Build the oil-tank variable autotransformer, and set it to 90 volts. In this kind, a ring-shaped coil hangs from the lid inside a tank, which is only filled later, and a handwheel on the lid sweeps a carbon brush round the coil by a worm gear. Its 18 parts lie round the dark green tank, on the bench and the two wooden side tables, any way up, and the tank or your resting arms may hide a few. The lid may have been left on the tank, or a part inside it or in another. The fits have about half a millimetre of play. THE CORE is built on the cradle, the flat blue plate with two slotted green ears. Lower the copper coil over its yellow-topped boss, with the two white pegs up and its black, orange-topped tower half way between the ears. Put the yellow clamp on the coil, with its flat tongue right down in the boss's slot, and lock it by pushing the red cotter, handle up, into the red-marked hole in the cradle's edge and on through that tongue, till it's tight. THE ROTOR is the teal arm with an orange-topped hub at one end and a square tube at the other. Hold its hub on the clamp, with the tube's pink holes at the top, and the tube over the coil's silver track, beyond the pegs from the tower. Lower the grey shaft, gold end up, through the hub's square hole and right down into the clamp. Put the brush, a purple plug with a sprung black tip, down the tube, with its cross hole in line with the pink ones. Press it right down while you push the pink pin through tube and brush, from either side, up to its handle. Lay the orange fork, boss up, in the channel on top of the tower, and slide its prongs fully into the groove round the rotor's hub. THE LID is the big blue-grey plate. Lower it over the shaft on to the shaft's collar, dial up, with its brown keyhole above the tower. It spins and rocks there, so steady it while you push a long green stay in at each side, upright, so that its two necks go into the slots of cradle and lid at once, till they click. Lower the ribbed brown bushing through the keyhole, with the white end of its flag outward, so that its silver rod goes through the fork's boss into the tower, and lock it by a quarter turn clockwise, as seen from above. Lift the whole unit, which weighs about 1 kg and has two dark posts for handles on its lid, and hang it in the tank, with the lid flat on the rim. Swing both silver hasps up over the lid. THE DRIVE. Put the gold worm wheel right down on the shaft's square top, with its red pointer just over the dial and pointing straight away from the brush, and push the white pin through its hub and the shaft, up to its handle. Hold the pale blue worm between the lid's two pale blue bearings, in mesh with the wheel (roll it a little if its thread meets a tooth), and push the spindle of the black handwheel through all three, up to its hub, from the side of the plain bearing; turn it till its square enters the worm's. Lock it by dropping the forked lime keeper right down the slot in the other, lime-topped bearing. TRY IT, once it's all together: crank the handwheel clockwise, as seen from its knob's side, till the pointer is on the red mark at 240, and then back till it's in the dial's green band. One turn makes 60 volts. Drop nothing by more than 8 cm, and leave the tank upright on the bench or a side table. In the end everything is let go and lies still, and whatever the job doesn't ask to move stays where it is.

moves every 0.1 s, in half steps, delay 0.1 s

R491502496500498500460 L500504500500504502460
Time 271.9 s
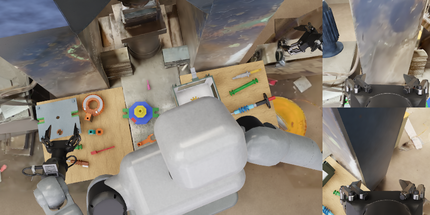C581 R626865375459584536564499577090e646814257 L418861295494557582600499507090e466819158

R480502491500496498460 L501508502497508503460
R458506479500492498463e510472478 L503518503495514505470
R444508470500490498482e511462470 L505524505492518506489e432470492
R440514459497488495493 L502528507492520508500e421466493
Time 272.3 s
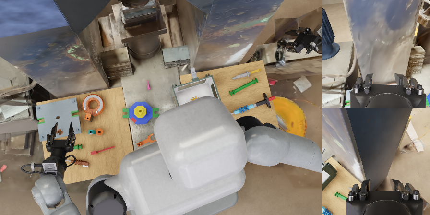C581 R619866372459584535561497579043e646812254 L419863296500559581600503498049e459817158

R435512462499488496500 L505530505492522508500
R436510466501488496500e505472479 L505528503492522508500
R436508466501488496500e509464480 L505526503492520508500
R436512460499486496500 L505526505492522508500
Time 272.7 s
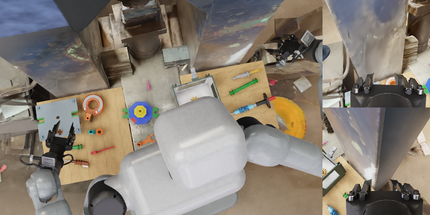C581 R606867366459585532554494584042e647807250 L420869297508564577598509482049e444812159

R433510461499486498500 L504526507492522508500e431472514
R435510464499488498500 L502528507494522509500e430470518
R434508465501488496500e506480493 L505530505492522508500
R432508465501488496500e507476496 L503530503489520510500
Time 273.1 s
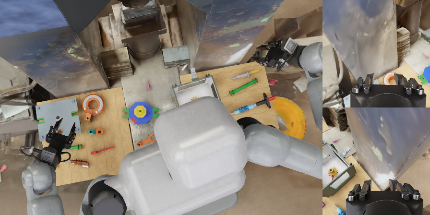C581 R593869359458586529546493588042e648805248 L421874299516569571593514466049e431808162

R432510459499486498500 L504526507491522510500
R431508463499486498500 L507526506494522509500
R432508465499488498500 L503528505494522509500
R429506468498486500500 L503528505492522508500
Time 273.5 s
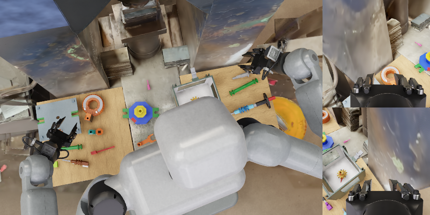C581 R579870352457587525539493592042e649802249 L422879300521573564585519451049e420804168

R429506470498486500500e515480530 L502526507492522508500
R431504471498486500500e518476537 L502526507492522508500
R430506464496486501500 L503528505491522510500
R429504468493486502500 L503528505491522510500
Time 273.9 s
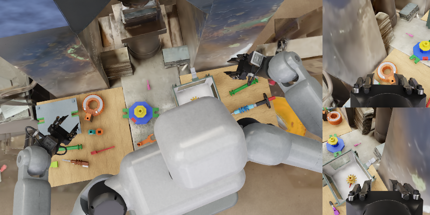C581 R566872346455587520531494595042e652798256 L423885302526579556574521436049e409800176

R427502472493486504500e520462569 L505526505492522508500
R430504473493484504500 L502526507492522508500
R432506467493484502500 L501528506491522510500
R431504471493486502500e511452591 L501526506493522511500
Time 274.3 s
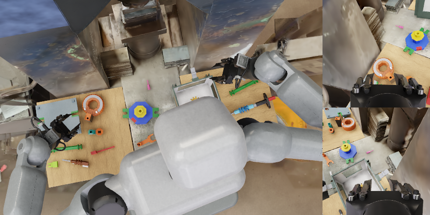C581 R551872342450586512523499597042e654793270 L424890303529584547561521424049e399794187

R432506467491484502500 L503526505494522509500
R431506469491484502500 L501526504492520508500
R430504473493486504500 L499526506491520510500
R432504473493486504500 L503524511494520509500
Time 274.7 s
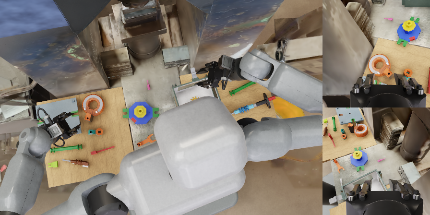C581 R537872335447585502514506599042e654785289 L424896303529588537547520414049e394794196

R434504474493486502500e473442617 L505524512494520507500
R434504476495484503500e461434624 L503524511492522508500
R435512470495484503500 L503524511492522508500
R438520466493486502500 L505524514494522509500
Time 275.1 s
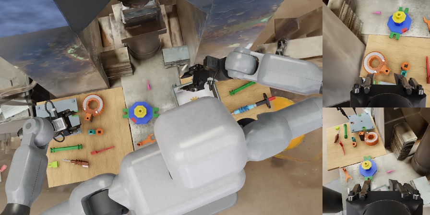C581 R522872331443582495506510599042e647775310 L425901305529592527530518406049e396806201

R444518470494486501500e433448607 L504524509494520509500
R449532473498490501500e426456601 L506526510494522509500
R450542476501490504500 L504528509492524508500
R464542471498492501500 L504524509492520506500
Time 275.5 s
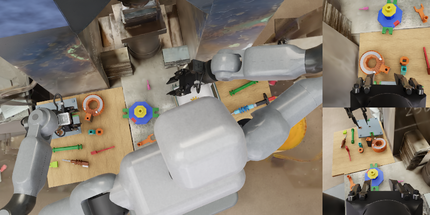C581 R510877326440579489499512599042e635769329 L426906306526595517513514402049e397815208

R473552475500496502500 L502522509494518507500
R470560478505498505500 L504524507494520509500
R478566474503498503500 L506526508492520508500
R476566472503498505500 L506524510492520508500
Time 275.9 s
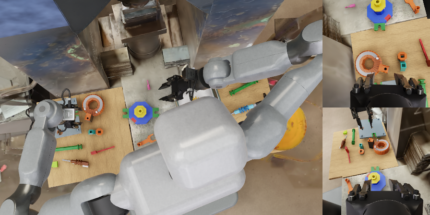C581 R504888323437577491498510599042e624772340 L426911308522597509498509400049e398821215

R475570477505500505500 L502524509492520508500e496508542
R479574474503500505500 L504524507494522509500e493502544
R478572472503498505500 L501522504494520509500
R479570474505500503500 L505518503495514505500
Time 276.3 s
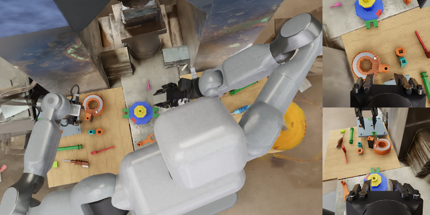C581 R499901320434575495498505600042e614782347 L427916309516599501482504402049e398823223

R479562476503500505500 L501514504495510505500
R487542478 L500510502497508503500e490490522
R491534487501500502500 L501506502498506501500e487482519
R485530492505500503500 L496504499
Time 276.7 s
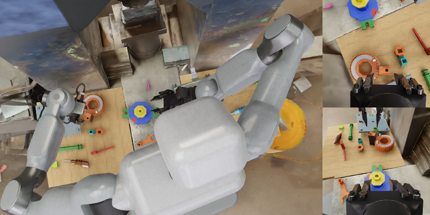C581 R495910318431572497499503600042e606791350 L427918310514599498476501403049e398824227

R490530489 L498504501498504501500
R490522489501500502500e490528498 L500504500
R491518496e495524495 L502504500
R495516495 Le489484512
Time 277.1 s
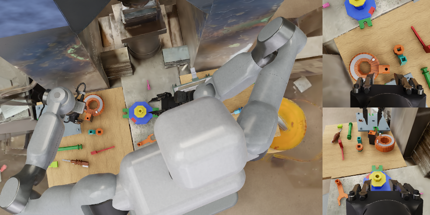C581 R494915316430572498499501600042e604796350 L427919310513599497475500403049e397823229

R494510499 Le486480513
R494508499 L494500501
R494510499501500502500
R495510497
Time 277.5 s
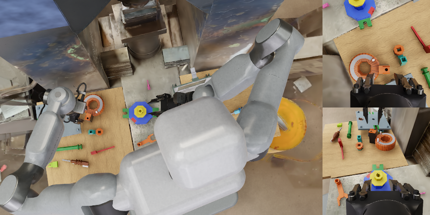C581 R493917316430571499499501600042e603798350 L427919310513599497474500403049e396820230

R497510497
R496506499 Le489484510
R496504501 Le489484510
L494498499
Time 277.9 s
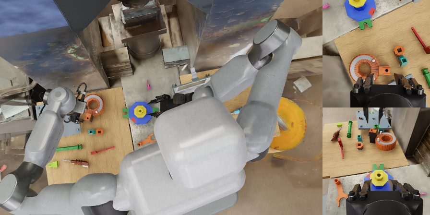C581 R493918315430571499499501600042e602799350 L427919310513599496474500403049e395820230

hold
hold
hold
hold
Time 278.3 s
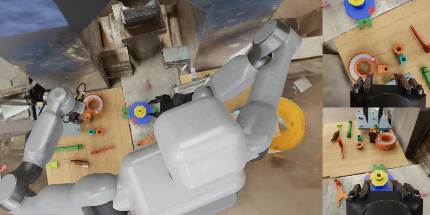C581 R492918315430571499499501600042e601799350 L427919310513599496474500403049e395819231

hold
hold
hold
Re524514485
Re546526470
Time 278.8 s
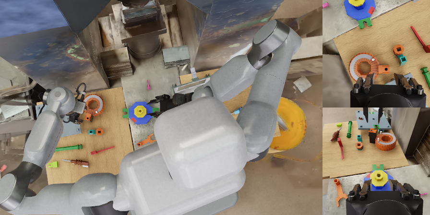C581 R492918315430571498498500600042e603801348 L427919310513599496474500403049e395819231

R506500501e557532460
R506500501e556534454
R504500501e558538448
R505502503e559540442
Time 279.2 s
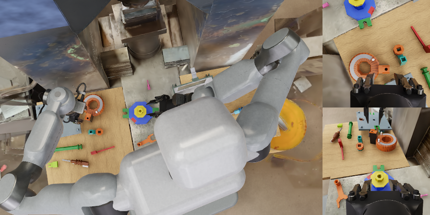C581 R491918315429571498498501600042e611806342 L427919310513599496474500403049e395819231

R507502506e561542437
R510504509e560542432
R510504509e557542427
R512506509
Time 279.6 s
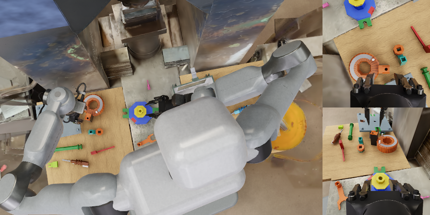C581 R491918314429570498498501600042e619812334 L427919310513599496474500403049e395819231

R512506509
R510504509
R506502508
R503500505
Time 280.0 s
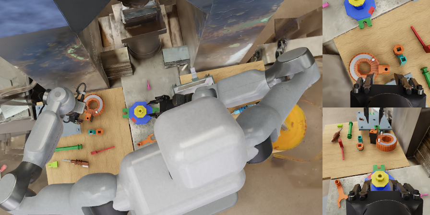C581 R492918314430571498499501600042e622814330 L427919310513599496474500403049e395819231

R501498506
R501500504
hold
hold
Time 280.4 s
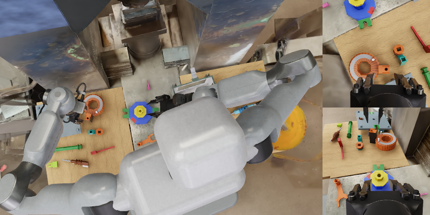C581 R492918315430571499499501600042e622815329 L427919310513599496474500403049e395819231

hold
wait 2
R494508501 L502510500
R488514499502500500500 L504520499
R476522496 L507534498500500502500
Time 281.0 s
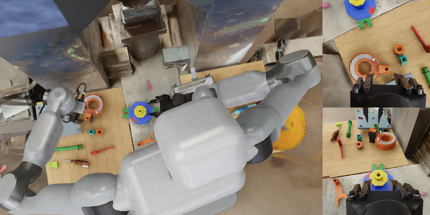C581 R492920316430571499499500600042e621816329 L427920310513599497474500403049e395819231

R472524495 L508538494
R474520496 L508532494
R476516496 L503528495
R478514497 L505524497
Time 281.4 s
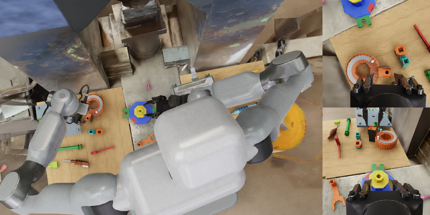C581 R488925315430571499499499600042e617820329 L428926310512599497475500403049e396821232

R482510498 L505522497e500500508
R486508499 L502518499e498498508
R488506497 L500512500
R490504498 L502508500
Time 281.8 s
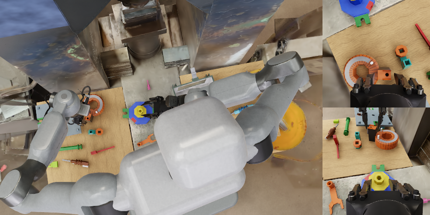C581 R485927315430571499498499600042e615822330 L429930309512599497475500403049e397822233

R490502498 L502508500
R488504499 L502512499
R488504499 L502514499
R490504498 L503512497
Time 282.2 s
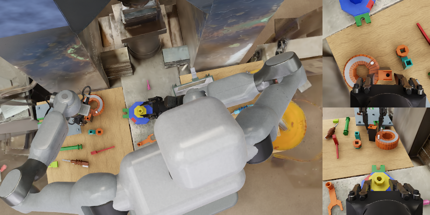C581 R484928315430571499498499600042e614823330 L429931310512599497475500403049e397822233

R492502498500500500460 L500506498500502500460
R494498499500500500460 L502504499500502500460
R496498499500500502470 L502502499500500500464
R498498500500500502476 L502502499500500500470
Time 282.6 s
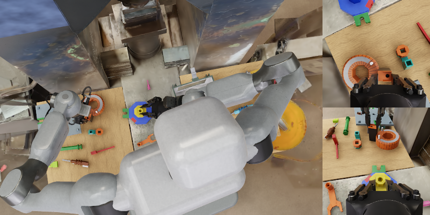C581 R484928315430571499498499600024e613824330 L429932310512599497474500403030e397823233

R498498500500500500476 L500502498500500500470
R498498500500500500476 L500502498500500500470
hold
hold
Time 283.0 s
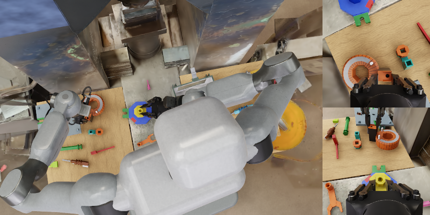C581 R483928315430571499498500600024e613824330 L429932310512599497474500403030e397823233

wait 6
R498494500 L502496499
R500488500 L502488499
R500476500 L507468498
R502470500 L510452500
R503458503 L521428507502502500490
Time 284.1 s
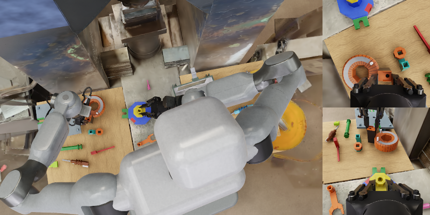C581 R483924314429571499498500600024e614822330 L430927308512599496474499403030e396821232

R503450503 L531414508
R509454504 L535416509504504499490
R514464503 L534424506
R519472505 L533428502502504500490
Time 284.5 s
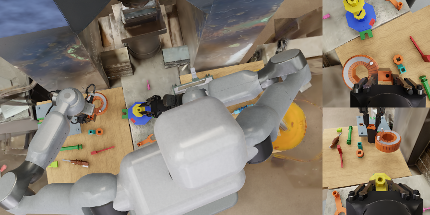C581 R484915314429571499498500600024e617818331 L436912308512599496473499404030e394817232

R513484505 L519454507e486476513
R521488505 L519454507e486472517
R533486502 L521442499500502502490
R540482504 L534430502
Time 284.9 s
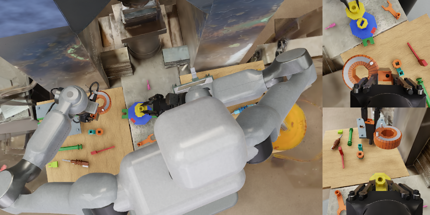C581 R487911315429571499498500600024e621815330 L441901307511599496471499404030e392813234

R528492503 L522456503
R536496505 L521454505504504501490e487472518
R547494501 L527440500e486464525
R559496504 L530428503
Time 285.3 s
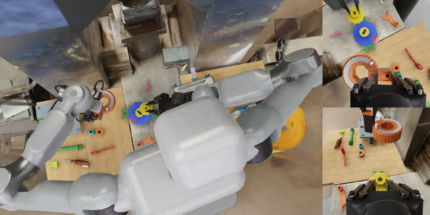C581 R493908315429570499498500600024e626810328 L446891307511599496470500405030e390809236

R540500504 L518458502
R534502504 L522456503502504500490
R535498500 L527440500e489466530
R543500502 L535428507e487454538
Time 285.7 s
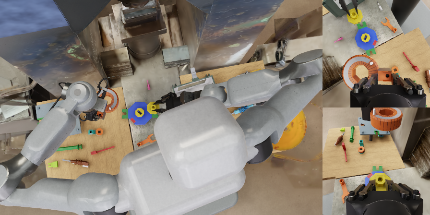C581 R500907315429570499498500600024e631805326 L452881307511599495469499405030e389805240

R531502501 L517456504
R522502501 L518458500502504500490
R517500498 L526444496
R519502498 L532430504502504500490e489432545
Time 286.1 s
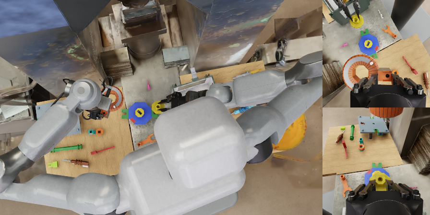C581 R504906316429571499499499600024e634802324 L456870306511599496468499405030e387798246

R515504497 L518456502e492444531
R511504498 L516458504503504503490
R507504498 L525444498
R505504497 L533432502502504500490
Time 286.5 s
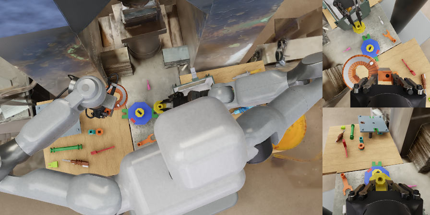C581 R505906316429571499499499600024e635801324 L461860306510599496467499406030e386788253

R505504497 L516458504
R505504497 L518458502501504502490
R504502499 L529446499e509434539
L532438506501506502490
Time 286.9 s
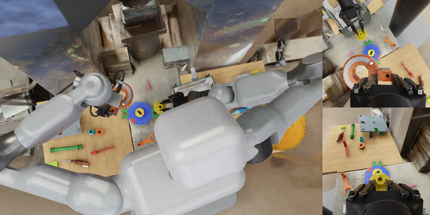C581 R505907316429571499499499600024e635801323 L467850305510599495465499406030e388778261

L538452511495508503490
L552460515491508504490
L549496520491504504490
L543528519489502503490
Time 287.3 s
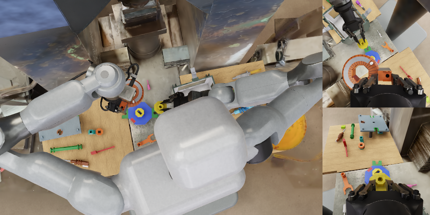C581 R506907316430571499498499600024e635801323 L476843308507599490460493409030e393768273

L530554505491498502490e528488546
L520564501498492500490e517488525
L507558496498492501490
L506560491500492500490
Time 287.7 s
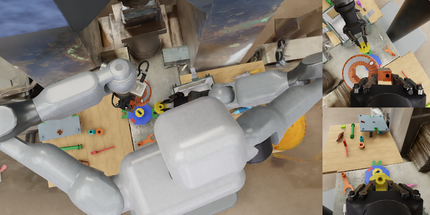C581 R506907316430571499498500600024e635801323 L481855308508599486463489408030e398765282

L504566493502488499490
L497568487501488502490e528430521
L494540490501494502490e526442521
L492540490501494502490
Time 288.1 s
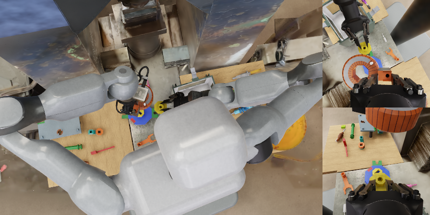C581 R506907316430571499498500600024e635801323 L482868306509599488471491405030e402759286

L502558492504490501490
L502572484502488500490e531488534
L497542489500494500490
L498540491500494500490
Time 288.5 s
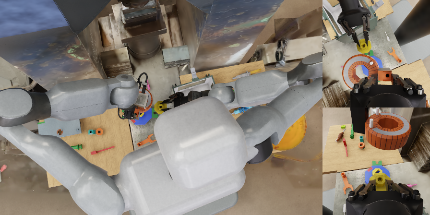C581 R506907316430571499498500600024e635801323 L483879304511599490477493403030e406757290

L503556497504488501490e521514526
L502572484502486500490e527516533
L498544491
L500544490500494500490
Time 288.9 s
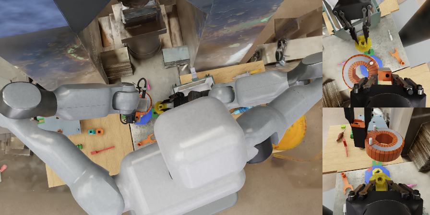C581 R506907316430571499498500600024e635801323 L483890303511599493485495401030e409761294

L505558495504490499490e512536519
L502572484502488500490e515544522
L500542490500494500490
L502542492500492498490
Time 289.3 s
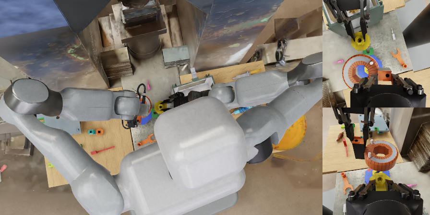C581 R506907316430571499498500600024e635801323 L484901301512599496491497400030e412768298

L505552497502490499490e518530519
L503556488500490500490e525526525
L501538496
L499530498500496500490
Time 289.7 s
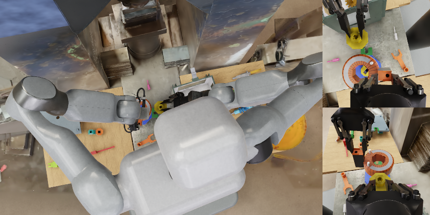C581 R506907316430571499498500600024e635801323 L484911300512599498497498400030e414773300

L502528500502496499490
L502524499e531496524
L501520496500496500490e538484530
L497514503
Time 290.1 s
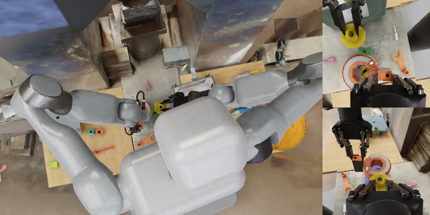C581 R506907316430571499498500600024e635801323 L485916299513599499500499400030e417776303

L497512503
L502508500
L501506502e521490515
L503508503e525488516
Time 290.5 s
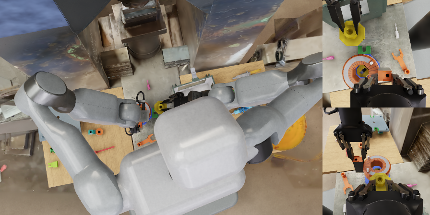C581 R506907316430571499498500600024e635801323 L485918299513599499501499400030e420776305

L499508506502500500490
L499508504
L502504500
hold
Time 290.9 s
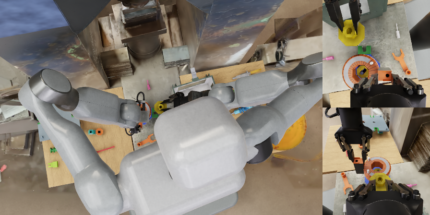C581 R506907316430571499498500600024e635801323 L485919299513599500501499400030e422775306

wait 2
L499504504
L497508503502498500490
L495510503
L496512499
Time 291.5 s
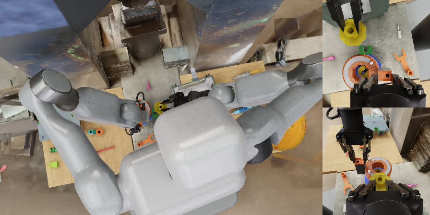C581 R506907316430571499498500600024e635801323 L485921300513599501501500400030e423776307

L496512499e514502510
L500512498e516502510
L498506501
L500508502
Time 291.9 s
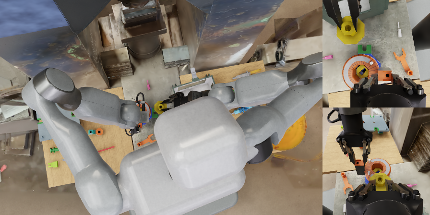C581 R506907316430571499498500600024e635801323 L484923300513599501502500400030e424777307

L500510500
L500512500
L500508502
L501508502
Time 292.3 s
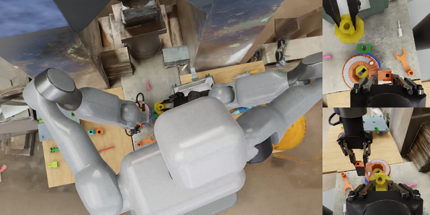C581 R506907316430571499498500600024e635801323 L484925300513599500502500400030e424779308

L502510500
L500510500
L500506502
L500508502
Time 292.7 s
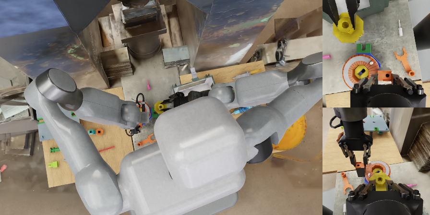C581 R506907315430571499498500600024e635801323 L484926300513599500502500400030e425780308

L500510500
L500512502
L500508502
hold
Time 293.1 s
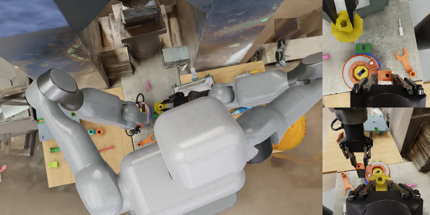C581 R506907315430571499498500600024e635801323 L484928300513599500502500400030e425781308

L500500500
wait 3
L500500500500500500515
L500500500500500500515
L500500500500500500513
hold
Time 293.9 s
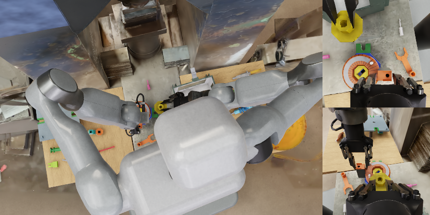C581 R506907315430571499498500600024e635801323 L484928300513599500502500400044e425781308

hold
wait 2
L498490500
L496480499
L494460499
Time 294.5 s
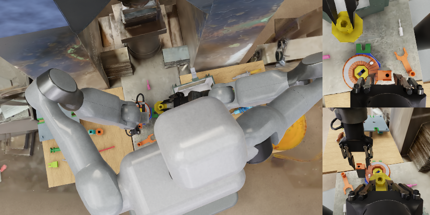C581 R506907315430571499498500600024e635801323 L484926300513599501501501400044e424779308

L494446499
R490502500 L496454499
R478504499 L497468497
R453506499 L488486489
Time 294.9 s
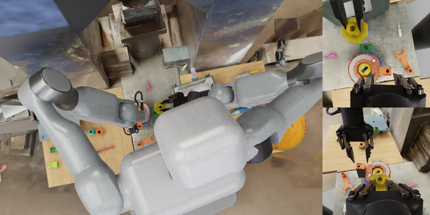C581 R504907315430571499498500600024e633803325 L483917300513599501501501400044e422773306

R436508499502500500490 L481498487498496500500
R423512496 L464506479499494498500
R419514493 L455508475501494496500
R442512494 L463506476
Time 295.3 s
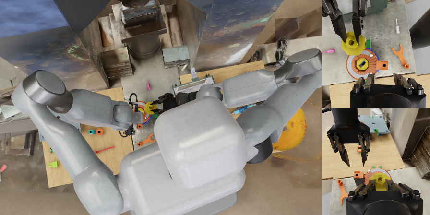C581 R492910315430572500499498600024e626811328 L477918297515599502505501400044e417771303

R458510494 L459508474499492498486
R467514498502498500490 L447510471501490496486
R467512498 L439512464499490498490e468492472
R478510499 L443512463499492496500e470492470
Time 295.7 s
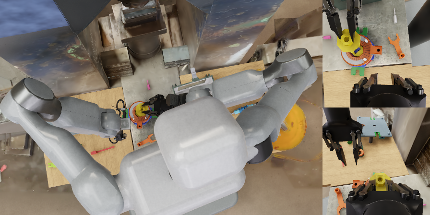C581 R485912314430571500497498600024e619816331 L467920291517598502510500401031e410770296

R488508499 L438512466501492496500
R494510501 L437512462499490498500
R496506501 L436512466499490498500
R496502501 L434514467501490496500
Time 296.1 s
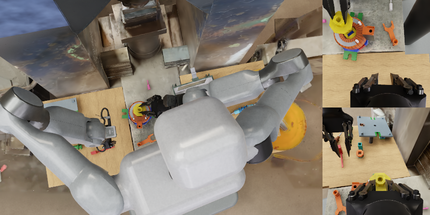C581 R483914314430571500497498600024e617818331 L456922284520598504516500401030e403769289

L434514467500490498500e458500444
L434514465499490498500e458500443
L440512469499490496500
L445512474500490498500
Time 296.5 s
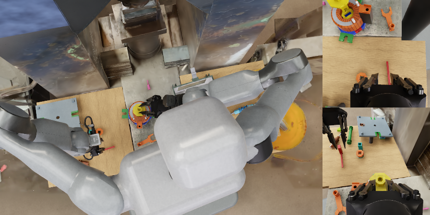C581 R483914314430571500497498600024e617818331 L444925278523597505522500403030e396769279

L463508483500494500500
L471506485500496500500
L472504487500496498500e480500462
L470506487e477502457
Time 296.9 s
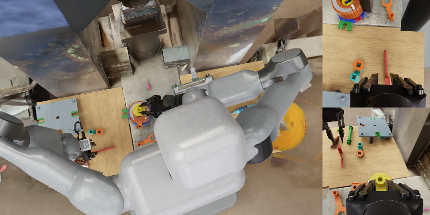C581 R483914314430571500497498600024e617818331 L437927274524597506526500403030e393769274

L477504492500496498500
L484502496
L487502493
L489502493500498500500
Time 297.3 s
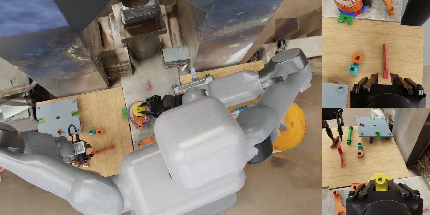C581 R483914314430571500497498600024e617818331 L434927273525597507527500404030e390770268

L489502493e488502472
L489502495500496500500e487502470
L490502498
L490502498
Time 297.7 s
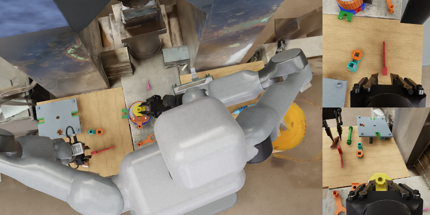C581 R483914314430571500497498600024e617818331 L432928272525597508529500404030e389770265

L493502496
L495500495e494502484
L499500496e495502486
hold
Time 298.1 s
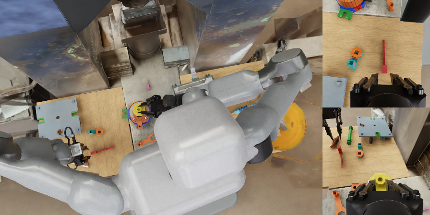C581 R483914314430571500497498600024e617818331 L431928271525597507529500404030e388770263

hold
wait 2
L502510500
L506518501
L508530502
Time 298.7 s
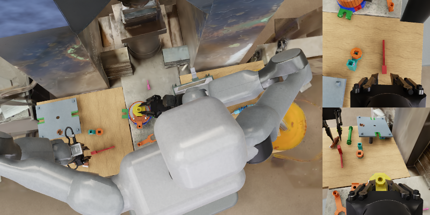C581 R483914314430571500497498600024e617818331 L432929271525597507529500404030e388772264

L508536502500498500500
L506532501
L505526503
L505522503
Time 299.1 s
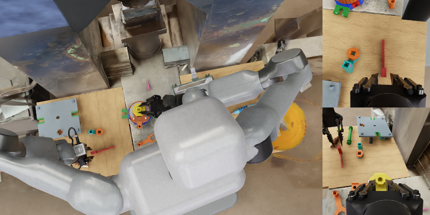C581 R483914314430571500497498600024e617818331 L434936271525597507530499405030e389778266

L503518503e499518496
L501514502e499516494
L500512502
L500508500
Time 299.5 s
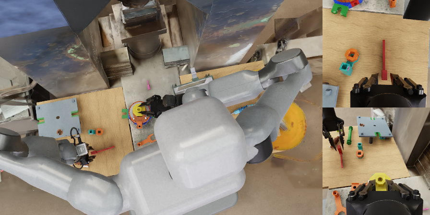C581 R483914314430571500497498600024e617818331 L434939271525597507530499405030e389781266

L501508502
L501510502
L501512502
L500508502
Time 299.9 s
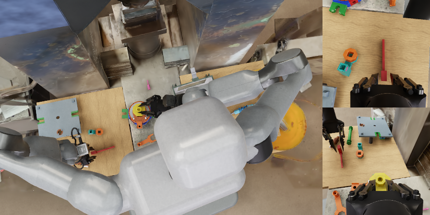C581 R483914314430571500497498600024e617818331 L435941271525597507530499405030e390783267

L499504504500500500470
L499500504500500498470
L500500502500500498482
L498500500500500500489
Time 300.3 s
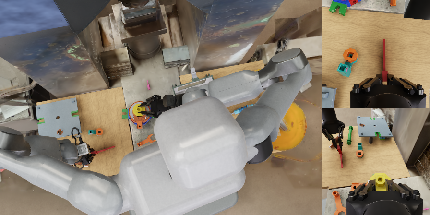C581 R483914314430571500497498600024e617818331 L435941272526596507530499405012e390784267

L498500500500500500489
L498500500500500500489
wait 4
L500494500
L500490500
L508486502500496500490
L513484505500494500490
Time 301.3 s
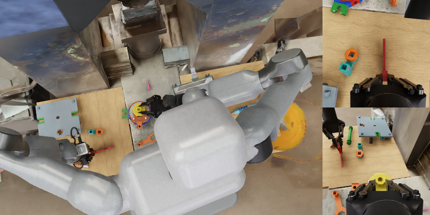C581 R483914314430571500497498600024e617818331 L435939272525596508531499405012e390783266

L525484514500486500490
L533484525500480500490
L548492530500474498490
L554500532502470499490
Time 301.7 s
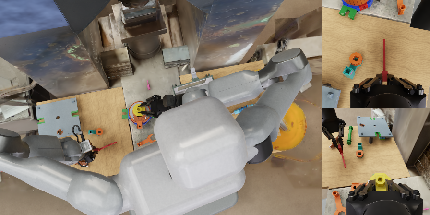C581 R483914314430571500497498600024e617818331 L440937276523597511544499410012e389783265

L560504531500468500490
L558506531500470500490e501544486
L542504523502484499490e501532486
L532504514500486498490
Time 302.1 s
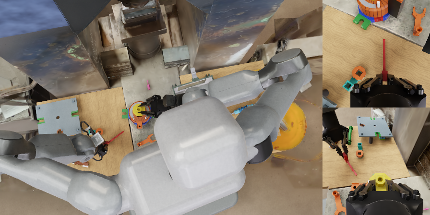C581 R483914314430571500497498600024e617818331 L450938282521596516561500421012e390790264

L529506517500484500490
L534504521500488498490
L526504512500492498490
L518504511500494500490
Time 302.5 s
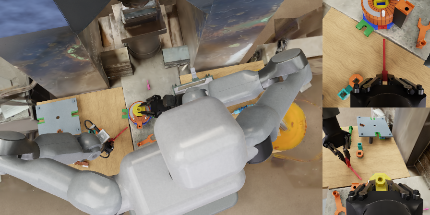C581 R483914314430571500497498600024e617818331 L455939286520596518568500427012e391794264

L514504510500494502490
L514504512
L513504507500496500490
L511504507
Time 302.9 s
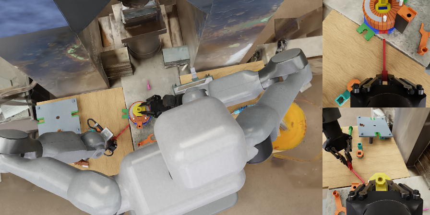C581 R483914314430571500497498600024e617818331 L457940287518597519571500429012e391796265

L509502506
L507502506500498500490e501508496
L507504506e501510496
L507504506
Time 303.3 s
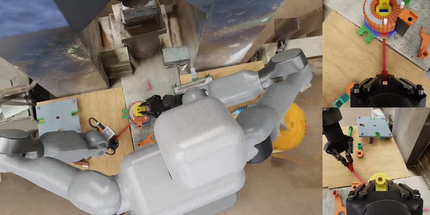C581 R483914314430571500497498600024e617818331 L458940288518596519572500430012e392797265

L503502503
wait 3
R500504500
R500508500
R500510498
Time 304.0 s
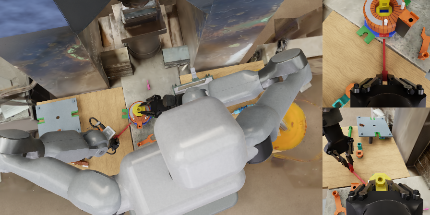C581 R483915315430571500498498600024e617819331 L459941289518597519572500430012e392798265

R501510496
R501510496
R500510498
R500512498
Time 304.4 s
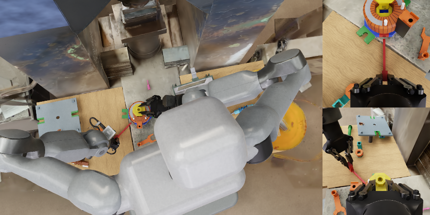C581 R483916315430571500498498600024e616820331 L459941289518597519572500430012e392798265

R500510498
R503510497
R501510496
R503512497
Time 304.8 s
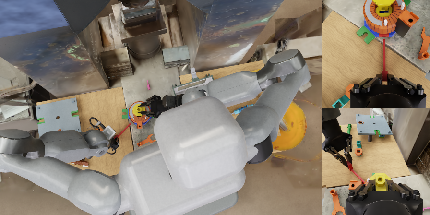C581 R483918315430571500498498600024e616820331 L459941289518597519572500430012e392798265

R501510496
R500510498
R500512498
R502512500
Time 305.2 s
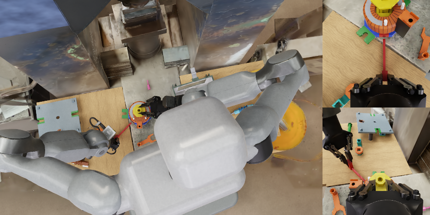C581 R483920314430571500498498600024e615821331 L459941289518597519572500430012e392798265

R502510500
R500510500
R500510500
R502510500
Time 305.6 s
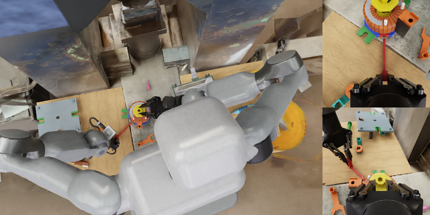C581 R483922314430571500498498600024e615822330 L459941289518597519572500430012e392798265

R502510500
R500510500
R500512500
R502512500
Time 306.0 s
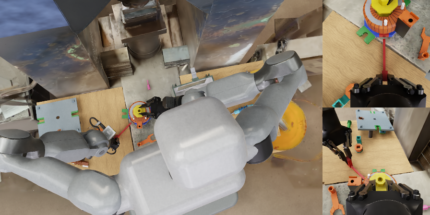C581 R483924314430571500498498600024e614823330 L459941289518597519572500430012e392798265

R502510500
R502510500
R502510500
R500512500
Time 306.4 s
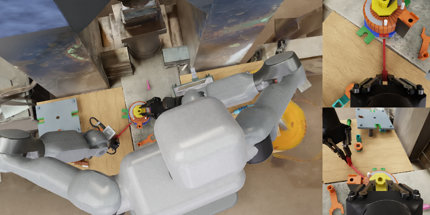C581 R483925314430571500498498600024e613823330 L459941289518597519572500430012e392798265

R502510500
R502510500
R502510500
R502512500
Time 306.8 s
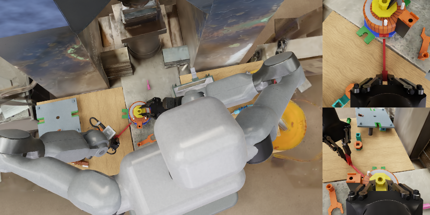C581 R483927314430571500498498600024e613824330 L459941289518597519572500430012e392798265

R504510501
R502506500
R502504500
hold
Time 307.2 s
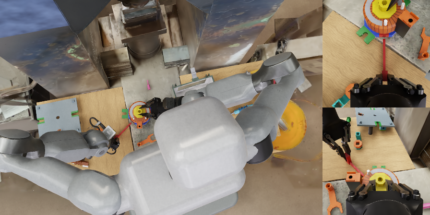C581 R483928314430571500498498600024e613824330 L459941289518597519572500430012e392798265

hold
R502502500
R502502500
R502502500
R502502500
hold
R500500500
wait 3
L503500505
L506500508500500502490
L506502510
L504502507500500502490
L502502507
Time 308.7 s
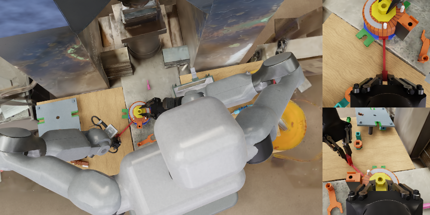C581 R483928314430571500498498600024e613824330 L460941290517597518572500430012e393799267

L506500508
L506500508
L505500505
L505500505
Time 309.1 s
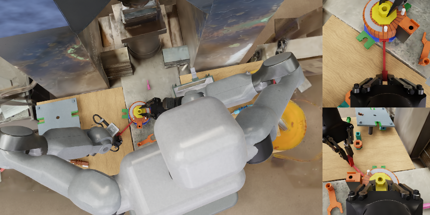C581 R483928314430571500498498600024e613824330 L461940291517597518572501430012e394799268

L506502508
L508502508
L505500505
L505500505e508498516
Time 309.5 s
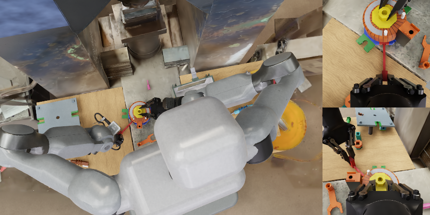C581 R483928314430571500498498600024e613824330 L463940293517597518572501430012e395800269

L506500508e510498519
L506500510
L503502505
L504502507
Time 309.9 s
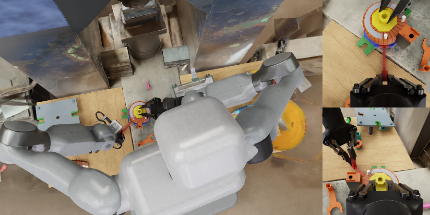C581 R483928314430571500498498600024e613824330 L464940294517597518572501430012e396800272

L508500508
L508500508
L505500505
L504502507
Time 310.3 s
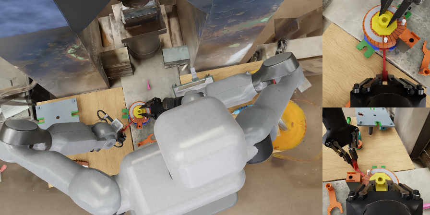C581 R483928314430571500498498600024e613824330 L465940296517597518572501430012e397800273

L506502508e510498519
L508500510e510498519
L500500500
L500500500
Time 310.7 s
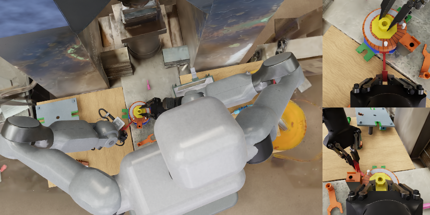C581 R483928314430571500498498600024e613824330 L466940297517597518572501430012e398800275

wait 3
L501500502
L501498504500500502490
L501498504
L501498504
L501496504
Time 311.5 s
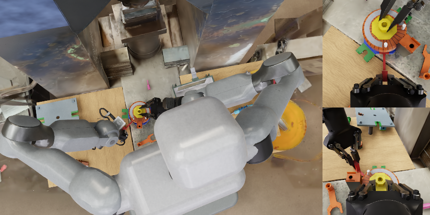C581 R483928314430571500498498600024e613824330 L467940297516597518572501430012e398800276

L501496504e505490514
L504498507e508492518
L506500510
L510502511
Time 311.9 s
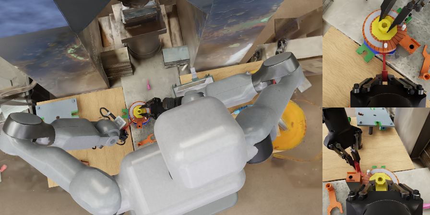C581 R483928314430571500498498600024e613824330 L467940298516597518572501430012e399799278

L506502508
L506502508
L506500508
L506500510
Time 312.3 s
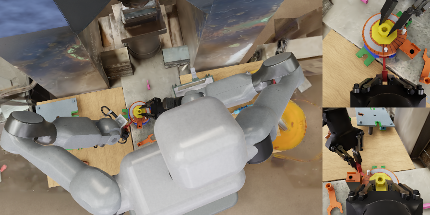C581 R483928314430571500498498600024e613824330 L469940299516597518572501430012e400799279

L504500507
L506500508e509498515
L508500510e510498517
L506500510
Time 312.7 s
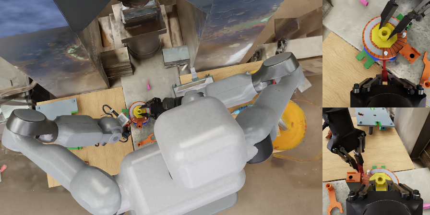C581 R483928314430571500498498600024e613824330 L470940300516597518572501430012e401799281

L504502507
L506502508
L506500508
L506500508
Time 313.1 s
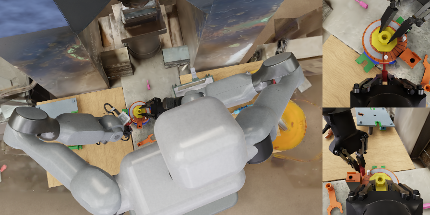C581 R483928314430571500498498600024e613824330 L471940302516597518572501430012e403800283

L506500508
L506500508e511498515
L506500510e510496517
L506500510
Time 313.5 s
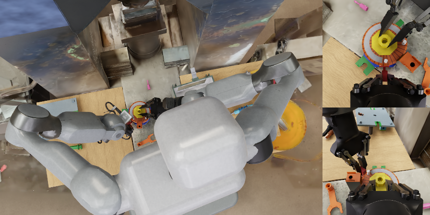C581 R483928314430571500498498600024e613824330 L473940303516597518572501430012e404799284

L506500508
L500500500
hold
hold
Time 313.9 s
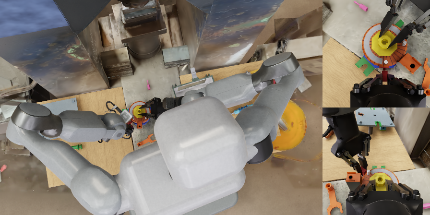C581 R483928314430571500498498600024e612824330 L473940303516597518572501430012e404799285

hold
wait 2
L503500503
L506502508
L508502508
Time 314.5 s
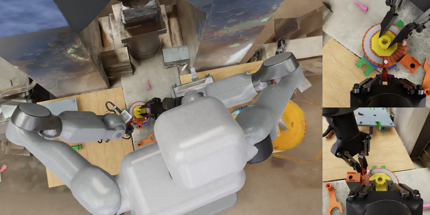C581 R483928314430571500498498600024e612824330 L473940303516597518572501431012e404799285

L510500511
L513500515
L515498516
L500500500500500500490
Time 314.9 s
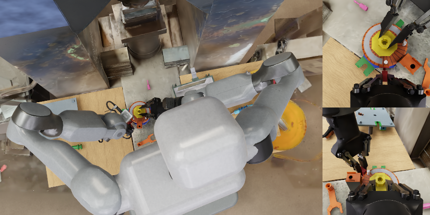C581 R483928314430571500498498600024e612824330 L473940303515597517572501431012e405799286

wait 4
L505500505
L508500510
L509500513
L513498515
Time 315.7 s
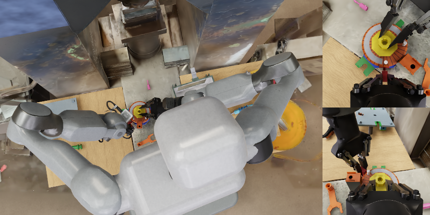C581 R483928314430571500498498600024e612824330 L473940303514598516572501431012e405799286

L516498518
L500500500500500500490
hold
hold
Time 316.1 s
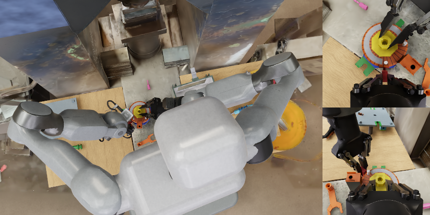C581 R483928314430571500497498600024e612824330 L473940303514598516572501431012e405799286

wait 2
L501500502
L503500505
L503502505
L502502507
L504502507e513494515
L504504507e514494518
L508502510
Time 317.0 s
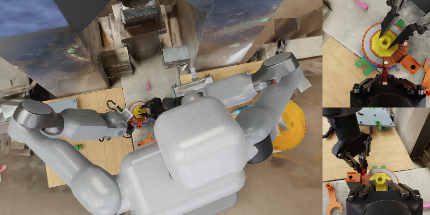C581 R483928314430571500497498600024e612824330 L473940303514598516572501431012e406799287

L500500500
hold
hold
hold
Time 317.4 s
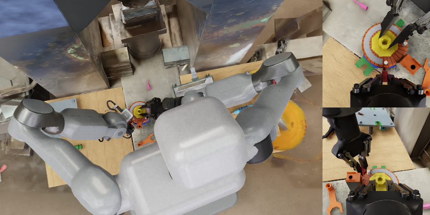C581 R483928314430571500497498600024e612824330 L473940303514598516572501431012e406798288

hold
L501500502498500501490
L501500504
L503500503
L505500503
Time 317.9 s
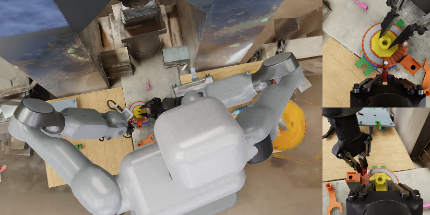C581 R483928314430571500497498600024e612824330 L473940303514598515572501431012e407798288

L505500503
L507500504e511496515
L508500508e514496518
L510500511
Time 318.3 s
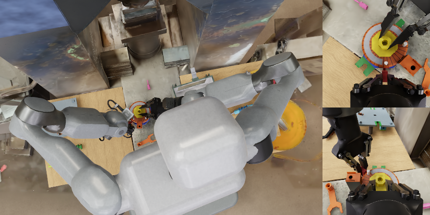C581 R483928314430571500498498600024e612824330 L473940303513598515572501431012e407798290

L511498513
L513498515
L516498518
L520496521
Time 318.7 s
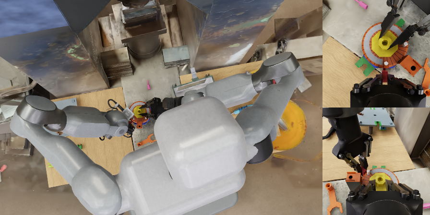C581 R483928314430571500498498600024e612824330 L473940303512598514572501431012e408797291

L520496521
L520496521
L520496521e511498513
L520496521
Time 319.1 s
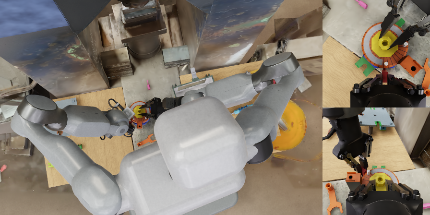C581 R483928314430571500497498600024e612824330 L473940303512598513572501431012e409797291

L520496521
L520496521
L520496521
L520496521
L520494521
L520494521
L520492521
L520492521
L520494521
L520494521
L520494521
L520494521
L520494521
L520494521
L520494521
L521492522
L523490524
L525490525
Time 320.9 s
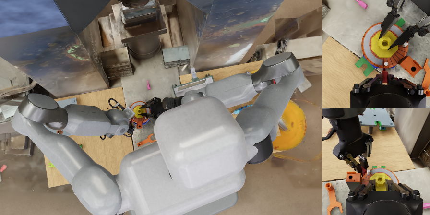C581 R483928314430571500498498600024e612824330 L473940303511599513572501431012e410797292

L524488527
L524488527505502497490
L524490527505502497490
L525490525505500495490
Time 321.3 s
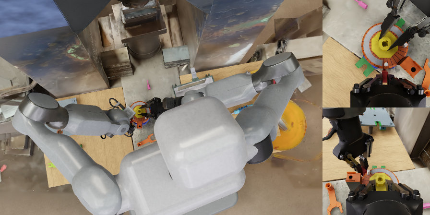C581 R483928314430571500498498600024e613824330 L473940303511599513572501431012e410797293

L523490524505500495490
L523490524505500495490
L523490524505500495490
L523490524505500495490
L523490524505500495490
L515494516503500497514
L505498505500500500511
L500490500500500502508
L492482492
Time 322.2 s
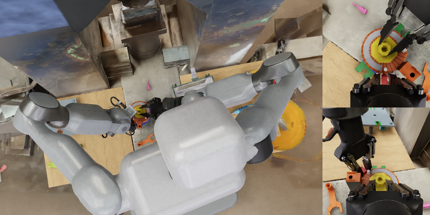C581 R483928314430571500498498600024e613824330 L475939305512598514572501431022e410796293

L492462492
L488448491
L490456491
L494470490
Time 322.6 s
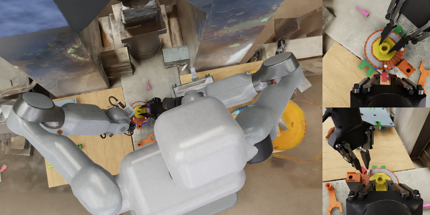C581 R483928314430571500498498600024e613824330 L474931304512598514572501431022e407791292

L490486489500498498500e498478501
L487496493503496497500e493484496
L481502487508494494500
L479500487513490489500
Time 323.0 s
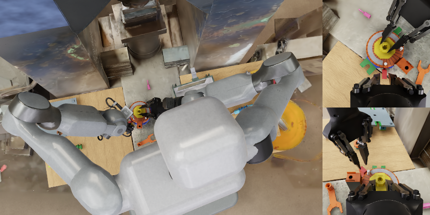C581 R483928314430571500498498600024e613824330 L473928304515597519574502433022e404788288

L469504476516486485500
L467504475521484482500
L461506468522480485500
L458504469522478487500
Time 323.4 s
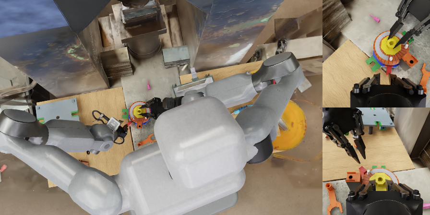C581 R483928314430571500498498600024e613824330 L467928302524589538581503442022e395790275

L459504467521476489500
L454506470520474493500e473530415
L453510466520474495500e479534419
L451508472521472497500
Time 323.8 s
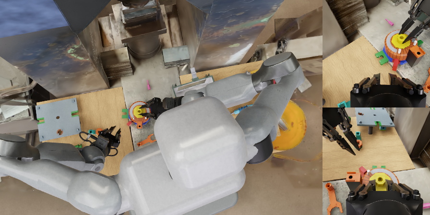C581 R483928314430571500498498600024e613824330 L459927297522579557591505458022e390795259

L450508469520472501500
L447506471522472503500
L446508468521474505500
L445508466520474509500e508548440
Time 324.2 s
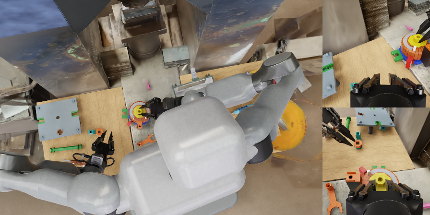C581 R483928314430571500498498600024e613824330 L449927293509567574597511479022e389804248

L448508469519478513500e511546439
L453508472516482512500
L462508478512486511500
L479508487506494508500
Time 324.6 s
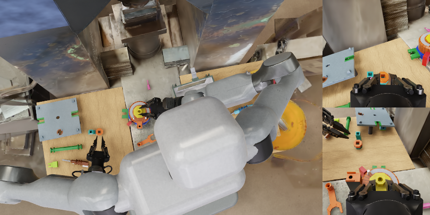C581 R483928314430571500498498600024e613824330 L440927288493557582598520495022e391811239

L486506490505496505500e505512462
L479502493506494508500e503512453
L475504486504494509500
L482504491504496507500
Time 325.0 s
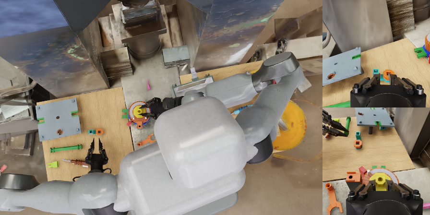C581 R483928314430571500498498600024e613824330 L437927286488552584597524499022e392814233

L485504492503496505500
L491504494e504504466
L491504496503498505500e504504460
L482504491502496507500
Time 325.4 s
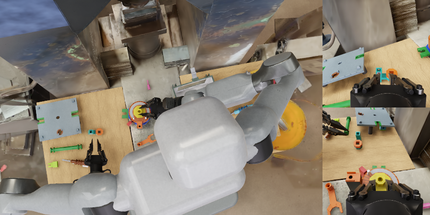C581 R483928314430571500498498600024e613824330 L435928286485550586597526501022e393816230

L483504492502498507500
L491502496
L497504497e503500480
Le501500480
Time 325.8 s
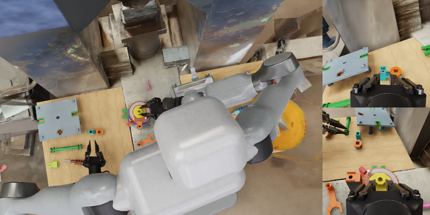C581 R483928314430571500498498600024e613824330 L434928285484548586596528502022e394816227

L493502496
L495502497
L497504497
L497502497
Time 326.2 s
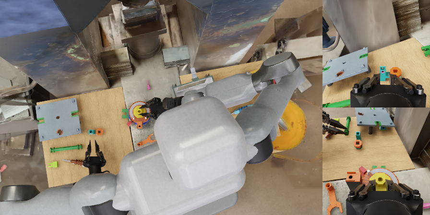C581 R483928314430571500498498600024e613824330 L434928285484548586596529503022e394816225

hold
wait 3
L498506508
L496510517
L494514532
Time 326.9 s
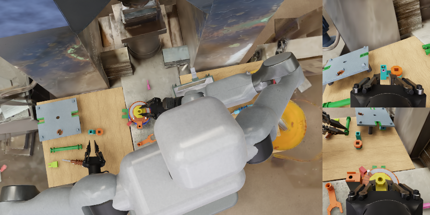C581 R483928314430571500498498600024e613824330 L433929285483549586596529502022e394817225

L493516537e508512494
L494514532e507510487
L491512520
L496510517
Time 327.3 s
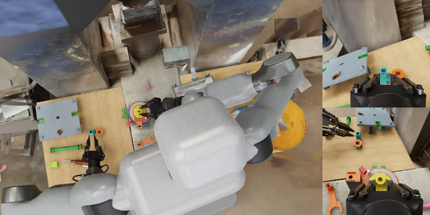C581 R483928314430571500498498600024e613824330 L431932291483548586596529503022e395818225

L500508518
L498506518
L498506516
L501502513e504506491
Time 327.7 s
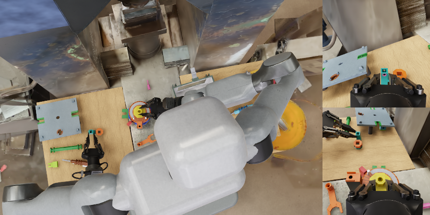C581 R483928314430571500498498600024e613824330 L431934294483548586596529503022e396819226

L502502511e505504487
L496504507
L496506509
L498504508
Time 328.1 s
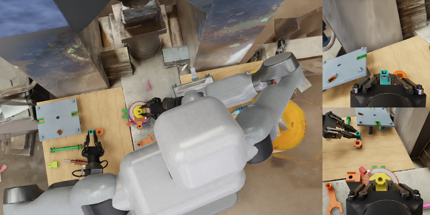C581 R483928314430571500498498600024e613824330 L430935295483548586596529503022e396820225

L502500507500500500478
L501500504500500500478
L503500503502500499484
L503500503502500499484e502504492
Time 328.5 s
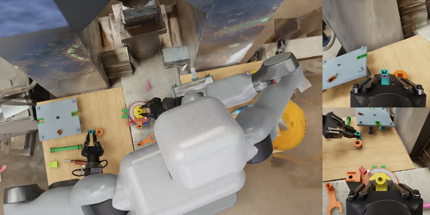C581 R483928314430571500498498600024e613824330 L430935296483548586596529503017e396820225

L503500503500500500484
hold
hold
hold
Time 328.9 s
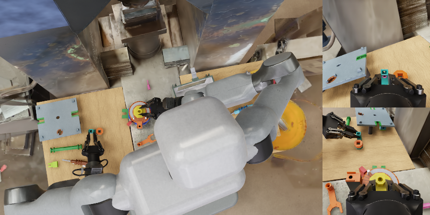C581 R483928314430571500498498600024e613824330 L431935296483548586596529503017e396820224

hold
L500492500
L500486500
L500478502500504498490
L501472506500508498490
R500496500 L497468505499514498490
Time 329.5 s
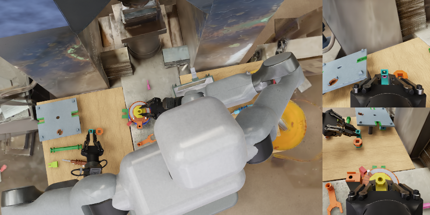C581 R483928314430571500498498600024e613824330 L430931296486548586596528500017e394816222

R500492500 L501468506497520495490
R492484498 L494472509497528495490e478442470
R484478496500496502490 L495476511496534493490e481444469
R461476491499490504490 L485476511496532493490
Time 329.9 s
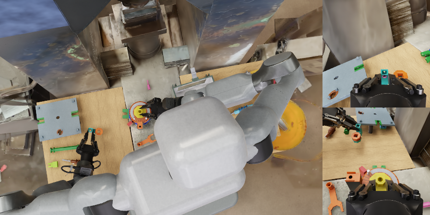C581 R483927314431572499496498600024e611825331 L432926297507552585595522478017e390806218

R439478487501486504490 L484476515498532493490
R422482483501482504490 L484478515497534495490
R416484480501480504490 L484480515497534495490
R414484481501480504490 L482480514498532493490
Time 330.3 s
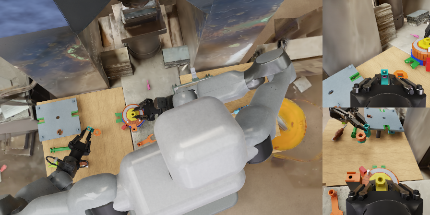C581 R472927310432572491485499599024e603826334 L431922298532554578587515453017e387797216

R415484479501480504490 L482480516498534493490
R415484479501480504490 L482480516497534495490
R416484480501480504490 L479480518497532495490e500500500
R441484488501488504490 L485488513499518498490e501506494
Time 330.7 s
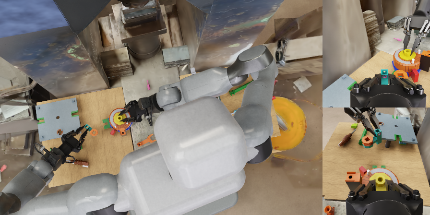C581 R458926306434572481471499596024e590829338 L430918299555553564572508431017e387795217

R451486490501490504490 L485492513500514500490
R454492487499488504490 L498492501497520495490
R449488488501488504490 L490488516499518496490
R459484492501492504490 L491492512500512498490
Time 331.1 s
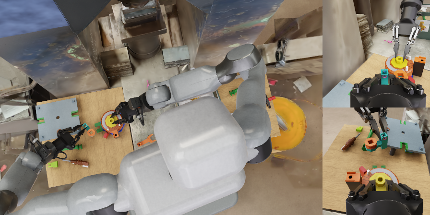C581 R451927304435572476464498593024e582830339 L429916300564553556563505423017e387796218

R467488492499494504490 L493490511500514498490
R473494493500494502490 L496490507499516498490
R473494493 L492490515500514498490
R475490494501496504490 L493492511499512498490e505518505
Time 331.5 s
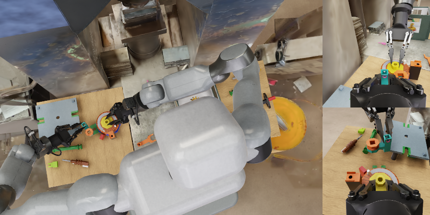C581 R447927303436572474461499592024e577830340 L429914301571552548554503416017e387797221

R479490495 L493494511499510498490e504518501
R483492496 L494494509500510498490
R486492497 L496494507499514498490
R488494497 L495492511499514498490
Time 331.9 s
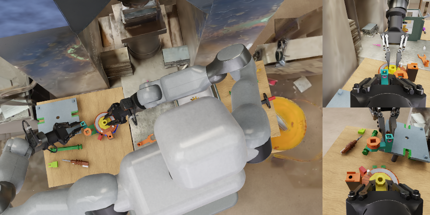C581 R446928302436572474460498592024e575831339 L428913301576551539546500411017e387800223

R491494496 L495492513500510498490
R491492496 L494494507500508498490
R491492496 L496496507e504514499
R491492496 L498498510e503512495
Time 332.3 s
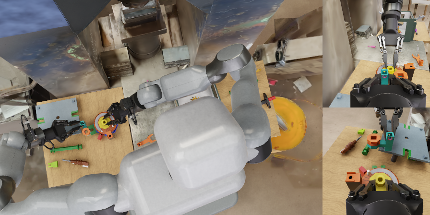C581 R445928303436572474460498592024e575831339 L427912302579550534540500408017e387802225

R491492496
R491492496
R491492496
R491492496
R491492496
R491492496
R495494497500498502515
R497496497500500502515
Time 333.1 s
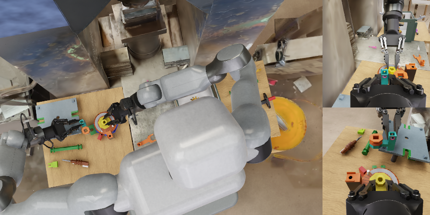C581 R445928303436572474460498592025e575831340 L427912303579550535540500408017e388803225

R504488501500500502513 L507502504
R512482503 L516504510
R524468512 L536504521
R533458518 L551506529e509522498
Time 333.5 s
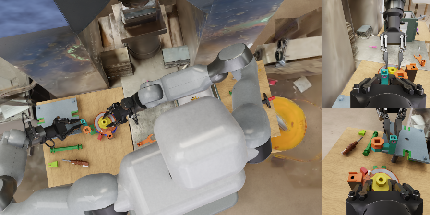C581 R448925303435571473460498592038e578829340 L430913304579551535541500409017e388804226

R529462517 L560510533502502500490e512530501
R521474513 L561514537
R520482511500500498500 L550514531
R523484514 L540516522
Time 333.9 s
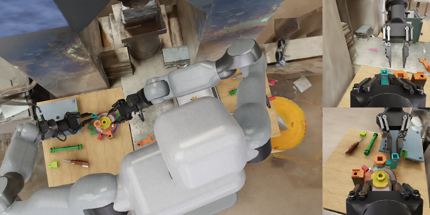C581 R453920305436572473460498592038e584825342 L441916311579551534540500408017e390809227

R537480524505502497500 L520514511
R556478530506502493500 L509512504
R564476532506502493488 L500508500
R563476536508502494488 Le505508489
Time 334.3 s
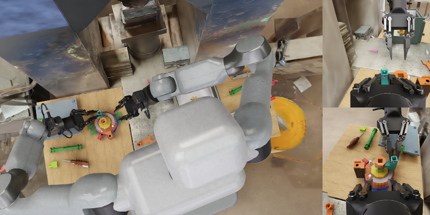C581 R463916310439575476461497592035e592820344 L444919313579551534540500408017e391812229

R564476534508502494492 Le505508487
R564474534508502494500
R566476533508500494500e545448509
R564476532506500493500e543444508
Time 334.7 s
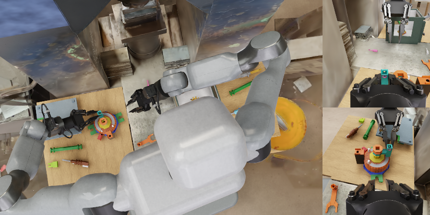C581 R476912316442579481461494592027e601812345 L444919312579551534540500408017e392813228

R539482524505502495500
R539482524505502495500
R552478523505500495500
R563476536508502494500
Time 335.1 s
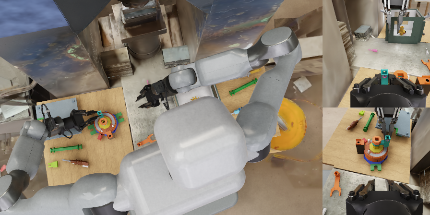C581 R485909321446582484461492592027e608804345 L444919313579551535540501408017e392813228

R542484523503502495500
R540486520504502499500e530462495
R554482525506502499500e542454488 Le505508489
R569480531507504498500 Le505508489
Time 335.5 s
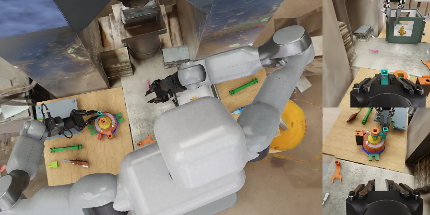C581 R496906325448584488462490592027e615798343 L444919313579551534540501408017e392813228

R540486522
R541490518506502501500
R554488522507502506500
R572488526507506506500
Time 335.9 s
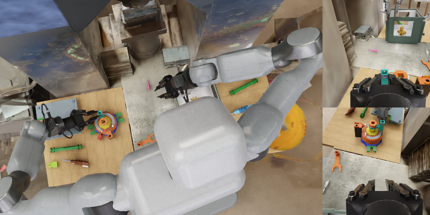C581 R505904330446584492463485592027e624792338 L444919313579551535540501408017e392814227

R549494518503506503500
R546494515505504505500
R555492520508504510500
R576496525508508510500
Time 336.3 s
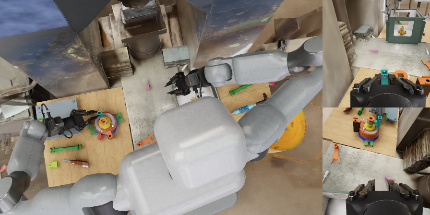C581 R515902334442581497466479592027e634787329 L444919313579551535540501408017e392814227

R552500515504506507500
R552502517504506507500 Le505508489
R559496519507504512500 Le505508489
R580502526508508510500
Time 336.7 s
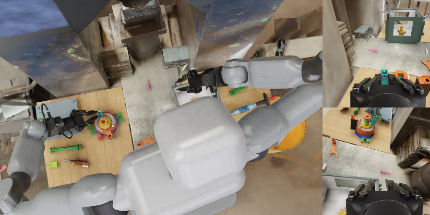C581 R526901337435576502471472591027e642783320 L444919313579551534540500408017e393815226

R555504518505506505500
R554502515505506505500
R557494518508504510500
R579502523508508510500
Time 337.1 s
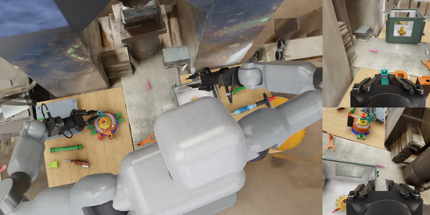C581 R537901341430571508475466591027e647779311 L444919313579550535540501408017e393815226

R552502517505506505500
R554506513503504503500
R557498518506504510500
R580506526508506508500
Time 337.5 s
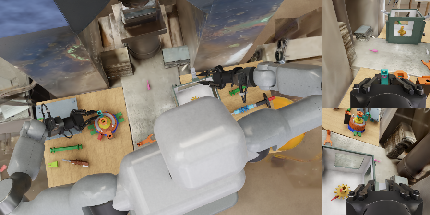C581 R547900345426566513481460590027e650776306 L444919313579551535540501408017e393815226

R552506513503504503500
R551512512 Le504508491
R556510514500502498500 Le505508489
R573516520501504494500
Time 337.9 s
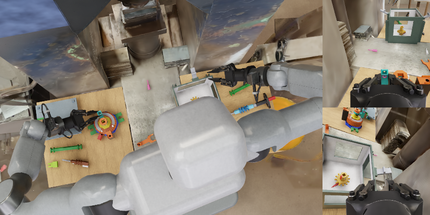C581 R559902348426565516483458589027e651774303 L444919313579550535540501408017e393816225

R570520515498504489500
R570528515496502485500
R568526519494502484500
R567526522492502482500
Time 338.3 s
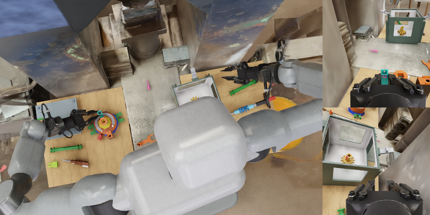C581 R573908350432572514480464591027e651773301 L444919313579550535540501408017e394816225

R565526522493502480500
R560526523495502478500
R535514517497500487500
R534514514497500489500
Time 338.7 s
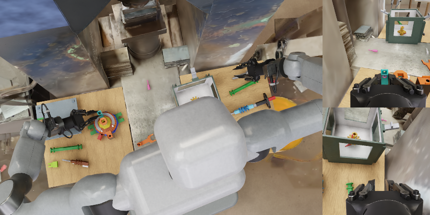C581 R585913353444582511476472593027e651773301 L444919313579551535540501408017e394816225

R550524516494500484500
R561528519493502480500
R533516516497500489500 Le504508491
R530516513497500489500 Le507508489
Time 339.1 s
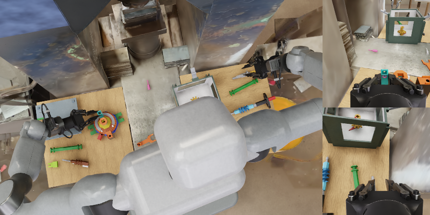C581 R596918355454588507474479594027e651774303 L444919312579551534539500408017e394816224

R546524513492500482500
R549524518492500482500
R529514517496500491500
R523512514498500491500
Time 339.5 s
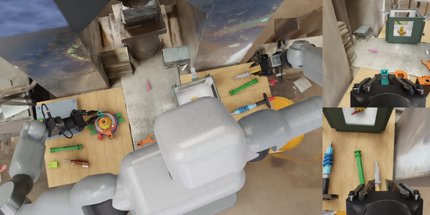C581 R605923357464593502472487595027e650776306 L444919313579551535540501408017e394817224

R524514510496500491500
R520512509498500493500
R516508510499500494500
R513508505498500493500
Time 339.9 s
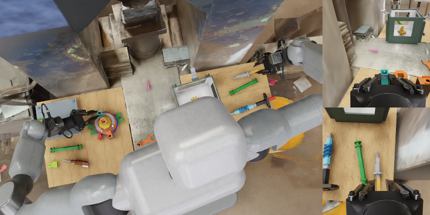C581 R610926358470595501472491596027e649777308 L444919313579551535540501408017e395817224

R507506504
R504502507
R505502505499500498500
R505504503
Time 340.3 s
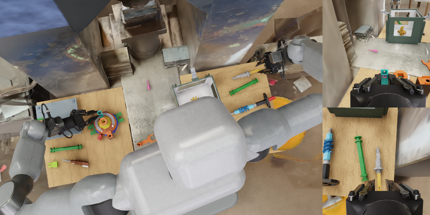C581 R613927359473596499472493596027e648778309 L444919313579551535540501408017e395818223

R503502505500498498500 Le504506491
R505502503 Le506508491
R503502503499500498500
hold
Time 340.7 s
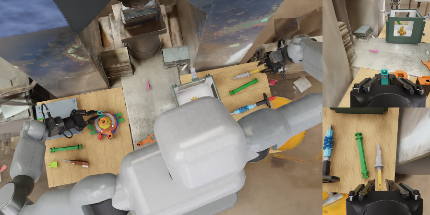C581 R615928359475597498471494596027e648778310 L444919313579550535540500408017e395818223

R495500503
R495498503
R497498503
R497498503
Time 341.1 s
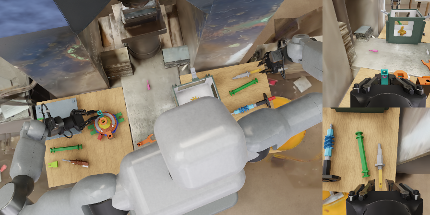C581 R614928359475597498471494596027e648778310 L444919313579551535540501408017e395818223

hold
hold
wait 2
R496510499
R494520501498500500500
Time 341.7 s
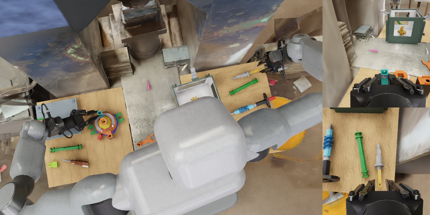C581 R614928360475597499472494596027e647779311 L444919313579551535540501408017e395819223

R493534496494500499500
R493538496
R493534494
R496528491
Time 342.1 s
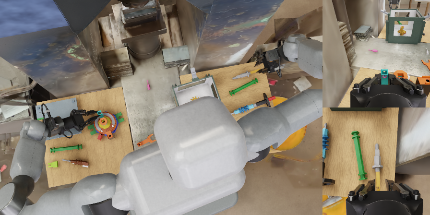C581 R612934360475597497472496596027e645782316 L444919313579551535540501408017e395819223

R498524493
R498520493
R498518493
R499514494
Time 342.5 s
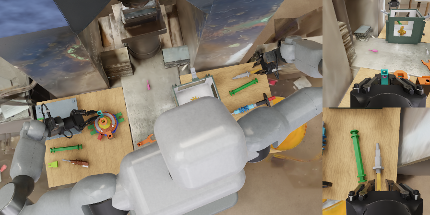C581 R611938360475597497472496596027e643784318 L444919313579551535540501408017e395819223

R501510496
R501510496
R501512496
R499512494
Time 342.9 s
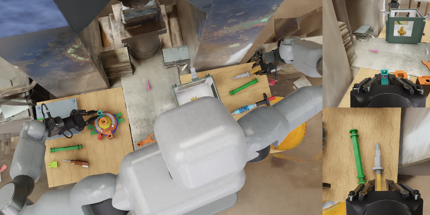C581 R611940360475597497472496596027e642785319 L444919313579551535540501408017e395819223

R501510494
R503506495498500500473
R503504497498500500473
R503502497498500500484
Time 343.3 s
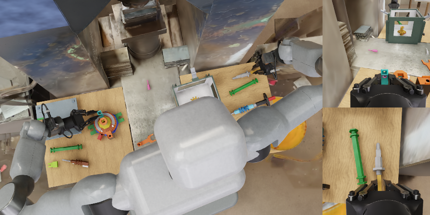C581 R610941360475597496472497596009e642786320 L444919313579551535540501408017e395819223

R503502497498500500491
R501502496500500498491
R501502496500500498491
hold
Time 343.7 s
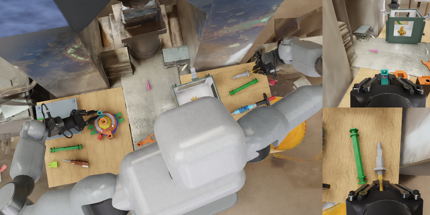C581 R611941360476597496472497596009e641786320 L444919313579551535540501408017e395819223

hold
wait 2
R500494498
R500488498
R499466504502496500491
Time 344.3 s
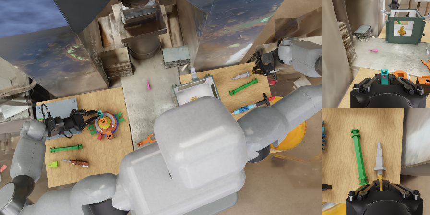C581 R610940358476597495471498596009e643784318 L444919313579551535540501408017e395819223

R499448506504492499491
R493424511511488498491
R488408507513484499491
R484392506516478502491
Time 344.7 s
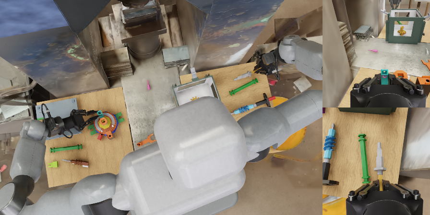C581 R609927357478597496461495592009e648778310 L444919313579551535540501408017e395819223

R484386508518474500491
R484382506519474498491
R480382505518474500491
R482384506518472500491
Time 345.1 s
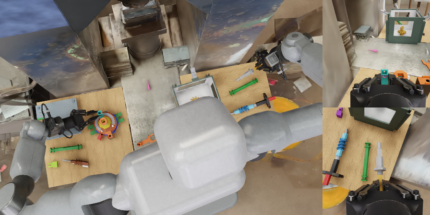C581 R606905356479598502442486580009e654771293 L444919313579551535540501408017e395819223

R484388506519472498491
R481404504520472501491
R479420501520472503491
R478446499517472504491
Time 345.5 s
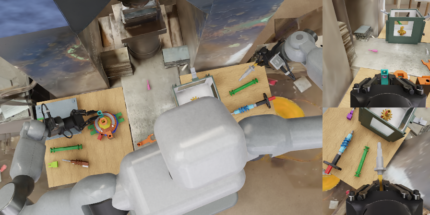C581 R601887355478597509426477563009e656767278 L444919313579551535540501408017e395819223

R473462500519470507491
R472480495518470509491
R471490493517470508491
R470494489515468508491e498484489
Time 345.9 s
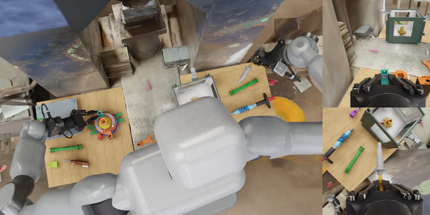C581 R595882354469594515415466540009e656765272 L444919313579551535540501408017e395819223

R467494492517468508491e497482495
R474498488515470508491
R472498487515470508491
R471496491517468508491
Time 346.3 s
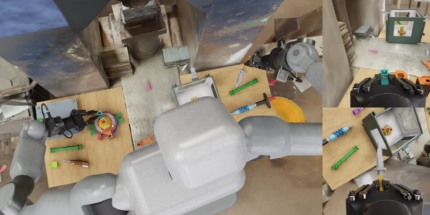C581 R588881352460590517411457514009e656763271 L444919313579551535540501408017e395819223

R467494492516468510491e498482510
R469494492516470510491e497476520
R474500488515468506491
R462502487515468508491
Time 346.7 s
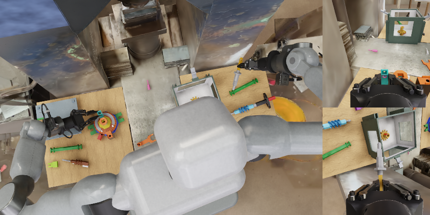C581 R581880349450585516414451486009e656762273 L444919313579551535540501408017e395819223

R449500488514470512491
R440502483511472513491e498496543
R434506482511474513491e496498550
R449508481506480508491
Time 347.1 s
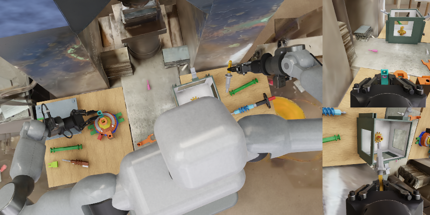C581 R569881346439578513424447464009e655762279 L444919313579551535540501408017e395819223

R447508483504482509491
R434506484507480512491
R429508479507480512491
R456504485502488507491
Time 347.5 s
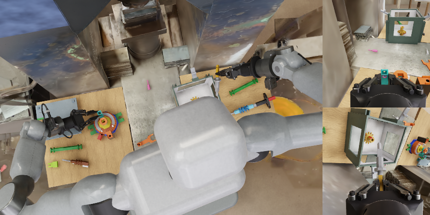C581 R557882343432573508433444452009e655765286 L444919313579551535540501408017e395819223

R454502485502488509491
R440504485507482512491
R427508480507480512491
R454506487502488507491
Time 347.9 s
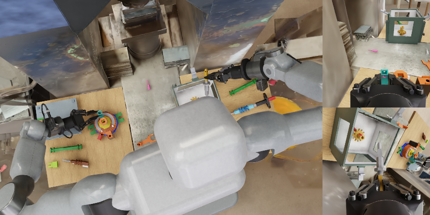C581 R546883339427568503443441443009e654769294 L444919313579551535540501408017e395819223

R454504487504486507491
R442504484510484511491
R428504476509480513491
R455504483504486507491
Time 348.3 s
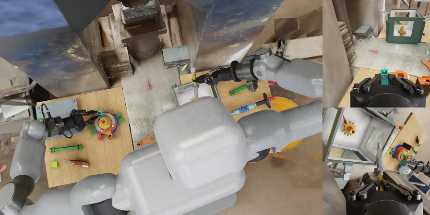C581 R535884336423563498453441434009e651773302 L444919313579551535540501408017e395819223

R454502487506488508491
R442504484510486509491
R428504474512482511491
R453500482506488508491
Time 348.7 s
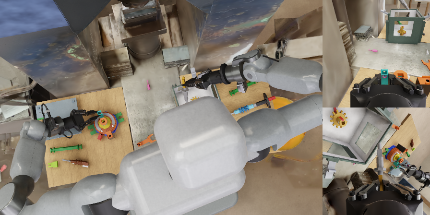C581 R525885333419559494464443426009e648778309 L444919313579551535540501408017e395819223

R455500481507488506491
R443502480513486507491
R429500472514482510491
R452498478508488508491
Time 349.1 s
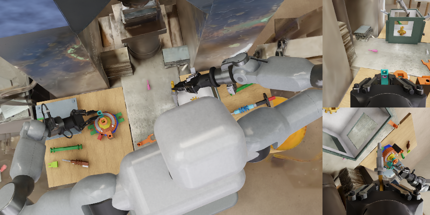C581 R514886329418556491473448419009e644783316 L444919313579551535540501408017e395819223

R451498480508488508491
R441502479513486507491
R428498474516482510491
R453496482508488508491
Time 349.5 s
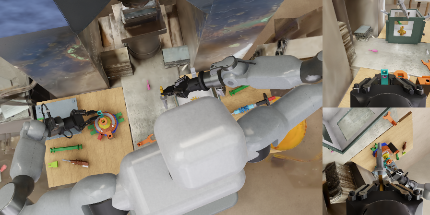C581 R503886324416552487484454413009e639788323 L444919313579551535540501408017e395819223

R455498483508490508491
R440500483514486510491
R427500472514482510491
R452498484509490506491
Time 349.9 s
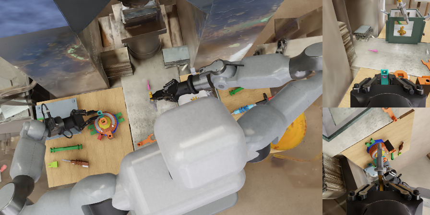C581 R493886320415549483495460408009e632794330 L444919313579551535540501408017e395819223

R452496484508490508491
R440498483514486510491
R426498476516482512491
R450496484508490508491
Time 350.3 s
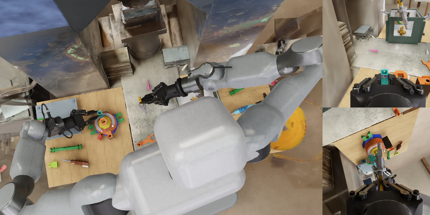C581 R482887316413546479506468405009e624799335 L444919313579551535540501408017e395819223

R452498484509490506491
R441498481514486510491
R426496476516482512491
R452496484509490506491
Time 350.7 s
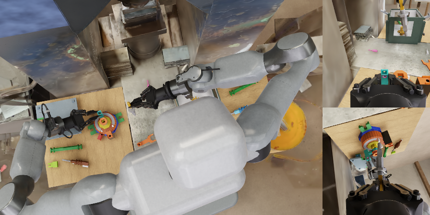C581 R472887312413543475516477404009e615804340 L444919313579551535540501408017e395819223

R450496484509490506491
R439498481514486510491
R426496476516482512491
R450494486508490508491
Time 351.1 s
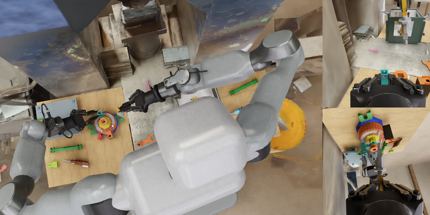C581 R461888307414541470526486405009e606809344 L444919313579551535540501408017e395819223

R453496489509490506491
R451502488511490507491
R450500486510490509491
R458498488508490508491
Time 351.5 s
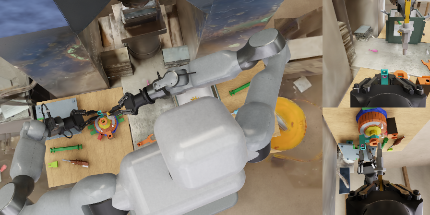C581 R453888304414539467533493406009e597812346 L444919313579551535540501408017e395819223

R476498496505494503491
R480498497503496503491
R480502499505496503491
R478502497505496505491
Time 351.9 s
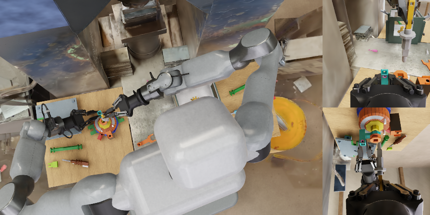C581 R448889303415539465537497407009e592814347 L444919313579551535540501408017e395819223

R482500498
R486502499501498502491
R486500499
R490498500
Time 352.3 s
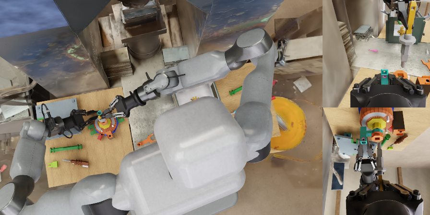C581 R446890302415538464539499408009e589815347 L444919313579551535540501408017e395819223

R492500500501498502491
R493504502
R493504502
R494502501
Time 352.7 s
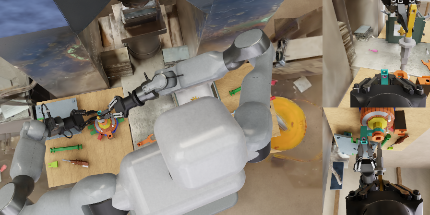C581 R445891301415538463539499408009e587816347 L444919313579551535540501408017e395819223

R496498501
hold
R500498502
R500498502
R497496503
R499498504
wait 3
L500504500
L500508500
L500512500
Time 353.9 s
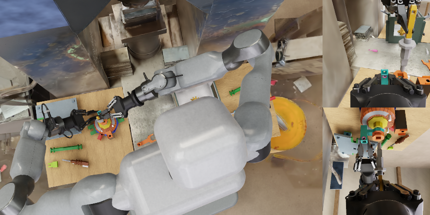C581 R444891302415537463539500408009e587816347 L444919313579550535540501408017e396819223

L498512500
L499508498
L499504498
hold
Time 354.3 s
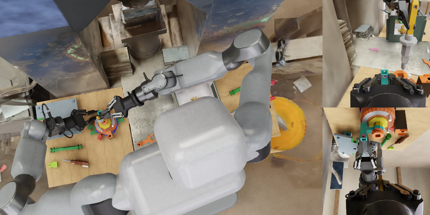C581 R444891302415537463539500408009e587816347 L444921313579550535540501408017e396820223

hold
hold
hold
L500500498
L501500496
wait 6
R500502500
R501506502499500504491
R503510503
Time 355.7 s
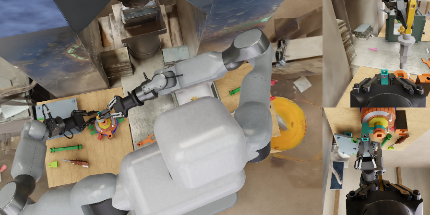C581 R444891302414536463540500408009e587817347 L444921312579551535540501408017e396820223

R504512501498500501491
R502508499
R501512496
R499512496
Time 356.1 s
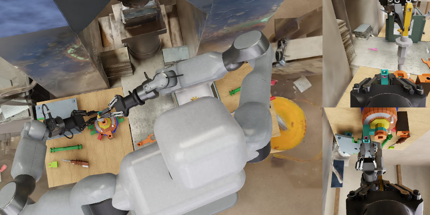C581 R445893303414535463539500408009e587818346 L444921312579551535540501408017e396820223

R499510494
R501510494
R501512494
R499514494
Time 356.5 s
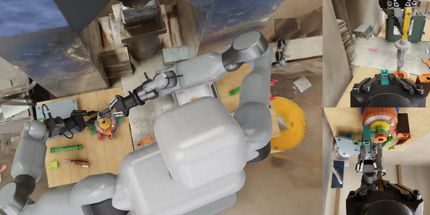C581 R445894303414535463539500408009e587818346 L444921312579551535540501408017e396820223

R499512494
R499510494
R501510494
R501512494
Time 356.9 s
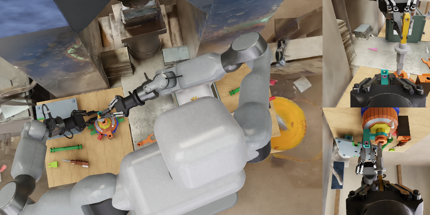C581 R445896303414535463539500408009e586819346 L444921312579551535540501408017e396820223

R499512494
R501514494
R503518495
R505522495
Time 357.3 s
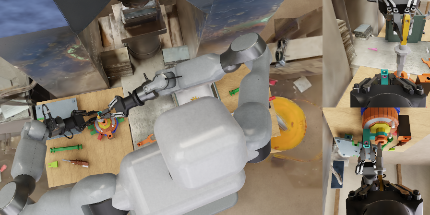C581 R444896303413533463539500408009e585820345 L444921312579551535540501408017e396820223

R500500500500500500491
R500500500
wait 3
R503500497
R505496495
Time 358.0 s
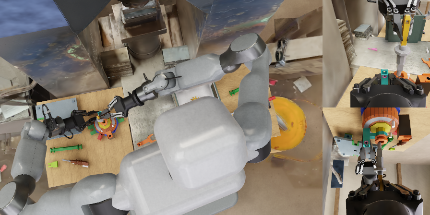C581 R444896303413533463539500408009e585820345 L444921312579551535540501408017e396820223

R507494496498500501491
R507492496
R505496497
R501498496
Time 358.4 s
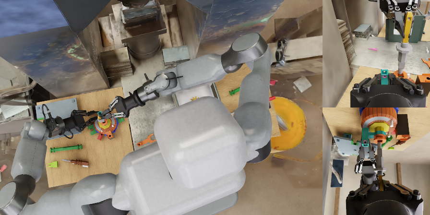C581 R445895302413533463540500408009e586820345 L444921312579551535540501408017e396820223

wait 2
R500502498
R500506498
R500510498
R500510498
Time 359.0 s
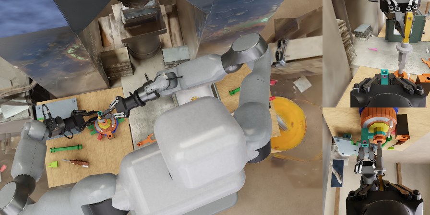C581 R445896302413533463539500408009e586820345 L444921312579551535540501408017e396820223

R501510496
R501510496
R501512496
R500510498
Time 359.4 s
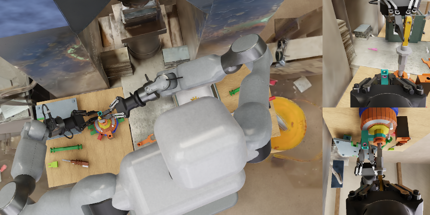C581 R445897302413532463539500408009e586821345 L444921312579551535540501408017e396820223

R500512498
R500514498
R503514497
R501510496
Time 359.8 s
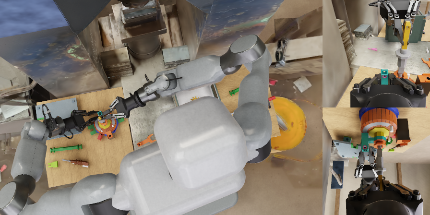C581 R445899302413532463539500408009e585822344 L444921312579551535540501408017e396820223

R501512496
R500512498
R501512496
R500510498
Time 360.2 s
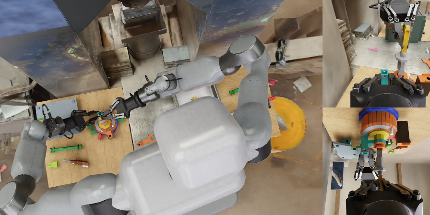C581 R445901302413532463539500408009e585823344 L444921312579551535540501408017e396820223

R501512496
R502512499
R502514499
R502514499
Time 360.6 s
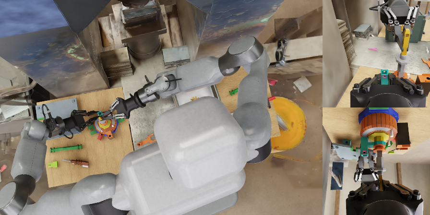C581 R445902302413532463539500408009e584824343 L444921312579551535540501408017e396820223

R502514499
R502516499
R502518499
R502514499
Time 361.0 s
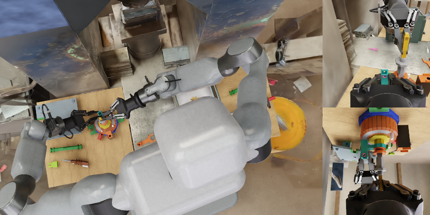C581 R445904302413532463539500408009e583824343 L444921313579551535540501408017e396820223

R502514499
R502514499
R504516499
R504514499
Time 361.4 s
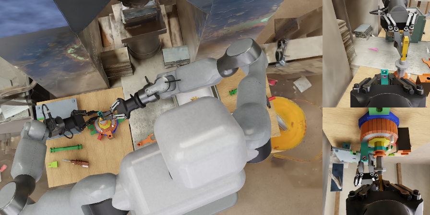C581 R445906302413532463539500408009e583825343 L444921313579551535540501408017e396820223

R504510499
R504510499
R504510499
R504510499
R504510499
R504508499
R504508499
R504508499
R502506499500500500515 L500500500500500500514
R500504498500500500515 L500500500500500500511
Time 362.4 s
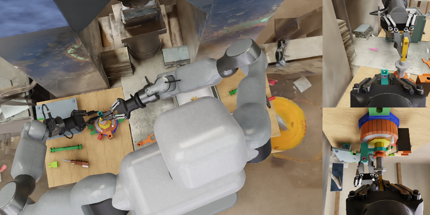C581 R445906302413532463539500408010e583825342 L444921312579551535540501408018e396820223

R510498502500500500512 L492494498500500500509
R517488508 L483490496
R533484516 L466480490
R546478524 L453470489
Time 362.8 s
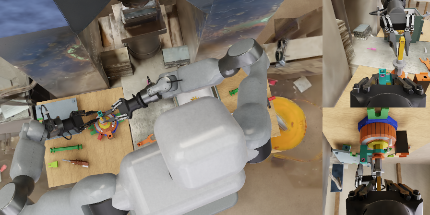C581 R449906303413532462539499408022e586824343 L442919310580550534539500408027e395818222

R540480522 L459474492
R529486517 L472480497
R518484513498504500500 L492482508500496502500e500496482
R512484511497506497500 L499480520500490502500e501496480
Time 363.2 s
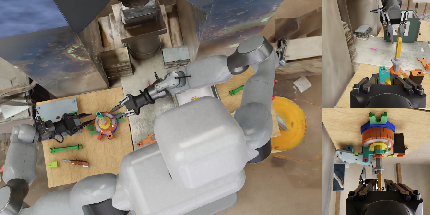C581 R455903306413532463538499408022e593820343 L435915309578552534540499409027e393814219

R516474520493512494500 L512466534501484502500
R520466529490518491500 L513458540499480506500
R530454538488526491512 L527448550496474507500
R535448543486530488512 L540446555496468507500
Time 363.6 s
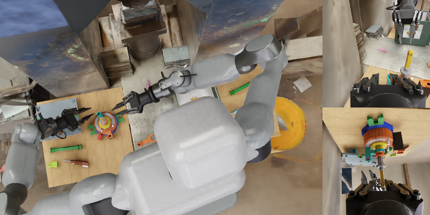C581 R459899311411536472526490404026e601816343 L437909317569556545555499417027e392810215

R539446544485530486508 L557454545495470505500
R538442546484532488500 L563466536493470504500
R538442546484532488500 L570484527488468505500
R541444545485530486500 L575494520486470505500
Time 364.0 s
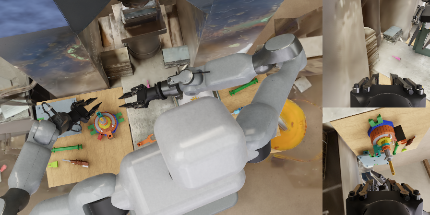C581 R468890320411545488501476403034e613809340 L447904325552564556575497433027e392807211

R522460530491518494500 L555492511496484501500
R520460529491518494500 L553494511496484501500e518534494
R532456539486528488500 L554508515488470505500e527554498
R518458527493518494500 L555496511494482499500
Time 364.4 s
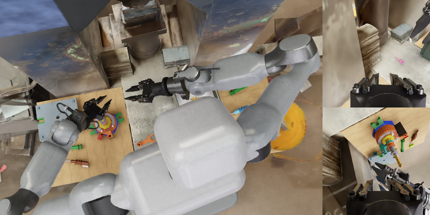C581 R474883327414552499482468407034e621803337 L458905327540570560586496448027e395813211

R523466522491516494500 L551496510494484499500
R538464532484526490500 L549506518488470505500
R525468525491518494500 L553496511494482501500
R533476516491516496500 L549496512494482501500
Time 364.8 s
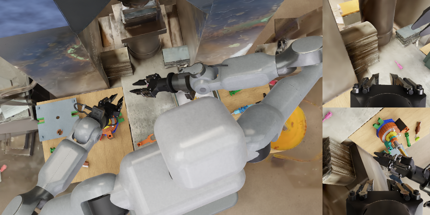C581 R480878331418557505468463413034e627797333 L469905329532573560592493460027e402825214

R552480515482524491500 L547510518488470505500
R567486512478526490500 L576512518487470501500e565586545
R568490506477524492500 L561522519485470503500e549564568
R548498506486516497500 L535516515491484504500
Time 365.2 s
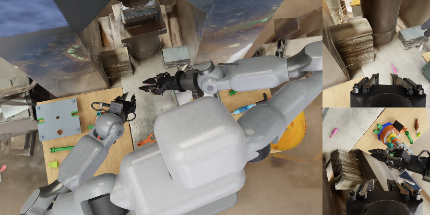C581 R492876332423564509452452427034e635792327 L479909332515581557598493484027e413839220

R549500502486516497500 L531528516491484504500
R563502497479522495500 L531546518485474504500e563552554
R552500498483516494500 L536536513489482502500e541534551
R553502501485516494500 L523538516488482505500
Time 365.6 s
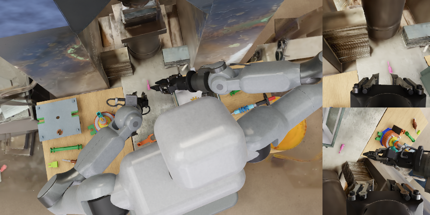C581 R502877331427568509442446439034e641786320 L487915335507585552600494497027e423848230

R562500501481520495500 L526552519484476506500
R551502502484516496500 L529540515489482502500e543524550
R553502501483518494500 L514538510489484502500e519506548
R564502497477522494500 L511538515488484505500
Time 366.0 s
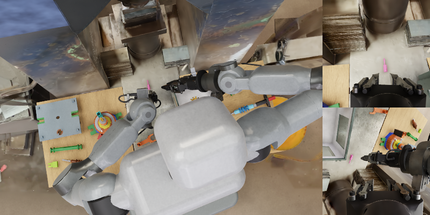C581 R513878331431572509433441454034e647780312 L491924337498590544599497511027e432853239

R551500502484516496500 L516526512493490502500
R552502505485518494500 L507520506495492503500e501496537
R563504497479522493500 L501518506495492503500e493490544
R549502502487516495500 L502508509
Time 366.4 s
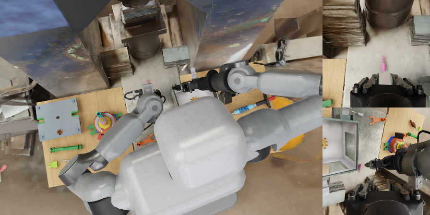C581 R525879330435576507426439473034e650774304 L495929339494592540598498518027e435853246

R551502500485516494500 L497504503
R564504493477522494500 Le481486528
R550502504485518494500 L497500503e475480535
R553504501485516494500 L490498506
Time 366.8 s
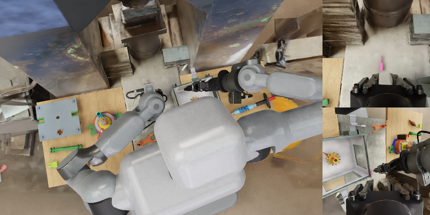C581 R535880328439579504421440490034e653769296 L496929339494592540598498518027e433852250

R562504492479520493500 L493500502
R549504502487518493500
R548504497485516494500 Le480482530
R561506488477520492500 Le477478536
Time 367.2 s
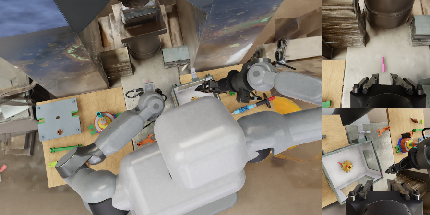C581 R545881325442582500419442507034e654764290 L496929339494592539598498518027e432851252

R550506498485516492500 L493498502
R548506495487516495500
R561506486479522493500
R551508494483518492500 Le486484523
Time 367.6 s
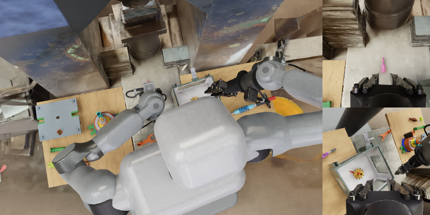C581 R556883323446584495418449526034e654761285 L495929339493592540598499518027e430849255

R548506495485516494500 Le486484525
R559506488479520493500 L497498503
R551508494485516492500
R545516492485516494500
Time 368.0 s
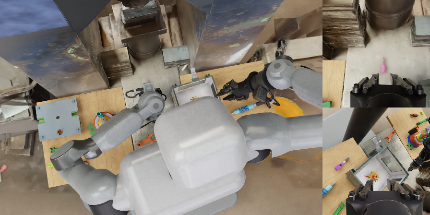C581 R566884321449586491420457541034e654757282 L495929339493591540598499518027e428847257

R551526484477524494500
R553546478475528492500e496492524 Le491488518
R540556473477526492500e495500536 Le491488518
R520540476484516496500
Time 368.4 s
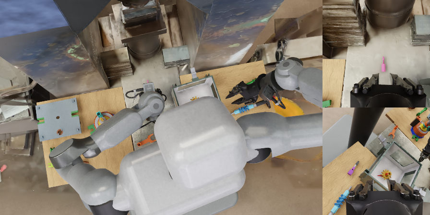C581 R575892317451586486428469562034e654757284 L495929339493591540598499518027e427846258

R513544479486516497500
R511558480484522496500
R510558476486520499500
R508558475486520499500
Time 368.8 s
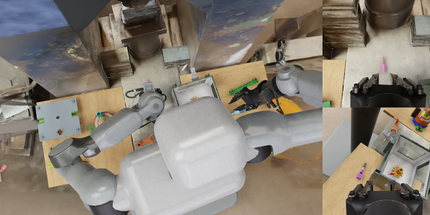C581 R578902313450585484436476573034e653760291 L495929339493592540598499518027e427846259

R511566472483522496500 Le495492513
R509560473484518496500 Le495492513
R508560475484518496500
R508560477486520497500
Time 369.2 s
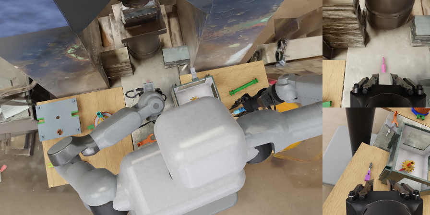C581 R580914308450585482448487585034e652766298 L495929339493592540598499518027e426845260

R508554477488516497500
R504534483490510498500
R505528489492508498500
R504528491494510499500
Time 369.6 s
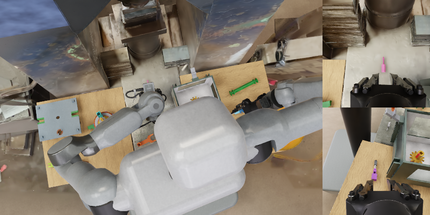C581 R582922305449584481456494590034e651772304 L495929339493592540598499518027e426845260

R503526488494508499500
R500522490494506499500
R501518496496506499500
R501514496 Le498494510
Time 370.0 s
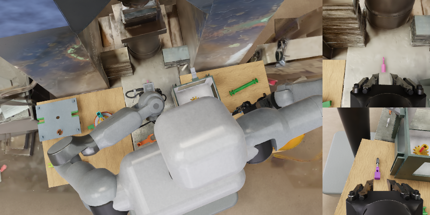C581 R583927303449584481461497592034e650775306 L495929339493592540598499518027e426845261

R501510496498504500500 Le498494510
R499508498
R500510498498504500500
R499510498
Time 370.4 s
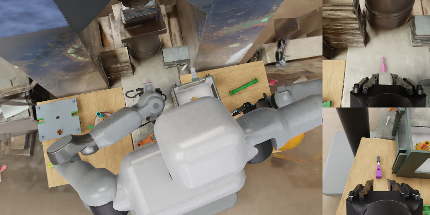C581 R583929302449584481463499593034e649777308 L495929339493592540598499518027e425844262

R499510496496502501500
R499506498
hold
hold
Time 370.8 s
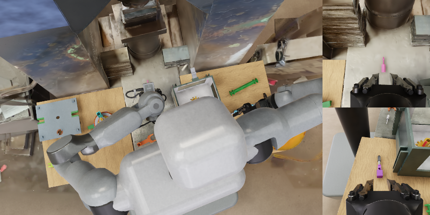C581 R583930302448583480464500593034e648779309 L495929339493592540598499518027e426844262

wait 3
R494508499 L499510504
R488516497502502499500 L498518508498498500500
R483526494 L497530514
R479528487 L498532516
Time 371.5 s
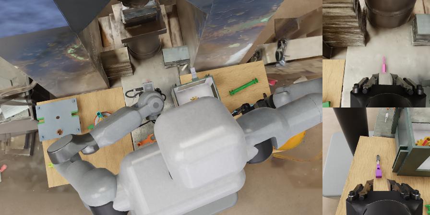C581 R581933301449584482465499594034e648781310 L495932340494592539598499519027e426844262

R482526489 L494530515
R485522492 L495524511
R489520495 L498520510
R491516496 L498518508
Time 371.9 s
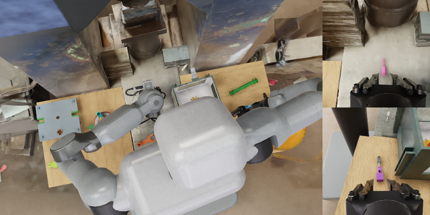C581 R578937300448584481465499594034e646785313 L494938343494592539598499519027e428845264

R493514496 L499514506
R494512499 L501512506
R496508499 L501508504
R496506499 L501508504
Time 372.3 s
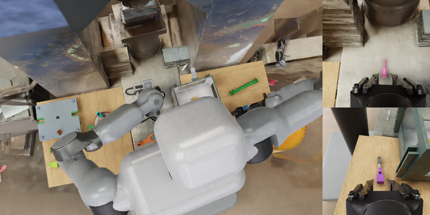C581 R577939299448584481465499594034e644788315 L494940344493592539598499519027e429845264

R496508499 L501508504
R496510499 L501508504
R498508500 L499508504
R500504500500500500466 L500504502500500502473
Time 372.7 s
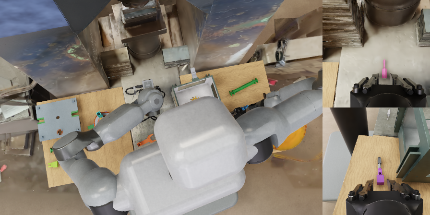C581 R576941299448583481465500594034e644789315 L494942344493592539598499519027e430845265

R500502500500500500466 L501502502500500502473
R500500500500500500478 L503500503500500502484
R500500500500500500484 L500500500500500502490
R500500500500500500484 L500500500500502500490
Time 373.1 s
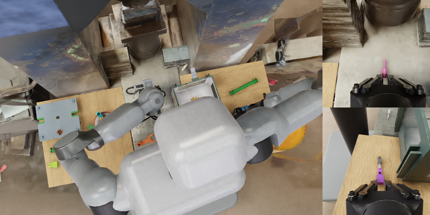C581 R576941299448584481465500594017e644790315 L494942345492592539598500519010e430846265

R500500500500500500484 L500500500500502500490
hold
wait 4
R500494500 L500494500
R500486500 L500488500
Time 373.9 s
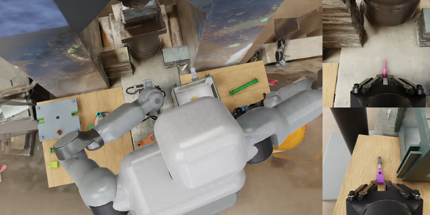C581 R576941299448583481465500594017e644789315 L494941344493592539598500518010e429845265

R498470501504494501490 L491472496502504499490
R495456503505490503490 L483458494502506499490
R488438505508486508490 L470442489504514499490
R488426505514480512490 L465428483507520496490
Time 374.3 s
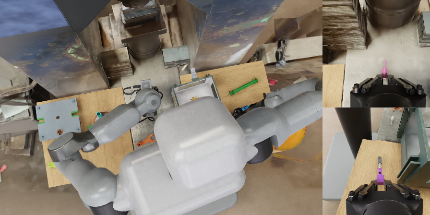C581 R575933298448583479458496591017e647783311 L490934343495591540599500513010e422841262

R485418504518476513490 L450420476507526496490
R483416504517472514490 L447416471507530496490
R481412504517470516490 L441416471509530496490
R484416506519472515490 L440422467507532496490
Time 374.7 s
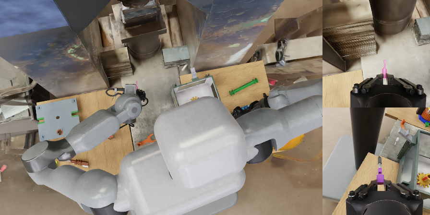C581 R571916296444579476441481578017e650772304 L478918337506589545600497492010e405828253

R486426507518476513490 L443442465504530499490e427404460
R486434505516478512490 L444458470501524502490e444412470
R488444505514480510490 L455470473500522502490
R486454507514482510490 L449478471499522504490
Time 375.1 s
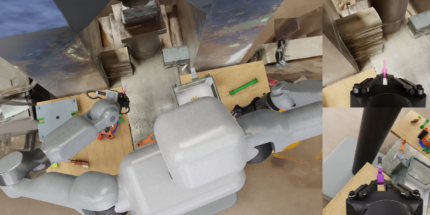C581 R568903295441576474430468564017e652764296 L466908331515588544596498472010e392811245

R482458506514480512490 L443486465497524505490
R482462506514482512490 L445490466497522505490e473434475
R477474509514482512490 L444492468497520505490e478434480
R476480506516482512490 L441494465497524505490
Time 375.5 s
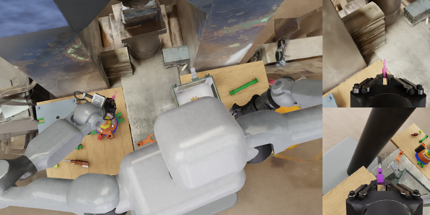C581 R565896296439574472425457551017e653761293 L455906323519590539590500456010e386799238

R474484506516482512490 L440496467496522507490
R470488503516482512490 L439500464494522507490
R468494506517480514490 L439502463495524505490
R468496505513482514490 L442504469497520505490
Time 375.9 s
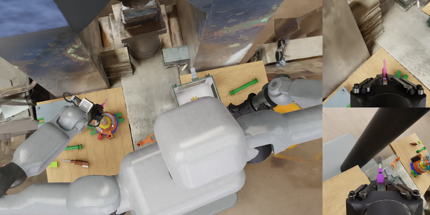C581 R559894296436571472424445534017e653763294 L443906315522592532580502440010e384790232

R470498505516482512490 L447516471495522503490e496472491
R466498506517480514490 L448528467495526503490e497478497
R470498505514484512490e494512523 L451528472495518503490
R469500507516482512490 L465540473494518499490
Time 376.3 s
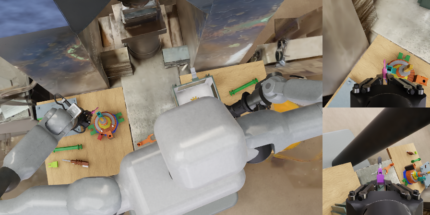C581 R553893297433569472426435518017e652766297 L434910309525593525569502427010e383786230

R465498502519476517490 L471554476496524499490
R475498502514484512490 L478542482496516501490
R472498505514484512490 L491534485496510499490
R461496509521478515490 L498536491499512498490
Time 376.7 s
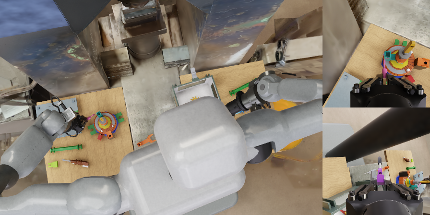C581 R548893297431565469431427501017e651770302 L430918306529594521558500419010e384787233

R452496513525474516490 L500530490497508497490
R448494512525474516490 L503518495
R443492515527474515490 L504508499
R441492514528474513490 L504504499
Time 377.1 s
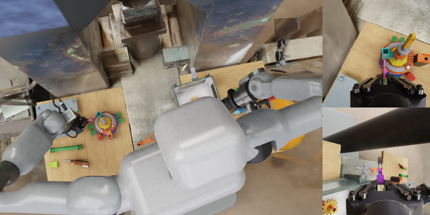C581 R539893299430564468441423475017e650775306 L431922305530594518555498417010e384788235

R438488516528474513490
R438488516528474513490
R437488515528474513490
R437488515527474515490
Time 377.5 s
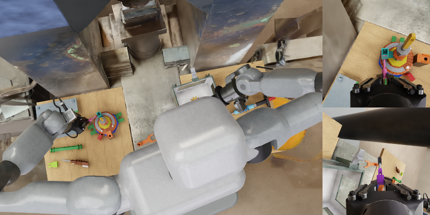C581 R528892302431565468454426450017e647781312 L431922305530594518555498417010e384789235

R437488515529474515490
R438488516530474513490
R437486515528474513490
R435486515528474513490
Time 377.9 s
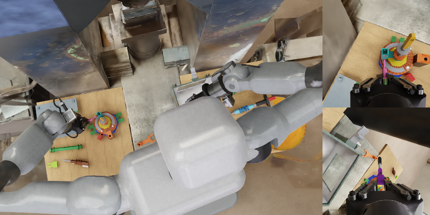C581 R516891304431565468472436429017e642788319 L431922305531594518555498417010e384789235

R431490514528474513490
R424492514528476513490
R421496514526480512490
R420496509524484512490
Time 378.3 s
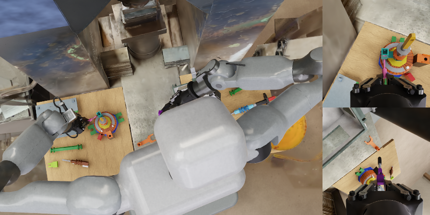C581 R503890307432566469490449414017e635794327 L431922305531594518555498417010e384789235

R433496506518486511490
R433498504516488510490
R426502509518490511490
R420500505518488511490
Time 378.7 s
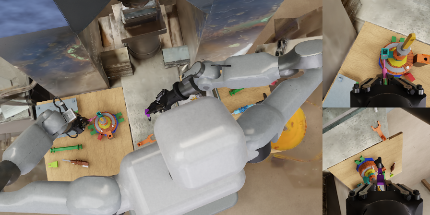C581 R489891308430566472500461408017e626801333 L431922305531594518555498417010e384789235

R448498504511492507490
R448498504511492507490
R434504509517490508490
R420502505518490511490
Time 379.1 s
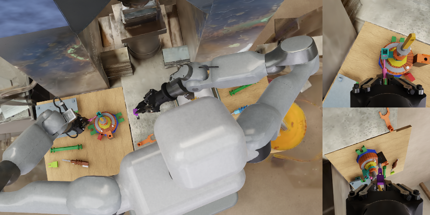C581 R478892309429565474508470405017e617806338 L431922305531594518555498417010e384789235

R446498503510494509490
R446498501511492507490
R434504509517490508490
R420502505518488511490
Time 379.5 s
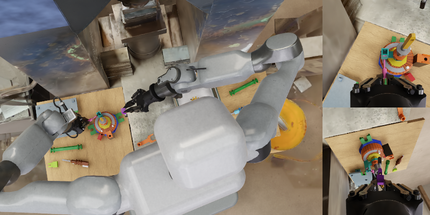C581 R466893310427564476515480403017e607811342 L431922305531594518555498417010e384789235

R448500502511492507490
R450502502511494507490
R447506506515494508490
R446506501513492507490
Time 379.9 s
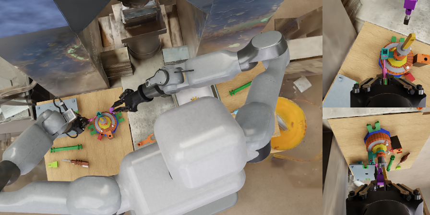C581 R455895311425562478521490403017e597815345 L431922305531594518555498417010e384789235

R454504501509494504490
R464504504507496504490
R470504503507496504490
R479506503505496503490
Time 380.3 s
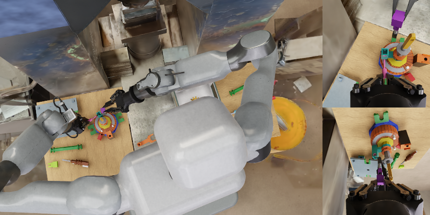C581 R448896311424562478524496403017e590817346 L431922305531594518555498417010e384789235

R481502504503496503490
R485502503503498503490
R485500503
R491500502504500501490
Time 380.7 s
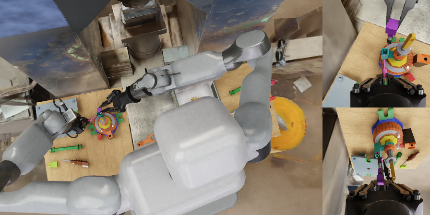C581 R445897311424561478526498403017e587817347 L431922305531594518555498417010e384789235

R493504502
R494506501
R494508501501498502490
R496504501
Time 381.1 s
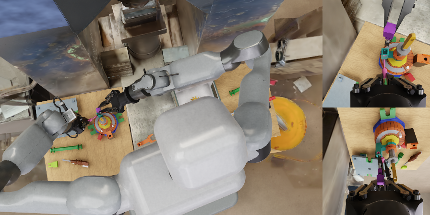C581 R444898312423561479526500404017e586818347 L431922305531593518555498417010e384789235

hold
hold
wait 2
L501498502502502500490
L505498505
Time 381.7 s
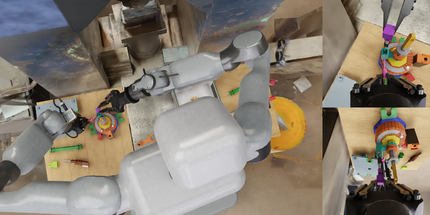C581 R444899312423561479527500404017e586818346 L431922305530593518555498417010e384789236

L508498508502506500490
L510498511502512499490
L506498510502518499490
L498500508500520502490
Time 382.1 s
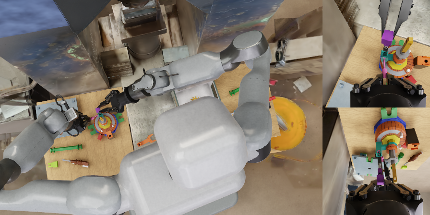C581 R444898312423561479527500404017e586818346 L433922307533593518548500412010e384789238

L500500510500522502490
L501500513500522500490
L498500508500520500490
L498500510500520502490
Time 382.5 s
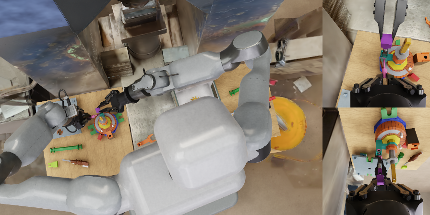C581 R444898312423560479527500404017e586818346 L433922309535593512534500406010e384789243

L493498504498514501490
L485492501500506500490
L484488496e498500481
L493486494
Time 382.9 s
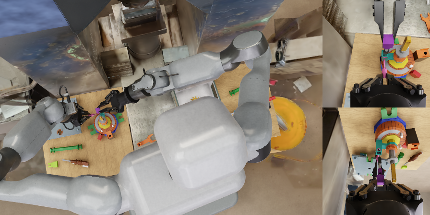C581 R444898312423560479527500404017e586818346 L431920310535593510527500404010e384788244

L502490499
L501496496
hold
hold
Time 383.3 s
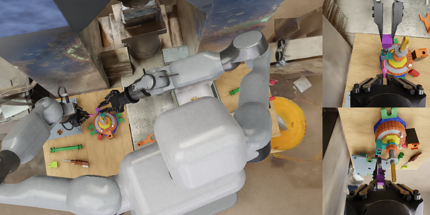C581 R444898312423560479527500404017e586818346 L432919309535593510528500404010e384788242

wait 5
R501502502496504499490
R502504507494506499490
R504506509494508499490
R505506512494508501490
R505508505
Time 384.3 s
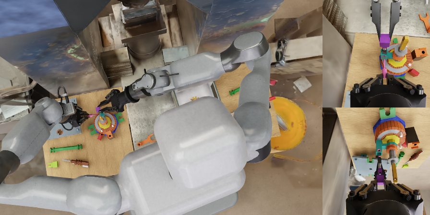C581 R444899313422559480523496403017e586819346 L432919309535593510528500404011e384788242

R505514503
R502512500
R502512499
R501510496
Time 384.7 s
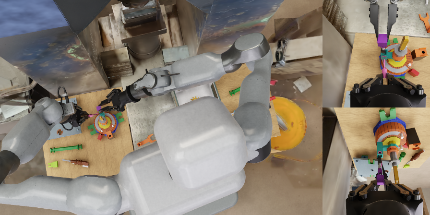C581 R444901313422559480521496402017e587820345 L432919309535593510528500404011e384788242

R501512496
R501512496
R501512496
R501510496
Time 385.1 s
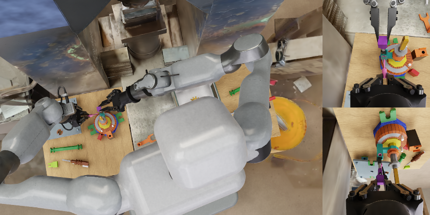C581 R444903313422559480522496402017e586821345 L432919309535593510528500404011e384788242

R502512499
R502514499
R502512499
R500512498
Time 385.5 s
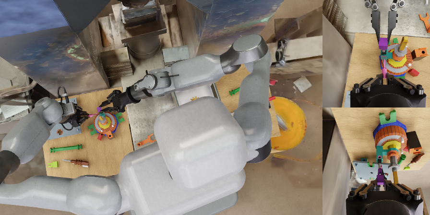C581 R444905313422559480522495402017e586822344 L432919309535593510528500404011e384788242

R500512498
R500512498
R502512499
R502512499
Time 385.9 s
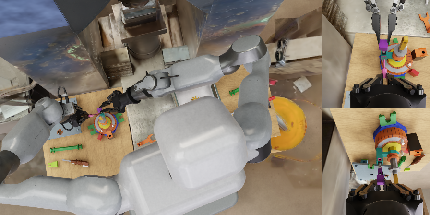C581 R444906313422559480522495402017e585822344 L432919309535593510528500404011e384788242

R502512499
R500512498
R500512498
R500512498
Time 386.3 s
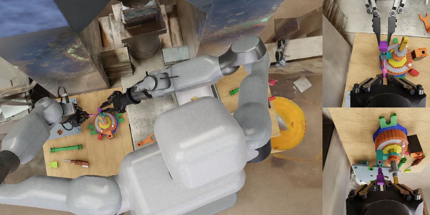C581 R444908313422559480522495402017e585823344 L432919309535593510528500404011e384788242

R500512498
R500512498
R502512499
R502512499
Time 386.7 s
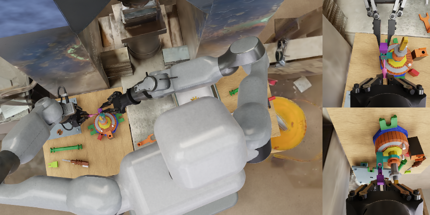C581 R444910313422559480522495402017e584824343 L432919309535593510528500404011e384788242

R500512498
R500512498
R500512498
R502512499
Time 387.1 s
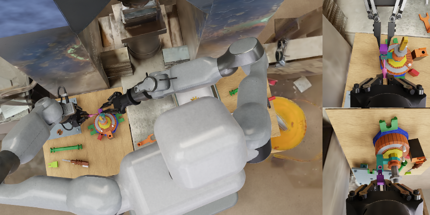C581 R444912313422559480522495402017e584825343 L432919309535593510528500404011e384788242

R502512499
R502512499
R500512498
R502514499
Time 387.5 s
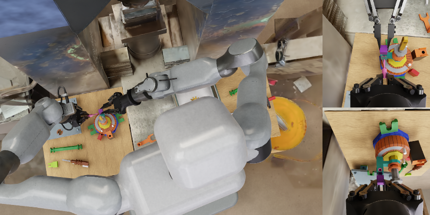C581 R444914313422559480522495402017e583825342 L432919309535593510528500404011e384788242

R504514499
R504514499
R504512499
R504508499
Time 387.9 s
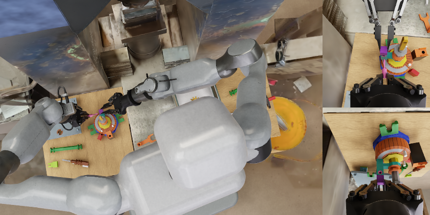C581 R444915312422559480522495402017e583826342 L432919309535593510528500404011e384788242

R504508499
R504508499
R504508499
R504508499
R504506499
R504506501
R504506501
R504506499 L503500503500502500490
R504506501 L507500506
R504506501 L510500509500504502490
R504506499 L507500506
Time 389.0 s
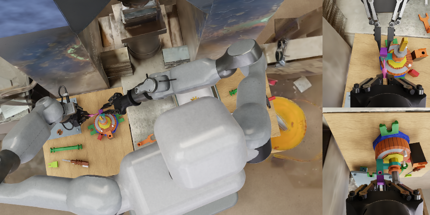C581 R444915312422559480522495402017e583826342 L432919310535593509526500404011e384788243

R504506501 L511500505
R504506501 L511502505
R504506499 L515500506
R504506501 L512500503
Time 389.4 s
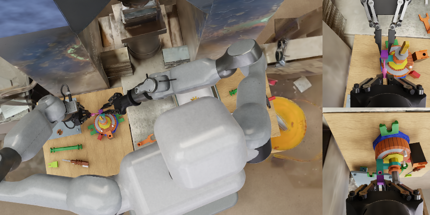C581 R444915312422559480522495402017e583826342 L434919311534594509526500403011e385789245

R504506501 L514500503
R504506499 L513502505
R504506499 L515500506
R504506501 L514500503
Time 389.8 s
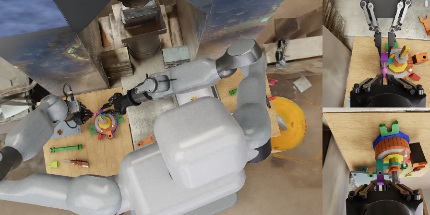C581 R444915312422559480522495402017e583826342 L436919311534594509526499403011e385789245

R504506501 L514500503
R504506499 L515500506
R504506501 L515500506
R506506501 L513500505
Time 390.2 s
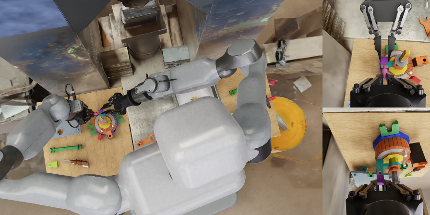C581 R444915312422559480522495402017e583826342 L438919311534594509526499403011e385789246

R506506499 L513500505
R504506499 L513498505
R504506501 L516496504
R504506501 L517496504
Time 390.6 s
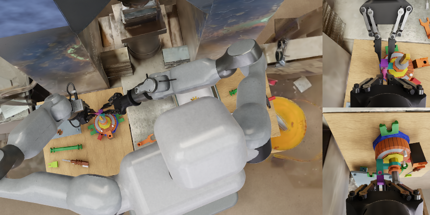C581 R444915312422559480522495402017e583826342 L439919312533594509526499403011e385790247

R506506499 L515496506
R506506501 L515496506
R504506501 L515496506
R504506499 L515496506
R504506501 L515496506
R504506501 L515496506
R504506499 L515496506
R504506499 L515496506
R504506501 L511498505
R504506501 L507498504
R504506499 L505498503
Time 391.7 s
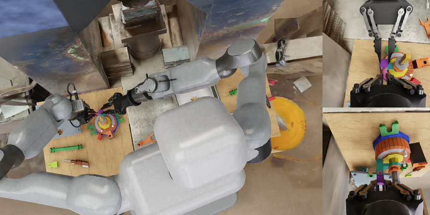C581 R444915312422559480522496402017e583826342 L439919312533594508526499403011e385790247

R504506499 L509498504
R504506501 L513496505500502500490
R504506501 L517496506
R504506499 L521494507
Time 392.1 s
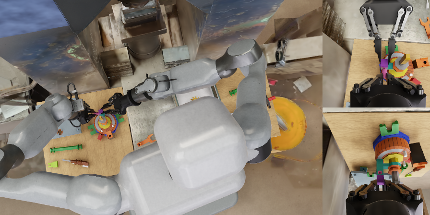C581 R444915312422559480522496403017e583826342 L439919312533594508526499403011e385790247

R504506499 L521494507
R504506501 L521494507
R504506501 L521494507
R504506499 L521494507
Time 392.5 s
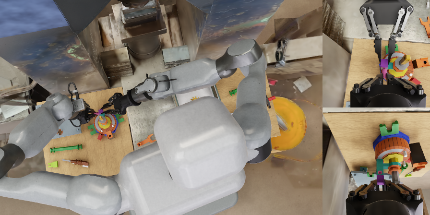C581 R444915312422559480522496403017e583826342 L439919312532594508526499404010e385790248

R504506499 L521494507
R504506501 L521494507
R504506501 L521494507
R504506499 L521494507
R504506499 L521494507
R504506501 L517494506503504495490
R504506499 L513494505503504495490
R504508501 L505496503
R506508501 L501496502
R506508501 L498496501
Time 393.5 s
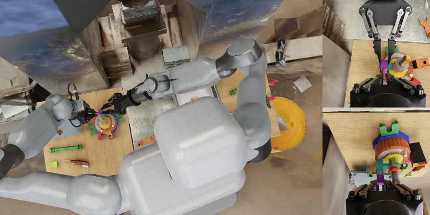C581 R444915312422559480522495403017e583826342 L439919312534594508525500403010e385790247

R506508501 L496498501
R506508501 L494498501
R506508501 L489500502
R508508502 L491500502
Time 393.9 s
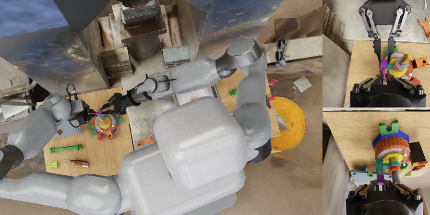C581 R443915312421558480522495403017e583826342 L438919311535593508524500403010e385789247

R508508502 L493500502
R506508501
R506508501
R506506501
R506506501
R506506501
R506506501
R506506501 L503498503501498502490
R506506501 L508498502501494502490
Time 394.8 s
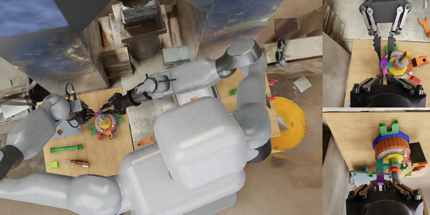C581 R444915312422559480522496403017e583826342 L438919311534594508525500403010e385789246

R506506501 L510498502
R506506501 L514496503
R506506501 L516496504
R504506501 L517496504
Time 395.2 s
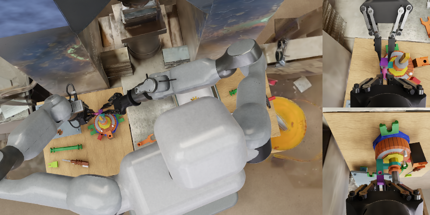C581 R444915312422559480522496403017e583826342 L438919311532594509527500404010e385789246

R504506499 L521494505
R504506499 L523494506
R504506499 L523494506
R504506499 L521494505
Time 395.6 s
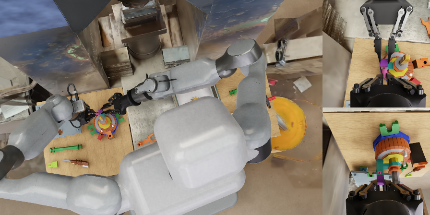C581 R444915312422559480522496403017e583826342 L438919311532594509528500404010e385789246

R504506499 L521494505
R504506499 L521494505
R504506499 L521494505
R504506499 L521494505
R504506499 L521494505
R504506499 L521494505
R504506499 L521494505
R504506499 L517494506
R504506499 L513496505
R504506499 L507498504501504496490
R504506499 L503498503
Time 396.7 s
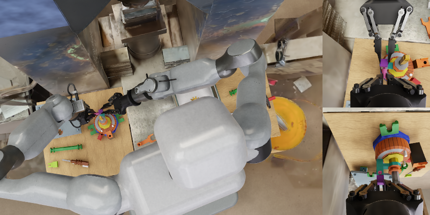C581 R444915312422559480522496403017e583826342 L438919311533594509527500404010e385789246

R504506499 L499500504
R504506499 L497500503500502498490
R504506499 L493500502
R504506499 L491502502500502500490
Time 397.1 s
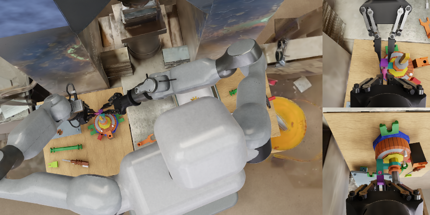C581 R444915312422559480522496403017e583826342 L438919311534594509525500403010e385789246

R504506499 L493502502
R504506499 L495502503
R504506499 L498502501
R504506499
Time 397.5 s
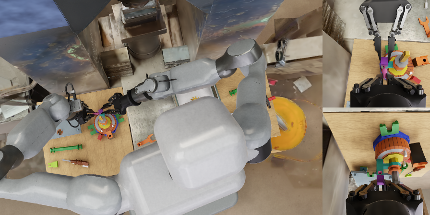C581 R444915312422559480522496403017e583826342 L438919311534594508525499403010e385789247

R504506499
R504506499
R504506499
R504506499
R504506499 L503500503
R504506499 L509500504
R504506499 L513498505
R504506499 L517496506
R504506499 L519496507
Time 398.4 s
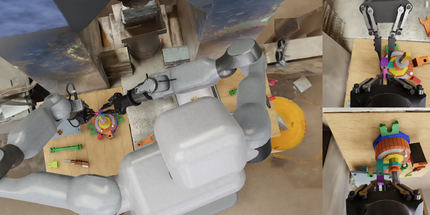C581 R444915312422559480522496402017e583826342 L438919312533594508525499403010e385790247

R504506499 L519496507
R504506499 L519494507
R504506499 L519492507
R504506499 L519494507
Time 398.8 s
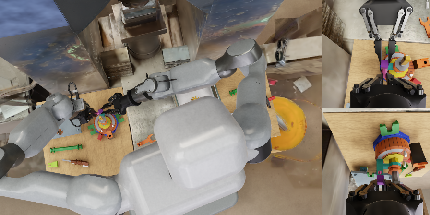C581 R444915312422559480522496402017e583826342 L439920312532594508525499403010e385790248

R504506499 L519494507
R504506499 L519494507
R504506499 L519494507
R504506499 L519492507
R504506499 L519492507
R504506499 L519494507
R504506499 L519494507
R502504500500500498514 L511496505500500498515
R500502500500500500508 L504498501500500500515
R508494502500500500506 L500488500500500500512
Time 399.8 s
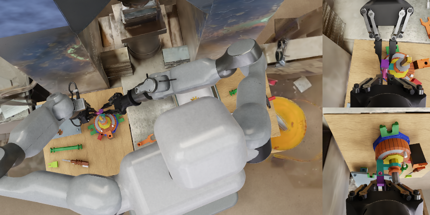C581 R445917313423560480522495402024e584825342 L439919313532594509526500403021e385789248

R509478504 L498480493
R523466508 L495462488
R534458512 L493450488
R530462511 L494456490
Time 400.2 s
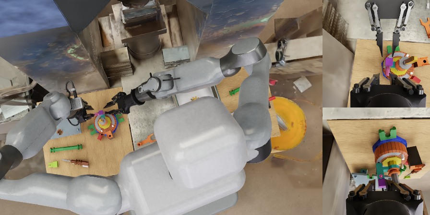C581 R450913313423560480522495403025e588823343 L436913312531595509526500403024e384787245

R520470509 L500468492
R517476504502500500500 L506478491499506496500
R519482505502500499500 L511480490501508494500
R537480509506500493500 L515470487504514493500e498498473
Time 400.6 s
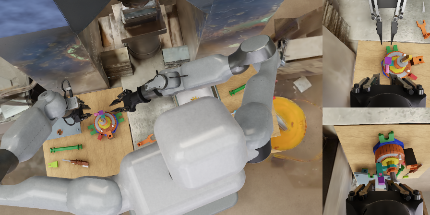C581 R456910315424562481521496402025e594818344 L435907312533594509523501403024e383784241

R554480513509500488500 L521460482504520491500
R560474515511500488513 L527460484504520491509
R562474515511500488513 L525462483504522493509
R560474515511498490509 L525462483504522493506
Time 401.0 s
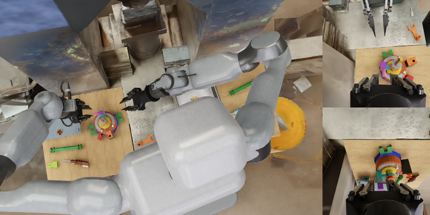C581 R469909317431571485521500402035e602812344 L438900310538592507509504400031e383782236

R560476515509498490500 L527468482503522495500
R564478516509500490500 L532476479502524499500
R563478513509500490500 L535478476502524499500
R565480512506498491500e541452493 L540484473500524500500
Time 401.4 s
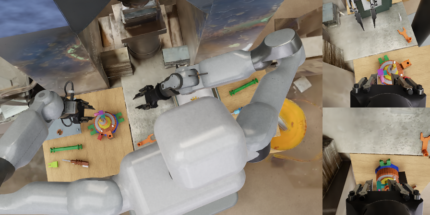C581 R484907320439578489522504403037e611804343 L443894308540591504493508401033e383781235

R563480513503498495500e543450492 L541490469497524503500
R564482516505498495500 L544490470497526503500e501510515
R565484514503498495500 L544492472497526503500e502512517
R567486510501498494500 L546494472497526503500
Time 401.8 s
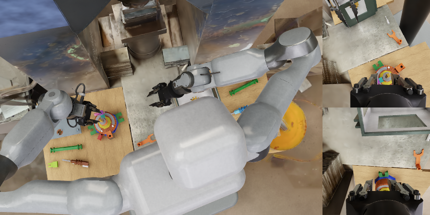C581 R498905321444582490525505403037e620796340 L449893303537593497476506403033e383781238

R567486514503498497500 L546494470497526503500
R567486512501498496500 L544494470497524505500
R567486512501498496500 L543496469499526506500
R565486514503498497500 L543496467499526506500
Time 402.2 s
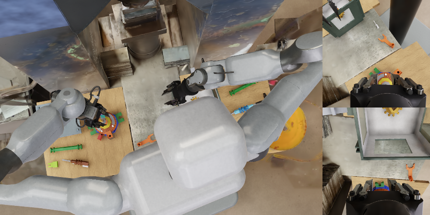C581 R513904323448585489527504404037e630789334 L457892300531595491459505409033e384782245

R565488512501500496500 L541502467497526505500
R565488512501500496500 L543508469497526503500
R563488513501498496500 L539512468497524503500e510520535
R561500511501500496500 L540528464495526503500e513530540
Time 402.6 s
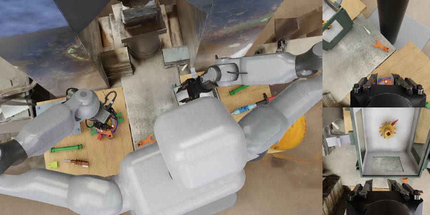C581 R528903325452587488529503404037e638784325 L463893295525596486444503417033e386784253

R561512513501502494500 L543538467498528501500
R552514506 L534536469498524501500
R542522506501504496500 L530546468496522501500
R541534502499506494500 L532558471498524501500
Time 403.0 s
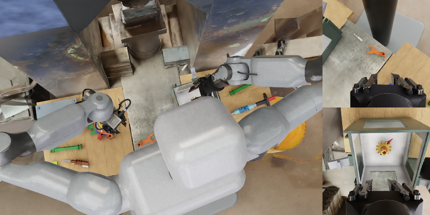C581 R540907326456589490527502404037e642781320 L470901292520596483430502428033e389789262

R540538497499506494500 L530560468498524501500
R529538499499506494500 L530560468496524501500
R521536497499504496500 L528560470496522501500e528552529
R511530497499502498500 L526554471498520501500e526550521
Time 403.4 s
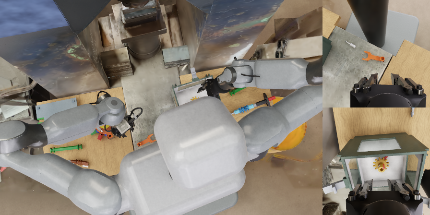C581 R548916326461592492522500402037e642782320 L476914288515597480419501441033e394796271

R503518495499502498500e487500518 L518534476496514499500
R497510497e490498516 L515526481496512499500
R493506502 L512528484498510501500
R495504505501502502500 L515526479498510501500
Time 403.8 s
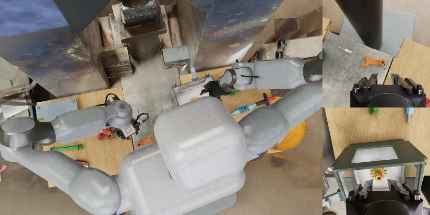C581 R550920326463592491521499402037e641782322 L479921286513597478414500448033e398802274

R494504501 L511522482498508500500
R494502499 L508516483498506500500
R492500498 L506512485498506500500
R490498500 L508508485496506499500
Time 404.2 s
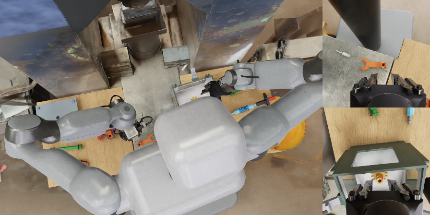C581 R551921326463593492519499402037e641783322 L480924285512597478412500452033e400805276

R490496500 L506508485
R489496502 L505510487498504501500
R489496502 L506510485
R490494500 L508508485498504500500
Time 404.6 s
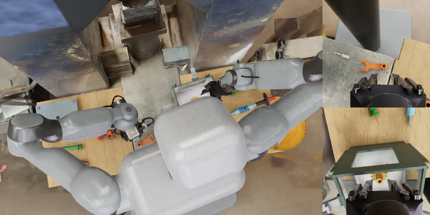C581 R551921326463592492520499402037e640783322 L481926285511597478411500454033e402806277

R492496500 L505506487
R492496500e494496509 L503502486
R496498501e494496509 L503500488
R498498501 L503500488
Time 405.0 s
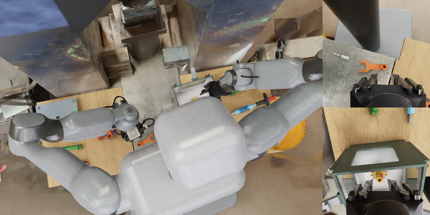C581 R550921326462592492520500402037e640782323 L481927285511597478411500455033e402807278

L503500488
L503500488
L502500490
L501500494
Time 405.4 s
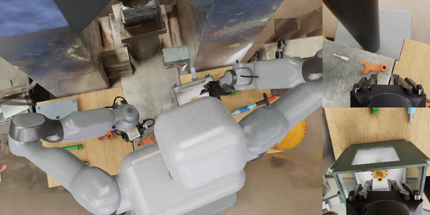C581 R550921326462592492520500402037e640782323 L482927284511597477411500455033e402807278

L501500496
hold
hold
R494508499 L501508496
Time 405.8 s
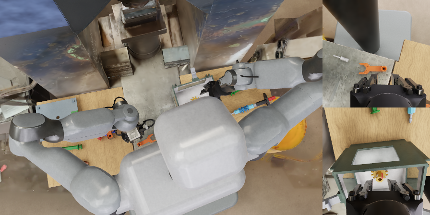C581 R550921326462592492520500402037e639782324 L482927283511597477410500455033e403807278

R490516498 L503518495
R489530495 L504532493
R487536493 L501538494
R490532491 L499532494
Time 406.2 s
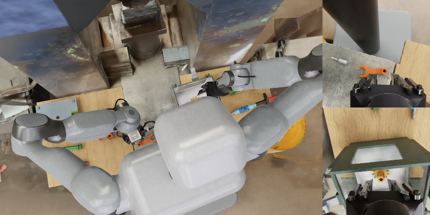C581 R547925326462592493519500402037e636785327 L483932281511597476410500456033e404810278

R491526494 L500526498
R495524497 L502522500
R494520499 L500520500
R496516499 L500518500
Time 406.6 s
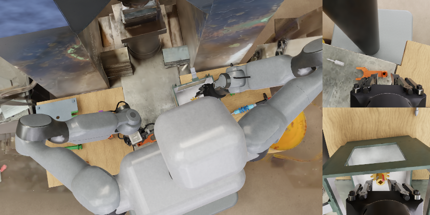C581 R546929325462592492520500402037e633788331 L483936280511596476410500456033e405813278

R496512499 L500514500
R498510500 L500508502
R500510500 L499508504
R500510502 L499510504
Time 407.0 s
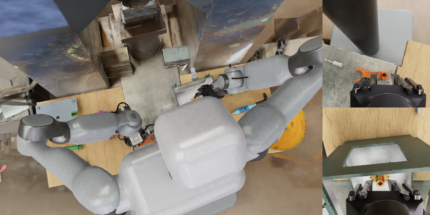C581 R545931324462592492520500402037e631789332 L483938280511597476410500456033e406814278

R498510500 L500512502
R498510500 L500510502
R500506500500500498462 L500506502500500500467
R501502502500500498462 L499504504500500500467
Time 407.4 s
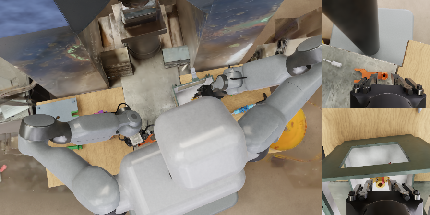C581 R544933324462592492520500402025e630790333 L483940279511597476410499456021e407815278

R500500502500500498475 L500502502500500500480e498506491
R500500500500500500480 L500502502502500500485e498506491
R500500500500500500480 L497502503502500500485
R502502500500500500480 L498502501500500500485
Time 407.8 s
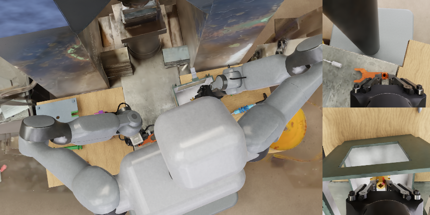C581 R544933324462592492520500402020e630790333 L484940280511597476410500456016e407815277

L498502501
L497502503
L497502503
L495502503
R502494500 L495496503
R502486500 L497490503
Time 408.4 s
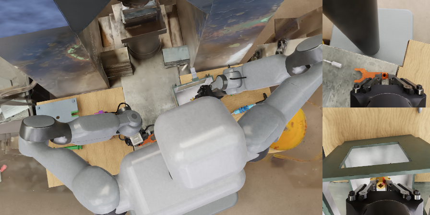C581 R545933324462592492520500402020e631789333 L484940280511596476410500456016e406815277

R506468501499502498490 L495480503500494500490
R510454500 L493474502502490500490
R514438503499504498490 L490474506502486500490
R520430503495506497490 L491474504500482500490
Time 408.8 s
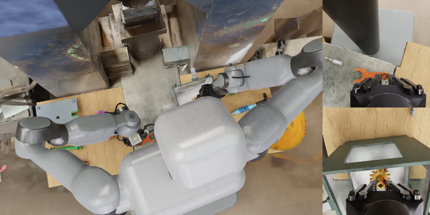C581 R547925323465593490519497402020e635785328 L482936279513596477413500451016e404813275

R515440506496506499490 L490478508500484500490
R518442509499506498490 L490482508502482500490
R524436502497506495490 L486484507502478500490
R523430506497508497490 L486486505500476498490
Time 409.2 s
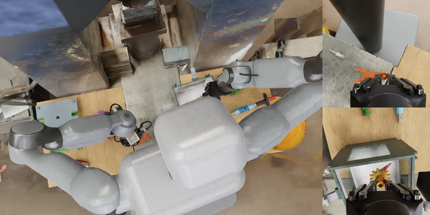C581 R552913323468594488516492402020e643780319 L480932280515597479421499439016e400811270

R525430506495508497490 L486486507500476498490
R530430505495508495490 L485486504502474500490
R525434506499508498490 L486486505502476500490e482500456
R533444498499510498490 L487484503500474498490e481500452
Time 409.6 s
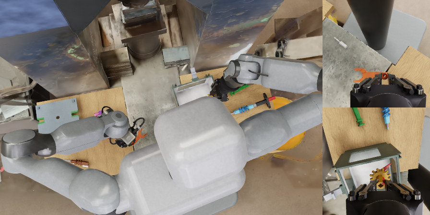C581 R558899322470594485511488401020e650776305 L476930280519597482433499426016e395809263

R548452489497512497490 L485484504500470500490
R540464489498512500490 L486488505500478500490
R545482484500512498490 L488486505500478498490
R556492473499512498490 L484486506502472500490
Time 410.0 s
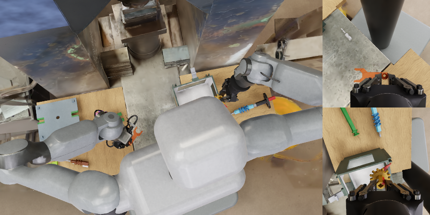C581 R567892320471595485504486401020e655774289 L474927281522596486448499414016e392808255

R553494468496512499490e508464434 L485488504502476500490
R549510467500512500490e502454449 L489486503500478498490
R552528455502510500490 L484484506500474500490
R546528456498508500490 L484486506502476500490
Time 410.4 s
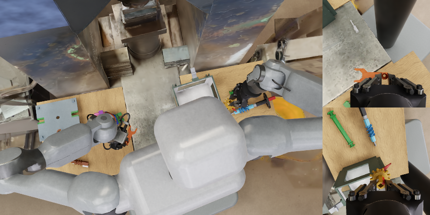C581 R577894314470595488498487401020e656768278 L470924281524597490465499406016e390806248

R535538459500508500490e498468493 L486486505502476500490e492498457
R525552465505506503490e496468517 L483486502500474500490
R524550450 L487486503500478500490
R515554456501502502490 L486488507502478500490
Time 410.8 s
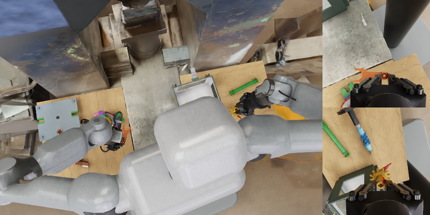C581 R583903307468594492493489401020e656763277 L467922281525597494482499402016e388804240

R504562466507500504490 L486486507502476499490
R505568456503500503490e493512572 L483486504500476500490
R502570459503498505490e489520588 L482486506500474500490
R503568455501498502490 L484486506502474500490
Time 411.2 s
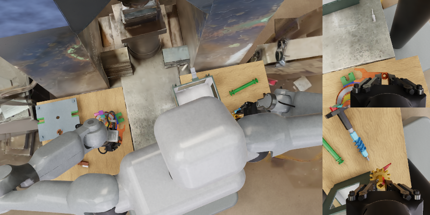C581 R583916303464593499493496400020e655765287 L464919282526596499500499400016e387802235

R504560460501498502490 L483488504502478500490
R498534473 L491490502500488500490
R501530480500498500490 L489490503500486500490
R497530487503500503490 L486488505502480500490e501498469
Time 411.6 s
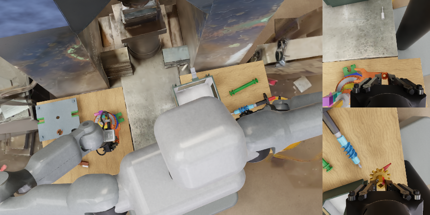C581 R584924299463593501493499400020e652771298 L462917282526596502513499401016e387801230

R498530481 L485490504501480502490e502498467
R502526484 L491492504500484500490
R498520489 L488492505500482500490
R500516492 L482494506502480500490
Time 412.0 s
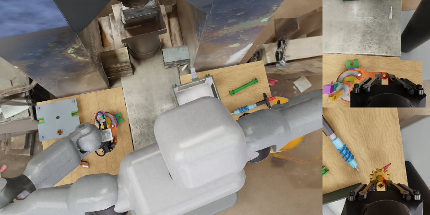C581 R584930296462593502494499400020e650775305 L459916283525597506527499404016e387800225

R499512494500500500490 L485496504502482500490
R499506496 L487500503500486500490
R497502495 L489502503500488500490
L489502503501490502490
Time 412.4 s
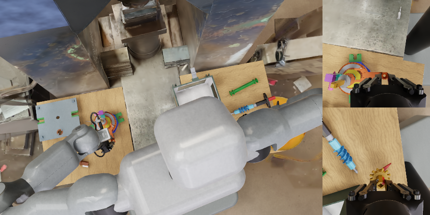C581 R584931296462593502494499400020e649776307 L458916283525596509537499407016e387799222

L491506504
L495506503
L495506505
L497502503
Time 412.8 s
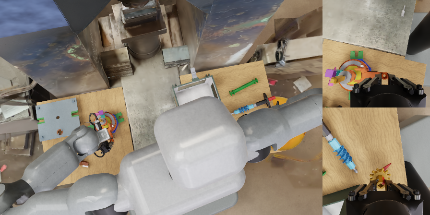C581 R584931296462593502494499400020e649777307 L457917283524597510539499408016e387799222

L499500504
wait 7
L498504501500498500490
L498510501
L498512500
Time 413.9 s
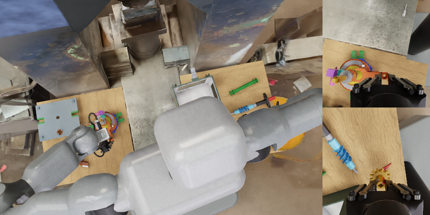C581 R584931296462593502494499400020e649777307 L456918284523597510540500408016e387800222

L498510501
L497508503
L500506502
L497504503
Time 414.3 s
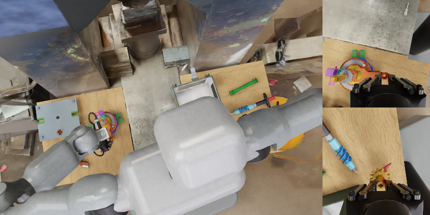C581 R584931296462593502494499400020e649777307 L456919285523597510540500408016e387801223

L497502505
L496500509
L496498507
L496498507
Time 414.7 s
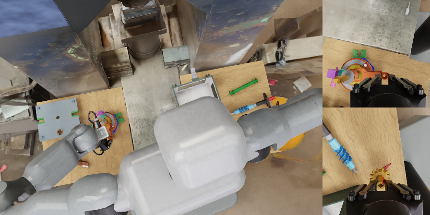C581 R584931296462593502494499400020e649777307 L455920286523597510540500408016e387801224

L496498509
L495500511
L496500507e497494514
L496498507e497492514
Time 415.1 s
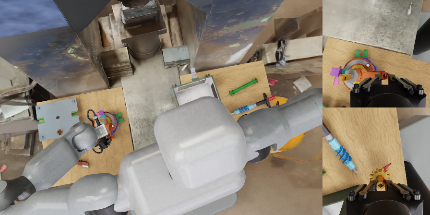C581 R584931296462593502494499400020e649777307 L454920287524597510540500409016e387801225

L496500509
L495500511
L497500503
hold
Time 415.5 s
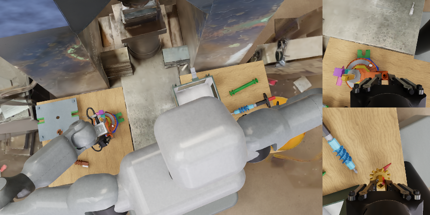C581 R584931296462593502494499400020e649777308 L454920289523597510540500408016e387801226

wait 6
R500502500
R500506500
R502508499
R502510499
R502512499
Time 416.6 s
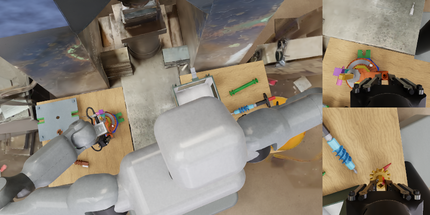C581 R584932296462593502493499400020e648778309 L454919289523597510540500408016e387801226

R502510499
R502510499502500500490
R502510499
R503510497
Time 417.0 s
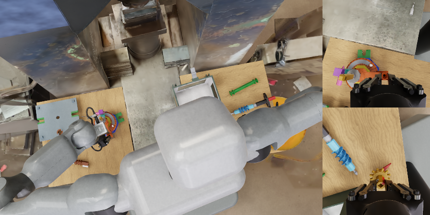C581 R584934296462592503493500400020e647780311 L454919289523597510540500408016e387801226

R502508499
R502508500
R502508499
R502506499
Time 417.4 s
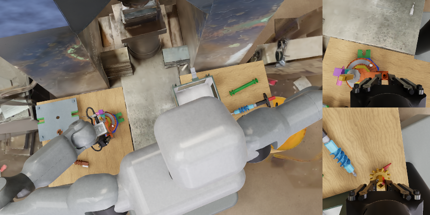C581 R584936296462592503493500400020e646781313 L454919289523597510540500408016e387801226

hold
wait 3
R502502500
R502504500
R500500500
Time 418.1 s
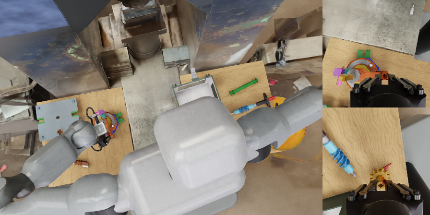C581 R584936295462592503493500400020e646781313 L454919289523597510540500408016e387801226

hold
R500498500
R502496500
hold
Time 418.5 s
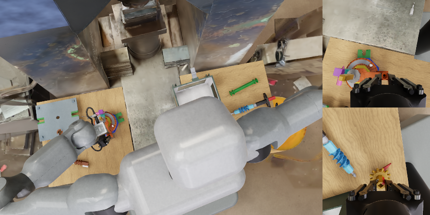C581 R584936295462592502493500400020e646781313 L454919289523597510540500408016e387801226

hold
hold
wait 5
R500500500500500500514 L500500500500500500515
R500500500500502500508 L500500500500500500515
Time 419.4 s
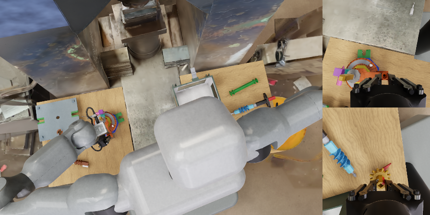C581 R584935295462592503493500400021e647780312 L454919289523597510540500408017e387800226

R504490501500502500506 L498490500500500500512
R508480500 L496480499
R518464502 L492460498
R522452501 L490446498
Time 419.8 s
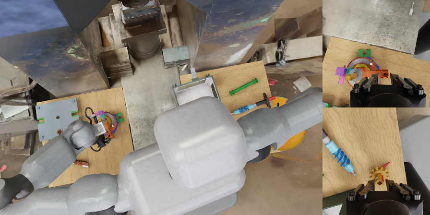C581 R585931295462592502494499400028e649777307 L452916288523597510540499409029e386798224

R521458505 L492454500
R517470506 L498468500
R513486515502498500500 L490488500503500503500
R513496522500496502500 L484502500507500504500
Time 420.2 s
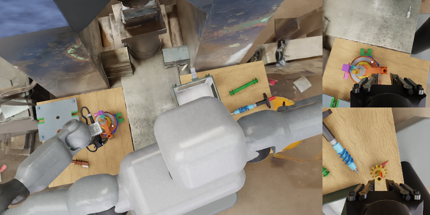C581 R588925295462592502494499400028e653770297 L450909288523597511541501409029e386793220

R516502543497492503500 L466516496515498508500
R525506558497488503500 L453526491518496511500
R529506575499486504500 L446530485518496511500
R529508577497484503500 L443530488522496512500
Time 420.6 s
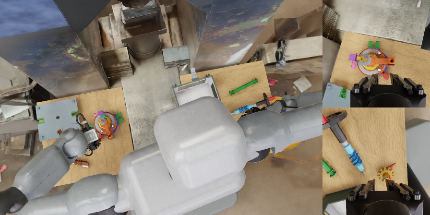C581 R592925303459591495503495400028e653770297 L441913289516596525542516411029e386790214

R524508572499486504500e491512529 L450528486518496511500
R522506571499486504500 L457526483516498510500
R528508560493482504500 L455524491520498511500
R527510566495484503500 L458524486518496511500
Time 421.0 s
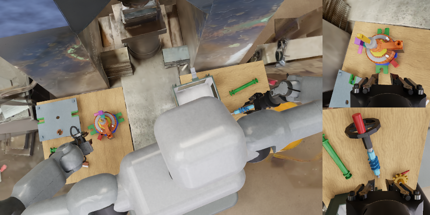C581 R597926316456589486515492401028e651773302 L430918288507591540542534416029e387787210

R525510576497484503500 L466522488518496513500
R521506573497484505500 L469520490521496513500
R525508576497484503500 L476518490520498511500
R524508572497484505500 L479518487518498511500
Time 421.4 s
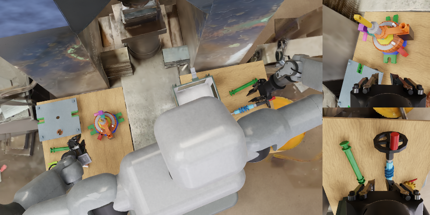C581 R602927329456587478527489404028e648778310 L423921287498584554540550423029e387788208

R523510576497484505500 L479516493521496513500
R521510565495486503500 L485518492518498511500
R518508562497486503500 L482520491521498513500
R517508558497486503500 L476520496527498517500
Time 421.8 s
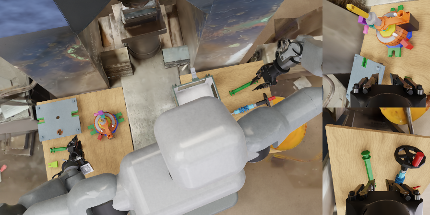C581 R607928341455584470538487408028e642784320 L417922288488572568536567435029e388793210

R511508540498492501500 L489522487514498510500
R506508526498494500500 L485520492516498512500
R505506520498494501500 L481518502527498517500
R503504515 L489522493514500512500e517546496
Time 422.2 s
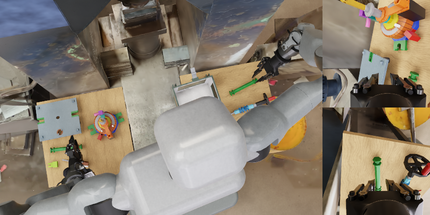C581 R609928348456583466543486411028e637789325 L414926288480558579530580448029e390802211

R501504506 L486518490514500512500e520544493
L481508502523498516500
L491516494516498512500
L489510495515500514500
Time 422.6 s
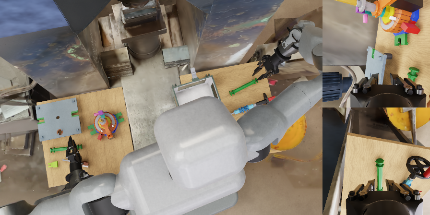C581 R609929349456583466543486411028e636790326 L411928286475547585522588458029e394812212

Re506506491 L488504499519500515500
Re507506489 L491506494517500514500
L491502494515500514500
R507502498 L491498494514500512500
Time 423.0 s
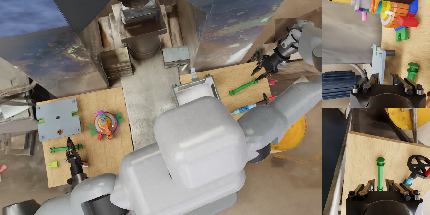C581 R609929349456583465543486411028e637791325 L409928286471532590512595470029e399820211

L493498494510500509500e521522480
L497500495508500508500e520518476
L497500495507500506500
hold
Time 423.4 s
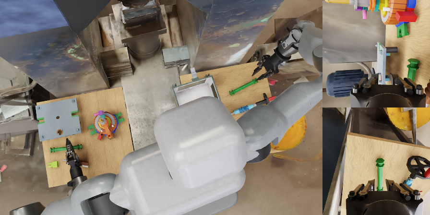C581 R609929349456583466543486411028e637791325 L408927285469524592507597477029e402824209

hold
hold
L504500501
hold
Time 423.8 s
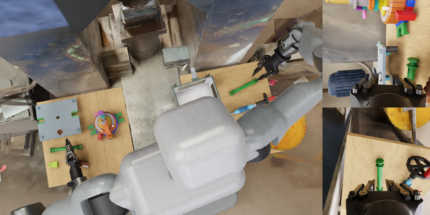C581 R609929349456583465543486411028e637791325 L407927285469524592506597477029e403824209

hold
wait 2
R495508497 L498500510
R491516494 L496502517
R482528487 L490506533
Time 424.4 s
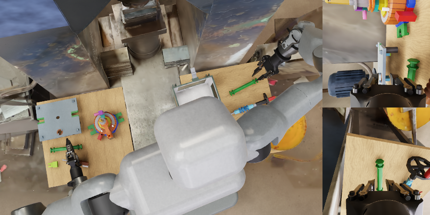C581 R609930349456583466543486411028e637792325 L407928287469524592506597477029e403825209

R481532483 L487508536
R483528484 L488504532e508506492
R487524486 L490504524e509506488
R488520491 L490506516
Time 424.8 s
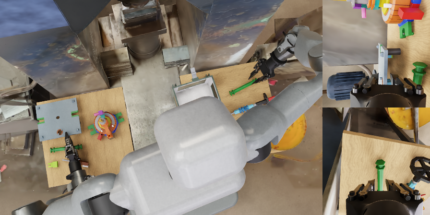C581 R606936346456583466543486411028e635794327 L406929293470524592506597477029e403826210

R488516491 L492504517
R489514493 L494502515
R492512492 L495502513
R495508495e503506495 L498504510
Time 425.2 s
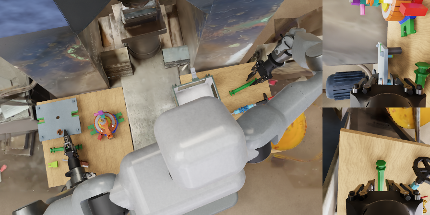C581 R604938345456583466543486411028e634796327 L405929296469524592506597477029e404827210

R495508495e504506493 L496502509e506504491
R493508496 L496502509e507502489
R495510497 L494504507
R492508498 L496504507
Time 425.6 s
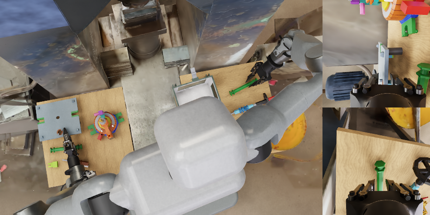C581 R604940344456583465543486411028e634797326 L404930297469524592506597477029e405827209

R492504498502500500472 L497502505500500500471
R494502499502500500472 L499500504500500500471
R496500499500500502483 L500500502500500500482
R498500501500500502485 L500506498496500499490
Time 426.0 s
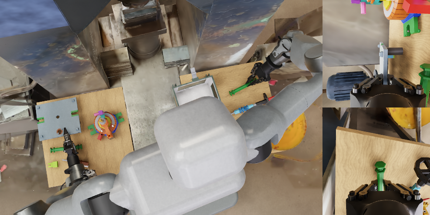C581 R604940344456583466543486411015e634798326 L404929298470522593506597478010e405828210

R496500501500500500485 L500506498496500499490
R494500499500500500485 L501506496498500500490
R496498501 L501508496
L501508496
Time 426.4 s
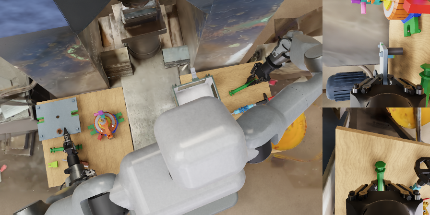C581 R603941344456583466543486411015e634798326 L404929299470522593506597478010e405827210

L501506496
L501506496
L501506496
R500494500 L501500496
R500486498 L501494496
R499466498500504502490 L501480496497498497491
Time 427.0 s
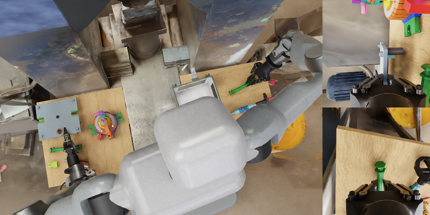C581 R603939344456583466543486411015e635796325 L404928299470522593506597478009e404826209

R497448497497508503490 L501470496495498495491
R494424499492518506490 L503458495493496486492
R490408498490524508490 L506444499494494482492
R495412497492524508490 L509444504495494480492
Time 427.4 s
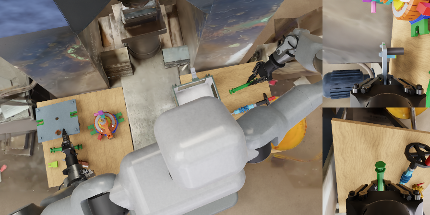C581 R602925342449579466534482408015e641789320 L404922296469531590515595472008e399817207

R495420497492524508490 L511452507495494478492
R495426495492522506490 L508456508497494479492e482450481
R496452499497514505490 L504468509499496487492e491470485
R496450499495514505490 L503468505497496487492
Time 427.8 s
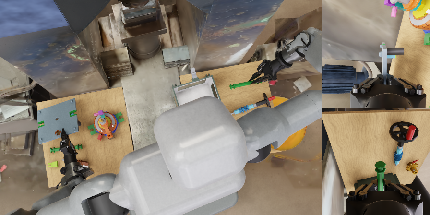C581 R600912341441575470521478405015e647780312 L405915297470539587529591469008e394807204

R491438494490518506490 L504466501494494482492
R493426496492522508490 L505456505495492480492
R497452497495514505490 L505468512499496487492
R499452498495514503490 L505466512499496487492
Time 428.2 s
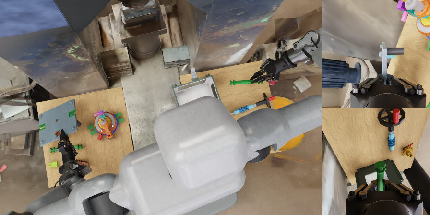C581 R599900339435571473511473404015e650775305 L406911296472548583541584466008e392798203

R489436495492520506490 L503464505495494480492
R493426494492524508490 L504454509495494478492
R499452496495514505490 L503466511499496487492
R499452496495514503490 L506468510498496489492
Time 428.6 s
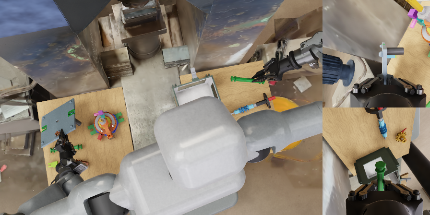C581 R598888338429566477500467405015e653769296 L407906295475555579553576463008e390789202

R491436496492520506490 L503468503494494482492
R493426494492522508490 L502456509495494480492
R499454496495514505490 L502466511497496489492
R495452495495514505490e501468469 L504468509497496489492
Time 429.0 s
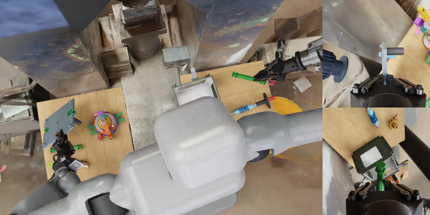C581 R596877337424562483489462408015e654764288 L408901295479563575564567462008e389779201

R489436493490520506490e499460461 L503466503492494482492
R495432488488522505490 L501458506493494480492
R488436491487526503490 L500454508489492477492
R479440493483530502490 L501452504484490473492
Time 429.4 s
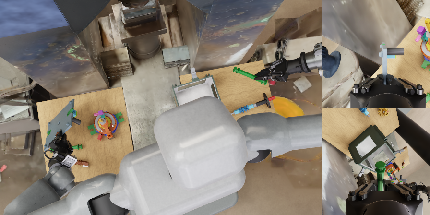C581 R594864336419558491476453415015e654757279 L409896293486573567576551460008e390769200

R468460494481530502490 L500444508484490473492
R466482498480530499490 L500446508484492473492
R457496498478530497490 L497448505482492473492
R455504499477530494490e492474490 L495448505481490475492
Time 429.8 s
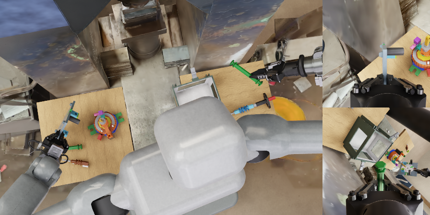C581 R587859336419558502457442431015e653752272 L410887291500585553588525460008e392756198

R451508498477528494490e493478496 L492448506483490475492e513460497
R451510496474526496490 L491452504484490473492e510468500
R450508496476528496490 L487454501481490475492
R451510498477528494490 L490454500479490474492
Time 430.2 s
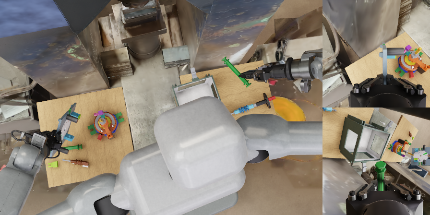C581 R577861337422562509441434453015e652749271 L411879290516590540594499465008e394751197

R450508496476528496490 L489452503481490475492
R449508500476528496490 L489454503481488475492
R453508499478524497490 L495466505485488476492e494496517
R457504500482520498490 L497476505491490479492e495488521
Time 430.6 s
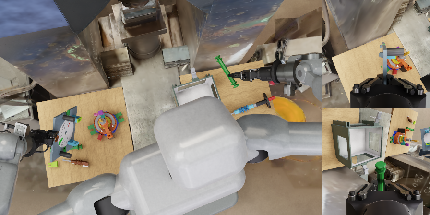C581 R568864338427567514431430479015e652748270 L412870290532590530593476474008e394751197

R463504499486516499490e497490520 L497486497492492484492
R470502497490512500490e497488522 L500492500495492486492
R479506493488508497490 L504496501499494487492
R481504495492506498490 L506500499500496490492e497480520
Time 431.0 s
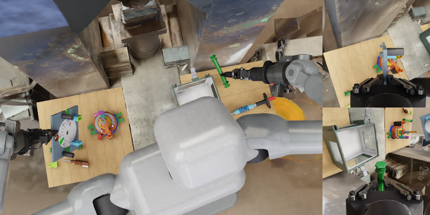C581 R563865338430570515429430494015e652747272 L412868289541587528591464479008e393750200

R482502498494506501490 L504500499499496494492e498474524
R484502496494506501490 L500500498499496496492
R486502497496504499490 L501500502499496494492
R486502499496504501490 L502500500499498494492
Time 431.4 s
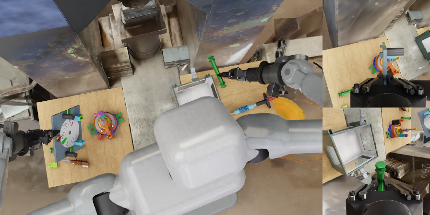C581 R560865338431571516428431499015e652747274 L413869289544585529590460482008e393747203

R488502499494504501490e498494516 L504498501499498494492e499480520
R490502500e496492516 L502498500e500472525
R495502497
R497502497
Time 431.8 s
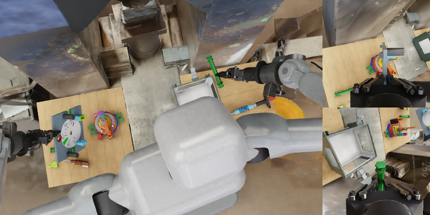C581 R559866338431571515428430502015e652747276 L414869288546584528589457483008e392745205

L499496504
L499496504
hold
hold
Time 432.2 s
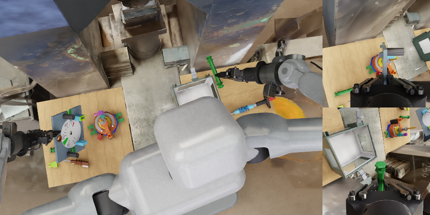C581 R559866338431571515428430502015e652747277 L414869289546584529589457483008e392746205

hold
R472504495489512502490 L515508499503490486492
R445508491479524503490 L530518497507482471492
R425506480475522508490 L535528490504482468492
R423506477476518513490 L529528491503484470492
R445504482485512511490 L522518495503488480492
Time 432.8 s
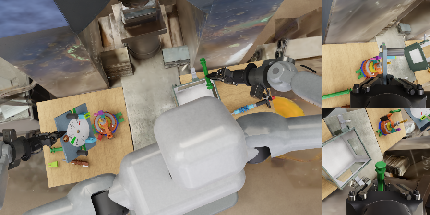C581 R547867337431571516434430526015e653751282 L420872289559571539579440491008e391752204

R446508478483512510490 L518520492502488482492e493524502
R437510479479516511490 L526518496506486475492
R440508477483510510490 L525522490501488478492
R442516478482508508490 L523522491501488480492
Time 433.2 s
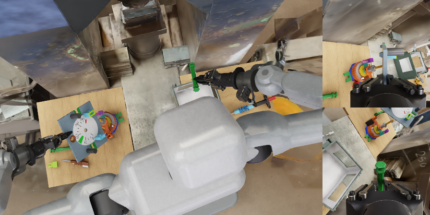C581 R536869334428567515442429541015e653758290 L425876288564561546570429496008e389759204

R437524479478512507490 L526518496506486475492
R440522477480508507490 L527520490503488478492
R442528476478504507490 L523518491503488480492
R445540482476506504490 L524514496503486478492
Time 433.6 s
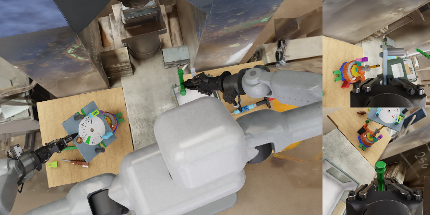C581 R525873330426566510449435556015e651768300 L429878288568549555559419499008e389767203

R443542482477506503490 L527520492503488478492
R444544478475504502490 L522516493505486481492
R443548480475502502490 L519514496504482483492
R442550484475502500490 L520514493504484483492
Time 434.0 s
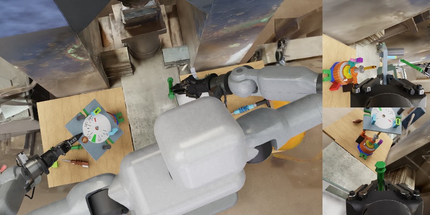C581 R514883327426567502453445569015e647781311 L433881288567537564547412502008e389774202

R462530489485500501490 L516508494503492488492
R462528489487500503490 L512508495502488492492
R455542489479504501490 L511506498504480491492
R446552485475504500490 L525510492503480486492
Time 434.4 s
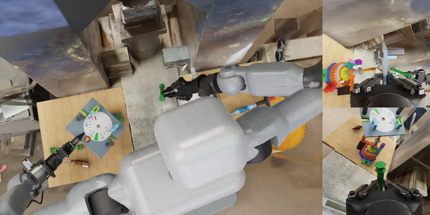C581 R506890325425566494454455577015e641791319 L434883288561531573541409504008e389777201

R464532489485500501490 L520504493502490490492
R464532489485500503490 L515502496504488493492
R454542487477504501490 L513502499506480493492
R446550485475504500490 L522506493505480489492
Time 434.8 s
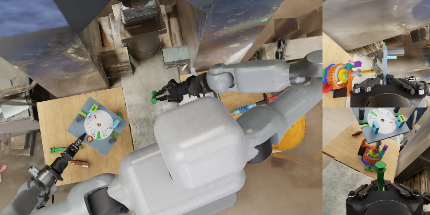C581 R498898322425565486456467584015e634800325 L436884288553526581536407506008e389780200

R463528491485502501490 L518502494502488492492
R463530491485502501490 L515500496504486493492
R453542489479502501490 L515502499506480491492
R444550484477502503490 L522504495505480489492
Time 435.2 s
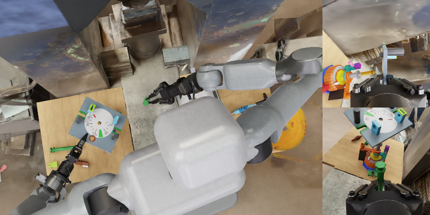C581 R489906320424562479458479588015e626809329 L437885288543520588531405507008e390784199

R463532491485502501490 L517502496502488492492
R464530489485502501490 L515500496504486493492
R454540487481504502490 L515502499506478491492
R450544484481504502490 L524504496505480489492
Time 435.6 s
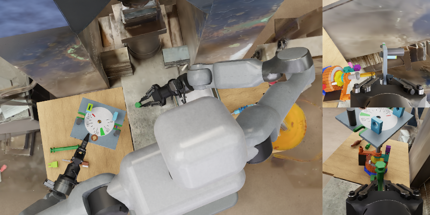C581 R481913318423558473461491591015e617818331 L438886288531516594526404508008e392790197

R451540482481502502490 L521504497507476487492
R456534487485502501490 L519502498509472488492
R469524492492502500490 L520504495506480491492
R479512493 L519502496506478491492e535542467
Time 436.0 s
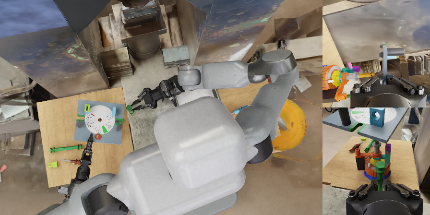C581 R473920315423555468462500593015e608825332 L441887288515510598518402507008e398800192

R483510496498500501490 L517502498509470488492e550556457
R488506497 L521504497510466484492
R496504499 L519504498510466486492
L518508500509468488492
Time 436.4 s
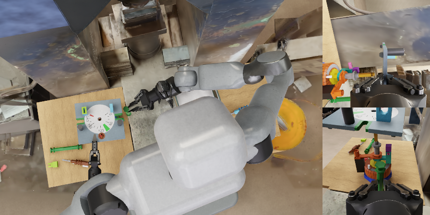C581 R471921314423554468462501593015e606827332 L443888288491504599508400505008e408810185

L516510500509472490492e576554457
L511506498505484495492e558532465
L505506497503490497492
L502506499503492497492
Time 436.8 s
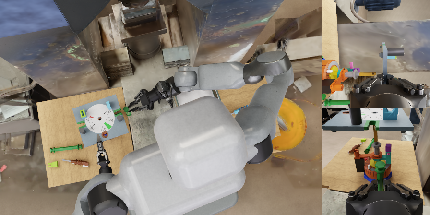C581 R471921314422554468462501593015e606827332 L445891288477501597502400502008e419819178

L508506500503492497492
L506504499502494499492e538514478
L506502499e539510476
L502506499502496499492
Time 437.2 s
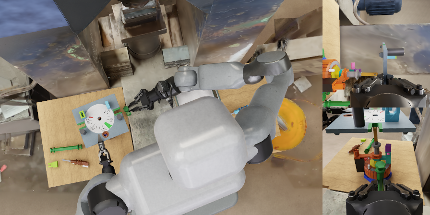C581 R471921314422554468462501593015e606827332 L446892288472501596501400501008e424822176

L502506500
L504500501
L504496501
L504494501
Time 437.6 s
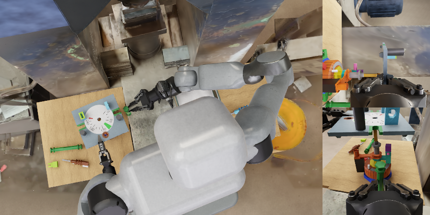C581 R471921314422554468462501593015e606827332 L445893287471501596501400501008e427823175

L504494501
L504496501
L504498501
hold
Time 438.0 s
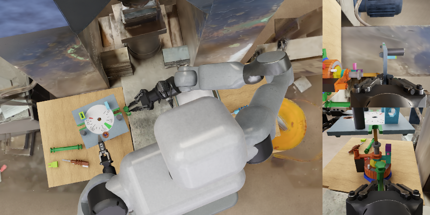C581 R471921314422554468462501593015e606827332 L446893287471500596500400500008e427823175

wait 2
L500504500
L500508498
L500512498500498500492
L500510498e526506486
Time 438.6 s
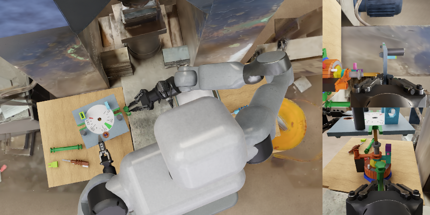C581 R471921314422554468462501593015e606827332 L446894287471500596500400500008e428824174

L500510498e529504484
L495514495
L497516497
L499512498
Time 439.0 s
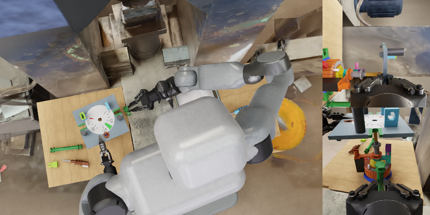C581 R471921314422554468462501593015e606827332 L446896287471500596500400500008e432825173

L500510500
L500512500e520506493
L502512500e525508492
L497514497
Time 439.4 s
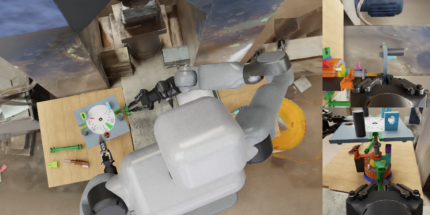C581 R471921314422554468462501593015e606827332 L446897288471499596500400499008e434827173

L498514500
L498514500
L500514502
L500512500
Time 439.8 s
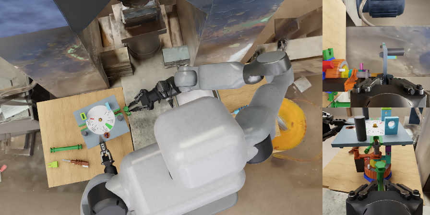C581 R471921314422554468462501593015e606827332 L446900288470500596500400500008e437828173

L502510500e517506496
L502510500e520506495
L498514500
L498514500
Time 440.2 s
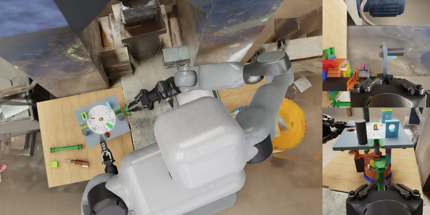C581 R471921314422554468462501593015e606827332 L446901288471499596500400499008e439829173

L500514502
L500514502
L500512500
L502510500
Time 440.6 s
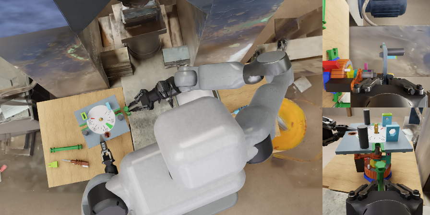C581 R471921314422554468462501593015e606827332 L446904288470500596500400500008e440831173

L502510500
L502512500
L502514500
L502510500
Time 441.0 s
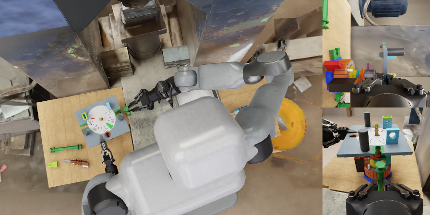C581 R471921314422554468462501593015e606827332 L446906289470500596500400500008e441832174

L500510500e513506499
L500512498e515506499
L499516498
L499512498
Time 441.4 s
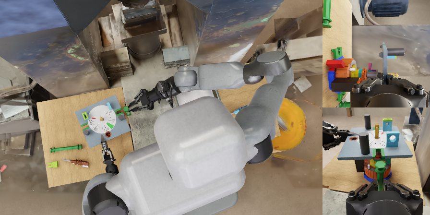C581 R471921314422554468462501593015e606827332 L446908289471500596500400500008e443833175

L500510500
L500512498
L500514498
L500510500
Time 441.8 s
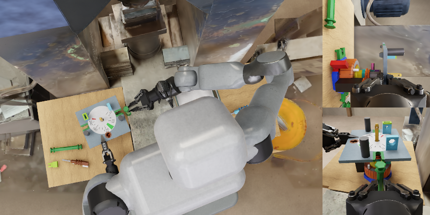C581 R471921314422554468462501593015e606827332 L446910289470500596500400500008e444834175

L500506500
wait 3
R496498499
R493498496
R491498496
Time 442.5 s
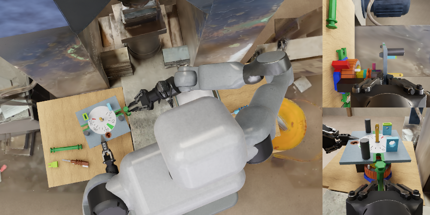C581 R470921314422554468462501593015e606828332 L446910289471499596500400500008e444835176

R493498496
R493498496
R491500496
R489498493
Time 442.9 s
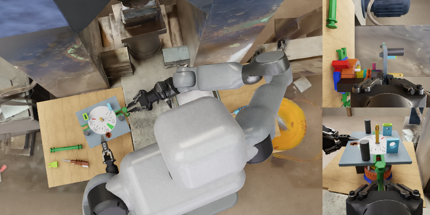C581 R469921313422554468462501593015e605828332 L446910289471499596500400499008e444835176

R491500496
R491500496
R491500496
R490500498
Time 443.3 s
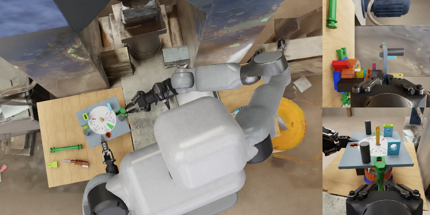C581 R467921312422554468462501593015e603829332 L446910289471499596500400499008e444835176

R490500498
R490498498
R490498498
R488498497
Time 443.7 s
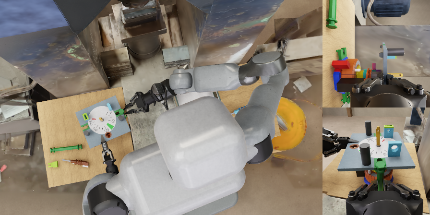C581 R465921311423554467462501592015e602830332 L446910289471499596500400499008e444835176

R490498498
R490498498
R488498497
R486498497
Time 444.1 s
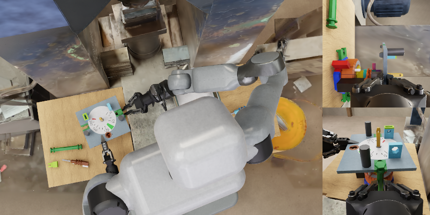C581 R464921311423554468462501593015e602830332 L446910289471499596500400499008e444835176

R488498497
R500500500
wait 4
R494500499500500502490
R491498496499498506490
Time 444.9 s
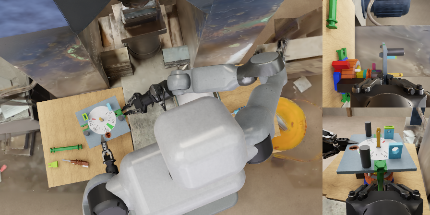C581 R464921311422554467462501593015e601830332 L446910289470499596500400499008e444835176

R487498495500498508490
R487498495
R500500500500500500490
hold
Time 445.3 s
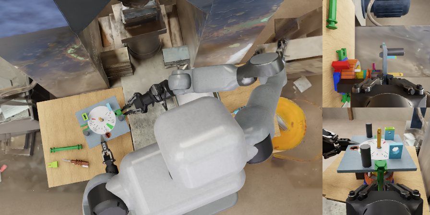C581 R464921311421551467461500592015e601831331 L446910289470499595500400499008e444835176

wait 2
R498498500500500502490 L502498500
R498494500499500504490 L502498500500500498492
R494494499
R490494498
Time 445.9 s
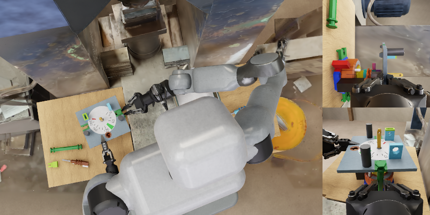C581 R464921310421551466461500592015e601831331 L446910289471500596500400500008e444835176

R486494497
R487494495
R485494494
R485494494
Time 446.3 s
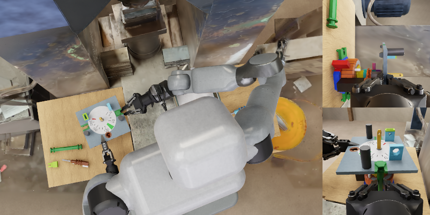C581 R462921310421551466461500592015e600832331 L446910289470500596500400500008e444835176

R485494494
R487494495
R489492495
R489492495
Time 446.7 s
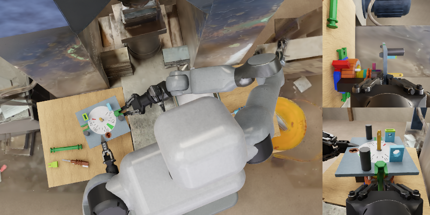C581 R461921309421551466461500592015e599832331 L446910289470500595500400500008e444835175

R491492496
R491492496
R491492496
R491492496
R491492496
R491492496
R491492496
R491492496
R494496499 L500500500500500500515
R498498500 L500500500500500500515
L500500490500498500512
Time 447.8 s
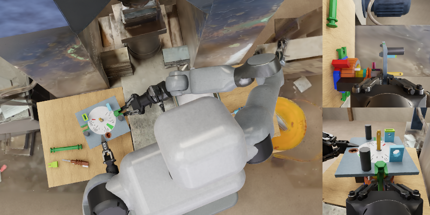C581 R461921309420550466461500592015e599832331 L446910289471499596499400499019e444834175

L503502478
L510502459
L511504447
L509506453
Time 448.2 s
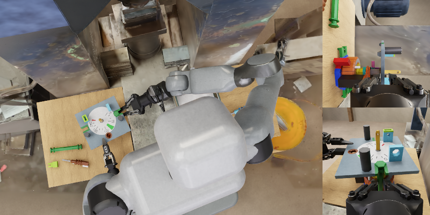C581 R461921309420550466461500592015e599832331 L449909282471499596499400499022e445833173

L506506466
L496502481497502503500e512490486
L491502485497506505500e503488486
L478500482495510511500
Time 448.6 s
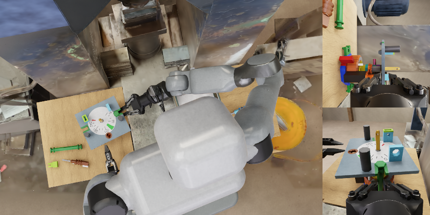C581 R461921309420550466461500592015e599832331 L450910278473500596501400500022e445830171

L474500479492514515500
L468498472491520520510
L468494470490524522510
L463496466490526524506
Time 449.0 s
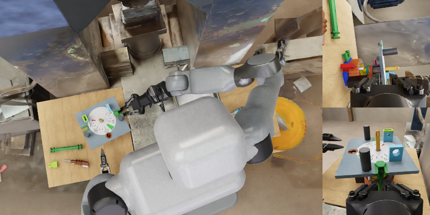C581 R461921309420550466461500592015e599832331 L445909272488503599514401504030e436824170

L465496467489526526500
L463498466489526526500e448452502
L464498469490526524500e452454503
L463506474491524527500
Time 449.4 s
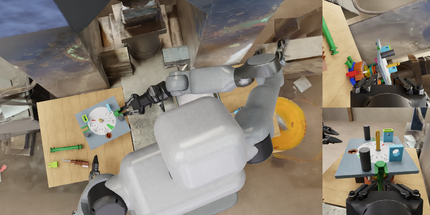C581 R461921309420550466461500592015e599832331 L439908266507509599532406506031e424815171

L464512481493524529500
L464520489495522530500
L464526497496520532500
L467530500498520533500
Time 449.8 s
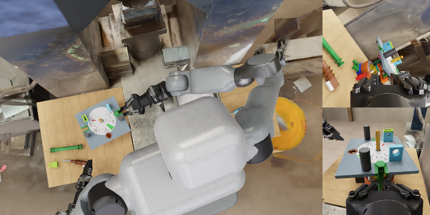C581 R461921309420550466461500592015e599832331 L434912263522516596553415502031e417812175

L467532502500520533500
L464534506500520533500e497514514
L464534506498520533500e497514512
L459530507501518531500
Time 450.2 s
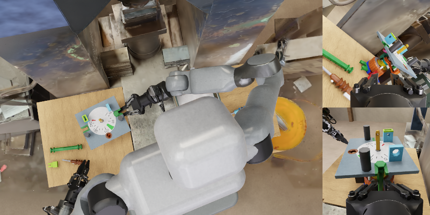C581 R461921309420550466461500592015e599832331 L429918264533523591570429492031e414813178

L464530506501520531500
L462532505500520533500
L464530506500520533500
L464528504499520531500e498508510
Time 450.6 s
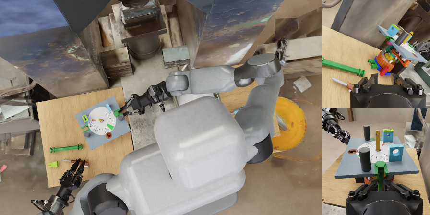C581 R461921309420550466461500592015e599832331 L423925264541532585582447480031e412815182

L464524504499520531500e501508506
L455514506499520531500
L456504502495522528500
L453492499492524525500
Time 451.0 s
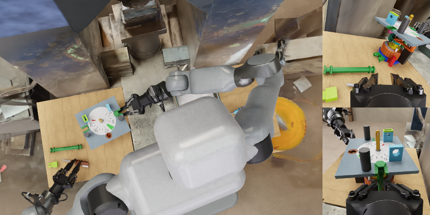C581 R461921309420550466461500592015e599832331 L416929264547544576587465466031e409813184

L460484494490526522500e469458509
L456480493490528524500e471454507
L454478495490526524500
L454478495488526522500
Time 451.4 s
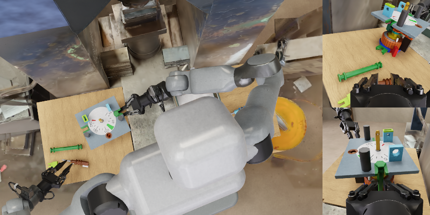C581 R461921309420550466461500592015e599832331 L407926261552559561584476451031e402803188

L459478492488526522500
L458478494488526522500
L461480491487528521500
L465482500491528520500
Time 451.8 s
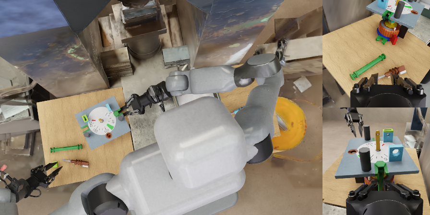C581 R461921309420550466461500592015e599832331 L399923258552573544576483437031e395793192

L470484505493528519500
L482494514496530516500
L490500524499532512500
L503508538504532507500
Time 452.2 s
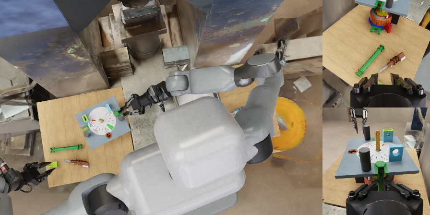C581 R461921309420550466461500592015e599832331 L395922259551581528561489421031e393793196

L509514546507534506500
L513516548509534504500
L513516548509534504500
L507510531505518503500e513546514
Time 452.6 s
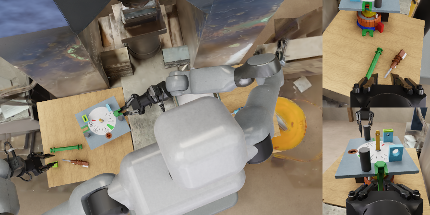C581 R461921309420550466461500592015e599832331 L397926267554583517538494408031e396804198

L505506528504516501500e511540513
L504508524504520501500
L508508533506518501500
L504506515501512502500
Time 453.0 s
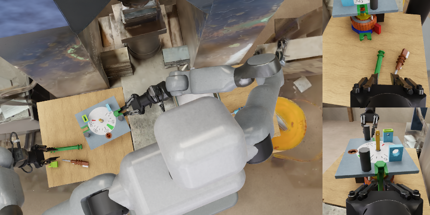C581 R461921309420550466461500592015e599832331 L399928272554583512525497403031e398812201

L505504514502510500500
L505506514502512500500
L505506514502510500500
L503504511502508500500
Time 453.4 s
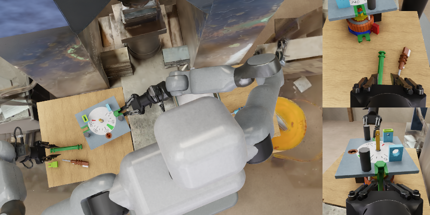C581 R461921309420550466461500592015e599832331 L400929274554584508518498402031e399815204

L502504509502508500500
L503502505
L503502505502504500500
L502504507502506500500
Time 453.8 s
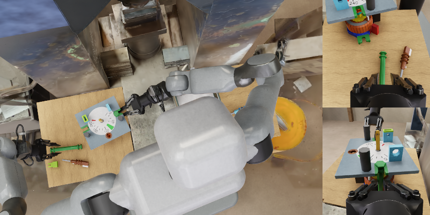C581 R461921309420550466461500592015e599832331 L400929275554584506514499401031e399817206

L503502511
L501500504e493494511
Le492492506
hold
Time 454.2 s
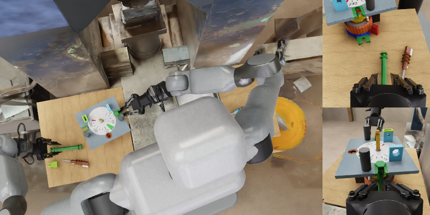C581 R461921309420550466461500592015e599832331 L401930276554584506512500401031e399817207

hold
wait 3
L504508501502502500500
L510516502
L520528503502500499500
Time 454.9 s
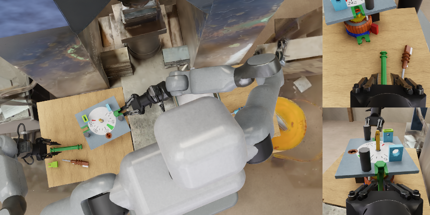C581 R461921309420550466461500592015e599832331 L401931276554584507511501401031e399818207

L522534501505500497500
L519530496
L514524495
L513520499
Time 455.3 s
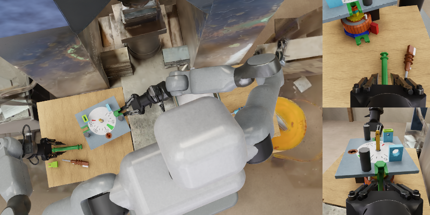C581 R461921309420550466461500592015e599832331 L404937277555583508511503401031e401821208

L512518501
L510514502
L508510502
L506508501
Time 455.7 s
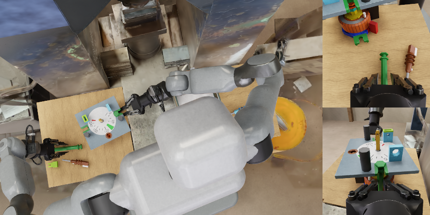C581 R461921309420550466461500592015e599832331 L406939277555583508511503401031e402823208

L506508501
L506510501
L508510500
L506508499
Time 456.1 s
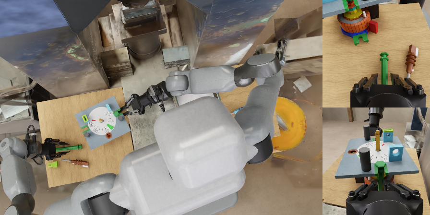C581 R461921309420550466461500592015e599832331 L407941277555583508511503401031e402823209

L504504499500500500469
L502504499500500500469e494492501
L502502499500500500481e494492501
L502502499500500500486
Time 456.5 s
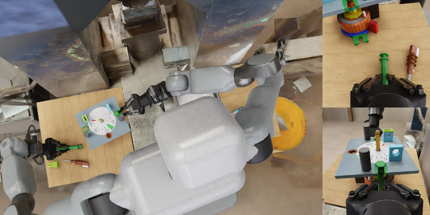C581 R461921309420550466461500592015e599832331 L407941277555583509511503401015e402823209

L502502499500500500486
L502502499500500500486
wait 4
L500496498
L500490498
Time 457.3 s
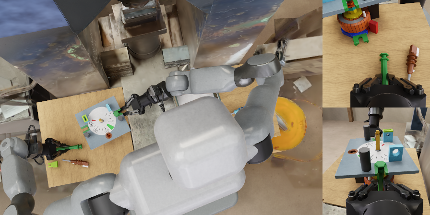C581 R461921309420550466461500592015e599832331 L408941277555583509511503401015e401822208

L499476504503502503490
L498466508509504506490
L499456514516508510490
L503452515519512513490
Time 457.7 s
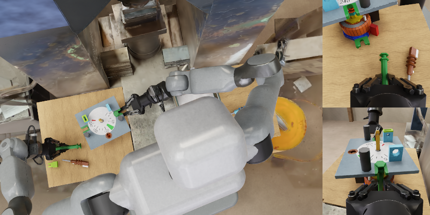C581 R461921309420550466461500592015e599832331 L407935278551585512508509401015e399816204

L504450519523516516490
L505452522527520517490
L507460520529520517490
L510464517527520517490
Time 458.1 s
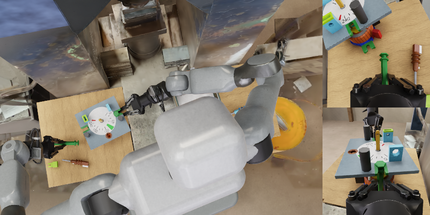C581 R461921309420550466461500592015e599832331 L406926283542588523493529404015e396805199

L514474510525520516490
L514480510527522517490
L518488502525522516490
L518492502523522516490
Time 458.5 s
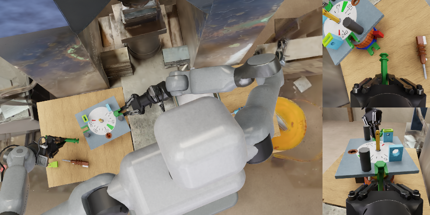C581 R461921309420550466461500592015e599832331 L407923285534587535474544414015e394795196

L518494502523522516490
L516496502525522516490
L517498498524522518490
L517498496522522518490
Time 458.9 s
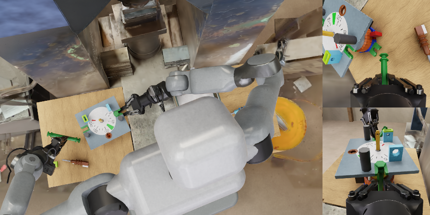C581 R461921309420550466461500592015e599832331 L409922287528584546454554430015e393790195

L519498498523522516490
L516498500523522516490
L517498498523522516490
L517498498523522516490
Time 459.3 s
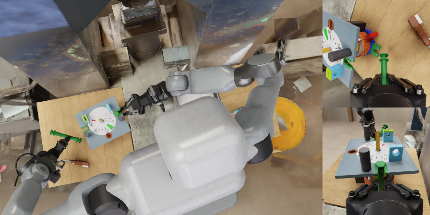C581 R461921309420550466461500592015e599832331 L412921288525578557436558450015e393789195

L515502497523522516490
L513502499525520516490
L511500498525520516490
L511502497523520516490
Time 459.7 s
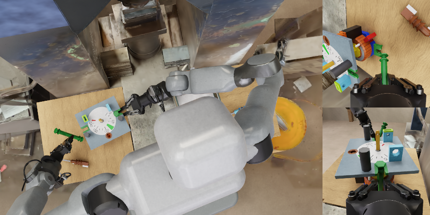C581 R461921309420550466461500592015e599832331 L415920289526570567422555472015e394792193

L509500498522520518490
L511500498522522518490
L510500500522522518490
L506502501524520518490
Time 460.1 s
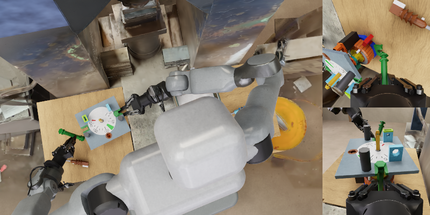C581 R461921309420550466461500592015e599832331 L417920289528561574412546496015e397797191

L506504501522522518490
L504508501519524517490
L501510506516526518490
L499514506514526520490
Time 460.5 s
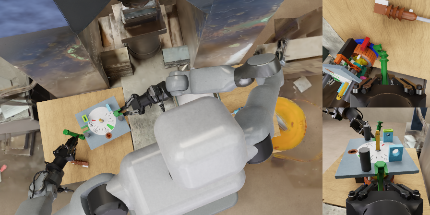C581 R461921309420550466461500592015e599832331 L419921290535553577408533519015e400803190

L497516505512528519490
L497518505510530519490e516536502
L494518507509530521490e518538502
L491516510511528521490
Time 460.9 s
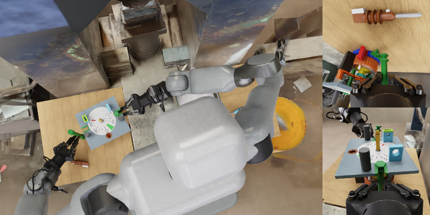C581 R461921309420550466461500592015e599832331 L420925290544553572411517542015e402810191

L493516513510526519490
L500516510507522514490
L502510507504514509490
L503508505502508507490e513518499
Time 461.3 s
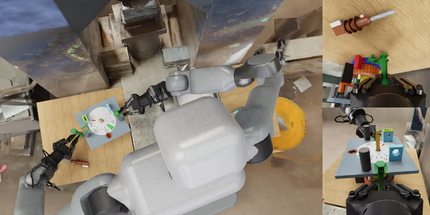C581 R461921309420550466461500592015e599832331 L420927292549554568417505556015e404816193

L505506505503506505490e515520497
L505506503503506503490
L503506503501506502490
L505504505
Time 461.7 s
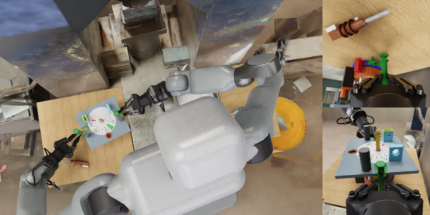C581 R461921309420550466461500592015e599832331 L421929293550555567420501560015e406818193

L509504504
L508504502500502502490
L505502503
L501500502
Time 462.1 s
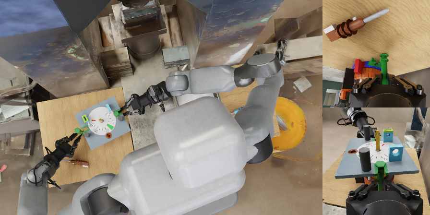C581 R461921309420550466461500592015e599832331 L422930294550555566420500561015e406819193

L502498500
hold
hold
hold
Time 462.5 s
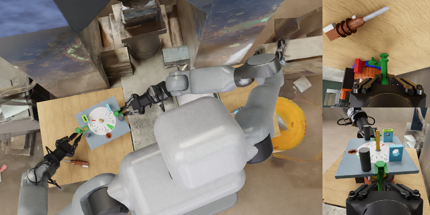C581 R461921309420550466461500592015e599832331 L422929294551555566421500561015e406819193

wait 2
L504500501504500501490
L508500500506500501490
L513502499506500499490
L511502498506500499490
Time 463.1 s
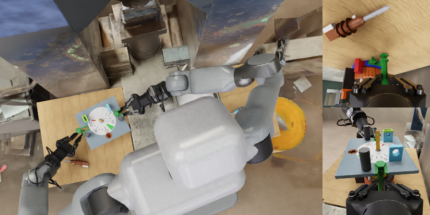C581 R461921309420550466461500592015e599832331 L424929294551553568421498561015e407820193

L510504500
L510504502
L511500505
L512500503
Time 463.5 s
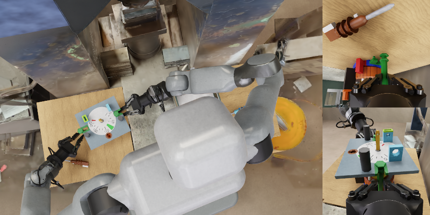C581 R461921309420550466461500592015e599832331 L425929295550552569420496561015e408820193

L512500503
L514500503
L515500506
L514500503
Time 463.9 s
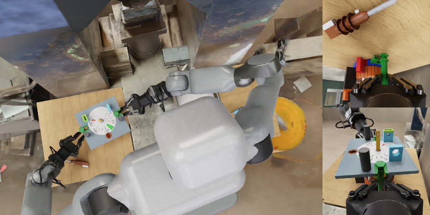C581 R461921309420550466461500592015e599832331 L427929295550552569421496561015e408821193

L512500503
L513500505498500500490
L515500506
L512498503498500500490
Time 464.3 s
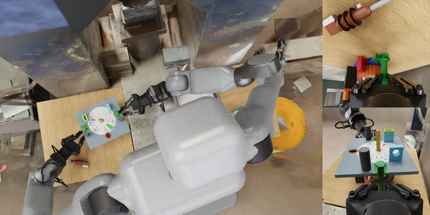C581 R461921309420550466461500592015e599832331 L428929296550553569420497560015e408821193

L514498501497500497490
L517498504
L519498505
L516498504
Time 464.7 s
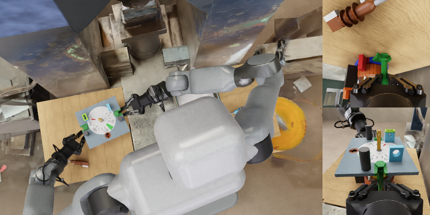C581 R461921309420550466461500592015e599832331 L430929297550554568420499560015e408820193

L515498506499502498490
L517498506
L517498506
L515496506
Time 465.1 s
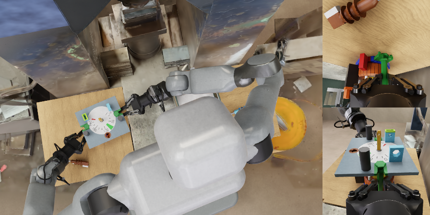C581 R461921309420550466461500592015e599832331 L431929297551554567420500561015e407820193

L516496504e492494506
L512496503e492494506
L512496503
L512496503
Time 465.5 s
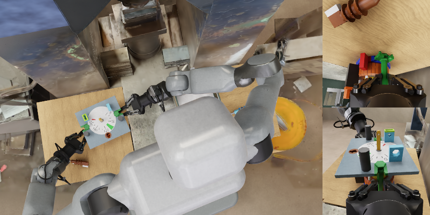C581 R461921309420550466461500592015e599832331 L432930297550555567420500560015e407819193

L512496503
L512496503
L512496503
L512496503
L512496503
L514496503
L516494504
L517494504
L519492505
L519492505
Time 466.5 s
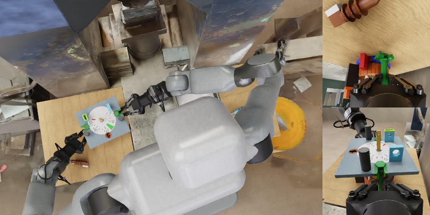C581 R461921309420550466461500592015e599832331 L432930297550555567420500560015e406819193

L519492505
L519492505
L519492505
L519492505
L519492505
L519492505
L519492505
R498500500500500500515 L512496503500502498515
R498500500500500500515 L504498501500500500515
R507496504500500500512 L498492493500500500512
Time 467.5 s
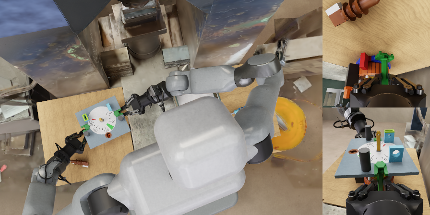C581 R460920309420549466461500592025e600832331 L433929298550555567420500560026e406818193

R522498510 L487490485
R541488518 L479478474
R550480523 L475470467
R546486524 L477476470
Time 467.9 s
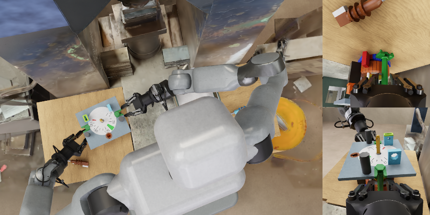C581 R465916311420549466461500592028e603829331 L429925293550555567420500560028e404814192

R535492519 L484484480
R525492506501500494500 L495492488502496500500
R519488498502500492500 L498498493502492500500
R527476482498500489500 L505502489500486500500
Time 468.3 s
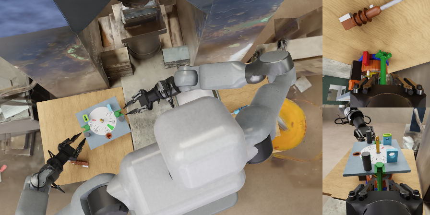C581 R469913312421551466461500592028e609825332 L427923290548555568418499558028e403809190

R538468472496502483500 L501504486502480500500
R546466464495500480508 L507506481500476500515e520496468
R549464460493500480508 L507506481500474500515e525500465
R545472466495500480506 L508502483502478499510
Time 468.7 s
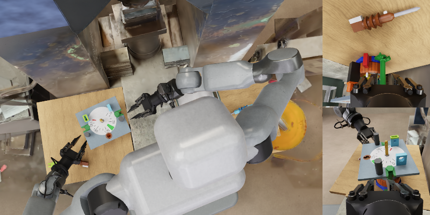C581 R477905304428560464462510592034e614820332 L426925287534555576409498542041e405808185

R538472472496500485500 L505504481502474500500
R533470475497500485500 L503506478502466500500
R511474497503500495500 L511508474502464500500
R488476516509498504500 L509508473502464500500
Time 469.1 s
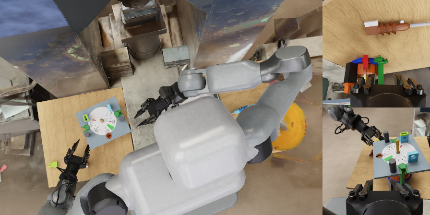C581 R481898299433564462462514591036e617816333 L426926283515554583402496520043e411809178

R475490535512498509500 L508508475502464500500
R463494540513498514500 L506508475502464500500e562522457
R471502534512500511500 L506508477502464500500e568524459
R482504524509500506500 L502508476502462500500
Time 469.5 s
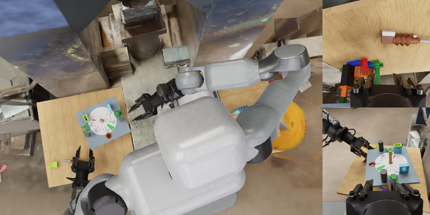C581 R474896306428561467460503592036e616816334 L427928277492553584400495493043e423813171

R495508513 L504506476502464500500
R502508509 L504508474502464500500
R505508505 L502508474501464502500
R505508505 L504508474501464502500
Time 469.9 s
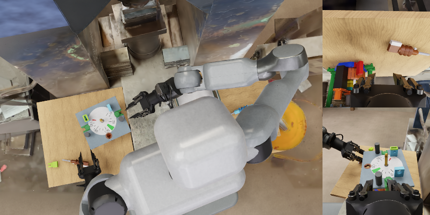C581 R473896307427560468460501592036e615816334 L427929272468552580406494466043e436818166

R505508505 L504508476502462500500
R505508505 L502508474502462500500e558528498
R503506503 L502508474501464502500e553528503
R504504501 L506510477502464500500
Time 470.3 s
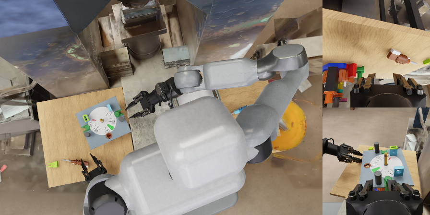C581 R473896307427561468460501592036e615816334 L426931267447550568419493442043e450824164

R502504500 L506510477502464500500
L501508478501466502500
L499506485502478500500
L499504487502482500500e513518514
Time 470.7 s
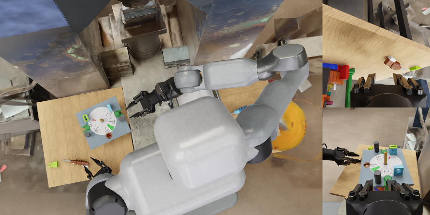C581 R474896307428561468460501592036e615816334 L428933263433550556434494425043e461830166

L496504483501478502500e513520515
L504506491502480500500
L504506493500488500500
L500504492500490502500
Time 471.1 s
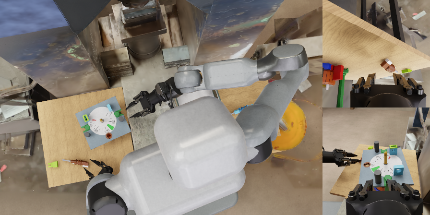C581 R474896307428561468460501592036e615816334 L428933260426549546444494417043e465833168

L498504489501486502500e501514513
L500502492502486500500e496516516
L503502497500492500500
L501502494500492500500
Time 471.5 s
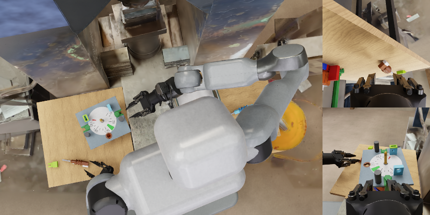C581 R474897307428561468460501592036e615816334 L427934258422548540452494413043e466835170

L501504494502490500500
L499502496502494500500e494510509
Le486506507
hold
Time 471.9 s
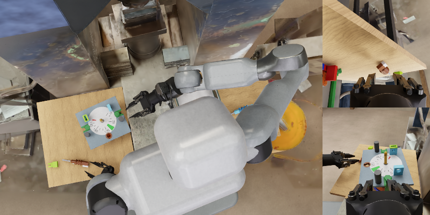C581 R474896307428561468460501592036e615816334 L427934257420548537455494411043e466836171

hold
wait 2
L491506504
L484510508
L472514514498498500500
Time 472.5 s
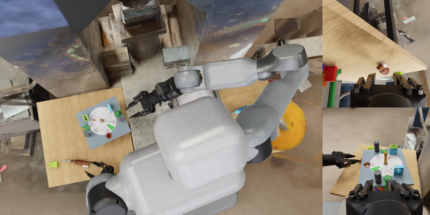C581 R474896307428561468460501592036e615816334 L426935258420548537455495411043e465837172

L468516513
L472512514
L477512509e478510513
L482512508e481508512
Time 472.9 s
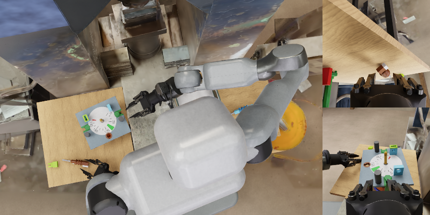C581 R474896307428561468460501592036e615816334 L421938260420549536456494410043e463839175

L486508507
L490508506
L488506505
L491504504
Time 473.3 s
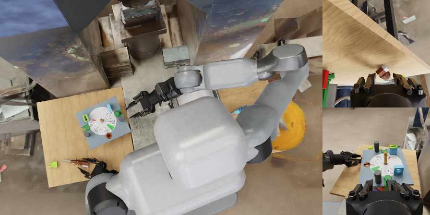C581 R474896307428561468460501592036e615816334 L418940261420549536456494410043e461840176

L491504502
L491504504
L488504505
L491502504
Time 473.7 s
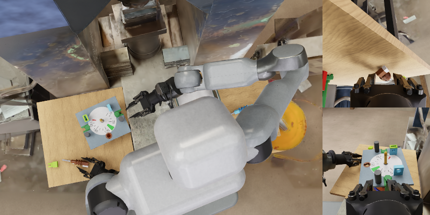C581 R474896307428561468460501592036e615816334 L417941262420548536456494410043e460841177

L496502501500500500460
L498500500500500500460
L498500500500500500470
L498500500500500500475
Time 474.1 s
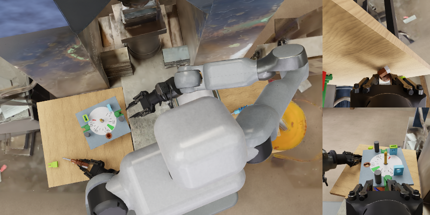C581 R474896307428561468460501592036e615816334 L417941262420548536456494410026e460841177

L500500500500500500475
L500500500500500502475
hold
hold
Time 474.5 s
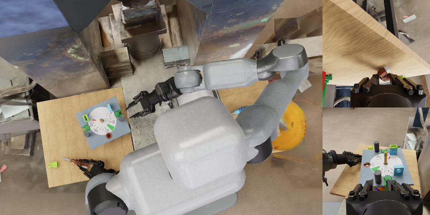C581 R474896307428561468460501592036e615816334 L416941262420548536456494410026e460841177

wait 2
L500494500
L500488500
L500478502501504496490
L498472501504508493490
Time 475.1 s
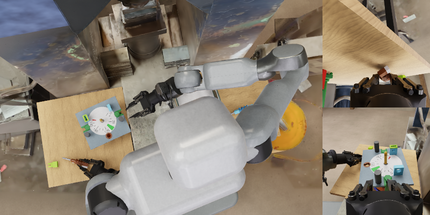C581 R474896307428561468460501592036e615816334 L417939262421549536456494410026e458839176

L497466505507514489490
L499464506510516484490
L498464508513520481490e462436454
L497466512513524479490e464432454
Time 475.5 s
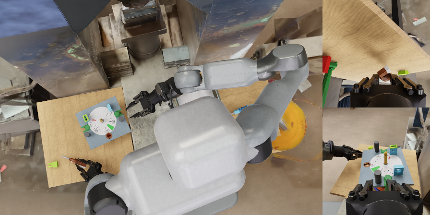C581 R474896307428561468460501592036e615816334 L417932264432554549445507417026e449829169

L495468505512524478490
L494466509513526479490
L498468510514526477490e457430475
L498468508512526478490e473434475
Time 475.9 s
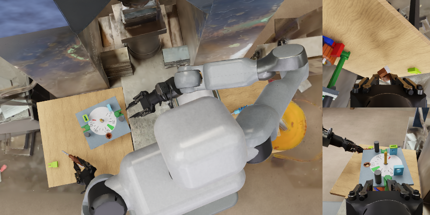C581 R474897307428561468460501592036e615816334 L417927266453559566434526430026e437815163

L500468502505524481490
L503466505498526481490
L515464508492530482490e444428501
L521462507490530483490e447426506
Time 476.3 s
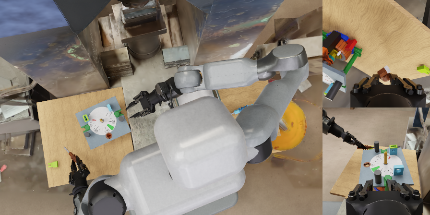C581 R474897307428561468460501592036e615816334 L418921267476565572426536443026e427801162

L523458499485524484490
L528458496481524483490
L535456490480518479490
L535456482479512476490
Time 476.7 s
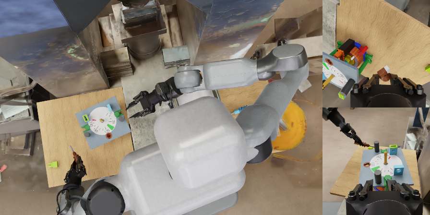C581 R474897307428561468460501592036e615816334 L423913265496576565423539449026e416784166

L538456472478506474490
L535454467476502473490
L535454465476500473490
L533454465478498474490e558468457
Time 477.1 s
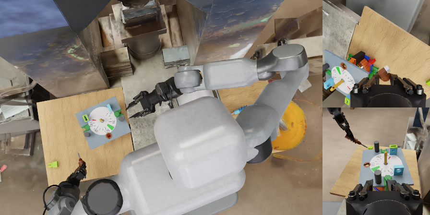C581 R474897307428561468460501592036e615816334 L430905257514586549431544442026e415771166

L533456473477496476490e560488455
L528456486477494476490
L530460511479492478490
L529468524476490480490e485528509
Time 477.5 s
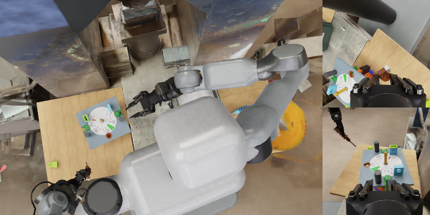C581 R474897307428561468460501592036e615816334 L437897252528590534443543430026e419770163

L535474550478488480490e458544529
L529478569481486485490
L521484548488494491490
L520486546488494491490
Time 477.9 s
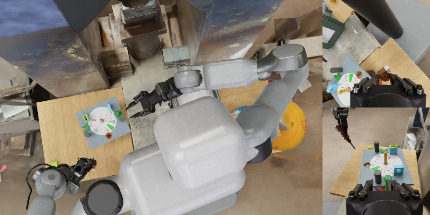C581 R474897307428561468460501592036e615816334 L443893262536590523455539419026e409775171

L526488556482486487490
L518490552486490490490
L517492547484490490490
L520490554480486489490
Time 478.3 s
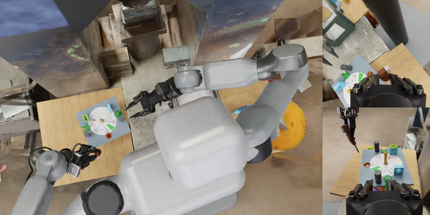C581 R474897307428561468460501592036e615816334 L448890272543589516468531411026e397777186

L515490549485490492490
L513496540487492493490
L512498536487492493490
L508500535491494496490
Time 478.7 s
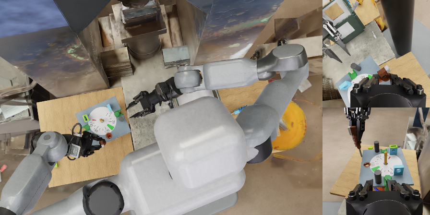C581 R474897307428561468460501592036e615816334 L452889281548587509477523405026e388777203

L505500528493494496490
L506500524493494496490
L504502519495496497490
L503504515497498497490
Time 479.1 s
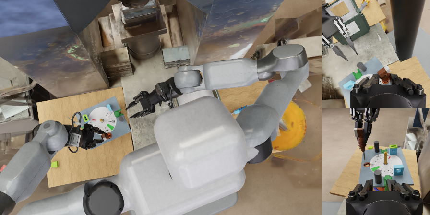C581 R474897307428561468460501592036e615816334 L454889286550586507481518404026e385776213

L503504511497498497490
L503504511497498497490
L502502509
L501506506
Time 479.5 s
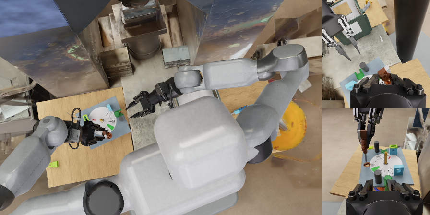C581 R474897307428561468460501592036e615816334 L454889288552585505483517403026e384775217

L502508507498498500490
L503508505
L501504502
hold
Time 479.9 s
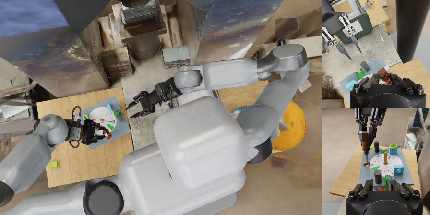C581 R474897307428561468460501592036e615816334 L455890289552585505484516403026e384775220

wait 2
L500504500
L498508500
L496512499501500502490
L499508498
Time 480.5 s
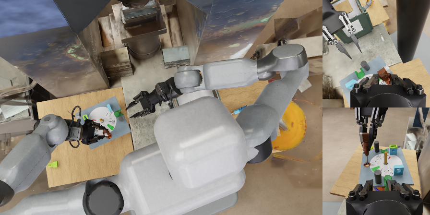C581 R474897307428561468460501592036e615816334 L454892289551586506484516403026e384775220

L501508496
L502510499
L500512498
L499508498
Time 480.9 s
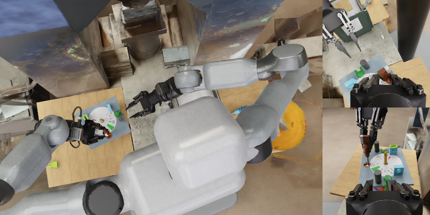C581 R474897307428561468460501592036e615816334 L454893289551586506484516403026e383776221

L501510496
L500512498
L501512496
L500508498
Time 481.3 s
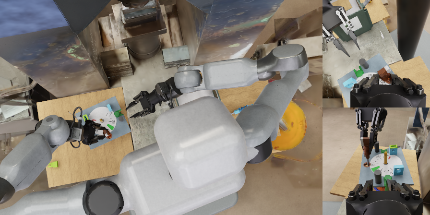C581 R474897307428561468460501592036e615816334 L454895289551586506484516403026e383776223

L501508496
L500512498
L500512498
L501508496
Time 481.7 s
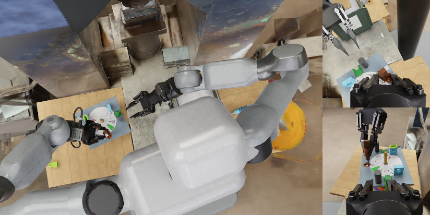C581 R474897307428561468460501592036e615816334 L454897289551586506484516403026e383776224

L501510496
L500512498
L500512498
L500508498
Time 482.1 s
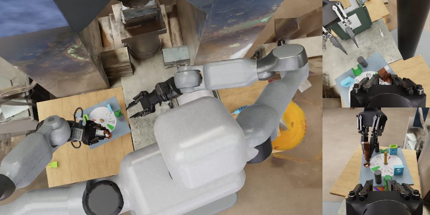C581 R474897307428561468460501592036e615816334 L454899289551586506484516403026e383777226

L500508498
L500510498
L499512498
L499510498
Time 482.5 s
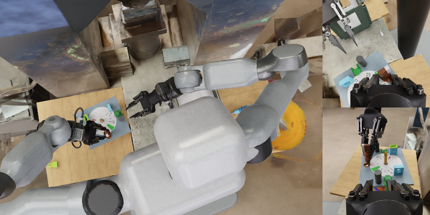C581 R474897307428561468460501592036e615816334 L454901289551586506484516403026e383777227

L500510500
L500510500
L498512500
L498508500e498492516
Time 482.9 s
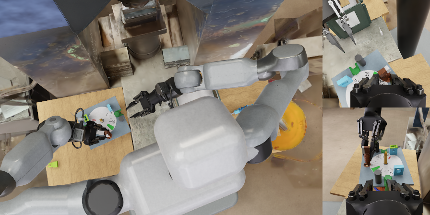C581 R474897307428561468460501592036e615816334 L454902289551586506484516403026e383777229

L500508500e500492518
L498510501
L500500500
L500500500
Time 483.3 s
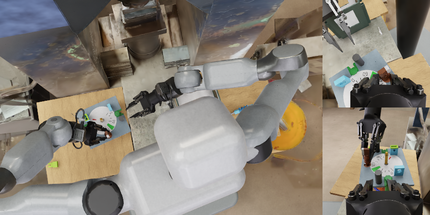C581 R474897307428561468460501592036e615816334 L454904289551586506484516403026e383777231

hold
hold
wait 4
L500504500
L498508501
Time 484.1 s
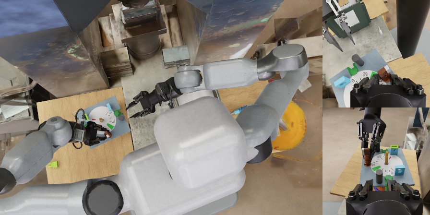C581 R474897307428561468460501592036e615816334 L454904289551586506484516403026e383777231

L496508501
L496510501
L498510501
L498510501
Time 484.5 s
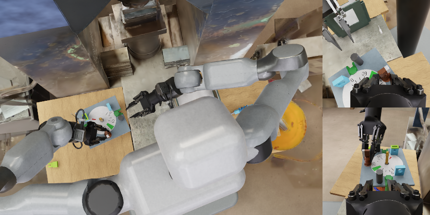C581 R474897307428561468460501592036e615816334 L454906289551586506484516403026e383777233

L498510501e499496520
L496512501e501496523
L494508501
L494504501
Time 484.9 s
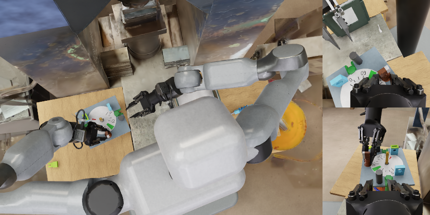C581 R474897307428561468460501592036e615816334 L454907289551586506483516403026e383777236

L494504501
L494504501
L493504502
L493504502
L493504502
L493502502
L493502502
L496502501498512500490
L500502498499524498490
L498502500500532502490
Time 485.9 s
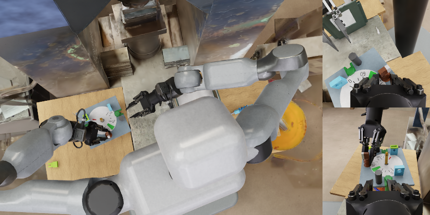C581 R474897307428561468460501592036e615816334 L455908288553585500475516405026e383777240

L496500501501536504490
L495500503501538504490
L495500503501538502490
L495500503501538502490
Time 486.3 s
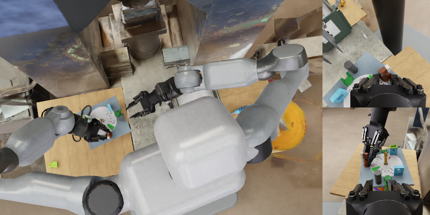C581 R474897307428561468460501592036e615816334 L455908288549586487449516415025e384776249

L495500505503536505490
L495500505503536505490
L497500505503538503490
L497500505503538503490
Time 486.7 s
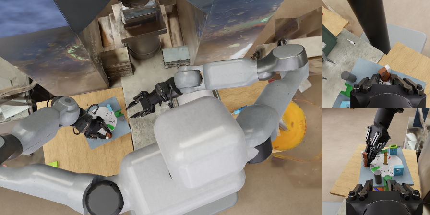C581 R474897307428561468460501592036e615816334 L455908287542587475427516433025e387775259

L497500505503536503490
L496498507503536503490
L496498507506538501490
L499500506506538501490
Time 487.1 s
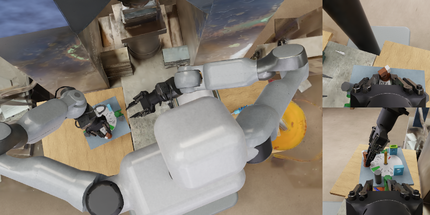C581 R474897307428561468460501592036e615816334 L454908287532589467411516457025e390774268

L499500506504536501490e522486546
L501500506504536501490e525482549
L499498506506536501490
L499498506504538501490
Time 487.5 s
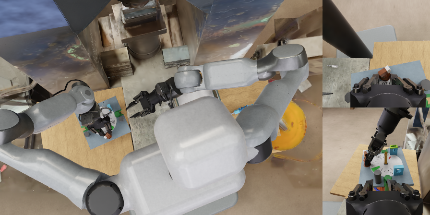C581 R474897307428561468460501592036e615816334 L454908287521590462403516483025e394772277

L501500506502538500490e531482551
L501500506502538500490e538476557
L499500506502536500490
L499500504502530500490
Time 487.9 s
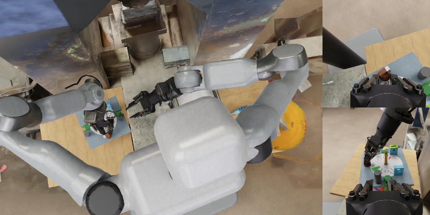C581 R474897307428561468460501592036e615816334 L454908287510590458402516511025e400769285

L501500506500524498490e537476542
L501500506500514498490e531476534
L501500506
L501500504
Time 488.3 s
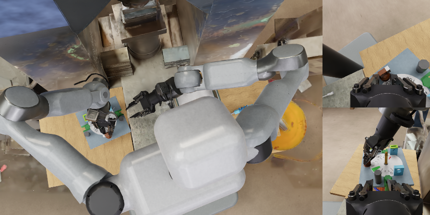C581 R474897307428561468460501592036e615816334 L453908287505590456404517522025e405767291

L501500506
L501500506
L501500506
L501500506
L501500506
L501500502500500500515
L500500500500500500515
L499490506500500500512e527468525
R500498500 L498482510e536452531
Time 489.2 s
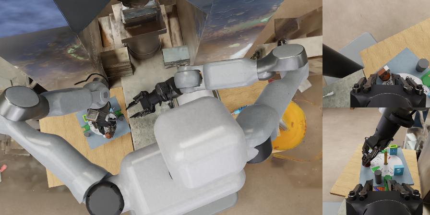C581 R474897307428561468460501592036e615816334 L454908287507590456404518522038e406765292

L491464520
R500500498 L493452521
L497458520e532442514
L498470516e542446523
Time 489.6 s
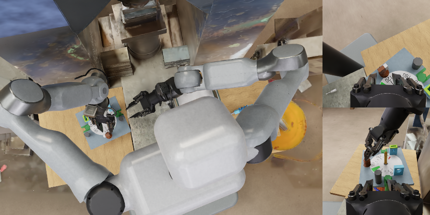C581 R474896307428561468460501592036e615816334 L454900291507590457404518522039e410756294

L490484508502498500500
L493492502505494497500
L497490497508486494500e497470485
L494488499511482490500e496460481
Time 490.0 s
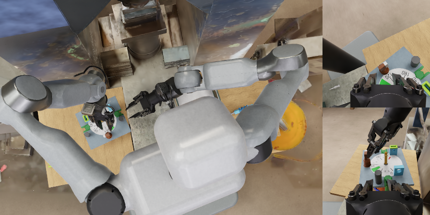C581 R474896307428561468460501592036e615816334 L454897292511591460404520518039e412749293

L486484497511476490500
L487484495511470490500
L490486498507468496500e480474464
L492486498502466499500e496474481
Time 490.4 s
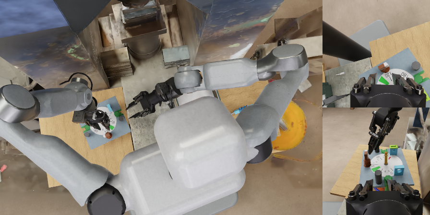C581 R474896307428561468460501592036e615816334 L452895292524593471403525500039e408744287

L490488500497466503500
L488492497494464507500
L487494501493464511500
L488494499493464511500
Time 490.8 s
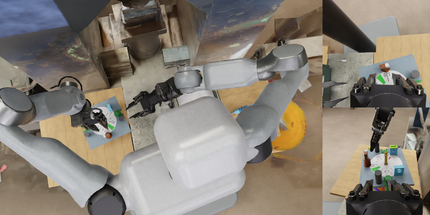C581 R474896307428561468460501592036e615816334 L450893292527593475406520473039e408740284

L487496501492464508500
L485498501490464506500
L478502505493464504500
L476504504493462502500
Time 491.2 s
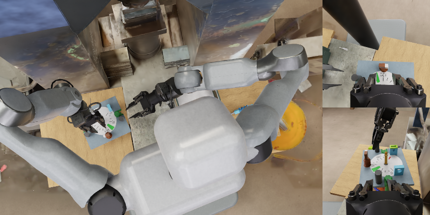C581 R474896307428561468460501592036e615816334 L448893292530592476416514448039e408739283

L472506504491462502500
L472508505489464502500
L465508500488464499500
L459508498488464499500
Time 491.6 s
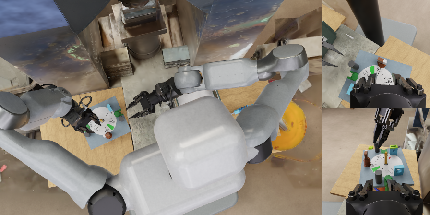C581 R474896307428561468460501592036e615816334 L443894292537591479434509426039e405741280

L453508497488466499500
L455506497490472498500e471520468
L460506496492478498500e469520466
L481502502496488499500
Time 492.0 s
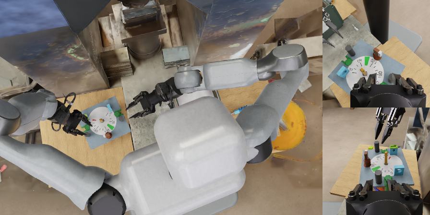C581 R474896307428561468460501592036e615816334 L435895291542588480451504413039e401744277

L485500501496492499500
L484500498495490497500
L478502497496490499500e483514477
L482502498496492499500e479512474
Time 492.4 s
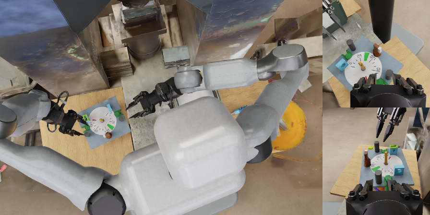C581 R474896307428561468460501592036e615816334 L432895291544587480456501410039e398745274

L489500502499492498500
L493500504
L492500500498496500500
L490500500496494499500
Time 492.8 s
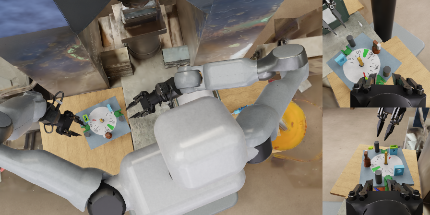C581 R474896307428561468460501592036e615816334 L430895291546587481460501408039e396747271

L488502497496494499500e483514475
L490502498e480514471
hold
L499498504
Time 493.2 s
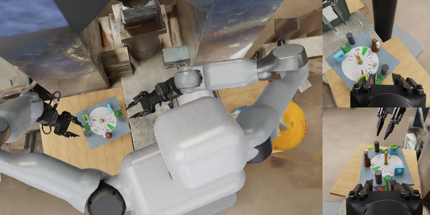C581 R474896307428561468460501592036e615817334 L429896291547586481463500407039e394749268

hold
hold
R493506496 L504508499502498500500
R487512493501500502500 L509516496
R477520486 L519526488502498500500
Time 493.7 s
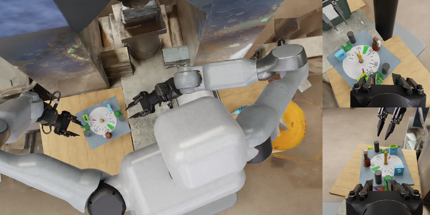C581 R473897307427561469460500592036e614818334 L429897291546587482463500407039e393750267

R473524483502498500500 L522532487e486530488
R473518485 L522526487e487528486
R476514488 L518520492
R482514491 L515518496
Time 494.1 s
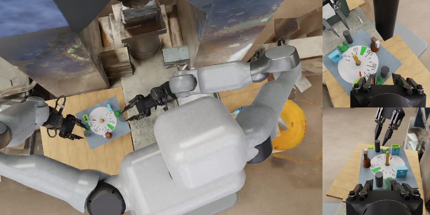C581 R468901304427561469460499591036e610821334 L432903289546587483464501407039e392755267

R485512492 L512516495
R487510495 L509514498
R489508495 L506510499
R493506496 L504506499e496508493
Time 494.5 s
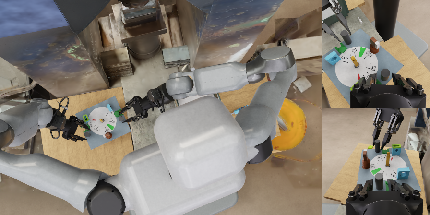C581 R466903303427561469460499591036e607823334 L434906288546587483464501407039e392757267

R493506496 L504506499e494508490
R492506498 L506508499
R491506496 L507510498
R493506496 L504508499
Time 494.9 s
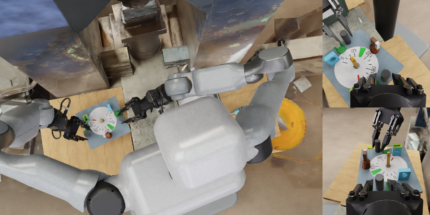C581 R464904303427561469460499591036e606824334 L435907288546587483464501407039e391759267

R495504497500500502464 L502504500502500500461
R496502499500500502463 L501502502502500500461
R498502500500500500476 L502500499500500498474
R498502500500500500481 L504500499500500498481
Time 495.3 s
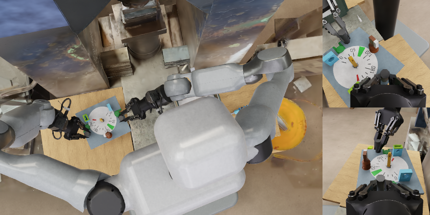C581 R464905302427561469460498591019e606825334 L435908288546587483464501407020e391759267

R498502500500500500481 L504500499500500500481
R500502500500500500481 L504500499500500500481
L504500499
L504500499
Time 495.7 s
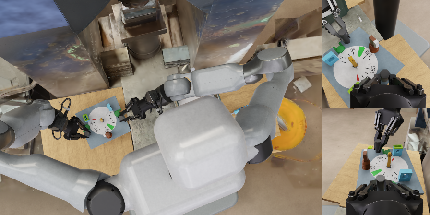C581 R464905303427561469460498591019e606825334 L434908288546587484464501407019e391759267

L504500499
L504500499
L504500499
L504500499
L504500499
L504500499
R498496500 L504492499
R498490501498502500490 L502486500499500498490
R501476502 L505474503497502497490
R506464508498502500490 L510464509
R519454513499502498490 L523454514499502498490
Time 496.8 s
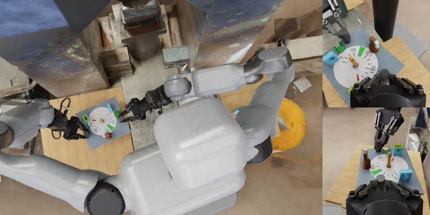C581 R465901302427561469460500592019e608823334 L435904288546587482463500407019e391756267

R529448515496504499490 L534448514499502498490
R547446518 L551446519500504498490e504472493
R559446521 L565446522e505476495
R569446521502504500490 L573448522
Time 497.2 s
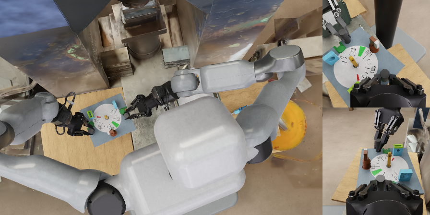C581 R473892304427561468462502592019e617816333 L444894290546587480463498407019e393750267

R573446522 L577448523501504496490
R575446520 L579446521501506496490
R573446522500504500490 L577446523
R573448522 L577446523
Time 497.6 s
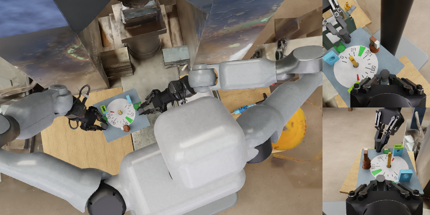C581 R488882307427561470463502593019e631803327 L458885294546586479461498408019e396745270

R575448522 L577448521502504499490
R575448522502504500490 L579448523502506499490e517482516
R575448522 L577448523502506499490e517486516
R571456519502504500490 L575456520
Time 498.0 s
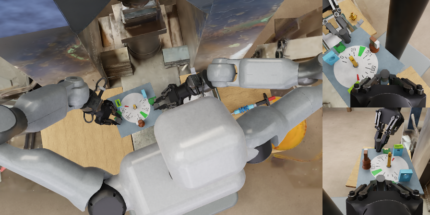C581 R503873311426561471465502594019e642789318 L473875298546586478459498409019e401741274

R567462520 L571462519
R548474516 L552474515500504498490
R550480516502504500490 L553480517
R562482517 L566482518502504499490
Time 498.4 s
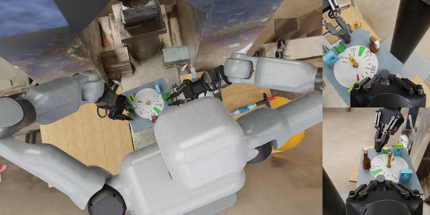C581 R515868313426561472466501594019e649777308 L484870301545586477458498409019e405739280

R550486514 L554486513
R552492515500504500490 L554492513e519512531
R562496515 L568496517500504498490e525518541
R554496515 L558496516
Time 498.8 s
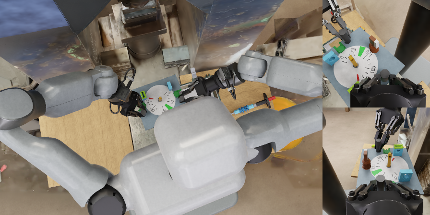C581 R527866316426561473467501594019e652769300 L496869304545586477456499410019e411740287

R553496517500504500490 L558496516
R564496518500506502490 L568496519500504498490
R554496515 L558496516
R553496517 L558496516e520526529
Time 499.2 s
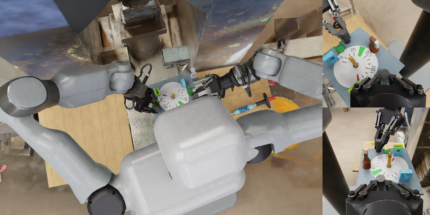C581 R538866318425561475469501595019e653762293 L507869307545586476454499411019e417744295

R563496520 L568496519e521536534
R553496517500504500490 L558496516500502498490
R546498515 L550496514
R544498513 L548496514500504498490
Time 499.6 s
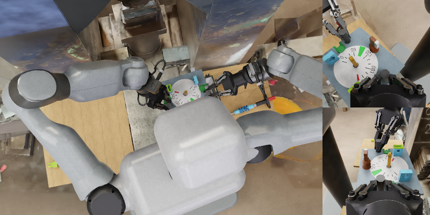C581 R549866320425561475470502595019e653758289 L518869310544586476454499411019e421749301

R542498514502504500490 L546496513e509540521
R532498512 L536496511e495546511
R527498509 L532496506
R520498509 L527496507
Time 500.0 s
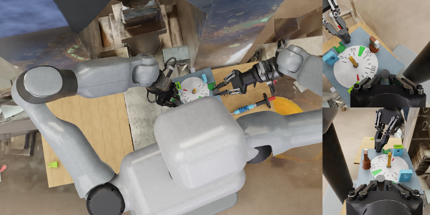C581 R556866322425561477471501596019e653756287 L525869312544586476453499412019e424755305

R518498509 L523496506
R515498508 L519496505e495534505
R511498507 L517496504e489540502
R509498504 L516496502
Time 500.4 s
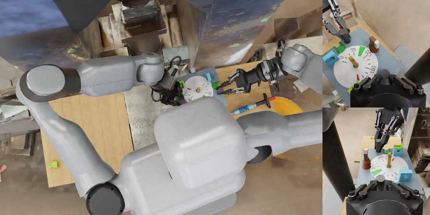C581 R560867323425562477471501596019e653755286 L528869312544586476453499412019e425758306

R505498505 L512494503
R507498506 L511496505
R509500506 L514498503e496530501
R509500506 L514498503e492536500
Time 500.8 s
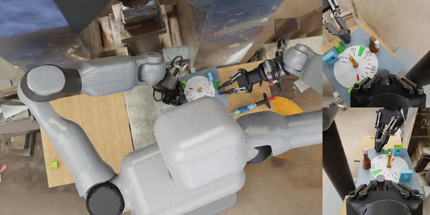C581 R561867323425561477471501596019e653755286 L530870313544586476453500412019e424761307

R503498503 L510496502
R499496504 L506494501
R499496504 L504494501
R499496504 L503494503
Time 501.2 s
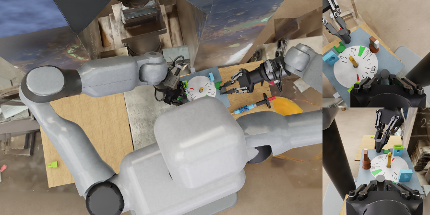C581 R562867323425562477471501596019e653755286 L531870313544586476453499412019e424765307

R499496504 L503494503
R499496504 L504494501
R499498504 L504496501
L504496501
L504496501
R498502501500502500490 L502502500502502500490
R498506501 L501506502
R498524501 L502524500
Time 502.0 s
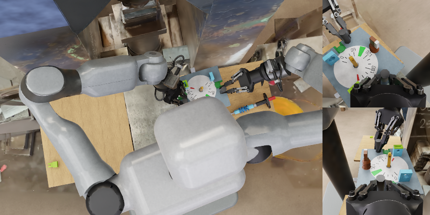C581 R562867324424561478472501596019e653756287 L531870314544586476453500412019e423767307

R496540499502500500490 L500540498e496546501
R497560495 L501558494e496564501
R498570493 L504568493
R497550495 L504548493
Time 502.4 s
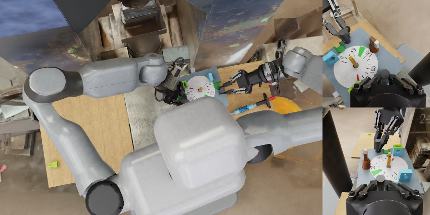C581 R562878324424562479473499596019e653760292 L531880314544587477452501412019e424774307

R497550495 L501550494
R499560498 L503560497e508548502
R498554493 L502554492e506544499
R498546493 L502544492
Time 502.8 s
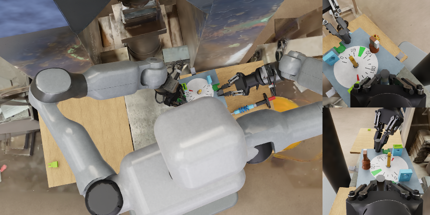C581 R562888324424561479473500596019e652766298 L531890314544586476452500412019e425782308

R497542497 L501542496
R498538493 L501538494
R498532493 L503532495
R499522496 L503522495
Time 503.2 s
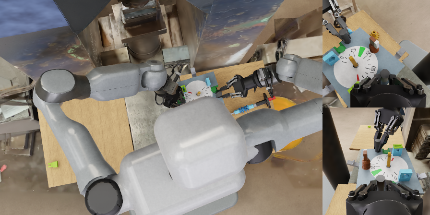C581 R562895324424561479473499596019e651770302 L531898314544586476452500412019e427786308

R499516496 L503518495
R499516496 L501516496
R497516495 L501516494
R497514495 L501514494
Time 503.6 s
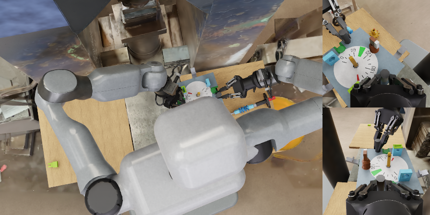C581 R562898324424561479473500596019e650772304 L531900314544586476453500412019e427788308

R499512496 L503512495
R499508496 L503508495
R499510496 L503510495
R499512496 L503514495
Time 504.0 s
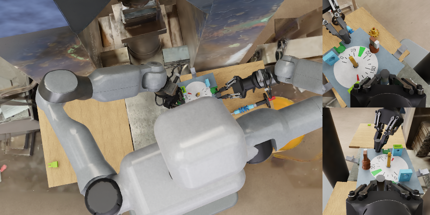C581 R562899324424561479473499596019e650773305 L531902314544586476452500412019e428789308

R499514496 L503514495
R499512496 L503510495
R499510496 L503508497
R501508496 L503508497
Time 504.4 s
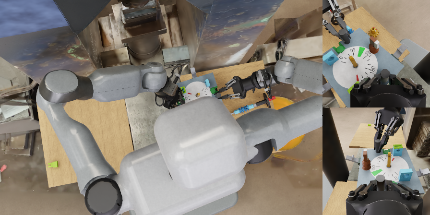C581 R562900324424561479472499596019e650774305 L531902314544586476452500412020e428789308

R499508498 L503508497
R499508498 L503508497
R499508498 L503506497e507494506
R499508498 L503506497e507494506
R499508498 L503506497
R499508498 L503506497
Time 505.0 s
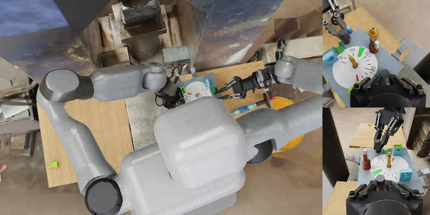C581 R562900324424561479472499596020e650774305 L531902314544586476452500412020e428789309

R499508498 L503506497
R499502496 L501502496
R499498496 L501496494
R499498494 L502498492
R500500490 L502500490
R498504489498500500490 L500504492498502500490
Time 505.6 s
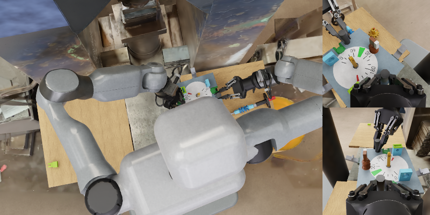C581 R562900324424561479473499596019e650773305 L531902314544586477452501412020e428788309

R498506491 L500508492
R498508491496500499490 L501510494496502499490
R499510494 L501512494
R499510494 L501510494
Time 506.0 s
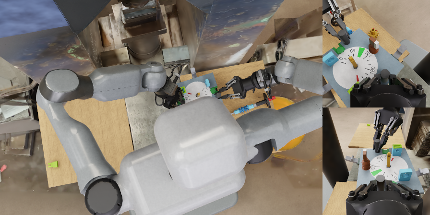C581 R562900324424561479473500596020e650773305 L531902314545586475451500413020e428788309

R499510494 L501508494
R499508494 L501508494
R499508494 L501508494
R499508494 L501508494
R499508494 L501508494
R499508494 L501508494
R499508494 L501508494
R499498494 L501498494
R499490496502498499490 L501488496503500503490
R500488492 L502488492
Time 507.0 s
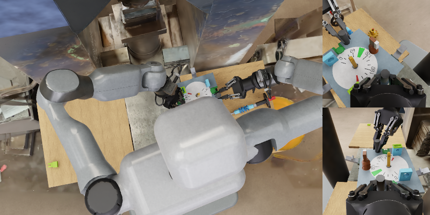C581 R562899324424562479473500596019e650773305 L531901314545586476452500412019e428788309

R499492487498498500490 L500494490500500500490
R498498491 L500502492
R497502495 L499506496498500500490
R499506498 L499510496
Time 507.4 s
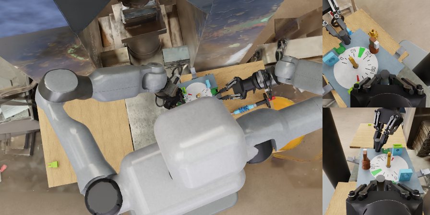C581 R562898323424562478473500596019e650773304 L531901313545586476452500412019e428788309

R499510498498500500490 L499512498
R497510495 L499512498
R499512496 L499514498
R499508496 L499510496
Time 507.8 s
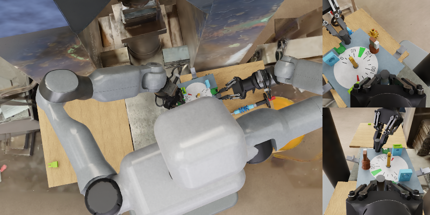C581 R562900324424562478473501596019e650773305 L531902313545586475452500412019e428789308

R499506496 L501508496
R499504496 L501506496
R499504496 L501506496
R499502496 L501504494
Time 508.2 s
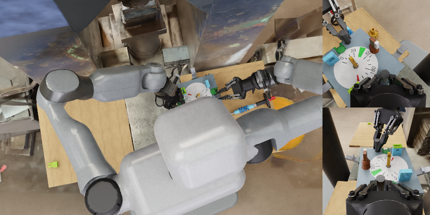C581 R562901324424562478473501596019e650774305 L531903313545586476452500412019e428789309

R499502496 L501504494
R499502496 L501504494
R499502496 L501504494
R499502496 L501504496
R499502496 L501502496
R499502496 L501502496
R499502496 L501502496
R500500498500500500515 L501500496498502500515
R500500498500500500515 L500500498500500500515
R508494500500500500513 L494492501500500500512
R516488502 L485484504
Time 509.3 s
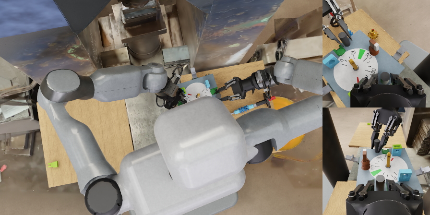C581 R562900324424561479473501596032e650773305 L532902313545585475451500413032e428788309

R533476508 L476466515
R546468515 L473456516
R543474517 L475462517
R534482514 L481474510
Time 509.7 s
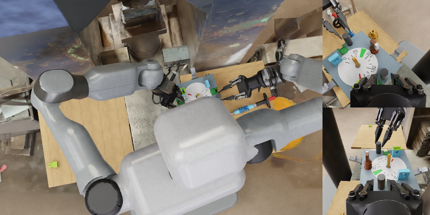C581 R568895325424561478473501596033e651770302 L528895315546585475451500413033e425784307

R512486501496502499500 L491480504498496500500
R500488492494504501500 L500482500495494497500
R484482473487508503500 L505474497490490491500
R479478460481512504500 L509466496484486488500
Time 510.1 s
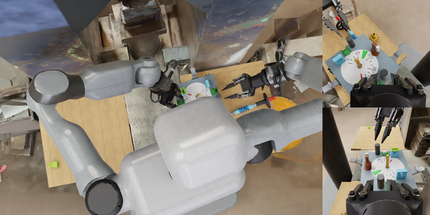C581 R567892324422559478477505597033e651768301 L528890315550583473455498411033e421783305

R477484441475516502466 L514454493481482485467
R477490433471520501466 L520446495478480480467
R482504423469522501478 L520448493478478480480
R486516422471522499500 L520456493477478484500e480500483
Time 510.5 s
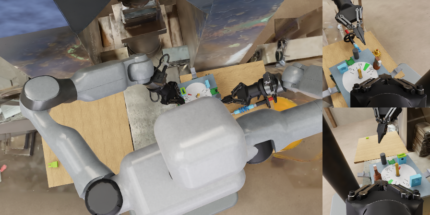C581 R562889313417553480491523597000e652766300 L533879313564570470467489406000e416784301

R495514445480514499500 L511474497485486492500e495486497
R492518447480514499500 L508484500485486494500
R487528443476522498500 L518478494478480490500
R482532430471526499500 L519484496473474493500
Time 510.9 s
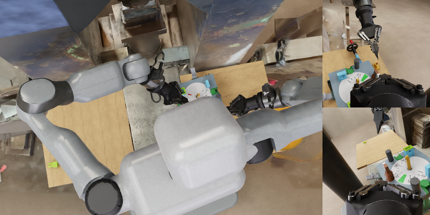C581 R560894303415550484505538592000e651769302 L537873312573560469478477405000e414785300

R480534438471526499500 L523488497470474495500e500504500
R478538447472526497500 L524490496471474493500e503498503
R476538455474526498500 L519496498474476496500
R477532459478522499500 L517500504474474496500
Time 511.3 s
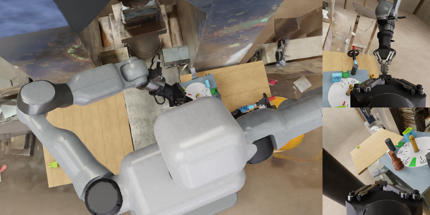C581 R555901295413549493525554581000e649776307 L543870311582550472495458409000e414788298

R480528464480518497500 L518502511475472494500
R487520476486514499500 L514510526477470494500e505504503
R490512481490508500500 L511518538478470497500e512494511
R497508487 L503534548482470500500
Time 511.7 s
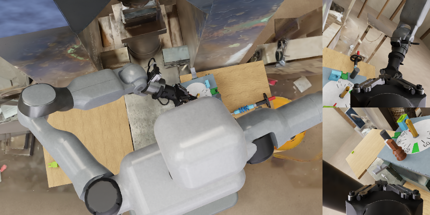C581 R552905290413550498534561572000e648782309 L548870316589542482511442419000e413792297

R500504492 L503536556482466498500
R503502495 L502538558483464496500e509516504
R503500497 L503536563484464496500e516506512
R503500497 L489548555484468500500
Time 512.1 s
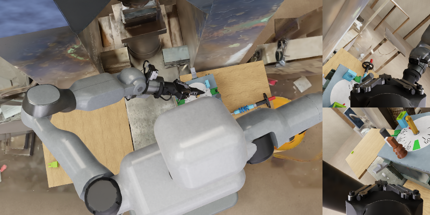C581 R552906290413550498534562571000e648783310 L550877328593537501528432432000e415796297

R503500497 L480550555484468500500
L483536535492478500500e509500506
L478534532494480501500e509488513
L465548535491478502500
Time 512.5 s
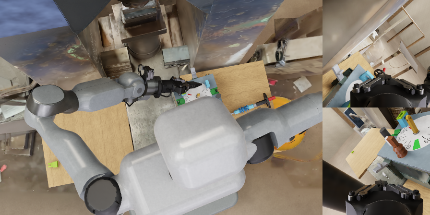C581 R552906290414550497534562571000e648783310 L547883336592537515538426445000e417799298

L460552538491478504500
L458552535491478504500e505502503
L458550537491476502500e510496509
L458550529493480504500
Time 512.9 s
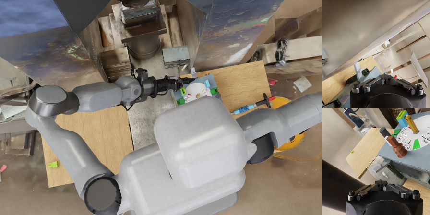C581 R552906290414550497534562571000e648782310 L540893344588539528548423458000e417801298

L471534520495488503500
L475530519496490501500
L474528521496488501500e515492514
L475526519498488501500e518486519
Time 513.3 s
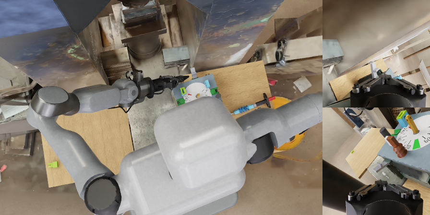C581 R552906289414550497534562571000e648782310 L535899348585541535552422466000e418802298

L481522512499494504500
L481518510497494503500
L485512509
L488512507498496500500e511490513
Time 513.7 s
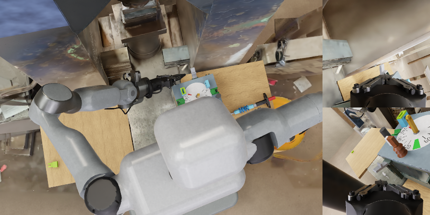C581 R552906289414550497534562571000e648782310 L533902350583542537554422468000e421800300

L488512507498494500500e515488516
L488512505
L488510505500498502500
L488510507
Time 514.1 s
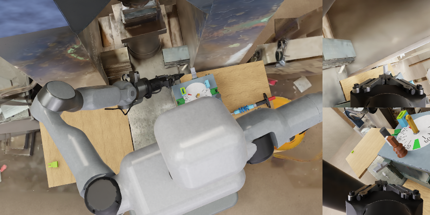C581 R552906289414550497534562571000e648782310 L532904351582542539555421471000e422800302

L489510503500496502500
L491506502e506492508
L494504499e506492508
hold
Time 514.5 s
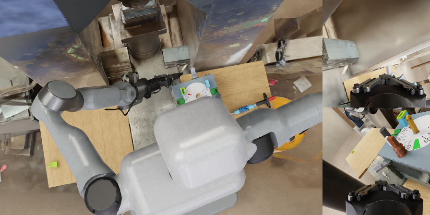C581 R552906289414550497534562571000e648783310 L531905352581543541556422472000e423800302

L496500501
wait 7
R486508499 L513508507
R471516499 L527516515
R453524497 L547524520
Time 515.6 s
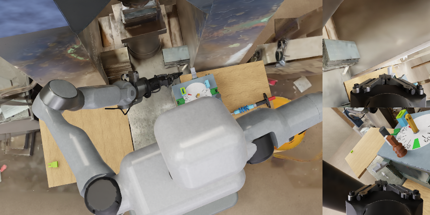C581 R550908289414551497534562571000e647785311 L533906353581543541556422472000e425801303

R443530498 L552528525
R448516502 L543512519
R458502504 L528496511
R474482512 L517480498
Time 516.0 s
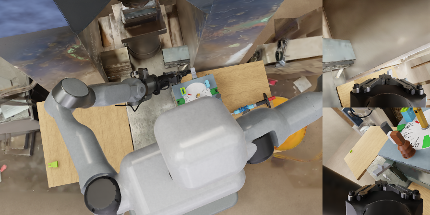C581 R542911289414551497534562571000e645790313 L540909356580543541556422472000e431804305

R486468517 L514468487
R491464527 L514464477
R492466533 L515470473
R489474536 L515478471
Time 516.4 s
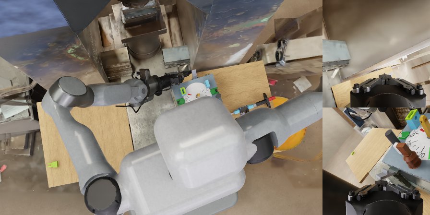C581 R539905292414551496533562571000e646787312 L542904353580544541556422472000e430801306

R489482536 L515484471
R490486534 L511490480
R490488534 L507494487
R495492521 L494494501
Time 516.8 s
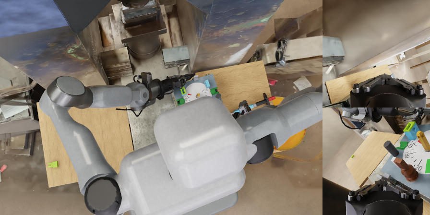C581 R538903297414551496534562571000e647784311 L543902350580543541556422472000e428799306

R498496510 L484492506
R507494496 L477488503
R513492489 L477488492
R518494486 L483490486
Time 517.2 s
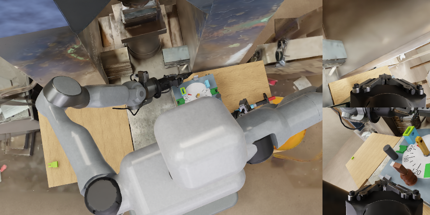C581 R539902296414550497534562571000e647783310 L539900350580543541556422472000e426797305

R510496492 L492494492
R511496498 L499496498
R510492502
R512494503
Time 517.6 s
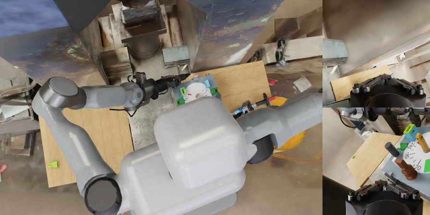C581 R541901295414550497534562571000e648781309 L538899349580543541556422472000e424796305

R510494502
R510494502 Le507494506
R508494502 Le507492506
R508496502
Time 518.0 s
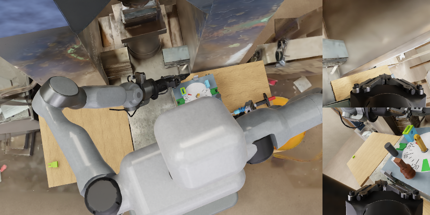C581 R543899295414550497534562571000e649779308 L538899349581543541556422472000e425796305

R506496501
R503498503
hold
hold
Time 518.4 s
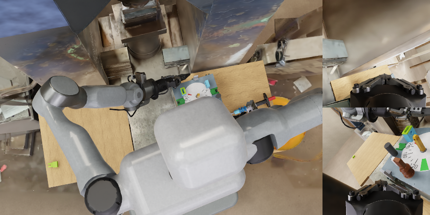C581 R544899295414550497534562571000e649778308 L538899349581543541556422472000e425795305

hold
hold
R502502500504498501538 L497498497501502502526
R504502501506494499538 L491496494505504505526
R509508496511486498529 L484492488510508511519
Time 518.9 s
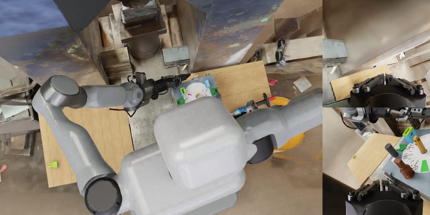C581 R544899295414550496532561573027e649778308 L537898349580544540557423470021e425793306

R513508499515482499511 L478490482513512515505
R520512501518476500500 L471486476516516520500
R523512499522472501500 L466484471519518523500
R528516505525472500500 L466482461519520523500e479450493
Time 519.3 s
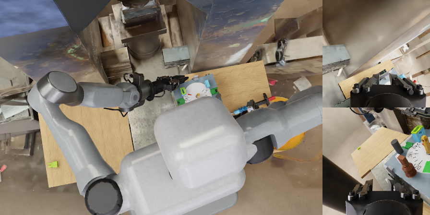C581 R547901293415551487517551584037e649778308 L531895345578550537562436455025e424784307

R528518503525470498500 L467484451519520523500e472456487
R532520506523470497500 L469484443518520521500
R533522508523472497500 L471484435516524520500
R523516508515484499500 L482492456509514513500e479480485
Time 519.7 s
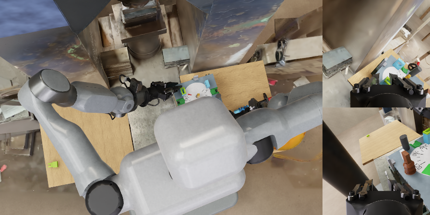C581 R554904292419554477498535594037e649777308 L525892333575558532562454437025e421774305

R520512509513484499500 L484494455508514510500e468492478
R528514505517476498500 L479494441509518513500
R522512510515482497500 L482492448507516512500
R526512511515482496500 L480496446509516515500e483482486
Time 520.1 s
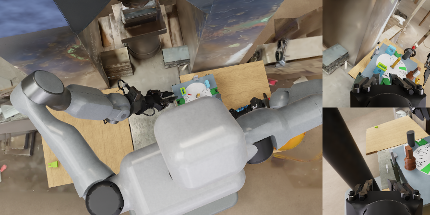C581 R558907292423557472485527595037e649777307 L521891323573562528558464427025e418769303

R534512510517476496500 L478496437512520517500e478484482
R527510515513482497500 L485494451508516510500
R531510518515480496500 L483510453508516510500
R540510514518474494500 L474528444511520515500
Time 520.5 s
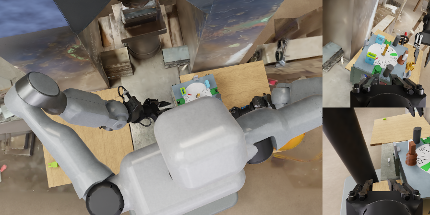C581 R564909292430563466470517594037e650775306 L517892313570567523551476417025e416767301

R531508516514484495500 L485520453508516510500e486514490
R533512518512484495500 L486530466506514508500e477532486
R541518516514478495500 L484548465506514508500
R538520522515480496500 L482552465506514510500
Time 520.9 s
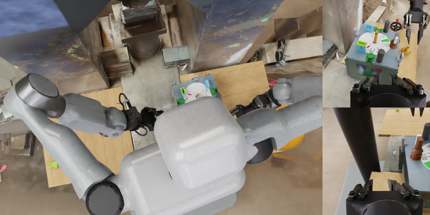C581 R572911295438568462456510589037e650774306 L514898304568571519541484410025e415770301

R541524518514482495500 L481556469506514510500
R545528517512482493500 L483562469506516508500e491552494
R547532520512480493500 L481568469506516508500e486560488
R525520514509488496500 L487540485503508505500
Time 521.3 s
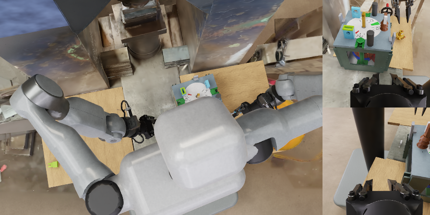C581 R582916297447574460444504583037e650774306 L511910296566574514530490405025e417778302

R519518513507492498500 L487540485505508505500
R528522511507488498500 L485554478507514506500
R530526511507488496500 L483560469504514507500
R518518511505492497500 L487540485505508505500e496532491
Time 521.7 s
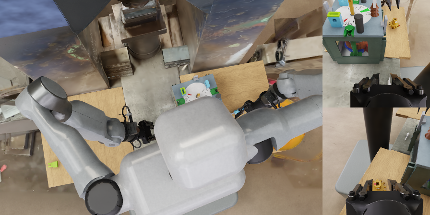C581 R587920299451578460438502579037e649775307 L509919292565576511522495403025e417785302

R511512507504494499500 L489532487503506505500e491530487
R509510506504496499500 L490530489503506505500
R507508506 L492528490503506503500
R507506504502496499500 L494524490503506503500
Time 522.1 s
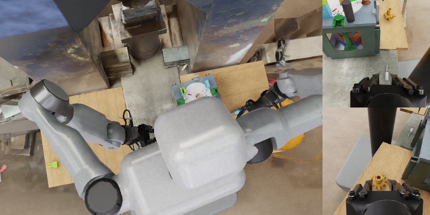C581 R589922300453579460436501577037e649776307 L507925289563577509517497402025e418790301

R508506502 L494522492
R503504503 L495516497501502502500e496514493
R501504502 L495512497501502502500
L496510499
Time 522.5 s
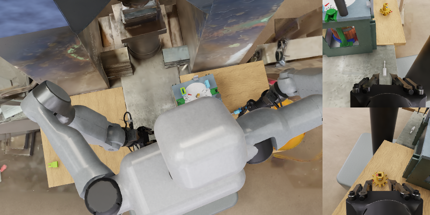C581 R590923300454579460435500576037e649776307 L506928287562578508515499401025e418793301

L497510497501502502500
L497512497
L497512497502504500500
L497510497
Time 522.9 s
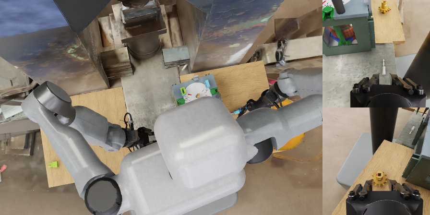C581 R590923300454579460435500576037e649777307 L506930286562578508513499401025e418794301

L498506500
hold
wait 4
R495508497 L506508501
R491516494 L512516503
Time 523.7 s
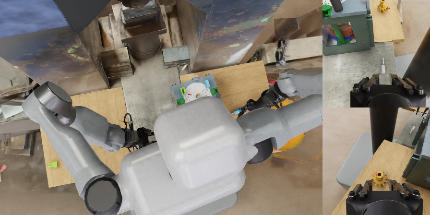C581 R590923300454579460435500576037e649778308 L506931286562578508513500401025e419796301

R485526486 L519526505
R483530484 L521530507
R485524484 L519524507
R488520489 L515520506
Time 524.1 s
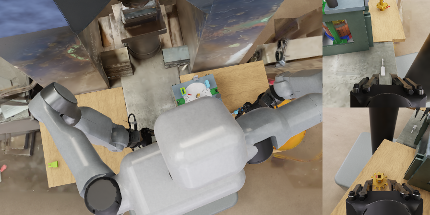C581 R587928297454579460435500576037e648781310 L510936287562578508513500401025e422800301

R490518491 L513518505e504522493
R492516492 L510516502e500518492
R494514492 L507512504
R495512495 L505510503
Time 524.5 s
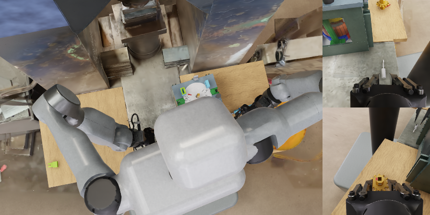C581 R585932296454579460435500576037e647784312 L512939287562578508513500401025e423804301

R497508497 L505506503
R499506498 L506506501
R499508498 L506508501
R497508495 L506508501
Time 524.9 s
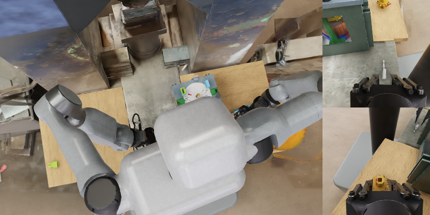C581 R584933295454579460435500576037e646785312 L513941287562578508513500401025e424805301

R497508497 L504506501
R499504498500500500462 L504502501500500502474
R500502500500500500462 L502502500500500502474
R502500500500500500475 L502498500500500500486
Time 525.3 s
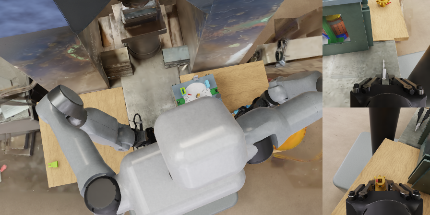C581 R584934295454579460435500576020e646786313 L514941287561579508513500401009e425806301

R502500500500500500480 L500498500500500500491
R500500500500500498480 L500500500500500500491
R500500500500500498480 L500500500500500500491
hold
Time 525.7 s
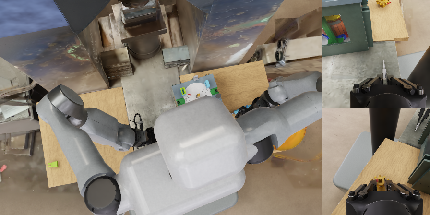C581 R584934294454579460435500576020e646786313 L514941287561579508513500401009e425806301

hold
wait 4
R502494500 L500492500
R502488500 L500486500
R497470503 L500466502
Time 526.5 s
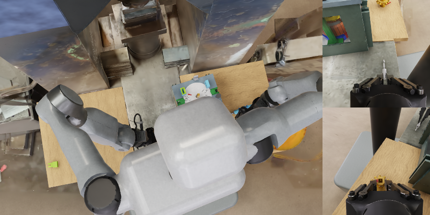C581 R584933294455580460434501576020e647784312 L514940287561579507512500401009e424804301

R495456505 L498450501
R496434507501504502490 L498426501500502498491
R498418508501506502490 L498408500500506498491
R496406509502508500490 L496396499500508498491e457418490
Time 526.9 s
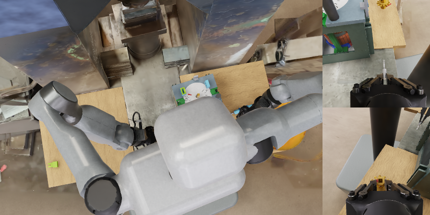C581 R584921294454579460435501576020e649775306 L513926288562578507510501401009e420794302

R493400513502510500490 L497390495499508496491e451414480
R480406522501512502490 L500388502499506496491
R470414532502514500490 L499390504501506496491
R450428543504518501490 L504406519
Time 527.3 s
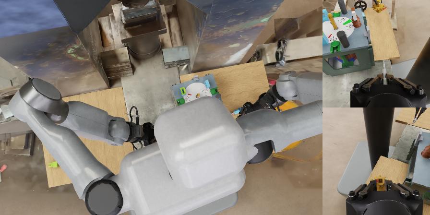C581 R581903296451579463442502581020e652763297 L512904288564577504505500400009e413777299

R438438553503520503490 L508422535e480436479
R439452549501516502490 L512448552e489462487
R441462547501514502490 L516470560502496500491
R442468543501514502490 L513484563
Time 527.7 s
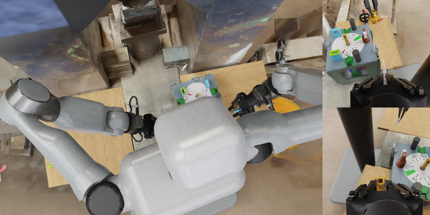C581 R569893306447579471454502589020e653759292 L514893297564577504506500400009e411766297

R443468542503514503490 L517490566501496502491
R441468539501514502490 L517496574501492502491
R443468542501514502490 L519496575501492502491e505514505
R461478525503506503490 L509498546e496516499
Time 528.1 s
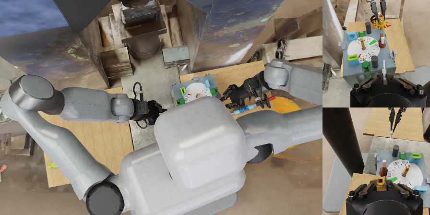C581 R559888314444580477464502593020e653760292 L518891310562578507510500401009e414765300

R460478527501508502490 L517502541
R455474534500514502490 L521508542500496500491
R448470535503510505490 L523506549502494500491
R464480522503506503490 L513504530e500522502
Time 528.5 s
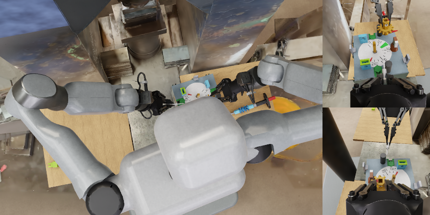C581 R552883319442580482471501596020e653762293 L521892318562578509513501401009e415769301

R471486520501508502490 L513506522e496526499
R471488520501510502490 L514508518498498500491
R471490518501508502490 L514508518
R476490515500506502490 L513506514500498502491
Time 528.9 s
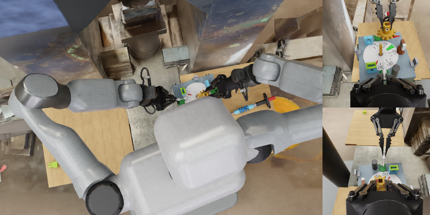C581 R547882323441579486478501597020e653764294 L524893322562578509514500401009e416773302

R481492512 L508506508e497522497
R483496510501504502490 L509504504e493524494
R483498510501506502490 L507504504
R486500507502506500490 L509504504
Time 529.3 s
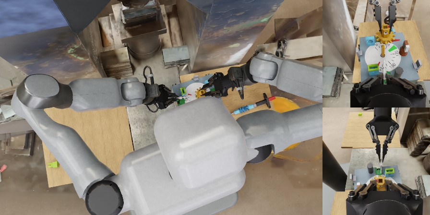C581 R545881325440579488481501598020e653765295 L525894323561579509515500401009e416775302

R488498505502506500490 L508506502
R491502502 L506504501
R494506501
R496506499 Le493512494
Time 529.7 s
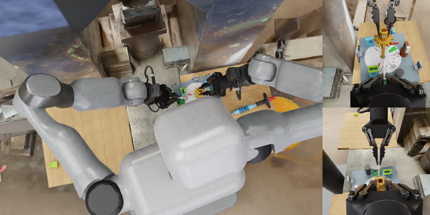C581 R543882326440579490484500599020e653765296 L526895324561579509515500401009e417776302

Le493512494
hold
hold
hold
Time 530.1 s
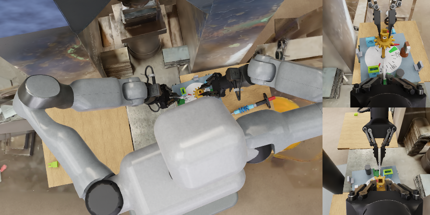C581 R543882326440579490484500599020e653766296 L527895324561579509515500401009e416777302

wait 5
R500504502
R500508502
R502510500
R500508498
R500508500
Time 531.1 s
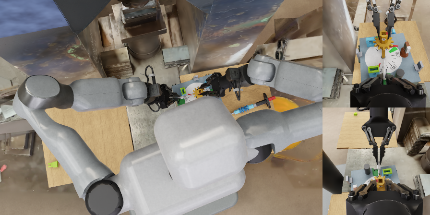C581 R543884326440579490484500599020e652767297 L527895324561579509515500401009e416778302

R500510500
R500510500
R500508498
R500508500
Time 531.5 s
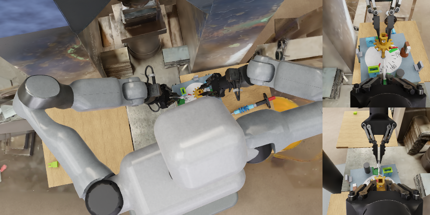C581 R543885326440579490484500599020e652767298 L527895324561579509515500401009e416778302

R500510500
R500510500
R500510498
R500510500
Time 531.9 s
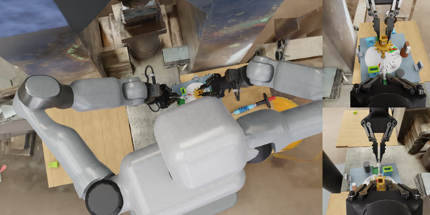C581 R543887326440579490484500599020e652768299 L527895324561579509515500401009e416778302

R500510500
R500510500
R500508500
R500508500
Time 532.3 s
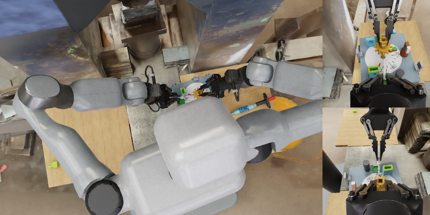C581 R543889326440579490484500599020e652769300 L527895324561579509515500401009e416778302

R498508500
R500510500
R500510500
R500510500
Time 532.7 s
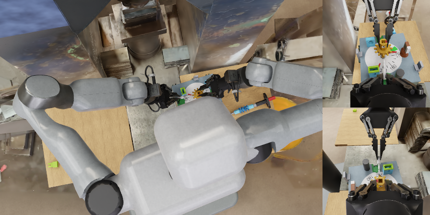C581 R543891326440579490484500599020e651770301 L527895324561579509515500401009e416778302

R500510500
R500510500
R500508500
R500508500
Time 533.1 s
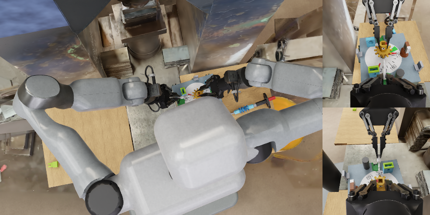C581 R543893326440579490484500599020e651771302 L527895324561579509515500401009e416778302

R500510500
R500510500
R500508500
R500508500
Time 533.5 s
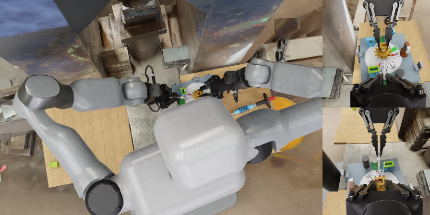C581 R543895326440579490484500599020e651772303 L527895324561579509515500401009e416778302

R502510500
R502510500
R502508500
R502504500
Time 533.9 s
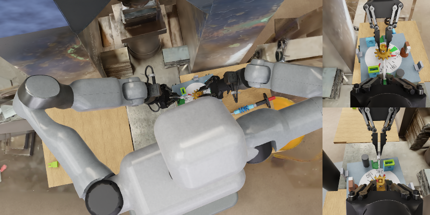C581 R543896326440579490484500599020e650773304 L527895324561579509515500401009e416778302

hold
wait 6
R500502500500490500490
R500500500500480500490
R500500502500488500490
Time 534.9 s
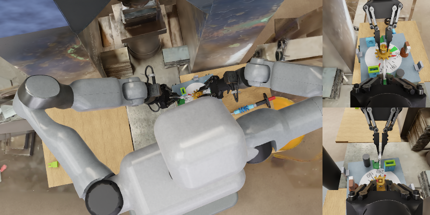C581 R543896326440579486477500597020e650774305 L527895324561579509515500401009e416778302

hold
hold
hold
R500500500500500500515 L502500499
R500500500500500500515 L502500499500498500491
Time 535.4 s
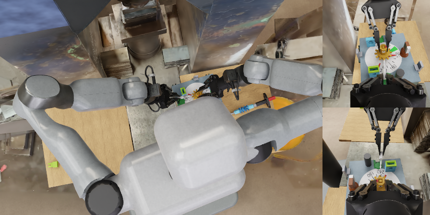C581 R543896326440579485476500597021e650774305 L527895324561579509515500401009e416778302

R506492501500500500513 L508500500500496500491
R510480502 L513498497500494500491
R520464509 L517498496500492500491
R528452513 L522498493500492500491
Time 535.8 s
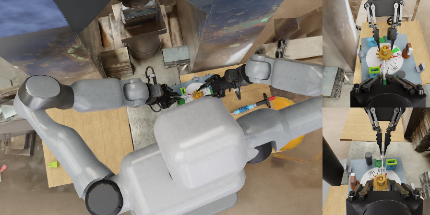C581 R546894326441579484475501597034e651772303 L528895324560579513520501402009e416779302

R526460512 L520500495500494500491
R518470511 L518500494498494500491
R517486506500500498500 L511500497
R518498509503500495500 L511498497
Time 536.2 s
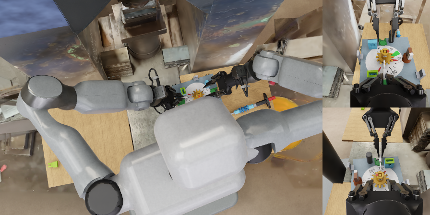C581 R551889327441579485476501597034e652767298 L531895324560579515524500403009e417781303

R539506508505498489500 L506498499
R554508505506498485500
R565506504506498483500
R570504499504498483500
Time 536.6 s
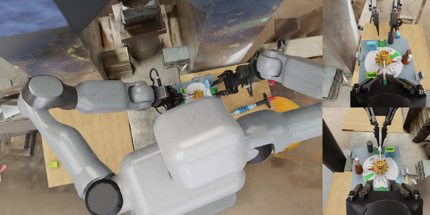C581 R561891328450586487474499597034e653764295 L532895324560579514524500403009e418782303

R564502499504498484500
R564500497504498484500
R569498496506498483500
R571496497506498483500
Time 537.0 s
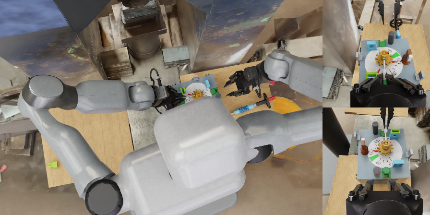C581 R575892328461591489472499596034e653759290 L532895324560579515524500403009e418782303

R569504494504500484500
R572512493504500484500
R564514493503498486500
R560524492503498486500
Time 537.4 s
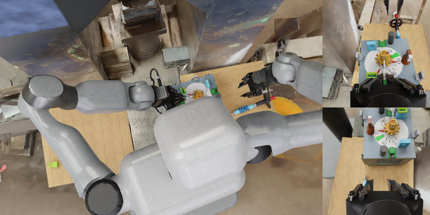C581 R589894327471595492471499596034e653755286 L532895324560579515524500403009e418782303

R558536491503500486500
R552536488501500488500
R544542490500498490500
R541552492502498490500
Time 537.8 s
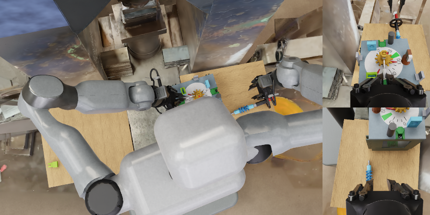C581 R600901327480598494470499595034e653755288 L532895324560579515524500403009e418782303

R540556487502498492500
R541556485500500492500
R540554487500500490500
R533548490500498492500
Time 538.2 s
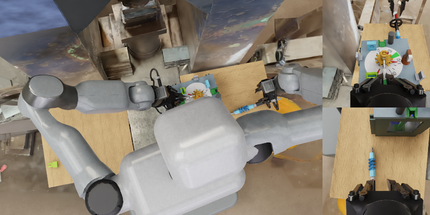C581 R609913325487599497469499595034e652758292 L532895324560579515524500403009e418782303

R519532490
R516526494501500496500
R515524496
R514524493499498498500
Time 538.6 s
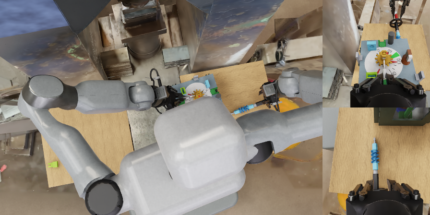C581 R613919324490599497469500595034e652761296 L532895324560579515524500403009e418782303

R511520497501498496500
R507514498
R503510495
R505508497
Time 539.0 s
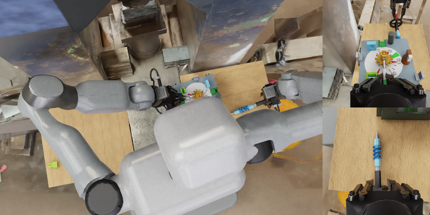C581 R616922324492600498468500595034e652763298 L532895324560579515524500403009e418782303

R503508497
R505508497499500498500
R502508499
R500506500
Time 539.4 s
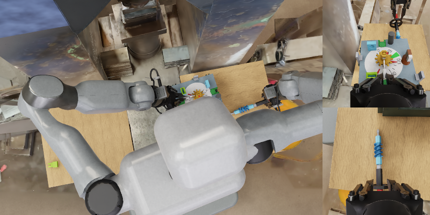C581 R617924323493600497468500595034e652764298 L532895324560579515524500403009e418782303

R502504499
hold
hold
hold
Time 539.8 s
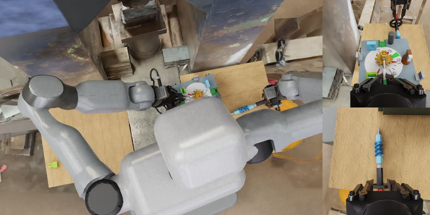C581 R618924323493600497468500595034e652765299 L532895324560579515524500403009e418782303

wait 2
L504500501
L508500502
L509500504
L505500505500502502491
L507500506
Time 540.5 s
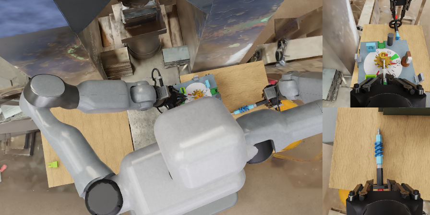C581 R617924323493600497468501595034e652765299 L533895324559579514523500403009e419782304

L509500504
L509500504
L508500502
L508500502
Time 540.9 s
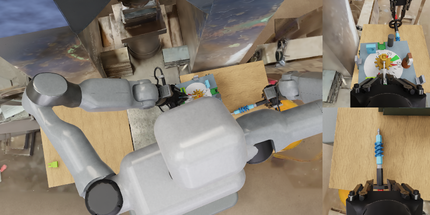C581 R617924323493600497468500595034e652765299 L535895324559580514523500403009e421782305

L510500502
L512500503
L510500502
L510500502
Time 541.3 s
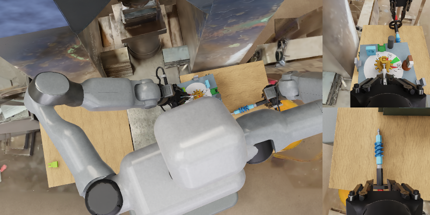C581 R617924323493600497468500595034e652765299 L537895325559580514523500403009e422783306

L510500502
L512500503
L508500502
L508498502
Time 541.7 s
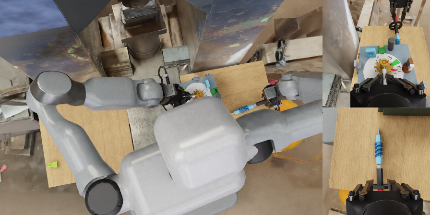C581 R617924323493600497468500595034e652765299 L539895325559580514523500403009e423783307

L510496502
L512496503
L510498502
L505498503
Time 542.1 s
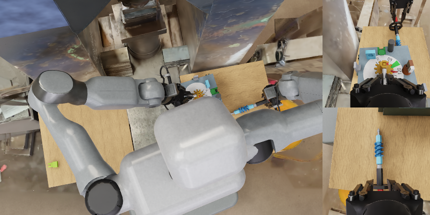C581 R617924323493600497468500595034e652765299 L540894325559580514523500403009e424784307

L503498503
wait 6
R500510500
R498520500
R499534498
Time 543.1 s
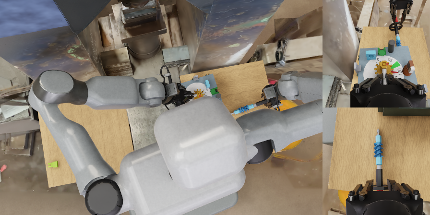C581 R617926323493600497468500595034e651766300 L540894326559580514523500403009e425784307

R500540498
R500534498
R502528499
R502524499
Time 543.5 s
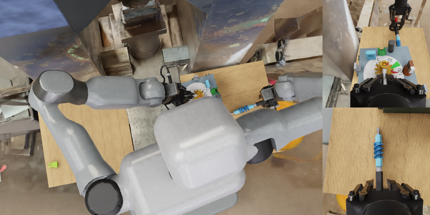C581 R616933323492600497468500595034e651771304 L540894326559580514523500403009e425784307

R505520497
R504516499
R504514499
R502510499
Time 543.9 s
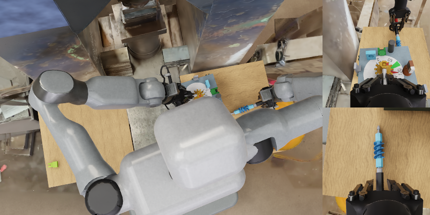C581 R616936323493600497468500595034e650774306 L540894326559580514523500403009e425784307

R504510499
R506510499
R504510499
R502510499
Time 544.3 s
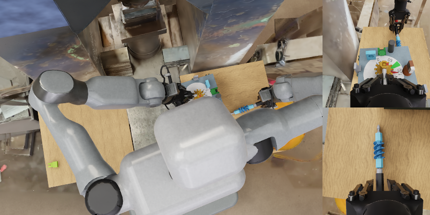C581 R616937323493600497468500595034e650775306 L540894326559580514523500403009e425784307

R504506499500500498466
R506502499500500498466
R506502501500500498477
R504500501500500498482
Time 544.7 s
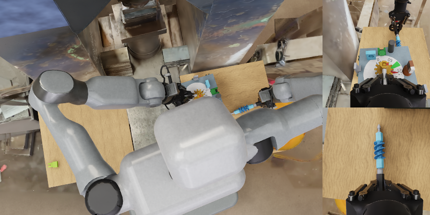C581 R616938323493600497468500595018e649776307 L540894326559580514523500403009e425784307

R504500501500500498482
R504500501500500500482
hold
hold
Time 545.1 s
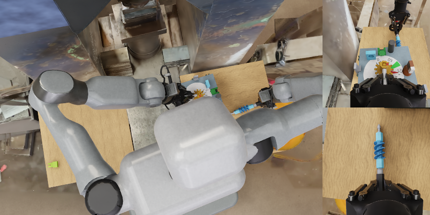C581 R616938323493600497468500595018e649776307 L540894326559580514523500403009e425784307

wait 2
R502494500 L500500500500500500515
R502488500 L500500500500500500515
R499468504502498500490 L490494498500500500512
R494450509506498501490 L477492492
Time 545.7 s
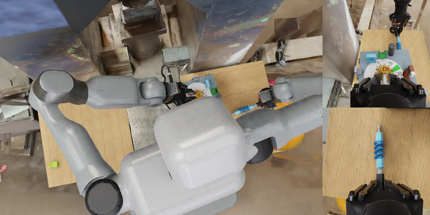C581 R616936322493600497467501594018e650773305 L541892326560579514523500403023e424783307

R490436514508498500490 L469480492
R488428516508498500490 L465474491
R486436515506498501490 L468478494
R488436516508496502490 L479486495
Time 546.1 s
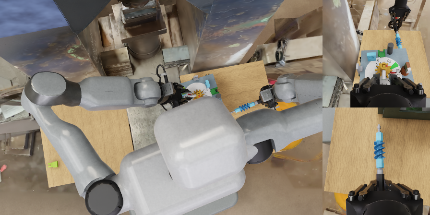C581 R614923324493600501465497594018e652764298 L537887325560579514523500403023e420779305

R485430519510496502490 L481490495
R483426519510496502490 L481492495
R490454514506498499490 L484498498
R489454512506498499490 L489502502499498506500
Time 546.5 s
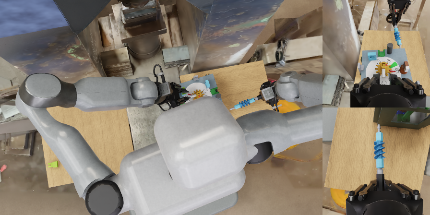C581 R611912327492600506463492592018e652755291 L535884324560578514522500403023e418776303

R484438515508496502490 L490504508498498508500
R483424519510496502490 L493502511499498506500
R493452513508498502490 L490504508
R482456514506498501490 L488504514498498508500
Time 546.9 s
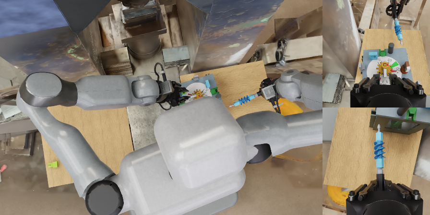C581 R608901329491599510460487591018e652748284 L535884325558580514524500403023e419775304

R471444516506496501490 L489502520497496512500
R468442521507496504490 L492498525499496512500
R460454521503498505490 L490500524499496512510
R445462522499498506490 L489500528499494514510
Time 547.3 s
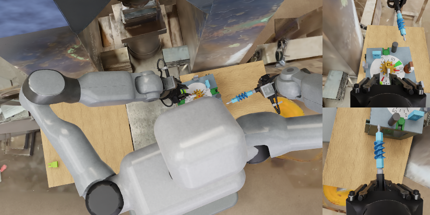C581 R603891331490599512459485590018e651745280 L534883329552584513526499403027e422772306

R445470522499498506490 L489500526499494512507e525472514
R439486520496498507490 L491500518500496508500e522470512
R429494520494500509490 L486504515500498508500
R422496524493500511490 L486504513498498508500
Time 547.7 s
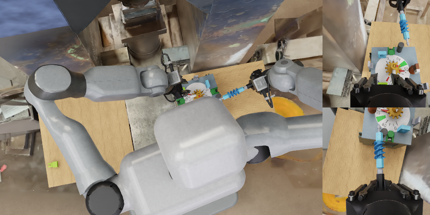C581 R591888334485599508459487590018e652750282 L534882332547587514528500404033e426769309

R422498524491500510490 L488506507
R422500524491500510490 L491504504
R418502525493500511490 L491506502e508486502
R449500516496498507490 L491506502e509484504
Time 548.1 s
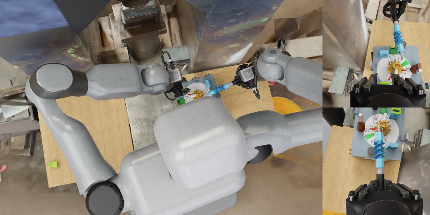C581 R577888338480598501461491592018e653759291 L534882333547587513529500404033e428768309

R452504513494500507490 L487508503
R450508512493506504490 L487508501
R443508513494504507490 L492506500
R455504508495502505490 L496502501
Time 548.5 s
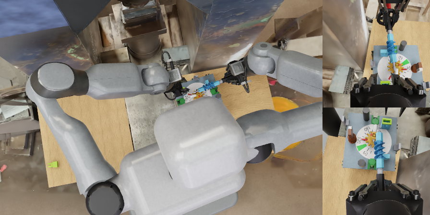C581 R568890340476597497464494593018e652767298 L533882333546588514529500404033e428766310

R469506509495504503490
R469508507497504503490
R476508506498504501490
R479506503498504501490
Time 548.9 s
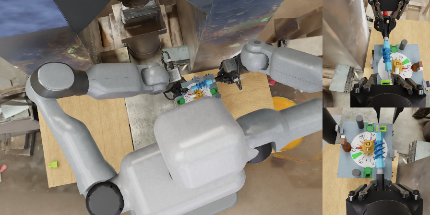C581 R563892341475597495467496594018e651772303 L533883333545588514529500404033e428766310

R483504504498504501490
R485502503
R489502503500502502490
R489504502498504501490
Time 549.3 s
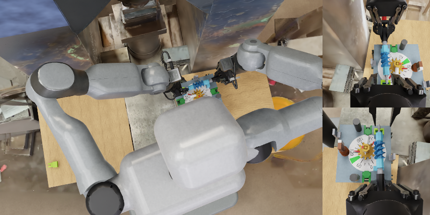C581 R561893341475597495469497595018e650774305 L533883333545588514529500404033e429766310

R494506501
R492506500498504501490
R494504499
hold
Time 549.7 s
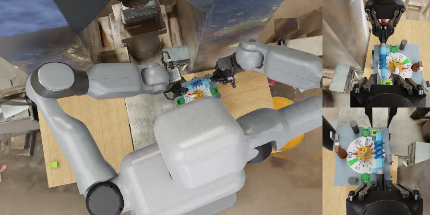C581 R560894341474596494471498596018e650775306 L533883333545588514529500404033e429766310

hold
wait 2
L504510501
L508520502502500500500
L512528503
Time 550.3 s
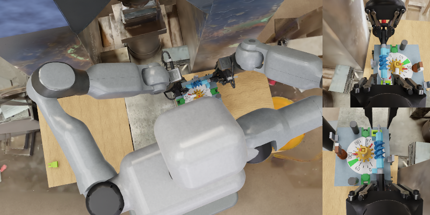C581 R560894341474596494471499596018e650775306 L534884334545588514529501404033e430767310

L512526503
L507520504
L505516503
L506514501
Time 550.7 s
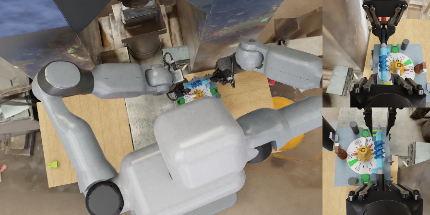C581 R560894341474596494471499596018e650775306 L536888334545588514529501404033e432770312

L504508501
L504508501
L505510503
L506512501e500520500
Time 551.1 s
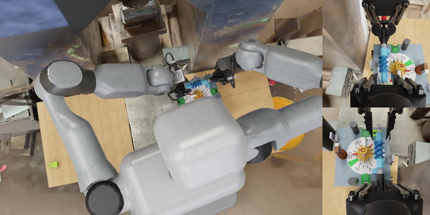C581 R560894341474596494471499596018e650775306 L537890335545588514529501404033e433772312

L504510501e498520500
L502506500500498500466
L499502504502498500466
L500500502500500500479
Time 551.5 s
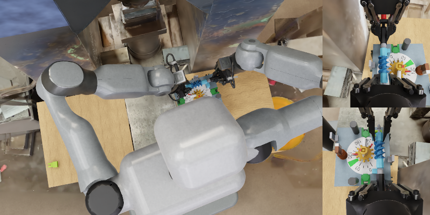C581 R560894341474596494471499596018e650775306 L537892335545588515529501404017e433774312

L500500500500500500483
L500500500500500500483
L500500500500500500483
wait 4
R505500503
R511500505
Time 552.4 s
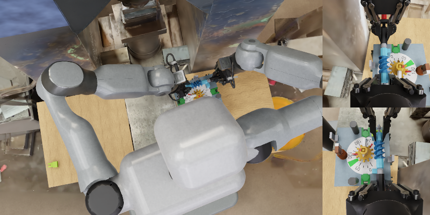C581 R560894341474596494471499596018e650775306 L537892335545588515529501404017e433774312

R523500508
R534500510
R553502517
R569502521
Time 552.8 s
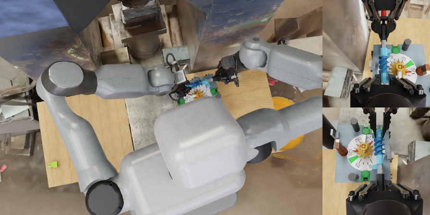C581 R564894342473596493470498595018e651772303 L537891335545588515529501404017e433774312

R579504523
R581504524
R579502521
R579502521
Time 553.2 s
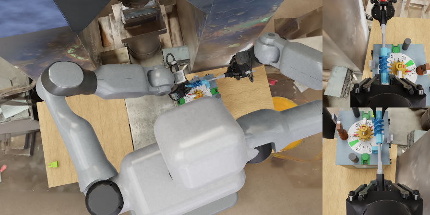C581 R578894347473596493470498595018e652768299 L537892335545588515529501404017e433774312

R552502515
R549506512
R547508511
R547508509
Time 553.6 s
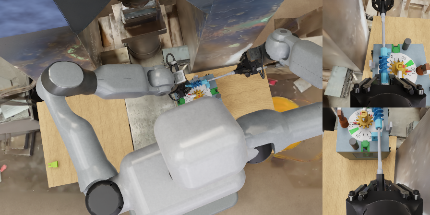C581 R587894349473596494471498596018e653765297 L537892335545588515529501404017e433774312

R526518502
R513526497
R508528494
R506522493
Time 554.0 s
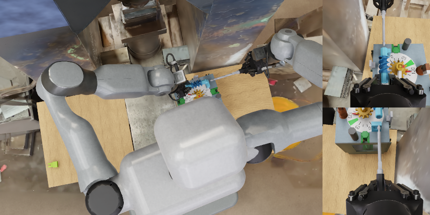C581 R590898350474596494471498596018e652765297 L537892335545588515529501404017e433774312

R505514495
R505512497
R504512499
R505514497498500500490
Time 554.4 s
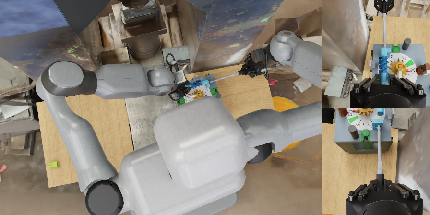C581 R590900349474596494471498596018e652766298 L537892335545588515529501404017e433774312

R505512497
R505512497
R505512497
R504510499
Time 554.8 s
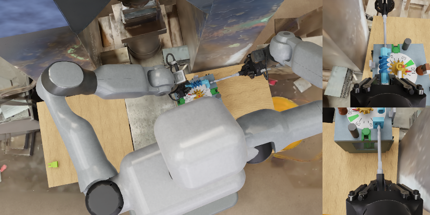C581 R590902349473596493471499596018e652767299 L537892335545588515529501404017e433774312

R504506499
R504502499
R504502499
R504502499
R504502499
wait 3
L500504500502500492490
L502508500506502485490
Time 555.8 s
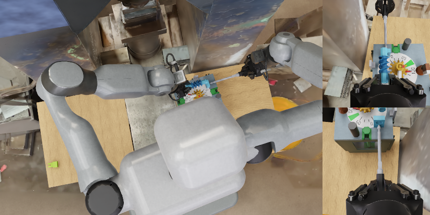C581 R590903348474596493471499596018e652767299 L538891335547587515529501404017e432775312

L497514497504502484490
L499508496500500490490
L496508499e487520493
L500508500e493520494
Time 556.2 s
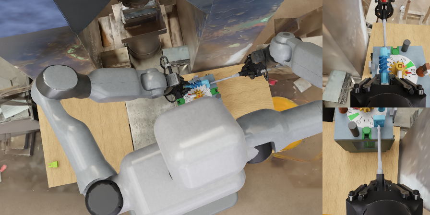C581 R591903348474596493471499596018e652767299 L537893335554583517528501404017e428778310

L500510500
L501506504
L495504503
L492504500
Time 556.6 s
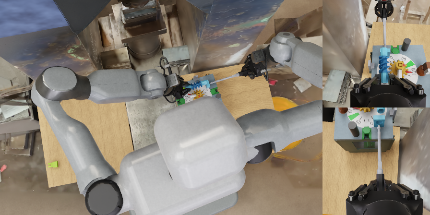C581 R591903348474596493471499596018e652767299 L537895335554583517528501404017e427780309

L492504498
L497506497499500504490
L499510498498500508490
L498514500498500508490
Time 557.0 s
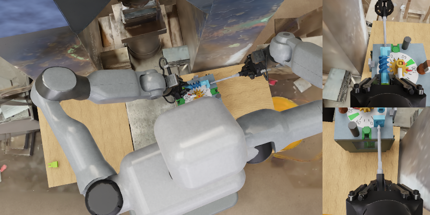C581 R591903348474596493471499596018e652767299 L537896334552584516528501404017e428780310

L498514501498500510490
L498514500497500512490
L500512500499500512490
L499506504500500508490
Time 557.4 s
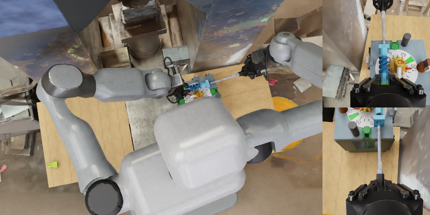C581 R591903348474596493471499596018e652767299 L537898333546588514528501404017e432781312

L500506502
L500508500
L502512499
L502508500
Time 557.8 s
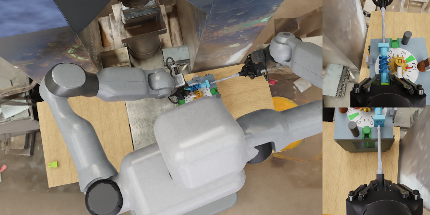C581 R591903348474596493471499596018e652767299 L537900333544589514528501404017e433781312

hold
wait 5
R496500499
R492500498498500501490
R488500497497500503490
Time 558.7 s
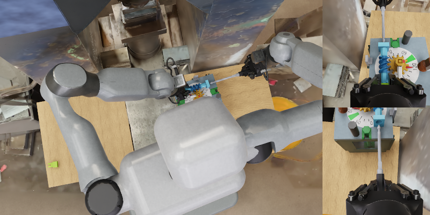C581 R591903348474596492471500596018e652767299 L537900333544588514528501404017e434781312

R485498501
R486498499
R484498498
R482498498
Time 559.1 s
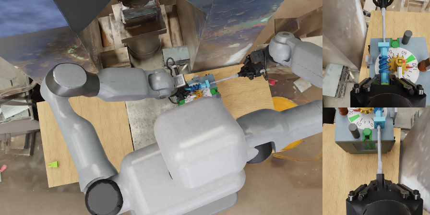C581 R589903348473596492471500596018e652768300 L537900333544588514528501404017e434781312

R482498500
R484498500
R482498500
R482498498
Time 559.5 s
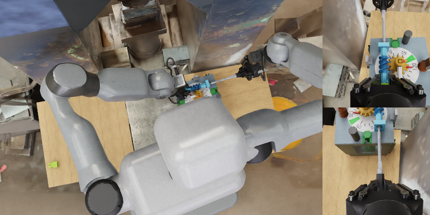C581 R587903347473596492472500596018e652768300 L537900333544588514528501404017e434781312

R482498498
R484498498
R484498500
R482496500
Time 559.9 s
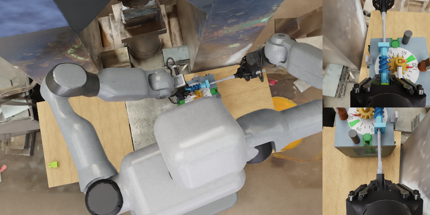C581 R585903347473596492471500596018e652769300 L537900333544589514528501404017e434782312

R482496500
R482498498
R482498498
R482498498
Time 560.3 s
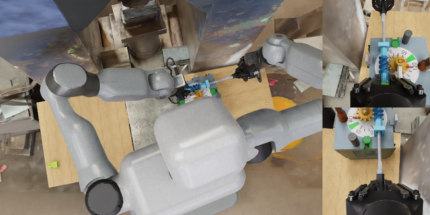C581 R583903346473596492472500596018e651769301 L537900333544589514528501404017e434782312

R482498498
R482498498
R482498498
R482498498
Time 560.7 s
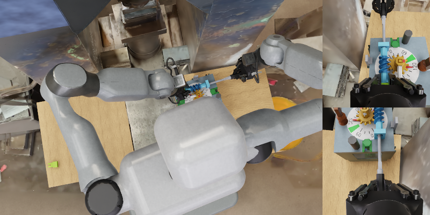C581 R581903345473596492472500596018e651770301 L537900333544589514528501404017e434782312

R482498498
R482496498
R482496498
R482498498
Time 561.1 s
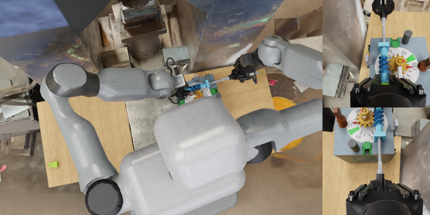C581 R580903345473596492472500596018e651770302 L537900333544589514528501404017e434782312

R482498498
R482498498
R482498498
R482498498
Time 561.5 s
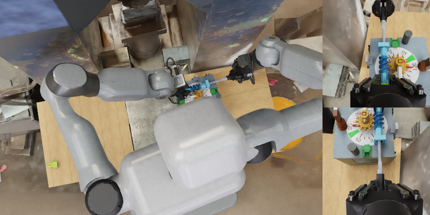C581 R578903344473596492472500596018e651771303 L537900333544589514528501404017e434782312

R482498498
R482496498
R482496498
R482498498
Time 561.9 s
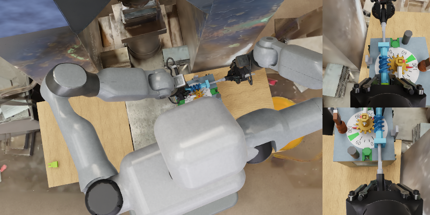C581 R576903344473596492472500596018e651772303 L537900333544589514528501404017e434782312

R482498498
R484498498
R484496498
R482496498
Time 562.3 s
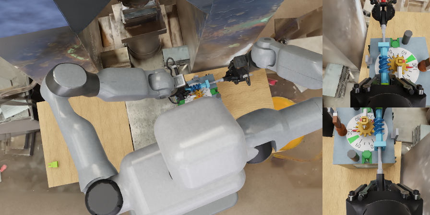C581 R574903343473596492472500596018e651773304 L537900333544589514528501404017e434782312

R482498498
R482498498
R483498496
R483496496
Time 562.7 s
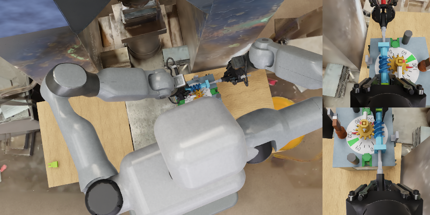C581 R572903343473596492472500596018e650773304 L537900333544589514528501404017e434782312

R482496498
R482498498
R482498498
R484496496
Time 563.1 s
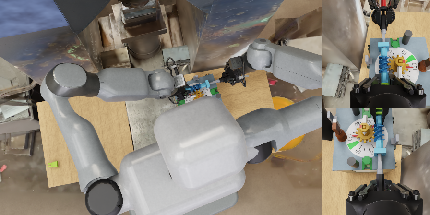C581 R570903342473596492472500596018e650774305 L537900333544589514528501404017e434782312

R484496496
R482496498
R480496497
R480496497
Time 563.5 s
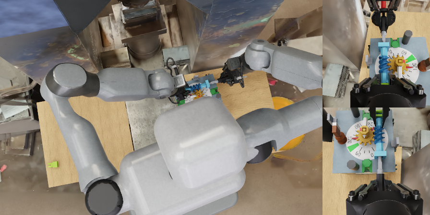C581 R568903342473596492472500596018e650775306 L537900333544589514528501404017e434782312

R482498498
R483498496
R483496496
R483496496
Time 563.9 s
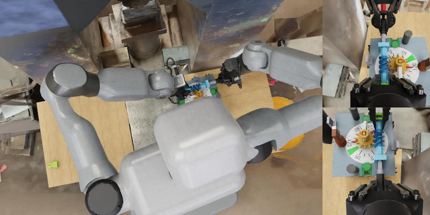C581 R566903341473596492472500596018e650776307 L537900333544589514528501404017e434782312

R482496498
R482496498
R483498496
R483498496
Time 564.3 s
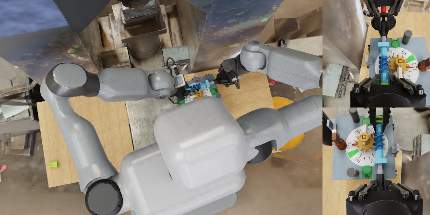C581 R564903341473596492472500596018e649776307 L537900333544589514528501404017e434782312

R483496496
R484496496
R483498496
R481498495
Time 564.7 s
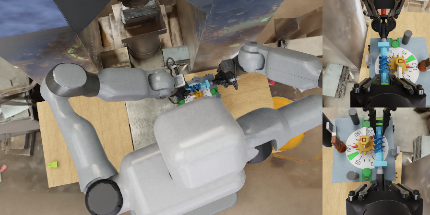C581 R563903340473596492472500596018e649777308 L537900333544589514528501404017e434782312

R483498496
R483496496
R483496496
R479496495
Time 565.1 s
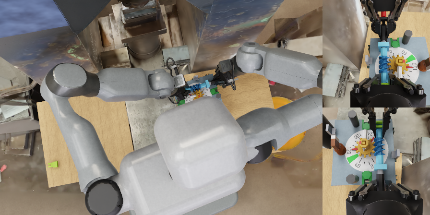C581 R561903340474596492472500596018e649778309 L537900333544589514528501404017e434782312

R500500500500500500490
hold
hold
hold
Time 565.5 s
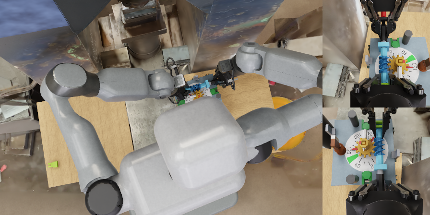C581 R561903340474596492472500596018e649778309 L537900333544589514528501404017e434782312

hold
R492498498
R488498497
R484498496
R483498496
R479496495
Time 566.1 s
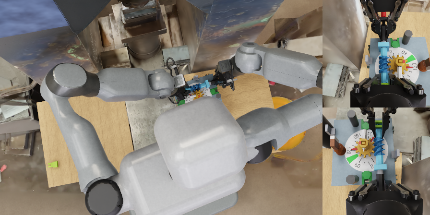C581 R561903340475597493473500596018e648778309 L537900333544589514528501404017e434782312

R500500500500500500490
hold
hold
hold
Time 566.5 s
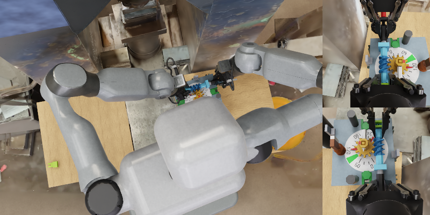C581 R561903340475597493473500596018e648778309 L537900333544589514528501404017e434782312

hold
R498498500
hold
R496496499
R494496499
R490496498
R486498497
R484498496
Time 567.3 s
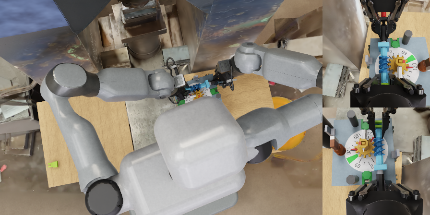C581 R561903340476597493473500596018e648779309 L537900333544589514528501404017e434782312

R481496495
R479496495
R475496492
R500500500500500500490
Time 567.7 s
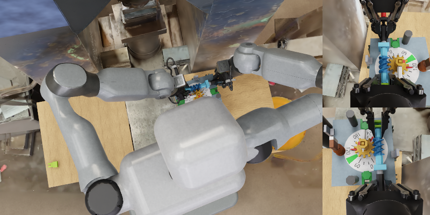C581 R561903340477597493474501597018e648779309 L537900333544589514528501404017e434782312

hold
hold
hold
hold
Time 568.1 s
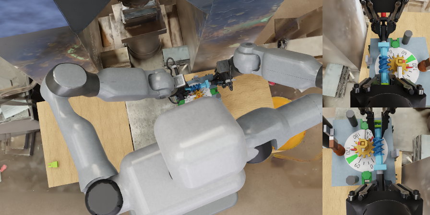C581 R561903340476597493474501597018e648779309 L537900333544588514528501404017e434782312

hold
R498498500
hold
R496498499
R496496499
R496496499
R494496499
R494496499
R492498498
R488498497
R484498496
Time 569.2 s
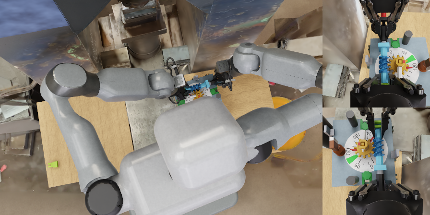C581 R561903340477597493474501597018e648779310 L537900333544588514528501404017e434782312

R481498495
R486498497
R488498497
R494498499
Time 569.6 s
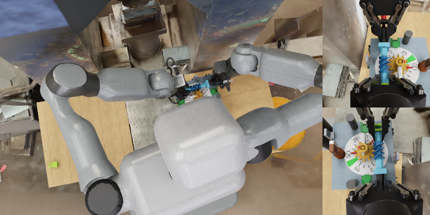C581 R559903339477597493474501597018e648780310 L537900333544588514528501404017e434782312

R494498499
R494498499
R494498499
R494498499
R494498499
R494500499
R496500499500500500515 L500500500500500500514
R496500499500500500515 L500500500500500500511
R500490500500500500513 L494490499500500500509
R513482505 L491482496
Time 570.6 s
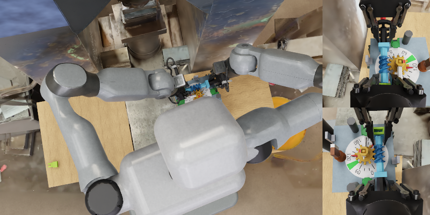C581 R558902338476597493473501596031e648779310 L537900333544588514528501404027e433780312

R519464507 L483464496
R523450508 L477452492
R520458511 L481458495
R518470511 L487470495
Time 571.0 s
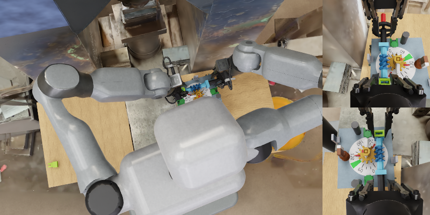C581 R560893339476597493473501596032e650776306 L533892332544588514528502404027e429775310

R517478506504500501500 L483488492e493476496
R517478504505500505500 L478500490499500504500e497480497
R526480504510500511500 L458514479498502508500
R535480507513498514500 L443516472498502510500
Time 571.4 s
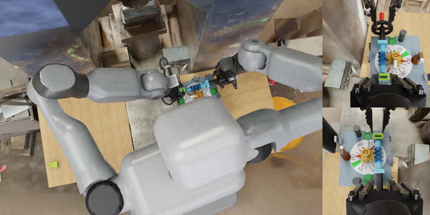C581 R560888340469595497471494596032e652770300 L528891330543589514527502404027e427771309

R546486499513500514500 L434520465497500512515
R549492500513500514500 L436518466497502512515
R550496496511498513500 L436518466497502512510
R551502500513500514500 L436518468497502512500
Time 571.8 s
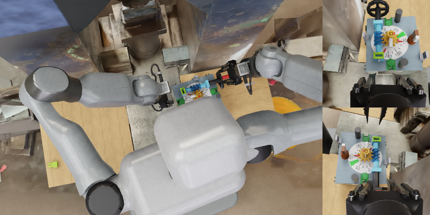C581 R564884340456590505470480593032e653759290 L515895323535593511526502404041e423768306

R551508500513500514500 L436518466499502512500e494472492
R552512498511500513500 L436518466499502512500e497470495
R541512500507502506500 L462510478499502506500
R540512497507500506500 L462510480499502506500
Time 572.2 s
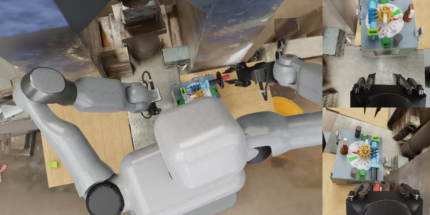C581 R570884341446583512472469591032e653754284 L504899317529595510525502403042e421765305

R535506498511496513500 L446516475498502510500
R549512500511498513500 L434520465497500512500
R537514499505500505500 L460510480499500506500e502482499
R533514498503500503500 L460510478498502508500e506480501
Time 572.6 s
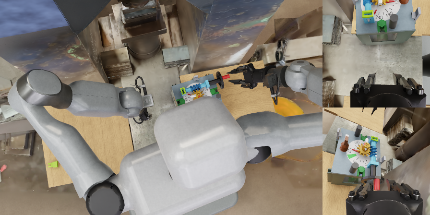C581 R574884341437576516473459587032e653752283 L494902311524597508524502403042e419763303

R525506498508498508500 L445514474500502510500
R533512498508500508500 L434520465497502512500
R523512497 L460512480498500508500
R519512498502500500500 L462510480498500508500
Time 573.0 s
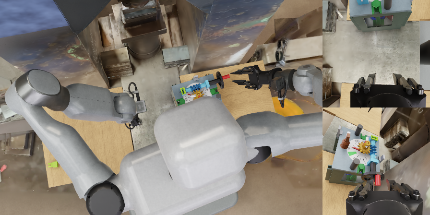C581 R577884341432571519475453584032e653753283 L484904306517598506522502403042e418760302

R514506501504498501500 L445514472498502510500e502486499
R518508500504498501500 L432518467497502512500e502486499
R515506499 L459510482501502506500
R513508499 L462510480499500506500
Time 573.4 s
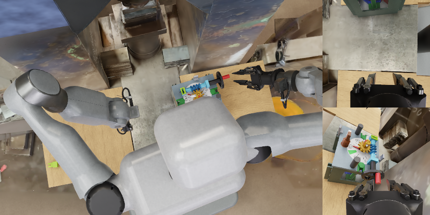C581 R578884341430568520475450583032e653753284 L474907301511599505521502402042e418759302

R509506498 L447514473498500510500
R509506498 L436518468497502512500
R509506498 L462512478499502506500
R508504500 L460512478498500508500
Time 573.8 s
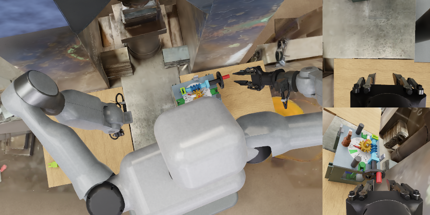C581 R579885341430569520475450583032e653753284 L465910296505600503519502402042e417759301

R506502499 L447516473500502510500e505500503
R504502501 L435518464497502512500e503502503
L463510476499502506500
L462512480499500506500
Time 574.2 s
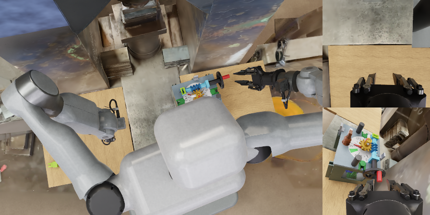C581 R579885341430569520475450583032e653753284 L455913291499600502518503402042e417760301

L447516471498500510500
L434520465497502512500
L462512480499502506500
L460512480498500508500
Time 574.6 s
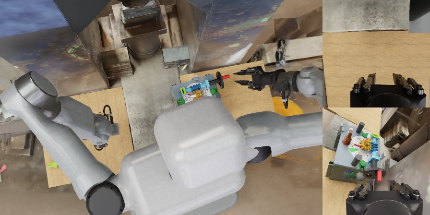C581 R579885341430569520475450583032e653753284 L445916285493600500517502401042e416761301

L446516475500500510500e505512505
L432520465497500512500e503514505
L460512480498502508500
L461512484501502506500
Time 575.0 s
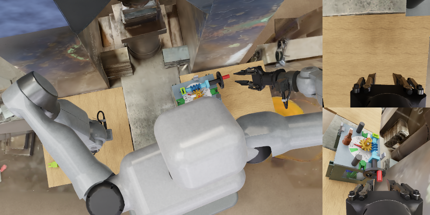C581 R579885341431569520475450583032e653753284 L435918280487599499516501401042e416764301

L446516475498502510500
L433520463497500512500
L459512482501502506500
L458512479498500508500
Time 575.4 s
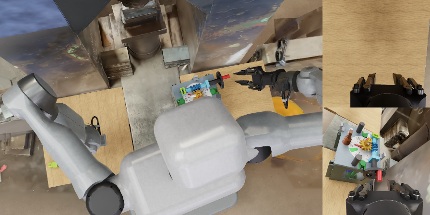C581 R579885341431569520475450583032e653753284 L425921275481598499515501401042e415767301

L446516477498502510500e505520505
L432518465497502512500e503526505
L460510480498502508500
L460512480498502508500
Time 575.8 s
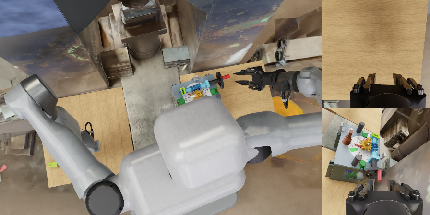C581 R579885341431569520475450583032e653753284 L416924269475597497514500401042e415771301

L446516477500502510500
L441516471500500510500
L460510480499500506500
L466508486499502506500e509516506
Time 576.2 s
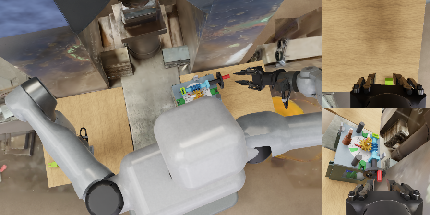C581 R579885341431569520475450583032e653753284 L406927265470595496513500401042e414775300

L470510487e510518509
L472510487499502506500
L476506490
L481506493
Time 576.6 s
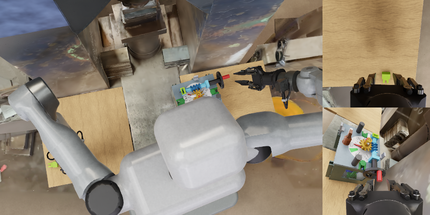C581 R579885341431569520475450583032e653753284 L401928262467594496512500401042e415777301

L484504496501500502500
L487504495
L489502495500500502500
L487502495e509508506
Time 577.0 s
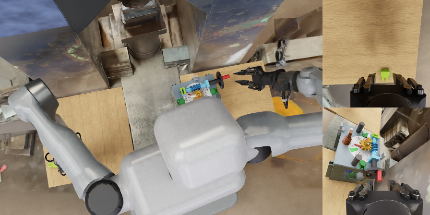C581 R579885341431569520475450583032e653753284 L399929261466594496512500401042e415779301

L489504495500500502500e509508506
L488504497
L490502498
L494500501
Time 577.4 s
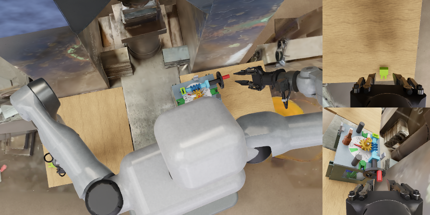C581 R579885341431569520475450583032e653754284 L397929260465594496512500401042e415780301

hold
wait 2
R494506501 L494510501
R487514503 L490520500
R476522504 L486530497
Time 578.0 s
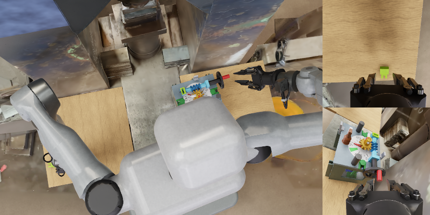C581 R579886341431569521475450583032e653755285 L396931260465594496512500401042e415781301

R474526506 L486534497
R474522506 L490530500
R478518505 L492524500
R481514504 L494522501
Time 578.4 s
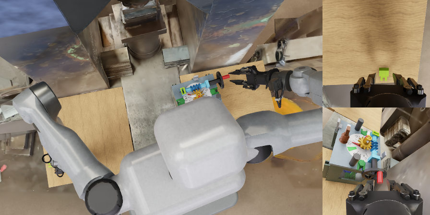C581 R574891343431569520475450583032e653758289 L394937260465594496512500401042e415786300

R485512503 L494518501
R487510501 L496514501
R489508502 L496512499
R492506500 L498510500
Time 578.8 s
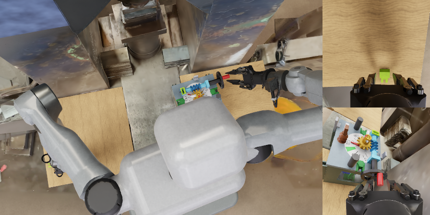C581 R572893343431569520475450583032e653761291 L392940260465594496512500401042e415789299

R494506501 L498508500
R494506501 L500510500
R491506502 L498510500
R491506502 L500508500
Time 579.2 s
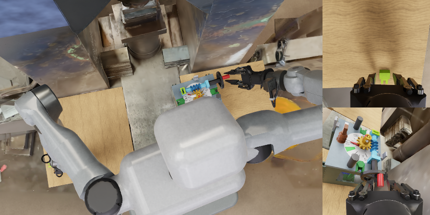C581 R571894344431569520475450583032e653762293 L392941260465594496512500401042e414790299

R494504501500502502477 L500506500500500500460e492504492
R498500500500502502477 L502504499500500500460e492502492
R500500498500500500484 L500500500500500502471
R500500498500500500495 L500500500500500500476
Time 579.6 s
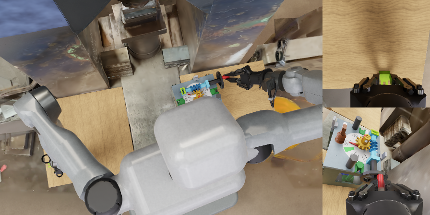C581 R570895344430569521476450583015e653762293 L392942260464593496511500401025e414791298

R500500498500500500495 L502500500500500500476
R500500498500500500495 L500500500500500500476
R500500498500500500505
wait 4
R498500500 L502494500
L502488500
R496500499 L511478507501500496490
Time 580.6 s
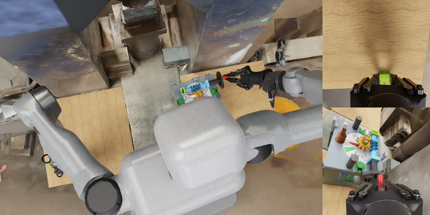C581 R570895344430569521476450583015e653762293 L392941260465594496512500401025e414789298

R496500499 L520470511501500494490
R496500499 L538464520503500488490
R496500499 L554464525504500484490
R494500499 L540472520502498490490
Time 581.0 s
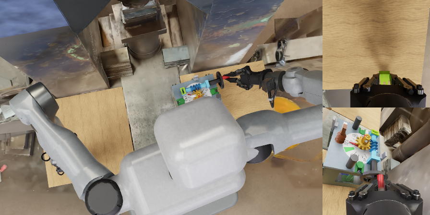C581 R570895344431569521476450583015e653762293 L399935264472596498512501401025e413782299

R494500499 L544478521501498488490e489462493
R497500497 L557478528502498484490e486458488
R497500497 L561474536506498483490
R497500497 L564476532505498481490
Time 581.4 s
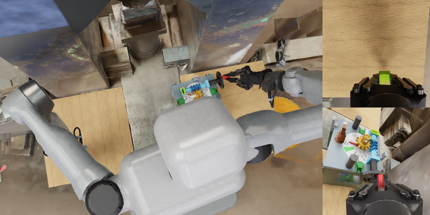C581 R570895344431569521476450583015e653762293 L410930269482598500513502401025e412774298

R497500497 L565476530502498482490
R497500497 L562474534504498483490
R497500497 L540484522503500488490e490478489
R497500497 L536484521502500490490e487480486
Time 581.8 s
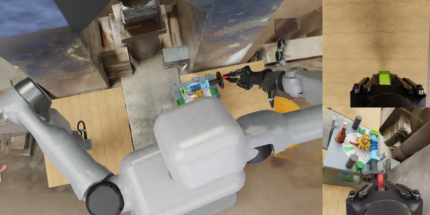C581 R570895344431569521476450583015e653762293 L421926275493600501514502401025e411767297

R497500497 L553480527503498486490
R497500497 L565476536505498481490
R497500497 L538484520503500488490
R497500497 L536484521502500490490
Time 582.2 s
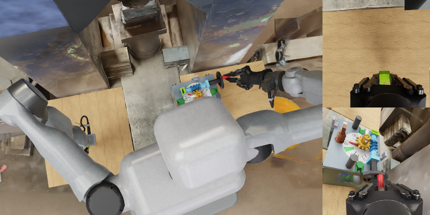C581 R570895344431569521476450583015e653762293 L430922280503600503516503401025e410762295

R497500497 L554480525504498484490
R497500497 L563474536504498483490e486480482
R497500497 L536484519502500490490e487488485
R497500497 L537484524505500489490
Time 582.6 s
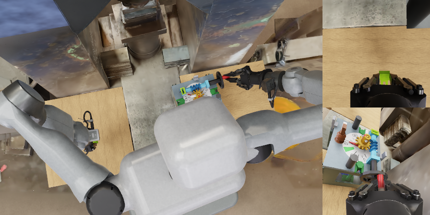C581 R570895344431569521476450583015e653762293 L440918285512599505516503401025e409759294

R497500497 L554480525504498484490
R497500497 L564474534504498483490
R497500497 L538484522502498490490
R497500497 L536484521502498490490e489496487
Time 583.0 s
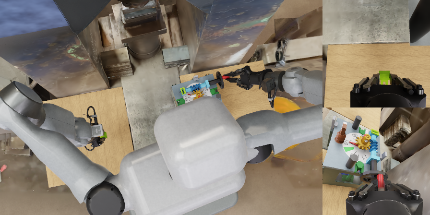C581 R570895344431569521476450583015e653762293 L450915290522597508518504402025e408757292

R497500497 L554480525502498484490e485496484
R497500497 L563474536505498481490
R497500497 L537484524505500489490
R497500497 L536484521502500490490
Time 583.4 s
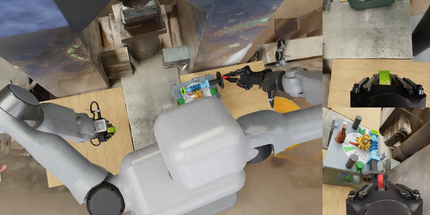C581 R570895344431569521476450583015e653762293 L460911295531594510519504402025e406757290

R497500497 L554480525503498486490
R497500497 L563474536504498483490
R497500497 L538484520503500488490e488506489
R497500497 L536486521503500488490e485510486
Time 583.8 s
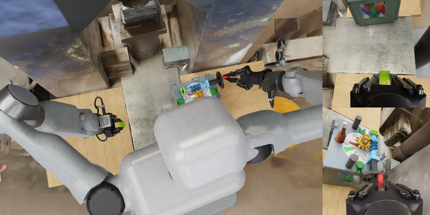C581 R570895344431569521476450583015e653762293 L470907300540591512520504402025e406757290

R497500497 L551482527504498484490
R497500497 L561476536504498483490
R497500497 L536486521502498490490
R497500497 L536486521502498490490
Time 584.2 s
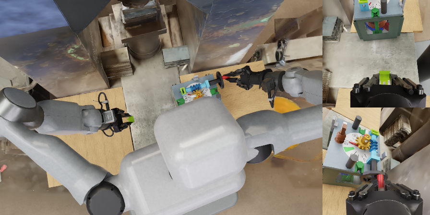C581 R570895344431569521476450583015e653762293 L479903305549586514522504402025e404759289

R497500497 L553480527504498484490
R497500497 L562476534504500483490
R497500497 L536486519502500490490e493514496
R497500497 L538486522502500490490e491518494
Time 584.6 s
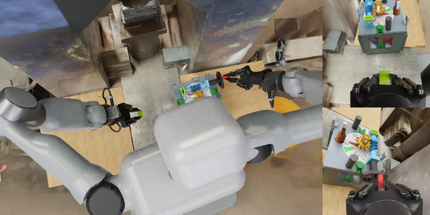C581 R570895344431569521476450583015e653762293 L489899310557581517523504403025e404761289

R497500497 L551480527502498484490
R497500497 L562474534505498481490
R497500497 L534486521502498490490
R497500497 L536488519502498490490
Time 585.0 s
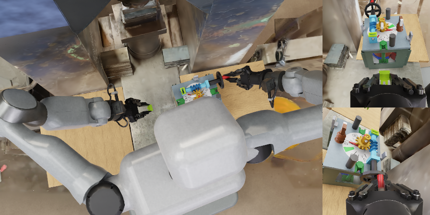C581 R570895344431569521476450583015e653762293 L499895314564574518525503403025e404765289

R497500497 L553480529503498486490
R497500497 L564476534504500483490
R497500497 L538486522503500488490e500522502
R497500497 L536488519502498490490e498524500
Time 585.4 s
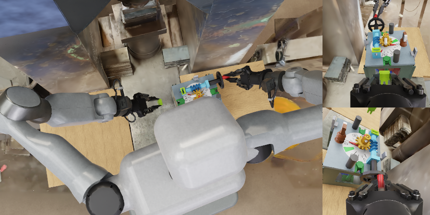C581 R570895344431569521476450583015e653762293 L509892319571567520525503403025e405769291

R497500497 L551480529503498486490
R497500497 L562474534504498483490
R497500497 L536486521503500488490
R497500497 L531492518502500490490
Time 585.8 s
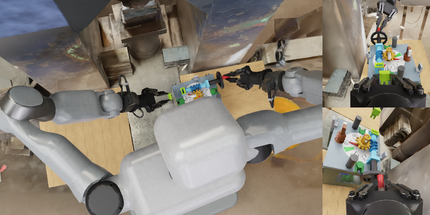C581 R570895344431569521476450583015e653762293 L518888324577560523527502404025e406774293

R497500497 L538490522502498490490
R497500497 L540488520502498490490
R497500497 L531492518502500490490
R497500497 L518496513501500494490
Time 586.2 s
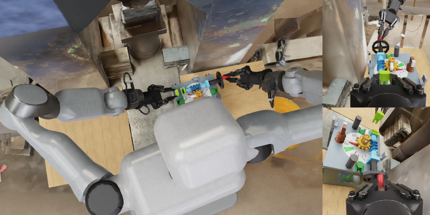C581 R570895344431569521476450583015e653762293 L525886328581554524527502404025e408777295

R497500497 L516498510501500496490
R497500497 L518498509501500494490
R497500497 L517500508
R497500497 L513500507501498496490
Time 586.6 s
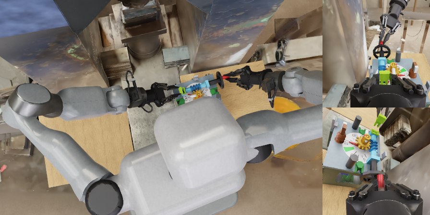C581 R570895344431569521476450583015e653762293 L528886330582551524528501404025e410779296

R497500497 L513498507e515496514
R497500497 L511500507e517494516
R497500497 L505500505
R497500497 L503504505500500498490
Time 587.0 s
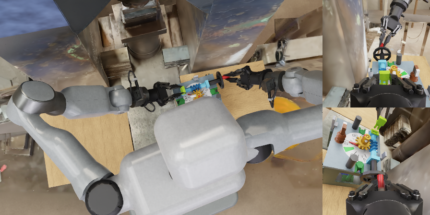C581 R570895344431569521476450583015e653762293 L530885330583550525528501404025e412780298

R497500497 L505506505
R497500497 L503506503
R497500497
R497500497 Le508494508
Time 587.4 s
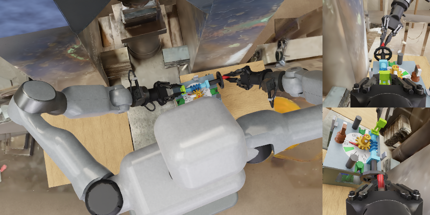C581 R570895344431569521476450583015e653762293 L530886331583549525528501404025e412780298

R497500497 Le508494508
R497500497
R497500497
R497500497
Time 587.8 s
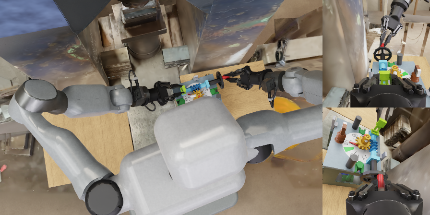C581 R570895344431569521476450583015e653762293 L530886331584549525528501404025e413780299

R497500497
R497500497
R497500497
R495498497 L500504500
R495498497 L500508500
R495496497 L500512498500498500490
R495496497 L501508496
R495498497 L501508496
R495498497 L500508498
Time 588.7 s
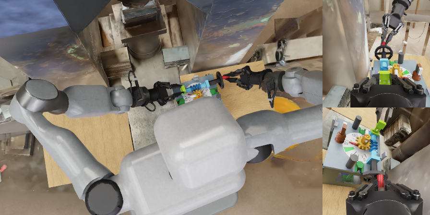C581 R570895344431569521476450583015e653762293 L530888332583549526529501404025e413781299

R495498497 L501512496
R495498497 L501508496
R494498499 L500508498e510498509
R494498499 L500510498e512500509
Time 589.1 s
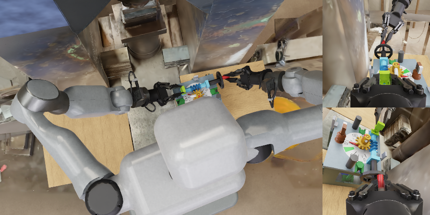C581 R570895344431569521476450583015e653762293 L530890331583549526529501404025e414782300

R495498497 L500512500
R495498497 L500508500
R495498497 L500508500
R494498499 L500510498
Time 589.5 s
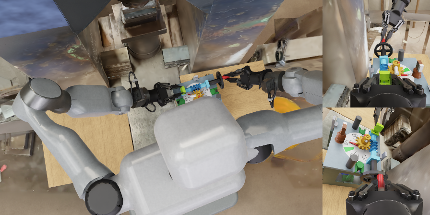C581 R570895344431569521476450583015e653762293 L530891331583549526529501404025e415783301

R494498499 L500512498
R495498497 L500508500
R495498497 L500508500
R495498497 L499510498
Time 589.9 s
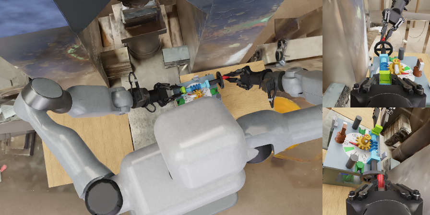C581 R570895344431569521476450583015e653762293 L530893331583549526529501404025e416784301

R494498499 L498510500
R494498499 L500508500
R495498497 L500504498
R500500500 L500500500
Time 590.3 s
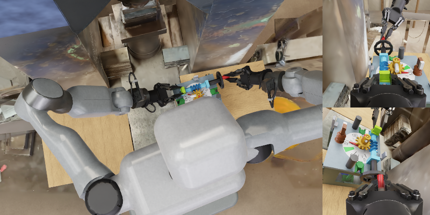C581 R570895344431569521476450583015e653762293 L530893331584549526529501404025e416785301

hold
hold
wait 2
R500500500 L500500500500500500515
R502500500 L500500500500500500515
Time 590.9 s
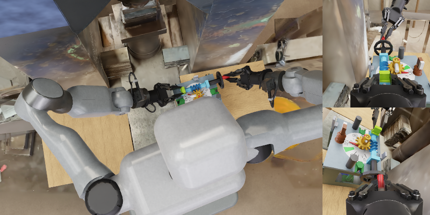C581 R570895344431569521476450583015e653763293 L530894331583549526529501404026e415784301

R500502508 L487494495500500500513
R499502514 L475486492
R494508523 L456474485
R492516531 L446466478
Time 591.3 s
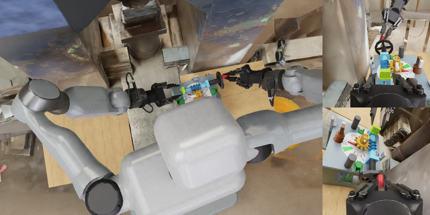C581 R570895346430569521476450583015e653764295 L525891330583549526529501404039e412781298

R493524529 L453470482
R496530524 L467478484
R499534514 L486486488
R501538506 L496496493
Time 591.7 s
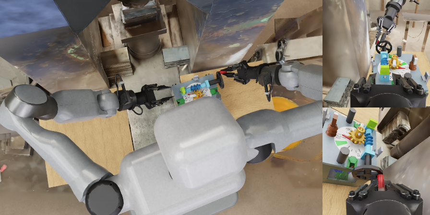C581 R568900351430568521476450583015e652769300 L518886328583549526529501404039e407776294

R503538497 L501498496
R506536491
R509532482
R510530476
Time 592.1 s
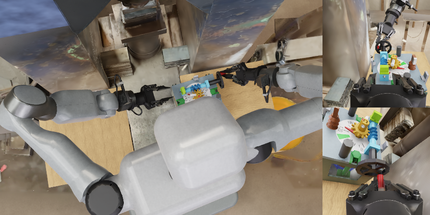C581 R569907349430568521476450583015e651772303 L518886328583549526529501404039e407775293

R512522468
R515516465
R515506463
R515496463
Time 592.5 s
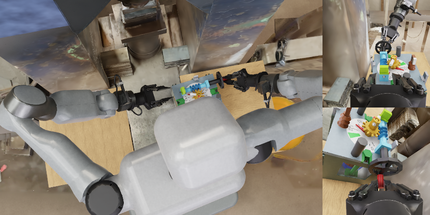C581 R570910343430568521476450583015e651772304 L518886328583549526529501404039e407775293

R514486466
R511480470
R510472478
R508468483
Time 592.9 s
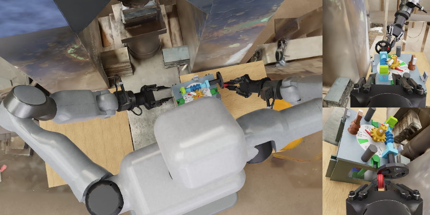C581 R572906337430569521476450583015e652768300 L518886328583549526529501404039e407775293

R506464493
R504462501
R500464510
R498466518
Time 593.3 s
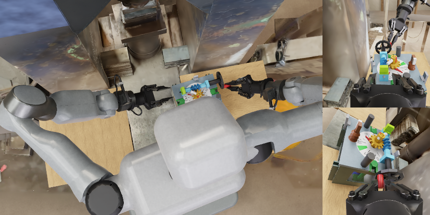C581 R572900337431569520475451583015e652764296 L518886328583549526529501404039e407775293

R495470528
R493474535
R490482541
R489488547
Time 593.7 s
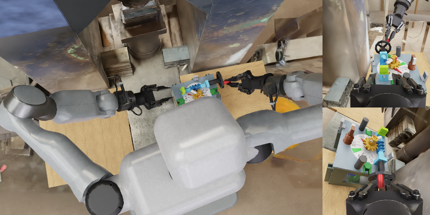C581 R571896340431570519474452584015e653762294 L518886328583549526529501404039e407775293

R487496554506502499500
R486504558506502499500
R491520535
R495526528 Le507496506
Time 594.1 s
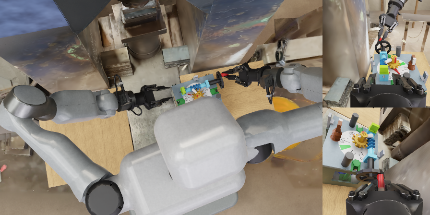C581 R569897349431569521475450583015e652765297 L518886328583549526529501404039e407775294

R498534518 Le507496506
R500538510
R502538499
R506538491
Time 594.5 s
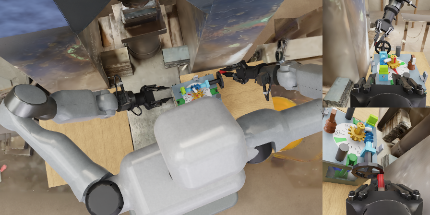C581 R568903351431569522476450583015e651770302 L518886327583549526529501404039e407775294

R509536480
R511534472
R513526464
R514518460
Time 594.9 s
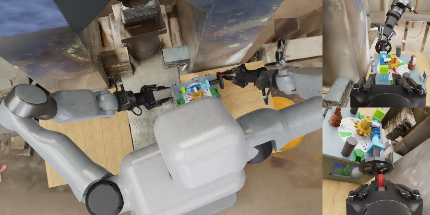C581 R569908348431569522476449583015e650773304 L518886328583549526529501404039e407775294

R515508456
R515500454
R512486466
R511480472
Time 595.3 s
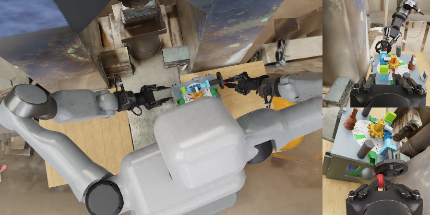C581 R571909340431569521475450583015e651771303 L518886328583549526529501404039e407775294

R509472480
R508468483
R506464491
R504462499
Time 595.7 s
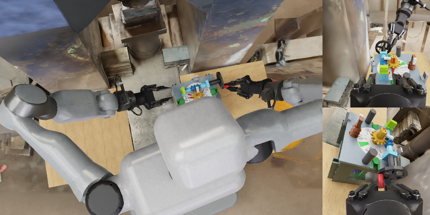C581 R572903337431569521475450583015e652766299 L518886328583549526529501404039e407775294

R500464508
R499466514
R496470524
R495472530
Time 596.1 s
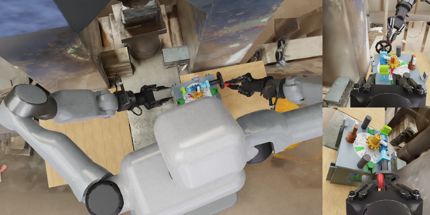C581 R572897339431570520475451583015e653762295 L518886328583549526529501404039e407775294

R491480535
R491488537
R495492530
R496498526
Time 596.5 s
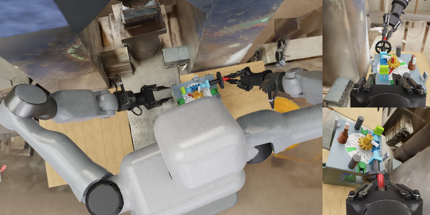C581 R570895344431570520475451583015e653762294 L518886328583549526529501404039e407775294

R496502524
R497504522
R498504518
R499504514
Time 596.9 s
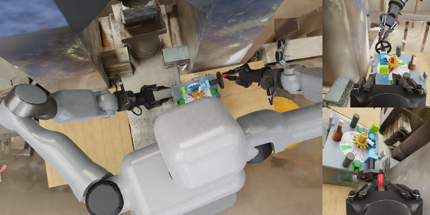C581 R569896347431569521475450583015e653764296 L518886328583549526529501404039e407775294

R499506512
R499506512
R500508510
R500506508
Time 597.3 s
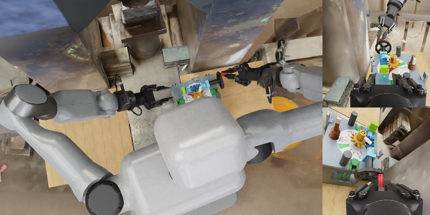C581 R569897348431569521475450583015e652765297 L518886328583549526529501404039e407775294

R501504506
R501502504
hold
hold
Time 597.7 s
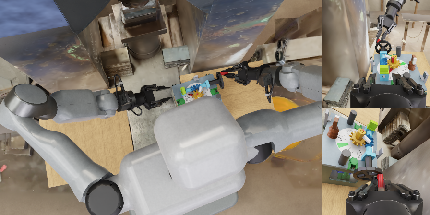C581 R569897349431569521475450583015e652765297 L518886328583549526529501404039e407775294

hold
hold
hold
hold
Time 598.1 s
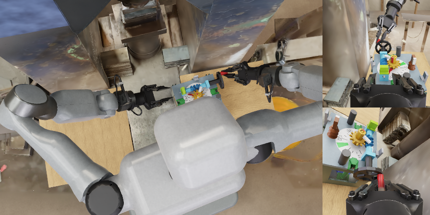C581 R569897349431569521475450583015e652765297 L518886328583549526529501404039e407775294

R506496493
R510490486
R513488470
R516490461
R517504455
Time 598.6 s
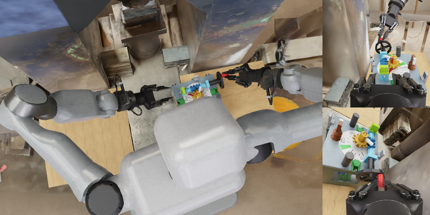C581 R570895345431569521475450583015e653763296 L518886328583549526529501404039e407775294

R517516455
R516532461
R516546461
R510552476
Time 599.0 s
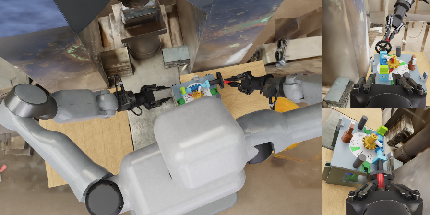C581 R572900338431569521476450583014e652764297 L518886328583549526529501404039e407775294

R505548495
R499544512
R496540524
R494528534
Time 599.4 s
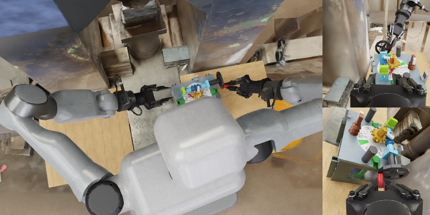C581 R572908339431569521475450583014e651770302 L518886328583549526529501404039e407775294

R490518541
R491502547
R490490549
R492474543
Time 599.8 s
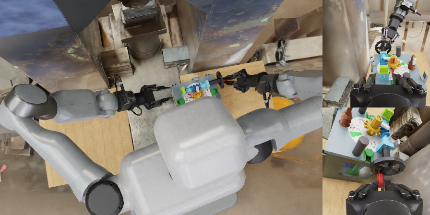C581 R570910346431570520474451584014e650773304 L518886328583549526529501404039e407775294

R492462539
R496454524
R500450510
R505454495
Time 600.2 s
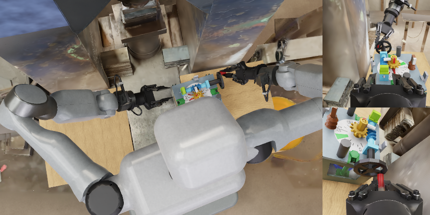C581 R568902351431569521475450583014e651770301 L518886328583549526529501404039e407775294

R508456483
R513466470
R515474463
R517490457
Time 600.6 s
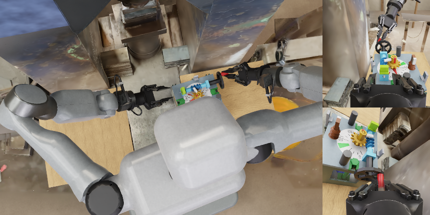C581 R570896346431569521475450583014e653764296 L518886328583549526529501404039e407775294

R517502457
R516518459
R516528461
R511540472
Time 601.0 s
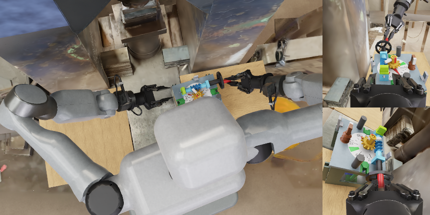C581 R572898339431569522476449583014e652763296 L518886328583549526529501404039e407775294

R508548483
R504548499
R500546510
R496538526
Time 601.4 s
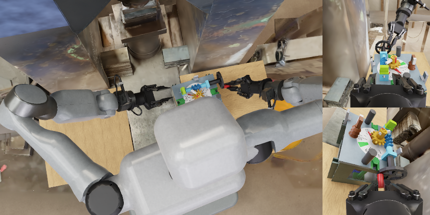C581 R572907338431569521475450583014e651768301 L518886328583549526529501404039e407775294

R494530534
R490514541
R489504547
R491488547
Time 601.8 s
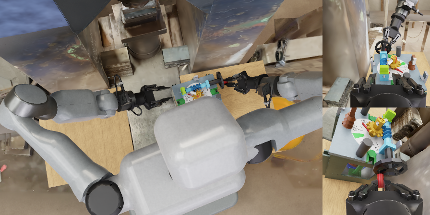C581 R570911345431570520475451583014e650773304 L518886328583549526529501404039e407775294

R491474545
R493460535
R496452526
R502452507
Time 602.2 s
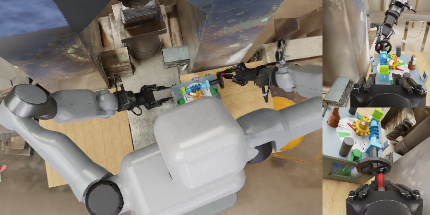C581 R568905351431570520475451583014e651771302 L518886328583549526529501404039e407775294

R505452495
R509458480
R513464470
R515478463
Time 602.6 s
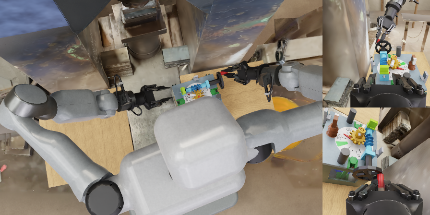C581 R569897348431569521475450583014e652766297 L518886328583549526529501404039e407775294

R517490457
R517506457
R516516459
R515530465
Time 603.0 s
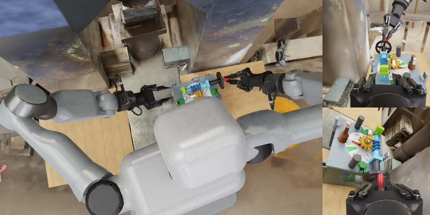C581 R571896340431569522475449583014e653763295 L518886328583549526529501404039e407775294

R513540470
R508548485
R505550497
R499544514
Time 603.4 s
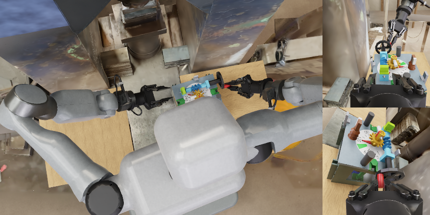C581 R572905337431569521475450583014e652767299 L518886328583549526529501404039e407775294

R496540526
R493528535
R491516539
R495506530
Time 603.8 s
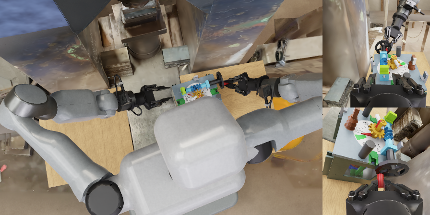C581 R571911343431569521475451583014e651773304 L518886328583549526529501404039e407775294

R496498526
R496492524
R498490524
R499490522
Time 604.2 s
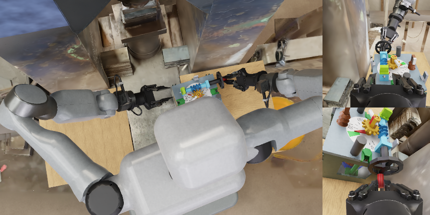C581 R570910346431570520474451583014e650774305 L518886328583549526529501404039e407775294

R497490522
R496482526
R497478522
R501484513
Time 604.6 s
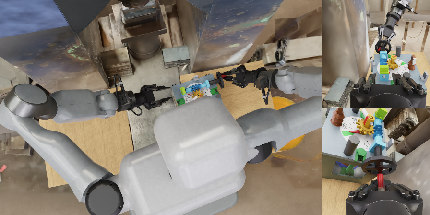C581 R569908349431570520475451583014e650773304 L518886328583549526529501404039e407775294

R501490506
R504496501
R504498501
hold
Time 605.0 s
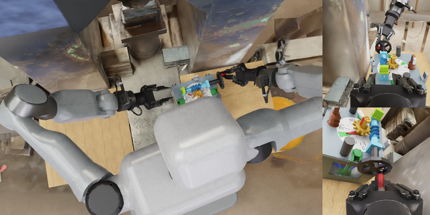C581 R569907350431569521475450583014e651773304 L518886328583549526529501404039e407775294

hold
hold
hold
hold
hold
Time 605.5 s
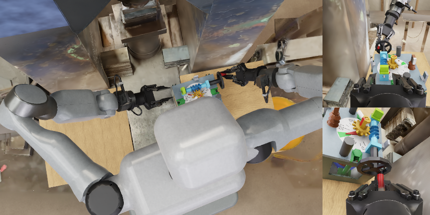C581 R569907350431569521475450583014e651773304 L518886328583549526529501404039e407775294

R502500500500500500515
R504502501500500500515
R513492499500500500511
R520482493
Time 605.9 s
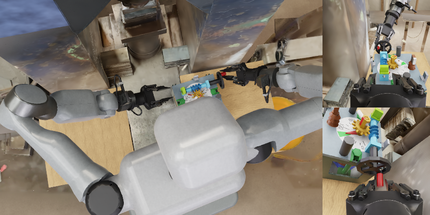C581 R570906350431569521475450583028e651771302 L518886328583549526529501404039e407775294

R538464489
R546452487
R545460494
R533468498
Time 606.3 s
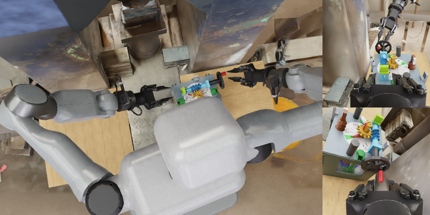C581 R578899347431569521475450583028e652766297 L518886328583549526529501404039e407775294

R515482499
R504494501
R496498499
R496498499
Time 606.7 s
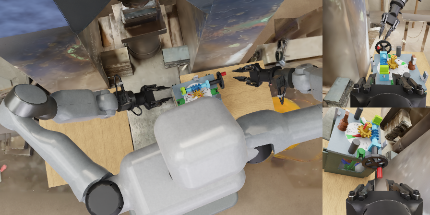C581 R580897347431569521475450583028e653763294 L518886328583549526529501404039e407775294

R496498501
R496498501
hold
hold
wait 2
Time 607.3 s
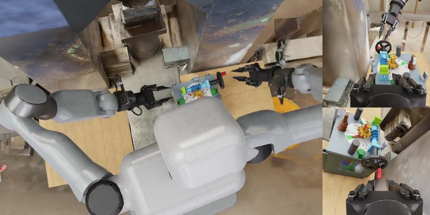C581 R580897347431569521475450583028e653763294 L518886328583549526529501404039e407775294

hold
hold
hold
hold
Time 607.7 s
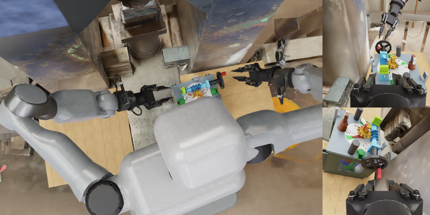C581 R580897347431569521475450583028e653763294 L518886328583549526529501404039e407775294

hold
hold
hold
hold
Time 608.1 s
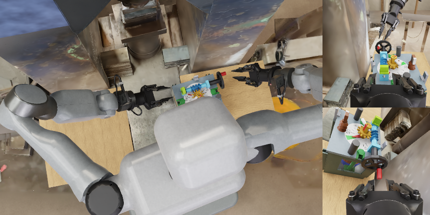C581 R579897347431569521475450583028e653763294 L518886328583549526529501404039e407775294

hold
hold
hold
hold
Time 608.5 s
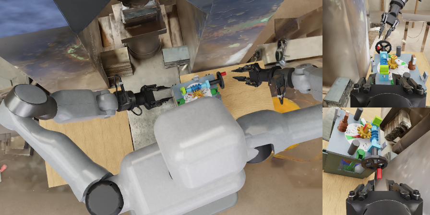C581 R579897347431569521475450583028e653763294 L518886328583549526529501404039e407775294

done
